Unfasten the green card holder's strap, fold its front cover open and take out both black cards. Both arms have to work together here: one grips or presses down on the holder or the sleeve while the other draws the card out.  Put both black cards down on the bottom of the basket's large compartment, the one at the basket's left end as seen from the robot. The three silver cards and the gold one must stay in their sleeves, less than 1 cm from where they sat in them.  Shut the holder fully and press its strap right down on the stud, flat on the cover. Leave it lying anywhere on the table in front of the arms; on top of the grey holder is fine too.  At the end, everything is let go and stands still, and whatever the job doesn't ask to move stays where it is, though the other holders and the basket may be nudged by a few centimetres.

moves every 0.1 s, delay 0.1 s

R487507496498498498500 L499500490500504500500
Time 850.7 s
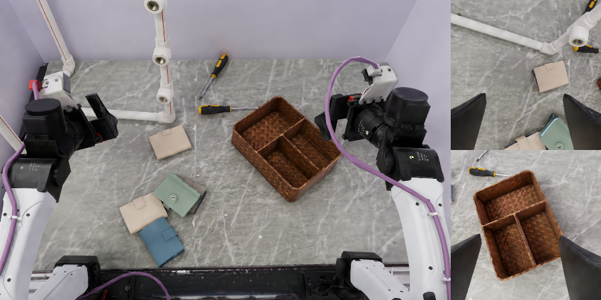C559 R560668380466540585594514531088 L428675377502547588595471513089

R474514492496495496500 L499500480500509500500
R463521489495493495500 L498500471500513500500
R474517491496496496500 L500501475500511501500
R478517492496498495500 L504505474499514501500
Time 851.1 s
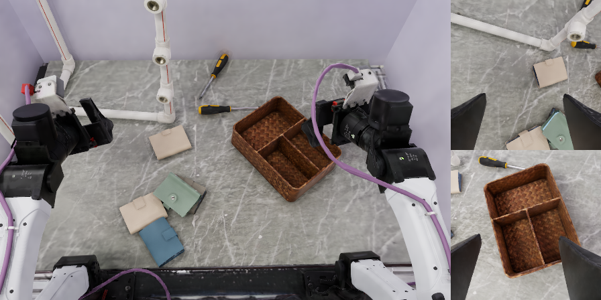C559 R549673376459545579591512540088 L426673370508544589595470507089

R477516492496499495500 L506510473497516501500
R469520491495497494500 L503511468497517500500
R475517492495498496500 L504509474498514500500
R478519494495499495500 L508508473498517500500
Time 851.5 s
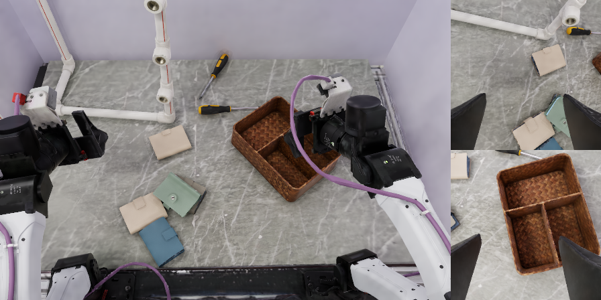C559 R539677373455550574588509547088 L424673364515545588595470499089

R478520494495500495500 L509509472498519500500
R469523492495498494500 L506508467498519500500
R475518493496498495500 L508505473499516500500
R477518495496499495500 L513501482500514499500
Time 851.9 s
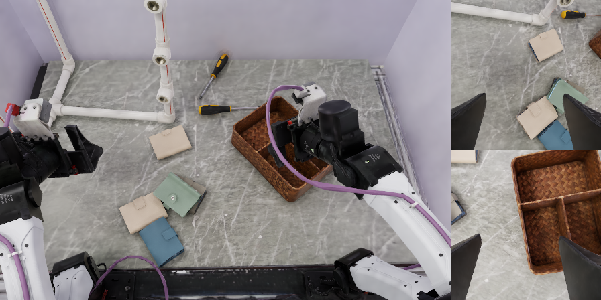C559 R530684369454557569585507552088 L423676356524548585595470491089

R476516496497499495500 L514497490501512500500
R467519494496498495500 L510495494502508500500
R473514495497498496500 L507495496502505500500
R473511497498499497500 L505495497502504500500
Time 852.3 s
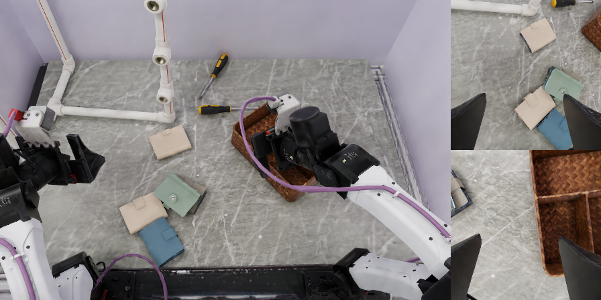C559 R522691366455564562583504556088 L426676354530547583594470483089

R472507499499499498500 L503496498
R463510496499497497500 L502497499
R468503498
R467499501501498500500
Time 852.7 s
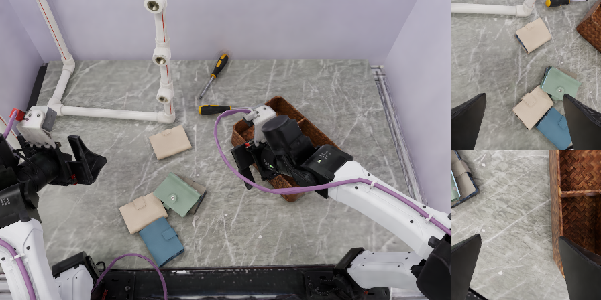C559 R514700362457572555579502561088 L427674353533546583593470479089

R466496503501498501500
R457499501501497500500
R464499500
R465501499500498500500
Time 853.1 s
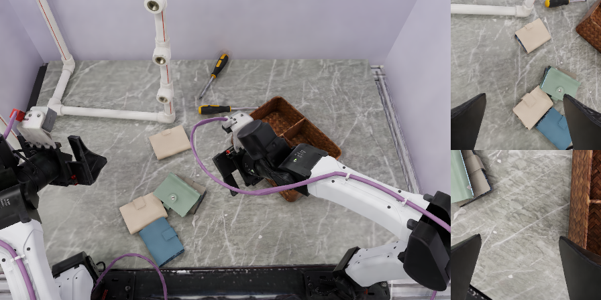C559 R504705359457576549575500566088 L427674353533546583593470479089

R464501500500498500500
R456503499499496499500
R465502498500497499500
R466504497499497499500
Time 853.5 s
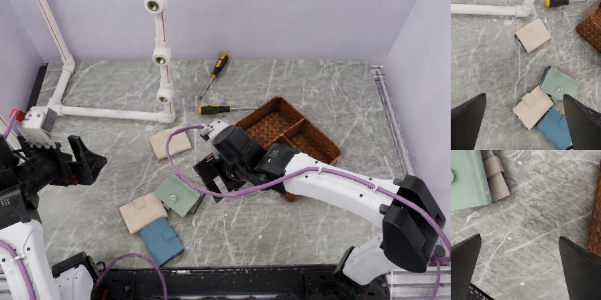C559 R494709357458579543571500570088 L427674353533546583593470479089

R465504497499497499500
R460505496498496498500
R467505495499497498500
R473506494498497498500
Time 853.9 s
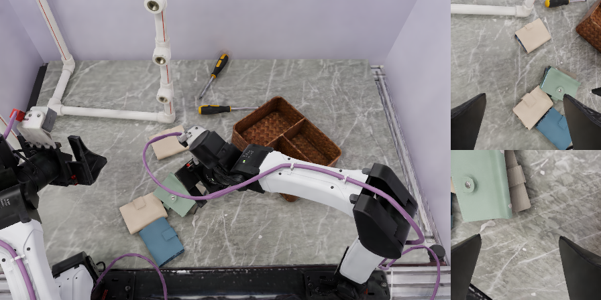C559 R485713356458582539568500573088 L427674353533546583593470479089

R478502496498498498500
R477500498
R478500496499498499500
R482501494
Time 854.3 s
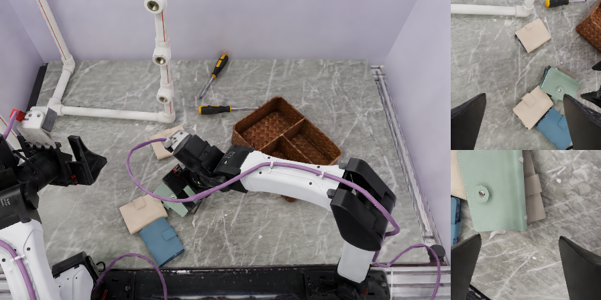C559 R480716354459584537566499575088 L427674353533546583593470479089

R484499496499499500500
R485498497499499500500
R486497498
R485497497499499500500
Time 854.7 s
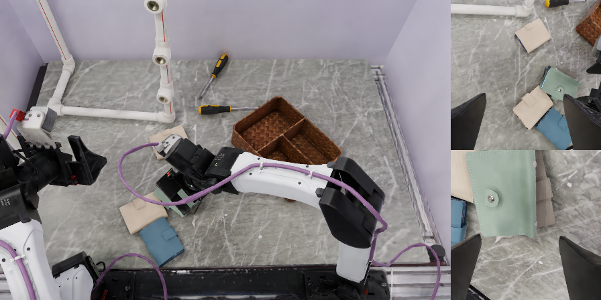C559 R477718354460585535565499576088 L427674353533546583593470479089

R486498496
R488496496
R491495497
R493494498
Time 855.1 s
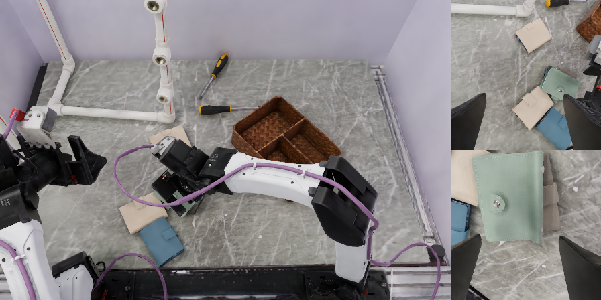C559 R475719353461585534564499577088 L427674353532546583593471480089

R492493499
R492493499
R493493499
R494494499
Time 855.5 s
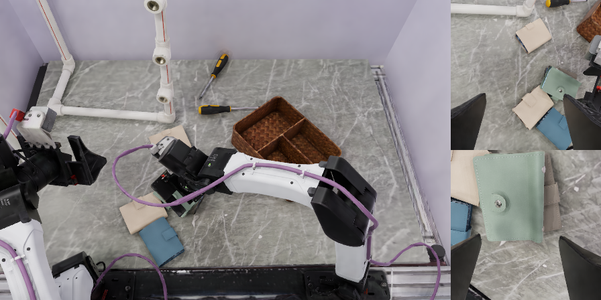C559 R474718353460585534564499577088 L427674353532546583593471480089

R497497499
hold
hold
hold
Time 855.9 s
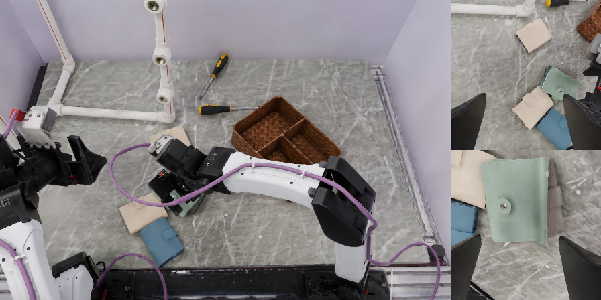C559 R473717352459585534564500577088 L427674353532546583593471480089

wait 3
R498504501500498500500
R496508502
R495510502500497500500
R494510503500497500500
R493508504500496501500
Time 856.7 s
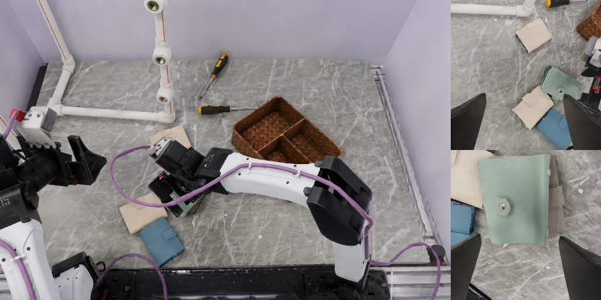C559 R473720352461586533564499577088 L427674353532546583593471480089

R492507504501496502500
R491506505501495503500
R492503505501496503500
R494501505501497502500
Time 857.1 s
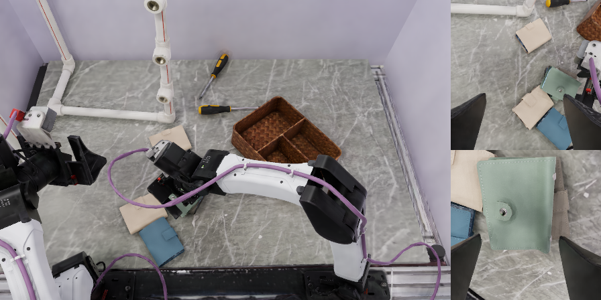C559 R472723352460586531562500578088 L427674353532546583593470480089

R496501504501497502500
R497499505501498502500
R497498505502498502500
R498498505502498502500
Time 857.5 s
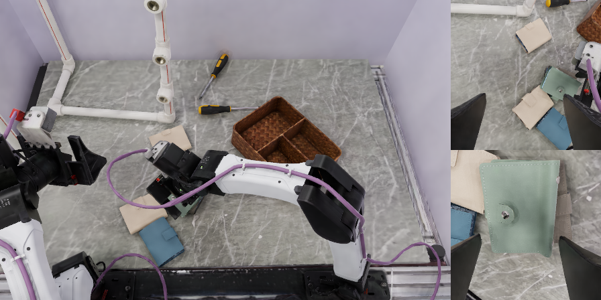C559 R471723352460586531561500579088 L427675353532546583593470480089

R498499503
R499499502
hold
R502501499
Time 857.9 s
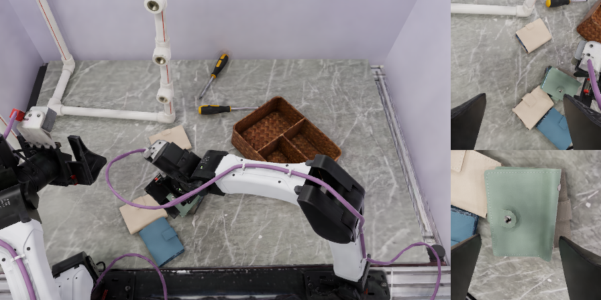C559 R470722353458585532560500580088 L427675353532546583593470480089

R503502499
R503502499
R503502499
R503502499
R503502499
R502500499
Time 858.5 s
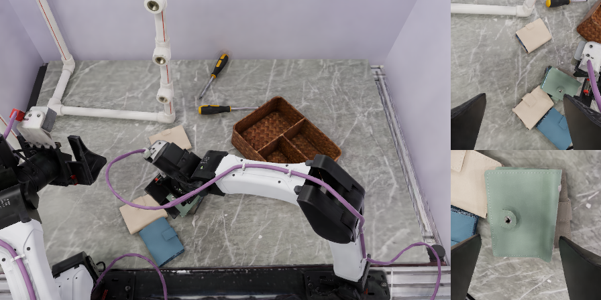C559 R470723353458585531560500580088 L427675353532546583593470480089

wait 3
R501498502
R501497504500502500500
R501497504
R501497503
R501497503
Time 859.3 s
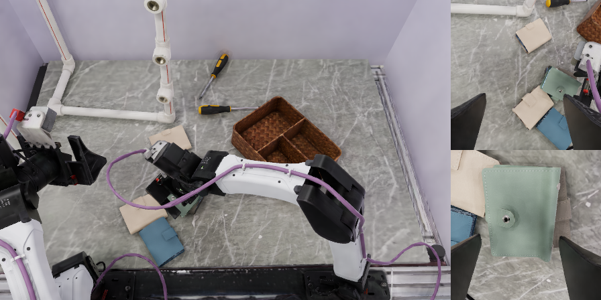C559 R471723353458585531560500580088 L427675353532546583593470480089

R500497502
R500497502
R500497502
R500497502
R500497502
R499497502
R498497502
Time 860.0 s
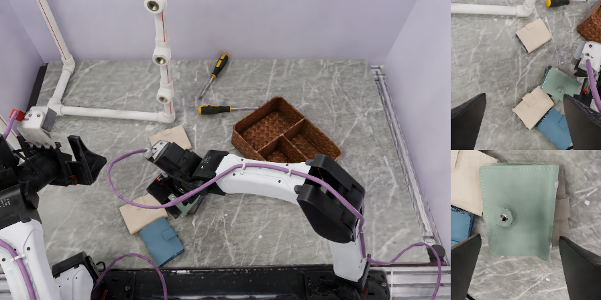C559 R471724353459586531560500580088 L427675353532546583593470480089

R498496502
R498497502
R498498501
hold
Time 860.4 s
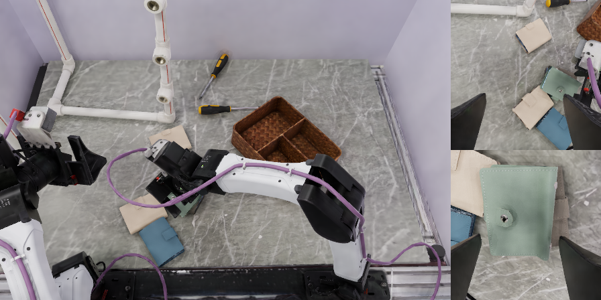C559 R471723353459585532561500579088 L427675353532546583593470480089

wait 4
R500505500
R500509500
R500512500
R500514500
R501518500
R503522499
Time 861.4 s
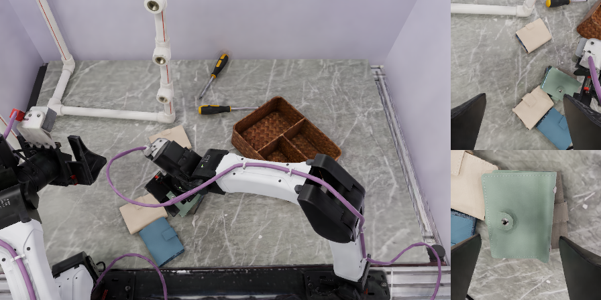C559 R470722354457584533561500579088 L427675353532546583593470480089

R504525498
R505525498498499497500
R505523498498499497500
R505521497498499497500
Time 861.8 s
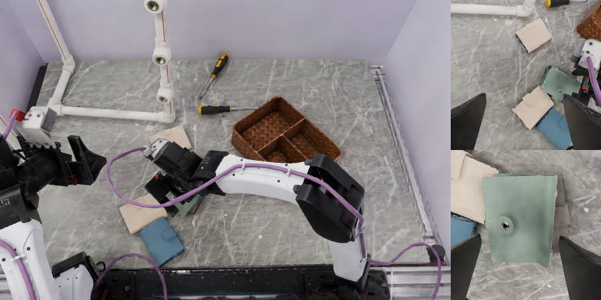C559 R469723354456584533561500579088 L427675353532546583593470480089

R506520497498499497500
R506520497498499497500
R507520497498499497500
R506518497498499497500
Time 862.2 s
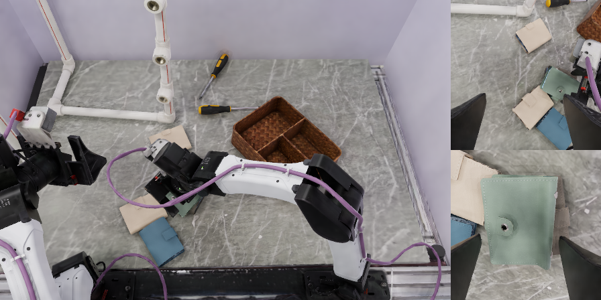C559 R470726354457584533561500579088 L427675353532546583593470480089

R503511498
R499503499
R498498499
R498498499
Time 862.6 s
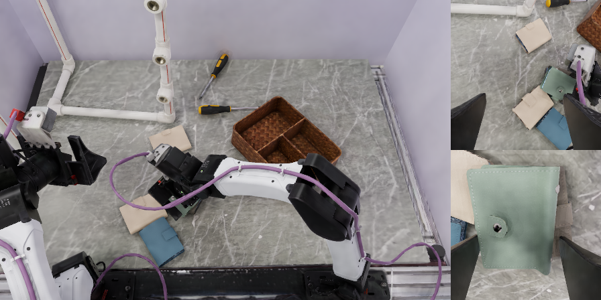C559 R471729354459585532561500579088 L427675353532546583593470480089

R499498498
R500498498
hold
hold
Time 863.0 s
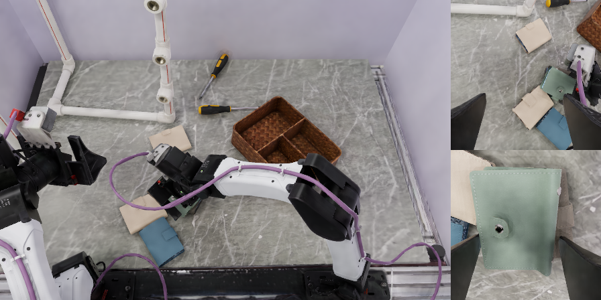C559 R471729354458585532561500579088 L427675353532546583593470480089

hold
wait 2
R501499500500500500472
R500499500500500500472
R500498500500500500479
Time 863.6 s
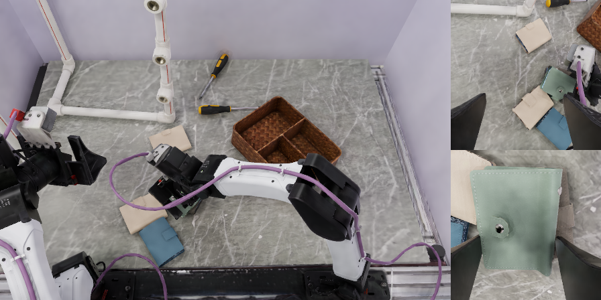C559 R471729354458585531561500580074 L427675353532546583593470480089

R500498500500500500487
R500498500500500500487
R500498500500500500487
R506484498500503500490
R511471496500505500490
R513465496500506500490
R523467494501513502490
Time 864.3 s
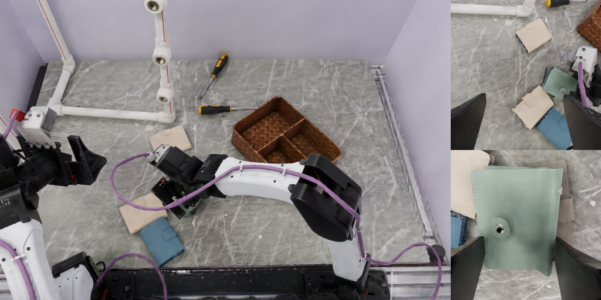C559 R474727352461587530561500579074 L427675353532546583593470480089

R531475493503520503490
R531485494503521502490
R536493492502523500490
R535496492502524501490
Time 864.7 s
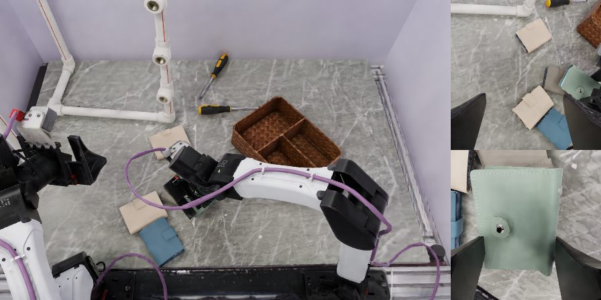C559 R483721350465586536572500569074 L427675353532546583593470480089

R532498492502522501490
R537496491503524501490
R536494492504526502490
R533495493504524502490
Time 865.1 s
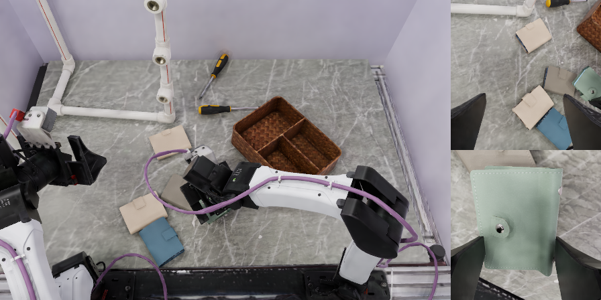C559 R494722346473587542584500555074 L427675353532546583593470480089

R537496492504525501490
R539497492504526501490
R536499493504523500490
R540499491503524499490
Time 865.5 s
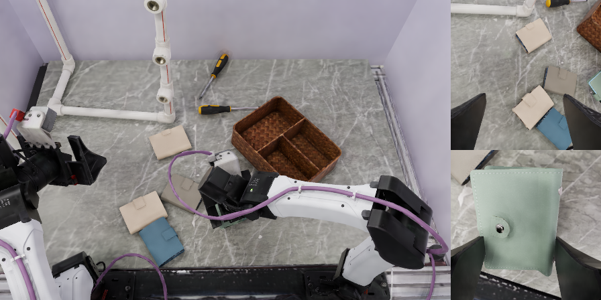C559 R505722342481586546593500537074 L427675353532546583593470480089

R542499492504526499490
R539500493504524499490
R543502492504526498490
R544504491504527498490
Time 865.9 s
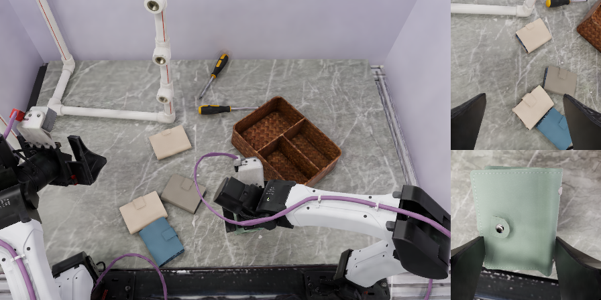C559 R517722338491586550599501516074 L427675353532546583593470480089

R537505494504523498490
R531517496504518497490
R523528500504513497490
R519536501505510497490
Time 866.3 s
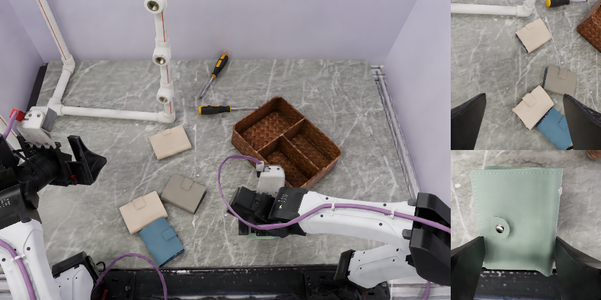C559 R526727334500587549600499501074 L427675353532546583593470480089

R510530504505507499490
R501520508506505500490
R496509510507504501490
R497504509506503500490
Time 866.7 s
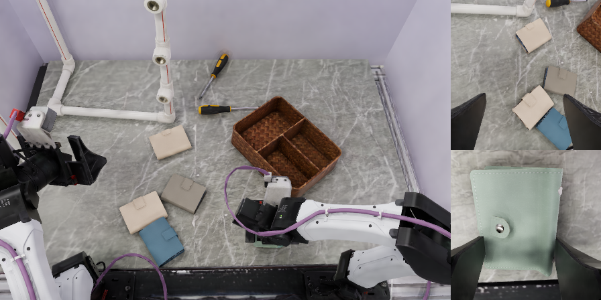C559 R528734333501587549600499499074 L427675353532546583593470480089

R500502508506503499514
R503502507505503498513
R504502506505503497511
R505502505504503497500
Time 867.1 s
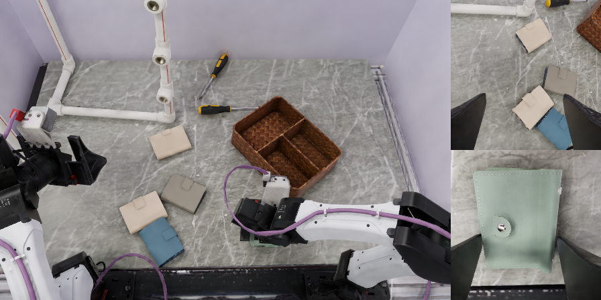C559 R527734335500586551600501497086 L427675353532546583593470480089

R505503504504502497500
R504502503502502497500
R503501502
R500485502501499500500
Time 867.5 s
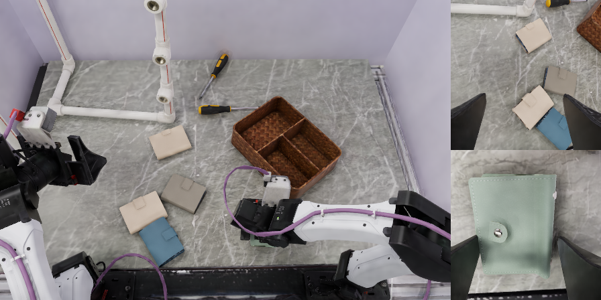C559 R528734336503585553600499495086 L427675353532546583593470480089

R499469502501496501500
R498464502501496501500
R495467503504488504493
R497479502505481504493
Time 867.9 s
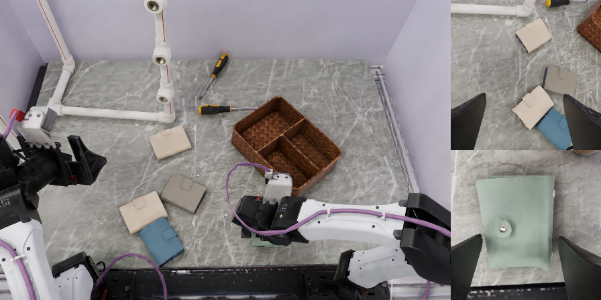C559 R527728336500584555600502497085 L427675353532546583593470480089

R500489500506476503490 L514504498495503497488
R499494500506474504494 L529509496489505494488
R495495501505477504500 L534510495487506494491
R491495501504477506494 L538513494484506493488
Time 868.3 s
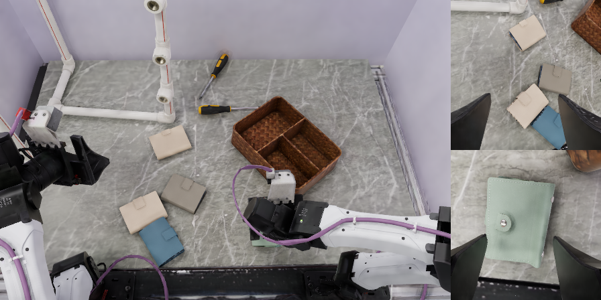C559 R529726336486579560598503519074 L436676352542550576590465473076

R489495500504476507495 L535514494482503492488
R489496499503477507500 L530512495483501493491
R488494499504476507494 L534512494483502493487
R486493499504475508494 L535512494483502493488
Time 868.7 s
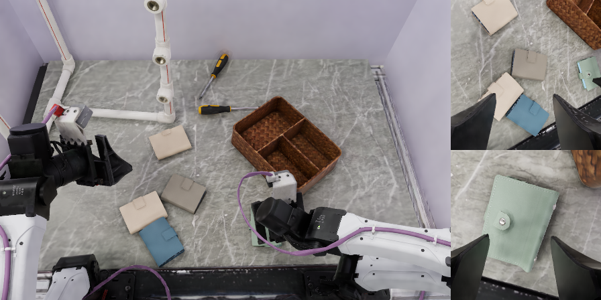C559 R529725337474576560594506533068 L446680351550557565585455473063

R486494499504476507500 L532510495485502494491
R486494499504475508495 L535511496484503493487
R484493498505473508495 L535511498484503493488
R485493498505474508500 L533509500487502493491
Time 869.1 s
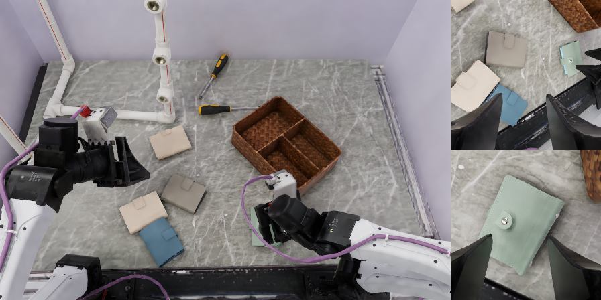C559 R529726337461572557586508550060 L458685348559565548580444478043

R484491498506473509494 L536511499487504493488
R483490498506472510494 L537513500487504492488
R483490498506473510500 L534513501488504493491
R483489497506473510494 L537517500489504493493
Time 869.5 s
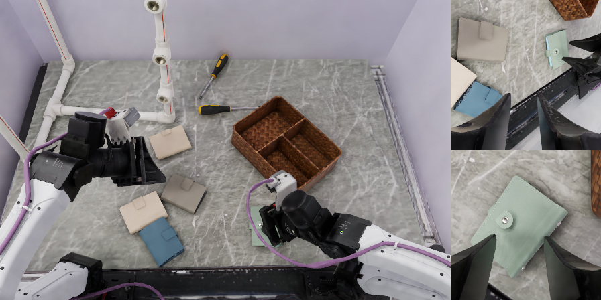C559 R529726338449569551576509564054 L468691348564568535576437483030

R482488496507472510495 L540516499491504492494
R482488496508472510500 L544517498492505492495
R483488496507477509500 L534511500494503493500
R482487495507476510495 L533512502495503493493
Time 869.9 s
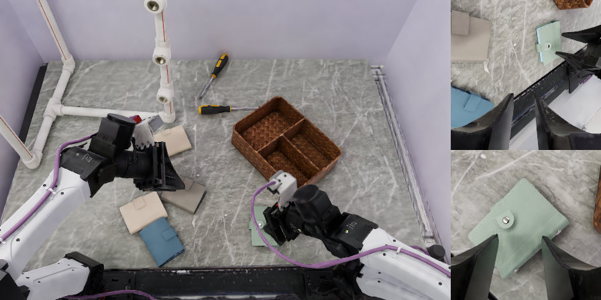C559 R528726337439566544565510575049 L479698347569568525572432486024

R483486496507476510495 L534514502495503493494
R485486498508475511500 L540520501493504492495
R485487497507478510500 L533516499494504494500
R484486496508476511494 L532515500495504493493
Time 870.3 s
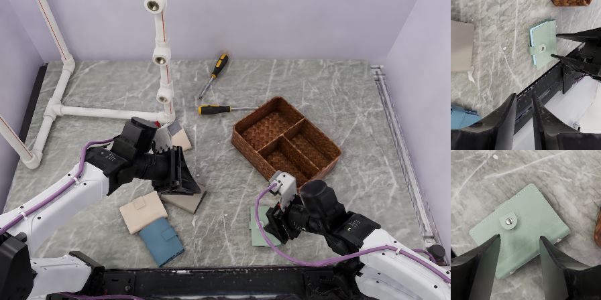C559 R528725338432562539556510582045 L487705347571568517570429490019

R484487495508475511494 L534513502496504492494
R485487496509473511500 L540520502494505491500
R486487496508477510500 L533517499494504493500
R485485494509475511495 L533516498494504493500
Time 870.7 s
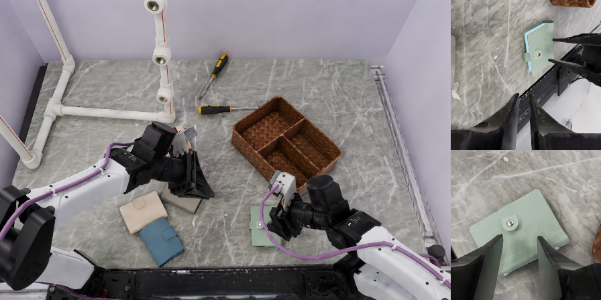C559 R527726338425559530544510589039 L495713348574566511567426493013

R485483495510475512495 L535513499495504492500
R486483497510475513500 L539516500495505491500
R486482497510477512500 L533514499495505493500
R485480497510478512494 L531507501497505492488
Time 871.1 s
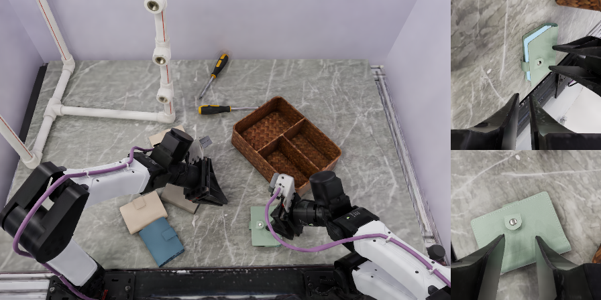C559 R527728337419556519529510595034 L504722347576565502565424498010

R485478498510479512494 L529499504499504491488
R486475501510481513500 L530498504499504491494
R486474502510483513500 L527498503499504492500
R486474502509485512500 L524497501499504493500
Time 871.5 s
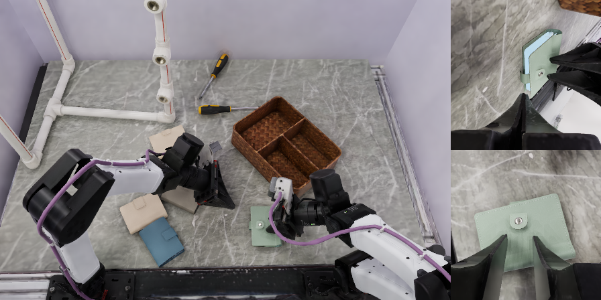C559 R526728337416553512519508598029 L509726347579562499562421500000

R487475501509486511500 L521494502500504494500
R487476502508487511500 L519494502500503494500
R489477502507488511500 L517494501500503495500
R489478501506488510500 L517496500500503495500
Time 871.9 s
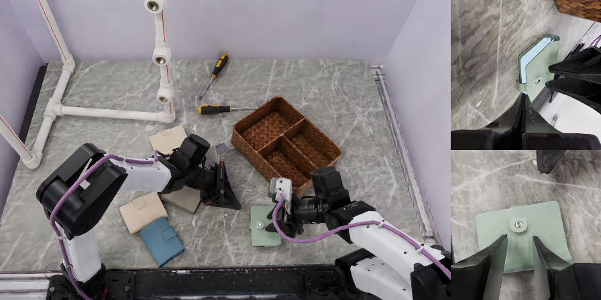C559 R526727337415552509514505599029 L512727348580560497560420501000

R489477501505489510500 L516496500499503496500
R489477500505489510500 L515495500500503496500
R490478500504491510500 L512493500501503496500
R490479499504492510500 L510491500501503496500
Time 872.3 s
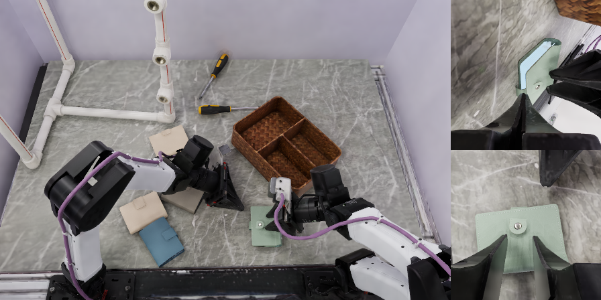C559 R525726337414550507510503599029 L514729348580559496559420502000

R491481499503493509500 L509491500501503496500
R492486497502494507500 L509491499501503497500
R494490496501495506500 L509492499501502497500
R496494496500497504500 L508493500501502497500
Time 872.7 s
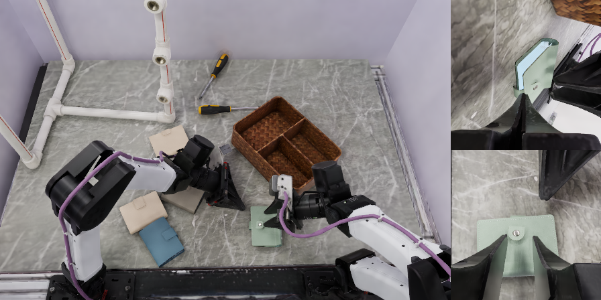C559 R523722337411545504505501600029 L515727348582558495558418500000

R498497497499498502500 L505496499
R499498499 L502498500
hold
hold
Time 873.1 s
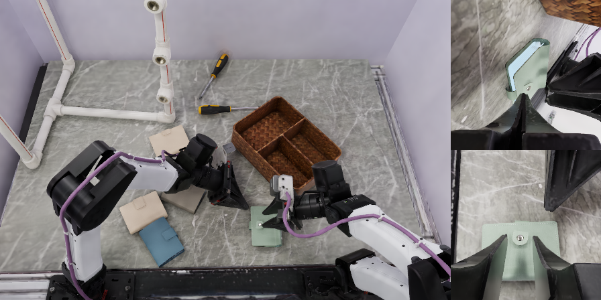C559 R523721337410543502503501600029 L516726348582556495557418500000

hold
R501502500
hold
hold
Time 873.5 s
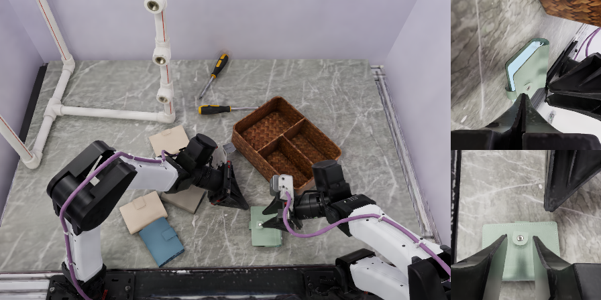C559 R523721337410543502503502600029 L516726348582556494557418500000

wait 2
R497507501500500500500 L506503497500498501500
R495512501500499500500 L510506495
R493515500501498500500 L513508494501497501500
R493516499501498500500 L512510497501496501500
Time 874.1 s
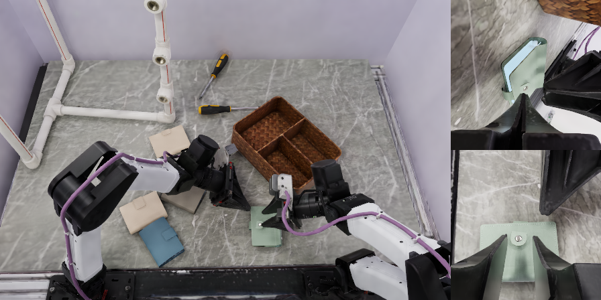C559 R522723338410543502503502600029 L519726346583556493556417500000

R494514496 L508509501501494501500
R497515496 L504510504501495501500
R500515496 L500512504501495502500
R501517496 L497515503501496503500
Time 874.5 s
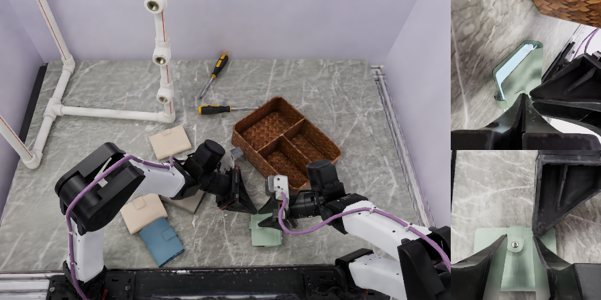C559 R520725338409542501501500600029 L522728346583555495555417501000

R501518495 L496517502501497503500
R501517495 L496516501501497503500
R501513495 L495514500501498503500
R501510495 L495512500501498503500
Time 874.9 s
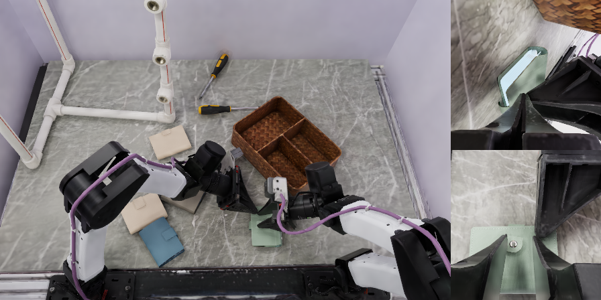C559 R520727338409542501501501600029 L522729346583555496555417501000

R502509494 L495510499500498503500
R502509493 L495510499500498503500
R502510493 L494510499500498503500
R502508494 L495509499500498502500
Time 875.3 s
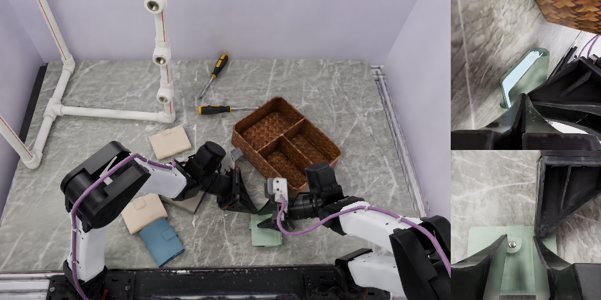C559 R520728338409542501501500600029 L521731346583556497556417501000

R501505497 L496507499
R502505497 L498503500
R502505497
R502505497
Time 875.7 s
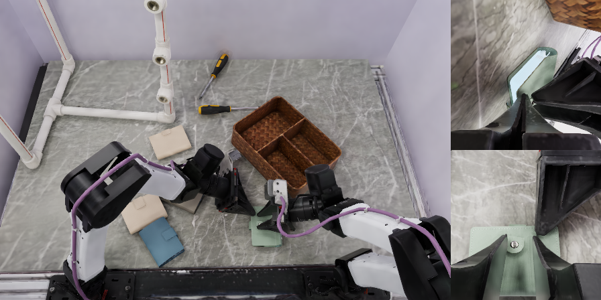C559 R520728338409541501501500600029 L521731346583556497556417501000

R502505497498500498500
R502505497498500498500
R502505497
R502505497
R502505497
R502504497
R502503495499499499500 L500502499
R502501493501499500500 L500503499
R502503493499499499500 L500503499
R502506493497499498500 L499503500
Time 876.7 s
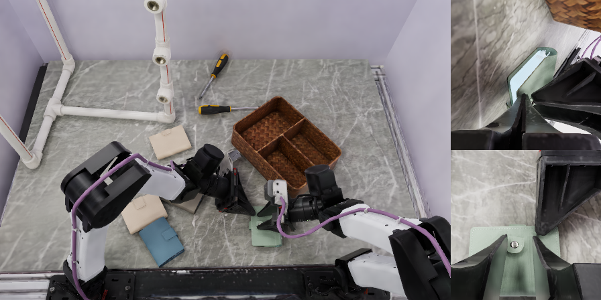C559 R520728338409541502501498600029 L521731346583556497556417501000

R502506494496499498500 L499503500
R502506495496499498500 L499503500
R501503496497499499500 L500503499
R501502497 L500503499
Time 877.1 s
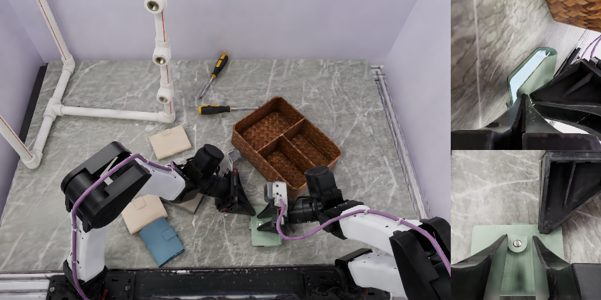C559 R520729337409542501501499600028 L521731346583556497556417501000

R501502497 L500503499
R501502497 L499503500
R501502497 L499503500
R501503497 L499503500
R501502497 L499503499
R501502497 L499502499
R501502497 L499503500
R501502497 L499503500
R501502497 L499502500
R501502497498499499495 L499502500
R501503497498499499495 L499502500
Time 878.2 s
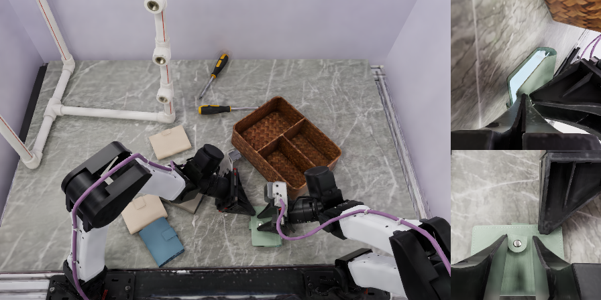C559 R520729337409542501501499600028 L521731346583556497556417501000

R501503497498500499495 L499502500
R502503497498500499491 L499503500
R502503498498500499495 L499502500
R502503498498500499491 L499502500
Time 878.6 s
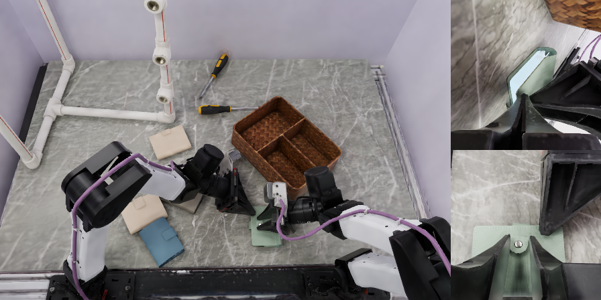C559 R520729337409542500500500600020 L521731346583555497556417501000

R502502498498500499491 L499502500
R502502499498500499495 L499502500
R502502499498501499491 L499502500
R502502500499500499495 L499502500
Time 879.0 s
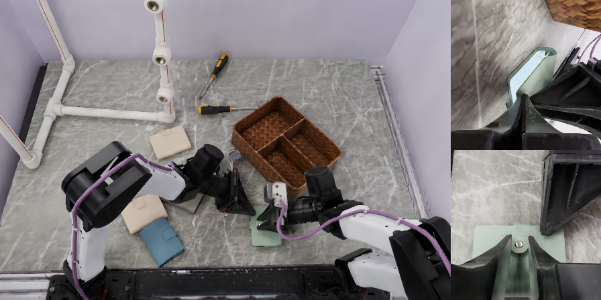C559 R520729336409542500500500600019 L521731346583555497556417501000

R501501500499500499495 L499502500
R502502500499500499495 L499502500
R502501500499501499506 L499502500
L499502500
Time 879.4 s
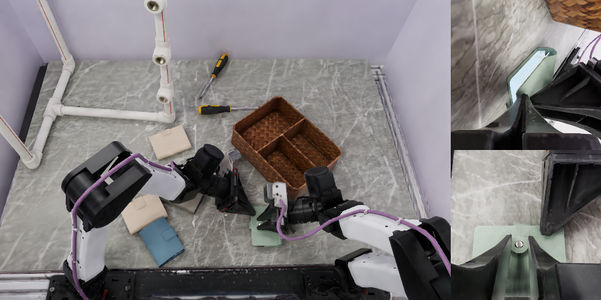C559 R520729336409542500500500600019 L521731346583555497556417501000

L499502500
R501501500 L499502500
R501501499 L499502500
L499502500
L499502500
L499502500
L499502500
L499502499
L499502500
L499502499
R499499500499500491500 L499502500500500502506
R497498501499501483500 L499502499
R496498501499501476500 L499502500
R497498502499501473500 L499502500
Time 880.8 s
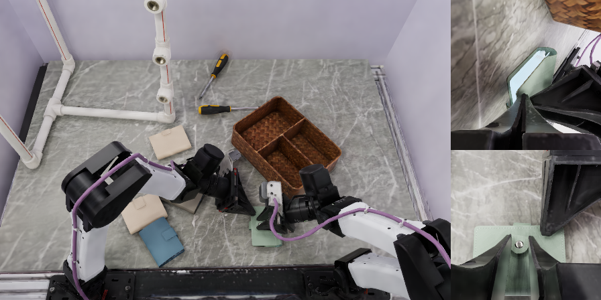C559 R519729336416554500500500600020 L521731346583556497556417501000

R497498501499502472500 L499502500
R496498502499502473500 L499502500
R496498502499502473500 L499502500
R496498502499503473500 L499502500
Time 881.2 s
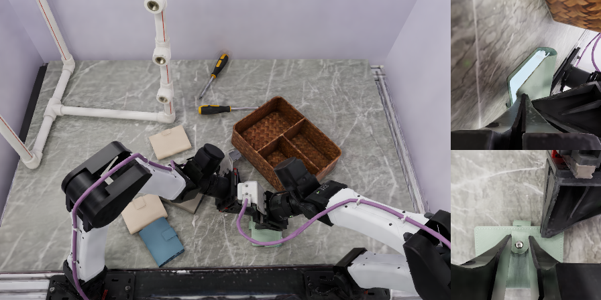C559 R518729336436576499499500600020 L521731346583556497556417502000

R496498502499503475500 L499502500
R496498502499503477500 L499502500
R497499502499503486514 L499502500
R499499502500503493508 L499502500
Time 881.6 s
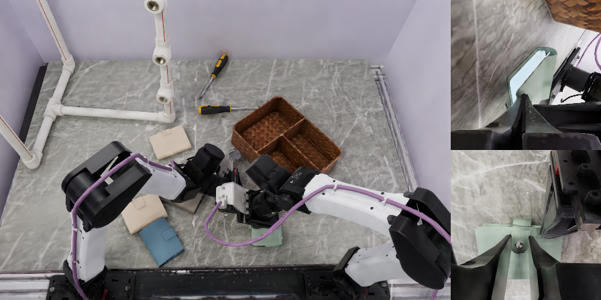C559 R518729336461592498499502600026 L521731346583556497556417502000

R499498502500503499505 L499502500
R489493506502502505500 L499502500
R481491510503500509500 L499502500
R477491512504500511500 L499502500
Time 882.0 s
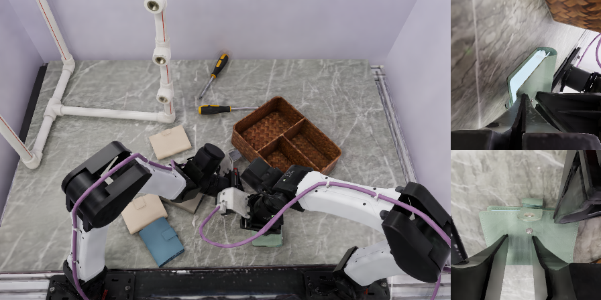C559 R523731334469595496502505600027 L521731346583556497556417502000

R476490513505499511500 L499502500
R476491512505500511500 L499502500
R489482511504499516504 L499502500
R504474509504500520500 L499502500
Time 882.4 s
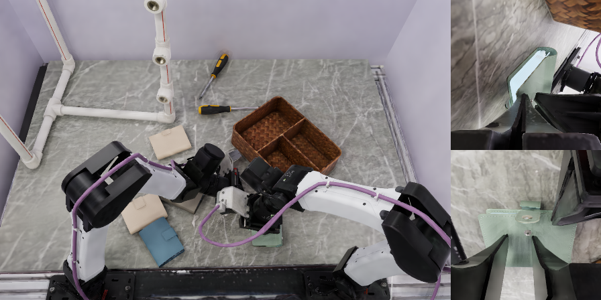C559 R521729335462593497502504600029 L521731346583556497556417502000

R509475507504499518500 L499502500
R522476503503498517505 L498495501
R527482495501495515505 L498489502
R525491491498494511500 L498488502
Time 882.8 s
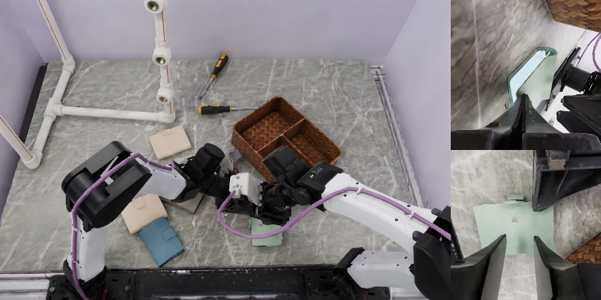C559 R526720338446584503506500600035 L521731346582557496557418502000

R526490491499495511505 L495486502
R520490489499493511505 L493485501
R521491488498493511500 L492483500
R518493489499494509500 L492482500501501497500
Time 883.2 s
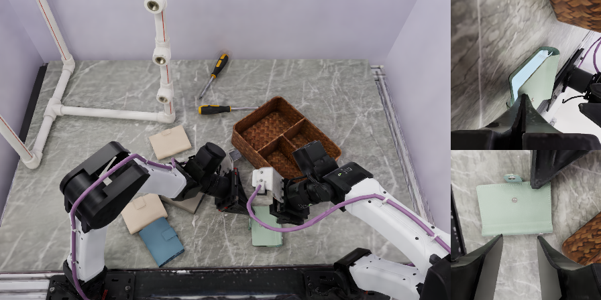C559 R534715339438578504507500600039 L520732346579561497561421502000

R509498488499493506500 L489482502503498497526
R501501488499492504500 L490476504505497494526
R498503490499494503500 L498467508507497490521
R499503493499495502500 L500476506506498492500
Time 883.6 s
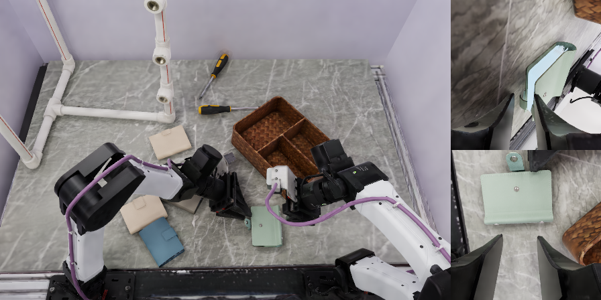C559 R535714337435576502504501600039 L515734344576564499564424504026

R499503495499497502500 L506479506505499491500
R500503495500497502500 L508482505504499491500
R499503496 L509484504504499491500
R500503496 L510487503504499491500
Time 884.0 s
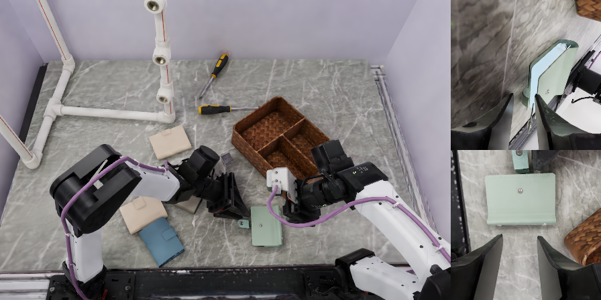C559 R535714336434575500501502600039 L515734344577564500564423503026

L510487503504500491500
L509487504503499492500
L509487504503500493500
L508487503502500493500
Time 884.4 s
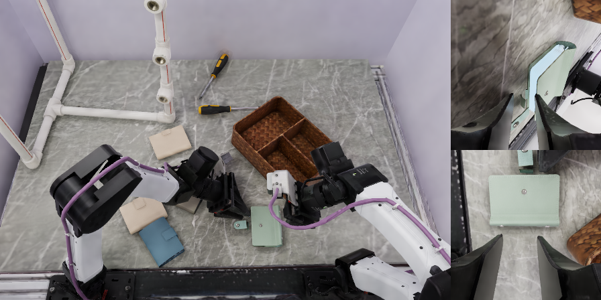C559 R535715336434575499500501600039 L515734345578563501563422503026

L508487503502500493500
L508487503502500493500
L508488503502500493500
L507488503502500493500
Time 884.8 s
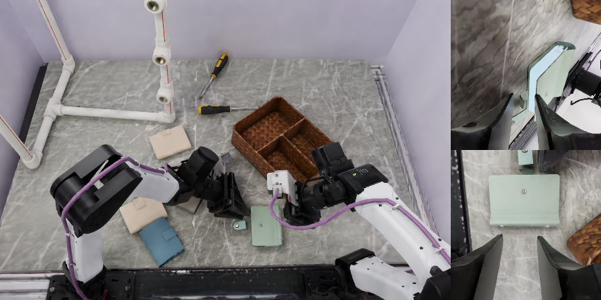C559 R535715336434575499500501600039 L516733345578562502562422503026

L507488503502501494500
L506489502502501495500
L505489502501501496500
L504490501501501496500
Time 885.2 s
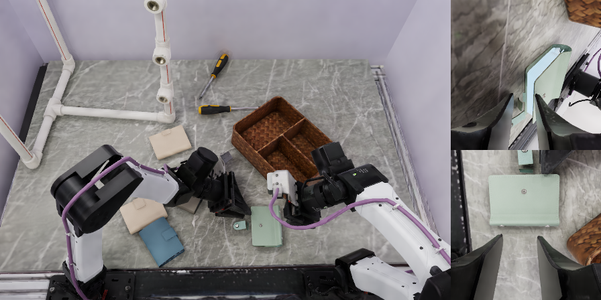C559 R535715336434575499500501600039 L516733346580561504561420502026

L503492500500501497500
L503493500
L502494499
L502495499
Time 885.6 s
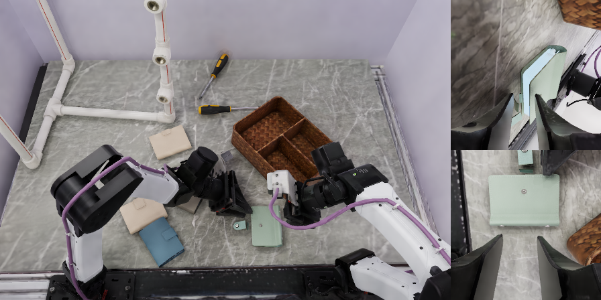C559 R535715336434575499500501600039 L517732346580559503559419502026

L501495500
L501495501
L501496501
L501496501
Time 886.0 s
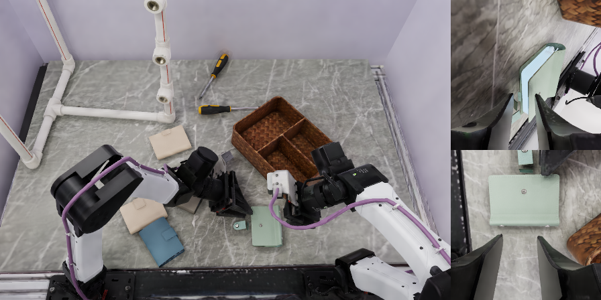C559 R535715336434575499500501600039 L517732345581559502559419502026

L501496501
L501497502
L501497501
L501497501
L500498500
hold
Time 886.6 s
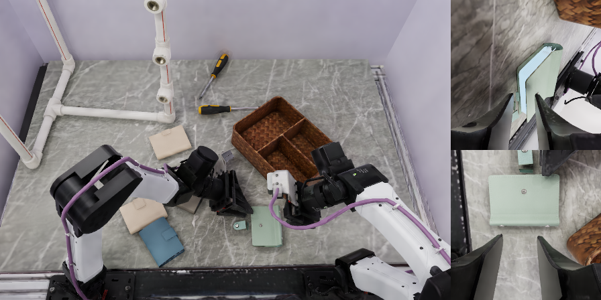C559 R535715336434575499500501600039 L517731346581558503558419502026

hold
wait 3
L503501499500501500500
L506501499
L508500499501502500500
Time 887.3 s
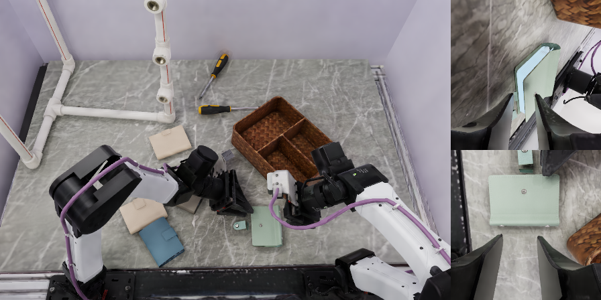C559 R535715336434575499500501600039 L518730346582558503558418501026

L509502498
L508505497500502501500
L504508497
L501510498
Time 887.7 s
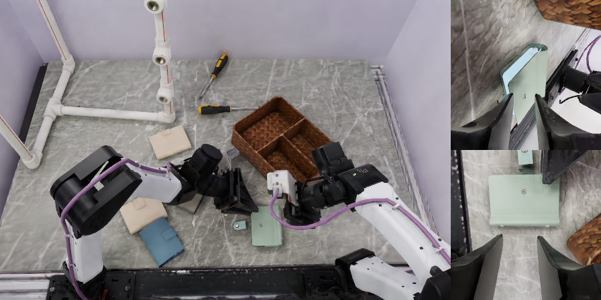C559 R535715336434575499500501600039 L521727346583556502556417498026

L499512499498500503500
L498512499498500503500
L499512499498500503500
L499511499
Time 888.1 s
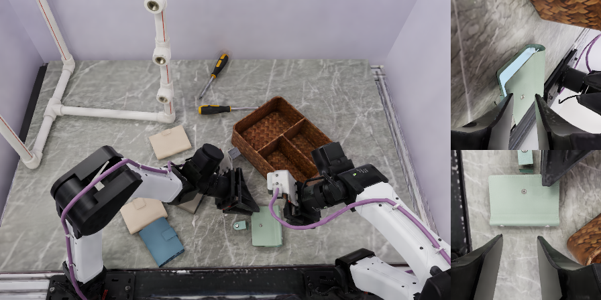C559 R535715336434575499500501600039 L521728346582557502557418499026

L499510499
L499505499
hold
hold
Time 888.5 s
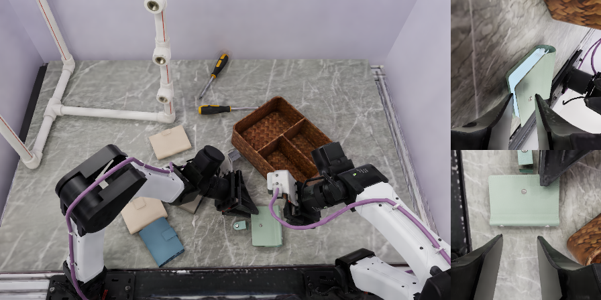C559 R535715336434575499500501600039 L521730345581558501558419500026

hold
R513493499500500498500 L502499499
R527486498499500496500 L503499497501501499500
R530484497499500495500 L504499497
R533477495501497495500 L503497499
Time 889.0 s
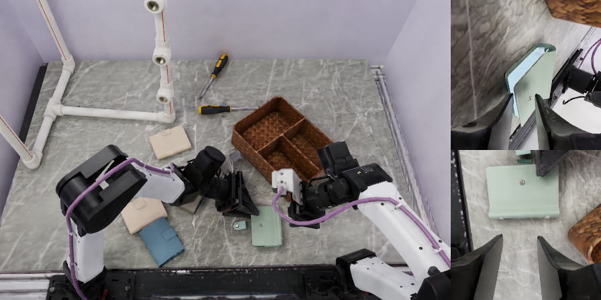C559 R542713337436577502506502600039 L521730344581558500558419499026

R534475490501494494500 L502495501502500498500
R532478489500493494500 L501494502
R535477488501495492500 L501492501503500498500
R535477486501495490500 L501489501503500497500
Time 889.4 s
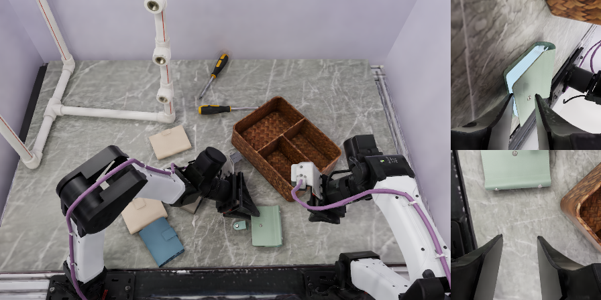C559 R551707338439579505508499600039 L521730344581558500558419499026

R532480486500496490500 L501488501503500497500
R521485488500496492500 L502485500504500496500
R509491489499494495500 L503482500504501496500
R503494490498494497500 L506479499505501495500
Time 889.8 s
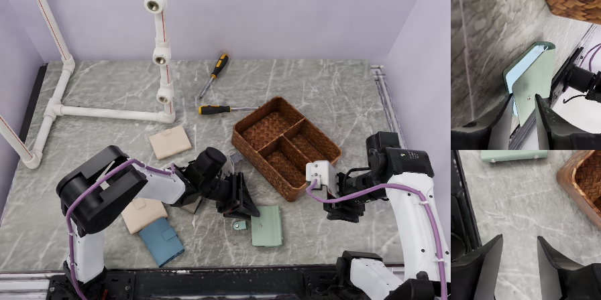C559 R559704336445583507508497600039 L522730343582558499558418499026

R501494494499495499500 L508478499505502495500
R500493496499496499500 L511477498505502494508
R500493497500497499500 L513476498506503494508
R500494497 L515474498506503493510
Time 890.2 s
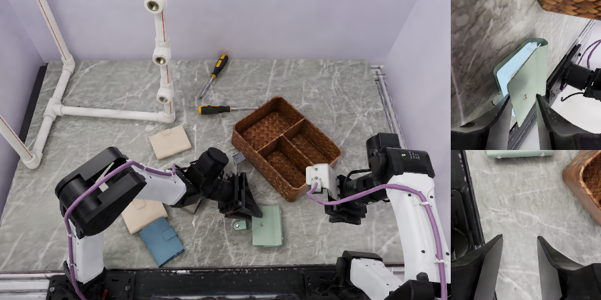C559 R559703335446584505506497600039 L524728342583556498556417496034

R499498497 L516473499506503493505
R499500497 L516473500506503493507
L516474500506503493500
L516475499506503493506
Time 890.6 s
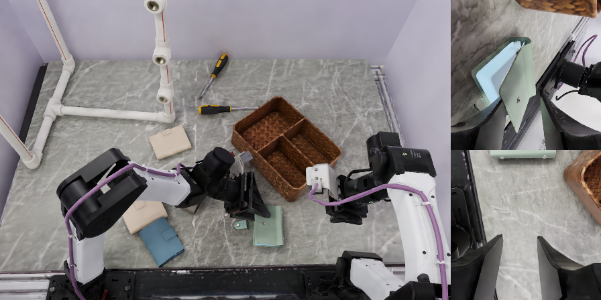C559 R559702334446584504504498600039 L529724341584553497553416491042

L516477499505503494500
L516477499505503494505
L516478499505503494500
L515482498504503495505
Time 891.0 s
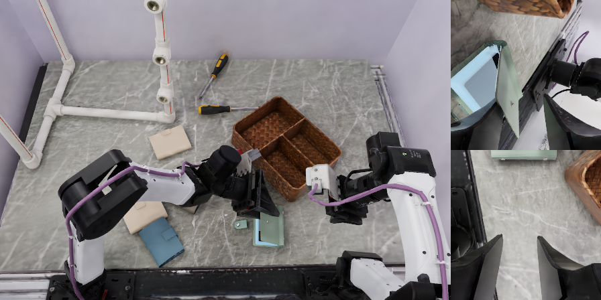C559 R559702334446584504504498600039 L533719340587550496549414487047

L514485498504503495500
L515488498503503496500
L515492499503502497500
L516495499502502497500
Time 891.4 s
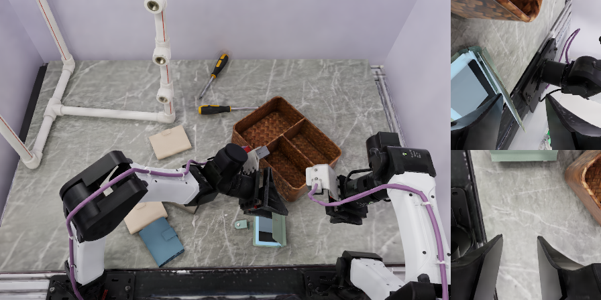C559 R559702334446584504504498600039 L538716339588547495545413483050

L515498500502502498500
L517500500501501502500
L519501501501501507500
L519502501501500510500
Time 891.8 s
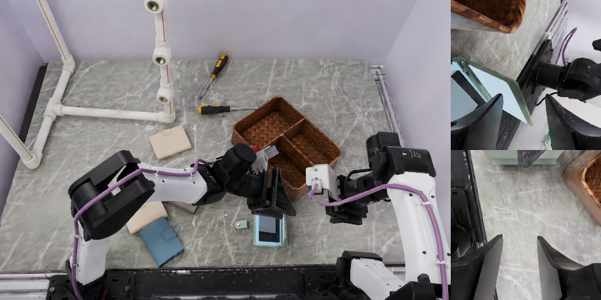C559 R559702334446584504504498600039 L543715339588547494546413482050

L516506501501500511500
L509512500500499512500
L505516500500498512500
L503516501500498511500
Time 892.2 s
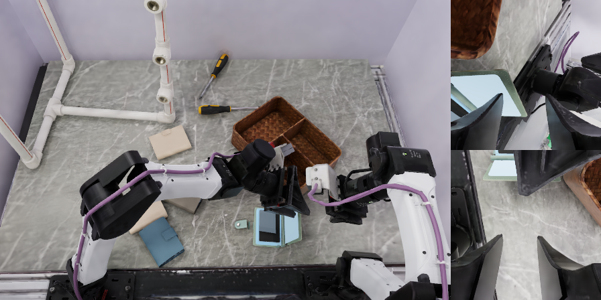C559 R559702334446584504504498600039 L549715338583555494553418481050

L504512501500499509500
L505509502500499508500
L505508502500499508500
L502508501501499506500
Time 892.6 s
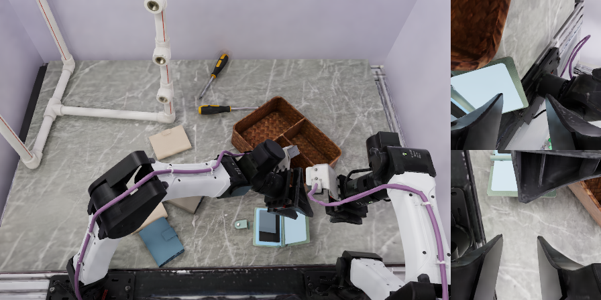C559 R559702334446584504504498600039 L551716338579560494558421481050

L500507501501500505500
L498507501500500503500
L498505502
L499504502
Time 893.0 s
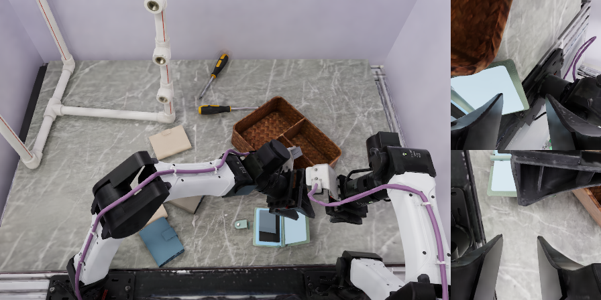C559 R559702334446584504504498600039 L551717338578562493561423481050

L499503502
L499503502
L500502501
hold
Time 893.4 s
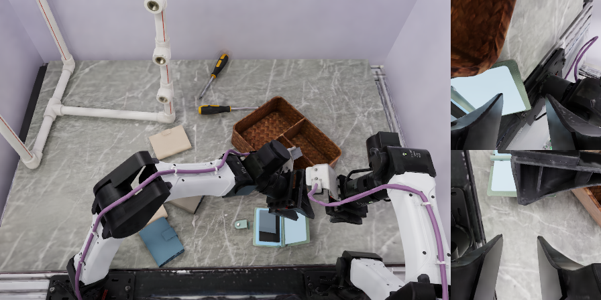C559 R559702334446584504504498600039 L551718338577563493561423481050

hold
hold
hold
L485499504500497501487
L471498507499495502487
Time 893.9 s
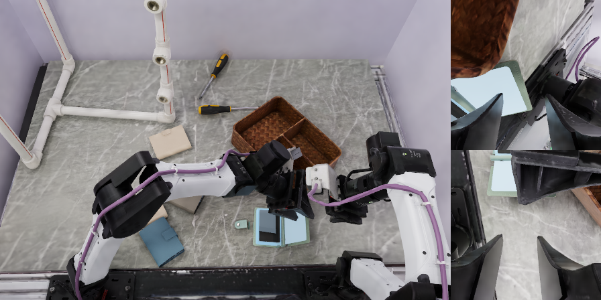C559 R559702334446584504504498600039 L550719338577564493562424481042

L469498506499495502490
L462494510499493502489
L461489513500492500489
L455492512499492501492
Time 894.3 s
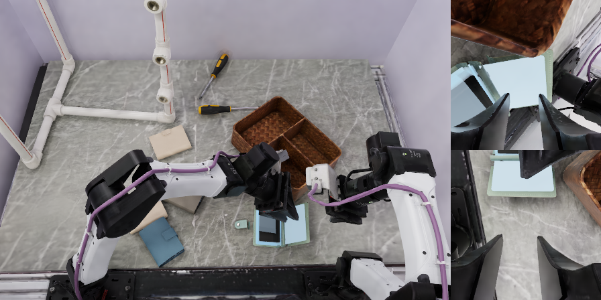C559 R559702334446584504504498600039 L539723339573568496567427488027

L462494511499493501500
R492510501 L462497510498492500500
R484520502 L460500506497492500500
R477530503 L454504504496492500500
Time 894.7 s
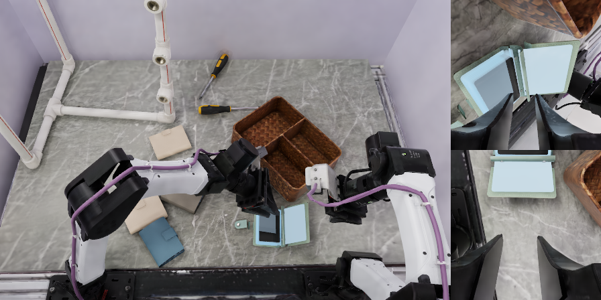C559 R557704334446584503502498600039 L529725342571571498571429494027

R476538505 L464501505498494496500
R477540510500504500500 L477498505499496492500
R480537513501505500500 L488495502500499490500
R486539514501505502500 L495491499501501491500
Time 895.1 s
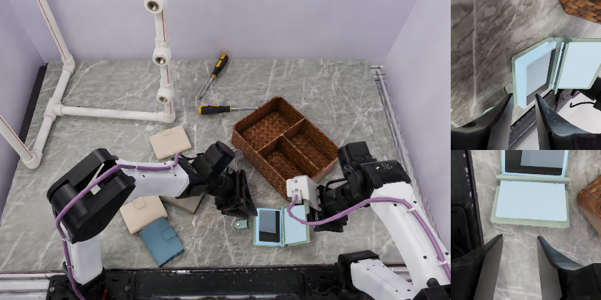C559 R549715332446584499500501600039 L519730343569572501572431501027

R492542515500504503500 L499487500501501492500
R496542513499503504500 L501486500501501493500
R499535511500501504500 L500487499501501494500
R502528510502501504500 L499488499501501495500
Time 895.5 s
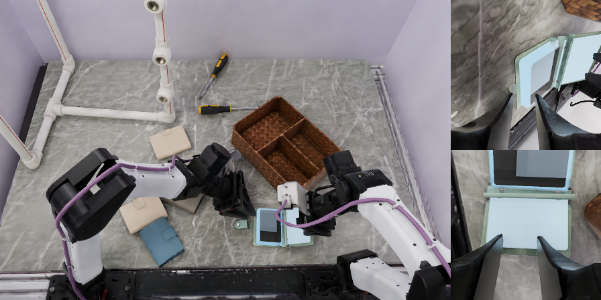C559 R548727334446584497503506600039 L519729344571570501570429500027

R502520508504500504500 L498488499500500495500
R501516506504499504500 L498489499500500496500
R490503504503498504500 L499492500500500497500
R482494502502498503500 L501496500
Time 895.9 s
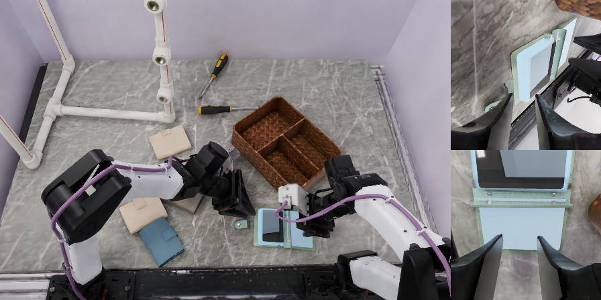C559 R549732336446584500504503600039 L518726343574567501567426499027

R477487502501498503500
R481487502501500503500 L499502499
R485486507502502503500 L499503499
R488486508502503502500 L499503499
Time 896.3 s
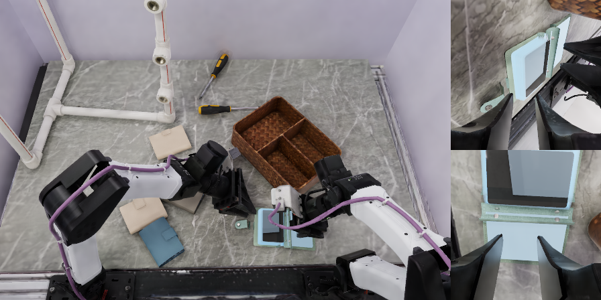C559 R544729334445583498501504600039 L518726343575566501566425499027

R487486507502502502500 L499502499
R488487508502502501500
R490488508502502501500
R492490508502502500500
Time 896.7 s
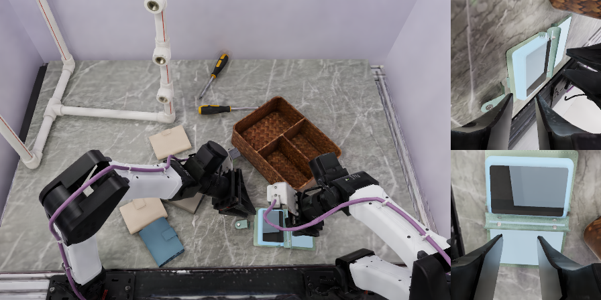C559 R541727334444583497502504600039 L518726343575566501566425499027

R492490508503502500500
R492490508503501500500
R494492508503501500500
R496493509503501501500
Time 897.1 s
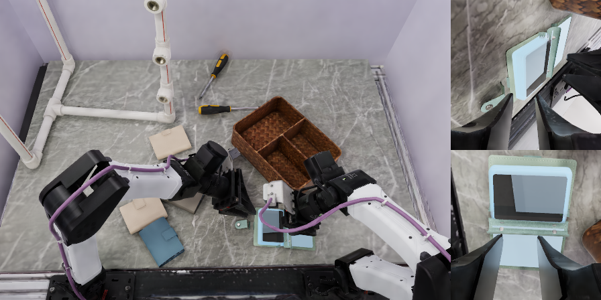C559 R539725334444583497502505600039 L518726343575566501566425499027

R498495509503502500500
R499496508503501500500
R499496508503501500500
R498496508503500500500
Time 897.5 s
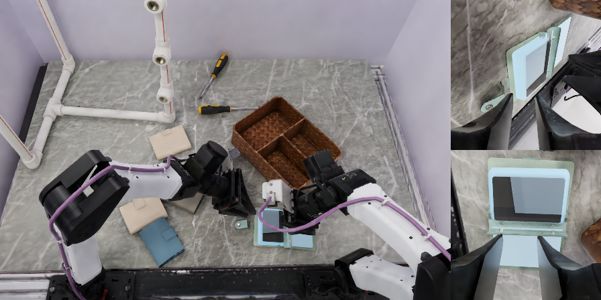C559 R539725334444583498503505600039 L518726343575566501566425499027

R498496507503500501500
R499498506
R500500503
hold
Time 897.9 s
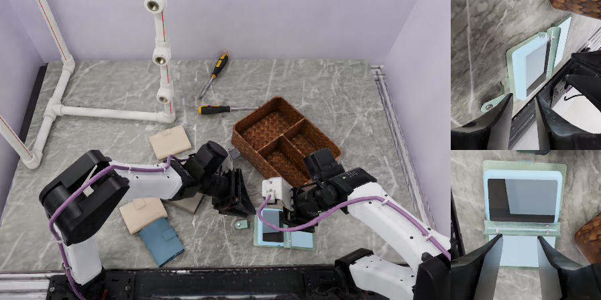C559 R538724336443583500503502600039 L518726343575566501566425499027

hold
hold
hold
R497507500 L503503501500500496487
R495513500 L506504501500500493487
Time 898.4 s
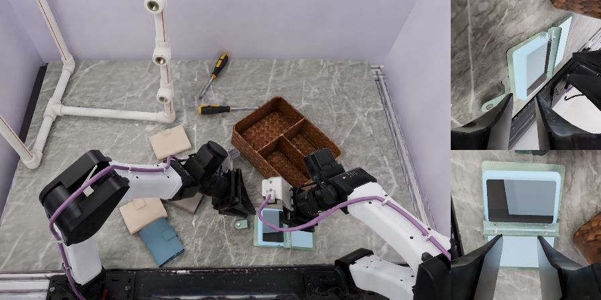C559 R538724336443582500503502600039 L518726343574567501567426500023

R494517500 L508504501500500490490
R495520497 L511503502500500489500
R497520494 L511501503500501488500
R498515495 L510499503501501490500
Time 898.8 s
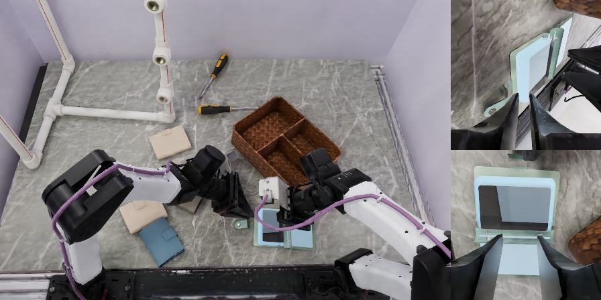C559 R536727338443582501501500600039 L519729343578562502562421501014

R500514495 L508497503501502492500
R501514494498502498500 L506496503501502494500
R503516492497501498500 L505497502500502496500
R503515491497501498500 L503499502500501497500
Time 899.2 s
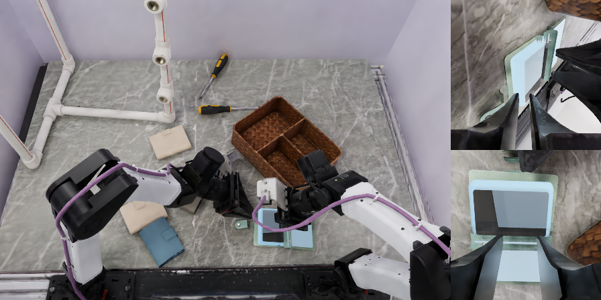C559 R535729339442582502502499600039 L520728343581559502559419500014

R503514492497501498500 L503500502
R503513492497501499500 L502499502
R503512492497501498500 L501498502
R503511491497501498500
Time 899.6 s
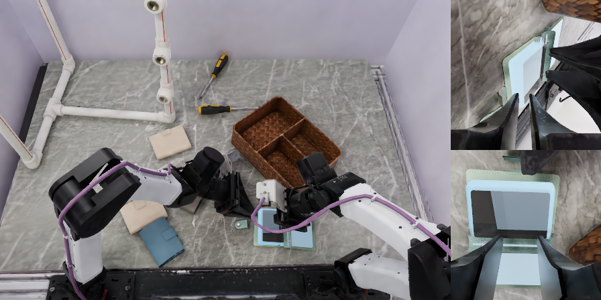C559 R535730339443582502502499600039 L521728343582557501557418500014

R503510491497501498500
R503509491496501499500
R504509491496501499500
R504509491496501499500
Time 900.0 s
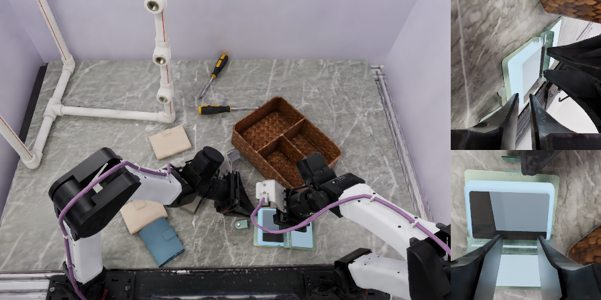C559 R535731339443582502502499600039 L521728343582557501557418500014

R503508491496501499500
R502505494
R501502496
R500501498
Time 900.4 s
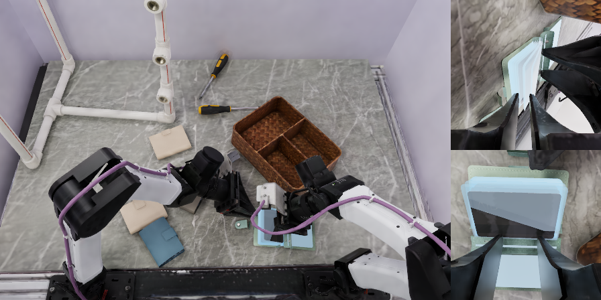C559 R536733337443582501503501600039 L521728343582557501557418500014

R500501498
hold
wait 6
L503500500500501500500
R500499499 L507500501
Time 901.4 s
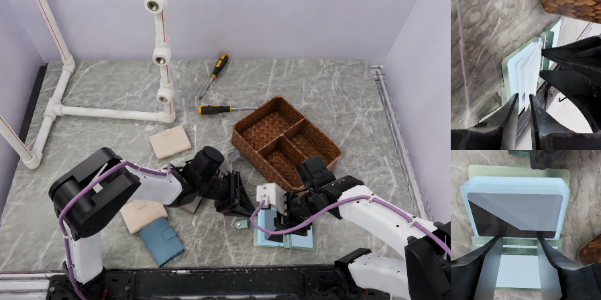C559 R536733337444583500503502600039 L521727344582557501557418500014

L509500502501502499500
L510502501
L509506498
L508506496
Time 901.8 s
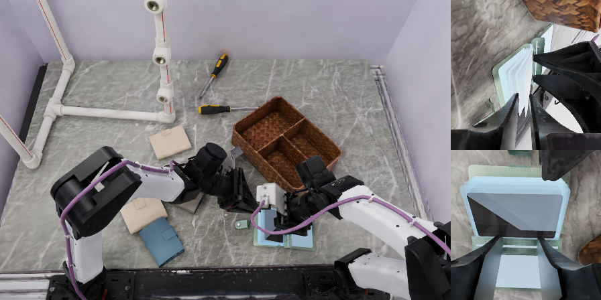C559 R536733337444583500503502600039 L524726346583556502556417499014

L506505496
L503505495
L502506495
L501507495
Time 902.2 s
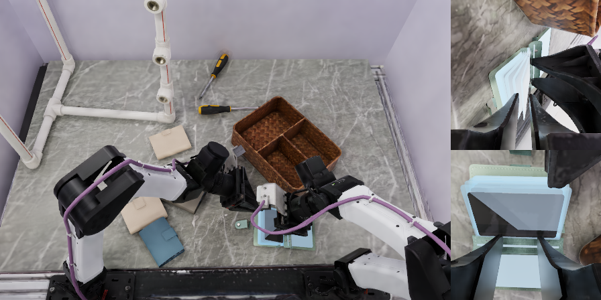C559 R536733337444583500503502600039 L524726346583556502556417499014

L501507495
R499498501 L501506496
R499498502 L501504497
R499498502
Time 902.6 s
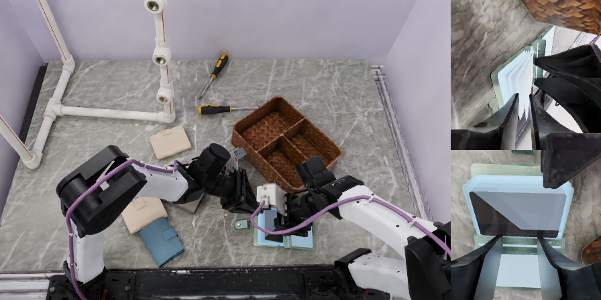C559 R536733336444583499503503600039 L525727345582557500557418499014

R499498502
R499498502
R499498502
R499498502
R499498502
R499499502 L500498501501500499500
R499499502 L501496501
R500499502 L503496501501501498500
R500499502 L506496501
R500499502 L508497501
L511497500502502498500
L511497500502502498500
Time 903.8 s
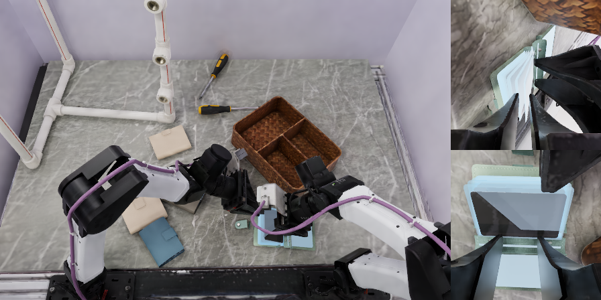C559 R536733336444583499503503600039 L526728344582557500557418498014

L510496501502502498500
L511496502502502498500
L512496502502502498500
L511495502502502497500
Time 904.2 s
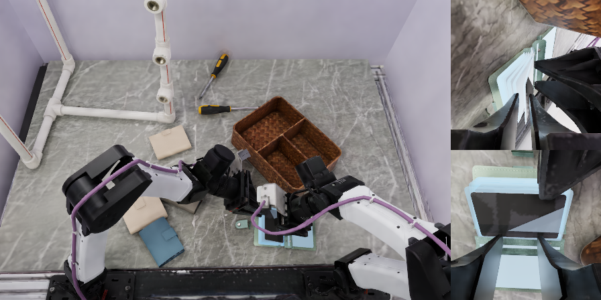C559 R536733336443582500503502600039 L528728344582557498557418498014

L508495501502501497500
L503496502
L503496502
L502496503
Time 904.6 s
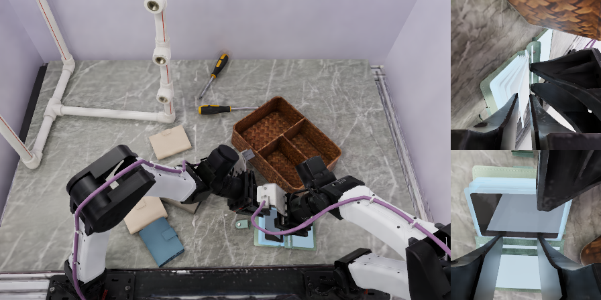C559 R536733336443582500503502600039 L529728344583556498556417497014

L502497502
L502497502
L501498501
hold
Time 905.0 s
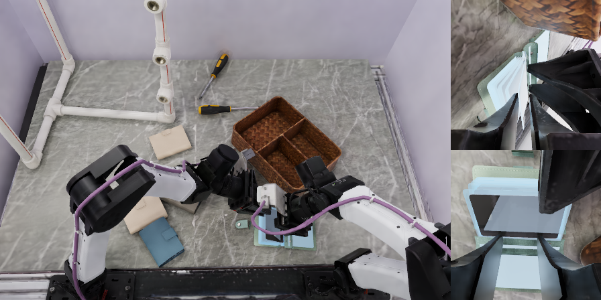C559 R536733336444583499503502600039 L530727344584555499555417496014

hold
hold
hold
L499503499499500501494
L498505500499500502494
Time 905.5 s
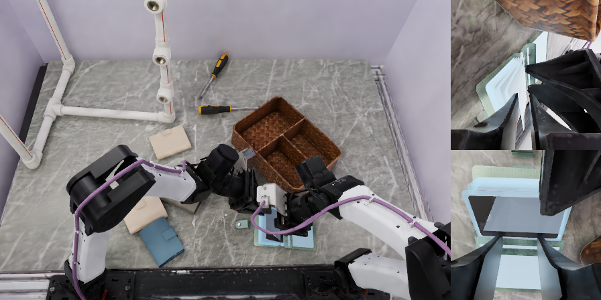C559 R536733336444583499503502600039 L530727345584555499555416496012

L498505500499500502489
L498504500499500501495
L498503500
L498503500
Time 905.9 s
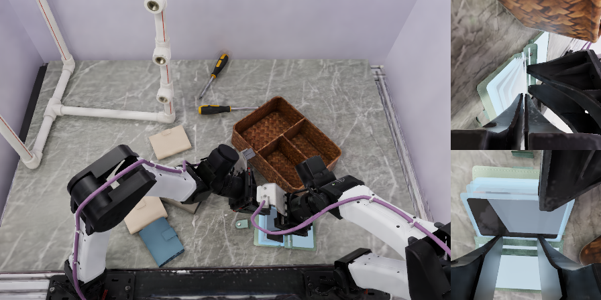C559 R536733336443582500503502600039 L530727345584555499555416497003

L498503500
L498503500
L498503500
L498503500
L498503500
L498503500
L498503500
L498503499
L498503499
L498503499
L498503499
L498503500
L498503500
L498503499
R502493500500500500520 L498503500
R505486500500500500520 L498503500
R510480499500500500538 L496503500499499497498
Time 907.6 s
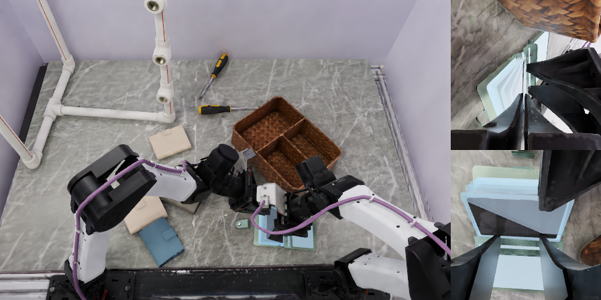C559 R536732337443582500502502600058 L530727344584554498554416496003

R514478495500500499524 L494503499499498494498
R516482490498499499517 L492503499498497492498
R513488487497498499500 L492503499497497492498
R509492487496498495506 L491502500496496489498
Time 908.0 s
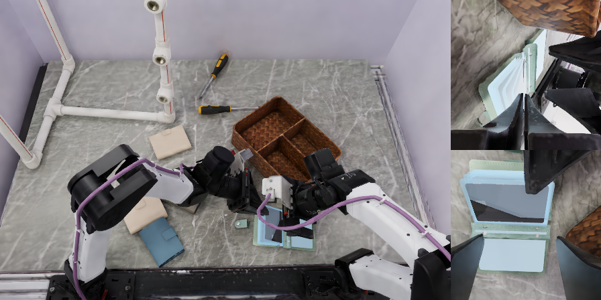C559 R539725339443582503504499600083 L528728344588548499548412495003

R504493488496499493506 L491502500495495487498
R502494490497499493500 L491501500495495488498
R502497492497501489500 L495496500496497486498
R504501493496503486500 L498491500497499484498
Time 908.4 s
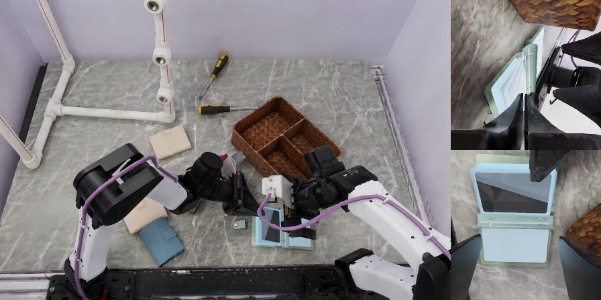C559 R538722337447585501501499600087 L526729344593537500537407499003

R502502494496504483500 L500487500497500482498
R502502496497505482500 L500482501497501480498
R505503496498505485500 L501481500498501483498
R509503497498505489500 L501480500498500487498
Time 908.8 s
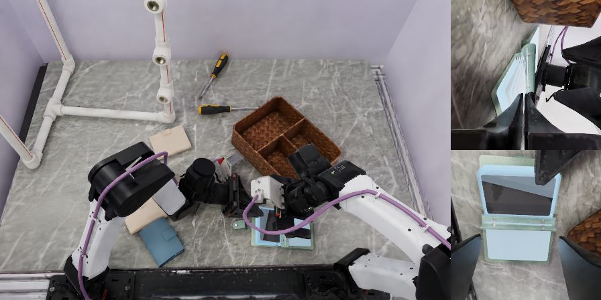C559 R536722337456590500500500600087 L525730345596527499527404500003

R511503497499505492500 L502479500498500491498
R510502497498504494500 L502479500498500492498
R509502497499503495500 L502479501498500493498
R507501497499503496500 L502479500498500493498
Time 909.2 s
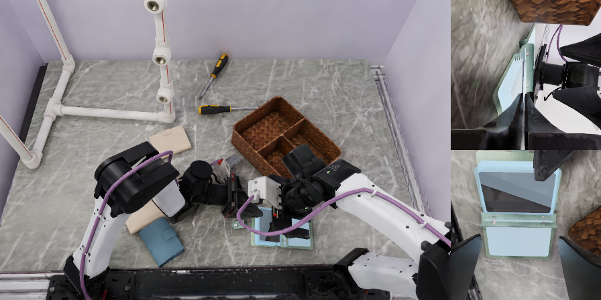C559 R537722337459591500503501600087 L525729345597524500524403500003

R506502497499502496500 L502481500499500494498
R504501498499501497500 L502483500499500495498
R502500498 L502486500500500496498
L502488501501500497498
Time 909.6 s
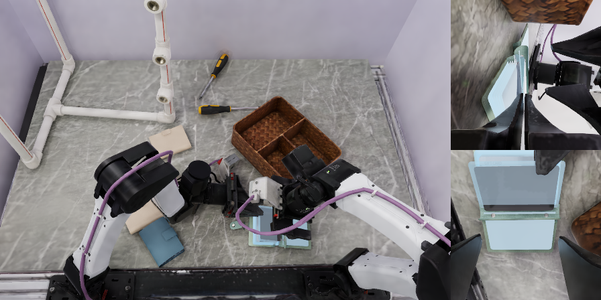C559 R539723336463593500505502600087 L525727345598521499521402502003

L502491501
L501493501
L501494501
L501496501
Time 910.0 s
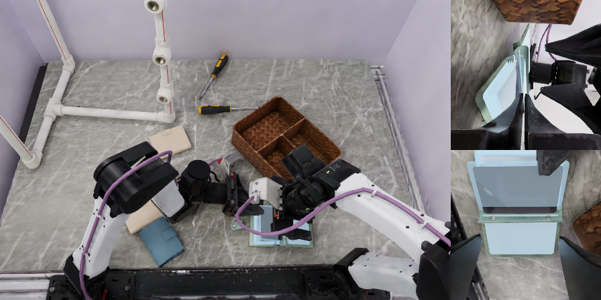C559 R539723336463593500505502600087 L526725345598519499519402501003

hold
hold
hold
hold
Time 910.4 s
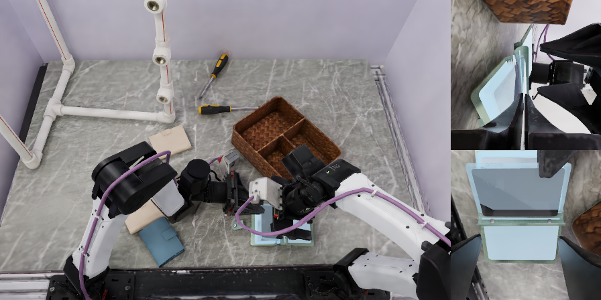C559 R538722336463593501505501600087 L526724345598519499519402501003

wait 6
R497504501501499502500
R495508501501498502500
R494510500501497503500
R494513499501497503500
R496515496500497503500
R496517495500496502500
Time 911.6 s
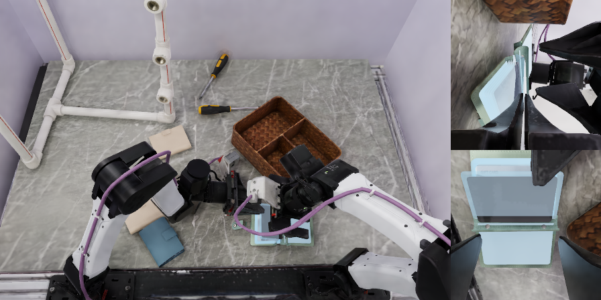C559 R537724338461592502503499600087 L526724345598519499519402501003

R496517495499496502500
R497514495499496502500
R499511495499497502500
R500509495
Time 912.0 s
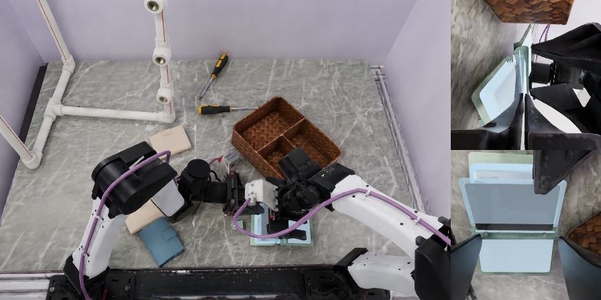C559 R535726338459591502501498600087 L526725345598519500519402501003

R501508494
R501508494
R502508493
R502507494
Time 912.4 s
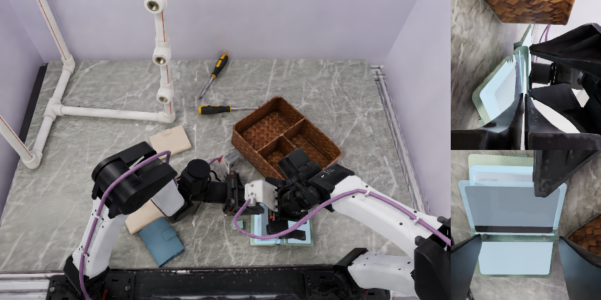C559 R535727337459591501501499600087 L526725345598519500519402501003

R501503497
hold
hold
hold
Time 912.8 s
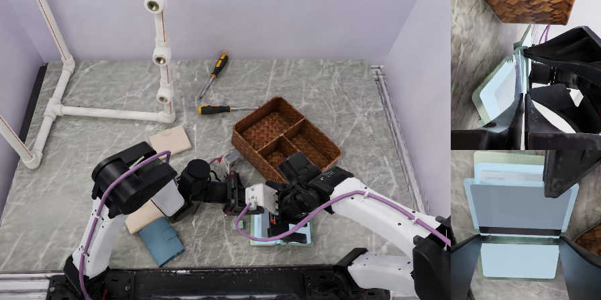C559 R536728336459591500499500600087 L526725345598519500519402501003

hold
hold
R497500500
R494500500501500500500
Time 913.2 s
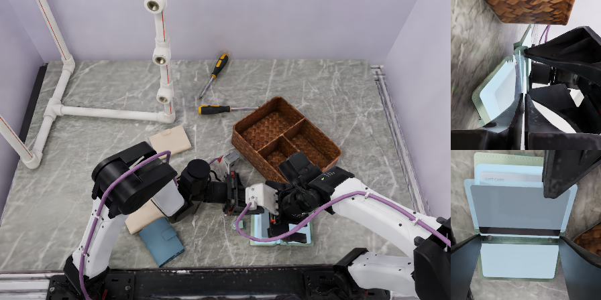C559 R535728336458591500499499600087 L526725345598519500519402501003

R494500501
R495500501
R498500501
hold
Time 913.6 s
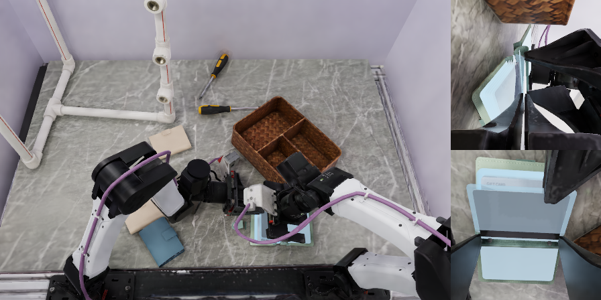C559 R534727336457591500498499600087 L526725345598519500519402501003

hold
hold
hold
hold
hold
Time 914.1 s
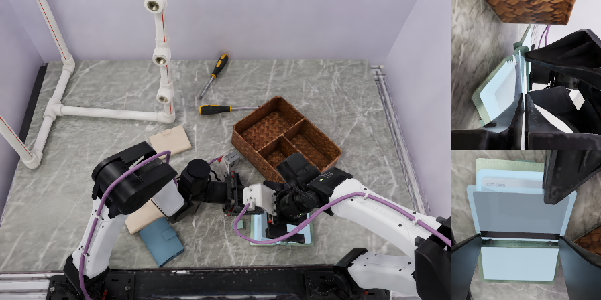C559 R534728336458591501499499600087 L526725345598520500520402501003

hold
hold
hold
R499499502
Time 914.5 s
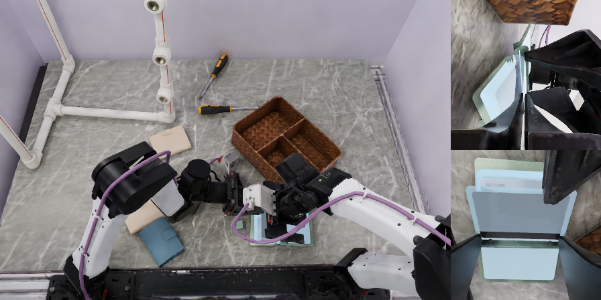C559 R534728336458591501499499600087 L526725345598520500520402501003

R499499502
R499499502501500500488
R499498501501500501488
R499498501501500501491
R499498501500500501492
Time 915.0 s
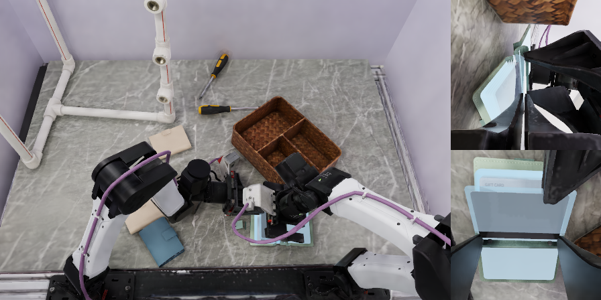C559 R534728336459591501499499600085 L526725345598519500519402501003

R499498501500500501492
R499498501500500501492
R499498501
R499498501
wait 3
R505500500
R510502500
R520504499
R530507497
R540512494 L498503496
R550517490498499496490 L496506494497502502498
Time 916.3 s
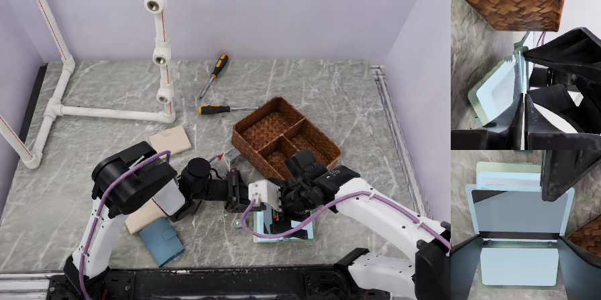C559 R537726339452588503500496600085 L527723347599517502517401499003

R546517487497499493490 L495508492497503503498
R536513487497497492490 L495508492497503503498
R522496491498496493490 L496508492497503502498
R515480495498497494490 L497507494497502502498
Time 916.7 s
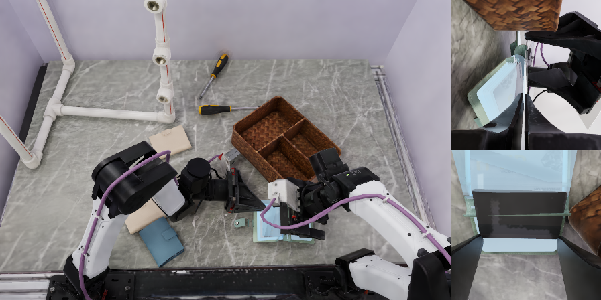C559 R547726338454589502500498600084 L526723345598517499517402500003

R511465500499498495490 L498505498
R509471498498499496490 L500504502
R510475496496499495490 L503504504500498506498
R512477495493499495490 L505505504500497511498
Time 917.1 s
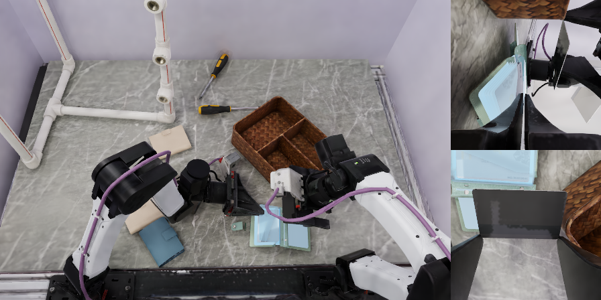C559 R547714342454588506499493600084 L525726343598521497521402502003

R510469501493499495490 L506505505501497515498
R509478500494499495490 L507496508503497511498
R508486505491506495490 L510492509505497513498
R509493511487512495490 L510495510505497516498
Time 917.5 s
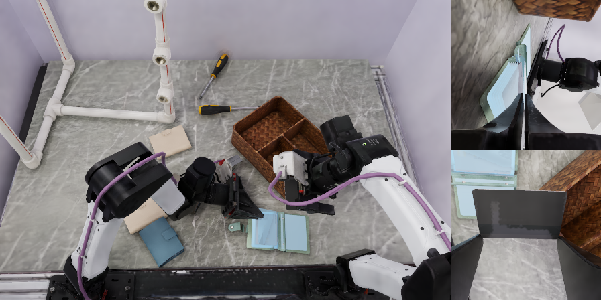C559 R547705348454589506501494600084 L526728343594533496533406503003

R509496513488513495490 L509497510505497516498
R509499523488516495490 L508499509505497517498
R509503524488518495490 L506502508504496519498
R508504526489518495490 L505503507503496519498
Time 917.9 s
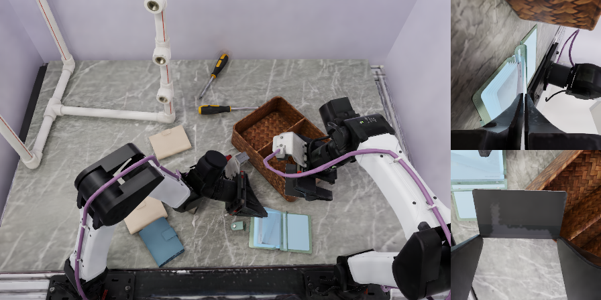C559 R547702356456589505511500599084 L529727343590544495544410500003

R508506530489520494490 L503504506503496515514
R508506532489521494490 L498505506502496511514
R508504532490520495490 L496505506502496508512
R507506535490522495490 L494497508503496505508
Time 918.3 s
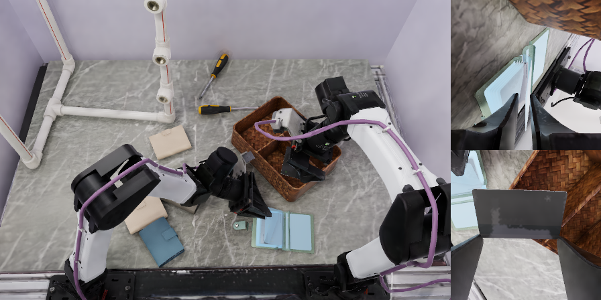C559 R547702369458591506528507596084 L529730343584554496554416501016

R506507534489522495490 L493491509504497502506
R505507529490520495490 L493487509505497501505
R501509530489520495490 L482489508504497504505
R498511527488521495490 L472490510504497506505
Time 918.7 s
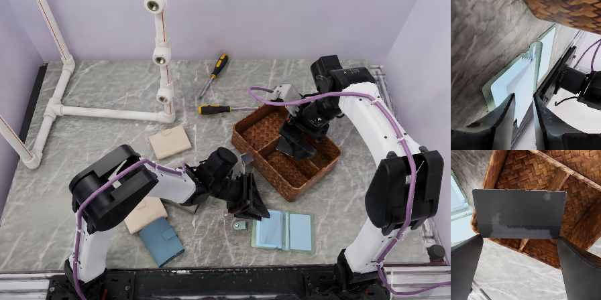C559 R546702381460591508544511589084 L528729342583556495556417500023

R496510528489520495490 L467491511504497508500
R490513526489519495490 L475492511504497506500
R486514523488518494490 L485495506503498504500
R481514521488517495490 L491498503502498503500
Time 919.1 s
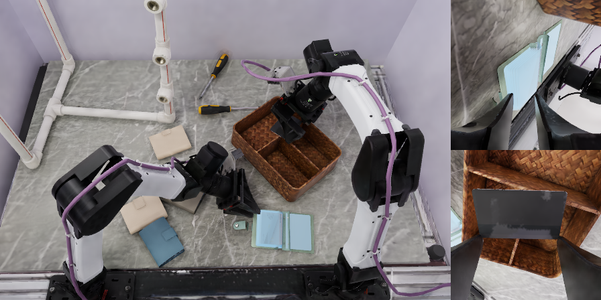C559 R542703395462592511559515579084 L521727344580560497560420499026

R483513513490513495490 L494499504502498502500
R487514506490512495490 L495497505503498502500
R491512503490511494490 L497495506503498501500
R491511505492510495490 L497495506503497501500
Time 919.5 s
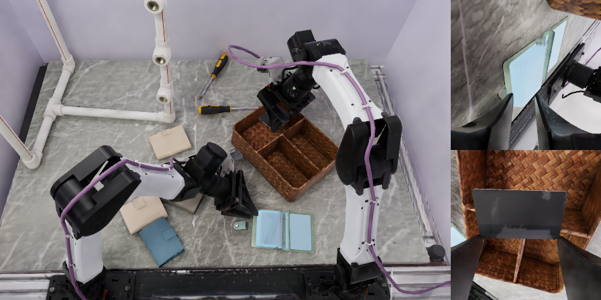C559 R535705403464593511568518571084 L520728343579561497561421499026

R492512503492508495490 L498495506502497500500
R495514498492507494490 L499498505
R497512497492506494490 L499501503
R498511497493506494490 L500502501
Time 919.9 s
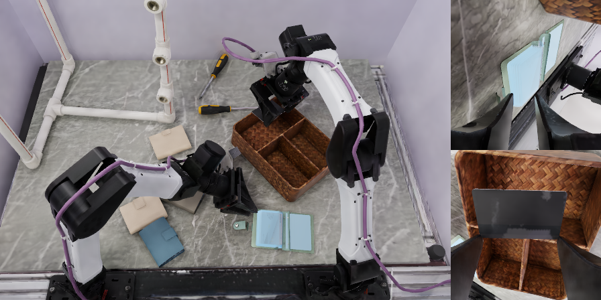C559 R532706406465593510571519567084 L520727345579561500561421499026

R498511497493505495490
R499511496493505495490
R498511497493504495490
R500511495494503495490
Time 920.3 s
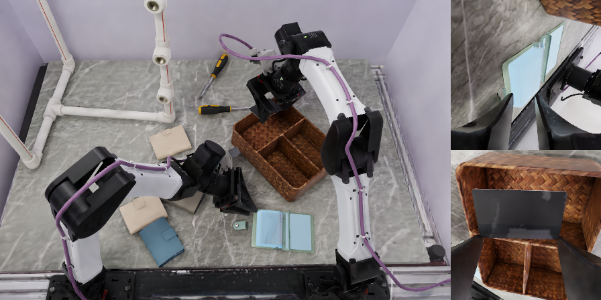C559 R530707408465593510573520565084 L519727345579561500561421499026

R501511493494502495490
R504511490494502494490
R504510490495502495490
R504510491495501495490
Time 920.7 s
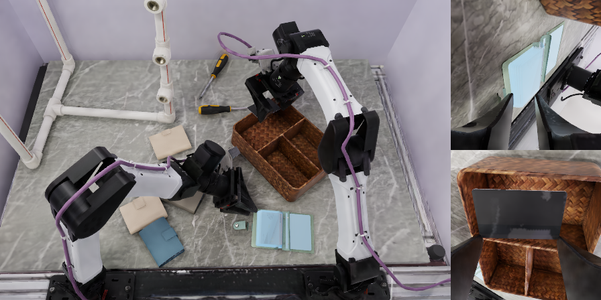C559 R530707408466593510574521564084 L519727345579561500561421499026

R504510491495501495490
R503509492495501495490
R503509493496501496490
R503507495497500498490
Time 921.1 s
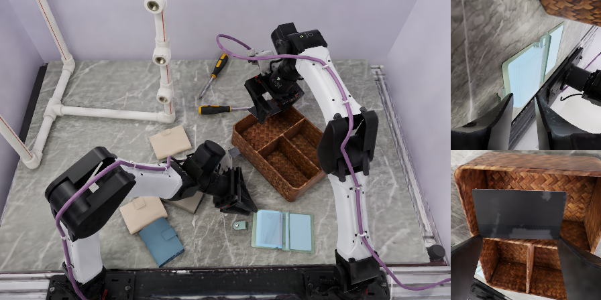C559 R530708407469595507575520563084 L520727345579561500561421499026

R502503498
R502501499
hold
hold
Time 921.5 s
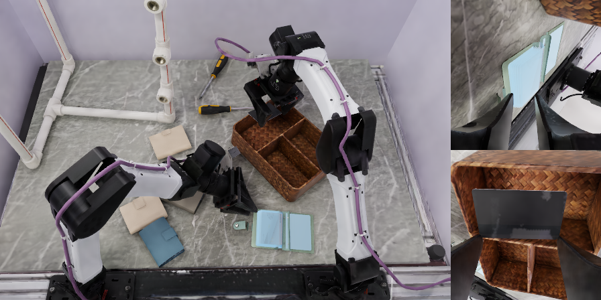C559 R530710406470595506576520562084 L520727345579561500561421499026

hold
R501498501
R500497501
R499497501
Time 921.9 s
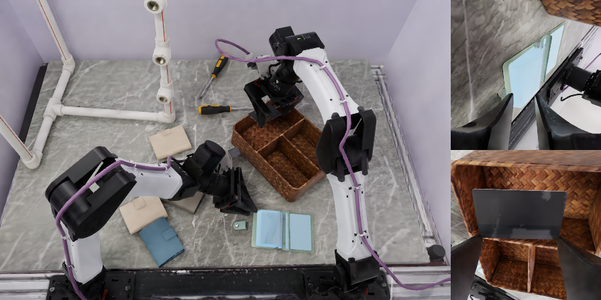C559 R530710406470595505576520562084 L519727345579562500562421500026

R499497501
R499497501
R495512500
R490526498501498500490
R488534497501497500490
R485533501504497501490
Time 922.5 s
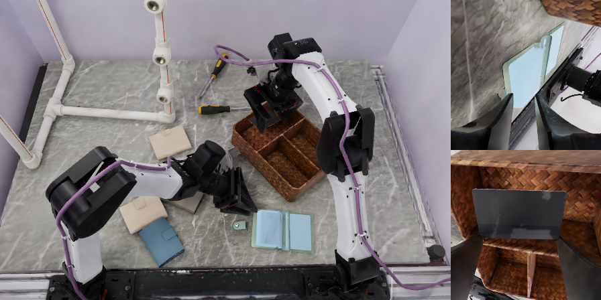C559 R530721402472596499576523561084 L520727345579561500561421499026

R482529506508498503490
R483526508509499503490
R486519509509500503490
R487510512509500503490
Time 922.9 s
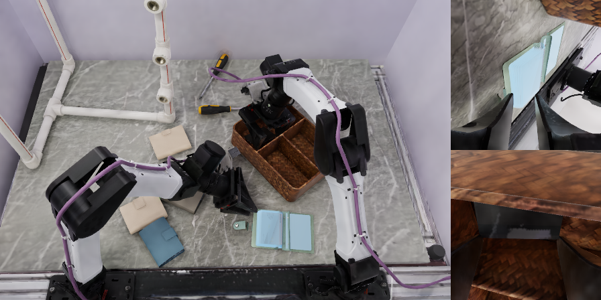C559 R528732401472596499574522563085 L520727345579561500561421499026

R489501512508501503514
R491499509506501502500
R493497505504501501500
R494497505504501501500
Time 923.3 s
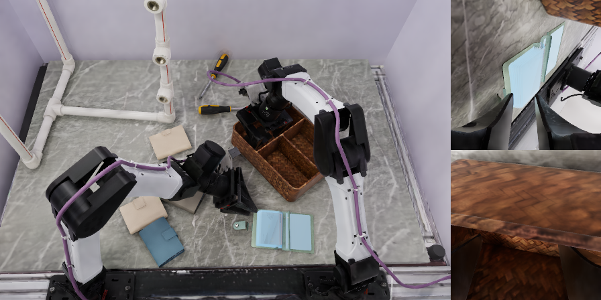C559 R527733402471596502574521564087 L520727345579561500561421499026

R494497505504501501500
R494497505504501501500
R497481506503501501500
R501465506
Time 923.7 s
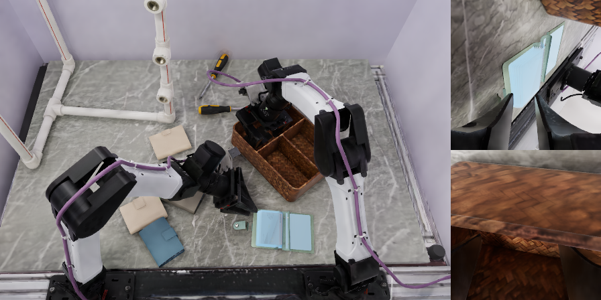C559 R526733403470595504574520564087 L520727345579561500561421499026

R506449507
R509437507
R513435503500500501500
R516440496498500500500
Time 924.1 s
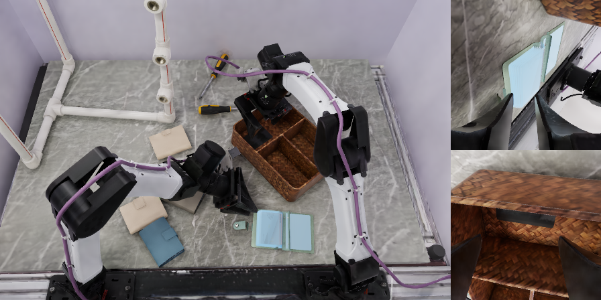C559 R524718408468594510574518565087 L520727345579561500561421499026

R526461480497497500500
R533480465496493500500
R538495453496489501500
R527491467500490502500
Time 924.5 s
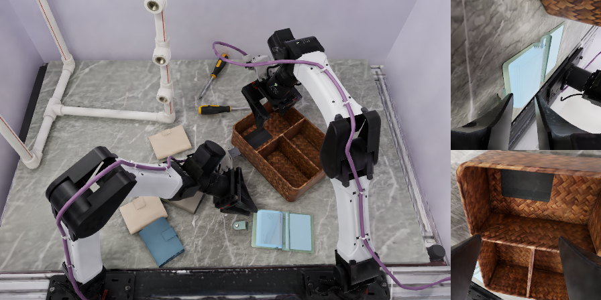C559 R533710398469595505571520567087 L520727345579561500561421499026

R522484477506489505500
R521485480508488506500
R526491469506486506500
R522491477504489505500
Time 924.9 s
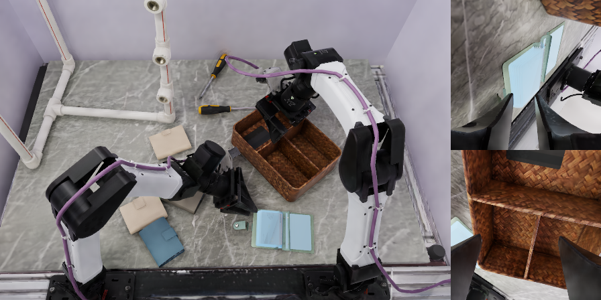C559 R541707389466594506564519574087 L520727345579561500561421499026

R521489478506489506500
R519491475506487506500
R523495463505486506500
R518493473504488505500
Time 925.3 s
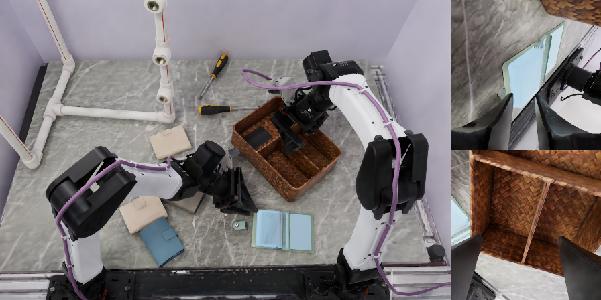C559 R547706380462592507557517581087 L520727345579561500561421499026

R512493472506487506494
R507497468505485506494
R507504456504483506495
R502503454505482507485
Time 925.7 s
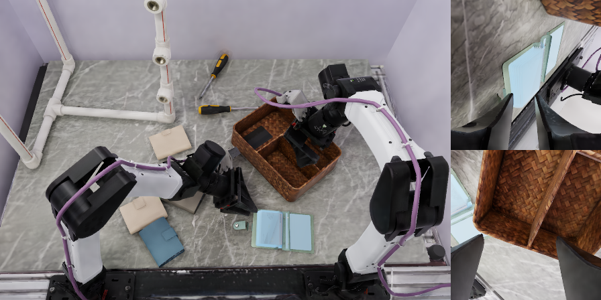C559 R550706372459591507547514587082 L520727345579561500561421499026

R496503456507482508486
R490506457506481508489
R485508458506481508485
R482509459506481508486
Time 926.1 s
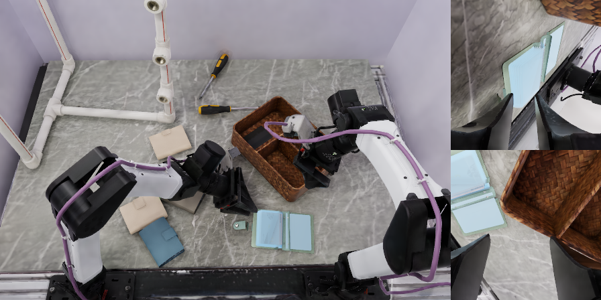C559 R551708358454588508534509594064 L520727345579561500561421499026

R479510457505481508490
R483506470503486506500
R483508471503486506486
R482512471503486507486
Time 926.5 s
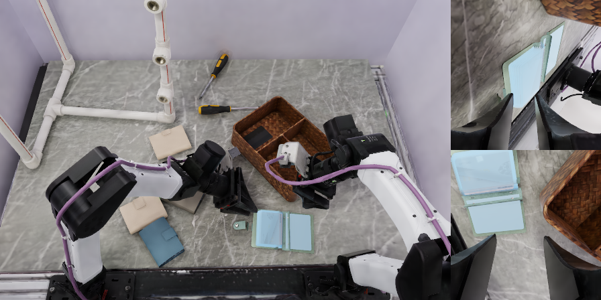C559 R546710347449586507519504598051 L520727345579561500561421499026

R481517465503484507489
R485510472502488506500
R485511485501492505500
R486514494499496504500
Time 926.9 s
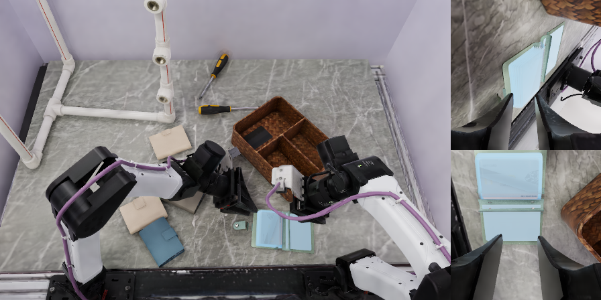C559 R543714338445584505507499600040 L520727345579561500561421499026

R486519495497498503500
R487517496496499502500
R489513498496501502500
R491511499496501502500
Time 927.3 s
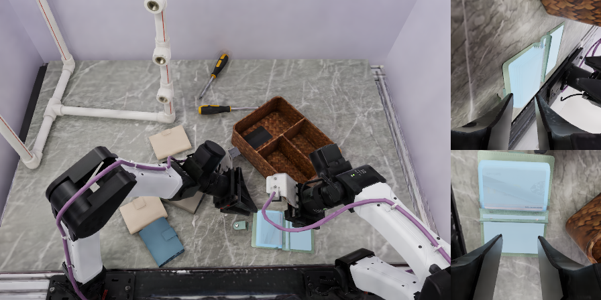C559 R539719337444583503503498600040 L520727345579561500561421499026

R493511498496501501500
R494511497496501501500
R494511496496501500500
R495512496496501500500
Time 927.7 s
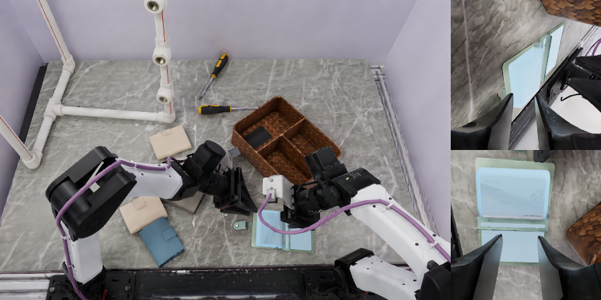C559 R537722337443582504504498600040 L520727345579561500561421499026

R497509497496501500500
R499506498496501499500
R500504498496501499500
R500504498496501499500
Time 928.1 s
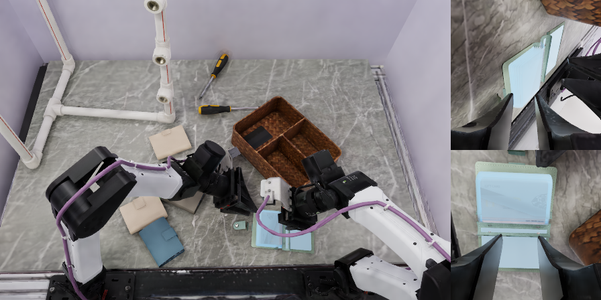C559 R537723337443582504504498600040 L520727345579561500561421499026

R501504497496501499500
R501504497496501499500
R501503497496500499500
R501502497497500499500
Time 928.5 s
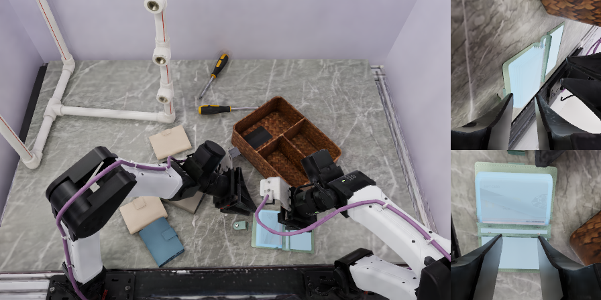C559 R537724337443582503505500600040 L520727345579561500561421499026

R501500498
R500499498
R500498499
R500498499
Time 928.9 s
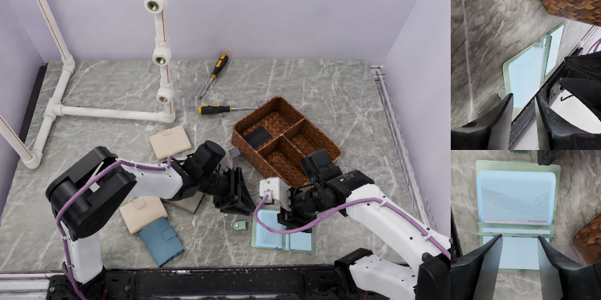C559 R537725336444583501505502600040 L520727345579561500561421499026

R500498500
R499498501
R499497501
R499497502
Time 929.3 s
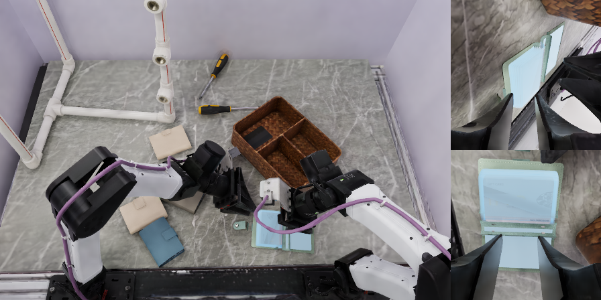C559 R537725336444583501505502600040 L520727345579561500561421499026

R498497502
R498497502
R498497502
R499498502
R499499501
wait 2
R497506499 L501501498500501498500
R496512498 L503502497500501497500
R495517497501501501500 L503503496500501496500
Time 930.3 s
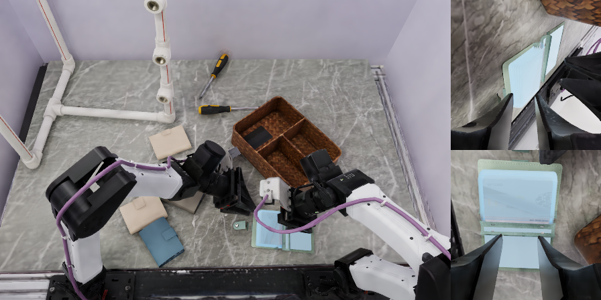C559 R537724337444583501504501600040 L520727345580561500561420499026

R496521494 L503504495500501496500
R499522493 L503504495499501496500
R500516496 L503501496499500497500
R501514498 L503500498
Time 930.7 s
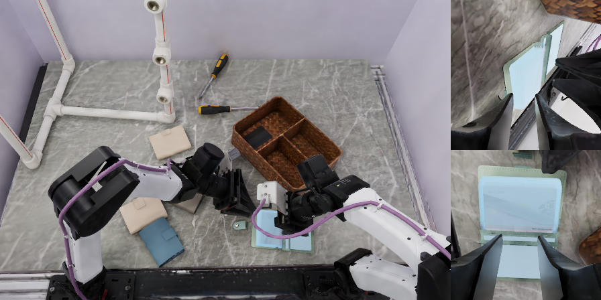C559 R535728335442582502505501600040 L520728344581558500558419498026

R502516498 L502500498
R503518496 L502500498
R503518495498501497500 L501500497
R503517495498501497500 L501501497
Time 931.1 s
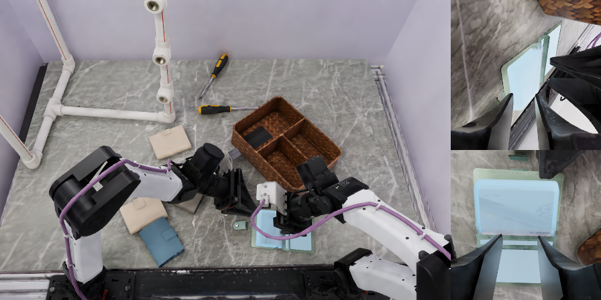C559 R535729336442581503505500600040 L520727345582558500558418498026

R504516495499501497500 L500501497
R505515495499501497500
R506514495499501497500
R505512496499500497500
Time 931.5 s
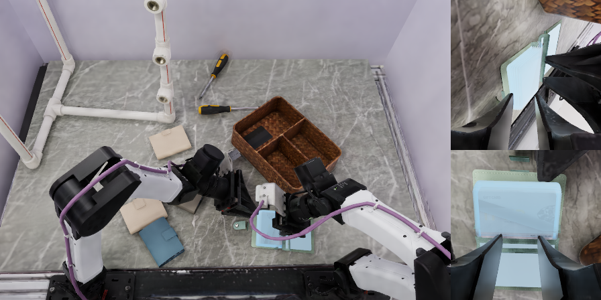C559 R534730336441581503505500600040 L521728344582557500557418499026

R505512496499500497500
R506512495499500497500
R505511496499500497500
R504507498
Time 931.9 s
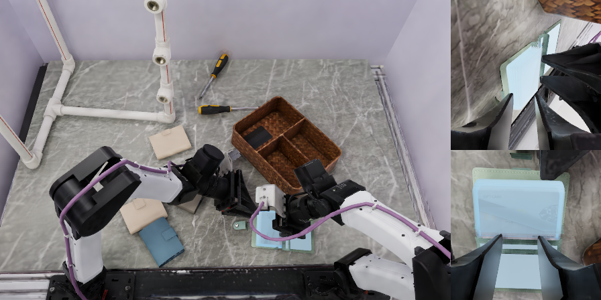C559 R535733335443582502506501600040 L521728344582557500557418499026

R502504499
R502502500
hold
hold
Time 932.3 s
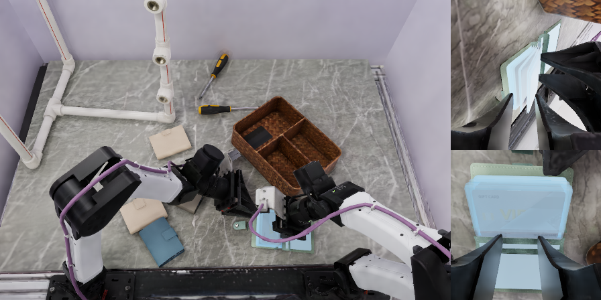C559 R535733335443582502506501600040 L521728344582557500557418499026

hold
L503502500500501500500
L505504499
L508504499500502500500
L510502500
L512498503501502499500
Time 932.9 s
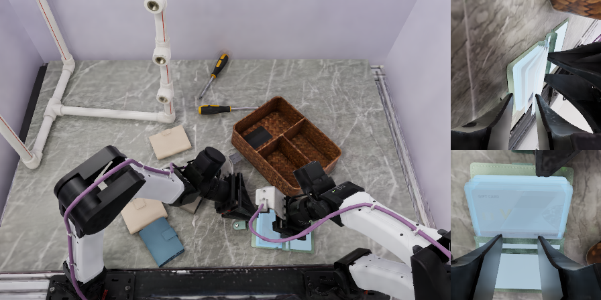C559 R535733335444583502505501600040 L521731342580559497559420500026

L512494505502502498500
L510492507503501497500
L507492505502501498500
L505493504
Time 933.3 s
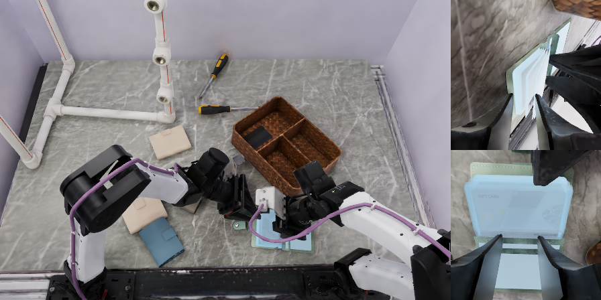C559 R535733335444583502505501600040 L522731342581559496559419500026

L505493505
L505493505
L505494504
L503497502
L500500501
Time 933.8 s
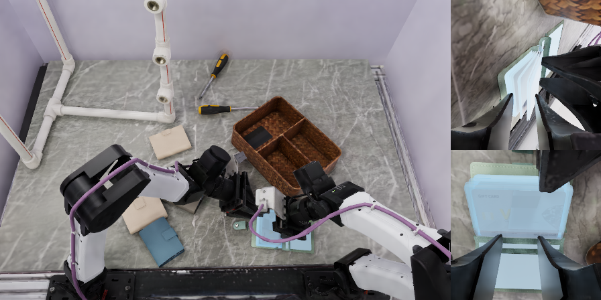C559 R535733335444583502505501600040 L524729343582557497557418498026

hold
hold
L503500499
L506500499501501500500
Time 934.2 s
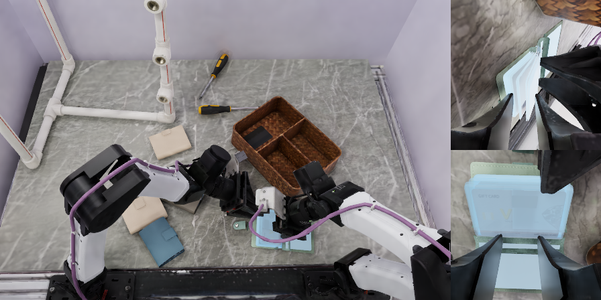C559 R535733335444583502505501600040 L524730343582557497557418498026

L508499499
L509500499501501499500
L509498500501501499500
L509495501502501498500
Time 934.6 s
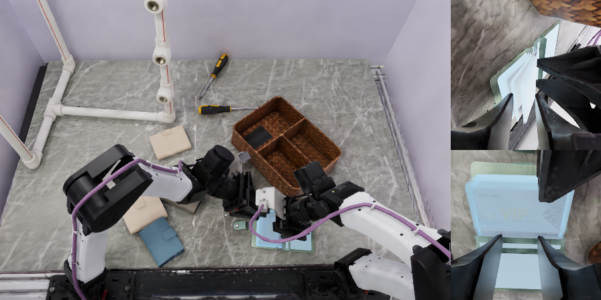C559 R535734335444583502505501600040 L526730343582558495557418497026

L512491500503502497500
L515488500504502496500
L515488500504502495500
L514489500504501495500
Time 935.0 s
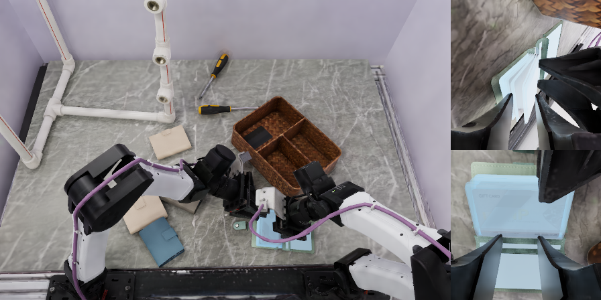C559 R535734335444583502505501600040 L526730343581559494559419497027

L514489501504501495500
L514489500504501495500
L514489500504501495500
L514489501504501494500
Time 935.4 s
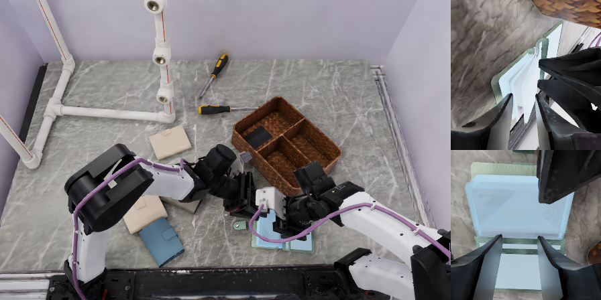C559 R535734335444583502505501600040 L526730343581559494559419497027

L513489501504501494500
L513489501504501495500
L513489501504501495500
L513489501504501494500
L513489501504501494500
L513489501504501494500
L513489501504501494500
L508492501503500495500
L505494501502499496500
L502496502502499497500
L500498502501498497500
L499498502501498497500
L497499502501498497500
L494499502501497498500
L491500502500497499500
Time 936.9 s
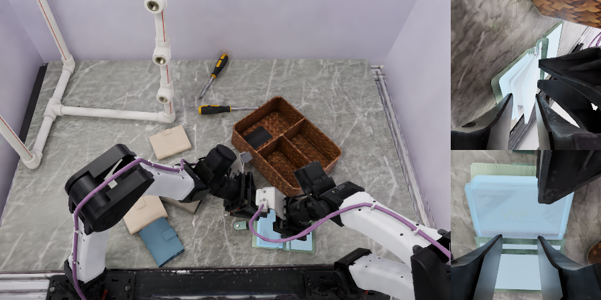C559 R536734335444583502505501600040 L526730343581558495558419496027

L490500502500496499500
L491500502499497500500
L491500500499497500500
L493498501499497500500
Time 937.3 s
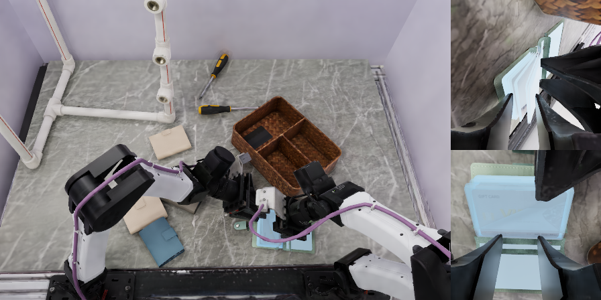C559 R536734335444583502505501600040 L526730342581558495558418495027

L493498501499497500500
L493498502499497500500
L493498502499497500500
L494497502
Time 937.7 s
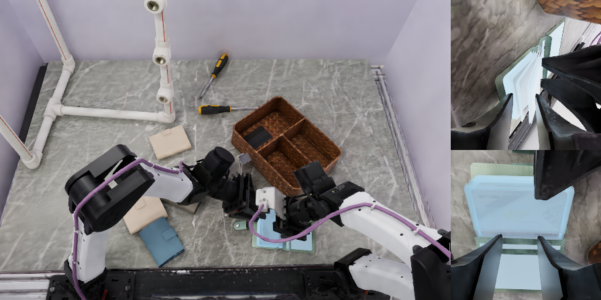C559 R536734335444583502505501600040 L525731342581558495558419496027

L496495504
L498494505
L499496504
L500499502
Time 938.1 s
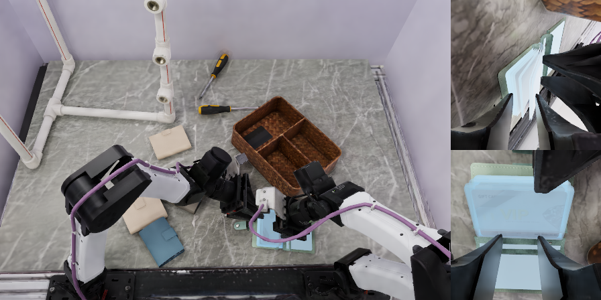C559 R536734335444583502505501600040 L524730342582557496557418498027

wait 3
L503501500
L506500500501501500500
L506500500
L508500499
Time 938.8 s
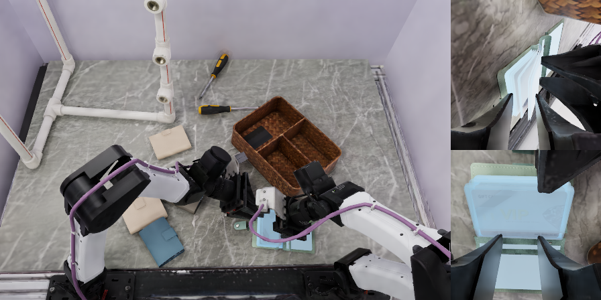C559 R536734335444583502505501600040 L524730343582558497558418498027

L511500499501502499500
L513500499501503499500
L515500500501503499500
L513502499
L509506497
L506509497
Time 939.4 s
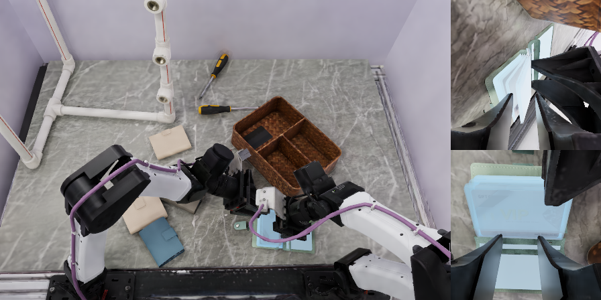C559 R536734335444583502505501600040 L526727344583556497556417496027

L505510497
L505509497
L505509497
L504508497
L502505497
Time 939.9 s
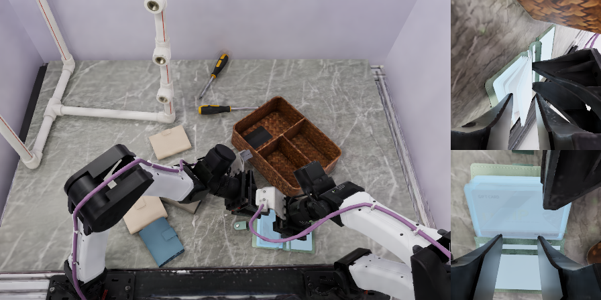C559 R535733335444583502505501600040 L528729343583556496556417496027

L500504498
L499503498
L499502498
L499502498
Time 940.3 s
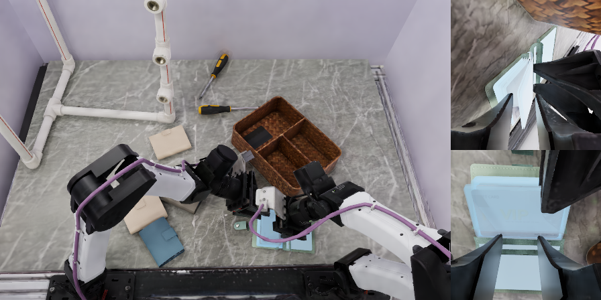C559 R535733335443582502505501600040 L528729343582557496556418495027

L499501499
L499501499
L499501499
L499501499
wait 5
L495501499
L492501500499499501500
L490501500
L488501499499498501500
L486501499499497501500
L486501500499497501500
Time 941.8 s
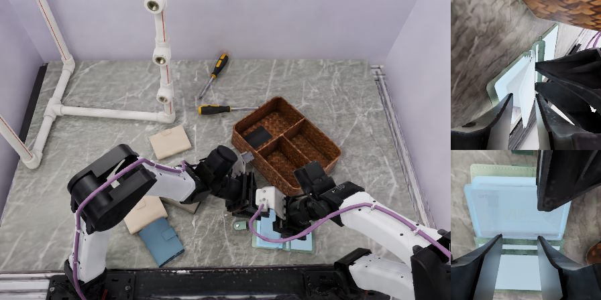C559 R535733335443582502505501600040 L527730342582557495556418495027

L486501501499497502500
L488501502499497502500
L489501502499497502500
L489501502499497502500
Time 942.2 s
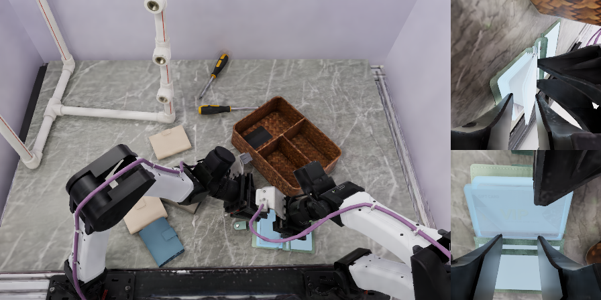C559 R535733335443582502505501600040 L526730342582556494556417496027

L490501502499497502500
L490501502499497502500
L490501502499497502500
L491501502500497502500
L498495505502497499500
L502491506503498498500
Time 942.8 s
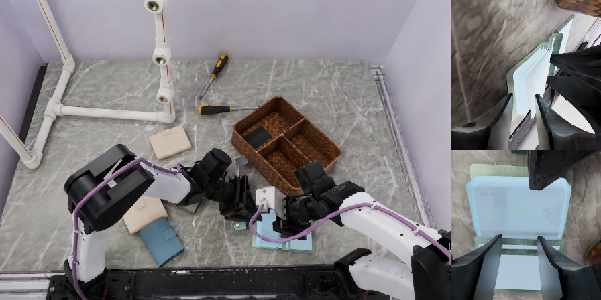C559 R535733335443582502505501600040 L523732341580559494559420499027

L503492505503499498500
L504494504
L504495503
L504496502
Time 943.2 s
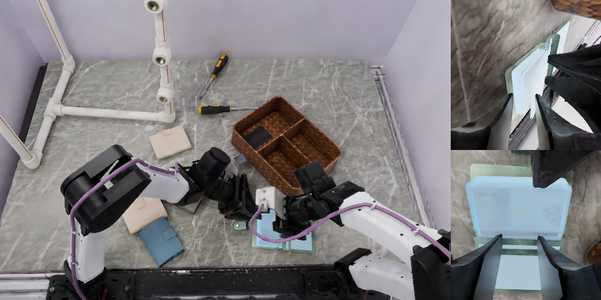C559 R535733335443582502505501600040 L523731342580559496559419498027

L504496502
L504496502
L504496502
L504496502
L503496502
L503497501
L502498500
hold
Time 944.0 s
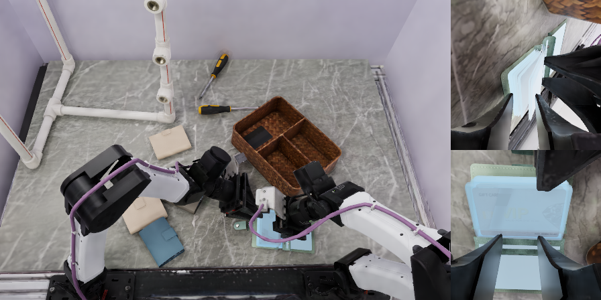C559 R535733335444582502505501600040 L524730343581558497558419498027

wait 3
R500497500502500501500 L496500499499499500500
R499494500504500503500 L493500499
R499494500505500503500 L493500499
R498495500504500502500 L490499499
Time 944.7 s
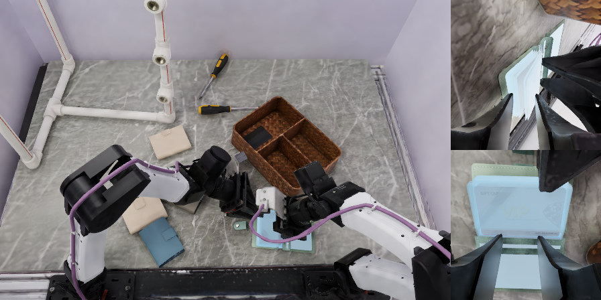C559 R535732335442582504505499600040 L524729343582557497557418497027

R498499499 L488499499499498501500
R499503499498499499500 L488502498
R499505499497500498500 L489504497498499502500
R499506499496500498500 L491507497497499502500
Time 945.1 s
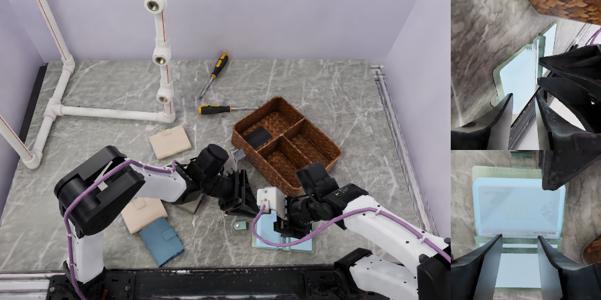C559 R536733334443582502505501600040 L523727344583556499556417496027

R498503502497500498500 L491509496497499502500
R497500503 L491509496497499502500
R496497504 L491509496497499502500
R496496504 L493507498497499502500
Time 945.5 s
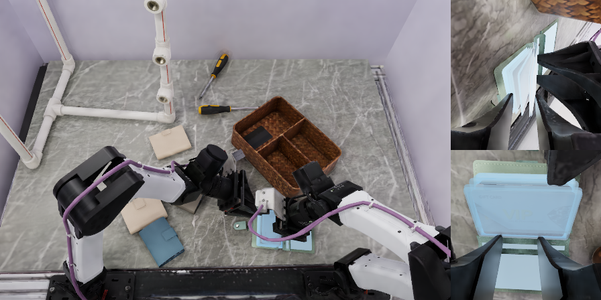C559 R536734334445583499505504600040 L522728343582557498557418497027

R496496504 L497503499
R496496504
R496496504 L500501498
R497496504 L500501498
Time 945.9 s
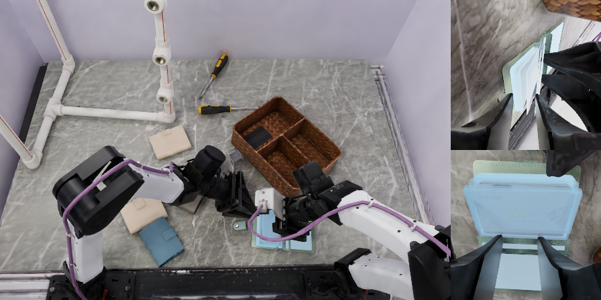C559 R535734334445583499504504600040 L521729343582558499558418498027

R498497504 L499501498
R498498504 L499501498
R499499503
R500499502
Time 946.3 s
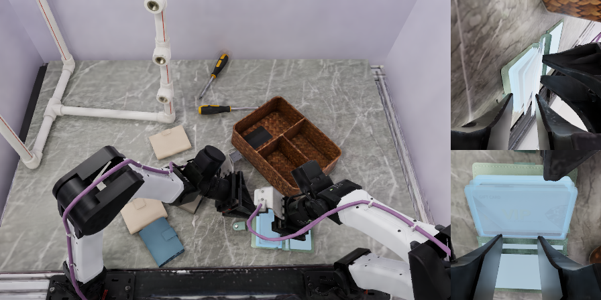C559 R535734334445583500505504600040 L521729343582558499558418499027

R500499502
R500500502
R500500502
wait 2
L503500499
L506500499500501500500
L509500500501502500500
L512500500
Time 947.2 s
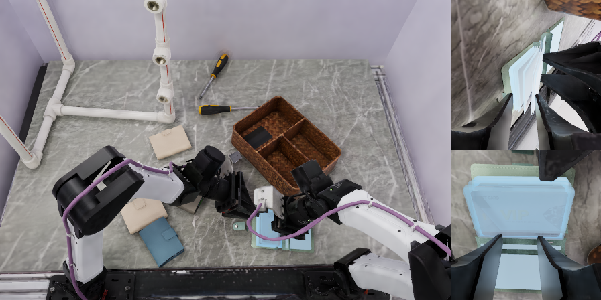C559 R535734335444583500505503600040 L521729343582558498558418499027

L513500501
L512501501
L509504501
L507505501
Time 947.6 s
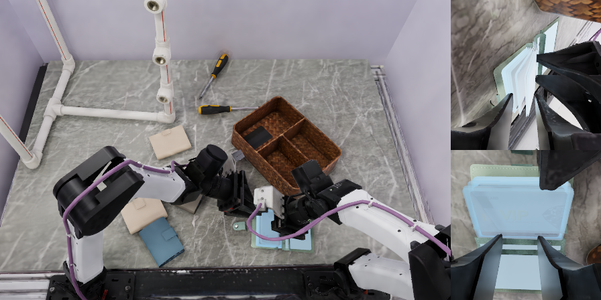C559 R535733335444583501505503600040 L523727343582557498557418498027

L506506502
L506505502
L506505502
L505505502
L503504501
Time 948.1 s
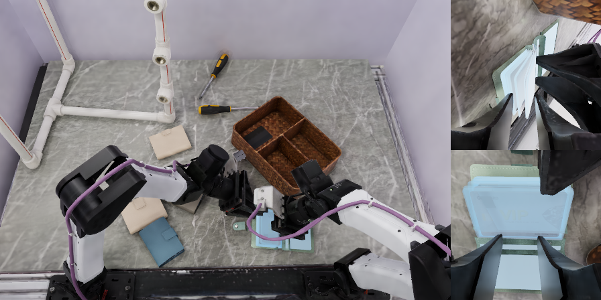C559 R535733335444583501505503600040 L524728343582557497557418498027

L501502501
hold
hold
hold
L502500501501500499500
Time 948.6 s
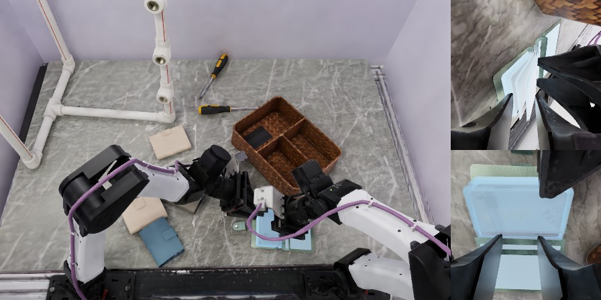C559 R535733335444583501505503600040 L524729343582557497557418498027

L504500500
L506499500501501499500
L507499501
L505498502
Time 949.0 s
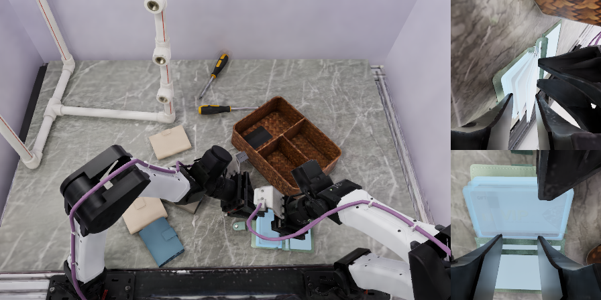C559 R535733335444583501505503600040 L525729343582557497557418497027

L503499501
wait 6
L502499501
L502498501
L502498501
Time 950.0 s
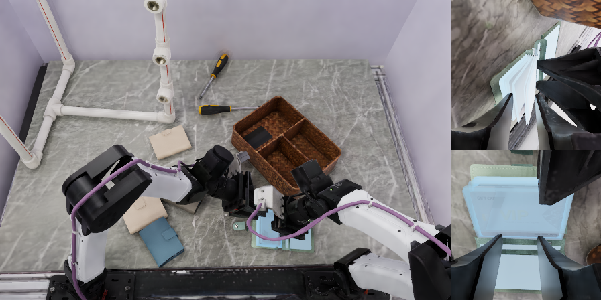C559 R535734335445583501505502600040 L526729343582557497557418497027

L502498501
L501498501
L501496501
L501494501501501498500
L502493501502501498500
L502491500502501497500
L504490500502501497500
L505489500502501497500
L505490501502501497500
L504490501502501497500
L504490500502501497500
L504490500502501497500
L504490500502501497500
L504490501502501497500
L504490501502501497500
L504491501502501497500
L503491500502501497500
L503491500502501497500
L503492500502501498500
L502493501
L502495500
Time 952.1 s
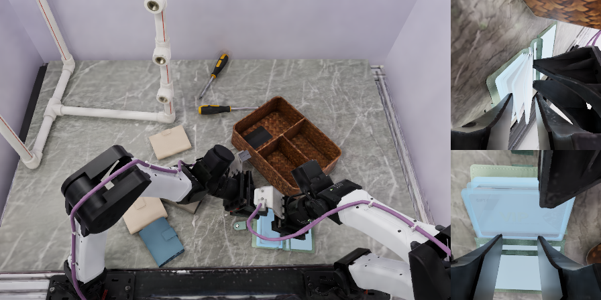C559 R535734335445584501505502600040 L527727343583556497556417496027

L500499500
R498499500 L498504500
R498499500 L496506500
R498499500 L496507500
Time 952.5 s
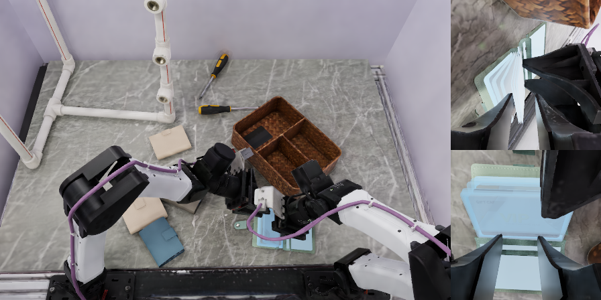C559 R535734335445584501505503600040 L528725343584554497554416494027

R498499500 L496508500
R498499500 L496508500
R498499500 L499507500499500502500
R498499500 L503506499
R498499500 L506506499499501501500
R498499500 L510507499499502501500
R499490500 L509507499
R499482500 L508509499
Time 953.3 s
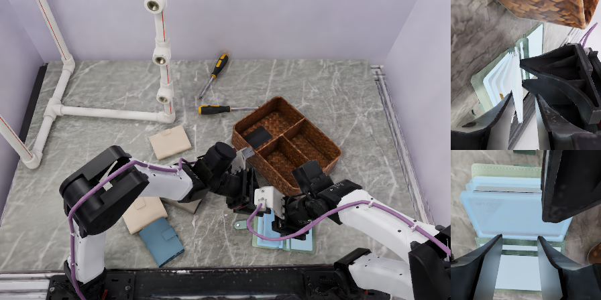C559 R536734335446584501505503600040 L529724343584553496553416493027

R509472499 L509509498499498507500
R519463500502500502500 L509510498498494513500
R523464500502500502500 L507511498496492516500
R532467496 L504514497495492522500
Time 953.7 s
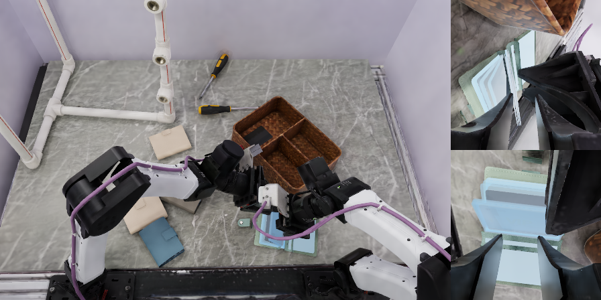C559 R538726336442581504507500600040 L535720343584554498554416490027

R535470488498498497500 L500517497494493527500
R533473487497497497500 L498517497495494527500
R534470486498497497500 L498522495495495528500
R535469484497496498500 L494532493494495531500
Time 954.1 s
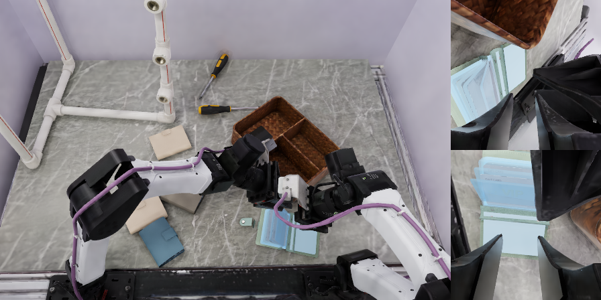C559 R547718335442581505508499600040 L541715344577564502564424490027

R532472484497496498500 L492537492493496530500
R521480485497495498500 L495536491494496529500
R509490483496494498500 L497534491495497528500
R503495484495495498500 L502532492495497523500
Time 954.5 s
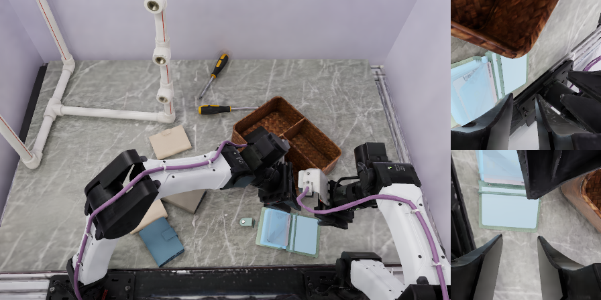C559 R555712335442581507508498600040 L547717343565576502576435492027

R503495489496497498500 L504532491495497519500
R503495492497498498500 L495533492494496516500
R503495494497499498500 L489531495494495514500
R503496495 L473520501495495511500
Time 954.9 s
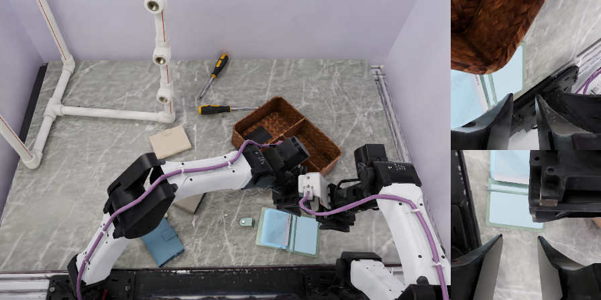C559 R555711333442581504506500600040 L552720340559581501581441491027

R502498496 L460510505496496509500
R502500497 L455505507496496508500
R502501499 L447501509496496500500
R502501500 L446497510497497491500
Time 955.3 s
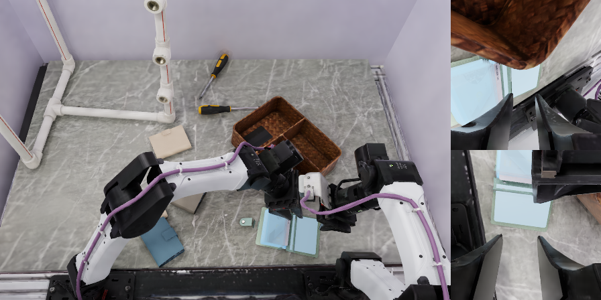C559 R555710332442581502506501600040 L544722342556583501583445494027

R502501501 L456500504497499491500
R490510503 L467502503498500488500
R478518505 L477503503499502486500
R469525507 L472508499498502486500
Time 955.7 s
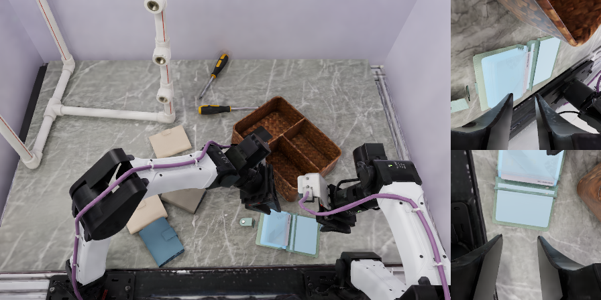C559 R551712331443582499501502600040 L531723343565576501576435497027

R475525508500504500500 L474506500497501489500
R479522512501507501500 L480503503498501489500
R481519513502508501500 L485501501499501490500
R481520511501507501500 L484504499499502491500
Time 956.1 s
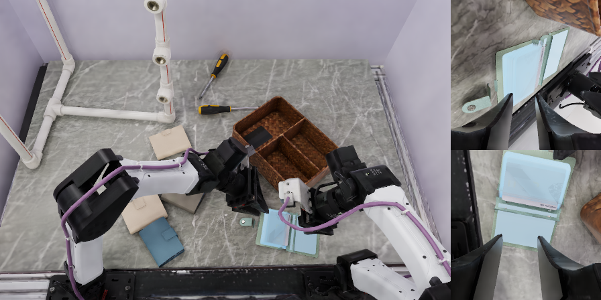C559 R544717332444583499501502600040 L525724344572569501569428497027

R483519508501505501500 L483506498498501493500
R487516509501506501500 L485505498498501494500
R489514509501505501500 L486504498498501495500
R491513507501504500500 L487504498498501496500
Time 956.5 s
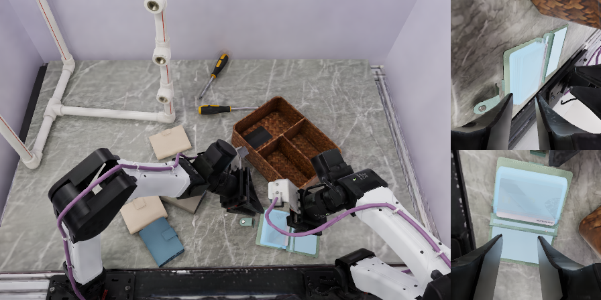C559 R540720334444583500503502600040 L523725344576565500565424496027

R491513506501504500500 L487504498498501497500
R492513504501503500500 L486505497497500497500
R492513504500503501500 L486506497497500497500
R495511504500503501500 L487505496497500498500
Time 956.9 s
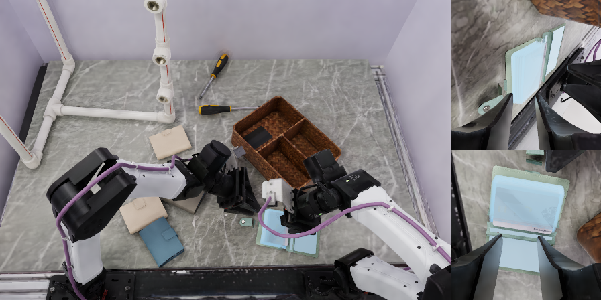C559 R538722334444583500503502600040 L521726344579562501562422496027

R497509504500503501500 L489504497497500499500
R499508502 L491503497497500500500
R499507501 L490504496496500501500
R500508501 L490505496496500502500
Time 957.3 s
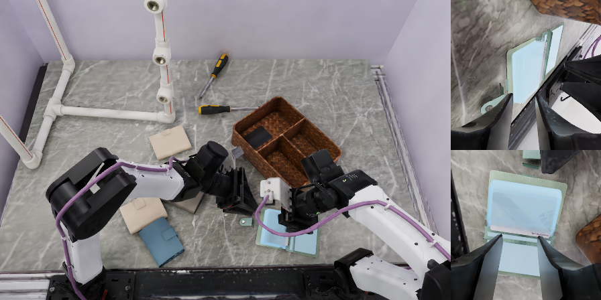C559 R537722335443583501504502600040 L521726344580560501560420495027

R500508500 L489505496496500502500
R500507500 L490505496496500502500
R500503501 L492504496497500502500
R499500502 L496503496
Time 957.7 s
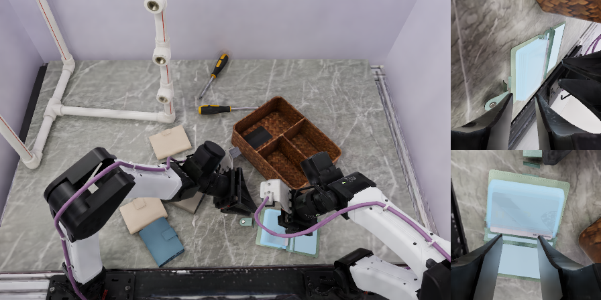C559 R537724335443582501506502600040 L519726344580560500560420497027

L498503496
L499502498
L499502498
hold
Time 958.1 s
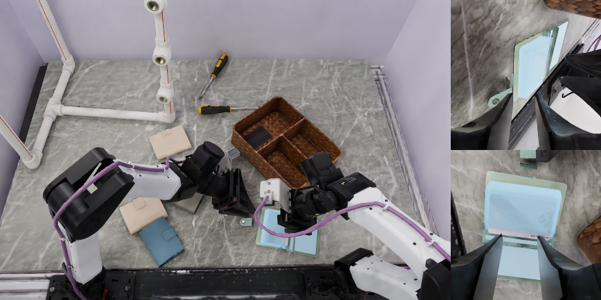C559 R537724335443582502506502600040 L519727343579561499561421498027

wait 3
R503507499500503499500 L510500501503499498500
R505513499500506499500 L516500502505499496500
R506517499500508500500 L521500504507498495500
R505514501501509500500 L523502506507497495500
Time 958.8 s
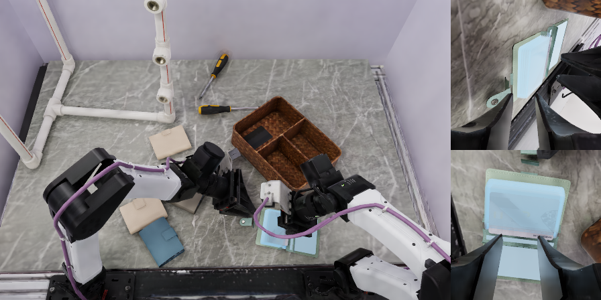C559 R538728334445583502509503600040 L521725343581559500559420495027

R502510505502508501500 L520505508506496496500
R501505507503507501500 L516508509504495497500
R500505507502505501500 L511509509502495499500
R500506506502503501500 L508507508501496499500
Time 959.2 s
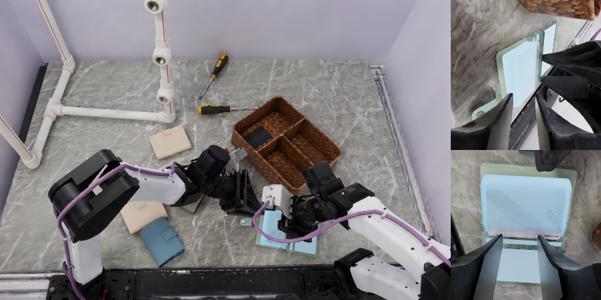C559 R539731334445583506515503599040 L524725343583556503556418491027

R500506505 L506508507500496500500
R500507504 L505508506500497500500
R500507503 L505509506500497501500
R500507503 L504508505
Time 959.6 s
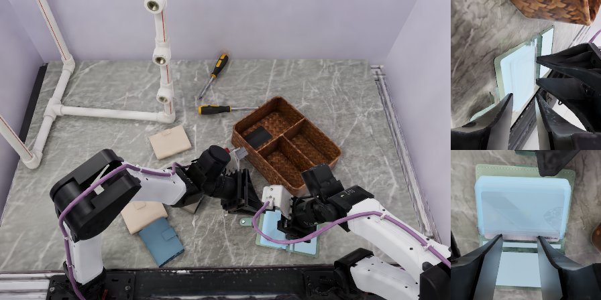C559 R539732334444583507515502599040 L525726344583556504556418492027

R501506503 L504503504
R501504502 L504498503
R501503502 L504495503
R501502502 L503495502
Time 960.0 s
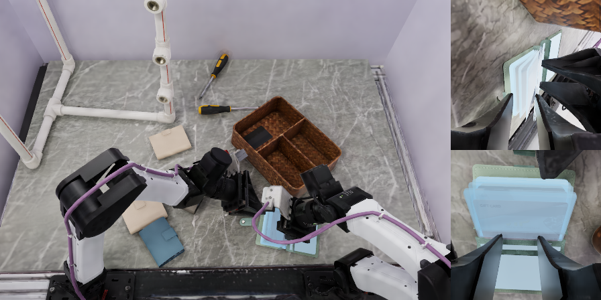C559 R539733334444583507516502599040 L526728345582557506557418493027

R501502502 L502496501
R501502502 L501498500
R501502502
hold
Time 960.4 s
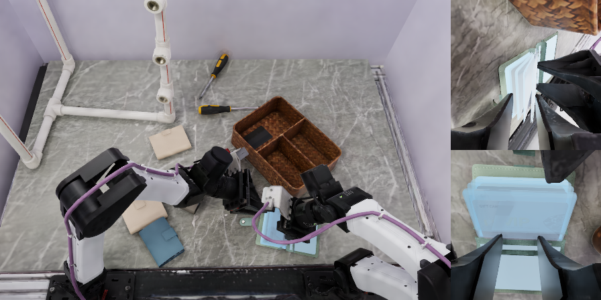C559 R539734334444583508516501599040 L526727345582556506557418493027

hold
hold
hold
hold
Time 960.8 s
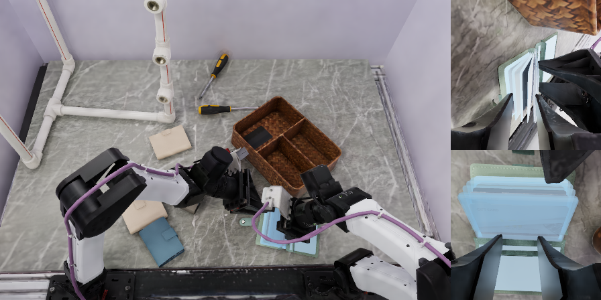C559 R539734335444583508516501599040 L526727345583556506556418492027

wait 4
L502499499
L505498498500501499500
L507497497500502499500
L508498496500502499500
L508499497500502499500
L506502497
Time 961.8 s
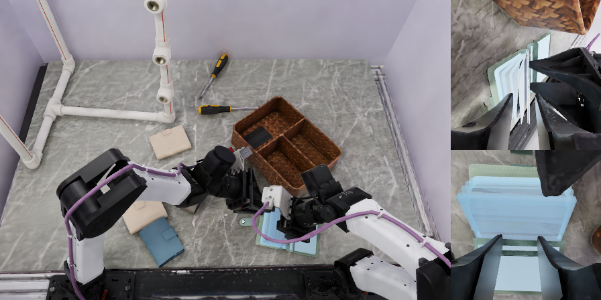C559 R539734335444583508516501599040 L529724344584554505555417490027

L503504498
L501505498
L500505499
L500505499
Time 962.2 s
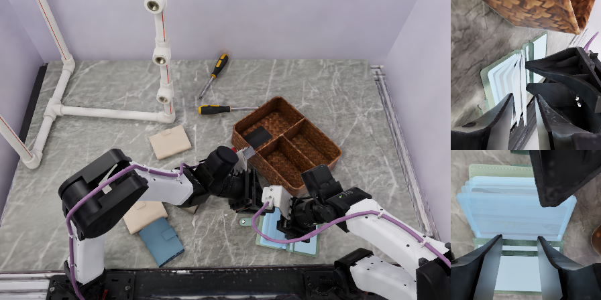C559 R539734335444583508516501599040 L530725344584554505555417489027

L500505499
L500505500
L500504500
hold
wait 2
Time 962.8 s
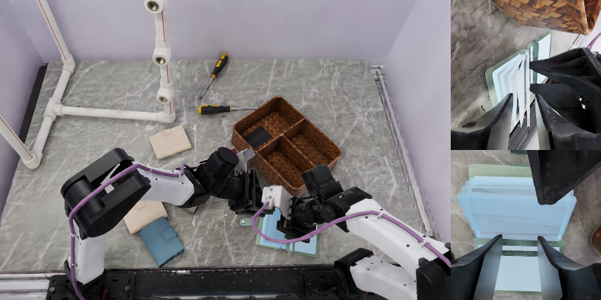C559 R539734335444583508516501599040 L530726344583555504555417490027

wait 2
L501498499
L502498499
L504498499501501499500
L505498499
L506499498
L506499498501502499500
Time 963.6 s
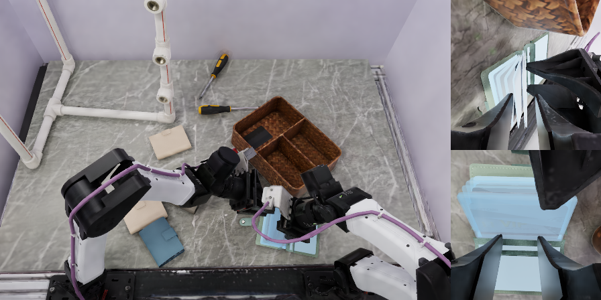C559 R539734335444583508516502599040 L531725344584555504555417490027

L504500499
L503500500
L502500500
hold
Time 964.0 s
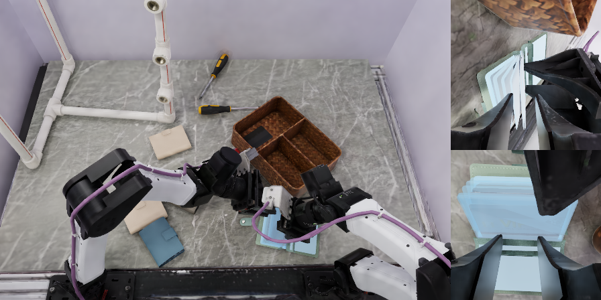C559 R539734335445583508516502599040 L532725344584554503554417489027

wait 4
L499501500
L497502501500500501500
L497504501
L497505501
L497505500
L497505500
L497505500
L497504500
L497505499
L498504499
L498504499
L498504499
L498504500
L498504500
L498503500
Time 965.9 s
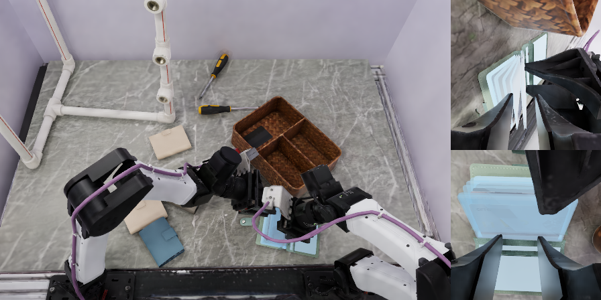C559 R539734335445583508516502599040 L531725344584554503554417489027

L498503500
L498503499
L498502499
L498502500
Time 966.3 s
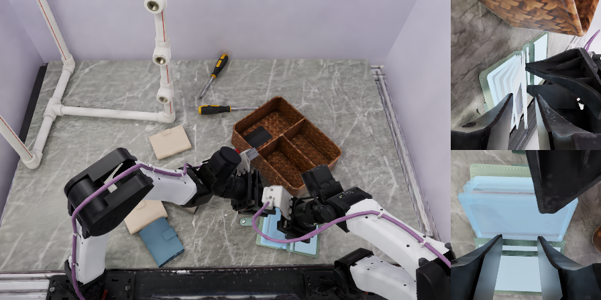C559 R539734335444583508516502599040 L531726344584554503554417489027

L498502500
L498502500
L499502499
hold
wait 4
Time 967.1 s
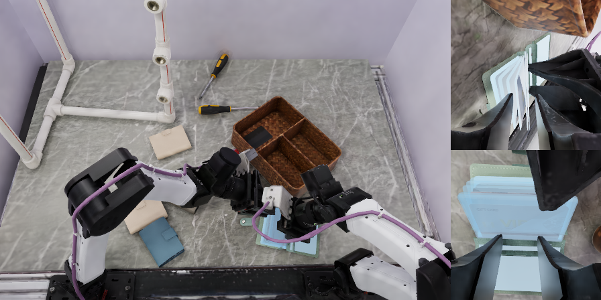C559 R539734335444583508516502599040 L531727344584555503555417489027

hold
hold
L498498500
L496497501499499500500
L496496501
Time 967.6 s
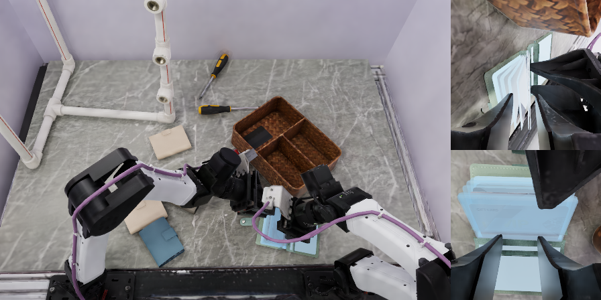C559 R539734335444583508516502599040 L530727343583556503556418490027

L498495499
L500493501
L501491502
L501491502
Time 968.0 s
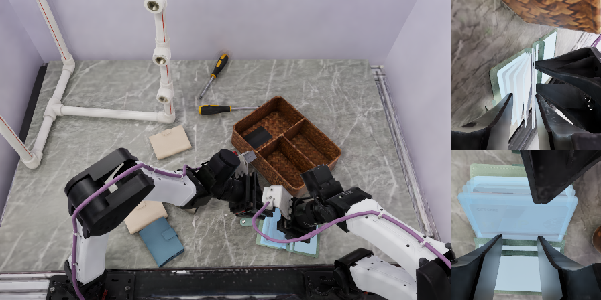C559 R539734335444583508516502599040 L530728343582556502556418490027

L501491502
L501492502
L501492502
L501492502
L501492501
L501493501
L500496501
hold
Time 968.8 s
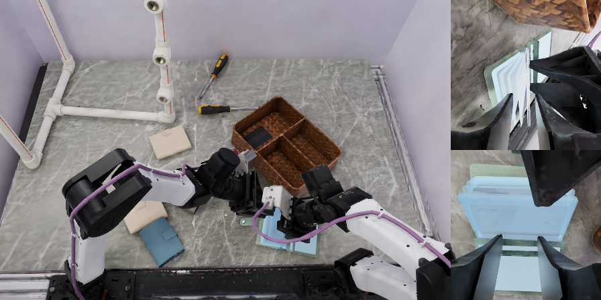C559 R539734335444583508516502599040 L530726343583555503555417490027

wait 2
L501501500
L503501500
L505501499501501500500
L506500499
L508500499
L510500498501502499500
L510500498
L509500499
L509500500
L509500500
L509500500
L509500500
L507502500
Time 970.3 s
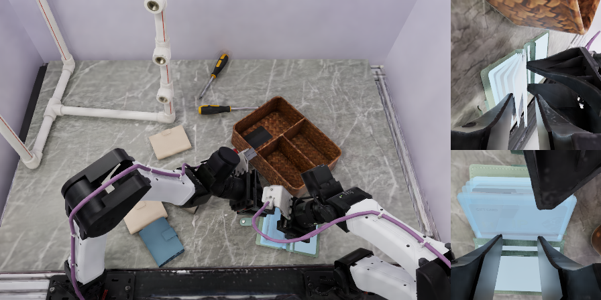C559 R539734335444583508516501599040 L531725344584554504554417489027

L504505498
L501506498
L501506498
L501505498
L501505498
L501505498
L501504498
L501504498
L501504498
L501504498
L501504498
L501504498
L501504498
L498502500
L496501502500499500500
L495501502
L494501504
L493502505500498500500
L492503507
L492503507
L493504508500497501500
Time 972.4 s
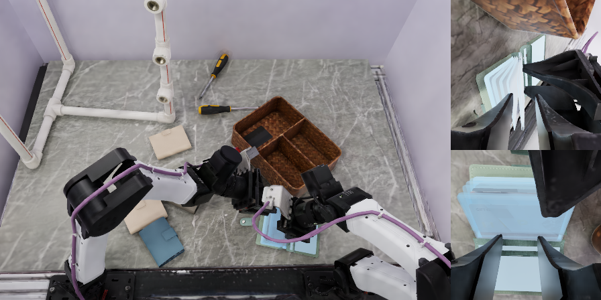C559 R539734335444583508517502599040 L532725345584554504554416490027

L494505507
L495505505
L495505505
L495503505
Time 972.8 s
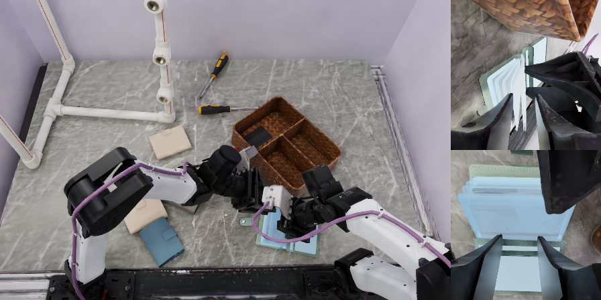C559 R539734335444583508517502599040 L531725345584554504554417490027

L495502506
L495502505
L495502505
L496502504
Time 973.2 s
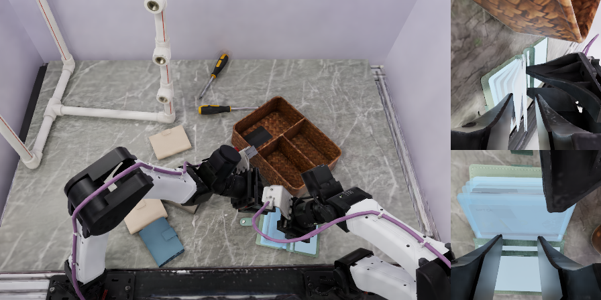C559 R539734335444583508517502599040 L531725346584554505554417490027

L496502502
L497502500
L498501500
hold
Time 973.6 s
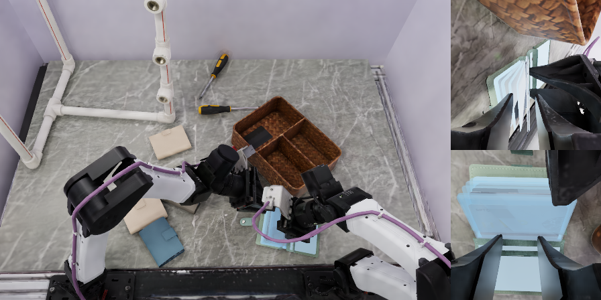C559 R539734335444583508517502599040 L530726346583555505555417491027

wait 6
L502499497500501500500
L503498494
L503499494
L504499492500503500500
L505498489500503500500
L505498489500503500500
L505498488500504500500
L506498487500504500500
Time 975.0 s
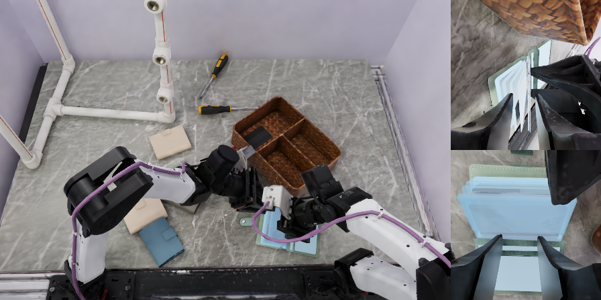C559 R539734335444583508517502599040 L530726346583555505555417491027

L505498489500503500500
L504498490500503500500
L503498492
L503498493
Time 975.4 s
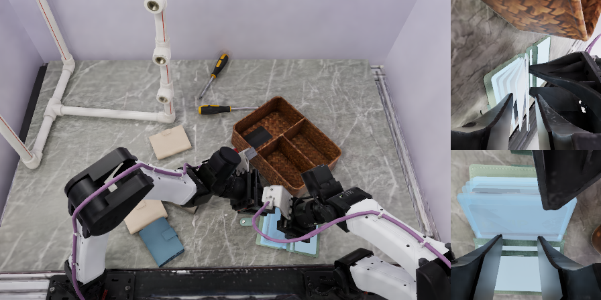C559 R539734335444583508517502599040 L531726345583555504555417490027

L503498493
L503498493
L503498494
L502498496
L501499498
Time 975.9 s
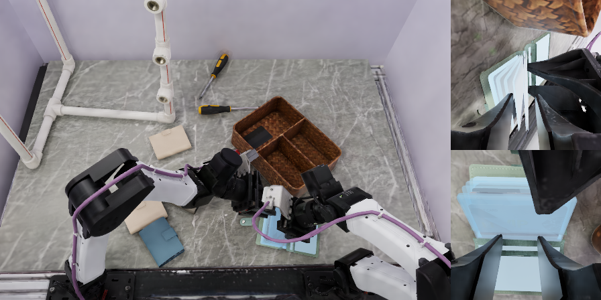C559 R539734335444583508517502599040 L532726343583555503555417489027

L500498500
hold
hold
L501498501
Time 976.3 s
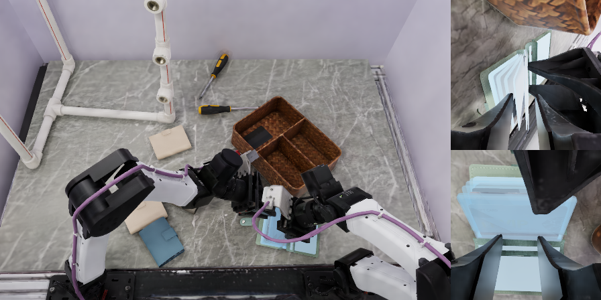C559 R539734335444583508517502599040 L531727343583556503556417490027

L501498501
L501497501
L501497500
L501497500
L501498500
L503498500
L506499499500501499500
L508499498
L508501497500502499500
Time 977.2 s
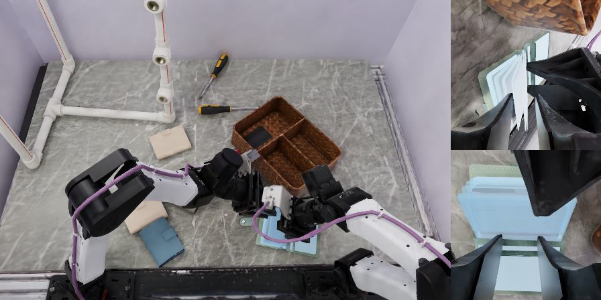C559 R539734335444583508517502599040 L533725343584555503554417488027

L508504497
L508507498
L506509499
L504511499
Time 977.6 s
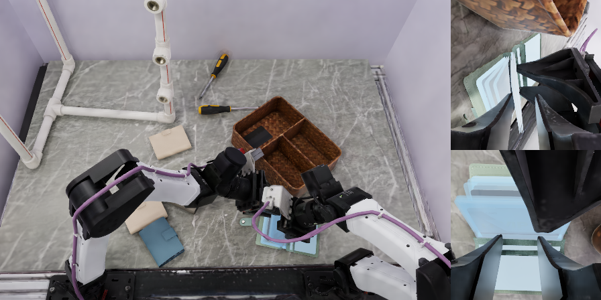C559 R539734335444583508517502599040 L535723342585553502553416487027

L501514499
L500515499
L500515499
L500515498498501502500
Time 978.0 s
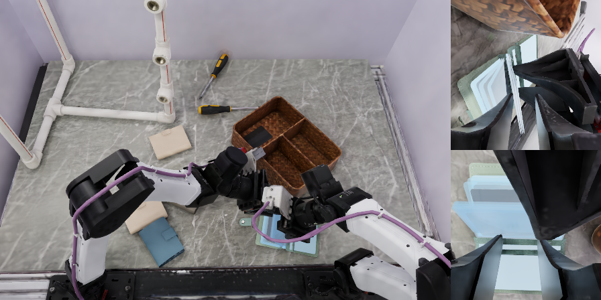C559 R539734335444583508517502599040 L535724343585553502553416487027

L500514498
L500508499
hold
L501497500
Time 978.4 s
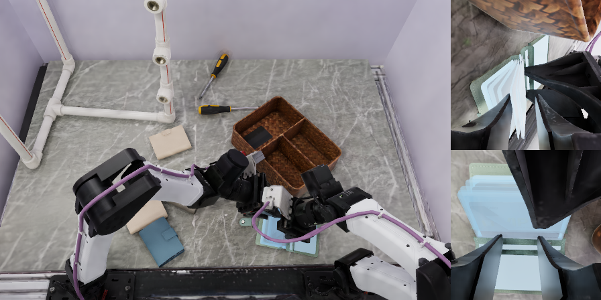C559 R539734335444583508517502599040 L535728342583555501555417488027

L501496500
L501496500
L501497501
L501498501
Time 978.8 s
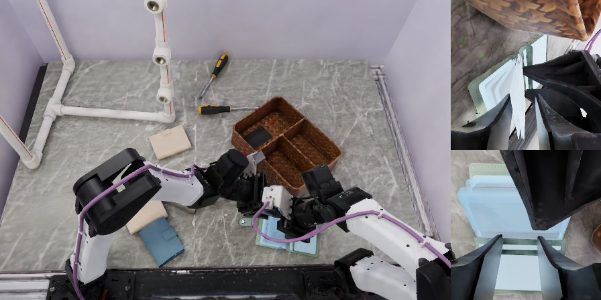C559 R539734335444583508517502599040 L535727342584555500554417488027

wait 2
R500495500
R500491499
R505491498 L500502499500500501500
R510493496 L499505498
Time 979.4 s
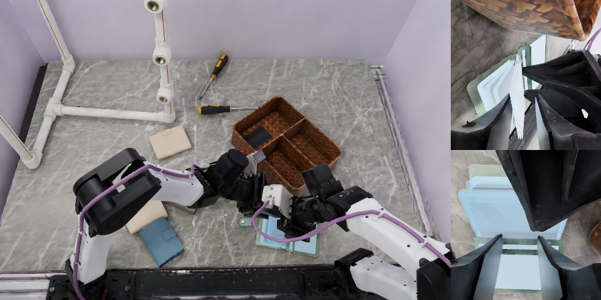C559 R539732335444582509516501599040 L535727342584554500554417487027

R513497494 L498507498499500502500
R512502494 L498509497
R508506493 L497511496498500503500
R505507494 L497512496498500503500
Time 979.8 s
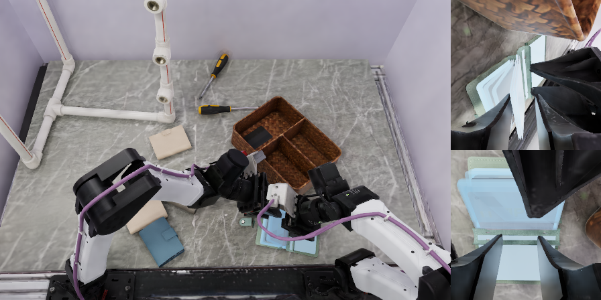C559 R541731335444582510517500599040 L535727342584554500554417487027

R504510493 L496514496498499503500
R504513493 L496514497498499503500
R504513492 L496513497498499503500
R504512492 L496513497498499503500
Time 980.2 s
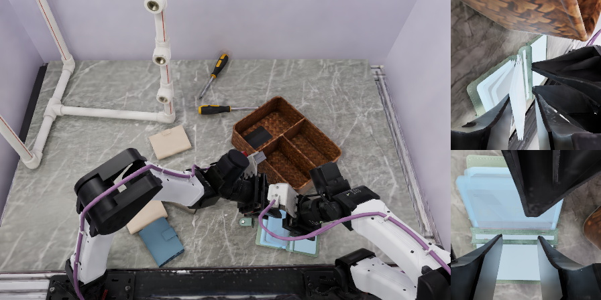C559 R542732336444582509516500599040 L535728342584554500554417487027

R504510492 L496512497498499503500
R503509493 L496512497498499503500
R503509493 L496511497498499503500
R504509493 L496511497498499503500
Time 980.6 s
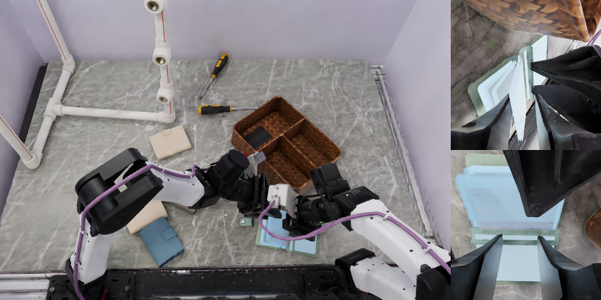C559 R542732335444582509516500599040 L535728342584554500554417487027

R503508493 L496510497498499503500
R502505495 L496508498498499503500
R501503498 L496507499498499502500
R500502498 L497505499
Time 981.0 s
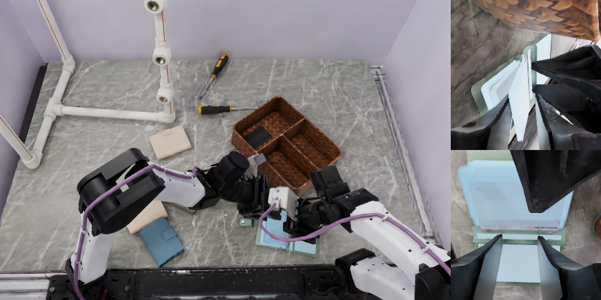C559 R542734334444582508516501599040 L535729341583555499555417488027

R500501498 L497504500
R501502498 L498502500
R501501498 L499501501
R501501498
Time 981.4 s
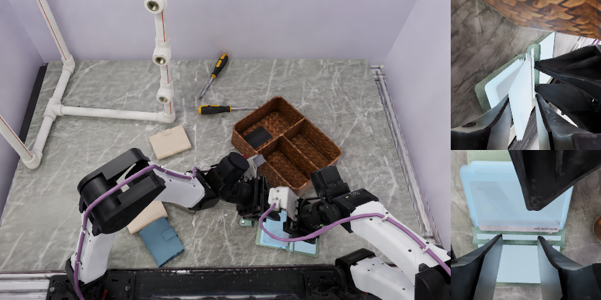C559 R542734334444582508516501599040 L535730341583556499556418489027

R501501498
R501501498
R501501498
R501501498
R501501498
R499502499 L499502499
R498503499 L499503500
R496503499 L499503500
R495503501 L499503500
R493502501 L499502499
R492501501 L499503499
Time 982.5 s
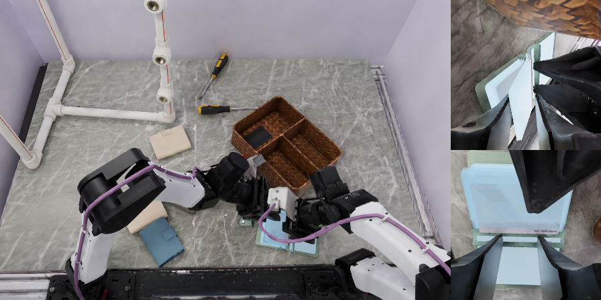C559 R541734334443582509515500599040 L535730341583556499556418489027

R495500502 L499503499
R497501502 L499502499
R499500503 L499502499
R499500503 L499502499
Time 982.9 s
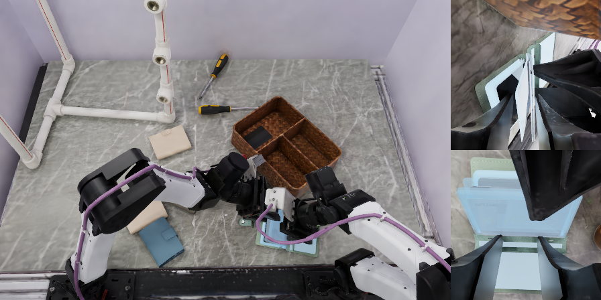C559 R540734334443582508515501599040 L535730341583556499556418489027

R499500503 L499502500
R499500503 L499502500
R499500503 L499502500
R499500503 L500502499
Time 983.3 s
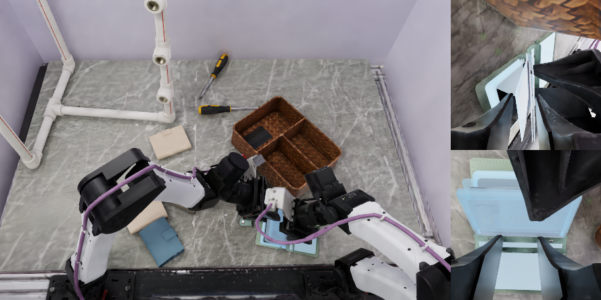C559 R540734334443582508516501599040 L535730341583556499556418489027

R499499503 L500502499
R500499503 L499502499
R500499503
R500499502
R499499503 L499502499
R500499502 L499503500500500502495
R501498502 L498504500500500502495
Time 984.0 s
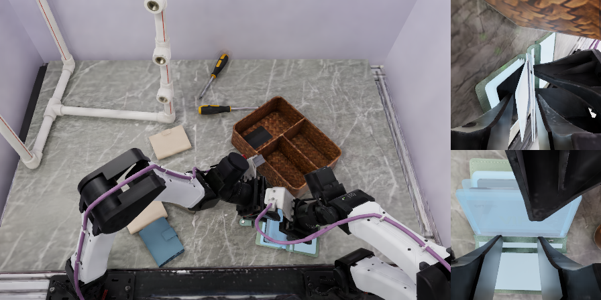C559 R540734334443582508516501599040 L535731341583556499556418489024

R500498502 L498504500499500502493
R500498502 L497503500499500502495
R499498502 L498503500
R498498503 L498502499
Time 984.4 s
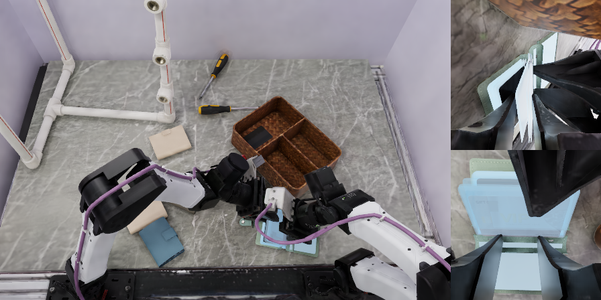C559 R540734334443582508516501599040 L535731341583556499556418489018

R497498503 L498502499
R496498503 L498502499
R497498503 L498502499
R497498503 L498502499
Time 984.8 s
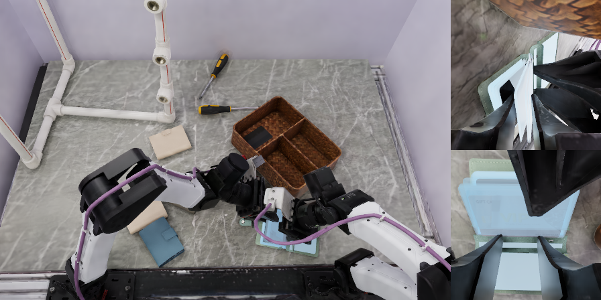C559 R540735334444583509517501599040 L535731341583556499556418489018

R497498503 L498502499
R497498503 L498502499
R497498503 L498502499
R497498503 L498502499
R497498503 L499502499
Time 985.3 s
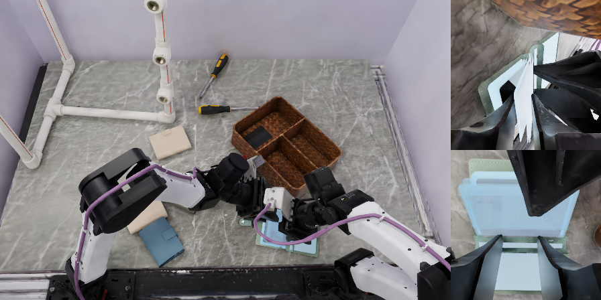C559 R540735334444583509517501599040 L534731341582557499556418490018

R497498503 L499502499
R497498503 L499501499
R497498503 L499501499
R497498503 L499501499
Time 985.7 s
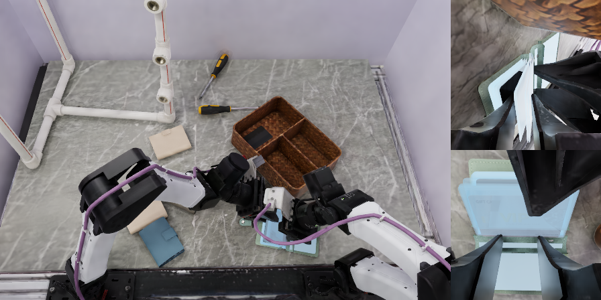C559 R540734334444583509517501599040 L534731341582557499557418490018

R497498503
R497498503
R500498502
R503497502
R505497502
R506498501 L499501500
R506499499 L498502500
R506500499 L498502500
R505500499 L498502500
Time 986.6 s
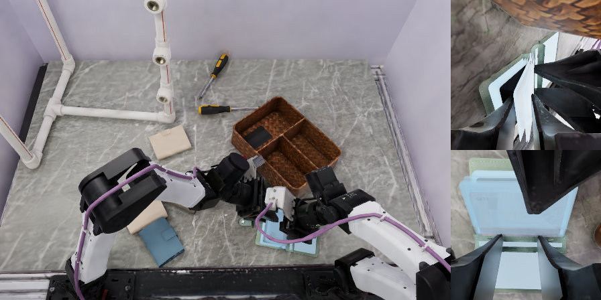C559 R540734334443582508516501599040 L534731341582557499557418489018

R505500499 L498503500
R505501499 L498503500
R505501499 L498503500
R505501499 L498502500
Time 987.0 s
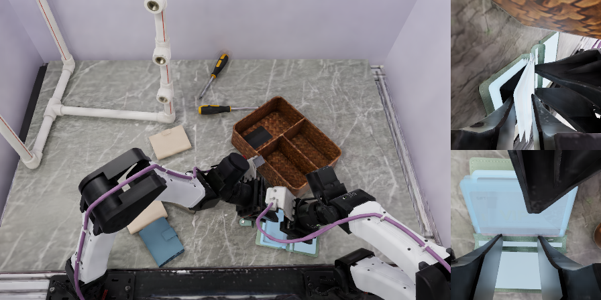C559 R540734334442581508516502599040 L534731341582557499557418489017

R505501499 L498502500
R504501499 L498502500
R504501500 L498502500
R503500501 L498502500
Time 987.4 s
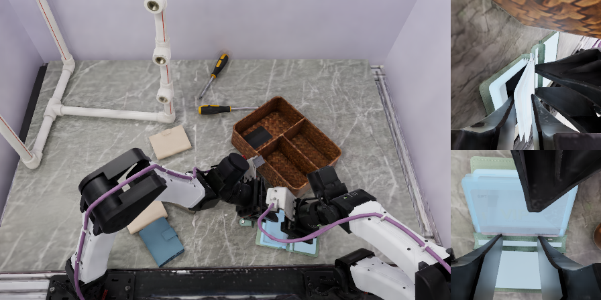C559 R540734334442581508515501599040 L534731341582557499556418489017

R503500500 L499502500
R502500500 L499502500
R502500500
R502500500
R502500500
R502500500
R502500500
R502500500
hold
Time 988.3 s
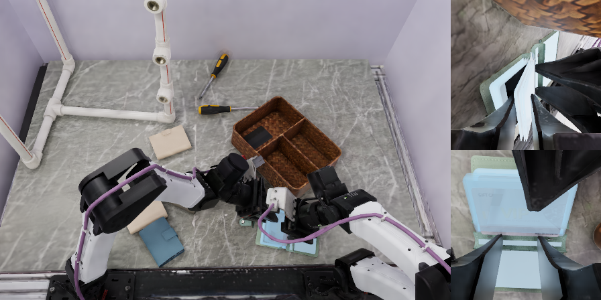C559 R540734334442581508515501599040 L534731341582557499556418489017

hold
hold
R498500500
R497500500
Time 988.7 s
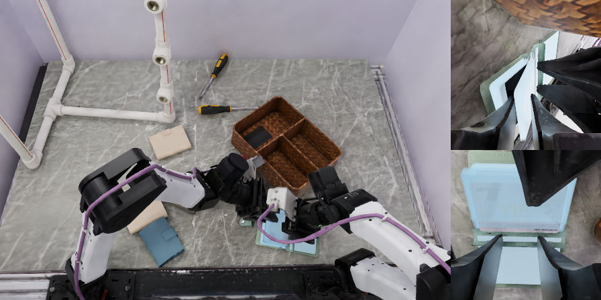C559 R542734334444583509516500599040 L534731341582557499556418489016

R497500501
R497500501 L500500500500500500494
R497499501 L500500500500500500494
R497499501
R498499501
R497499501
R495499501 L501499500500500500507
R493499501
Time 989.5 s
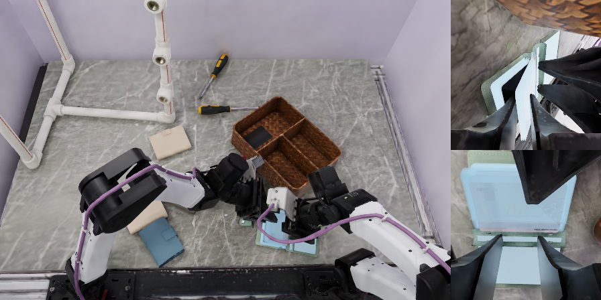C559 R542734334444583509517501599040 L534732341582557499557418489015

R492498502
R491498502
R490497502
R490497502502498502500
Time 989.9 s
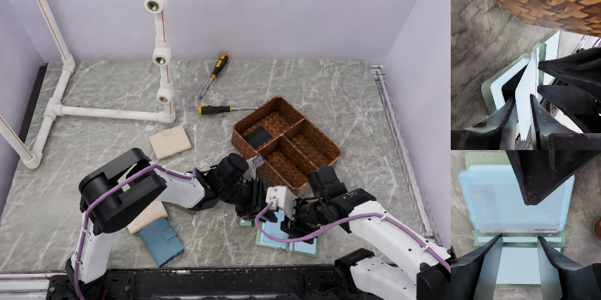C559 R541734334446584509519501598040 L534732341582557499556418489015

R491497502502498503500
R491497502502497503500
R491497502502497503500
R491497502502497503500
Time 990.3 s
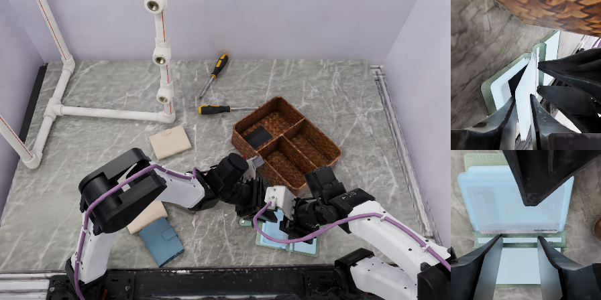C559 R541734334446584509519501598040 L534732341582557499557418489015

R492497502502497503500
R494497502501498503500
R495497502501498503500
R495497502501498503500
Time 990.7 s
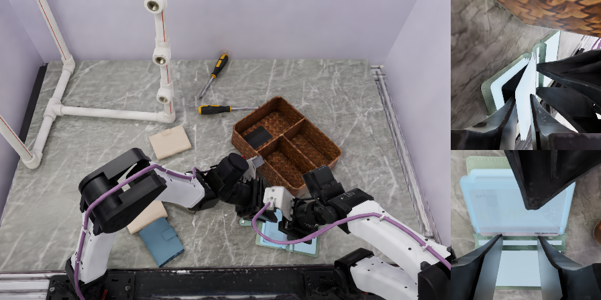C559 R540734334446584509518501598040 L534732341582557498557418490014

R495497502501498503500
R495497502501498503500
R495497502501498503500
R495497502501498503500
R495497502501498503500
R495497502501498503500
R495497502501499503500
R495497502501499503500
R498498501501498503500
R501498501501498503500
R504498500501498503500
R504500499501498502500
R506503498
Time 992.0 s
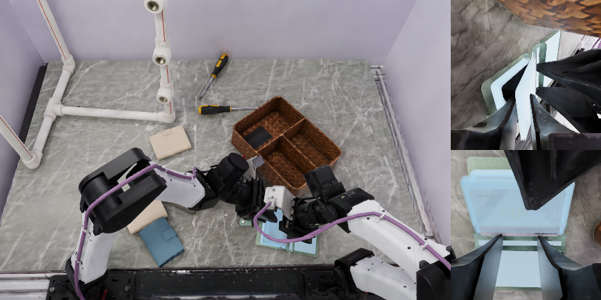C559 R540734335444583508517502598040 L534732341582557498557418490014

R505505497
R505507497
R505506497
R505506497
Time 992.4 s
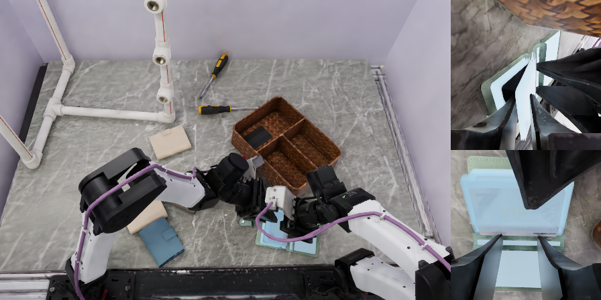C559 R540734335444582508516501599040 L534732341582557498557418490014

R505506497
R505506497
R505506497
R505506497
R504506497
R504506497
R504506497
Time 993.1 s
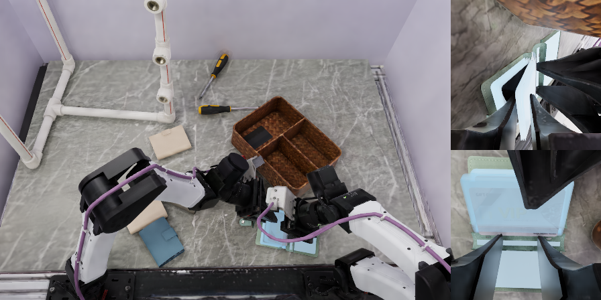C559 R540734335443582509516501599040 L534732341582557498557418490014

R504506497
R504506497
R504506497
R504506497
R504500497 L499498500
R504496497 L499496500501499499500
R504495497 L499496500
R506496497 L496496501
R508496497 L492496502500498500500
R508496498 L492496501
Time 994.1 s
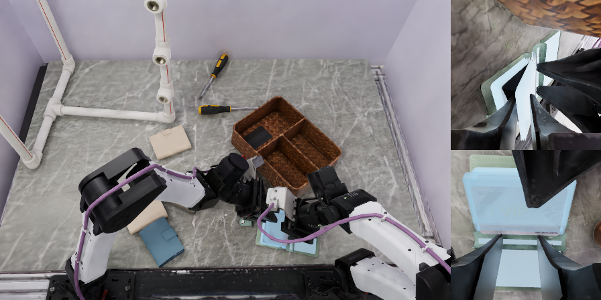C559 R541734334443582508516501599040 L534732341582557498557418490014

R507498498 L492499501
R505500498 L493501501500499501500
R503501499 L493501502
R502503499 L493501502
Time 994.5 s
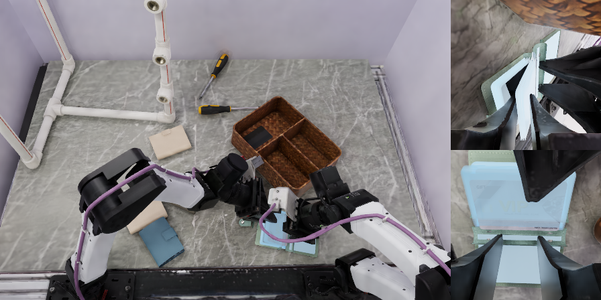C559 R542734334443582508515501599040 L534732340582557499557418490014

R502503499 L494500502
R502503499 L494500502
R502503499 L494501502
R502503499 L494501502
R503503499 L494500502
R503503500 L495499502
R504503499 L496500502
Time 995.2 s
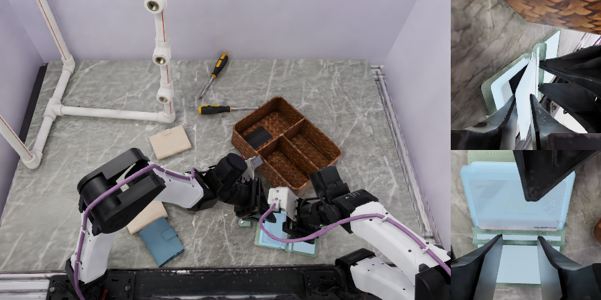C559 R541734334442581508515501599040 L533732341582557499557418490014

R504503499 L497501501
R504502499 L498501501
R505503498499502498500 L498501501
R504502498
R504502498
R503502497
R503502498
R503502497
R500503498 L499502501
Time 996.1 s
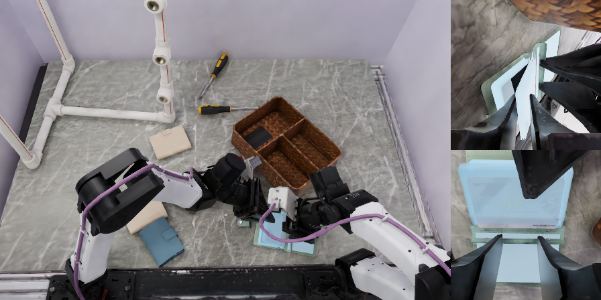C559 R541734334442581509516500599040 L532732341582557499557418491014

R498504498 L499504501
R495504499 L499504501
R493504500 L500503502
R491502501 L500503502
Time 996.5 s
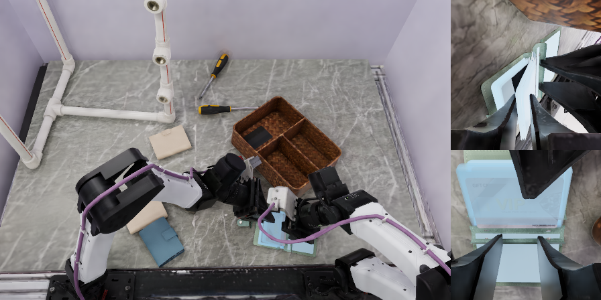C559 R541734335444582510518500598040 L532732341582557499557418491014

R489500501 L500503502
R488499502 L499503501
R486498502 L500503501
R486497502499497502500 L500503502
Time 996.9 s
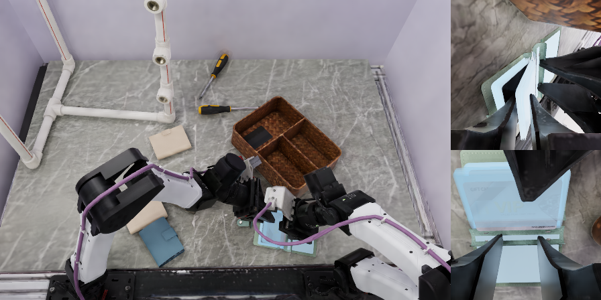C559 R540734335446584511520500598040 L532732341582557499557418491014

R487497502500497503500 L500503502
R489497502500497504500 L499503501
R489497502500496504500 L499504501
R489497501500496504500 L500503501
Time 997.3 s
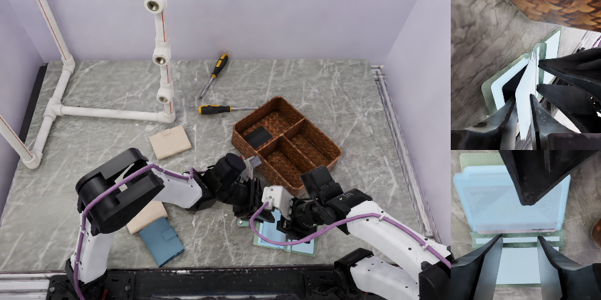C559 R540734335447584511520500598040 L532732341582557499557418491014

R489497501500496504500 L500502502
R489497501500496504500 L500503502
R489497501500496504500 L500503501
R489497501500496504500 L499503501
R489497501500496504500 L499503501
R489497502500496504500 L500503501
R489497501500496504500 L500503501
R489497501500496504500 L500503501
R489497501500496505500 L499503501
R489497501500496505500 L500503501
R489497501500496505500 L499500501
R489497501500496505500 L498497501501499500500
R489497501500496505500 L494497502
R489497501500496505500 L492497503500498500500
R489497501500496504500 L492496504
R491497501500496504500 L494499504500498501506
R492497500500497503500 L497502503
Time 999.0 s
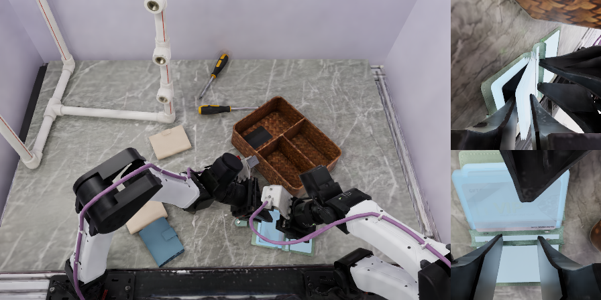C559 R539734335447584511519500598040 L531731341582557499556418491014

R492497500500497503500 L498503503
R492497500500497503500 L498503503
R493497500500497503500 L498502503
R493496500500497503500 L499502503
R494495500500497503500 L499502503
R494495500500497503500 L499502503
R494495500500497503500 L498502502
R494495500500497503500 L498503503
R494495500500497503500 L499502503
R494495500500497503500 L499502503
R494495500500497503500 L499502503
R494495500500498503500 L499502503
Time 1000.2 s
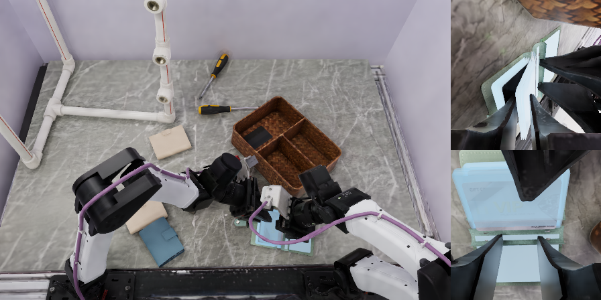C559 R539734335446584510518500598040 L530732341582557499556418491014

R495495500500498503500 L499503502
R496496500 L499503502
R498497500 L499503502
R499498502 L499502503
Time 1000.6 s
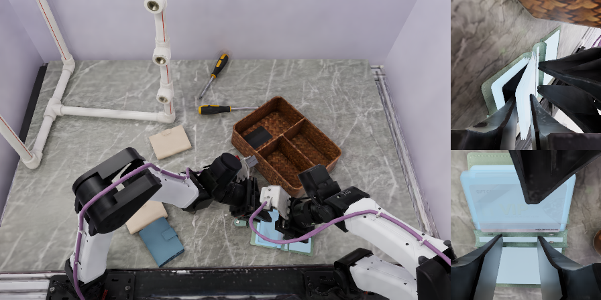C559 R538734334445583507516503599040 L530732341582557499556418491014

R499498504 L499502502
R500498504 L499502502
R500498504 L499502503
R500498504 L499502503
R500498504 L499502503
R500498504 L499502503
R500498504 L499502502
R502491504 L501499502500498501514
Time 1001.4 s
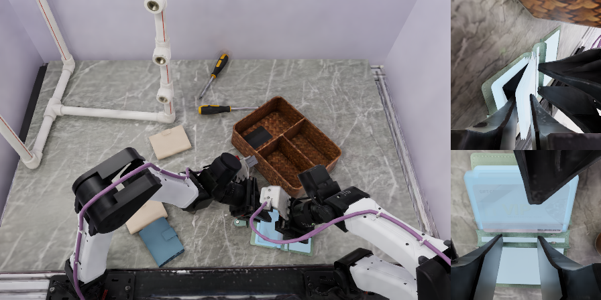C559 R538734334444583506516503599040 L530732341582557499556418491015

R505483503 L503495501501499500507
R515474500 L504492501501499500511
R525469495 L503495500501499501500
R527474490 L505493501501499500505
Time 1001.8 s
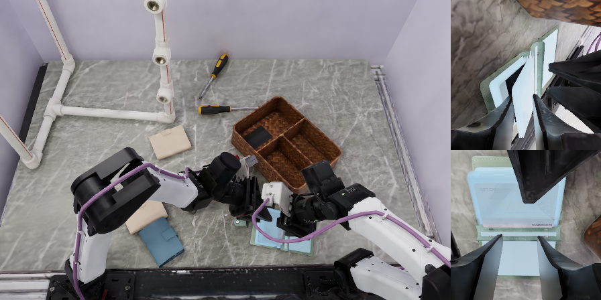C559 R540727336444582511518499598040 L530731341583556499556418490024

R529475483497497499500 L506491501501499499500
R529476478495495499500 L507488502502498498500
R526479478495495500500 L508487502502498498500
R526476479495495500500 L510484503502495502500
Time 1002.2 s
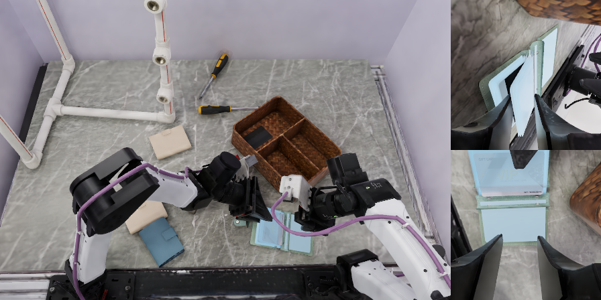C559 R550717336445582514520497598040 L530731341582557499556418490025

R525474477495493501500 L513481503503493506500
R522476478495494501500 L514479503504492507500
R512485481495494502500 L521477501505493512500
R501496481494493503500 L527473501506495515500
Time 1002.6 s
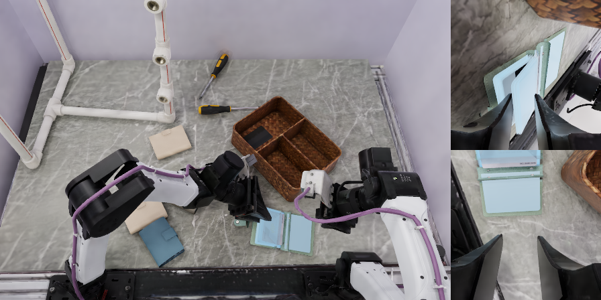C559 R558709334446583516521495598040 L529731341575566503566425492025

R495502484494494503500 L534472499507497518500
R496502490495497503500 L540471497507498517500
R496501493496498503500 L544474495506499512500
R496501494497499503500 L542479493504498508500
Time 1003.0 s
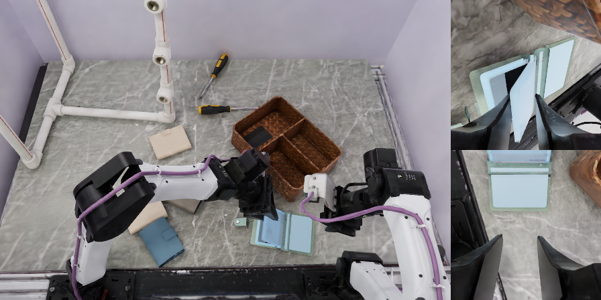C559 R558709331445583511515497599040 L535729341555583507583446489026

R497501495497499502500 L537480494503498503500
R498501497 L537478496503497497500
R499501498 L540474497503497491500
L544472497503497487500
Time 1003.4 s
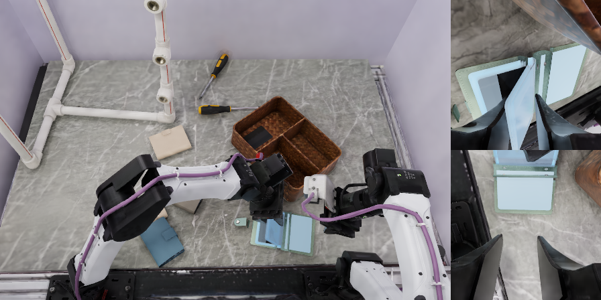C559 R557709330444582508514499599040 L536733339542590508590459487026

L547470498502497485500
L549472498502497484500
L549473498502497484500
L549475497502497484500
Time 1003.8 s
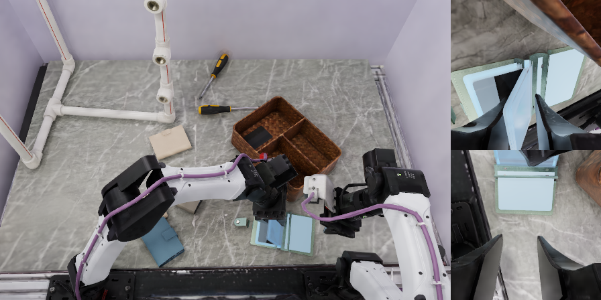C559 R557709330444582508514500599040 L538733339541591508591460487026

L547475497501497484500
L544475497501497484500
L541475497501497485500
L540475497501497485500
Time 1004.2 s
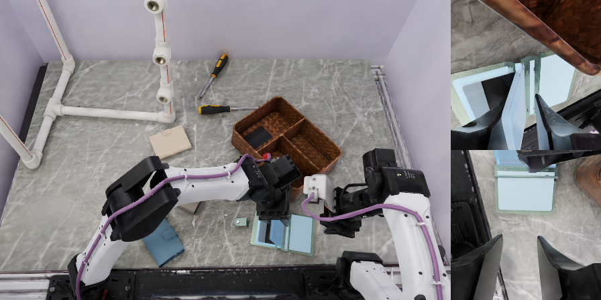C559 R557709330444582508514500599040 L540733339542590509590459486026

L540475497501497485500
L540475497501497485500
L537476498501497485500
L532476501501497486500
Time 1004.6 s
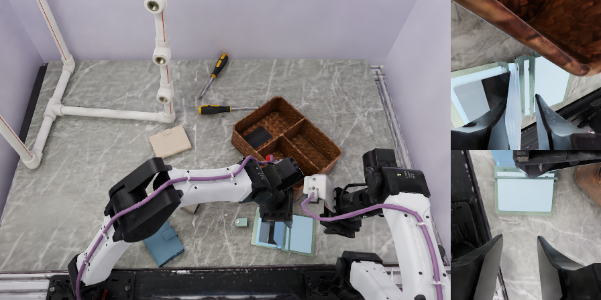C559 R557709330444582508514500599040 L544732336544589508589457487026

L526477506502497487500
L520480507502498489500
L513485505502499492500
L507490503501500495500
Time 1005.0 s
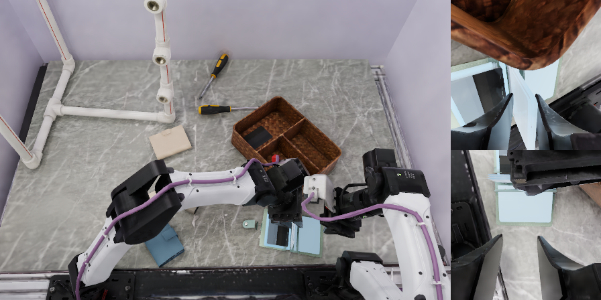C559 R557709330444582508514500599040 L549729337550586511586451489026

L504492502501501497500
L501494501
L499495500
L499496500
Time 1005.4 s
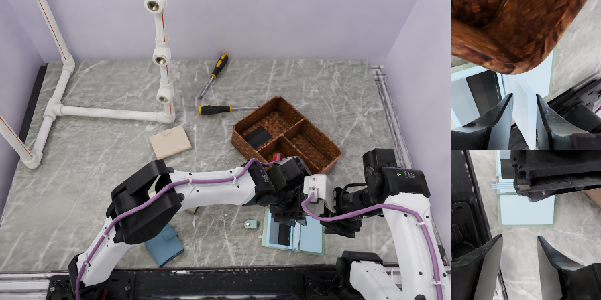C559 R557709330444582508514500599040 L550728338552584511585449489026

L498496500
L498496500
L498496500
L498496500
L498497500
L498498501
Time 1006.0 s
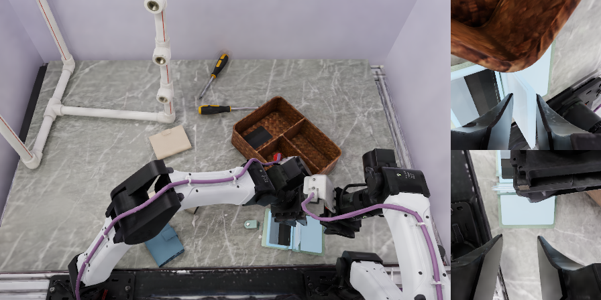C559 R557709330444582508514500599040 L550727337553584511584448488026

L498501501
L497503501
L497503501
L498503501
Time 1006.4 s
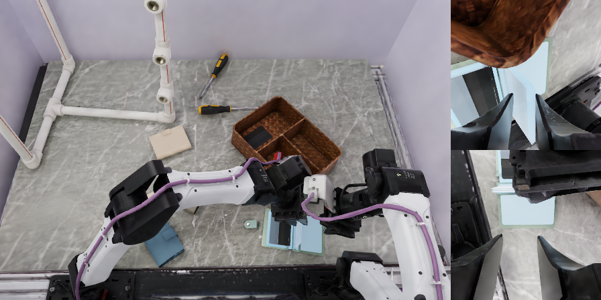C559 R557709330444582508514500599040 L550726337554584511584448488026

L498503500
L498502500
L499502500
L499502500
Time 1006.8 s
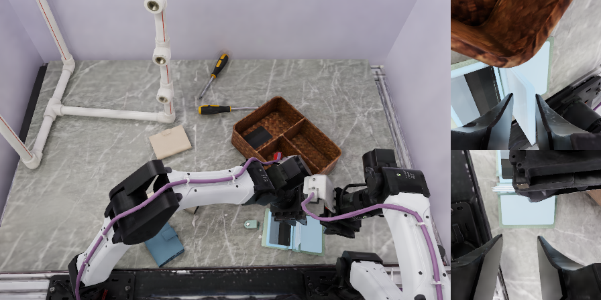C559 R557709330444582508514500599040 L550727337553584511585448488026

hold
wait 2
R508498502501504503500
R515497504501508505500
R521495506502511507500
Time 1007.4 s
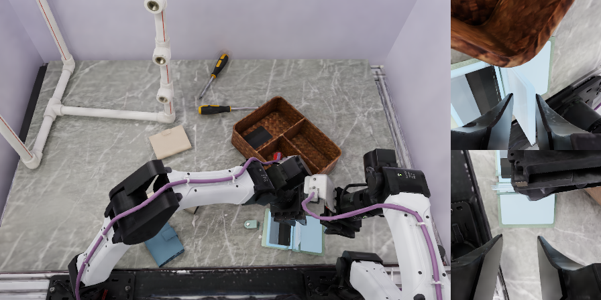C559 R561710331444582512523501597040 L550727338553584511585448488026

R520493505503510510500
R509492503504503508500 L501493499499498499500
R500491502505498506500 L502486500499495498500
R493490502505494504500 L506483499499496496500
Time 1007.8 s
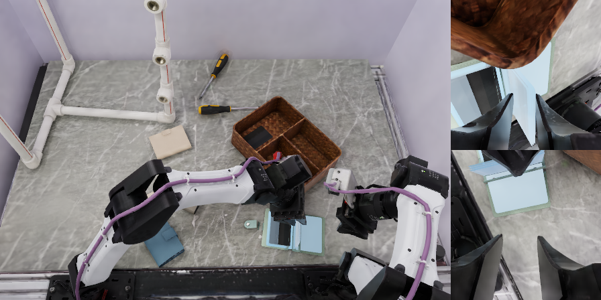C559 R567710332442579517533504594040 L550727338553584511585449488026

R492490502505495503500 L511480499499496494500
R494490502504496503500 L516482498499497492500
R494491502504497503500 L519487498499498492500
R495491502504497502500 L519491496499499492500
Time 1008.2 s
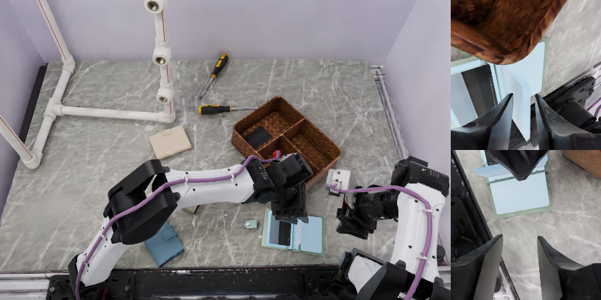C559 R565710332440578516530503595040 L551724338554583512584446492026

R497493503503499502500 L519494497500499492500
R498496502 L519498497500499493500
R500498501 L518502496499499493500
L517506495499500494500
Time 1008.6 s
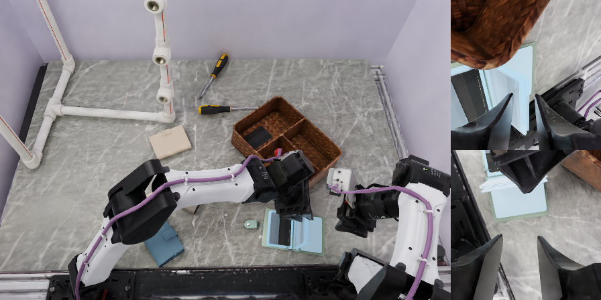C559 R564708332438576518529501596040 L554722339558580513581442492026

L516509495499500495500
L512511494498500497500
L509513494
L507515494
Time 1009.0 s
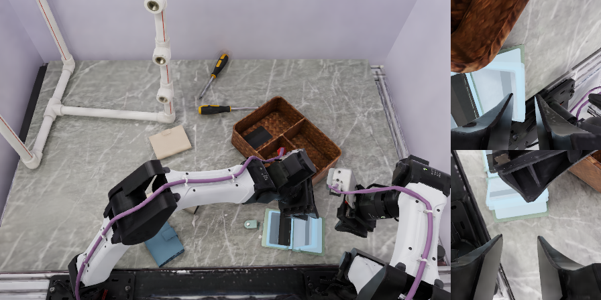C559 R564708332438576517528501596040 L556720339562577514579439492026

L507516494
L506516494
L505514494
L503508496
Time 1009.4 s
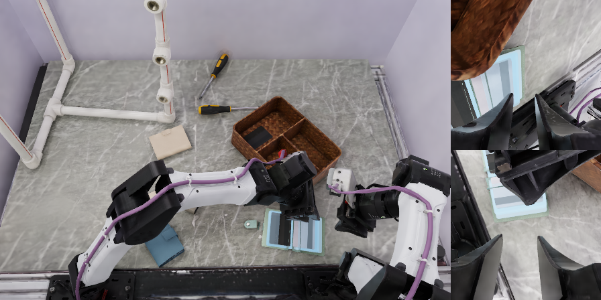C559 R564708332438576517528501596040 L557724338561578513579439493026

L502501499
L501498501
hold
hold
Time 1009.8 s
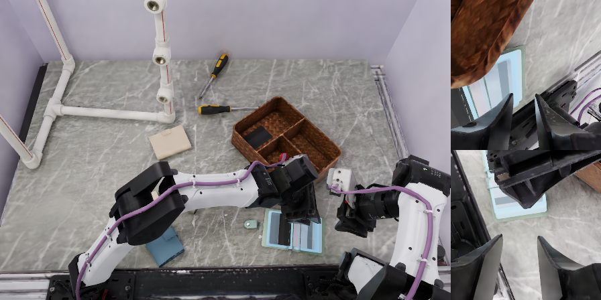C559 R564708332438576517528501596040 L558724338562577512578438493026

hold
L485496504
L471492508
L458488510500501499500
L464480512
L467474517503501491500
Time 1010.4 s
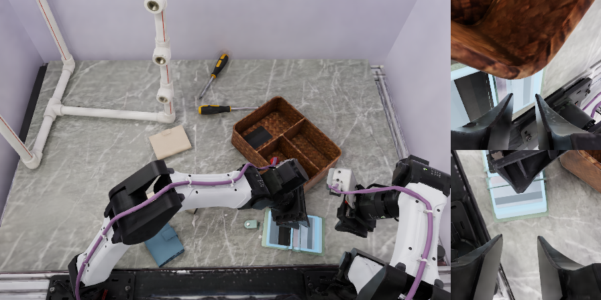C559 R564708332438576517528501596040 L548728338558581509581442497026

L469478516504501486500
L460489513502502485500
L468491513502502488500
R491508501500497498500 L474491514503502484500
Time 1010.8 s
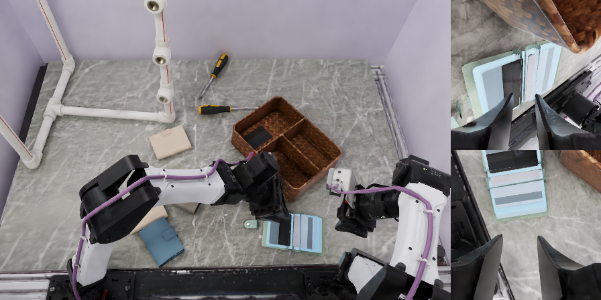C559 R564708332438576518529501596040 L535728342565575510576435499026

R482515502500495497500 L476492512504503481500
R474522503499494496500 L468498509504504479500
R480521500498497497500 L477494510504503482500
R480524503497500497500 L493485509506503485500
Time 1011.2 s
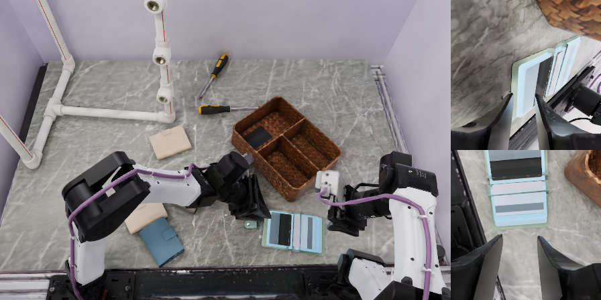C559 R557711332438577512518499598040 L526731343574567508567426502026

R481526506497501496500 L502482506507503490500
R477529505497498495500 L503483502506503494500
R484523505498500496500 L500487501504503496500
R489519508500503496500 L498489500504503497500
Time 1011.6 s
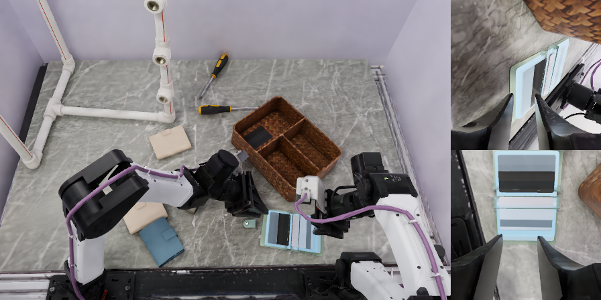C559 R550716332439579506512502599040 L527729345578562510563422499026

R491517508500503497500 L498490500503502498500
R490519505500501497500 L498493501
R489518503499500497500 L499497502
R492517503500501497500 L498502502
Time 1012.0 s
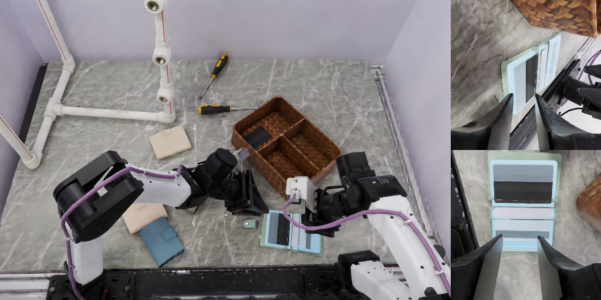C559 R547719333441580507512501599040 L527726345580560510560421495026

R493515503500501497500 L498503501
R494515503500501497500 L499503500
R494515502 L499503499
R494514502500500497500 L500503499
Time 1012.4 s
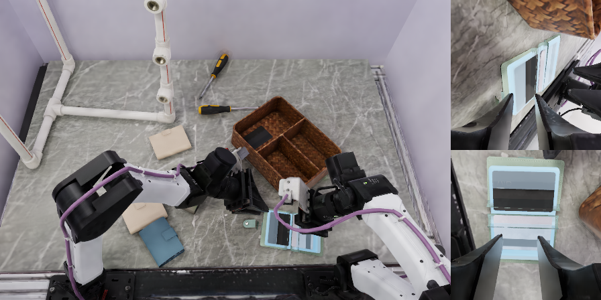C559 R545721334442581505511502599040 L527726345579560510561421495026

R497513501 L499503499
R499511501 L499503499
R501509500 L499503499
R501509499 L500503499
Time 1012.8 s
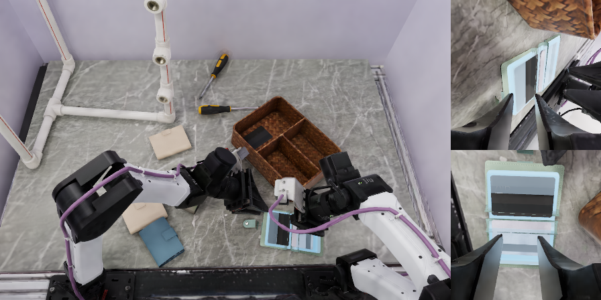C559 R544722334443582505511502599040 L527726345579560510561421495026

R501509499 L500503499
R501508499 L500503499
R501504500 L500503499
L500502499
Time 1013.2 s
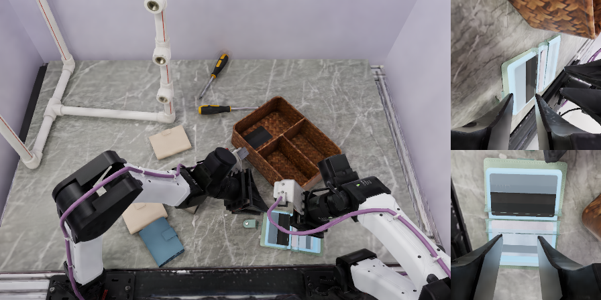C559 R544724334444583505512502599040 L527726345579560510561421495026

L500502500
hold
hold
hold
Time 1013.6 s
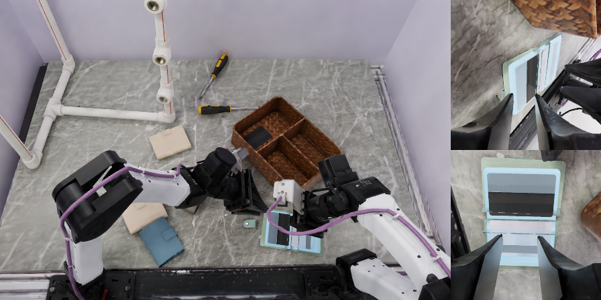C559 R544724334444583506512501599040 L526726345579560510561421495026

R495507500 L502507503500500497487
R492514500 L504512506499500494487
R492514501 L504512506499500493490
R493513504 L505508505499501494500
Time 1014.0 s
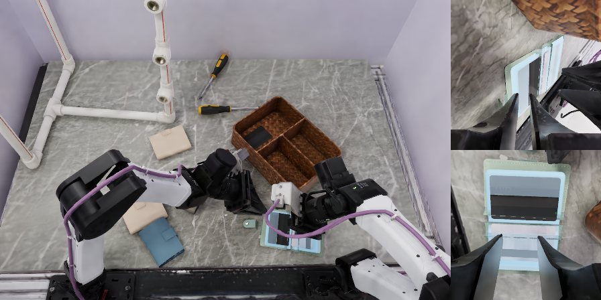C559 R543728333444583503510503599040 L527730346580560509560420496014

R493510508 L508498504501501494500
R492510507 L512492503502502494500
R493510506 L512492503502502495500
R495508506 L511493502502502496500
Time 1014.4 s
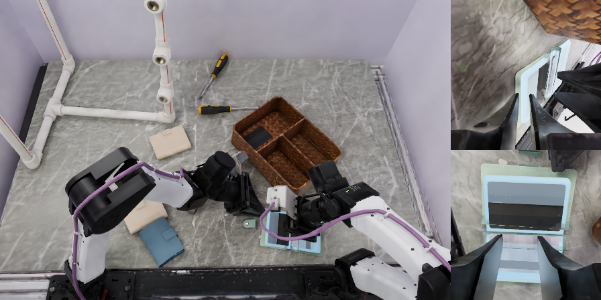C559 R541732333444583504511503599040 L527732346580559509559420497014

R497508506 L510492502502502496500
R498507505 L509491502502501496500
R499506504 L508491502502501496500
R499505503 L508491502502501496500
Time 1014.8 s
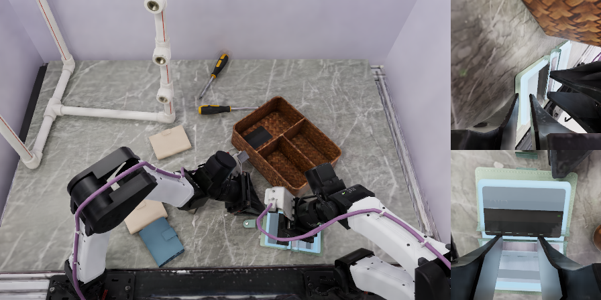C559 R540734334444583505511502599040 L528732346580559509559419496014

R499505503 L507492503501501496500
R500504502 L505494502501501497500
R500503502 L503497500
R500502501
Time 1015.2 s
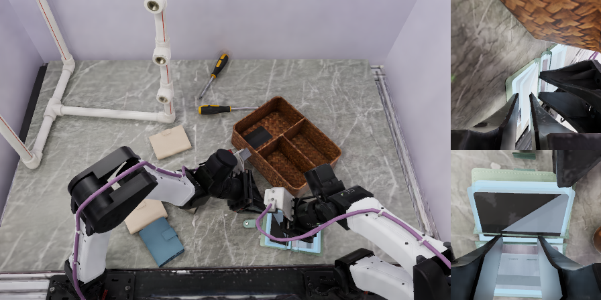C559 R540734334444583505512502599040 L529730347583556509556418495014

R500502501
hold
R500502501
hold
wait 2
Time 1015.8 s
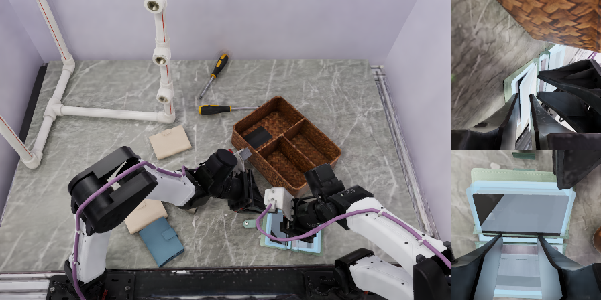C559 R540735334444583505512502599040 L530730347583555509556417495014

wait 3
L501497499500500499500
L504493499501501498500
L504493499
L503493500
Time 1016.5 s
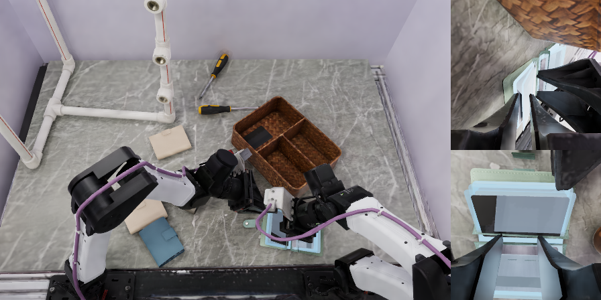C559 R540735334444583505512502599039 L530730346583555508556417494014

L503494501
L502494502
L502494502
L502494502
L502494502
L502494502
L501495501
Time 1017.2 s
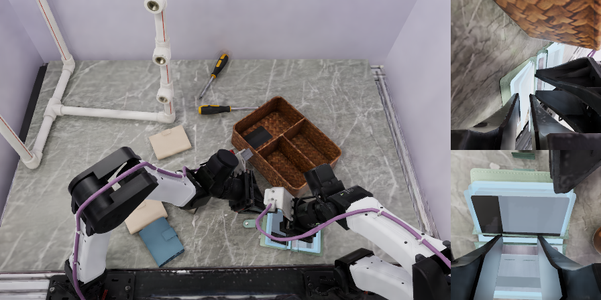C559 R540735334444583505512502599039 L530729346583555508555417494014

L501497500
L500497500
L500497500
L500498500
L500498500
L500498500
L500498500
L500498500
L500498500
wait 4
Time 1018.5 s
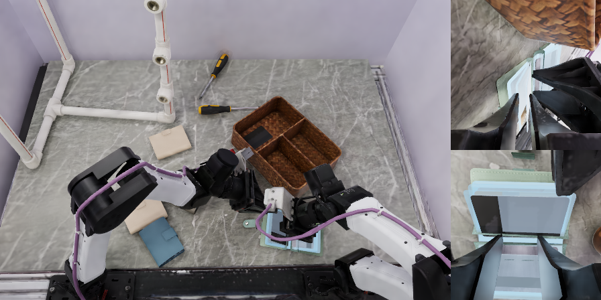C559 R540735334444583505512502599039 L531728347584554508554416493014

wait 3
L500500499
L501500498
L502500495500501500500
L503500493500502500500
L503500494
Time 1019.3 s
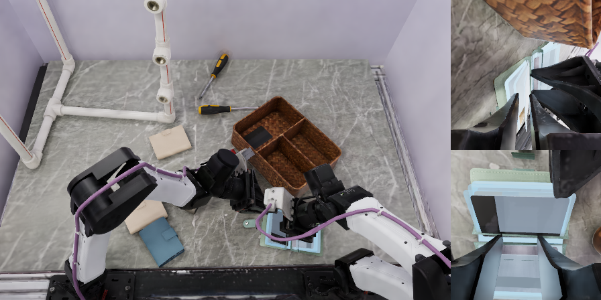C559 R540735334444583505512502599039 L531728346584554508554416493014

L503500494
L503500493500502500500
L503500492
L502500495
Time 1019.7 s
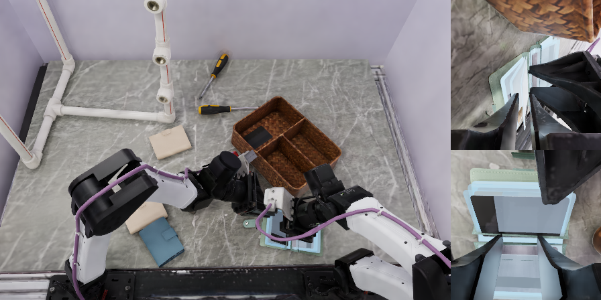C559 R540735334444583505512502599039 L532728343584554506554416492014

L501500497
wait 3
L503501501
L506502502500500500500
L506502502
L508503503
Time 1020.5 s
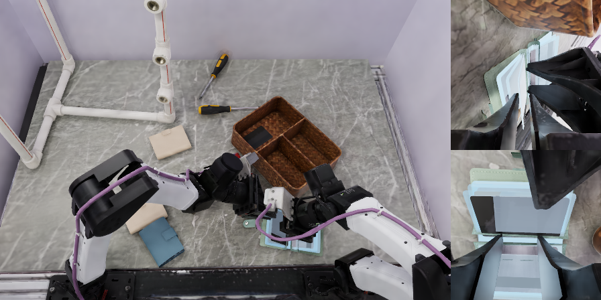C559 R540735335444583506512501599039 L533727342584553505554416491014

L509504503500501500500
L507508504500500501494
L504511503499500502494
L503512503499500502489
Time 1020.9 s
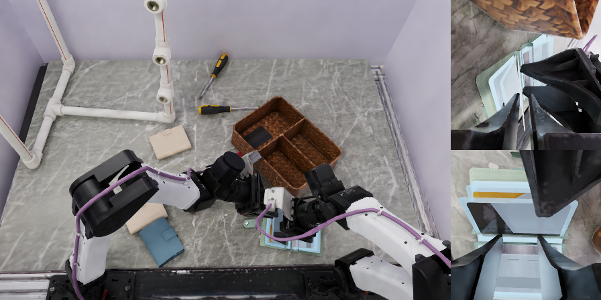C559 R540735335444583506512501599039 L534727343585553505553416490006

L503511503499500502494
L503511503
L503511503
L503511503
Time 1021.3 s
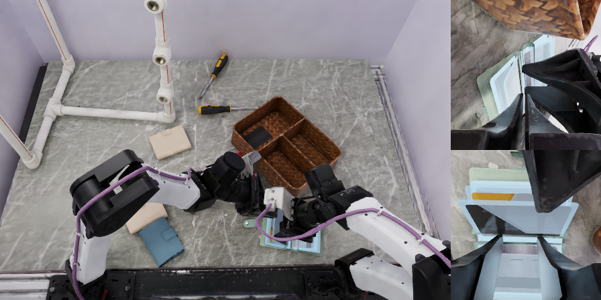C559 R540735335444583506512501599039 L534727343585553505553416491004

L503511503
L503510503
L503510503
L503510503
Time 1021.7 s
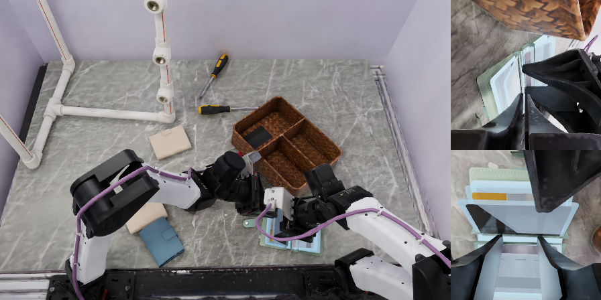C559 R540735335444583506512501599039 L534727343584553505554416491004

L503510503
L503510503
L503510503
L503510503
L503510503
L503510503
L503510503
L503510503
L503510503
R502493499499499501520 L503510503
R505486499499499501520 L503510503
R505474501500499501539 L500509503499498496498
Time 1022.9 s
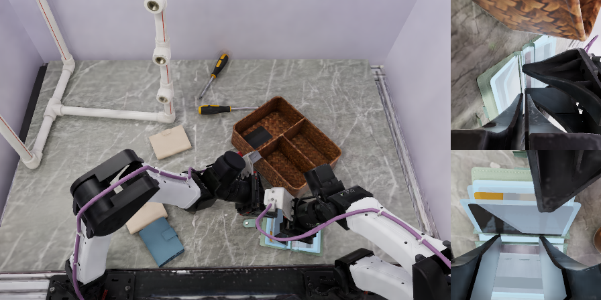C559 R540734333443582503511504599057 L534727343584553504554416491004

R505465507503500500525 L497508503498497491498
R502464507503499500517 L494507502497496490498
R499468504502498497507 L489505499496496487498
R498477500500497493506 L487502501495495485498
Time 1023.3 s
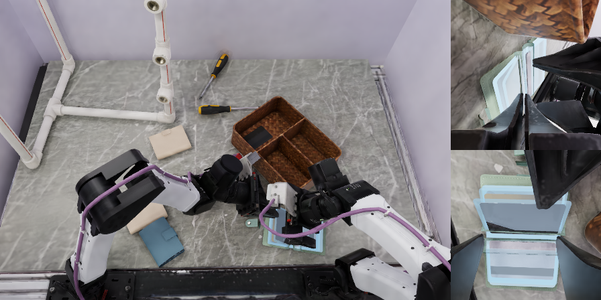C559 R541727335443582505512501599083 L535727343589546506546412493004

R497482498498496489505 L484499501495494483498
R496485499498497489500 L483496501496494484498
R499487500498499489500 L484492502497495485498
R502489501499501493500 L488491502498496489498
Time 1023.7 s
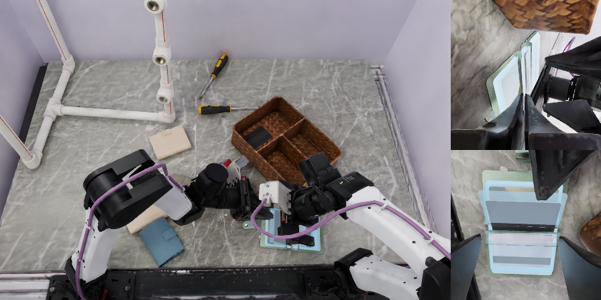C559 R539726334451587501506502600087 L531728343594534510534406498004

R501489502500501494500 L490491502498497489498
R500488502500500494500 L489492501499497490498
R497488502500499493500 L487495501498497490498
R496487503500499493500 L485497501498496491498
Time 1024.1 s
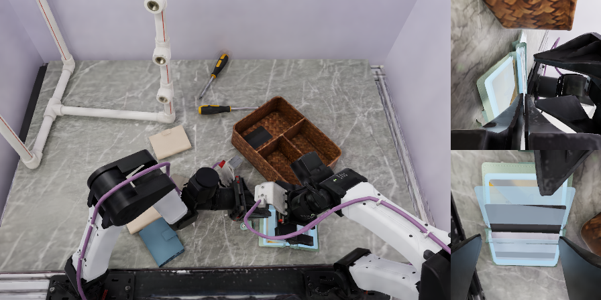C559 R539726334458591499504502600087 L529725343596524513524403499004

R498488503501500494500 L487496501498497492498
R500488502501501496500 L489496501499497494498
R501488502 L492496501499498496498
R500488502 L493498501499499497498
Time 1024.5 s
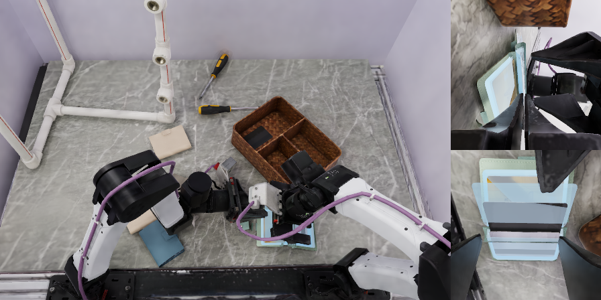C559 R538726334462592499503502600087 L527724343597519514520402500004

R500487502 L493501501
R499487502 L493502501
R499489502 L493503501
R500493500 L494503500
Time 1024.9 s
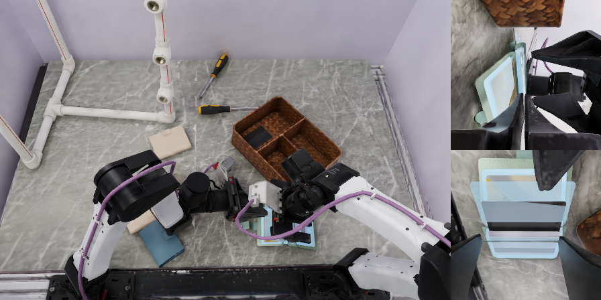C559 R538723335462592500504501600087 L527724344597518515518402501004

R501497499 L496502499
L498501499
hold
R499499501
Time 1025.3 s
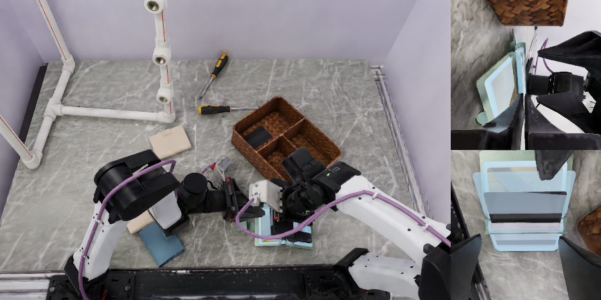C559 R539723335463593500504502600087 L526724343597518515518402501004

R499499501
hold
hold
hold
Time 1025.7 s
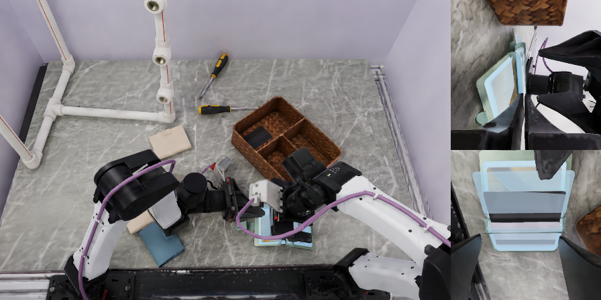C559 R539723335462593500504502600087 L526724343597518515518402501004

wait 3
R496501502500500509483 L500503500500499504498
R494501503501500517483 L500505500500499507498
R492502502501500524469 L500507500500499509498
R492506499500498528481 L501506500502500511498
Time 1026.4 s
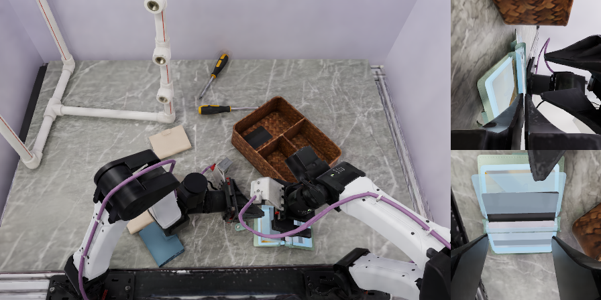C559 R538721337451587504508500600060 L525727343596523514523403504003

R489508496500496529474 L501504501503500511498
R486509496500494531486 L502504501503500512498
R486509496501494528490 L503503501503500510498
R486508496502493524500 L503503501503499509498
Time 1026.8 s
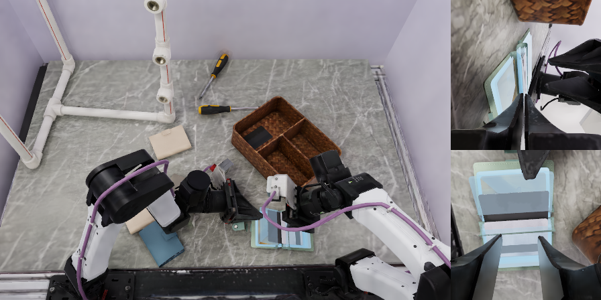C559 R537724337432573505509502600040 L525728343595530513530405503004

R486507496502493521500 L503504501503499509498
R488508496502494519500 L502505502503498509498
R491509495501495517500 L502505503502498509498
R493507494500496513500 L502505503502498507498
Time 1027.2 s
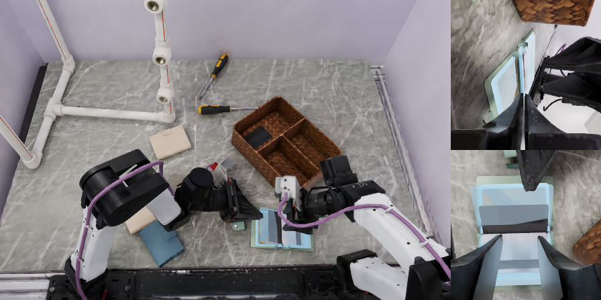C559 R536726337424564504507501600040 L525728343594533513533406502004

R493504494500496510500 L502504503502498506498
R494502494500497507500 L502504503502498506498
R496504493498498506500 L502504502502498505498
R497505492498498505500 L502503502502498505498
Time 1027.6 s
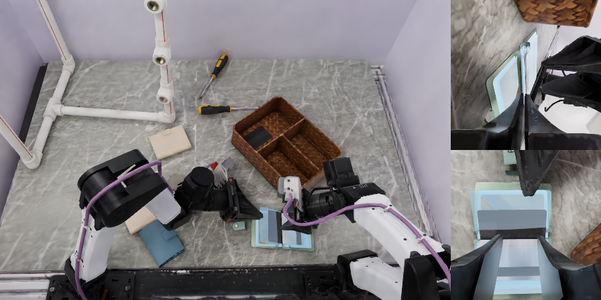C559 R535726338420560505505499600040 L525729343593535513535406502003

R497505491497498504500 L502502502502498504498
R498505491497498503500 L501501501502499503498
R498502495498499502500
R499501498 L499502501
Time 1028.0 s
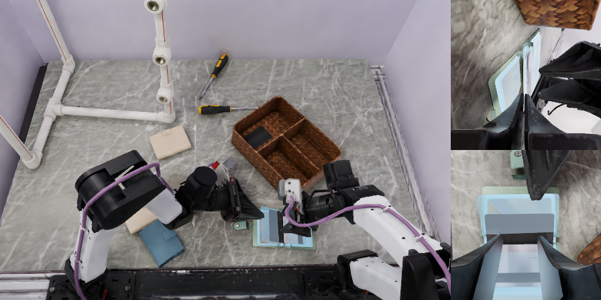C559 R534727336419558502504502600040 L526729343592537515538407500003

L499502501
L499502500
hold
hold
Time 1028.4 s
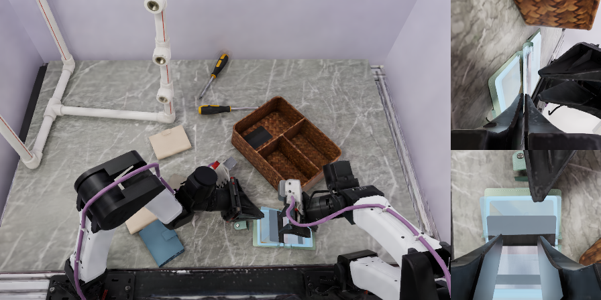C559 R534727336418557502504502600040 L526729343592537515538407500003

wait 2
R503507501
R505514502
R503516502
R500514502
R495505503503499501500
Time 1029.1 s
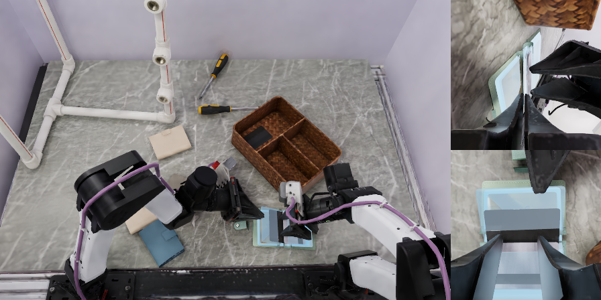C559 R535731336419558501505505600040 L526729343591538515538407500003

R492500504503499501500
R490499504
R488498504
R492495502
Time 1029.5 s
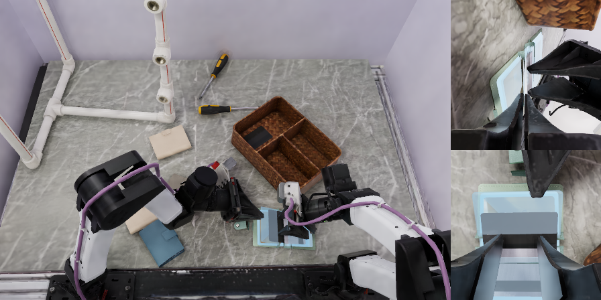C559 R533731337418558502505503600040 L525729343591538515539408500003

R496491501
R500492500
R503493500
R505495500
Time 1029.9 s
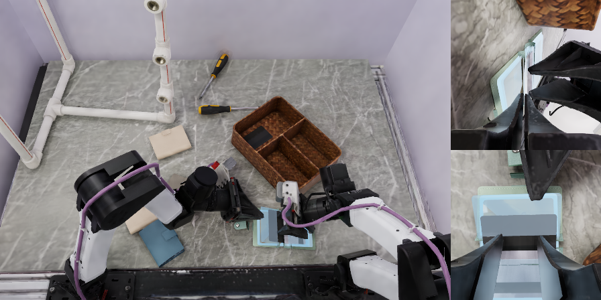C559 R533731336419558502505503600040 L525729343591538515539408500003

R505495501
R503494502
R500494502
R499493502
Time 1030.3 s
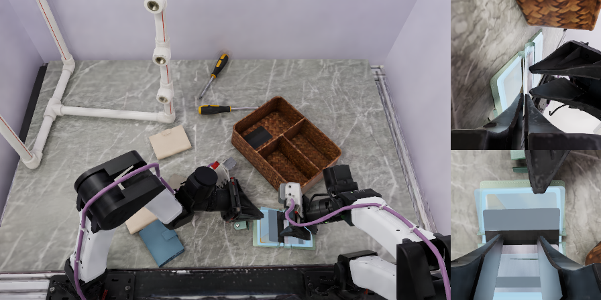C559 R535731336419558502505503600040 L525729343591538515539408500003

R498493503
R498493504
R498493504
R499495504
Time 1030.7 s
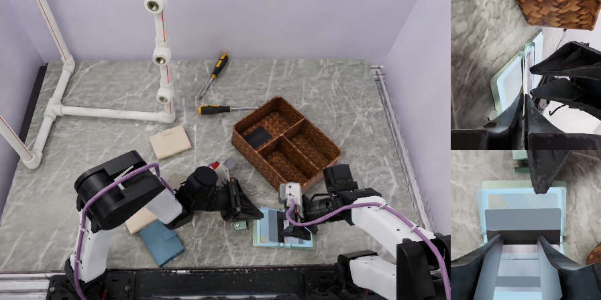C559 R535730336418558502504503600040 L525729343591538515539408500003

R499498501
hold
hold
hold
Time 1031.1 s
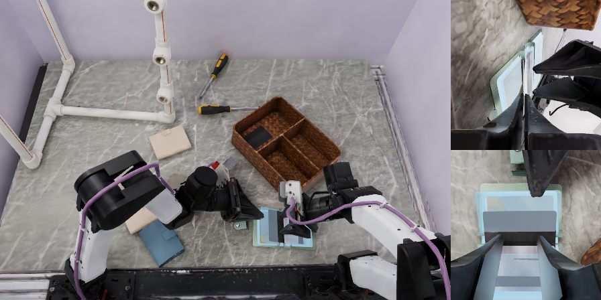C559 R535730337418558502504502600040 L525729343591538515538408500003

R500504500
R499508501
R499510501
R498511501
R499509500
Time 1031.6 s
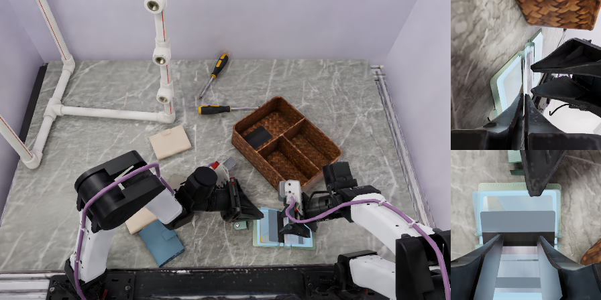C559 R534730338418558502504502600040 L525729343591538515538408500003

R499508498
R498507495
R496506494
R495506493
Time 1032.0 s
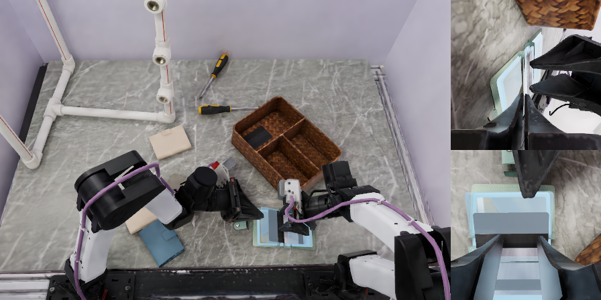C559 R533730339418557503503500600040 L525729343591538515538408500003

R495505494
R495505495
R495505496
R497505496
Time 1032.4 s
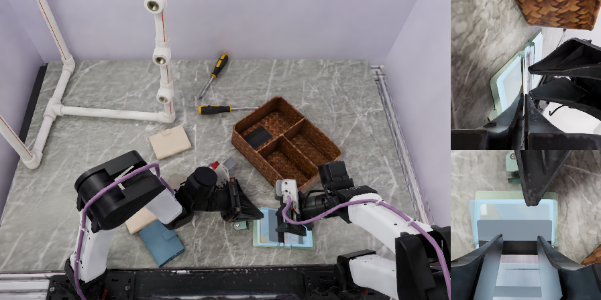C559 R531730338417556501502502600040 L525729343591538515538408500003

R499506497500502498500
R502507497500503498500
R503508497500502497500
R503509497499502497500
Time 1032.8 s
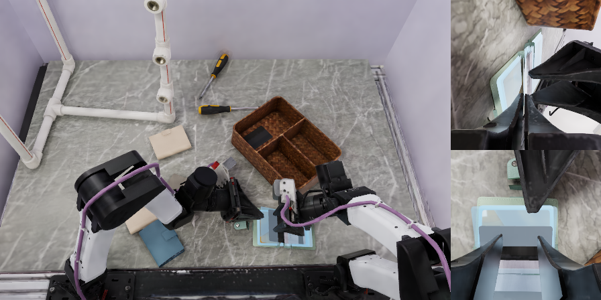C559 R530729338417555502503501600040 L525729343591538515538408500003

R503509497499502497500
R503508498500502497500
R503507499500502497500
R503507499499501497500
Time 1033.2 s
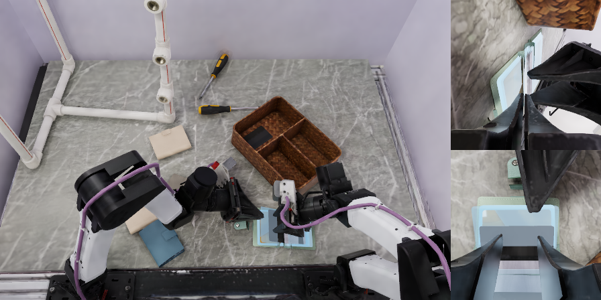C559 R530730338417555503504501600040 L525729343591538515538408500003

R503506499499501497500
R503506499499501497500
R503505499
R503506498
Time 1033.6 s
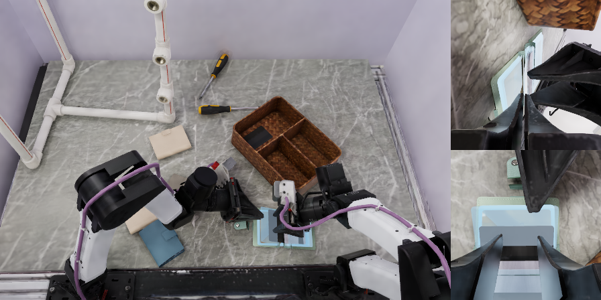C559 R530730338417556503504501600040 L525729343591538515538408500003

R503506498
R503505498
R503505498
R503505498
R503505498 L501498500500500500514
R503505498 L502498500500500499508
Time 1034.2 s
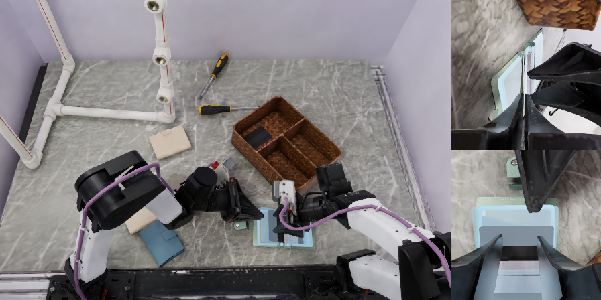C559 R530730338417556503504500600040 L525729343591538515539408501008

R503505498 L505498500500501499510
R502503499 L509498501
R504499498 L509500501501499503500
R504495497 L508500501501497506500
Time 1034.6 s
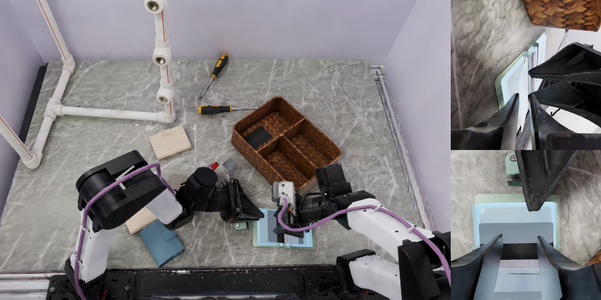C559 R531731337419558504505501600040 L526731343590541515541409502014

R504492496 L507499502501496508500
R505493497 L504497503502497506500
R506494498 L502498503502498504500
R507496501 L500500503502499502500
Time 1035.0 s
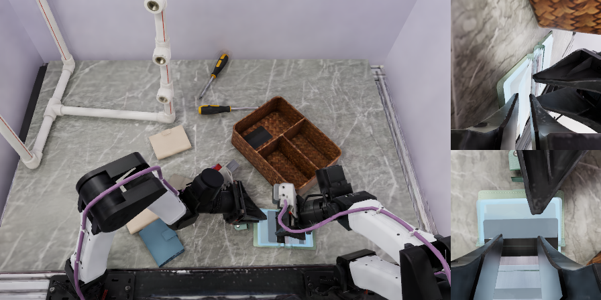C559 R533732336420559503505502600040 L527732343588545517545411503014

R506496501500499503500 L499500503
R502494502501498503500 L500500503
R500493501501498503500 L500500503
R499493502 L500500502
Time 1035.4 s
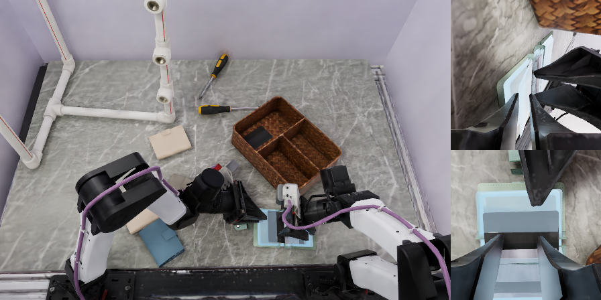C559 R534732336419559503505501600040 L527732343588545517545411503014

R499493503 L500500503
R499493503 L500500503
R499493503 L500500503
R498493503 L500500502
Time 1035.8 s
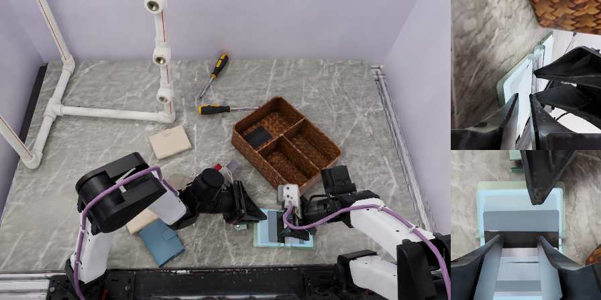C559 R535732336419559502505502600040 L527732343588545517545411503014

R497494502 L500500502
R496494503501499503500 L499500502
R496494504502499503500
R496494504502499503500
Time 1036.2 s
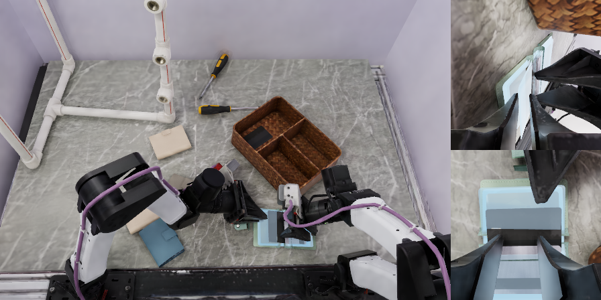C559 R535732335420559502504504600040 L527732343588545517545411502014

R497495503502499502500
R498497502
R499498502
R499499501
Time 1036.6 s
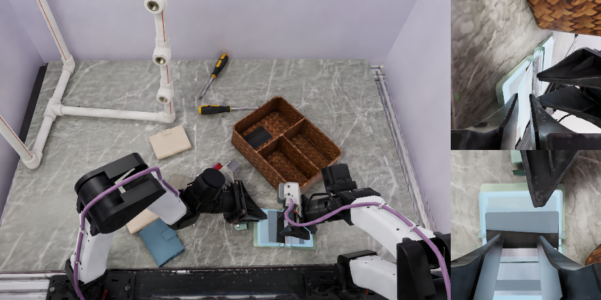C559 R534731336418558501504503600040 L527732343587545518546411501014

hold
hold
hold
hold
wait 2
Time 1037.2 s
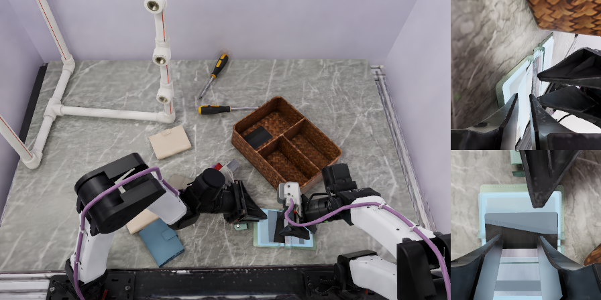C559 R534731336418558502504502600040 L527732343587545518546411501014

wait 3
R502504500
R504506500
R504506500
R503508499
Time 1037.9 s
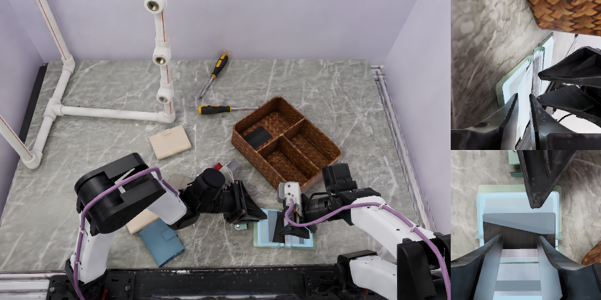C559 R535731337418558503504501600040 L527732343587545518546411501014

R502509498
R501508497
R501507496
R499506495
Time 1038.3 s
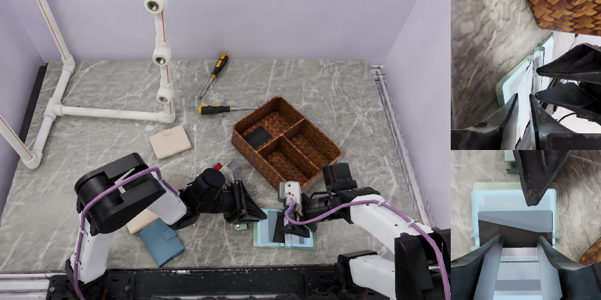C559 R535731338418558503504500600040 L527732343587545518546411501014

R498506494
R497506493
R497506493497500500500
R496506491496500500500
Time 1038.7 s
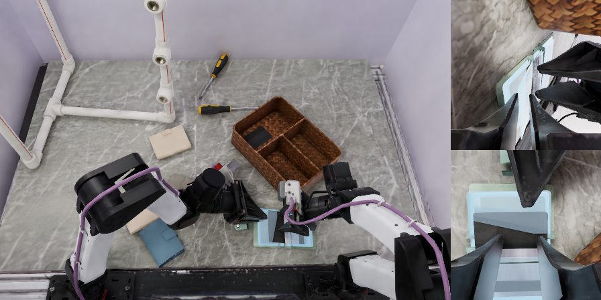C559 R534731339418557504504498600040 L527732343587545518546411501014

R496506491496500499500
R497507491496501499500
R499507491496501499500
R501508491496501499500
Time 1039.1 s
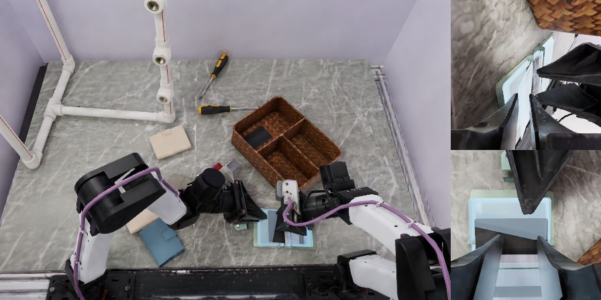C559 R532730339417556504504498600040 L527732343587545518546411501014

R502509491496501498500
R502509491496501498500
R502509491496501498500
R502508492497500498500
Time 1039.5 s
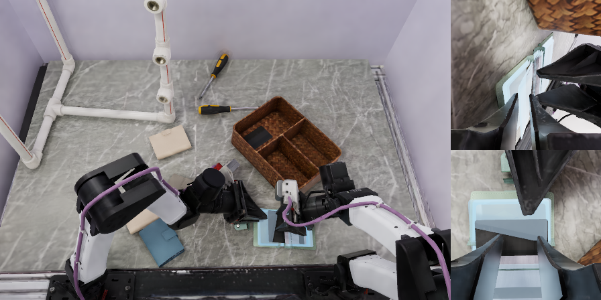C559 R532731338417556503504500600040 L527732343587545518546411501014

R502506496
R502504497
R502504497
R502504497
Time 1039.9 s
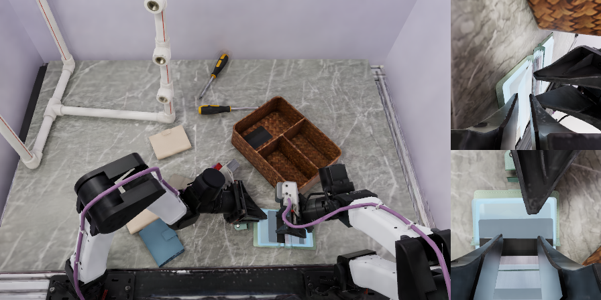C559 R532731338417556503504500600040 L527732343587545518546411501014

R502504497
R502504497
R502504497
R502504497
R502504497
R502504497
R502503497
R503500497
R504497497
R508498497
R511499499
R510499501
R507501501
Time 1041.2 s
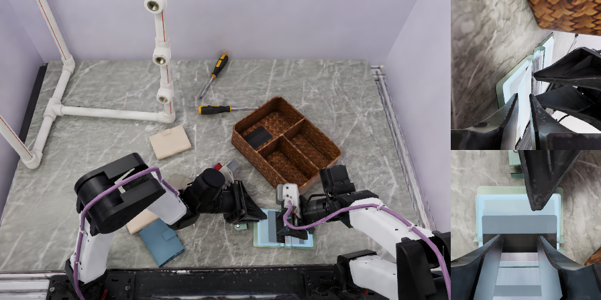C559 R534732336418557503503500600040 L527732343587545518546411501014

R503503502
R502503502
R503505502
R504507502
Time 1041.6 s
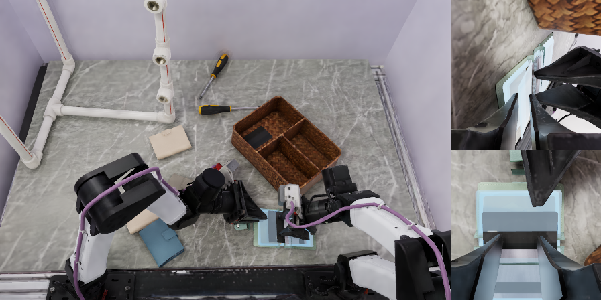C559 R534732336418557502503500600040 L527732343587545518546411501014

R505508502
R505507502
R505507501
R505507501499502497500
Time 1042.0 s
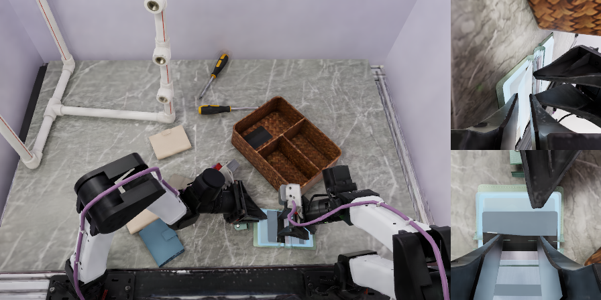C559 R534732336416555501502500600040 L527732343587545518546411501014

R505507501499502497500
R506507501499502497500
R506506502499502497500
R506506501499502497500
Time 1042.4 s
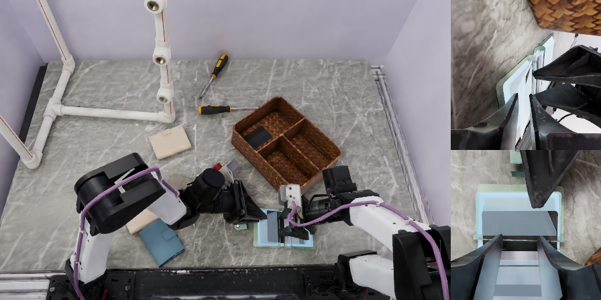C559 R534732336416555502502500600040 L527732343587545518546411502014

R505506501499502497500
R506506501499502497500
R506506501499502497500
R506507501499502497500
R506506501499502497500
R506506501499502497500
R505506501499502497500
R503506501499502497500
R502506501499502497500
R502506502499502497500
R501506501498502497500
R500506501499502497500
R499505501499502497500
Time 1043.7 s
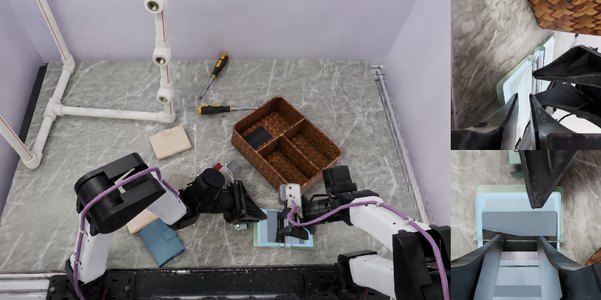C559 R533732337416555502503501600040 L527732343587545518546411502014

R499506501499502497500
R499506501499502497500
R500506501
R500505502
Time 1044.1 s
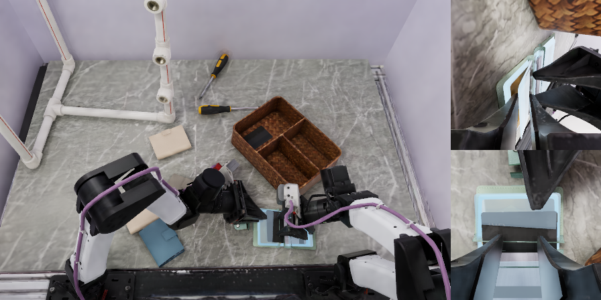C559 R533732337417556503504501600040 L527732343587545518546411502014

R500505502
R500505502
R500505502
R500505502
R500505502
R500505502
R500505502
R500505502
R500505502
R500505502
R499505502
R497504502
R497504502
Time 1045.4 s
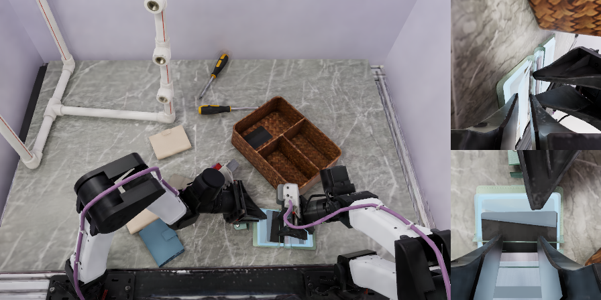C559 R533732337418557503504501600040 L527732343587545518546411502014

R498504502
R499502502
R499499502
R500497502
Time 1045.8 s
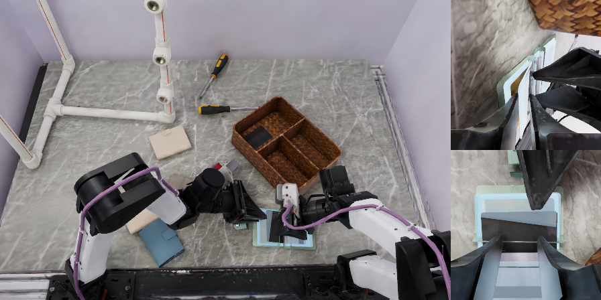C559 R533732337418557503505501600040 L527732343587545518546411502014

R501495501
R504497501
R507498501
R509498502
R511498501
R508501501
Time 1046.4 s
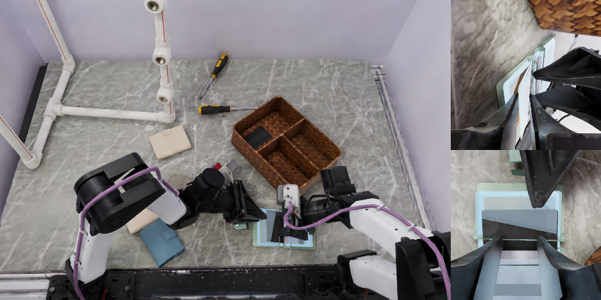C559 R535732336418557503504500600040 L527732343587545518546411502014

R505503502
R502504502
R502506503
R502505503
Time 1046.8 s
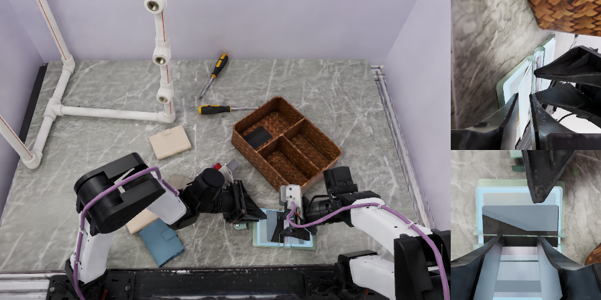C559 R535733336417556503504500600040 L527732343587545518546411502014

R503505503
R502505503
R500505503
R499504503
R497504503
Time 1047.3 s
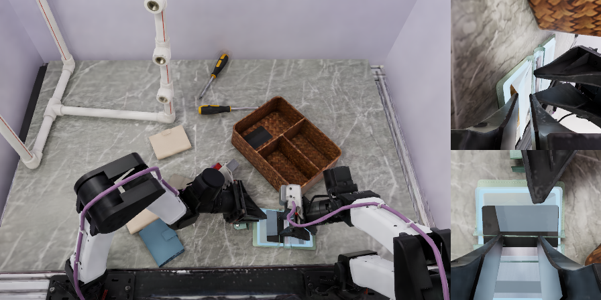C559 R534733336417556503504501600040 L527732343587545518546411502014

R497504503
R497504502
R496504502
R496504502
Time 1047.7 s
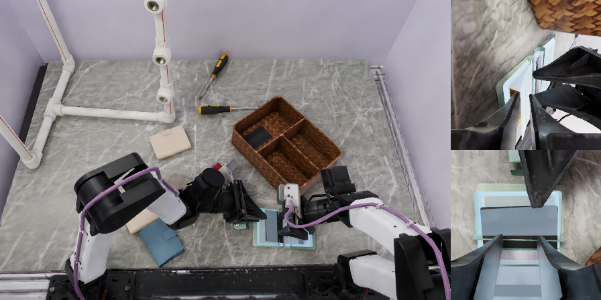C559 R533732337418557503504501600040 L527732343587545518546411502014

R497504502
R498504502
R499504501
R499504501
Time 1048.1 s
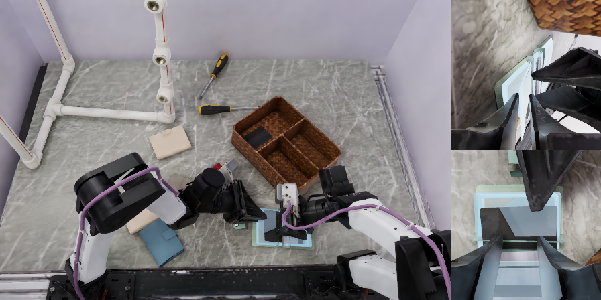C559 R533732337418557503505501600040 L527732343587545518546411502014

R500504501
R500504501
R500504501
R500504501
R500504501
R500504501
R500504501
R500504501
R500504501
R501502501
R501500501
R502498501
R503496501
R505498500
R507498501
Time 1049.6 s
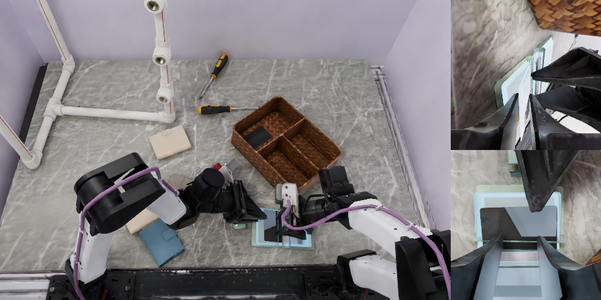C559 R533732337418557503504500600040 L527732343587545518546411502014

R509498501
R511499501
R509501501
R505503502
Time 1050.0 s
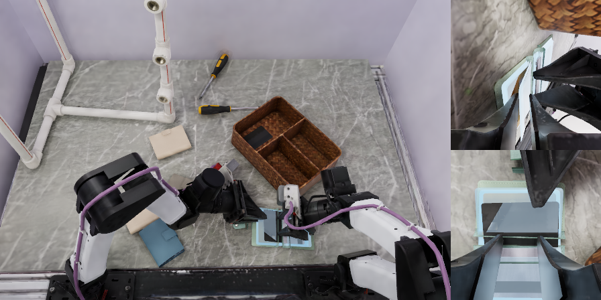C559 R534733336418557503504500600040 L527732343587545518546411502014

R502503503
R502506503
R502505504
R503505503
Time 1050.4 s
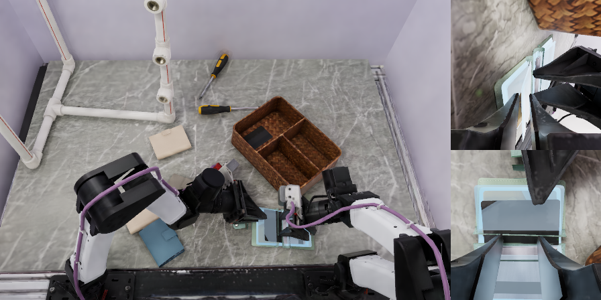C559 R534733336417556503504500600040 L527732343587545518546411502014

R501504503
R500504503
R498503503
R497503503
R495503503
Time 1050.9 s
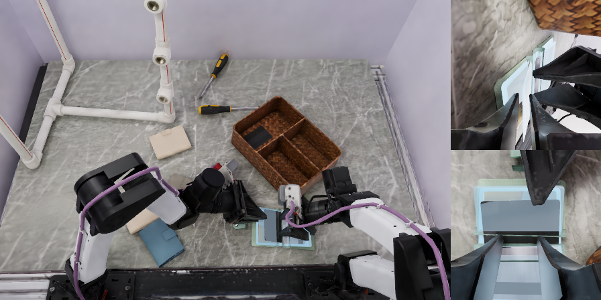C559 R534733336418556503504501600040 L527732343587545518546411502014

R495503503
R496503503
R497503502
R499503502
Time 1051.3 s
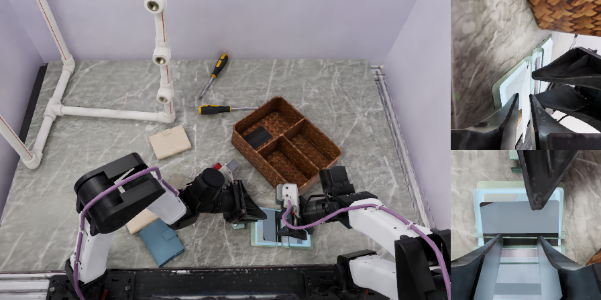C559 R533733337418557503505501600040 L527732343587545518546411502014

R499503502
R499504502
R499503502
R499503502
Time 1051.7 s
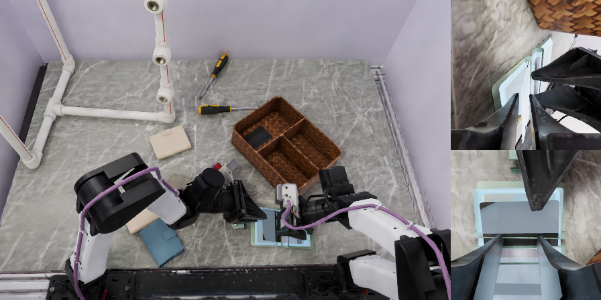C559 R533733337418557503505501600040 L527732343587545518546411502014

R500503502
R500503502
R500503502
R500503502
R500503502
R500503501
R500503501 L500500500500500500487
R500503502 L500500500500500500487
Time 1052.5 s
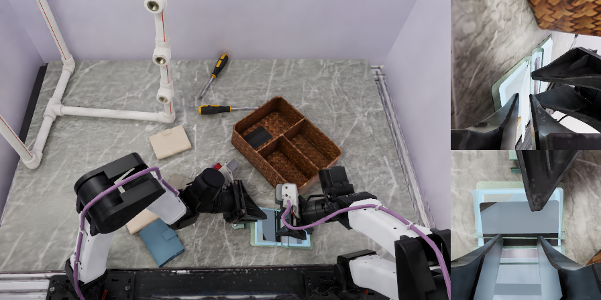C559 R533733337418557503505501600040 L527732343587545518546411502007

R500503501 L501499501500500500493
R500503501
R500503501
R500503501
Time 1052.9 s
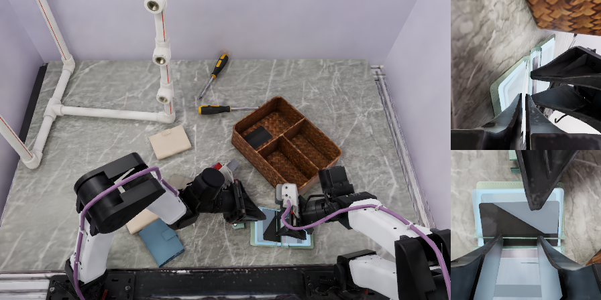C559 R533733337418557503505501600040 L527731343588545517545411501004

R500503501
R500503501
R500503501
R500503501
R500503501
R500503501
R500503501
R500503501
R500503501
R500503501
R500503501
R500503501
R500503501
R499503501
R498502501
R496502501
R495501501
R494501501
R493500501
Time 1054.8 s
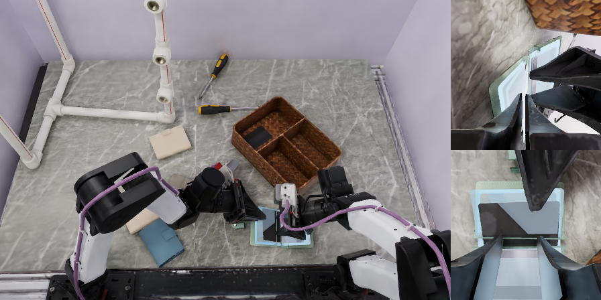C559 R532733337419559504506501600040 L527731343588545517545411501004

R494500501
R494500501
R494500501501498502500
R494500501501498502500
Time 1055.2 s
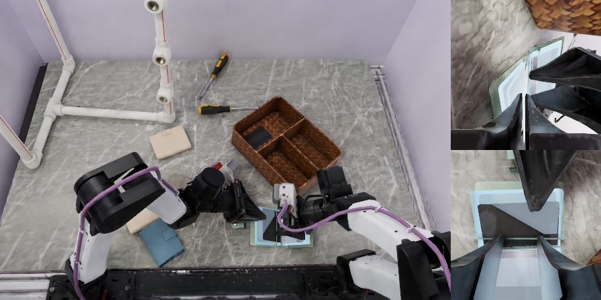C559 R532733337419559504507501600040 L527731343588545517545411501004

R494500501501498502500
R494500501501498503500
R495500501501498503500
R495500501501498503500
R495500501501498502500
R495500501501498502500
R495500501501498502500 L499502501
R495500501501498502500
R495500501501498502500 L499502501
R495498501501498502500
R495496501501498502500
R495495501501498502500
R495493501501498502500 L499502500
R497490500500498502500 L499502501
R499486500500498502500 L499502501
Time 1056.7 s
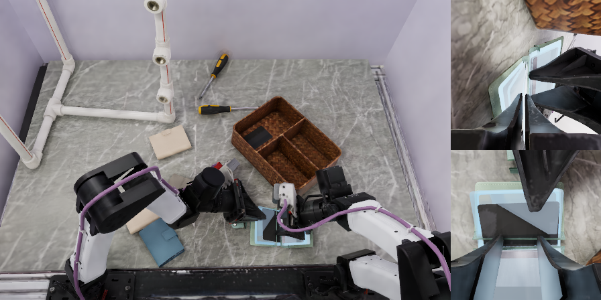C559 R532733337420559505507501600040 L527731343588545517545411501004

R499486500500498502500 L499502501
R499483502500498503500 L498501501500499499498
R500481505501498503500 L496501501500498498498
R500478508502499504500 L495500500499498496498
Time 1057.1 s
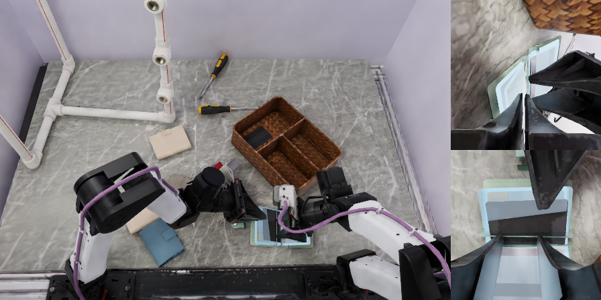C559 R533733334421561500505506600040 L527731343588544517545410501003

R498477510504499504500 L495501499499498496498
R497477513505499505500 L493500498499498493498
R495479514506499506500 L492498499499498491498
R495480515506499506500 L492498499499498492498
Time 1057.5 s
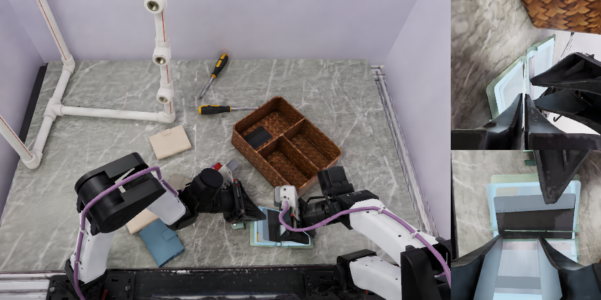C559 R534732333421562499505507600040 L527731343589541518542409500003

R494481515506499506500 L493498500499498494498
R494481515506499506500 L495498501499499495498
R493482514506499506500 L495498501498499496498
R494488508504499505500 L496498502499499496498
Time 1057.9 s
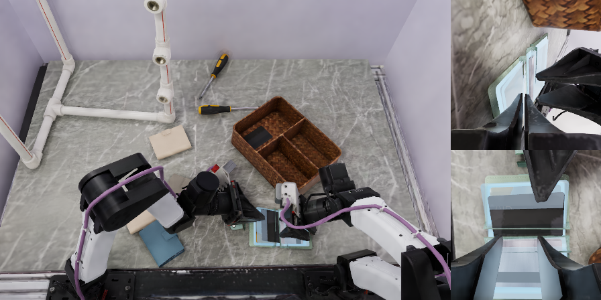C559 R534729336420560502505503600040 L526731343590539519539408501003

R496494502502499503500 L496498501499499496498
R498497501 L496498501499499497498
R499498502 L498497501
R499499502 L499497501
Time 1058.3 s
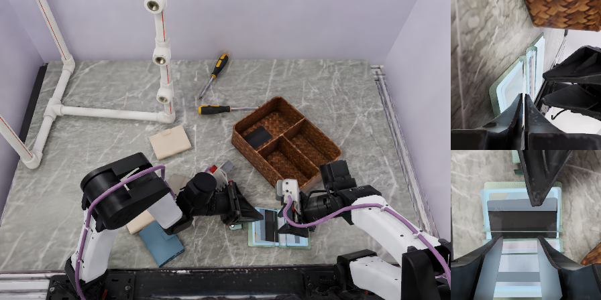C559 R533727336418558501503503600040 L525731343591537519538407502003

L500497500
L501497500
L501498500
L501498500
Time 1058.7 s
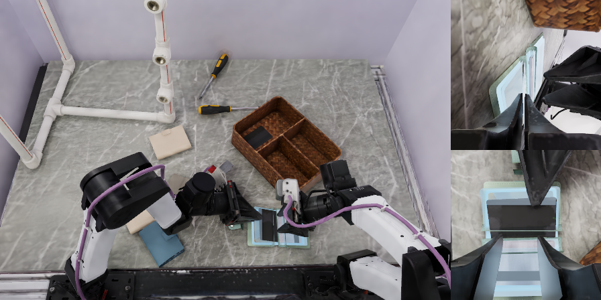C559 R533727337418557502503502600040 L525731343591537519537407502003

L501498500
L501498500
L501498500
L501498500
L501498500
R511503502 L501498500
R518505503 L501498500
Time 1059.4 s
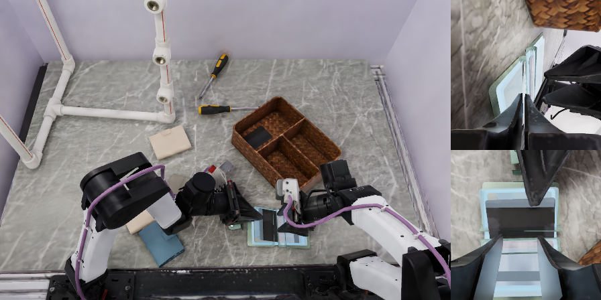C559 R533727337418557502503501600040 L525731343591537519537407502003

R520506503 L501498500
R512507497 L501498500
R503507492498496502500 L501498500
R499507491498496502500 L501498500
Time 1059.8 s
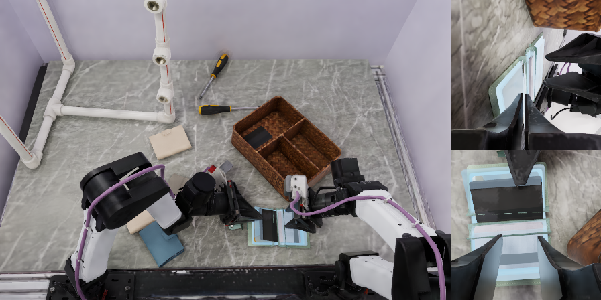C559 R538729340419559506507500600040 L525731343591537519537407502003

R499509491498497502500 L501498500
R499510491498497502500 L501498500
R499511492498498502500
R499513491497498502500
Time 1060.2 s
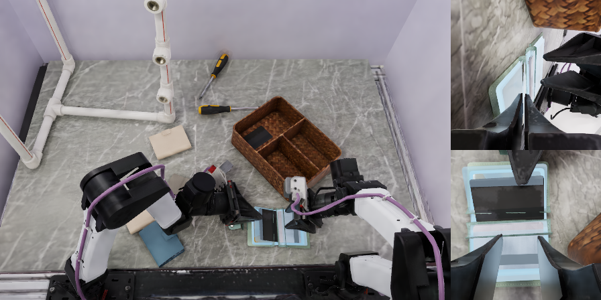C559 R538730340419559505505499600040 L525731343591537519537407502003

R499514489497498502500
R499512489497498502500
R499509489497499502500
R500507489497499502500 L499498500
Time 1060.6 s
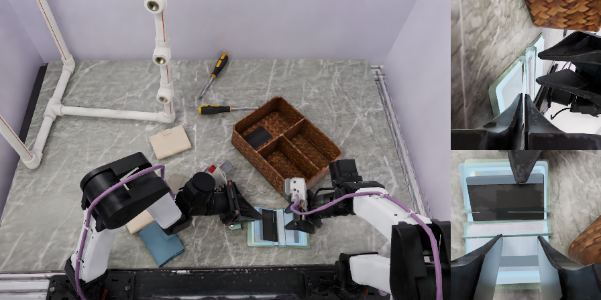C559 R538731341419558504505499600040 L525731343591537519537407502003

R500508488497499501500 L498498500
R500508488496499501500 L496497500
R499508487496499501500 L495497500
R500508488496499501500 L493496500
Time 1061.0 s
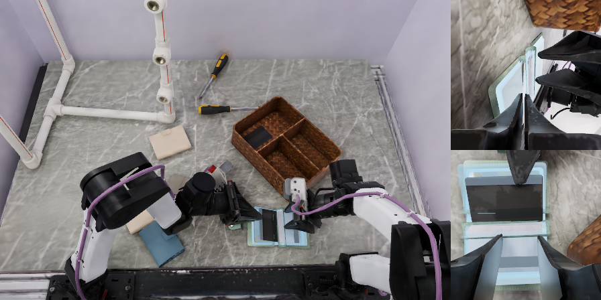C559 R537731340418556504504498600040 L525731343591537519537407502003

R501507489496499500500 L492496500500499500498
R503507492496500498500 L492497500
R504507494497500497500 L493498501
R504506495497501496500 L495498502
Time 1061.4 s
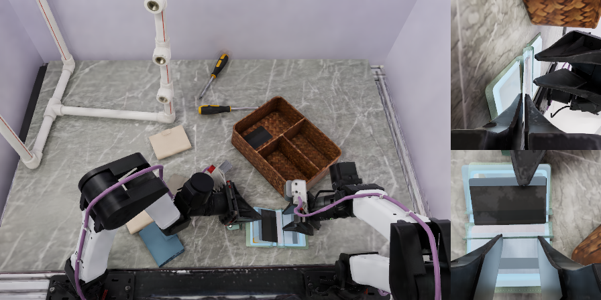C559 R537731339416554503503499600040 L524730343591536519537407501003

R505506495497501496500 L495499502
R505506495497501496500 L495499502
R504506495497501496500 L495499502
R504505496498501497500 L496498502
R504505497498501496500 L497499502
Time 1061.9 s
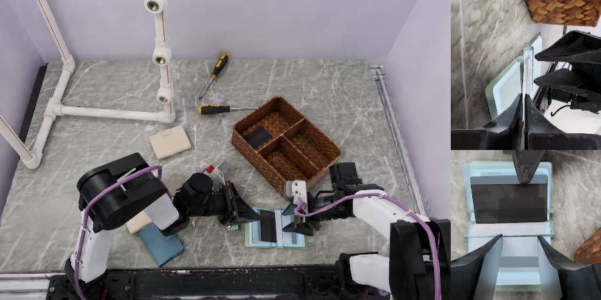C559 R537731339416554503503500600040 L523730342591536519537407501003

R505505498498501496500 L498499502
R504505498498501496500 L499499503
R505505499499501496500 L500499503
R504505498498501496500 L500499502
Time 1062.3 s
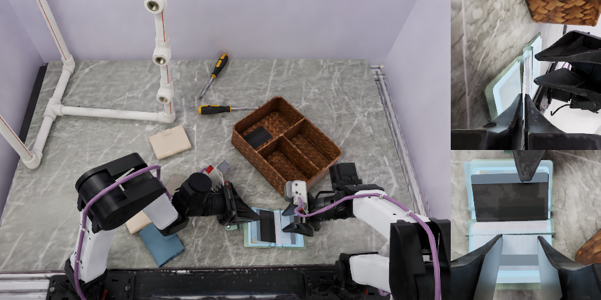C559 R537731338416554503503500600040 L523730342591537519537407502003

R505505499499501496500 L500499502
R504505498499501496500 L500499502
R505505499499501496500 L500499502
R504505499499501496500 L500499502
R505505499499501496500 L500499502
R504505499498501496500
R505505499499501496500
R504505499498501496500
R505505499499501496500 L500497501500500499498
R504505499498501496500 L499494501500501497498
R505505499499501496500 L499491501500501492498
R505505499499501496500 L499488501500501488498
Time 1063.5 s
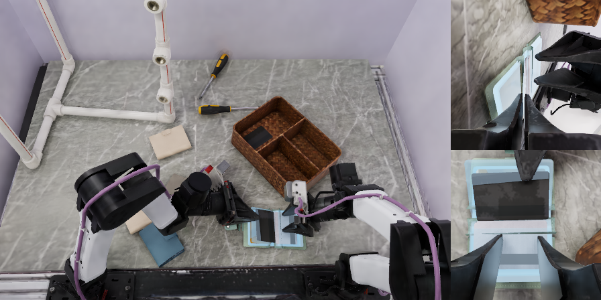C559 R536731338415553502503500600040 L522729343591536519536407502003

R505505500499501496500 L500489501500500488498
R505505500499501496500 L503491501501501490498
R505505501500501496500 L505490500501501492498
R505506501500501496500 L506490500502501493498
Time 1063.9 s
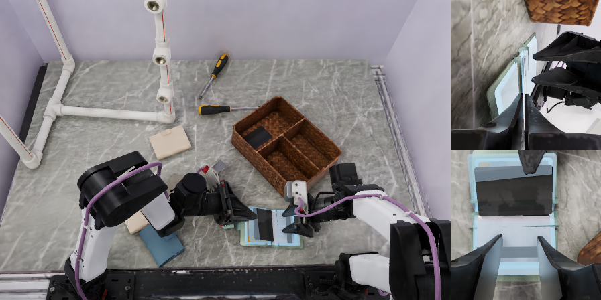C559 R536731338415553502503501600040 L521729343593533519533406504003

R505505501500501496500 L505490500502501493498
R505506501500501496500 L505491500502501493498
R505506501499501496500 L505491500502501494498
R505506501500501495500 L505491501502501495498
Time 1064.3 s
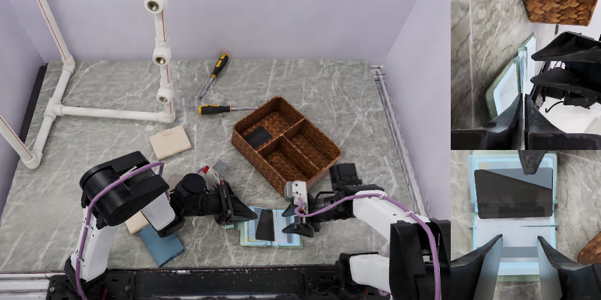C559 R536731338415553502503501600040 L521729343593531519531405504003

R505506501500501495500 L504491500502501496498
R505505501500501496500 L504491501502501496498
R505506501500501496500 L504491501502501496498
R505506501500501496500 L504491501502501496498
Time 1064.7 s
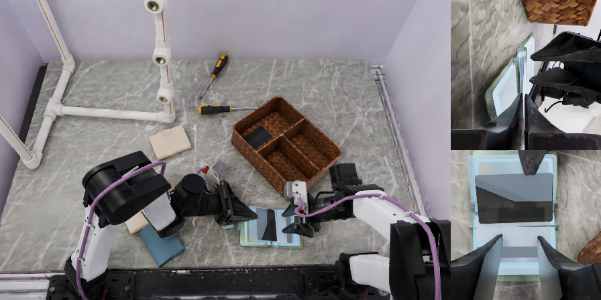C559 R536731338415553502503501600040 L521729343594530519530405504003

R505506501500501495500 L504491501502501497498
R505506501500501495500 L504491500502500497498
R505506501500501496500 L504492500502500497498
R505506501500501496500 L504492501502500497498
R505506501500501495500 L504492501502500497498
R505506501499501495500 L503492501502500497498
R505506501500501496500 L503492501502500497498
R506506502500501496500 L503492501
R505506501500501495500 L503492501502500498498
R505506501499501495500 L503492501
R505506501500501495500 L503492501
R506506501500501495500 L503492501
R506506501500501495500 L503493501
R505506501500501496500 L503493501
R505506501500501496500 L503493501
R505506501500501495500 L502493502
R505499501500501495500 L502495502
R505492501499501496500 L501496502501500499498
R502490500500499489516 L501497501
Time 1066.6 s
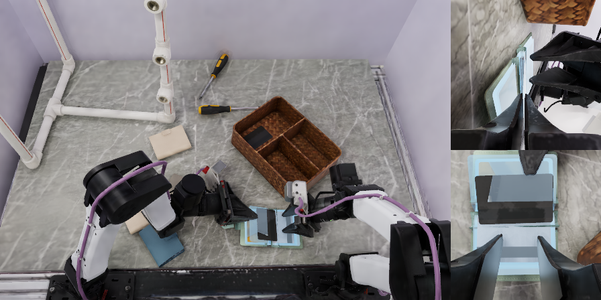C559 R537730338416555503503500600041 L522728343594528519528404503003

R496490500500498484516
R491491499500496480529 L499503500
R488492497498496479518 L498506500
R487495499497499480524 L498507500
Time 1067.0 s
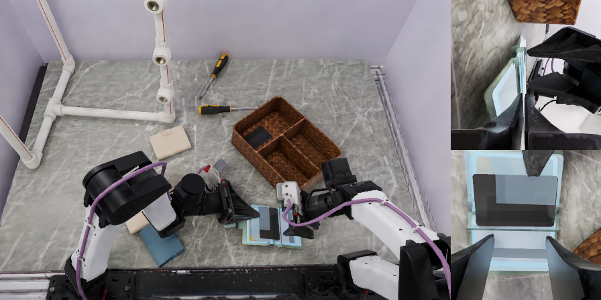C559 R535729337430571499496497600072 L522726343595526519526403503003

R487496500497501482512 L498507500
R488496502498503487509 L498507500
R488497503498504490506 L498507500
R487497504499504493506 L498506500
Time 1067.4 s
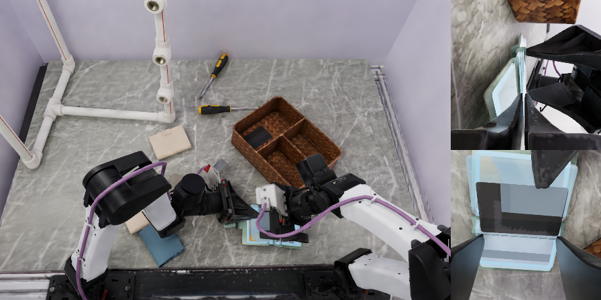C559 R534730337443582498494499600083 L522727343595526518526404502003

R485497504499503494505 L498506500
R483497503500502495500 L499504500
R482496503500502497500 L499503500
R483494504
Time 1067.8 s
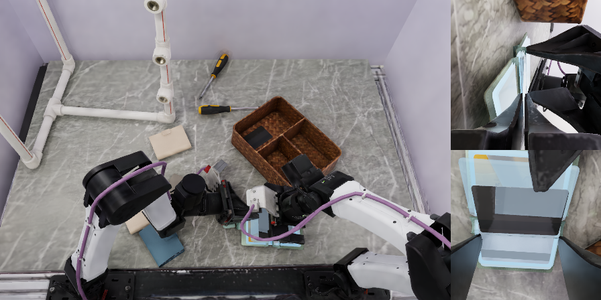C559 R533732336454589499496499600087 L522728343594529518529404502003

R484493504500502503500
R485492503499501505500
R485492503500500506500
R485492503500499506500
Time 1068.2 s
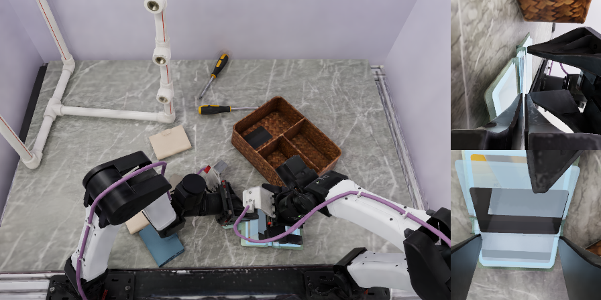C559 R533732336456590499498500600087 L522728343594529518529404502003

R485491503500499506500
R485491503500499506500
R485491503500499506500
R485491503500499507500
R484492503500499507500
R484492503500499507500
R485492503500499507500
R485492503500499507500
R485492503500499507500
R485492503500499507500
R485492503500499507500
R485489502500499508500
R485486501501498510500
R484488500501498510500
R483491500500498509500
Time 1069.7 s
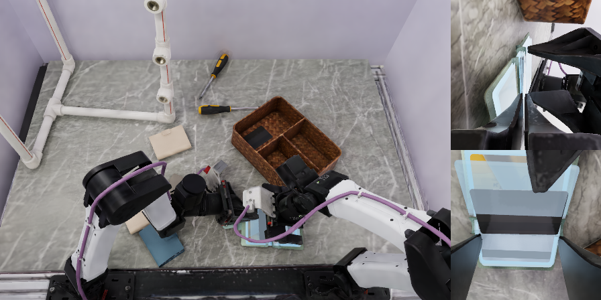C559 R534731336455589500498499600087 L522728343594528518528404504003

R482493500500498509500
R482494501500498509500
R482494501500498509500
R482494501500498509500
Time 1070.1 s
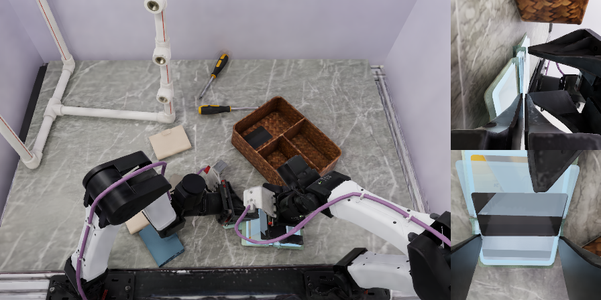C559 R534731336455589500498499600087 L522728343594528518528404504003

R482494501500498509500
R482494501500498509500
R482494501500498509500
R482494501500498509500
R482494501500498509500
R482494501500498509500 L499502500
R482494501500498509500
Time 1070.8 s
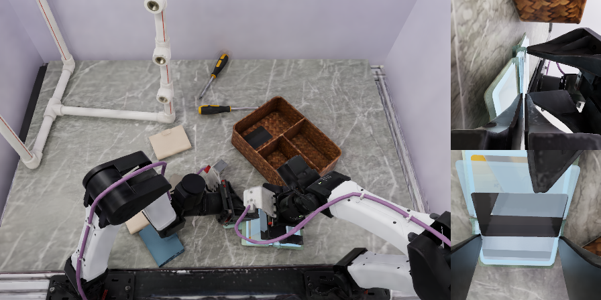C559 R533731336455589500498499600087 L522727343594528518528404502003

R483494501500498508500
R483493501500498508500
R483493501499498508500
R484493501499498508500
R484493501499498508500
R490494501501499506500
R495494502502499504500
R498495502503499502500
R495494501502499502500
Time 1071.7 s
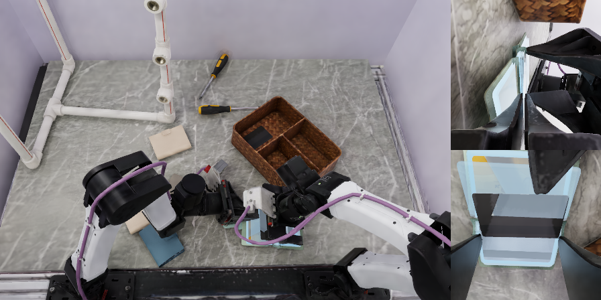C559 R533731336455589500498498600087 L522727343594528518528404502003

R492493501502498502500
R491492501501498502500
R488492502
R486491502499499503500
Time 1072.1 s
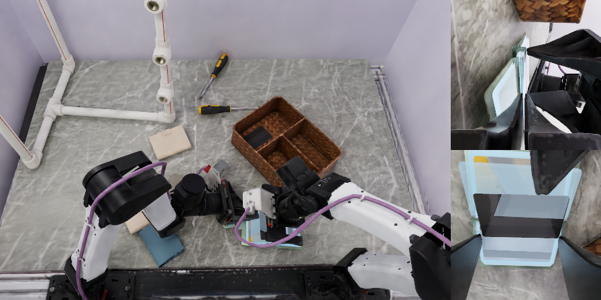C559 R533731336455589501496497600087 L522727343594528518528404502003

R483491502498499503500
R484491502498500504500
R485490503499500504500
R486489503500500505500
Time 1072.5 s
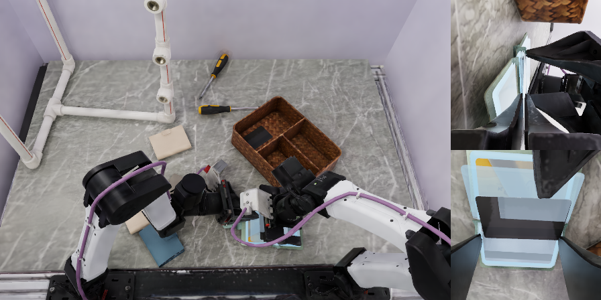C559 R532732336457590499496499600087 L522728343594528518528404502003

R486489503500500505500
R486489504500499506500
R486489504500499506500
R487490504500499506500
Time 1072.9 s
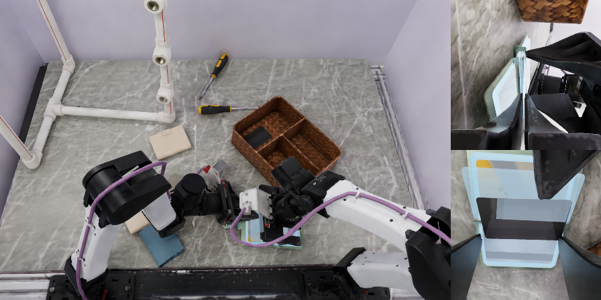C559 R532731335457590498496500600087 L522728343594528518528404504003

R488491504501499505500
R491493504501499504500
R493495503502499503500 L501502497
R495497503501500503500 L500503497
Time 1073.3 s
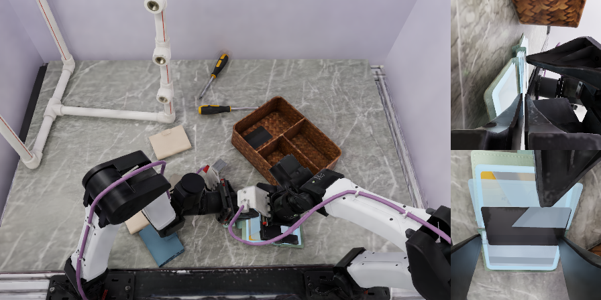C559 R529729336455589498496500600087 L522727344594527520527404505003

R497498502 L500504497
R498498502 L500504497
R499499501 L500504497
R500499501 L500504497
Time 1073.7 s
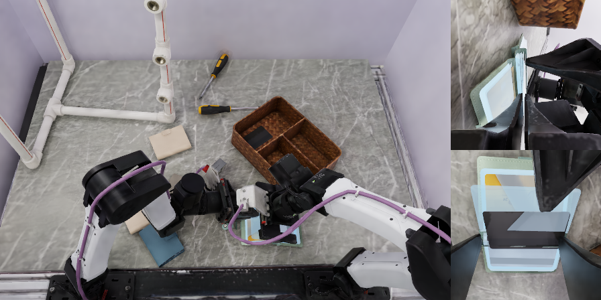C559 R528729336453588498495500600087 L522727344594527520527404504003

R501499502 L500503497
R502500501 L500503497
R502500501 L500503497
R502500501 L499503497
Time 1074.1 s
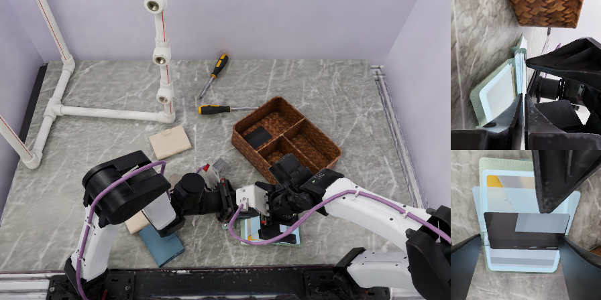C559 R528729336453588498495500600087 L522727344594527520527404502003

R502500501 L499503498
R502500501 L499503498
L499503498
L499503498
L499503499
L499503499
L499504499
L499504498
R502499501502499500500 L499504498
R502497503 L499504498
R502497505 L499503499
R502499507502500499500 L499503499
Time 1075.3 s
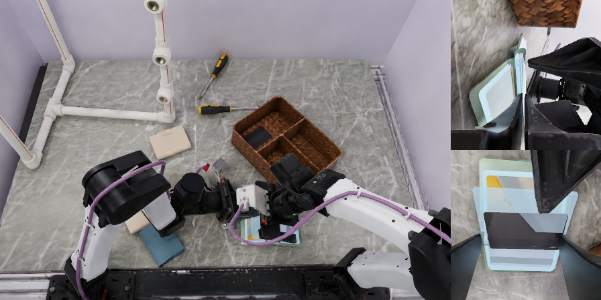C559 R528728336452588500495498600087 L522727344594527520527404502003

R502500506 L499503499
R501500505 L499502499
R501500504
R501500504
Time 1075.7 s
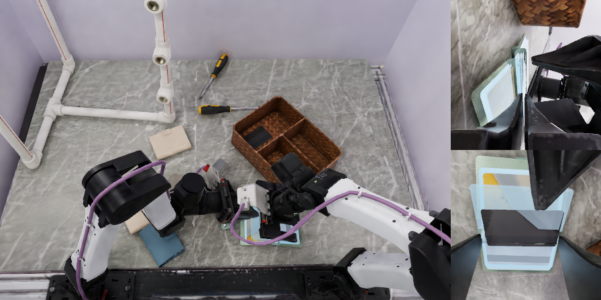C559 R528728337452588500495498600087 L522728344594528519528404503003

R501500504
R501500504
R501500504
R501500504
R501500503
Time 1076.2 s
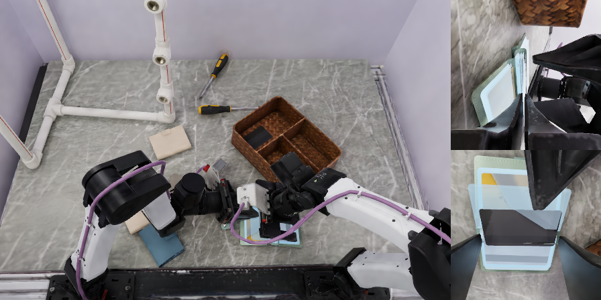C559 R528728338452588500495497600087 L522728344594528519528404503003

R501501501
R501501500
hold
hold
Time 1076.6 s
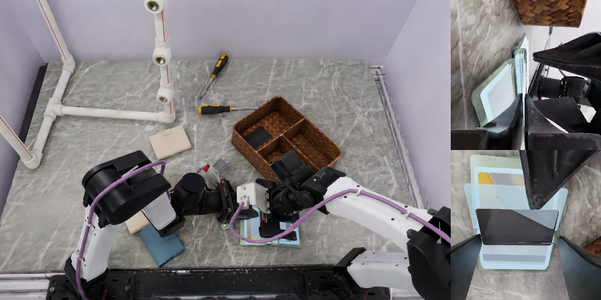C559 R529728338453588501495496600087 L522728344594528519528404503003

hold
R500502498499499499500
R500504497498499499500
R499505497497499498500
R499505498497499498500
R498505499497499498500
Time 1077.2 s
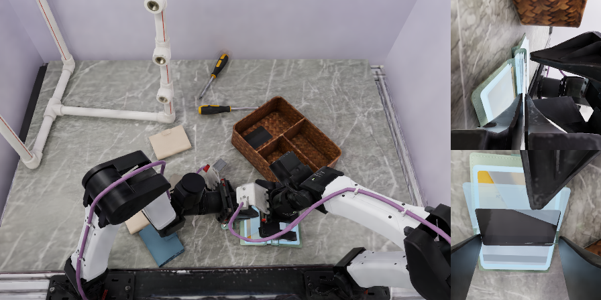C559 R529730338454589499495499600087 L522728344594528519528404503003

R497504500497499498500
R497502499
R498501499
R498500499
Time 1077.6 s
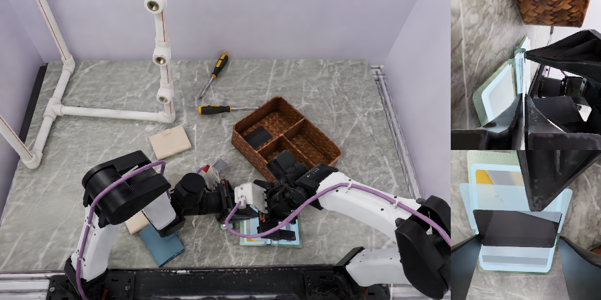C559 R529731338456590496495502600088 L522728344594529519529404503003

R498500499
R498499499
R498500499
R498500499
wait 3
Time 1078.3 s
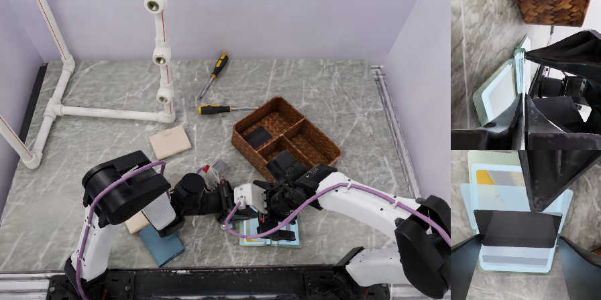C559 R529731338456590496495502600088 L522728343594529519529404503003

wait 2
R499499499
R499499498501499501500
R498500499500499501500
R498501499
hold
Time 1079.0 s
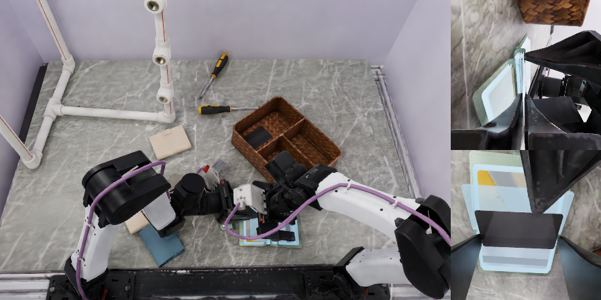C559 R528731337456590496494502600088 L522728343594529519529404503003

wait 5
R499501499499500500500
R499502499
R498502499
R498503499498500499500
R498502499 L501498501
R499501499 L501498501
L502496501
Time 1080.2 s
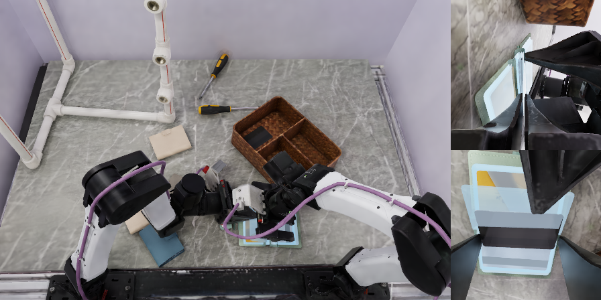C559 R528732337457590495493502600088 L521729343594530519530405504003

L502496501
L502496501
L502496501
L502496501
L502496501
L502496501
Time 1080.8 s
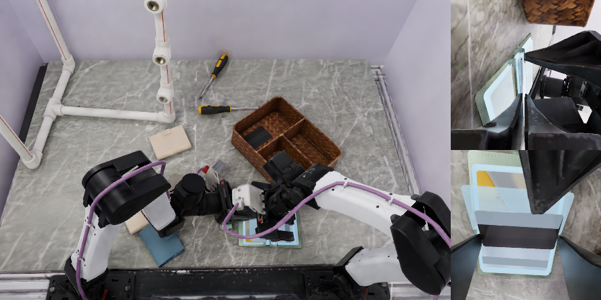C559 R528732337457590495494503600088 L521729343594530519530405504003

L502496501
L501496501
L501496501
L501497501
R500500498 L501497501
R500499497 L501497501
R500499497 L501497501
R500499496500500501500 L501497501
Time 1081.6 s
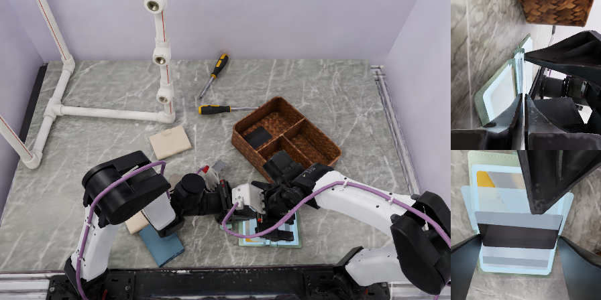C559 R528731337458590495494503600088 L521729343594530519529405504003

R500499496 L501497501
R500499496 L501497501
R500500496 L501498500
R500501496 L501498500
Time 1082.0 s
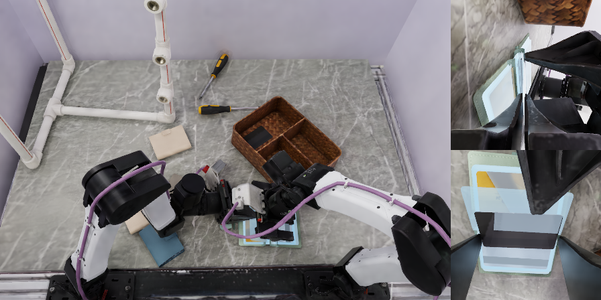C559 R528731337457590496495502600088 L521728343594529519529404503003

R500501496 L501498500
R500501496
R500502496
R500502496
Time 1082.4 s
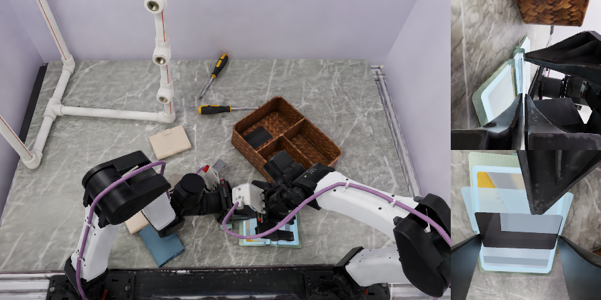C559 R528731337457590496495502600088 L522728343594528519528404503003

R500502497
R500502497
R500502497
R500502497
R500502498
R501502497
R501502496
R501502495
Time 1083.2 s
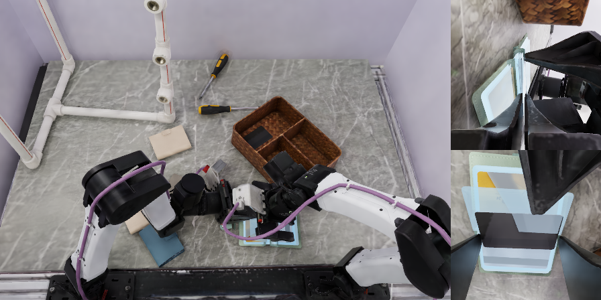C559 R528731337457590496495501600088 L521728343594529519529404503003

R501502495
R501501495
R501501496
R501501496
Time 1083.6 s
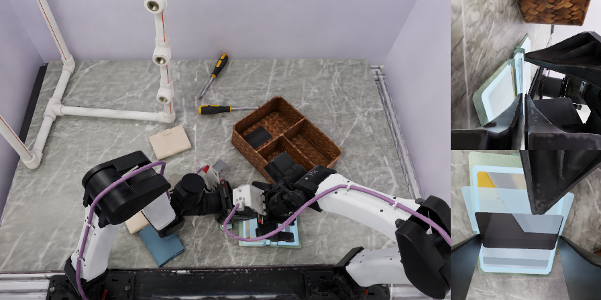C559 R528731337456590497494501600088 L521728343594529519529404503003

R501501496
R501501496
R501501496
R501501496
R501501496
R501501496
R501501496
R501501496
R501501496
R501501496
R501501497
R502501499
R503502499
R504502499
R504502499
R503502499
R503502499
R503502499
R503502499
R503502499
R503502499
R503502499
R503502499
R503502499
R503502499
R503502499
R503502499
R504500500499501500500
R504498500501501501500
R505498500
R506498500
R505500501
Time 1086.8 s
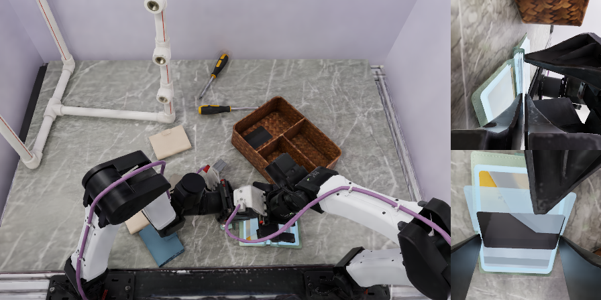C559 R528731337456590498494500600088 L522728343594528518528404503003

R504501502499501500500
R503502501498500499500 L499502499
R503503501 L499502499
R503503501 L499502499
R503503502
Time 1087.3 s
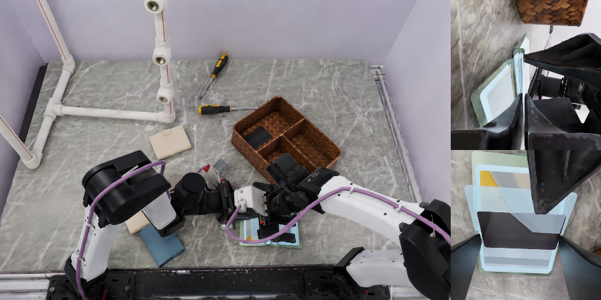C559 R528731337456590497493500600088 L522728343594528518528404503003

R503502501
R503502501
R503502501
R503502501
R503502501
R503502502
R503502501
R503502501
R503502501
R503502501
R503502501
R503501501
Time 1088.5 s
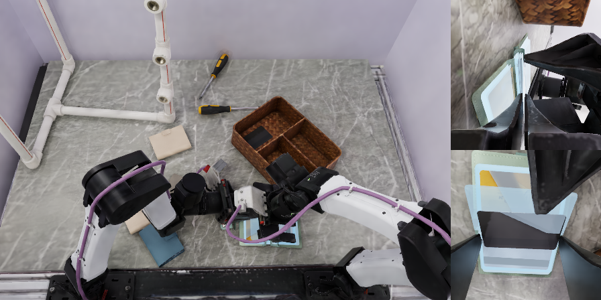C559 R528731337455589497493500600088 L522728343594529518529404503003

R503501501
R504502502
R506502503
R507503503
R508503503499502498500
R508504502499502497500
R507504502500502496500
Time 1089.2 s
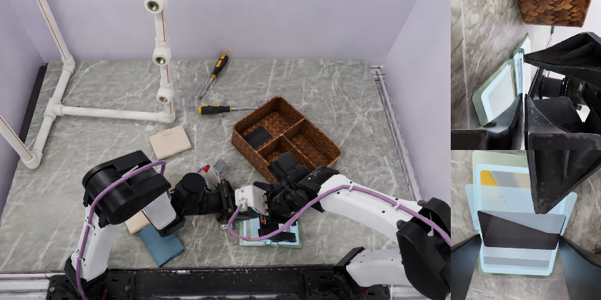C559 R528731337454589496493501600088 L522728344594529519529404503003

R507504502500502496500
R508504502500502496500
R508504502500502496500
R508503502500502496500
R507503502500502497500
R507502502500502497500 L500498500
R506502502500502497500 L500497500
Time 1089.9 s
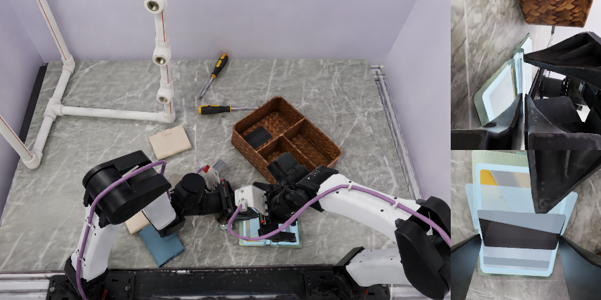C559 R528732337454589495492501600088 L522729343594529519529404504003

R505502501500502497500 L500497500
R504501502 L501497499
R502499503
R502499503
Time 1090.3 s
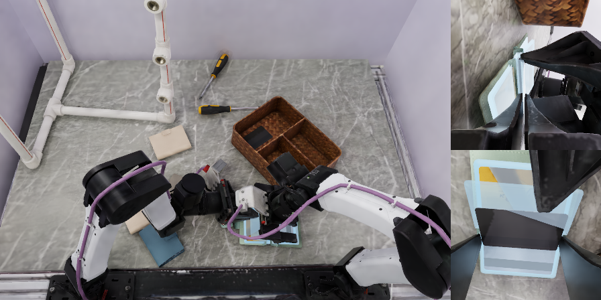C559 R529732336456590494493503600088 L522728344594528519528404503003

R501499503
R501499503
R501499503
R501499503
R501499503
R501499502
R501499502
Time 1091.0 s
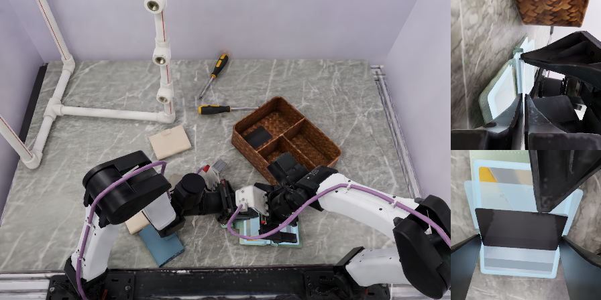C559 R529732337456590494493503600088 L522728344594528519528404503003

R501499502
hold
hold
hold
R500500501501500500488
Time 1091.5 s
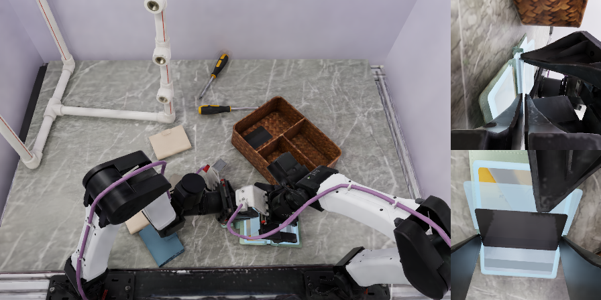C559 R529732337456590495494503600087 L522728344594528519528404502003

R500500501501500500488
R500500501501499500490
R501500501501500500491
R501500500500500500491
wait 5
R501498500501500498490 L500500500499500499498
R502497500 L500498500499501497498
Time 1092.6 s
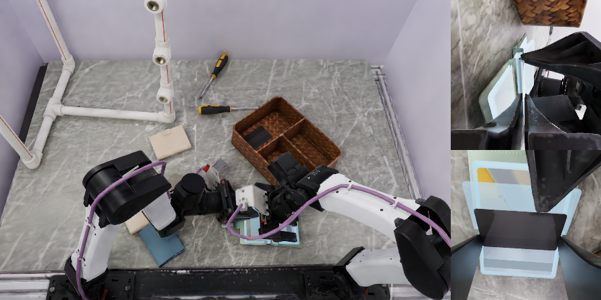C559 R529732337456590495494502600085 L522728344594528520528404502003

R503495501501500496490 L500497500499501496498
R504494502501501495490 L501496499499502495498
R505493502500502494490 L502495498499502494498
R505493501500502493490 L502496497499503494498
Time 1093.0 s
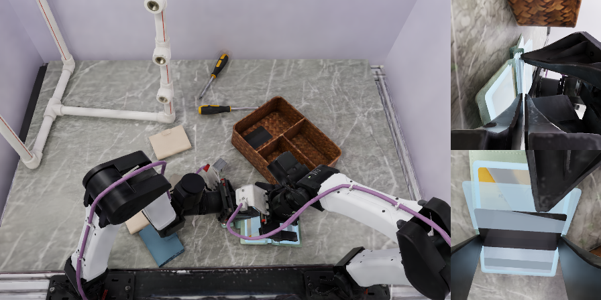C559 R530730337458591496494502600085 L522726344595526520526403501003

R505494501500502493490 L501496497499503493498
R505494500500502493490 L501496497499503493498
R504496500500502495490 L501498497499503494498
R504498501500502496490 L500500497499503496498
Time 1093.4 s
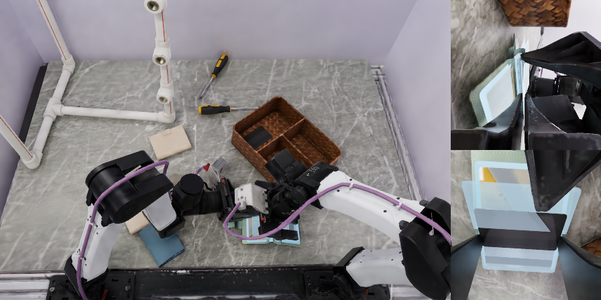C559 R531729337462592497495501600085 L523725344596521520522402501003

R503499501500502497490 L500501497498503497498
R503499501500501497490 L500501498498503497498
R503499501500501497490 L500501498498503497498
R503500501 L500501498499503498498
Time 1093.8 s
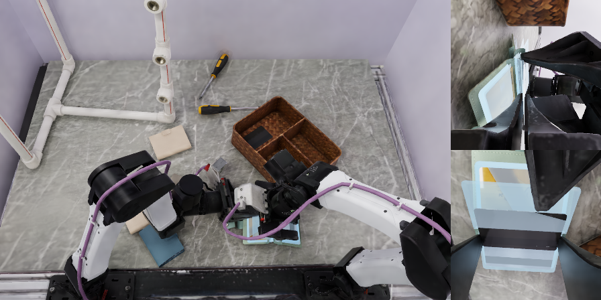C559 R531728337462593497496502600085 L523725344596520519520402501003

R502500502
R502500502
R502501502 L499501498
R502501502 L500502498
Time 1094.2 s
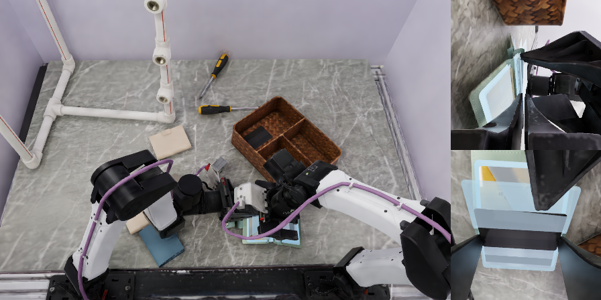C559 R531728337464593497497502600085 L523724344597518517518402501003

R500501502 L500502499
R500501501 L500502499
R498501501
R498501501
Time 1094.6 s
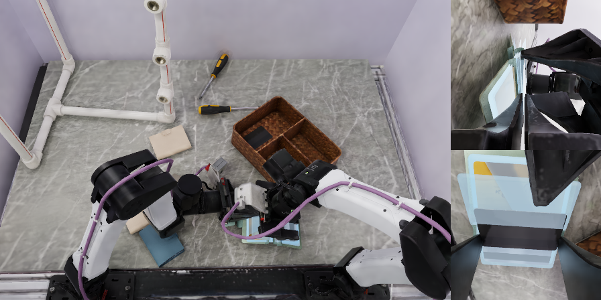C559 R532728337466594497497502600085 L523724343597518517518402502003

R498501501
R498500501
R498500501
R503501501
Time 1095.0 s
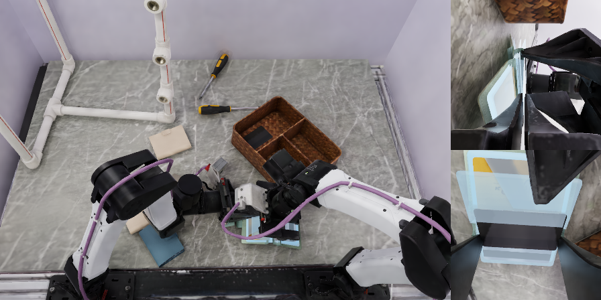C559 R532728337466594497497502600085 L523725343597518517518402502003

R508502500
R515503500
R521504499
R523500498
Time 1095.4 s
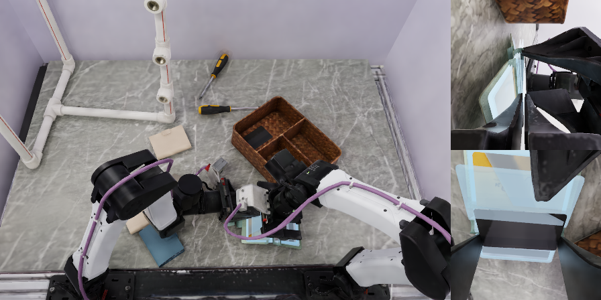C559 R537729337467594497496502600085 L523725343597518517518402502003

R519496497
R510470500499500503490
R501447501499498506490 L499504503500497502498
R497428510499498507490 L499506504499497503498
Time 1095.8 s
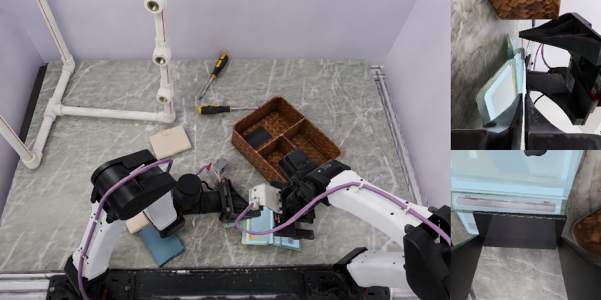C559 R543727338472596497498503600085 L523723342598516514516401500003

R495419517500498508490 L499508504499497503498
R499437522499505506490 L498508505499497503498
R502459523497512503490 L499509503498497503498
R500480514496512503490 L499508502498498503498
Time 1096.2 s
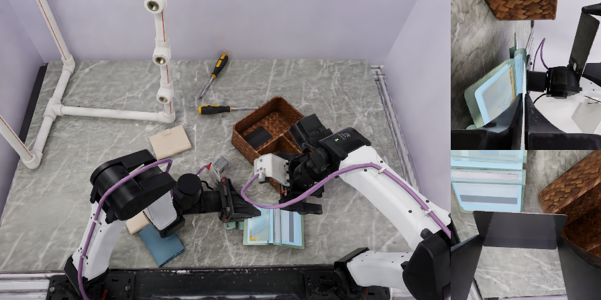C559 R544706349472596503504498600085 L523723343597516516516401500003

R499488521498514503490 L499508501498498503498
R497488529501517504490 L499507501
R496487537503518504490 L499505500
R496488544505520504490 L499503499
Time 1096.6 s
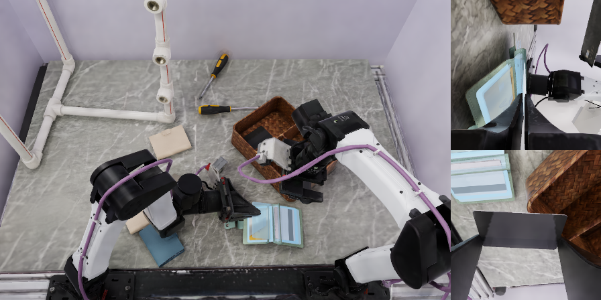C559 R547707356477597504516499599085 L523724344597518517518402502003

R495487548506520504490 L499502499
R495487547507520505490 L499502499
R493487550508521505490 L499501498
R492488550508522505490 L499501498
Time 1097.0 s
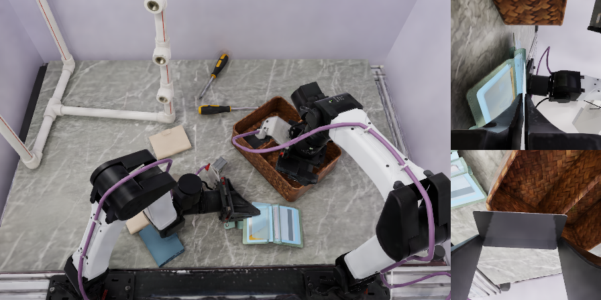C559 R549707369484598511534495594085 L523724344597518517518402502003

R490488547508520505490 L499501499
R486489549508520505490
R483491549508520505490
R480490549508519506490 L500501498
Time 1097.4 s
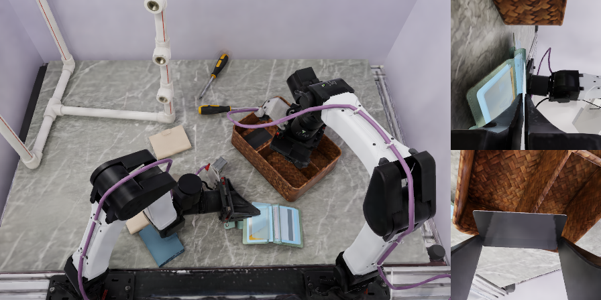C559 R548708382490598517549490586085 L523724344597519517518402502003

R474492549509518506490
R470493547508517506490
R467494545508516506490
R469492536507513506490
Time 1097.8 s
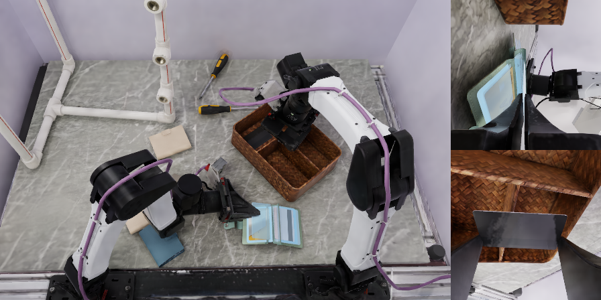C559 R545709394495598522560485578085 L523724344597519517519402502003

R470492528506511506490
R473490523506510506490
R474490522505509506490
R475491518504508507490
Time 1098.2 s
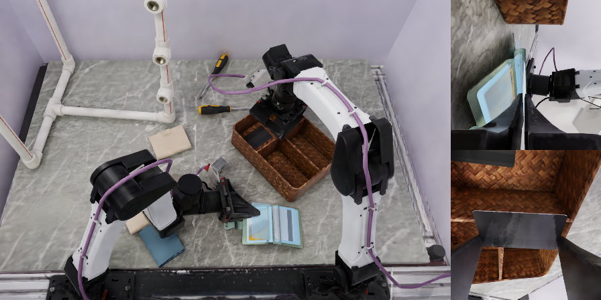C559 R540711402499597526567482572085 L523724343597519517519402502003

R478492514503507507490
R480491511503506507490
R481489509503505507490
R480489510504504507490
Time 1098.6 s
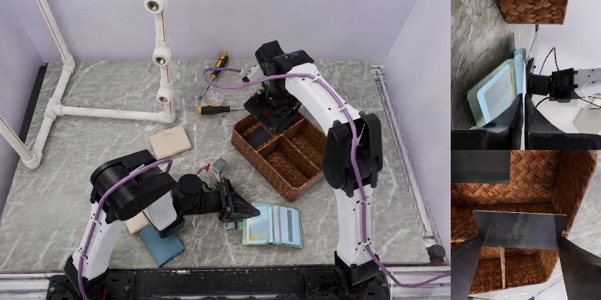C559 R537712406501596526570480568085 L523724343597519517519402502003

R480489509503503507490
R480490509503503506490
R481489507503503507490
R484489505503502507490
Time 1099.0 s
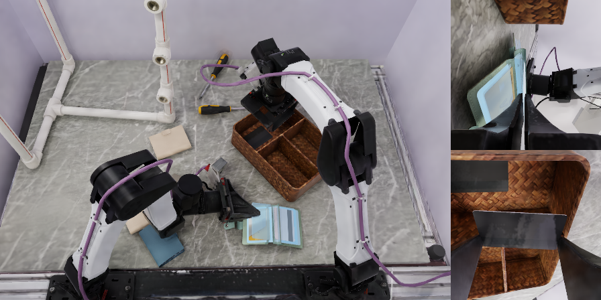C559 R536712409502596527572479567085 L523724343597519517519402502003

R485489502502502507490
R486488503503501507490
R485488503503501507490
R485488503503501507490
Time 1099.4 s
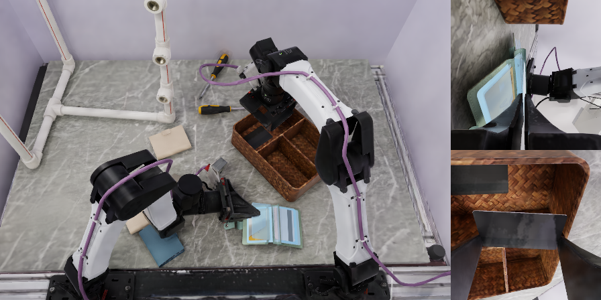C559 R536712408503596527572479566085 L523724343597519517519402502003

R486489503503500507490
R488491501502500506490
R493495499500500505490
R496496500501500503490
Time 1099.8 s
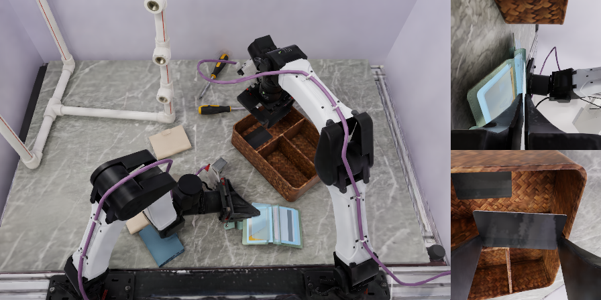C559 R533711409499596528574481565085 L523724343597519517519402502003

R498496501
R499496501
R500496502
R500496502
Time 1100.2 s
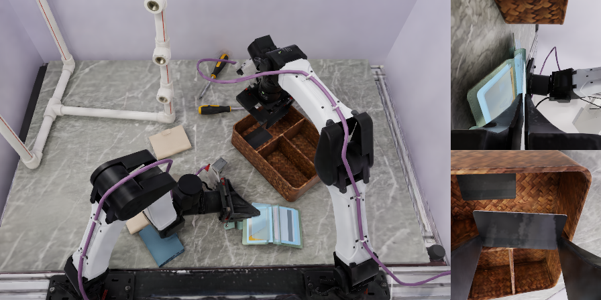C559 R532711409498596528574482565085 L523724343597519517519402502003

R500496501
R500496501
R501496501
R501496500
R501497500
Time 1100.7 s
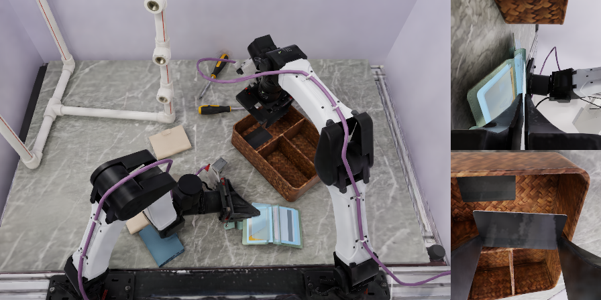C559 R532710409498596529574482565085 L523724343597519517519402502003

R501497499
hold
hold
R500503499
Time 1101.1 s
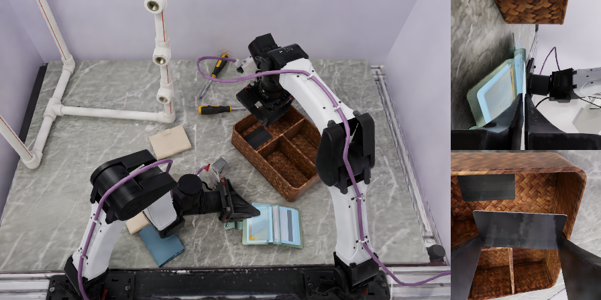C559 R532709409497595530574482565085 L523724343597519517518402502003

R500503499
R500503499
R503518502 L500498500
R506532504 L500496500500498500498
R507540505 L501495500500497500498
R508544508 L501493501500496500498
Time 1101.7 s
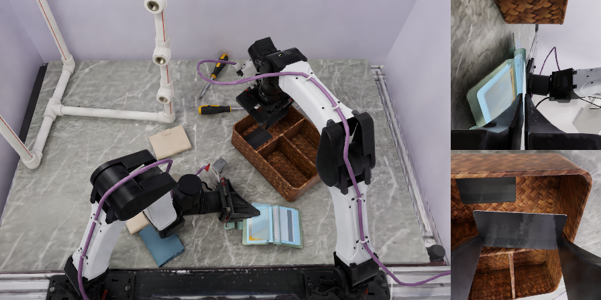C559 R533716408498596528574482565085 L523725343597519518519402503003

R506543512 L502489502501495499498
R507543513 L501486504501495499498
R509540512 L501483504501494498498
R508537512 L502481504501494498498
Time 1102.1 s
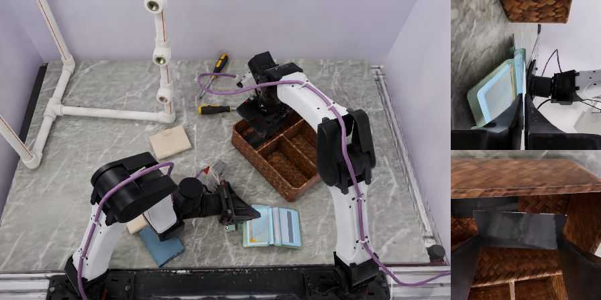C559 R533725410497595530574482565085 L523724343596520521520402503003

R507530509499500500514 L502484504500495499498
R506526505 L501488504500496499498
R506524501496500499500 L500491504499497500498
R506523499496500498500 L499494503
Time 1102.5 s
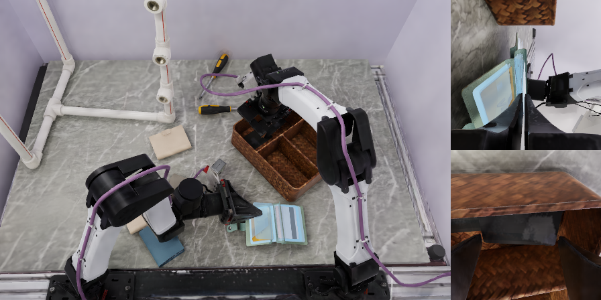C559 R533727412496594533574481565087 L523722343595518524518402502003

R507523498495500498500 L499494503
R507523497495500498500 L500493503
R505506494495500498500 L500493502
R502485493496500498500 L500496501
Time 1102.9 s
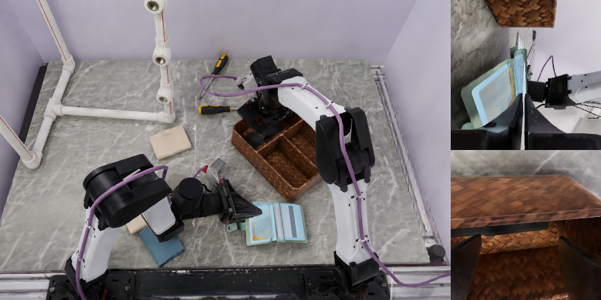C559 R535731412497595530574482565087 L523720343595518525518402503003

R499473494
R495458495
R493449495
R494452494
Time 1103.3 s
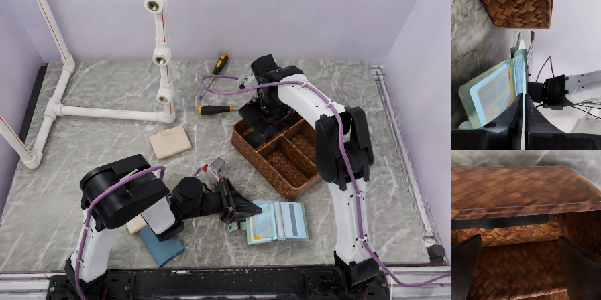C559 R535726411498596528573483566087 L523720344595519525519402504003

R493446493
R491444489
R491448489
R500458478502498504500
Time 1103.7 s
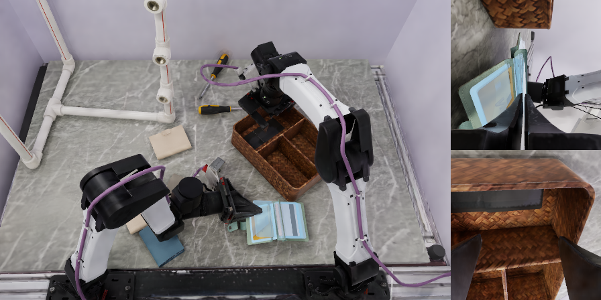C559 R533714412497596529573482566087 L523720344595519525519402504003

R511472464502496506500
R521477453502494508500
R513471469506494509500
R512467481510493511500
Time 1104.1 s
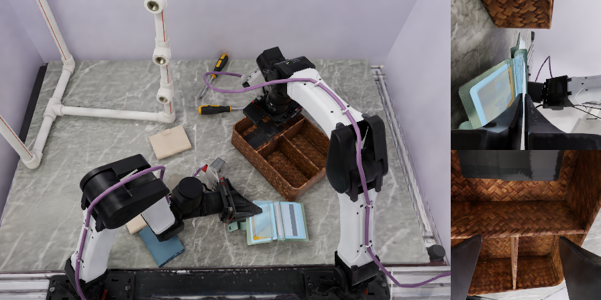C559 R539710398492596525571487569087 L523720344595519525519402504003

R513473482510492512500
R517482469507490511500
R513482476506492509500
R511478478508491510500
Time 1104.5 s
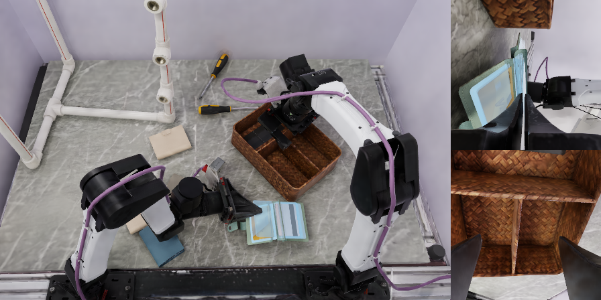C559 R545709389484595526568491573087 L523720344595519525519402504003

R510480477509490511500
R515485466507489512500
R511484473506491510500
R507483474507489511491
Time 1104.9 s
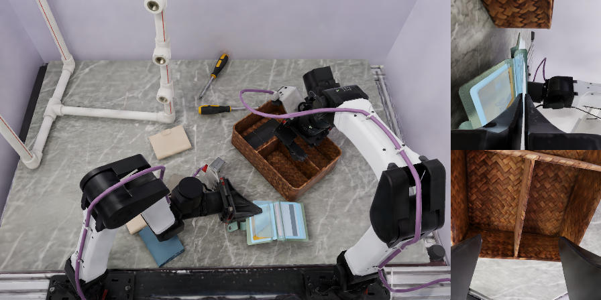C559 R552706380474592529565494576087 L523720344595519525519402504003

R503488471507487512491
R506495460505486513493
R506495456506486515474
R502494456508484516474
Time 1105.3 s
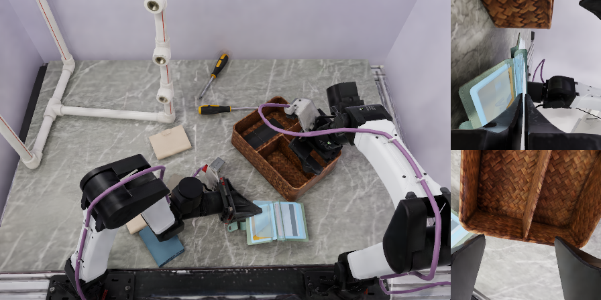C559 R556706370463588530558497581073 L523720344595519525519402504003

R497497458507483516481
R494501456506482516473
R492503454505482517475
R491505453504482516481
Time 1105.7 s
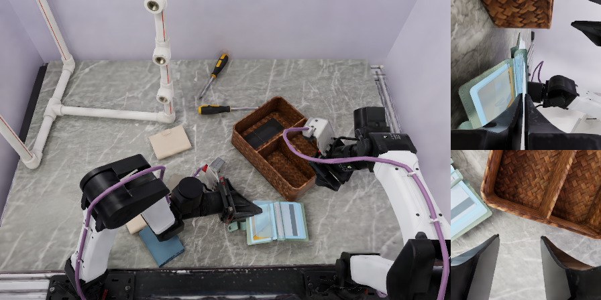C559 R558708358449580530549498587029 L523720344595519525519402504003

R489506451504481517477
R488508451505480519478
R487508455504481518485
R485517464505485520496
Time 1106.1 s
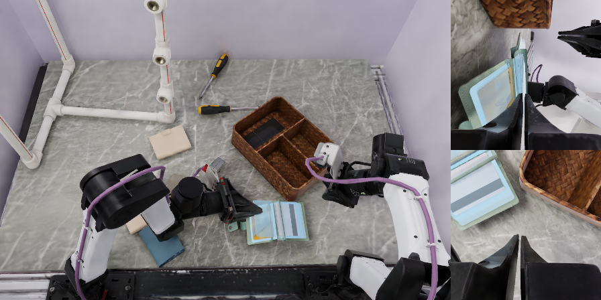C559 R560713345435571525537501593001 L523720344595519525518402504003

R482522474507488521500
R482528480507491522500
R485525489506495520500
R487517498508497517500
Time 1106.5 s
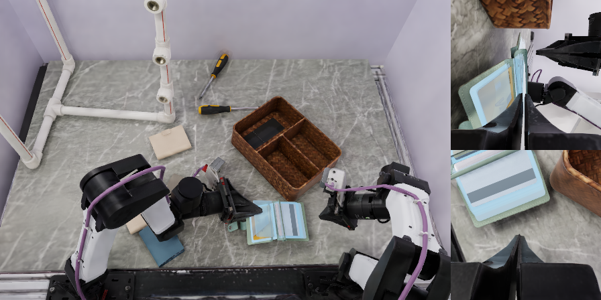C559 R558723338423561521531506595000 L523720344595519525518402504003

R489512504508498514500
R491507506508500512500
R492505505506500511500
R493503504505501510500
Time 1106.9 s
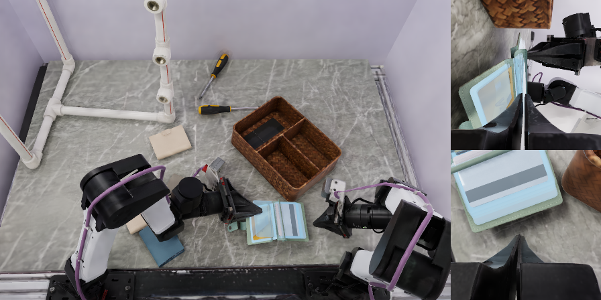C559 R556729338418552522529506596000 L523720344595519525518402504003

R493501504504501509500
R493500503503502508500
R493500502502502508500
R493500501501502509500
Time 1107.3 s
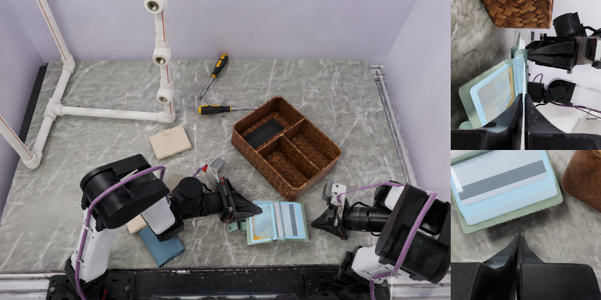C559 R556733338416548523528504596000 L523720344595519525518402504003

R494498501500502508500
R494495501500502507500
R494492501501502506500
R494492500501502505500
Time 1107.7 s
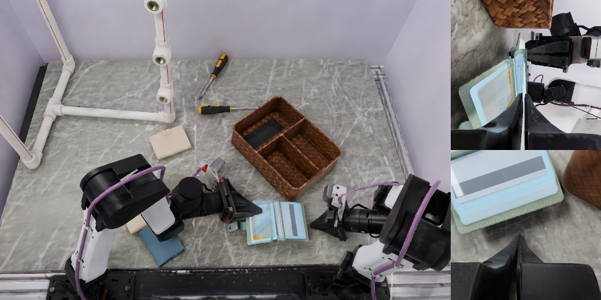C559 R556734339415547523529505596000 L523720344595519525519402504003

R494492499500502505500
R494492499499502505500
R495493500499501505500
R496493499499501504500
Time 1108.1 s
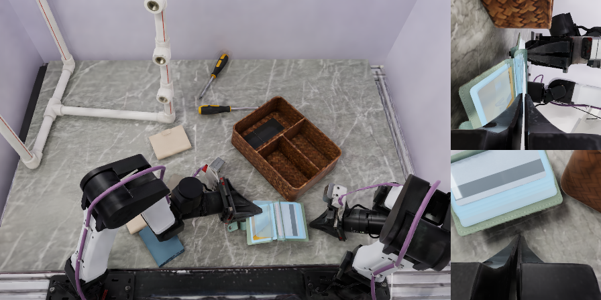C559 R555733339414544525529504595000 L523720344595519525519402504003

R497495498499501503500
R498497498
hold
hold
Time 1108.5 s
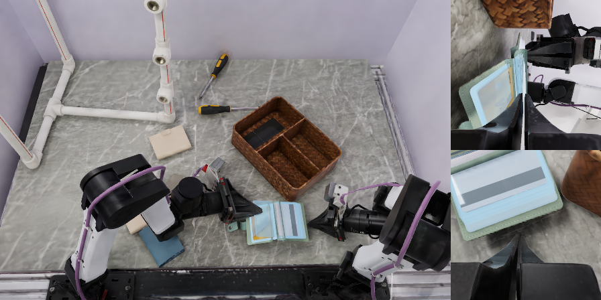C559 R554732338413542525530506595000 L523720344595519525518402504003

hold
hold
R490502504503501498500
R479503506506503498500
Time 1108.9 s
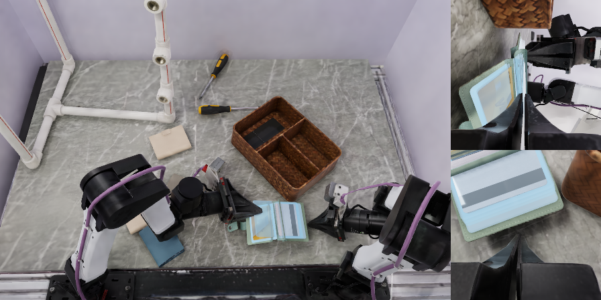C559 R553732338413542526531505595000 L523720344595519525518402504003

R481503507505503498500
R490501510503504499500
R490490511498505503500 L501503500501500503498
R482484505497503504500 L501508499500501508498
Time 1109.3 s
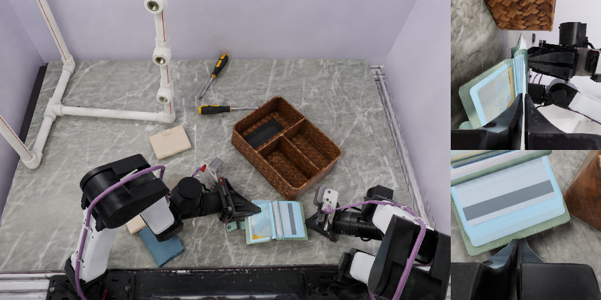C559 R550732340416546530533498595000 L522721345594520527520402504003

R476478501498501504500 L500514499500501512498
R471474498497501507500 L500516497500502515498
R472479495492502509500 L502509496501503514498
R478485497492503506500 L502506500503502513498
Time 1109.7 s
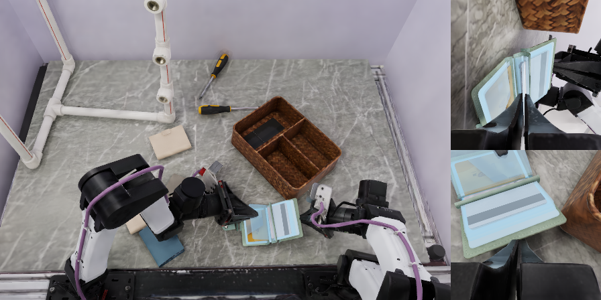C559 R542725338415543529530495595000 L522728343591533525533406507003

R482488502493504504500 L501503502503501510498
R484491504495504502500 L500503503502500507498
R488494507496505500500 L499503502501500506514
R490495509498506499500 L499503502501500505512
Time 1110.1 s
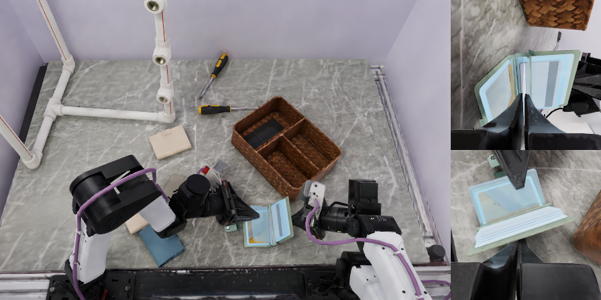C559 R537721336412541525528501596000 L522728343590536524536407506004

R490496511500506498500 L484499501501500511510
R488497512501506498500 L470492501501500516500
R490497513502506498500 L467489500502500516500
R488497514502507498500 L457497496500500520510
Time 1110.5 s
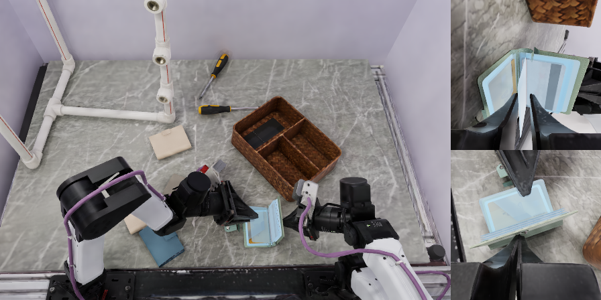C559 R532721334412542523527504596000 L518721343588541525542409502016

R486495515504508498500 L449516489497500525510
R486495515504507499500 L449529485494500527507
R482498516505508499500 L446527483494499528511
R481501519505509500500 L445525483494499528510
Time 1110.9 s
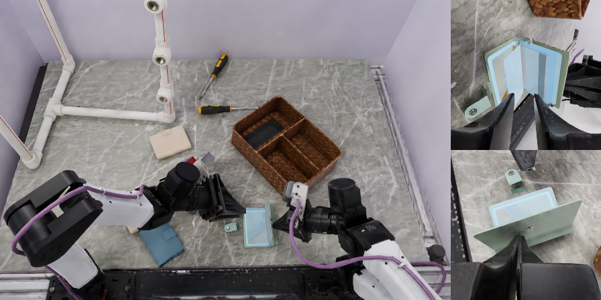C559 R528721333413544522527505596000 L509721341581554525555417502026

R480502518505509500500 L448523484495499526508
R478503519505509501500 L460521488495500520500
R478501522507510502500 L472522490495500515500
R480497523508509503500 L480521493495500511500
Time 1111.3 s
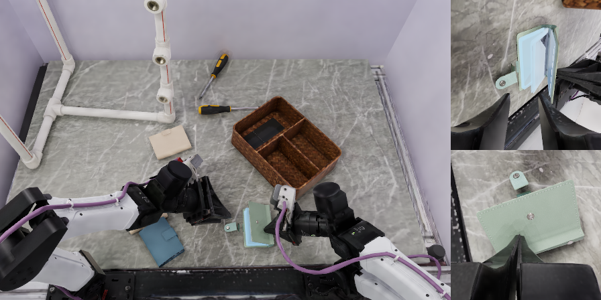C559 R522727331415549519526507596000 L500723338571567524568427504034

R482496523509509504500 L486515496497500508500
R485493524510509506500 L488512498498499506500
R487492522510508506500 L489511498498499505500
R493490519509504506500 L491509499498499504500
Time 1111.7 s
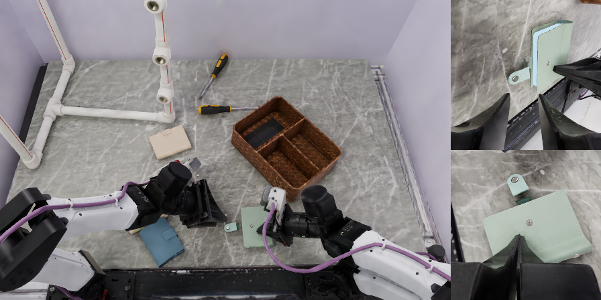C559 R519729333415548522528506596000 L498725338568570523571429505034

R499487517508501505500 L493507498498500503500
R503487515507498504500 L496505497
R505488512506495503500 L498503498
R503487509506492503500 L500502498
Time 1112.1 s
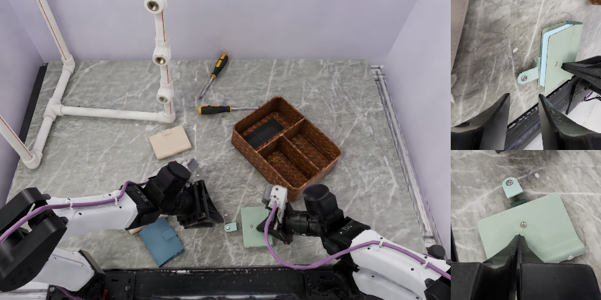C559 R521729334414546521527506596000 L496726337566572522572431506034

R502486508506492502500 L501500499
R498486509507493502500
R495485509508495503500
R494486511508497503500
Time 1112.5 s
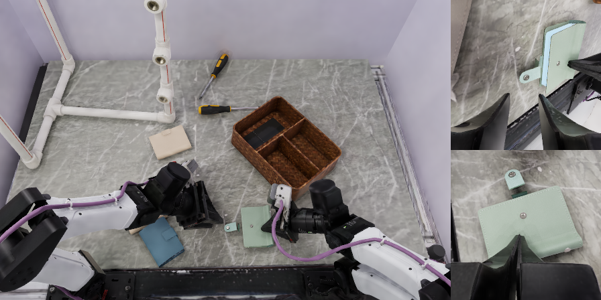C559 R523729333413546514520507598000 L496727337566572522572431506034

R494485513508499503500
R494486514507500503500
R494486515507501502500
R494486514507501503500
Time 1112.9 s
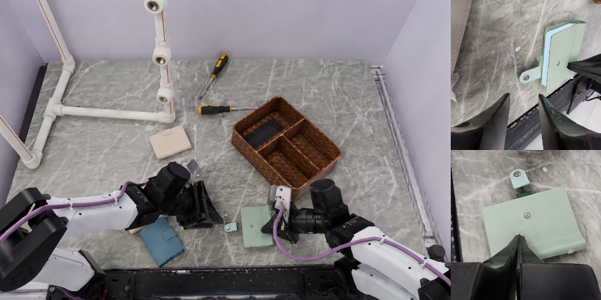C559 R522728333412546514519506598000 L496727337566572522572431506034

R495488513507501502500
R497493509505501501500
R499496505503501501500
R500499503
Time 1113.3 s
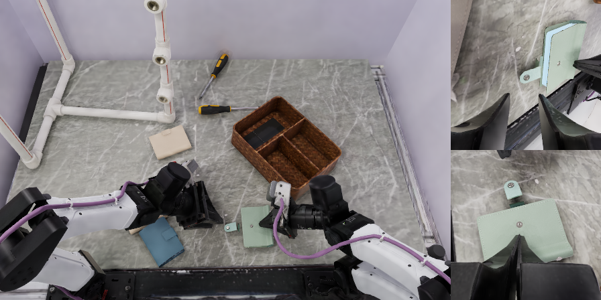C559 R521725336411543516519502598000 L496727337566572522573432506034

R501501502
R501502500
R502503499
R502503499
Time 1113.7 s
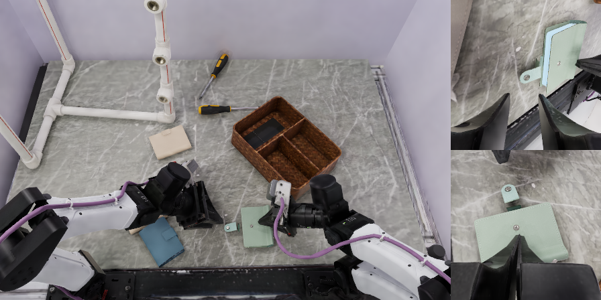C559 R521724337411542517519501598000 L496727337566572522573432506034

R502503499
R501503498
R501503498
R501503498
R501503498
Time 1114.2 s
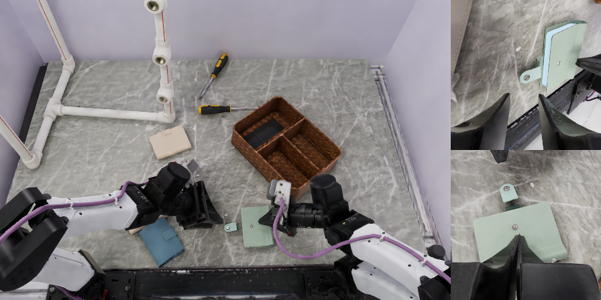C559 R521725337411543517519501598000 L496727337566572522573432506034

R502506497499501499500 L506505501
R503509496499502499500 L510509501
R504512496498503499500 L513512501
R504512496498503499500 L513509501502500498500
R503509498499503500500 L512504503503499497500
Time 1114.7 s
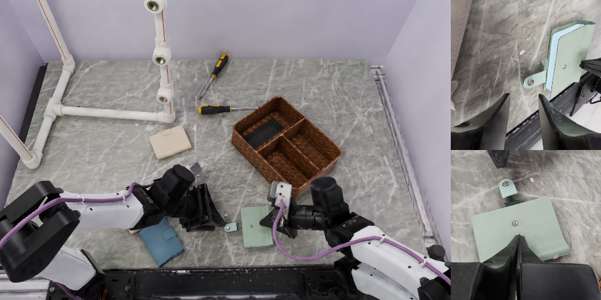C559 R522727336412544519522501598000 L499731337566573521573432506034

R502507499 L511502505503499497500
R501508499 L507502503
R500509499 L503502502
R500511499 L501499502
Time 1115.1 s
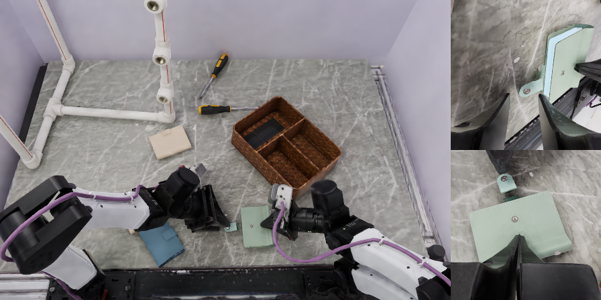C559 R522728336412543521523500597000 L501732337567571522572431506034

R500510499 L501499502
R501507499
R502508496
R502508495497501499500
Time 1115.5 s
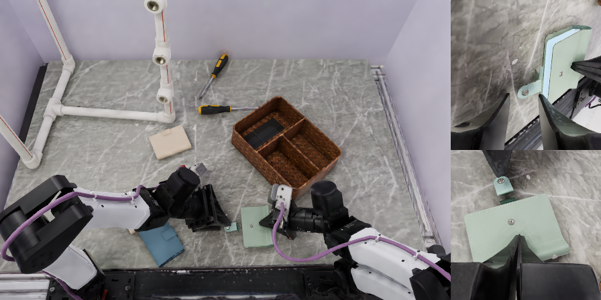C559 R522729337412542521523498597000 L502732338567571523572430505034

R503510493496501498500
R503510494496501498500
R503509495496501498500
R503509495496501498500
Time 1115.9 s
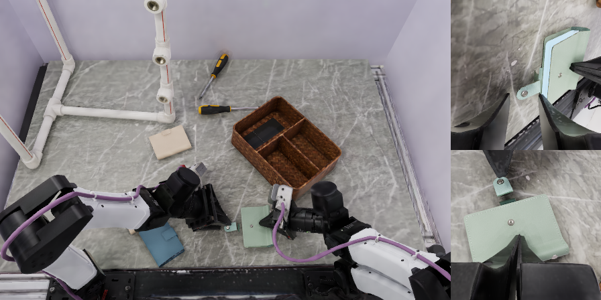C559 R522729337411541522523498597000 L502732338567571523572430505034

R503508495496501498500
R503507495496501498500
R503507495496500498500
R503507495496500498500
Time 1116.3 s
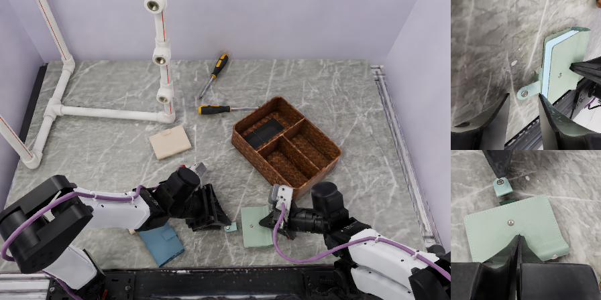C559 R522729337411541522524498597000 L501732338567571523572430505034

R503507495496500498500
R502507495497500498500
R502507495497500498500
R502506495497500498500
R502506495497500498500
R502505496
R502505496
R502505496
R502505496
R502505496
R502505496
R502505496
R502505496
R502505496
R502505496
R502505496 L503500499
R502505496 L506500499500501500500
R502505496 L509499500
R502505496 L511497502501502500500
R502505496 L513495504
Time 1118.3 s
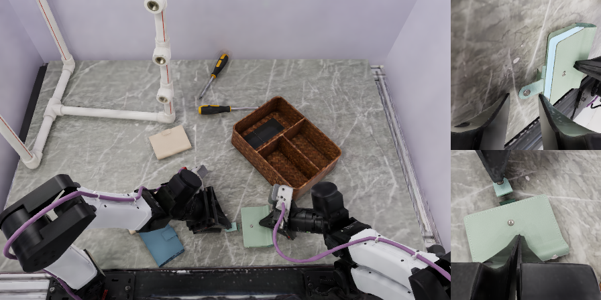C559 R522729337411541522524498597000 L503733336567571521572431505034

R502505496 L512495504
R502505496 L509495505
R502505496 L506495505
R502505496 L504495505
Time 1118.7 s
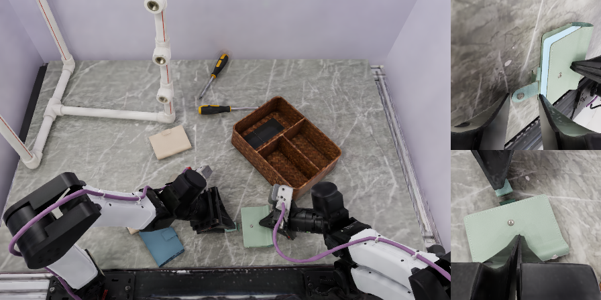C559 R522729337411541522524498597000 L504733336567571520572431504034

R502505496 L504495505
R502505496 L504495505
R502505496 L504495504
R502505496 L502497503
R502505496 L501498501
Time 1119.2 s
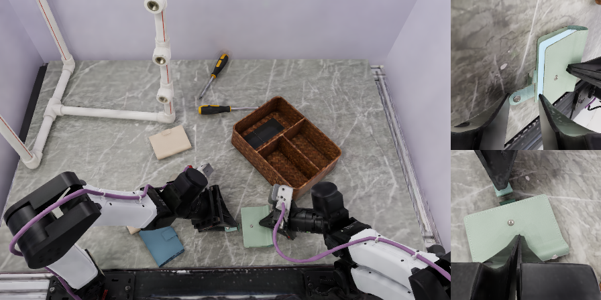C559 R522729337411541522524498597000 L505732337567571521572431504034

R502505496
R502505496
R502505496
R502505496
R502505496
R502505496 L503491501502501497500
R502505496 L506483500503502495500
R502505496 L511477500504503494500
R502505496 L515471500506504492500
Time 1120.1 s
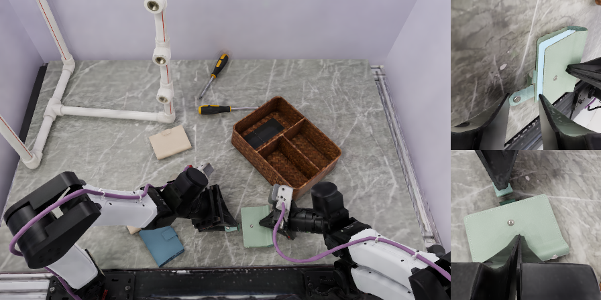C559 R522729337411541522524498597000 L506731337567571522572431503034

R502505496 L521470501506504492500
R502505496 L523473501506505492500
R502505496 L524480501504504494500
R502505496 L523487501503504496500
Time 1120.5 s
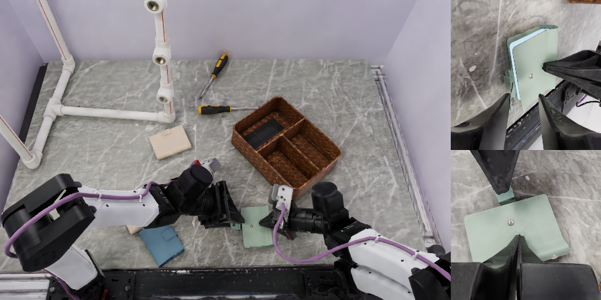C559 R522729337411541522524498597000 L513723338572565522568426497034

R502505496 L521496501501504498500
R502505496 L519503500500504500500
R502505496 L514508499499503501494
R502504496 L512509498499503501494
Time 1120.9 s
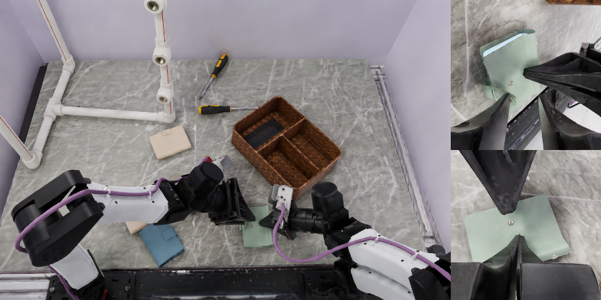C559 R522729337411541522524498597000 L518724338573565520567426495033

R502504496 L507508498499502501495
R502504497 L504507498499502501493
R501504497 L500508497499501501494
R501504497 L499510498498501501495
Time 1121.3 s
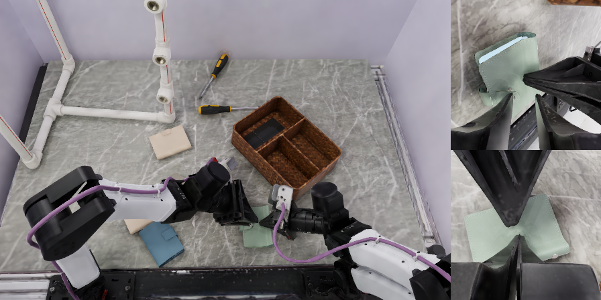C559 R522729337412541522524498597000 L519726338572567519569428495023

R501504497 L499508498
R501504497 L498509497498501501500
R501504497 L497508497
R501504497 L497507498
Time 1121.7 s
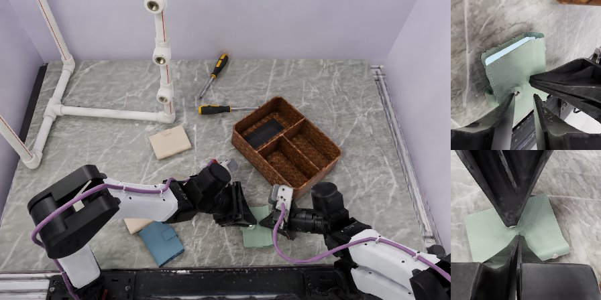C559 R522729337412541522524498597000 L519728338571568518570428496023

R501504497 L497506498
R501504497 L497506497
R501504497 L497506496
R501504497 L497506496
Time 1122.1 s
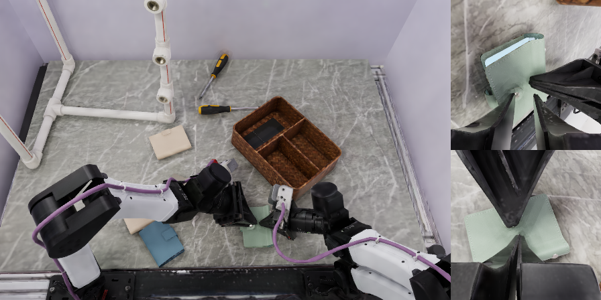C559 R522729337412541522524498597000 L519728338571568518569428496023

R501504497 L497506496
R501504497 L497506496
R501504497 L497506496
R501504497 L496506496
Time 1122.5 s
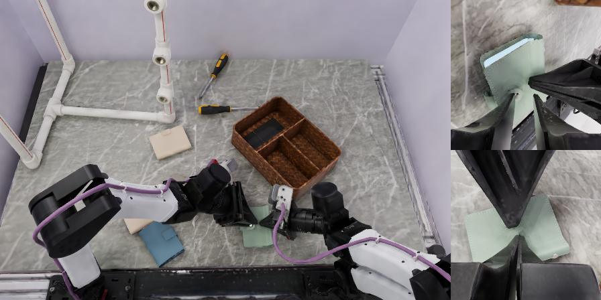C559 R522729337412541522524498597000 L519728338572567519568427495023

R501504497 L496506496498501502500
R501504497 L496506496498501503500
R501504497 L496506496498501503500
R501504497 L496506496498500503500
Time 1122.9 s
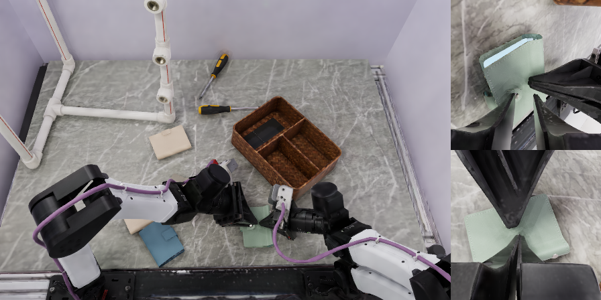C559 R522729337412541522524499597000 L519728338572566519568427495023

R510484494497499496514 L487486498498500503508
R520463492497497494513 L477467500498500503508
R533449493495494487540 L460453500498500503527
R538434502498490484538 L449441504500500501521
R521441505501487490530 L463450505502500498515
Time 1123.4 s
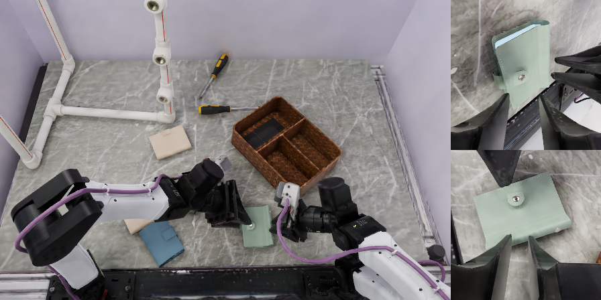C559 R532721335420556519527505596042 L510720337570570516571430498049

R507460501504487497508 L479469501
R496478498508489503500 L493489497
R491476507513491507500 L499495499
R487472519517493509500 L501491503
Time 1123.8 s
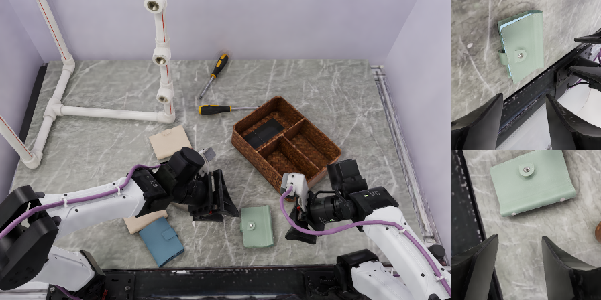C559 R537719330426567506521516596050 L504715336569571515572430498050

R486471524518494510500 L503490505503499497500
R486471526518496510500 L504489506503499497500
R487474525516497509500 L504489506503499497500
R490480522513499507500 L504489506503499497500
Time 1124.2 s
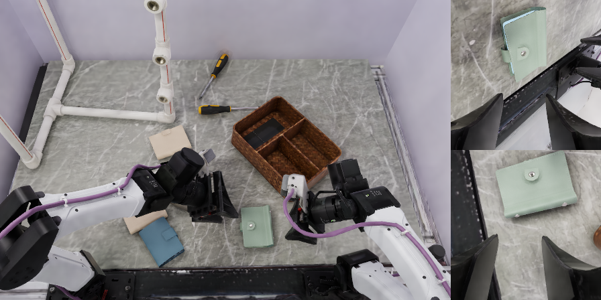C559 R535715332422563507517509598050 L504715336569571514572430498050

R493488517509500505500 L504489506503499497500
R496494512506501503500 L503490506503499497500
R498497508504501501500 L502492505503499498500
R500499505 L501495504
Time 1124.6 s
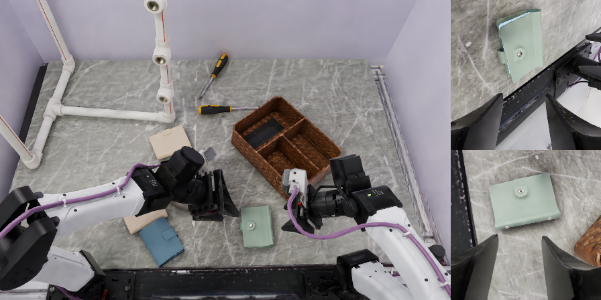C559 R533712335419558511515502599050 L505713337570569515571429497050

R501501502 L501497503
R502502500 L501499503
R501502499 L500500502
R501502499
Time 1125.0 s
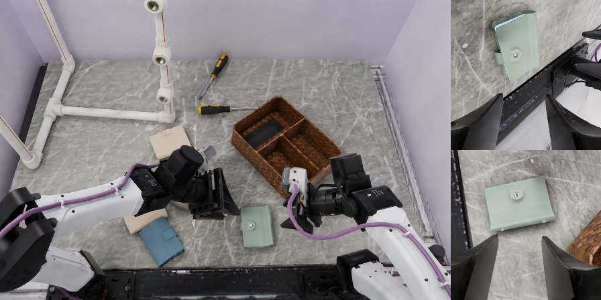C559 R533711336419558512515501599050 L505712337571569516570429496050

R502502499
R502502500
R502502499
R501502499
R501502499
R501502499
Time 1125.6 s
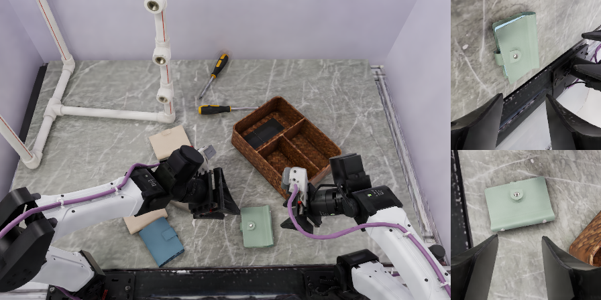C559 R533711336419558512515502599050 L505712337571569517570429496050

R502502499
R502502500
R501502499
R501502499
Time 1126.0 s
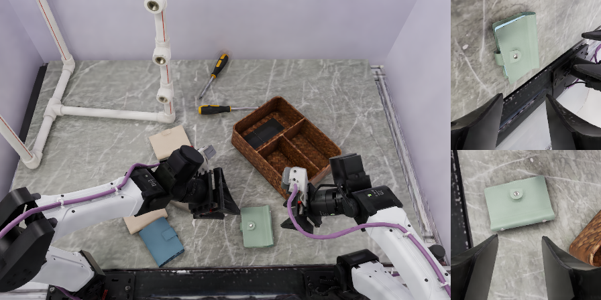C559 R533711336419558512516502599050 L505712337571569517570429496050

hold
hold
hold
hold
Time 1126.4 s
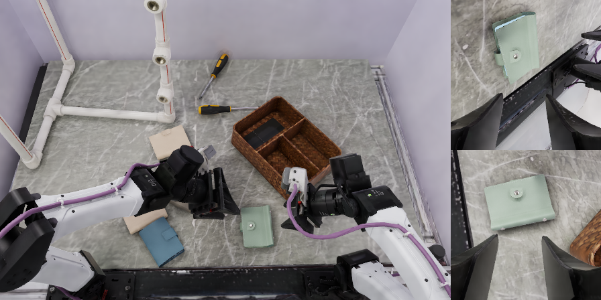C559 R534712336420558512516502599050 L505712337571569517570429496050

hold
hold
hold
hold
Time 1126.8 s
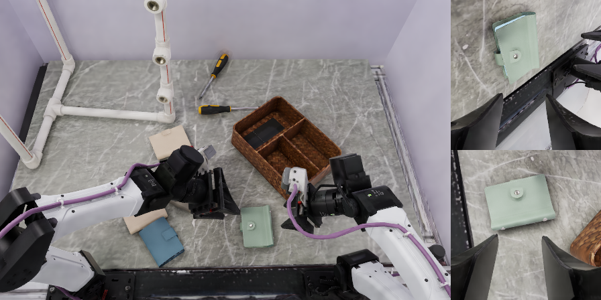C559 R534712336420558512516502599050 L505712337571569517570429496050

done
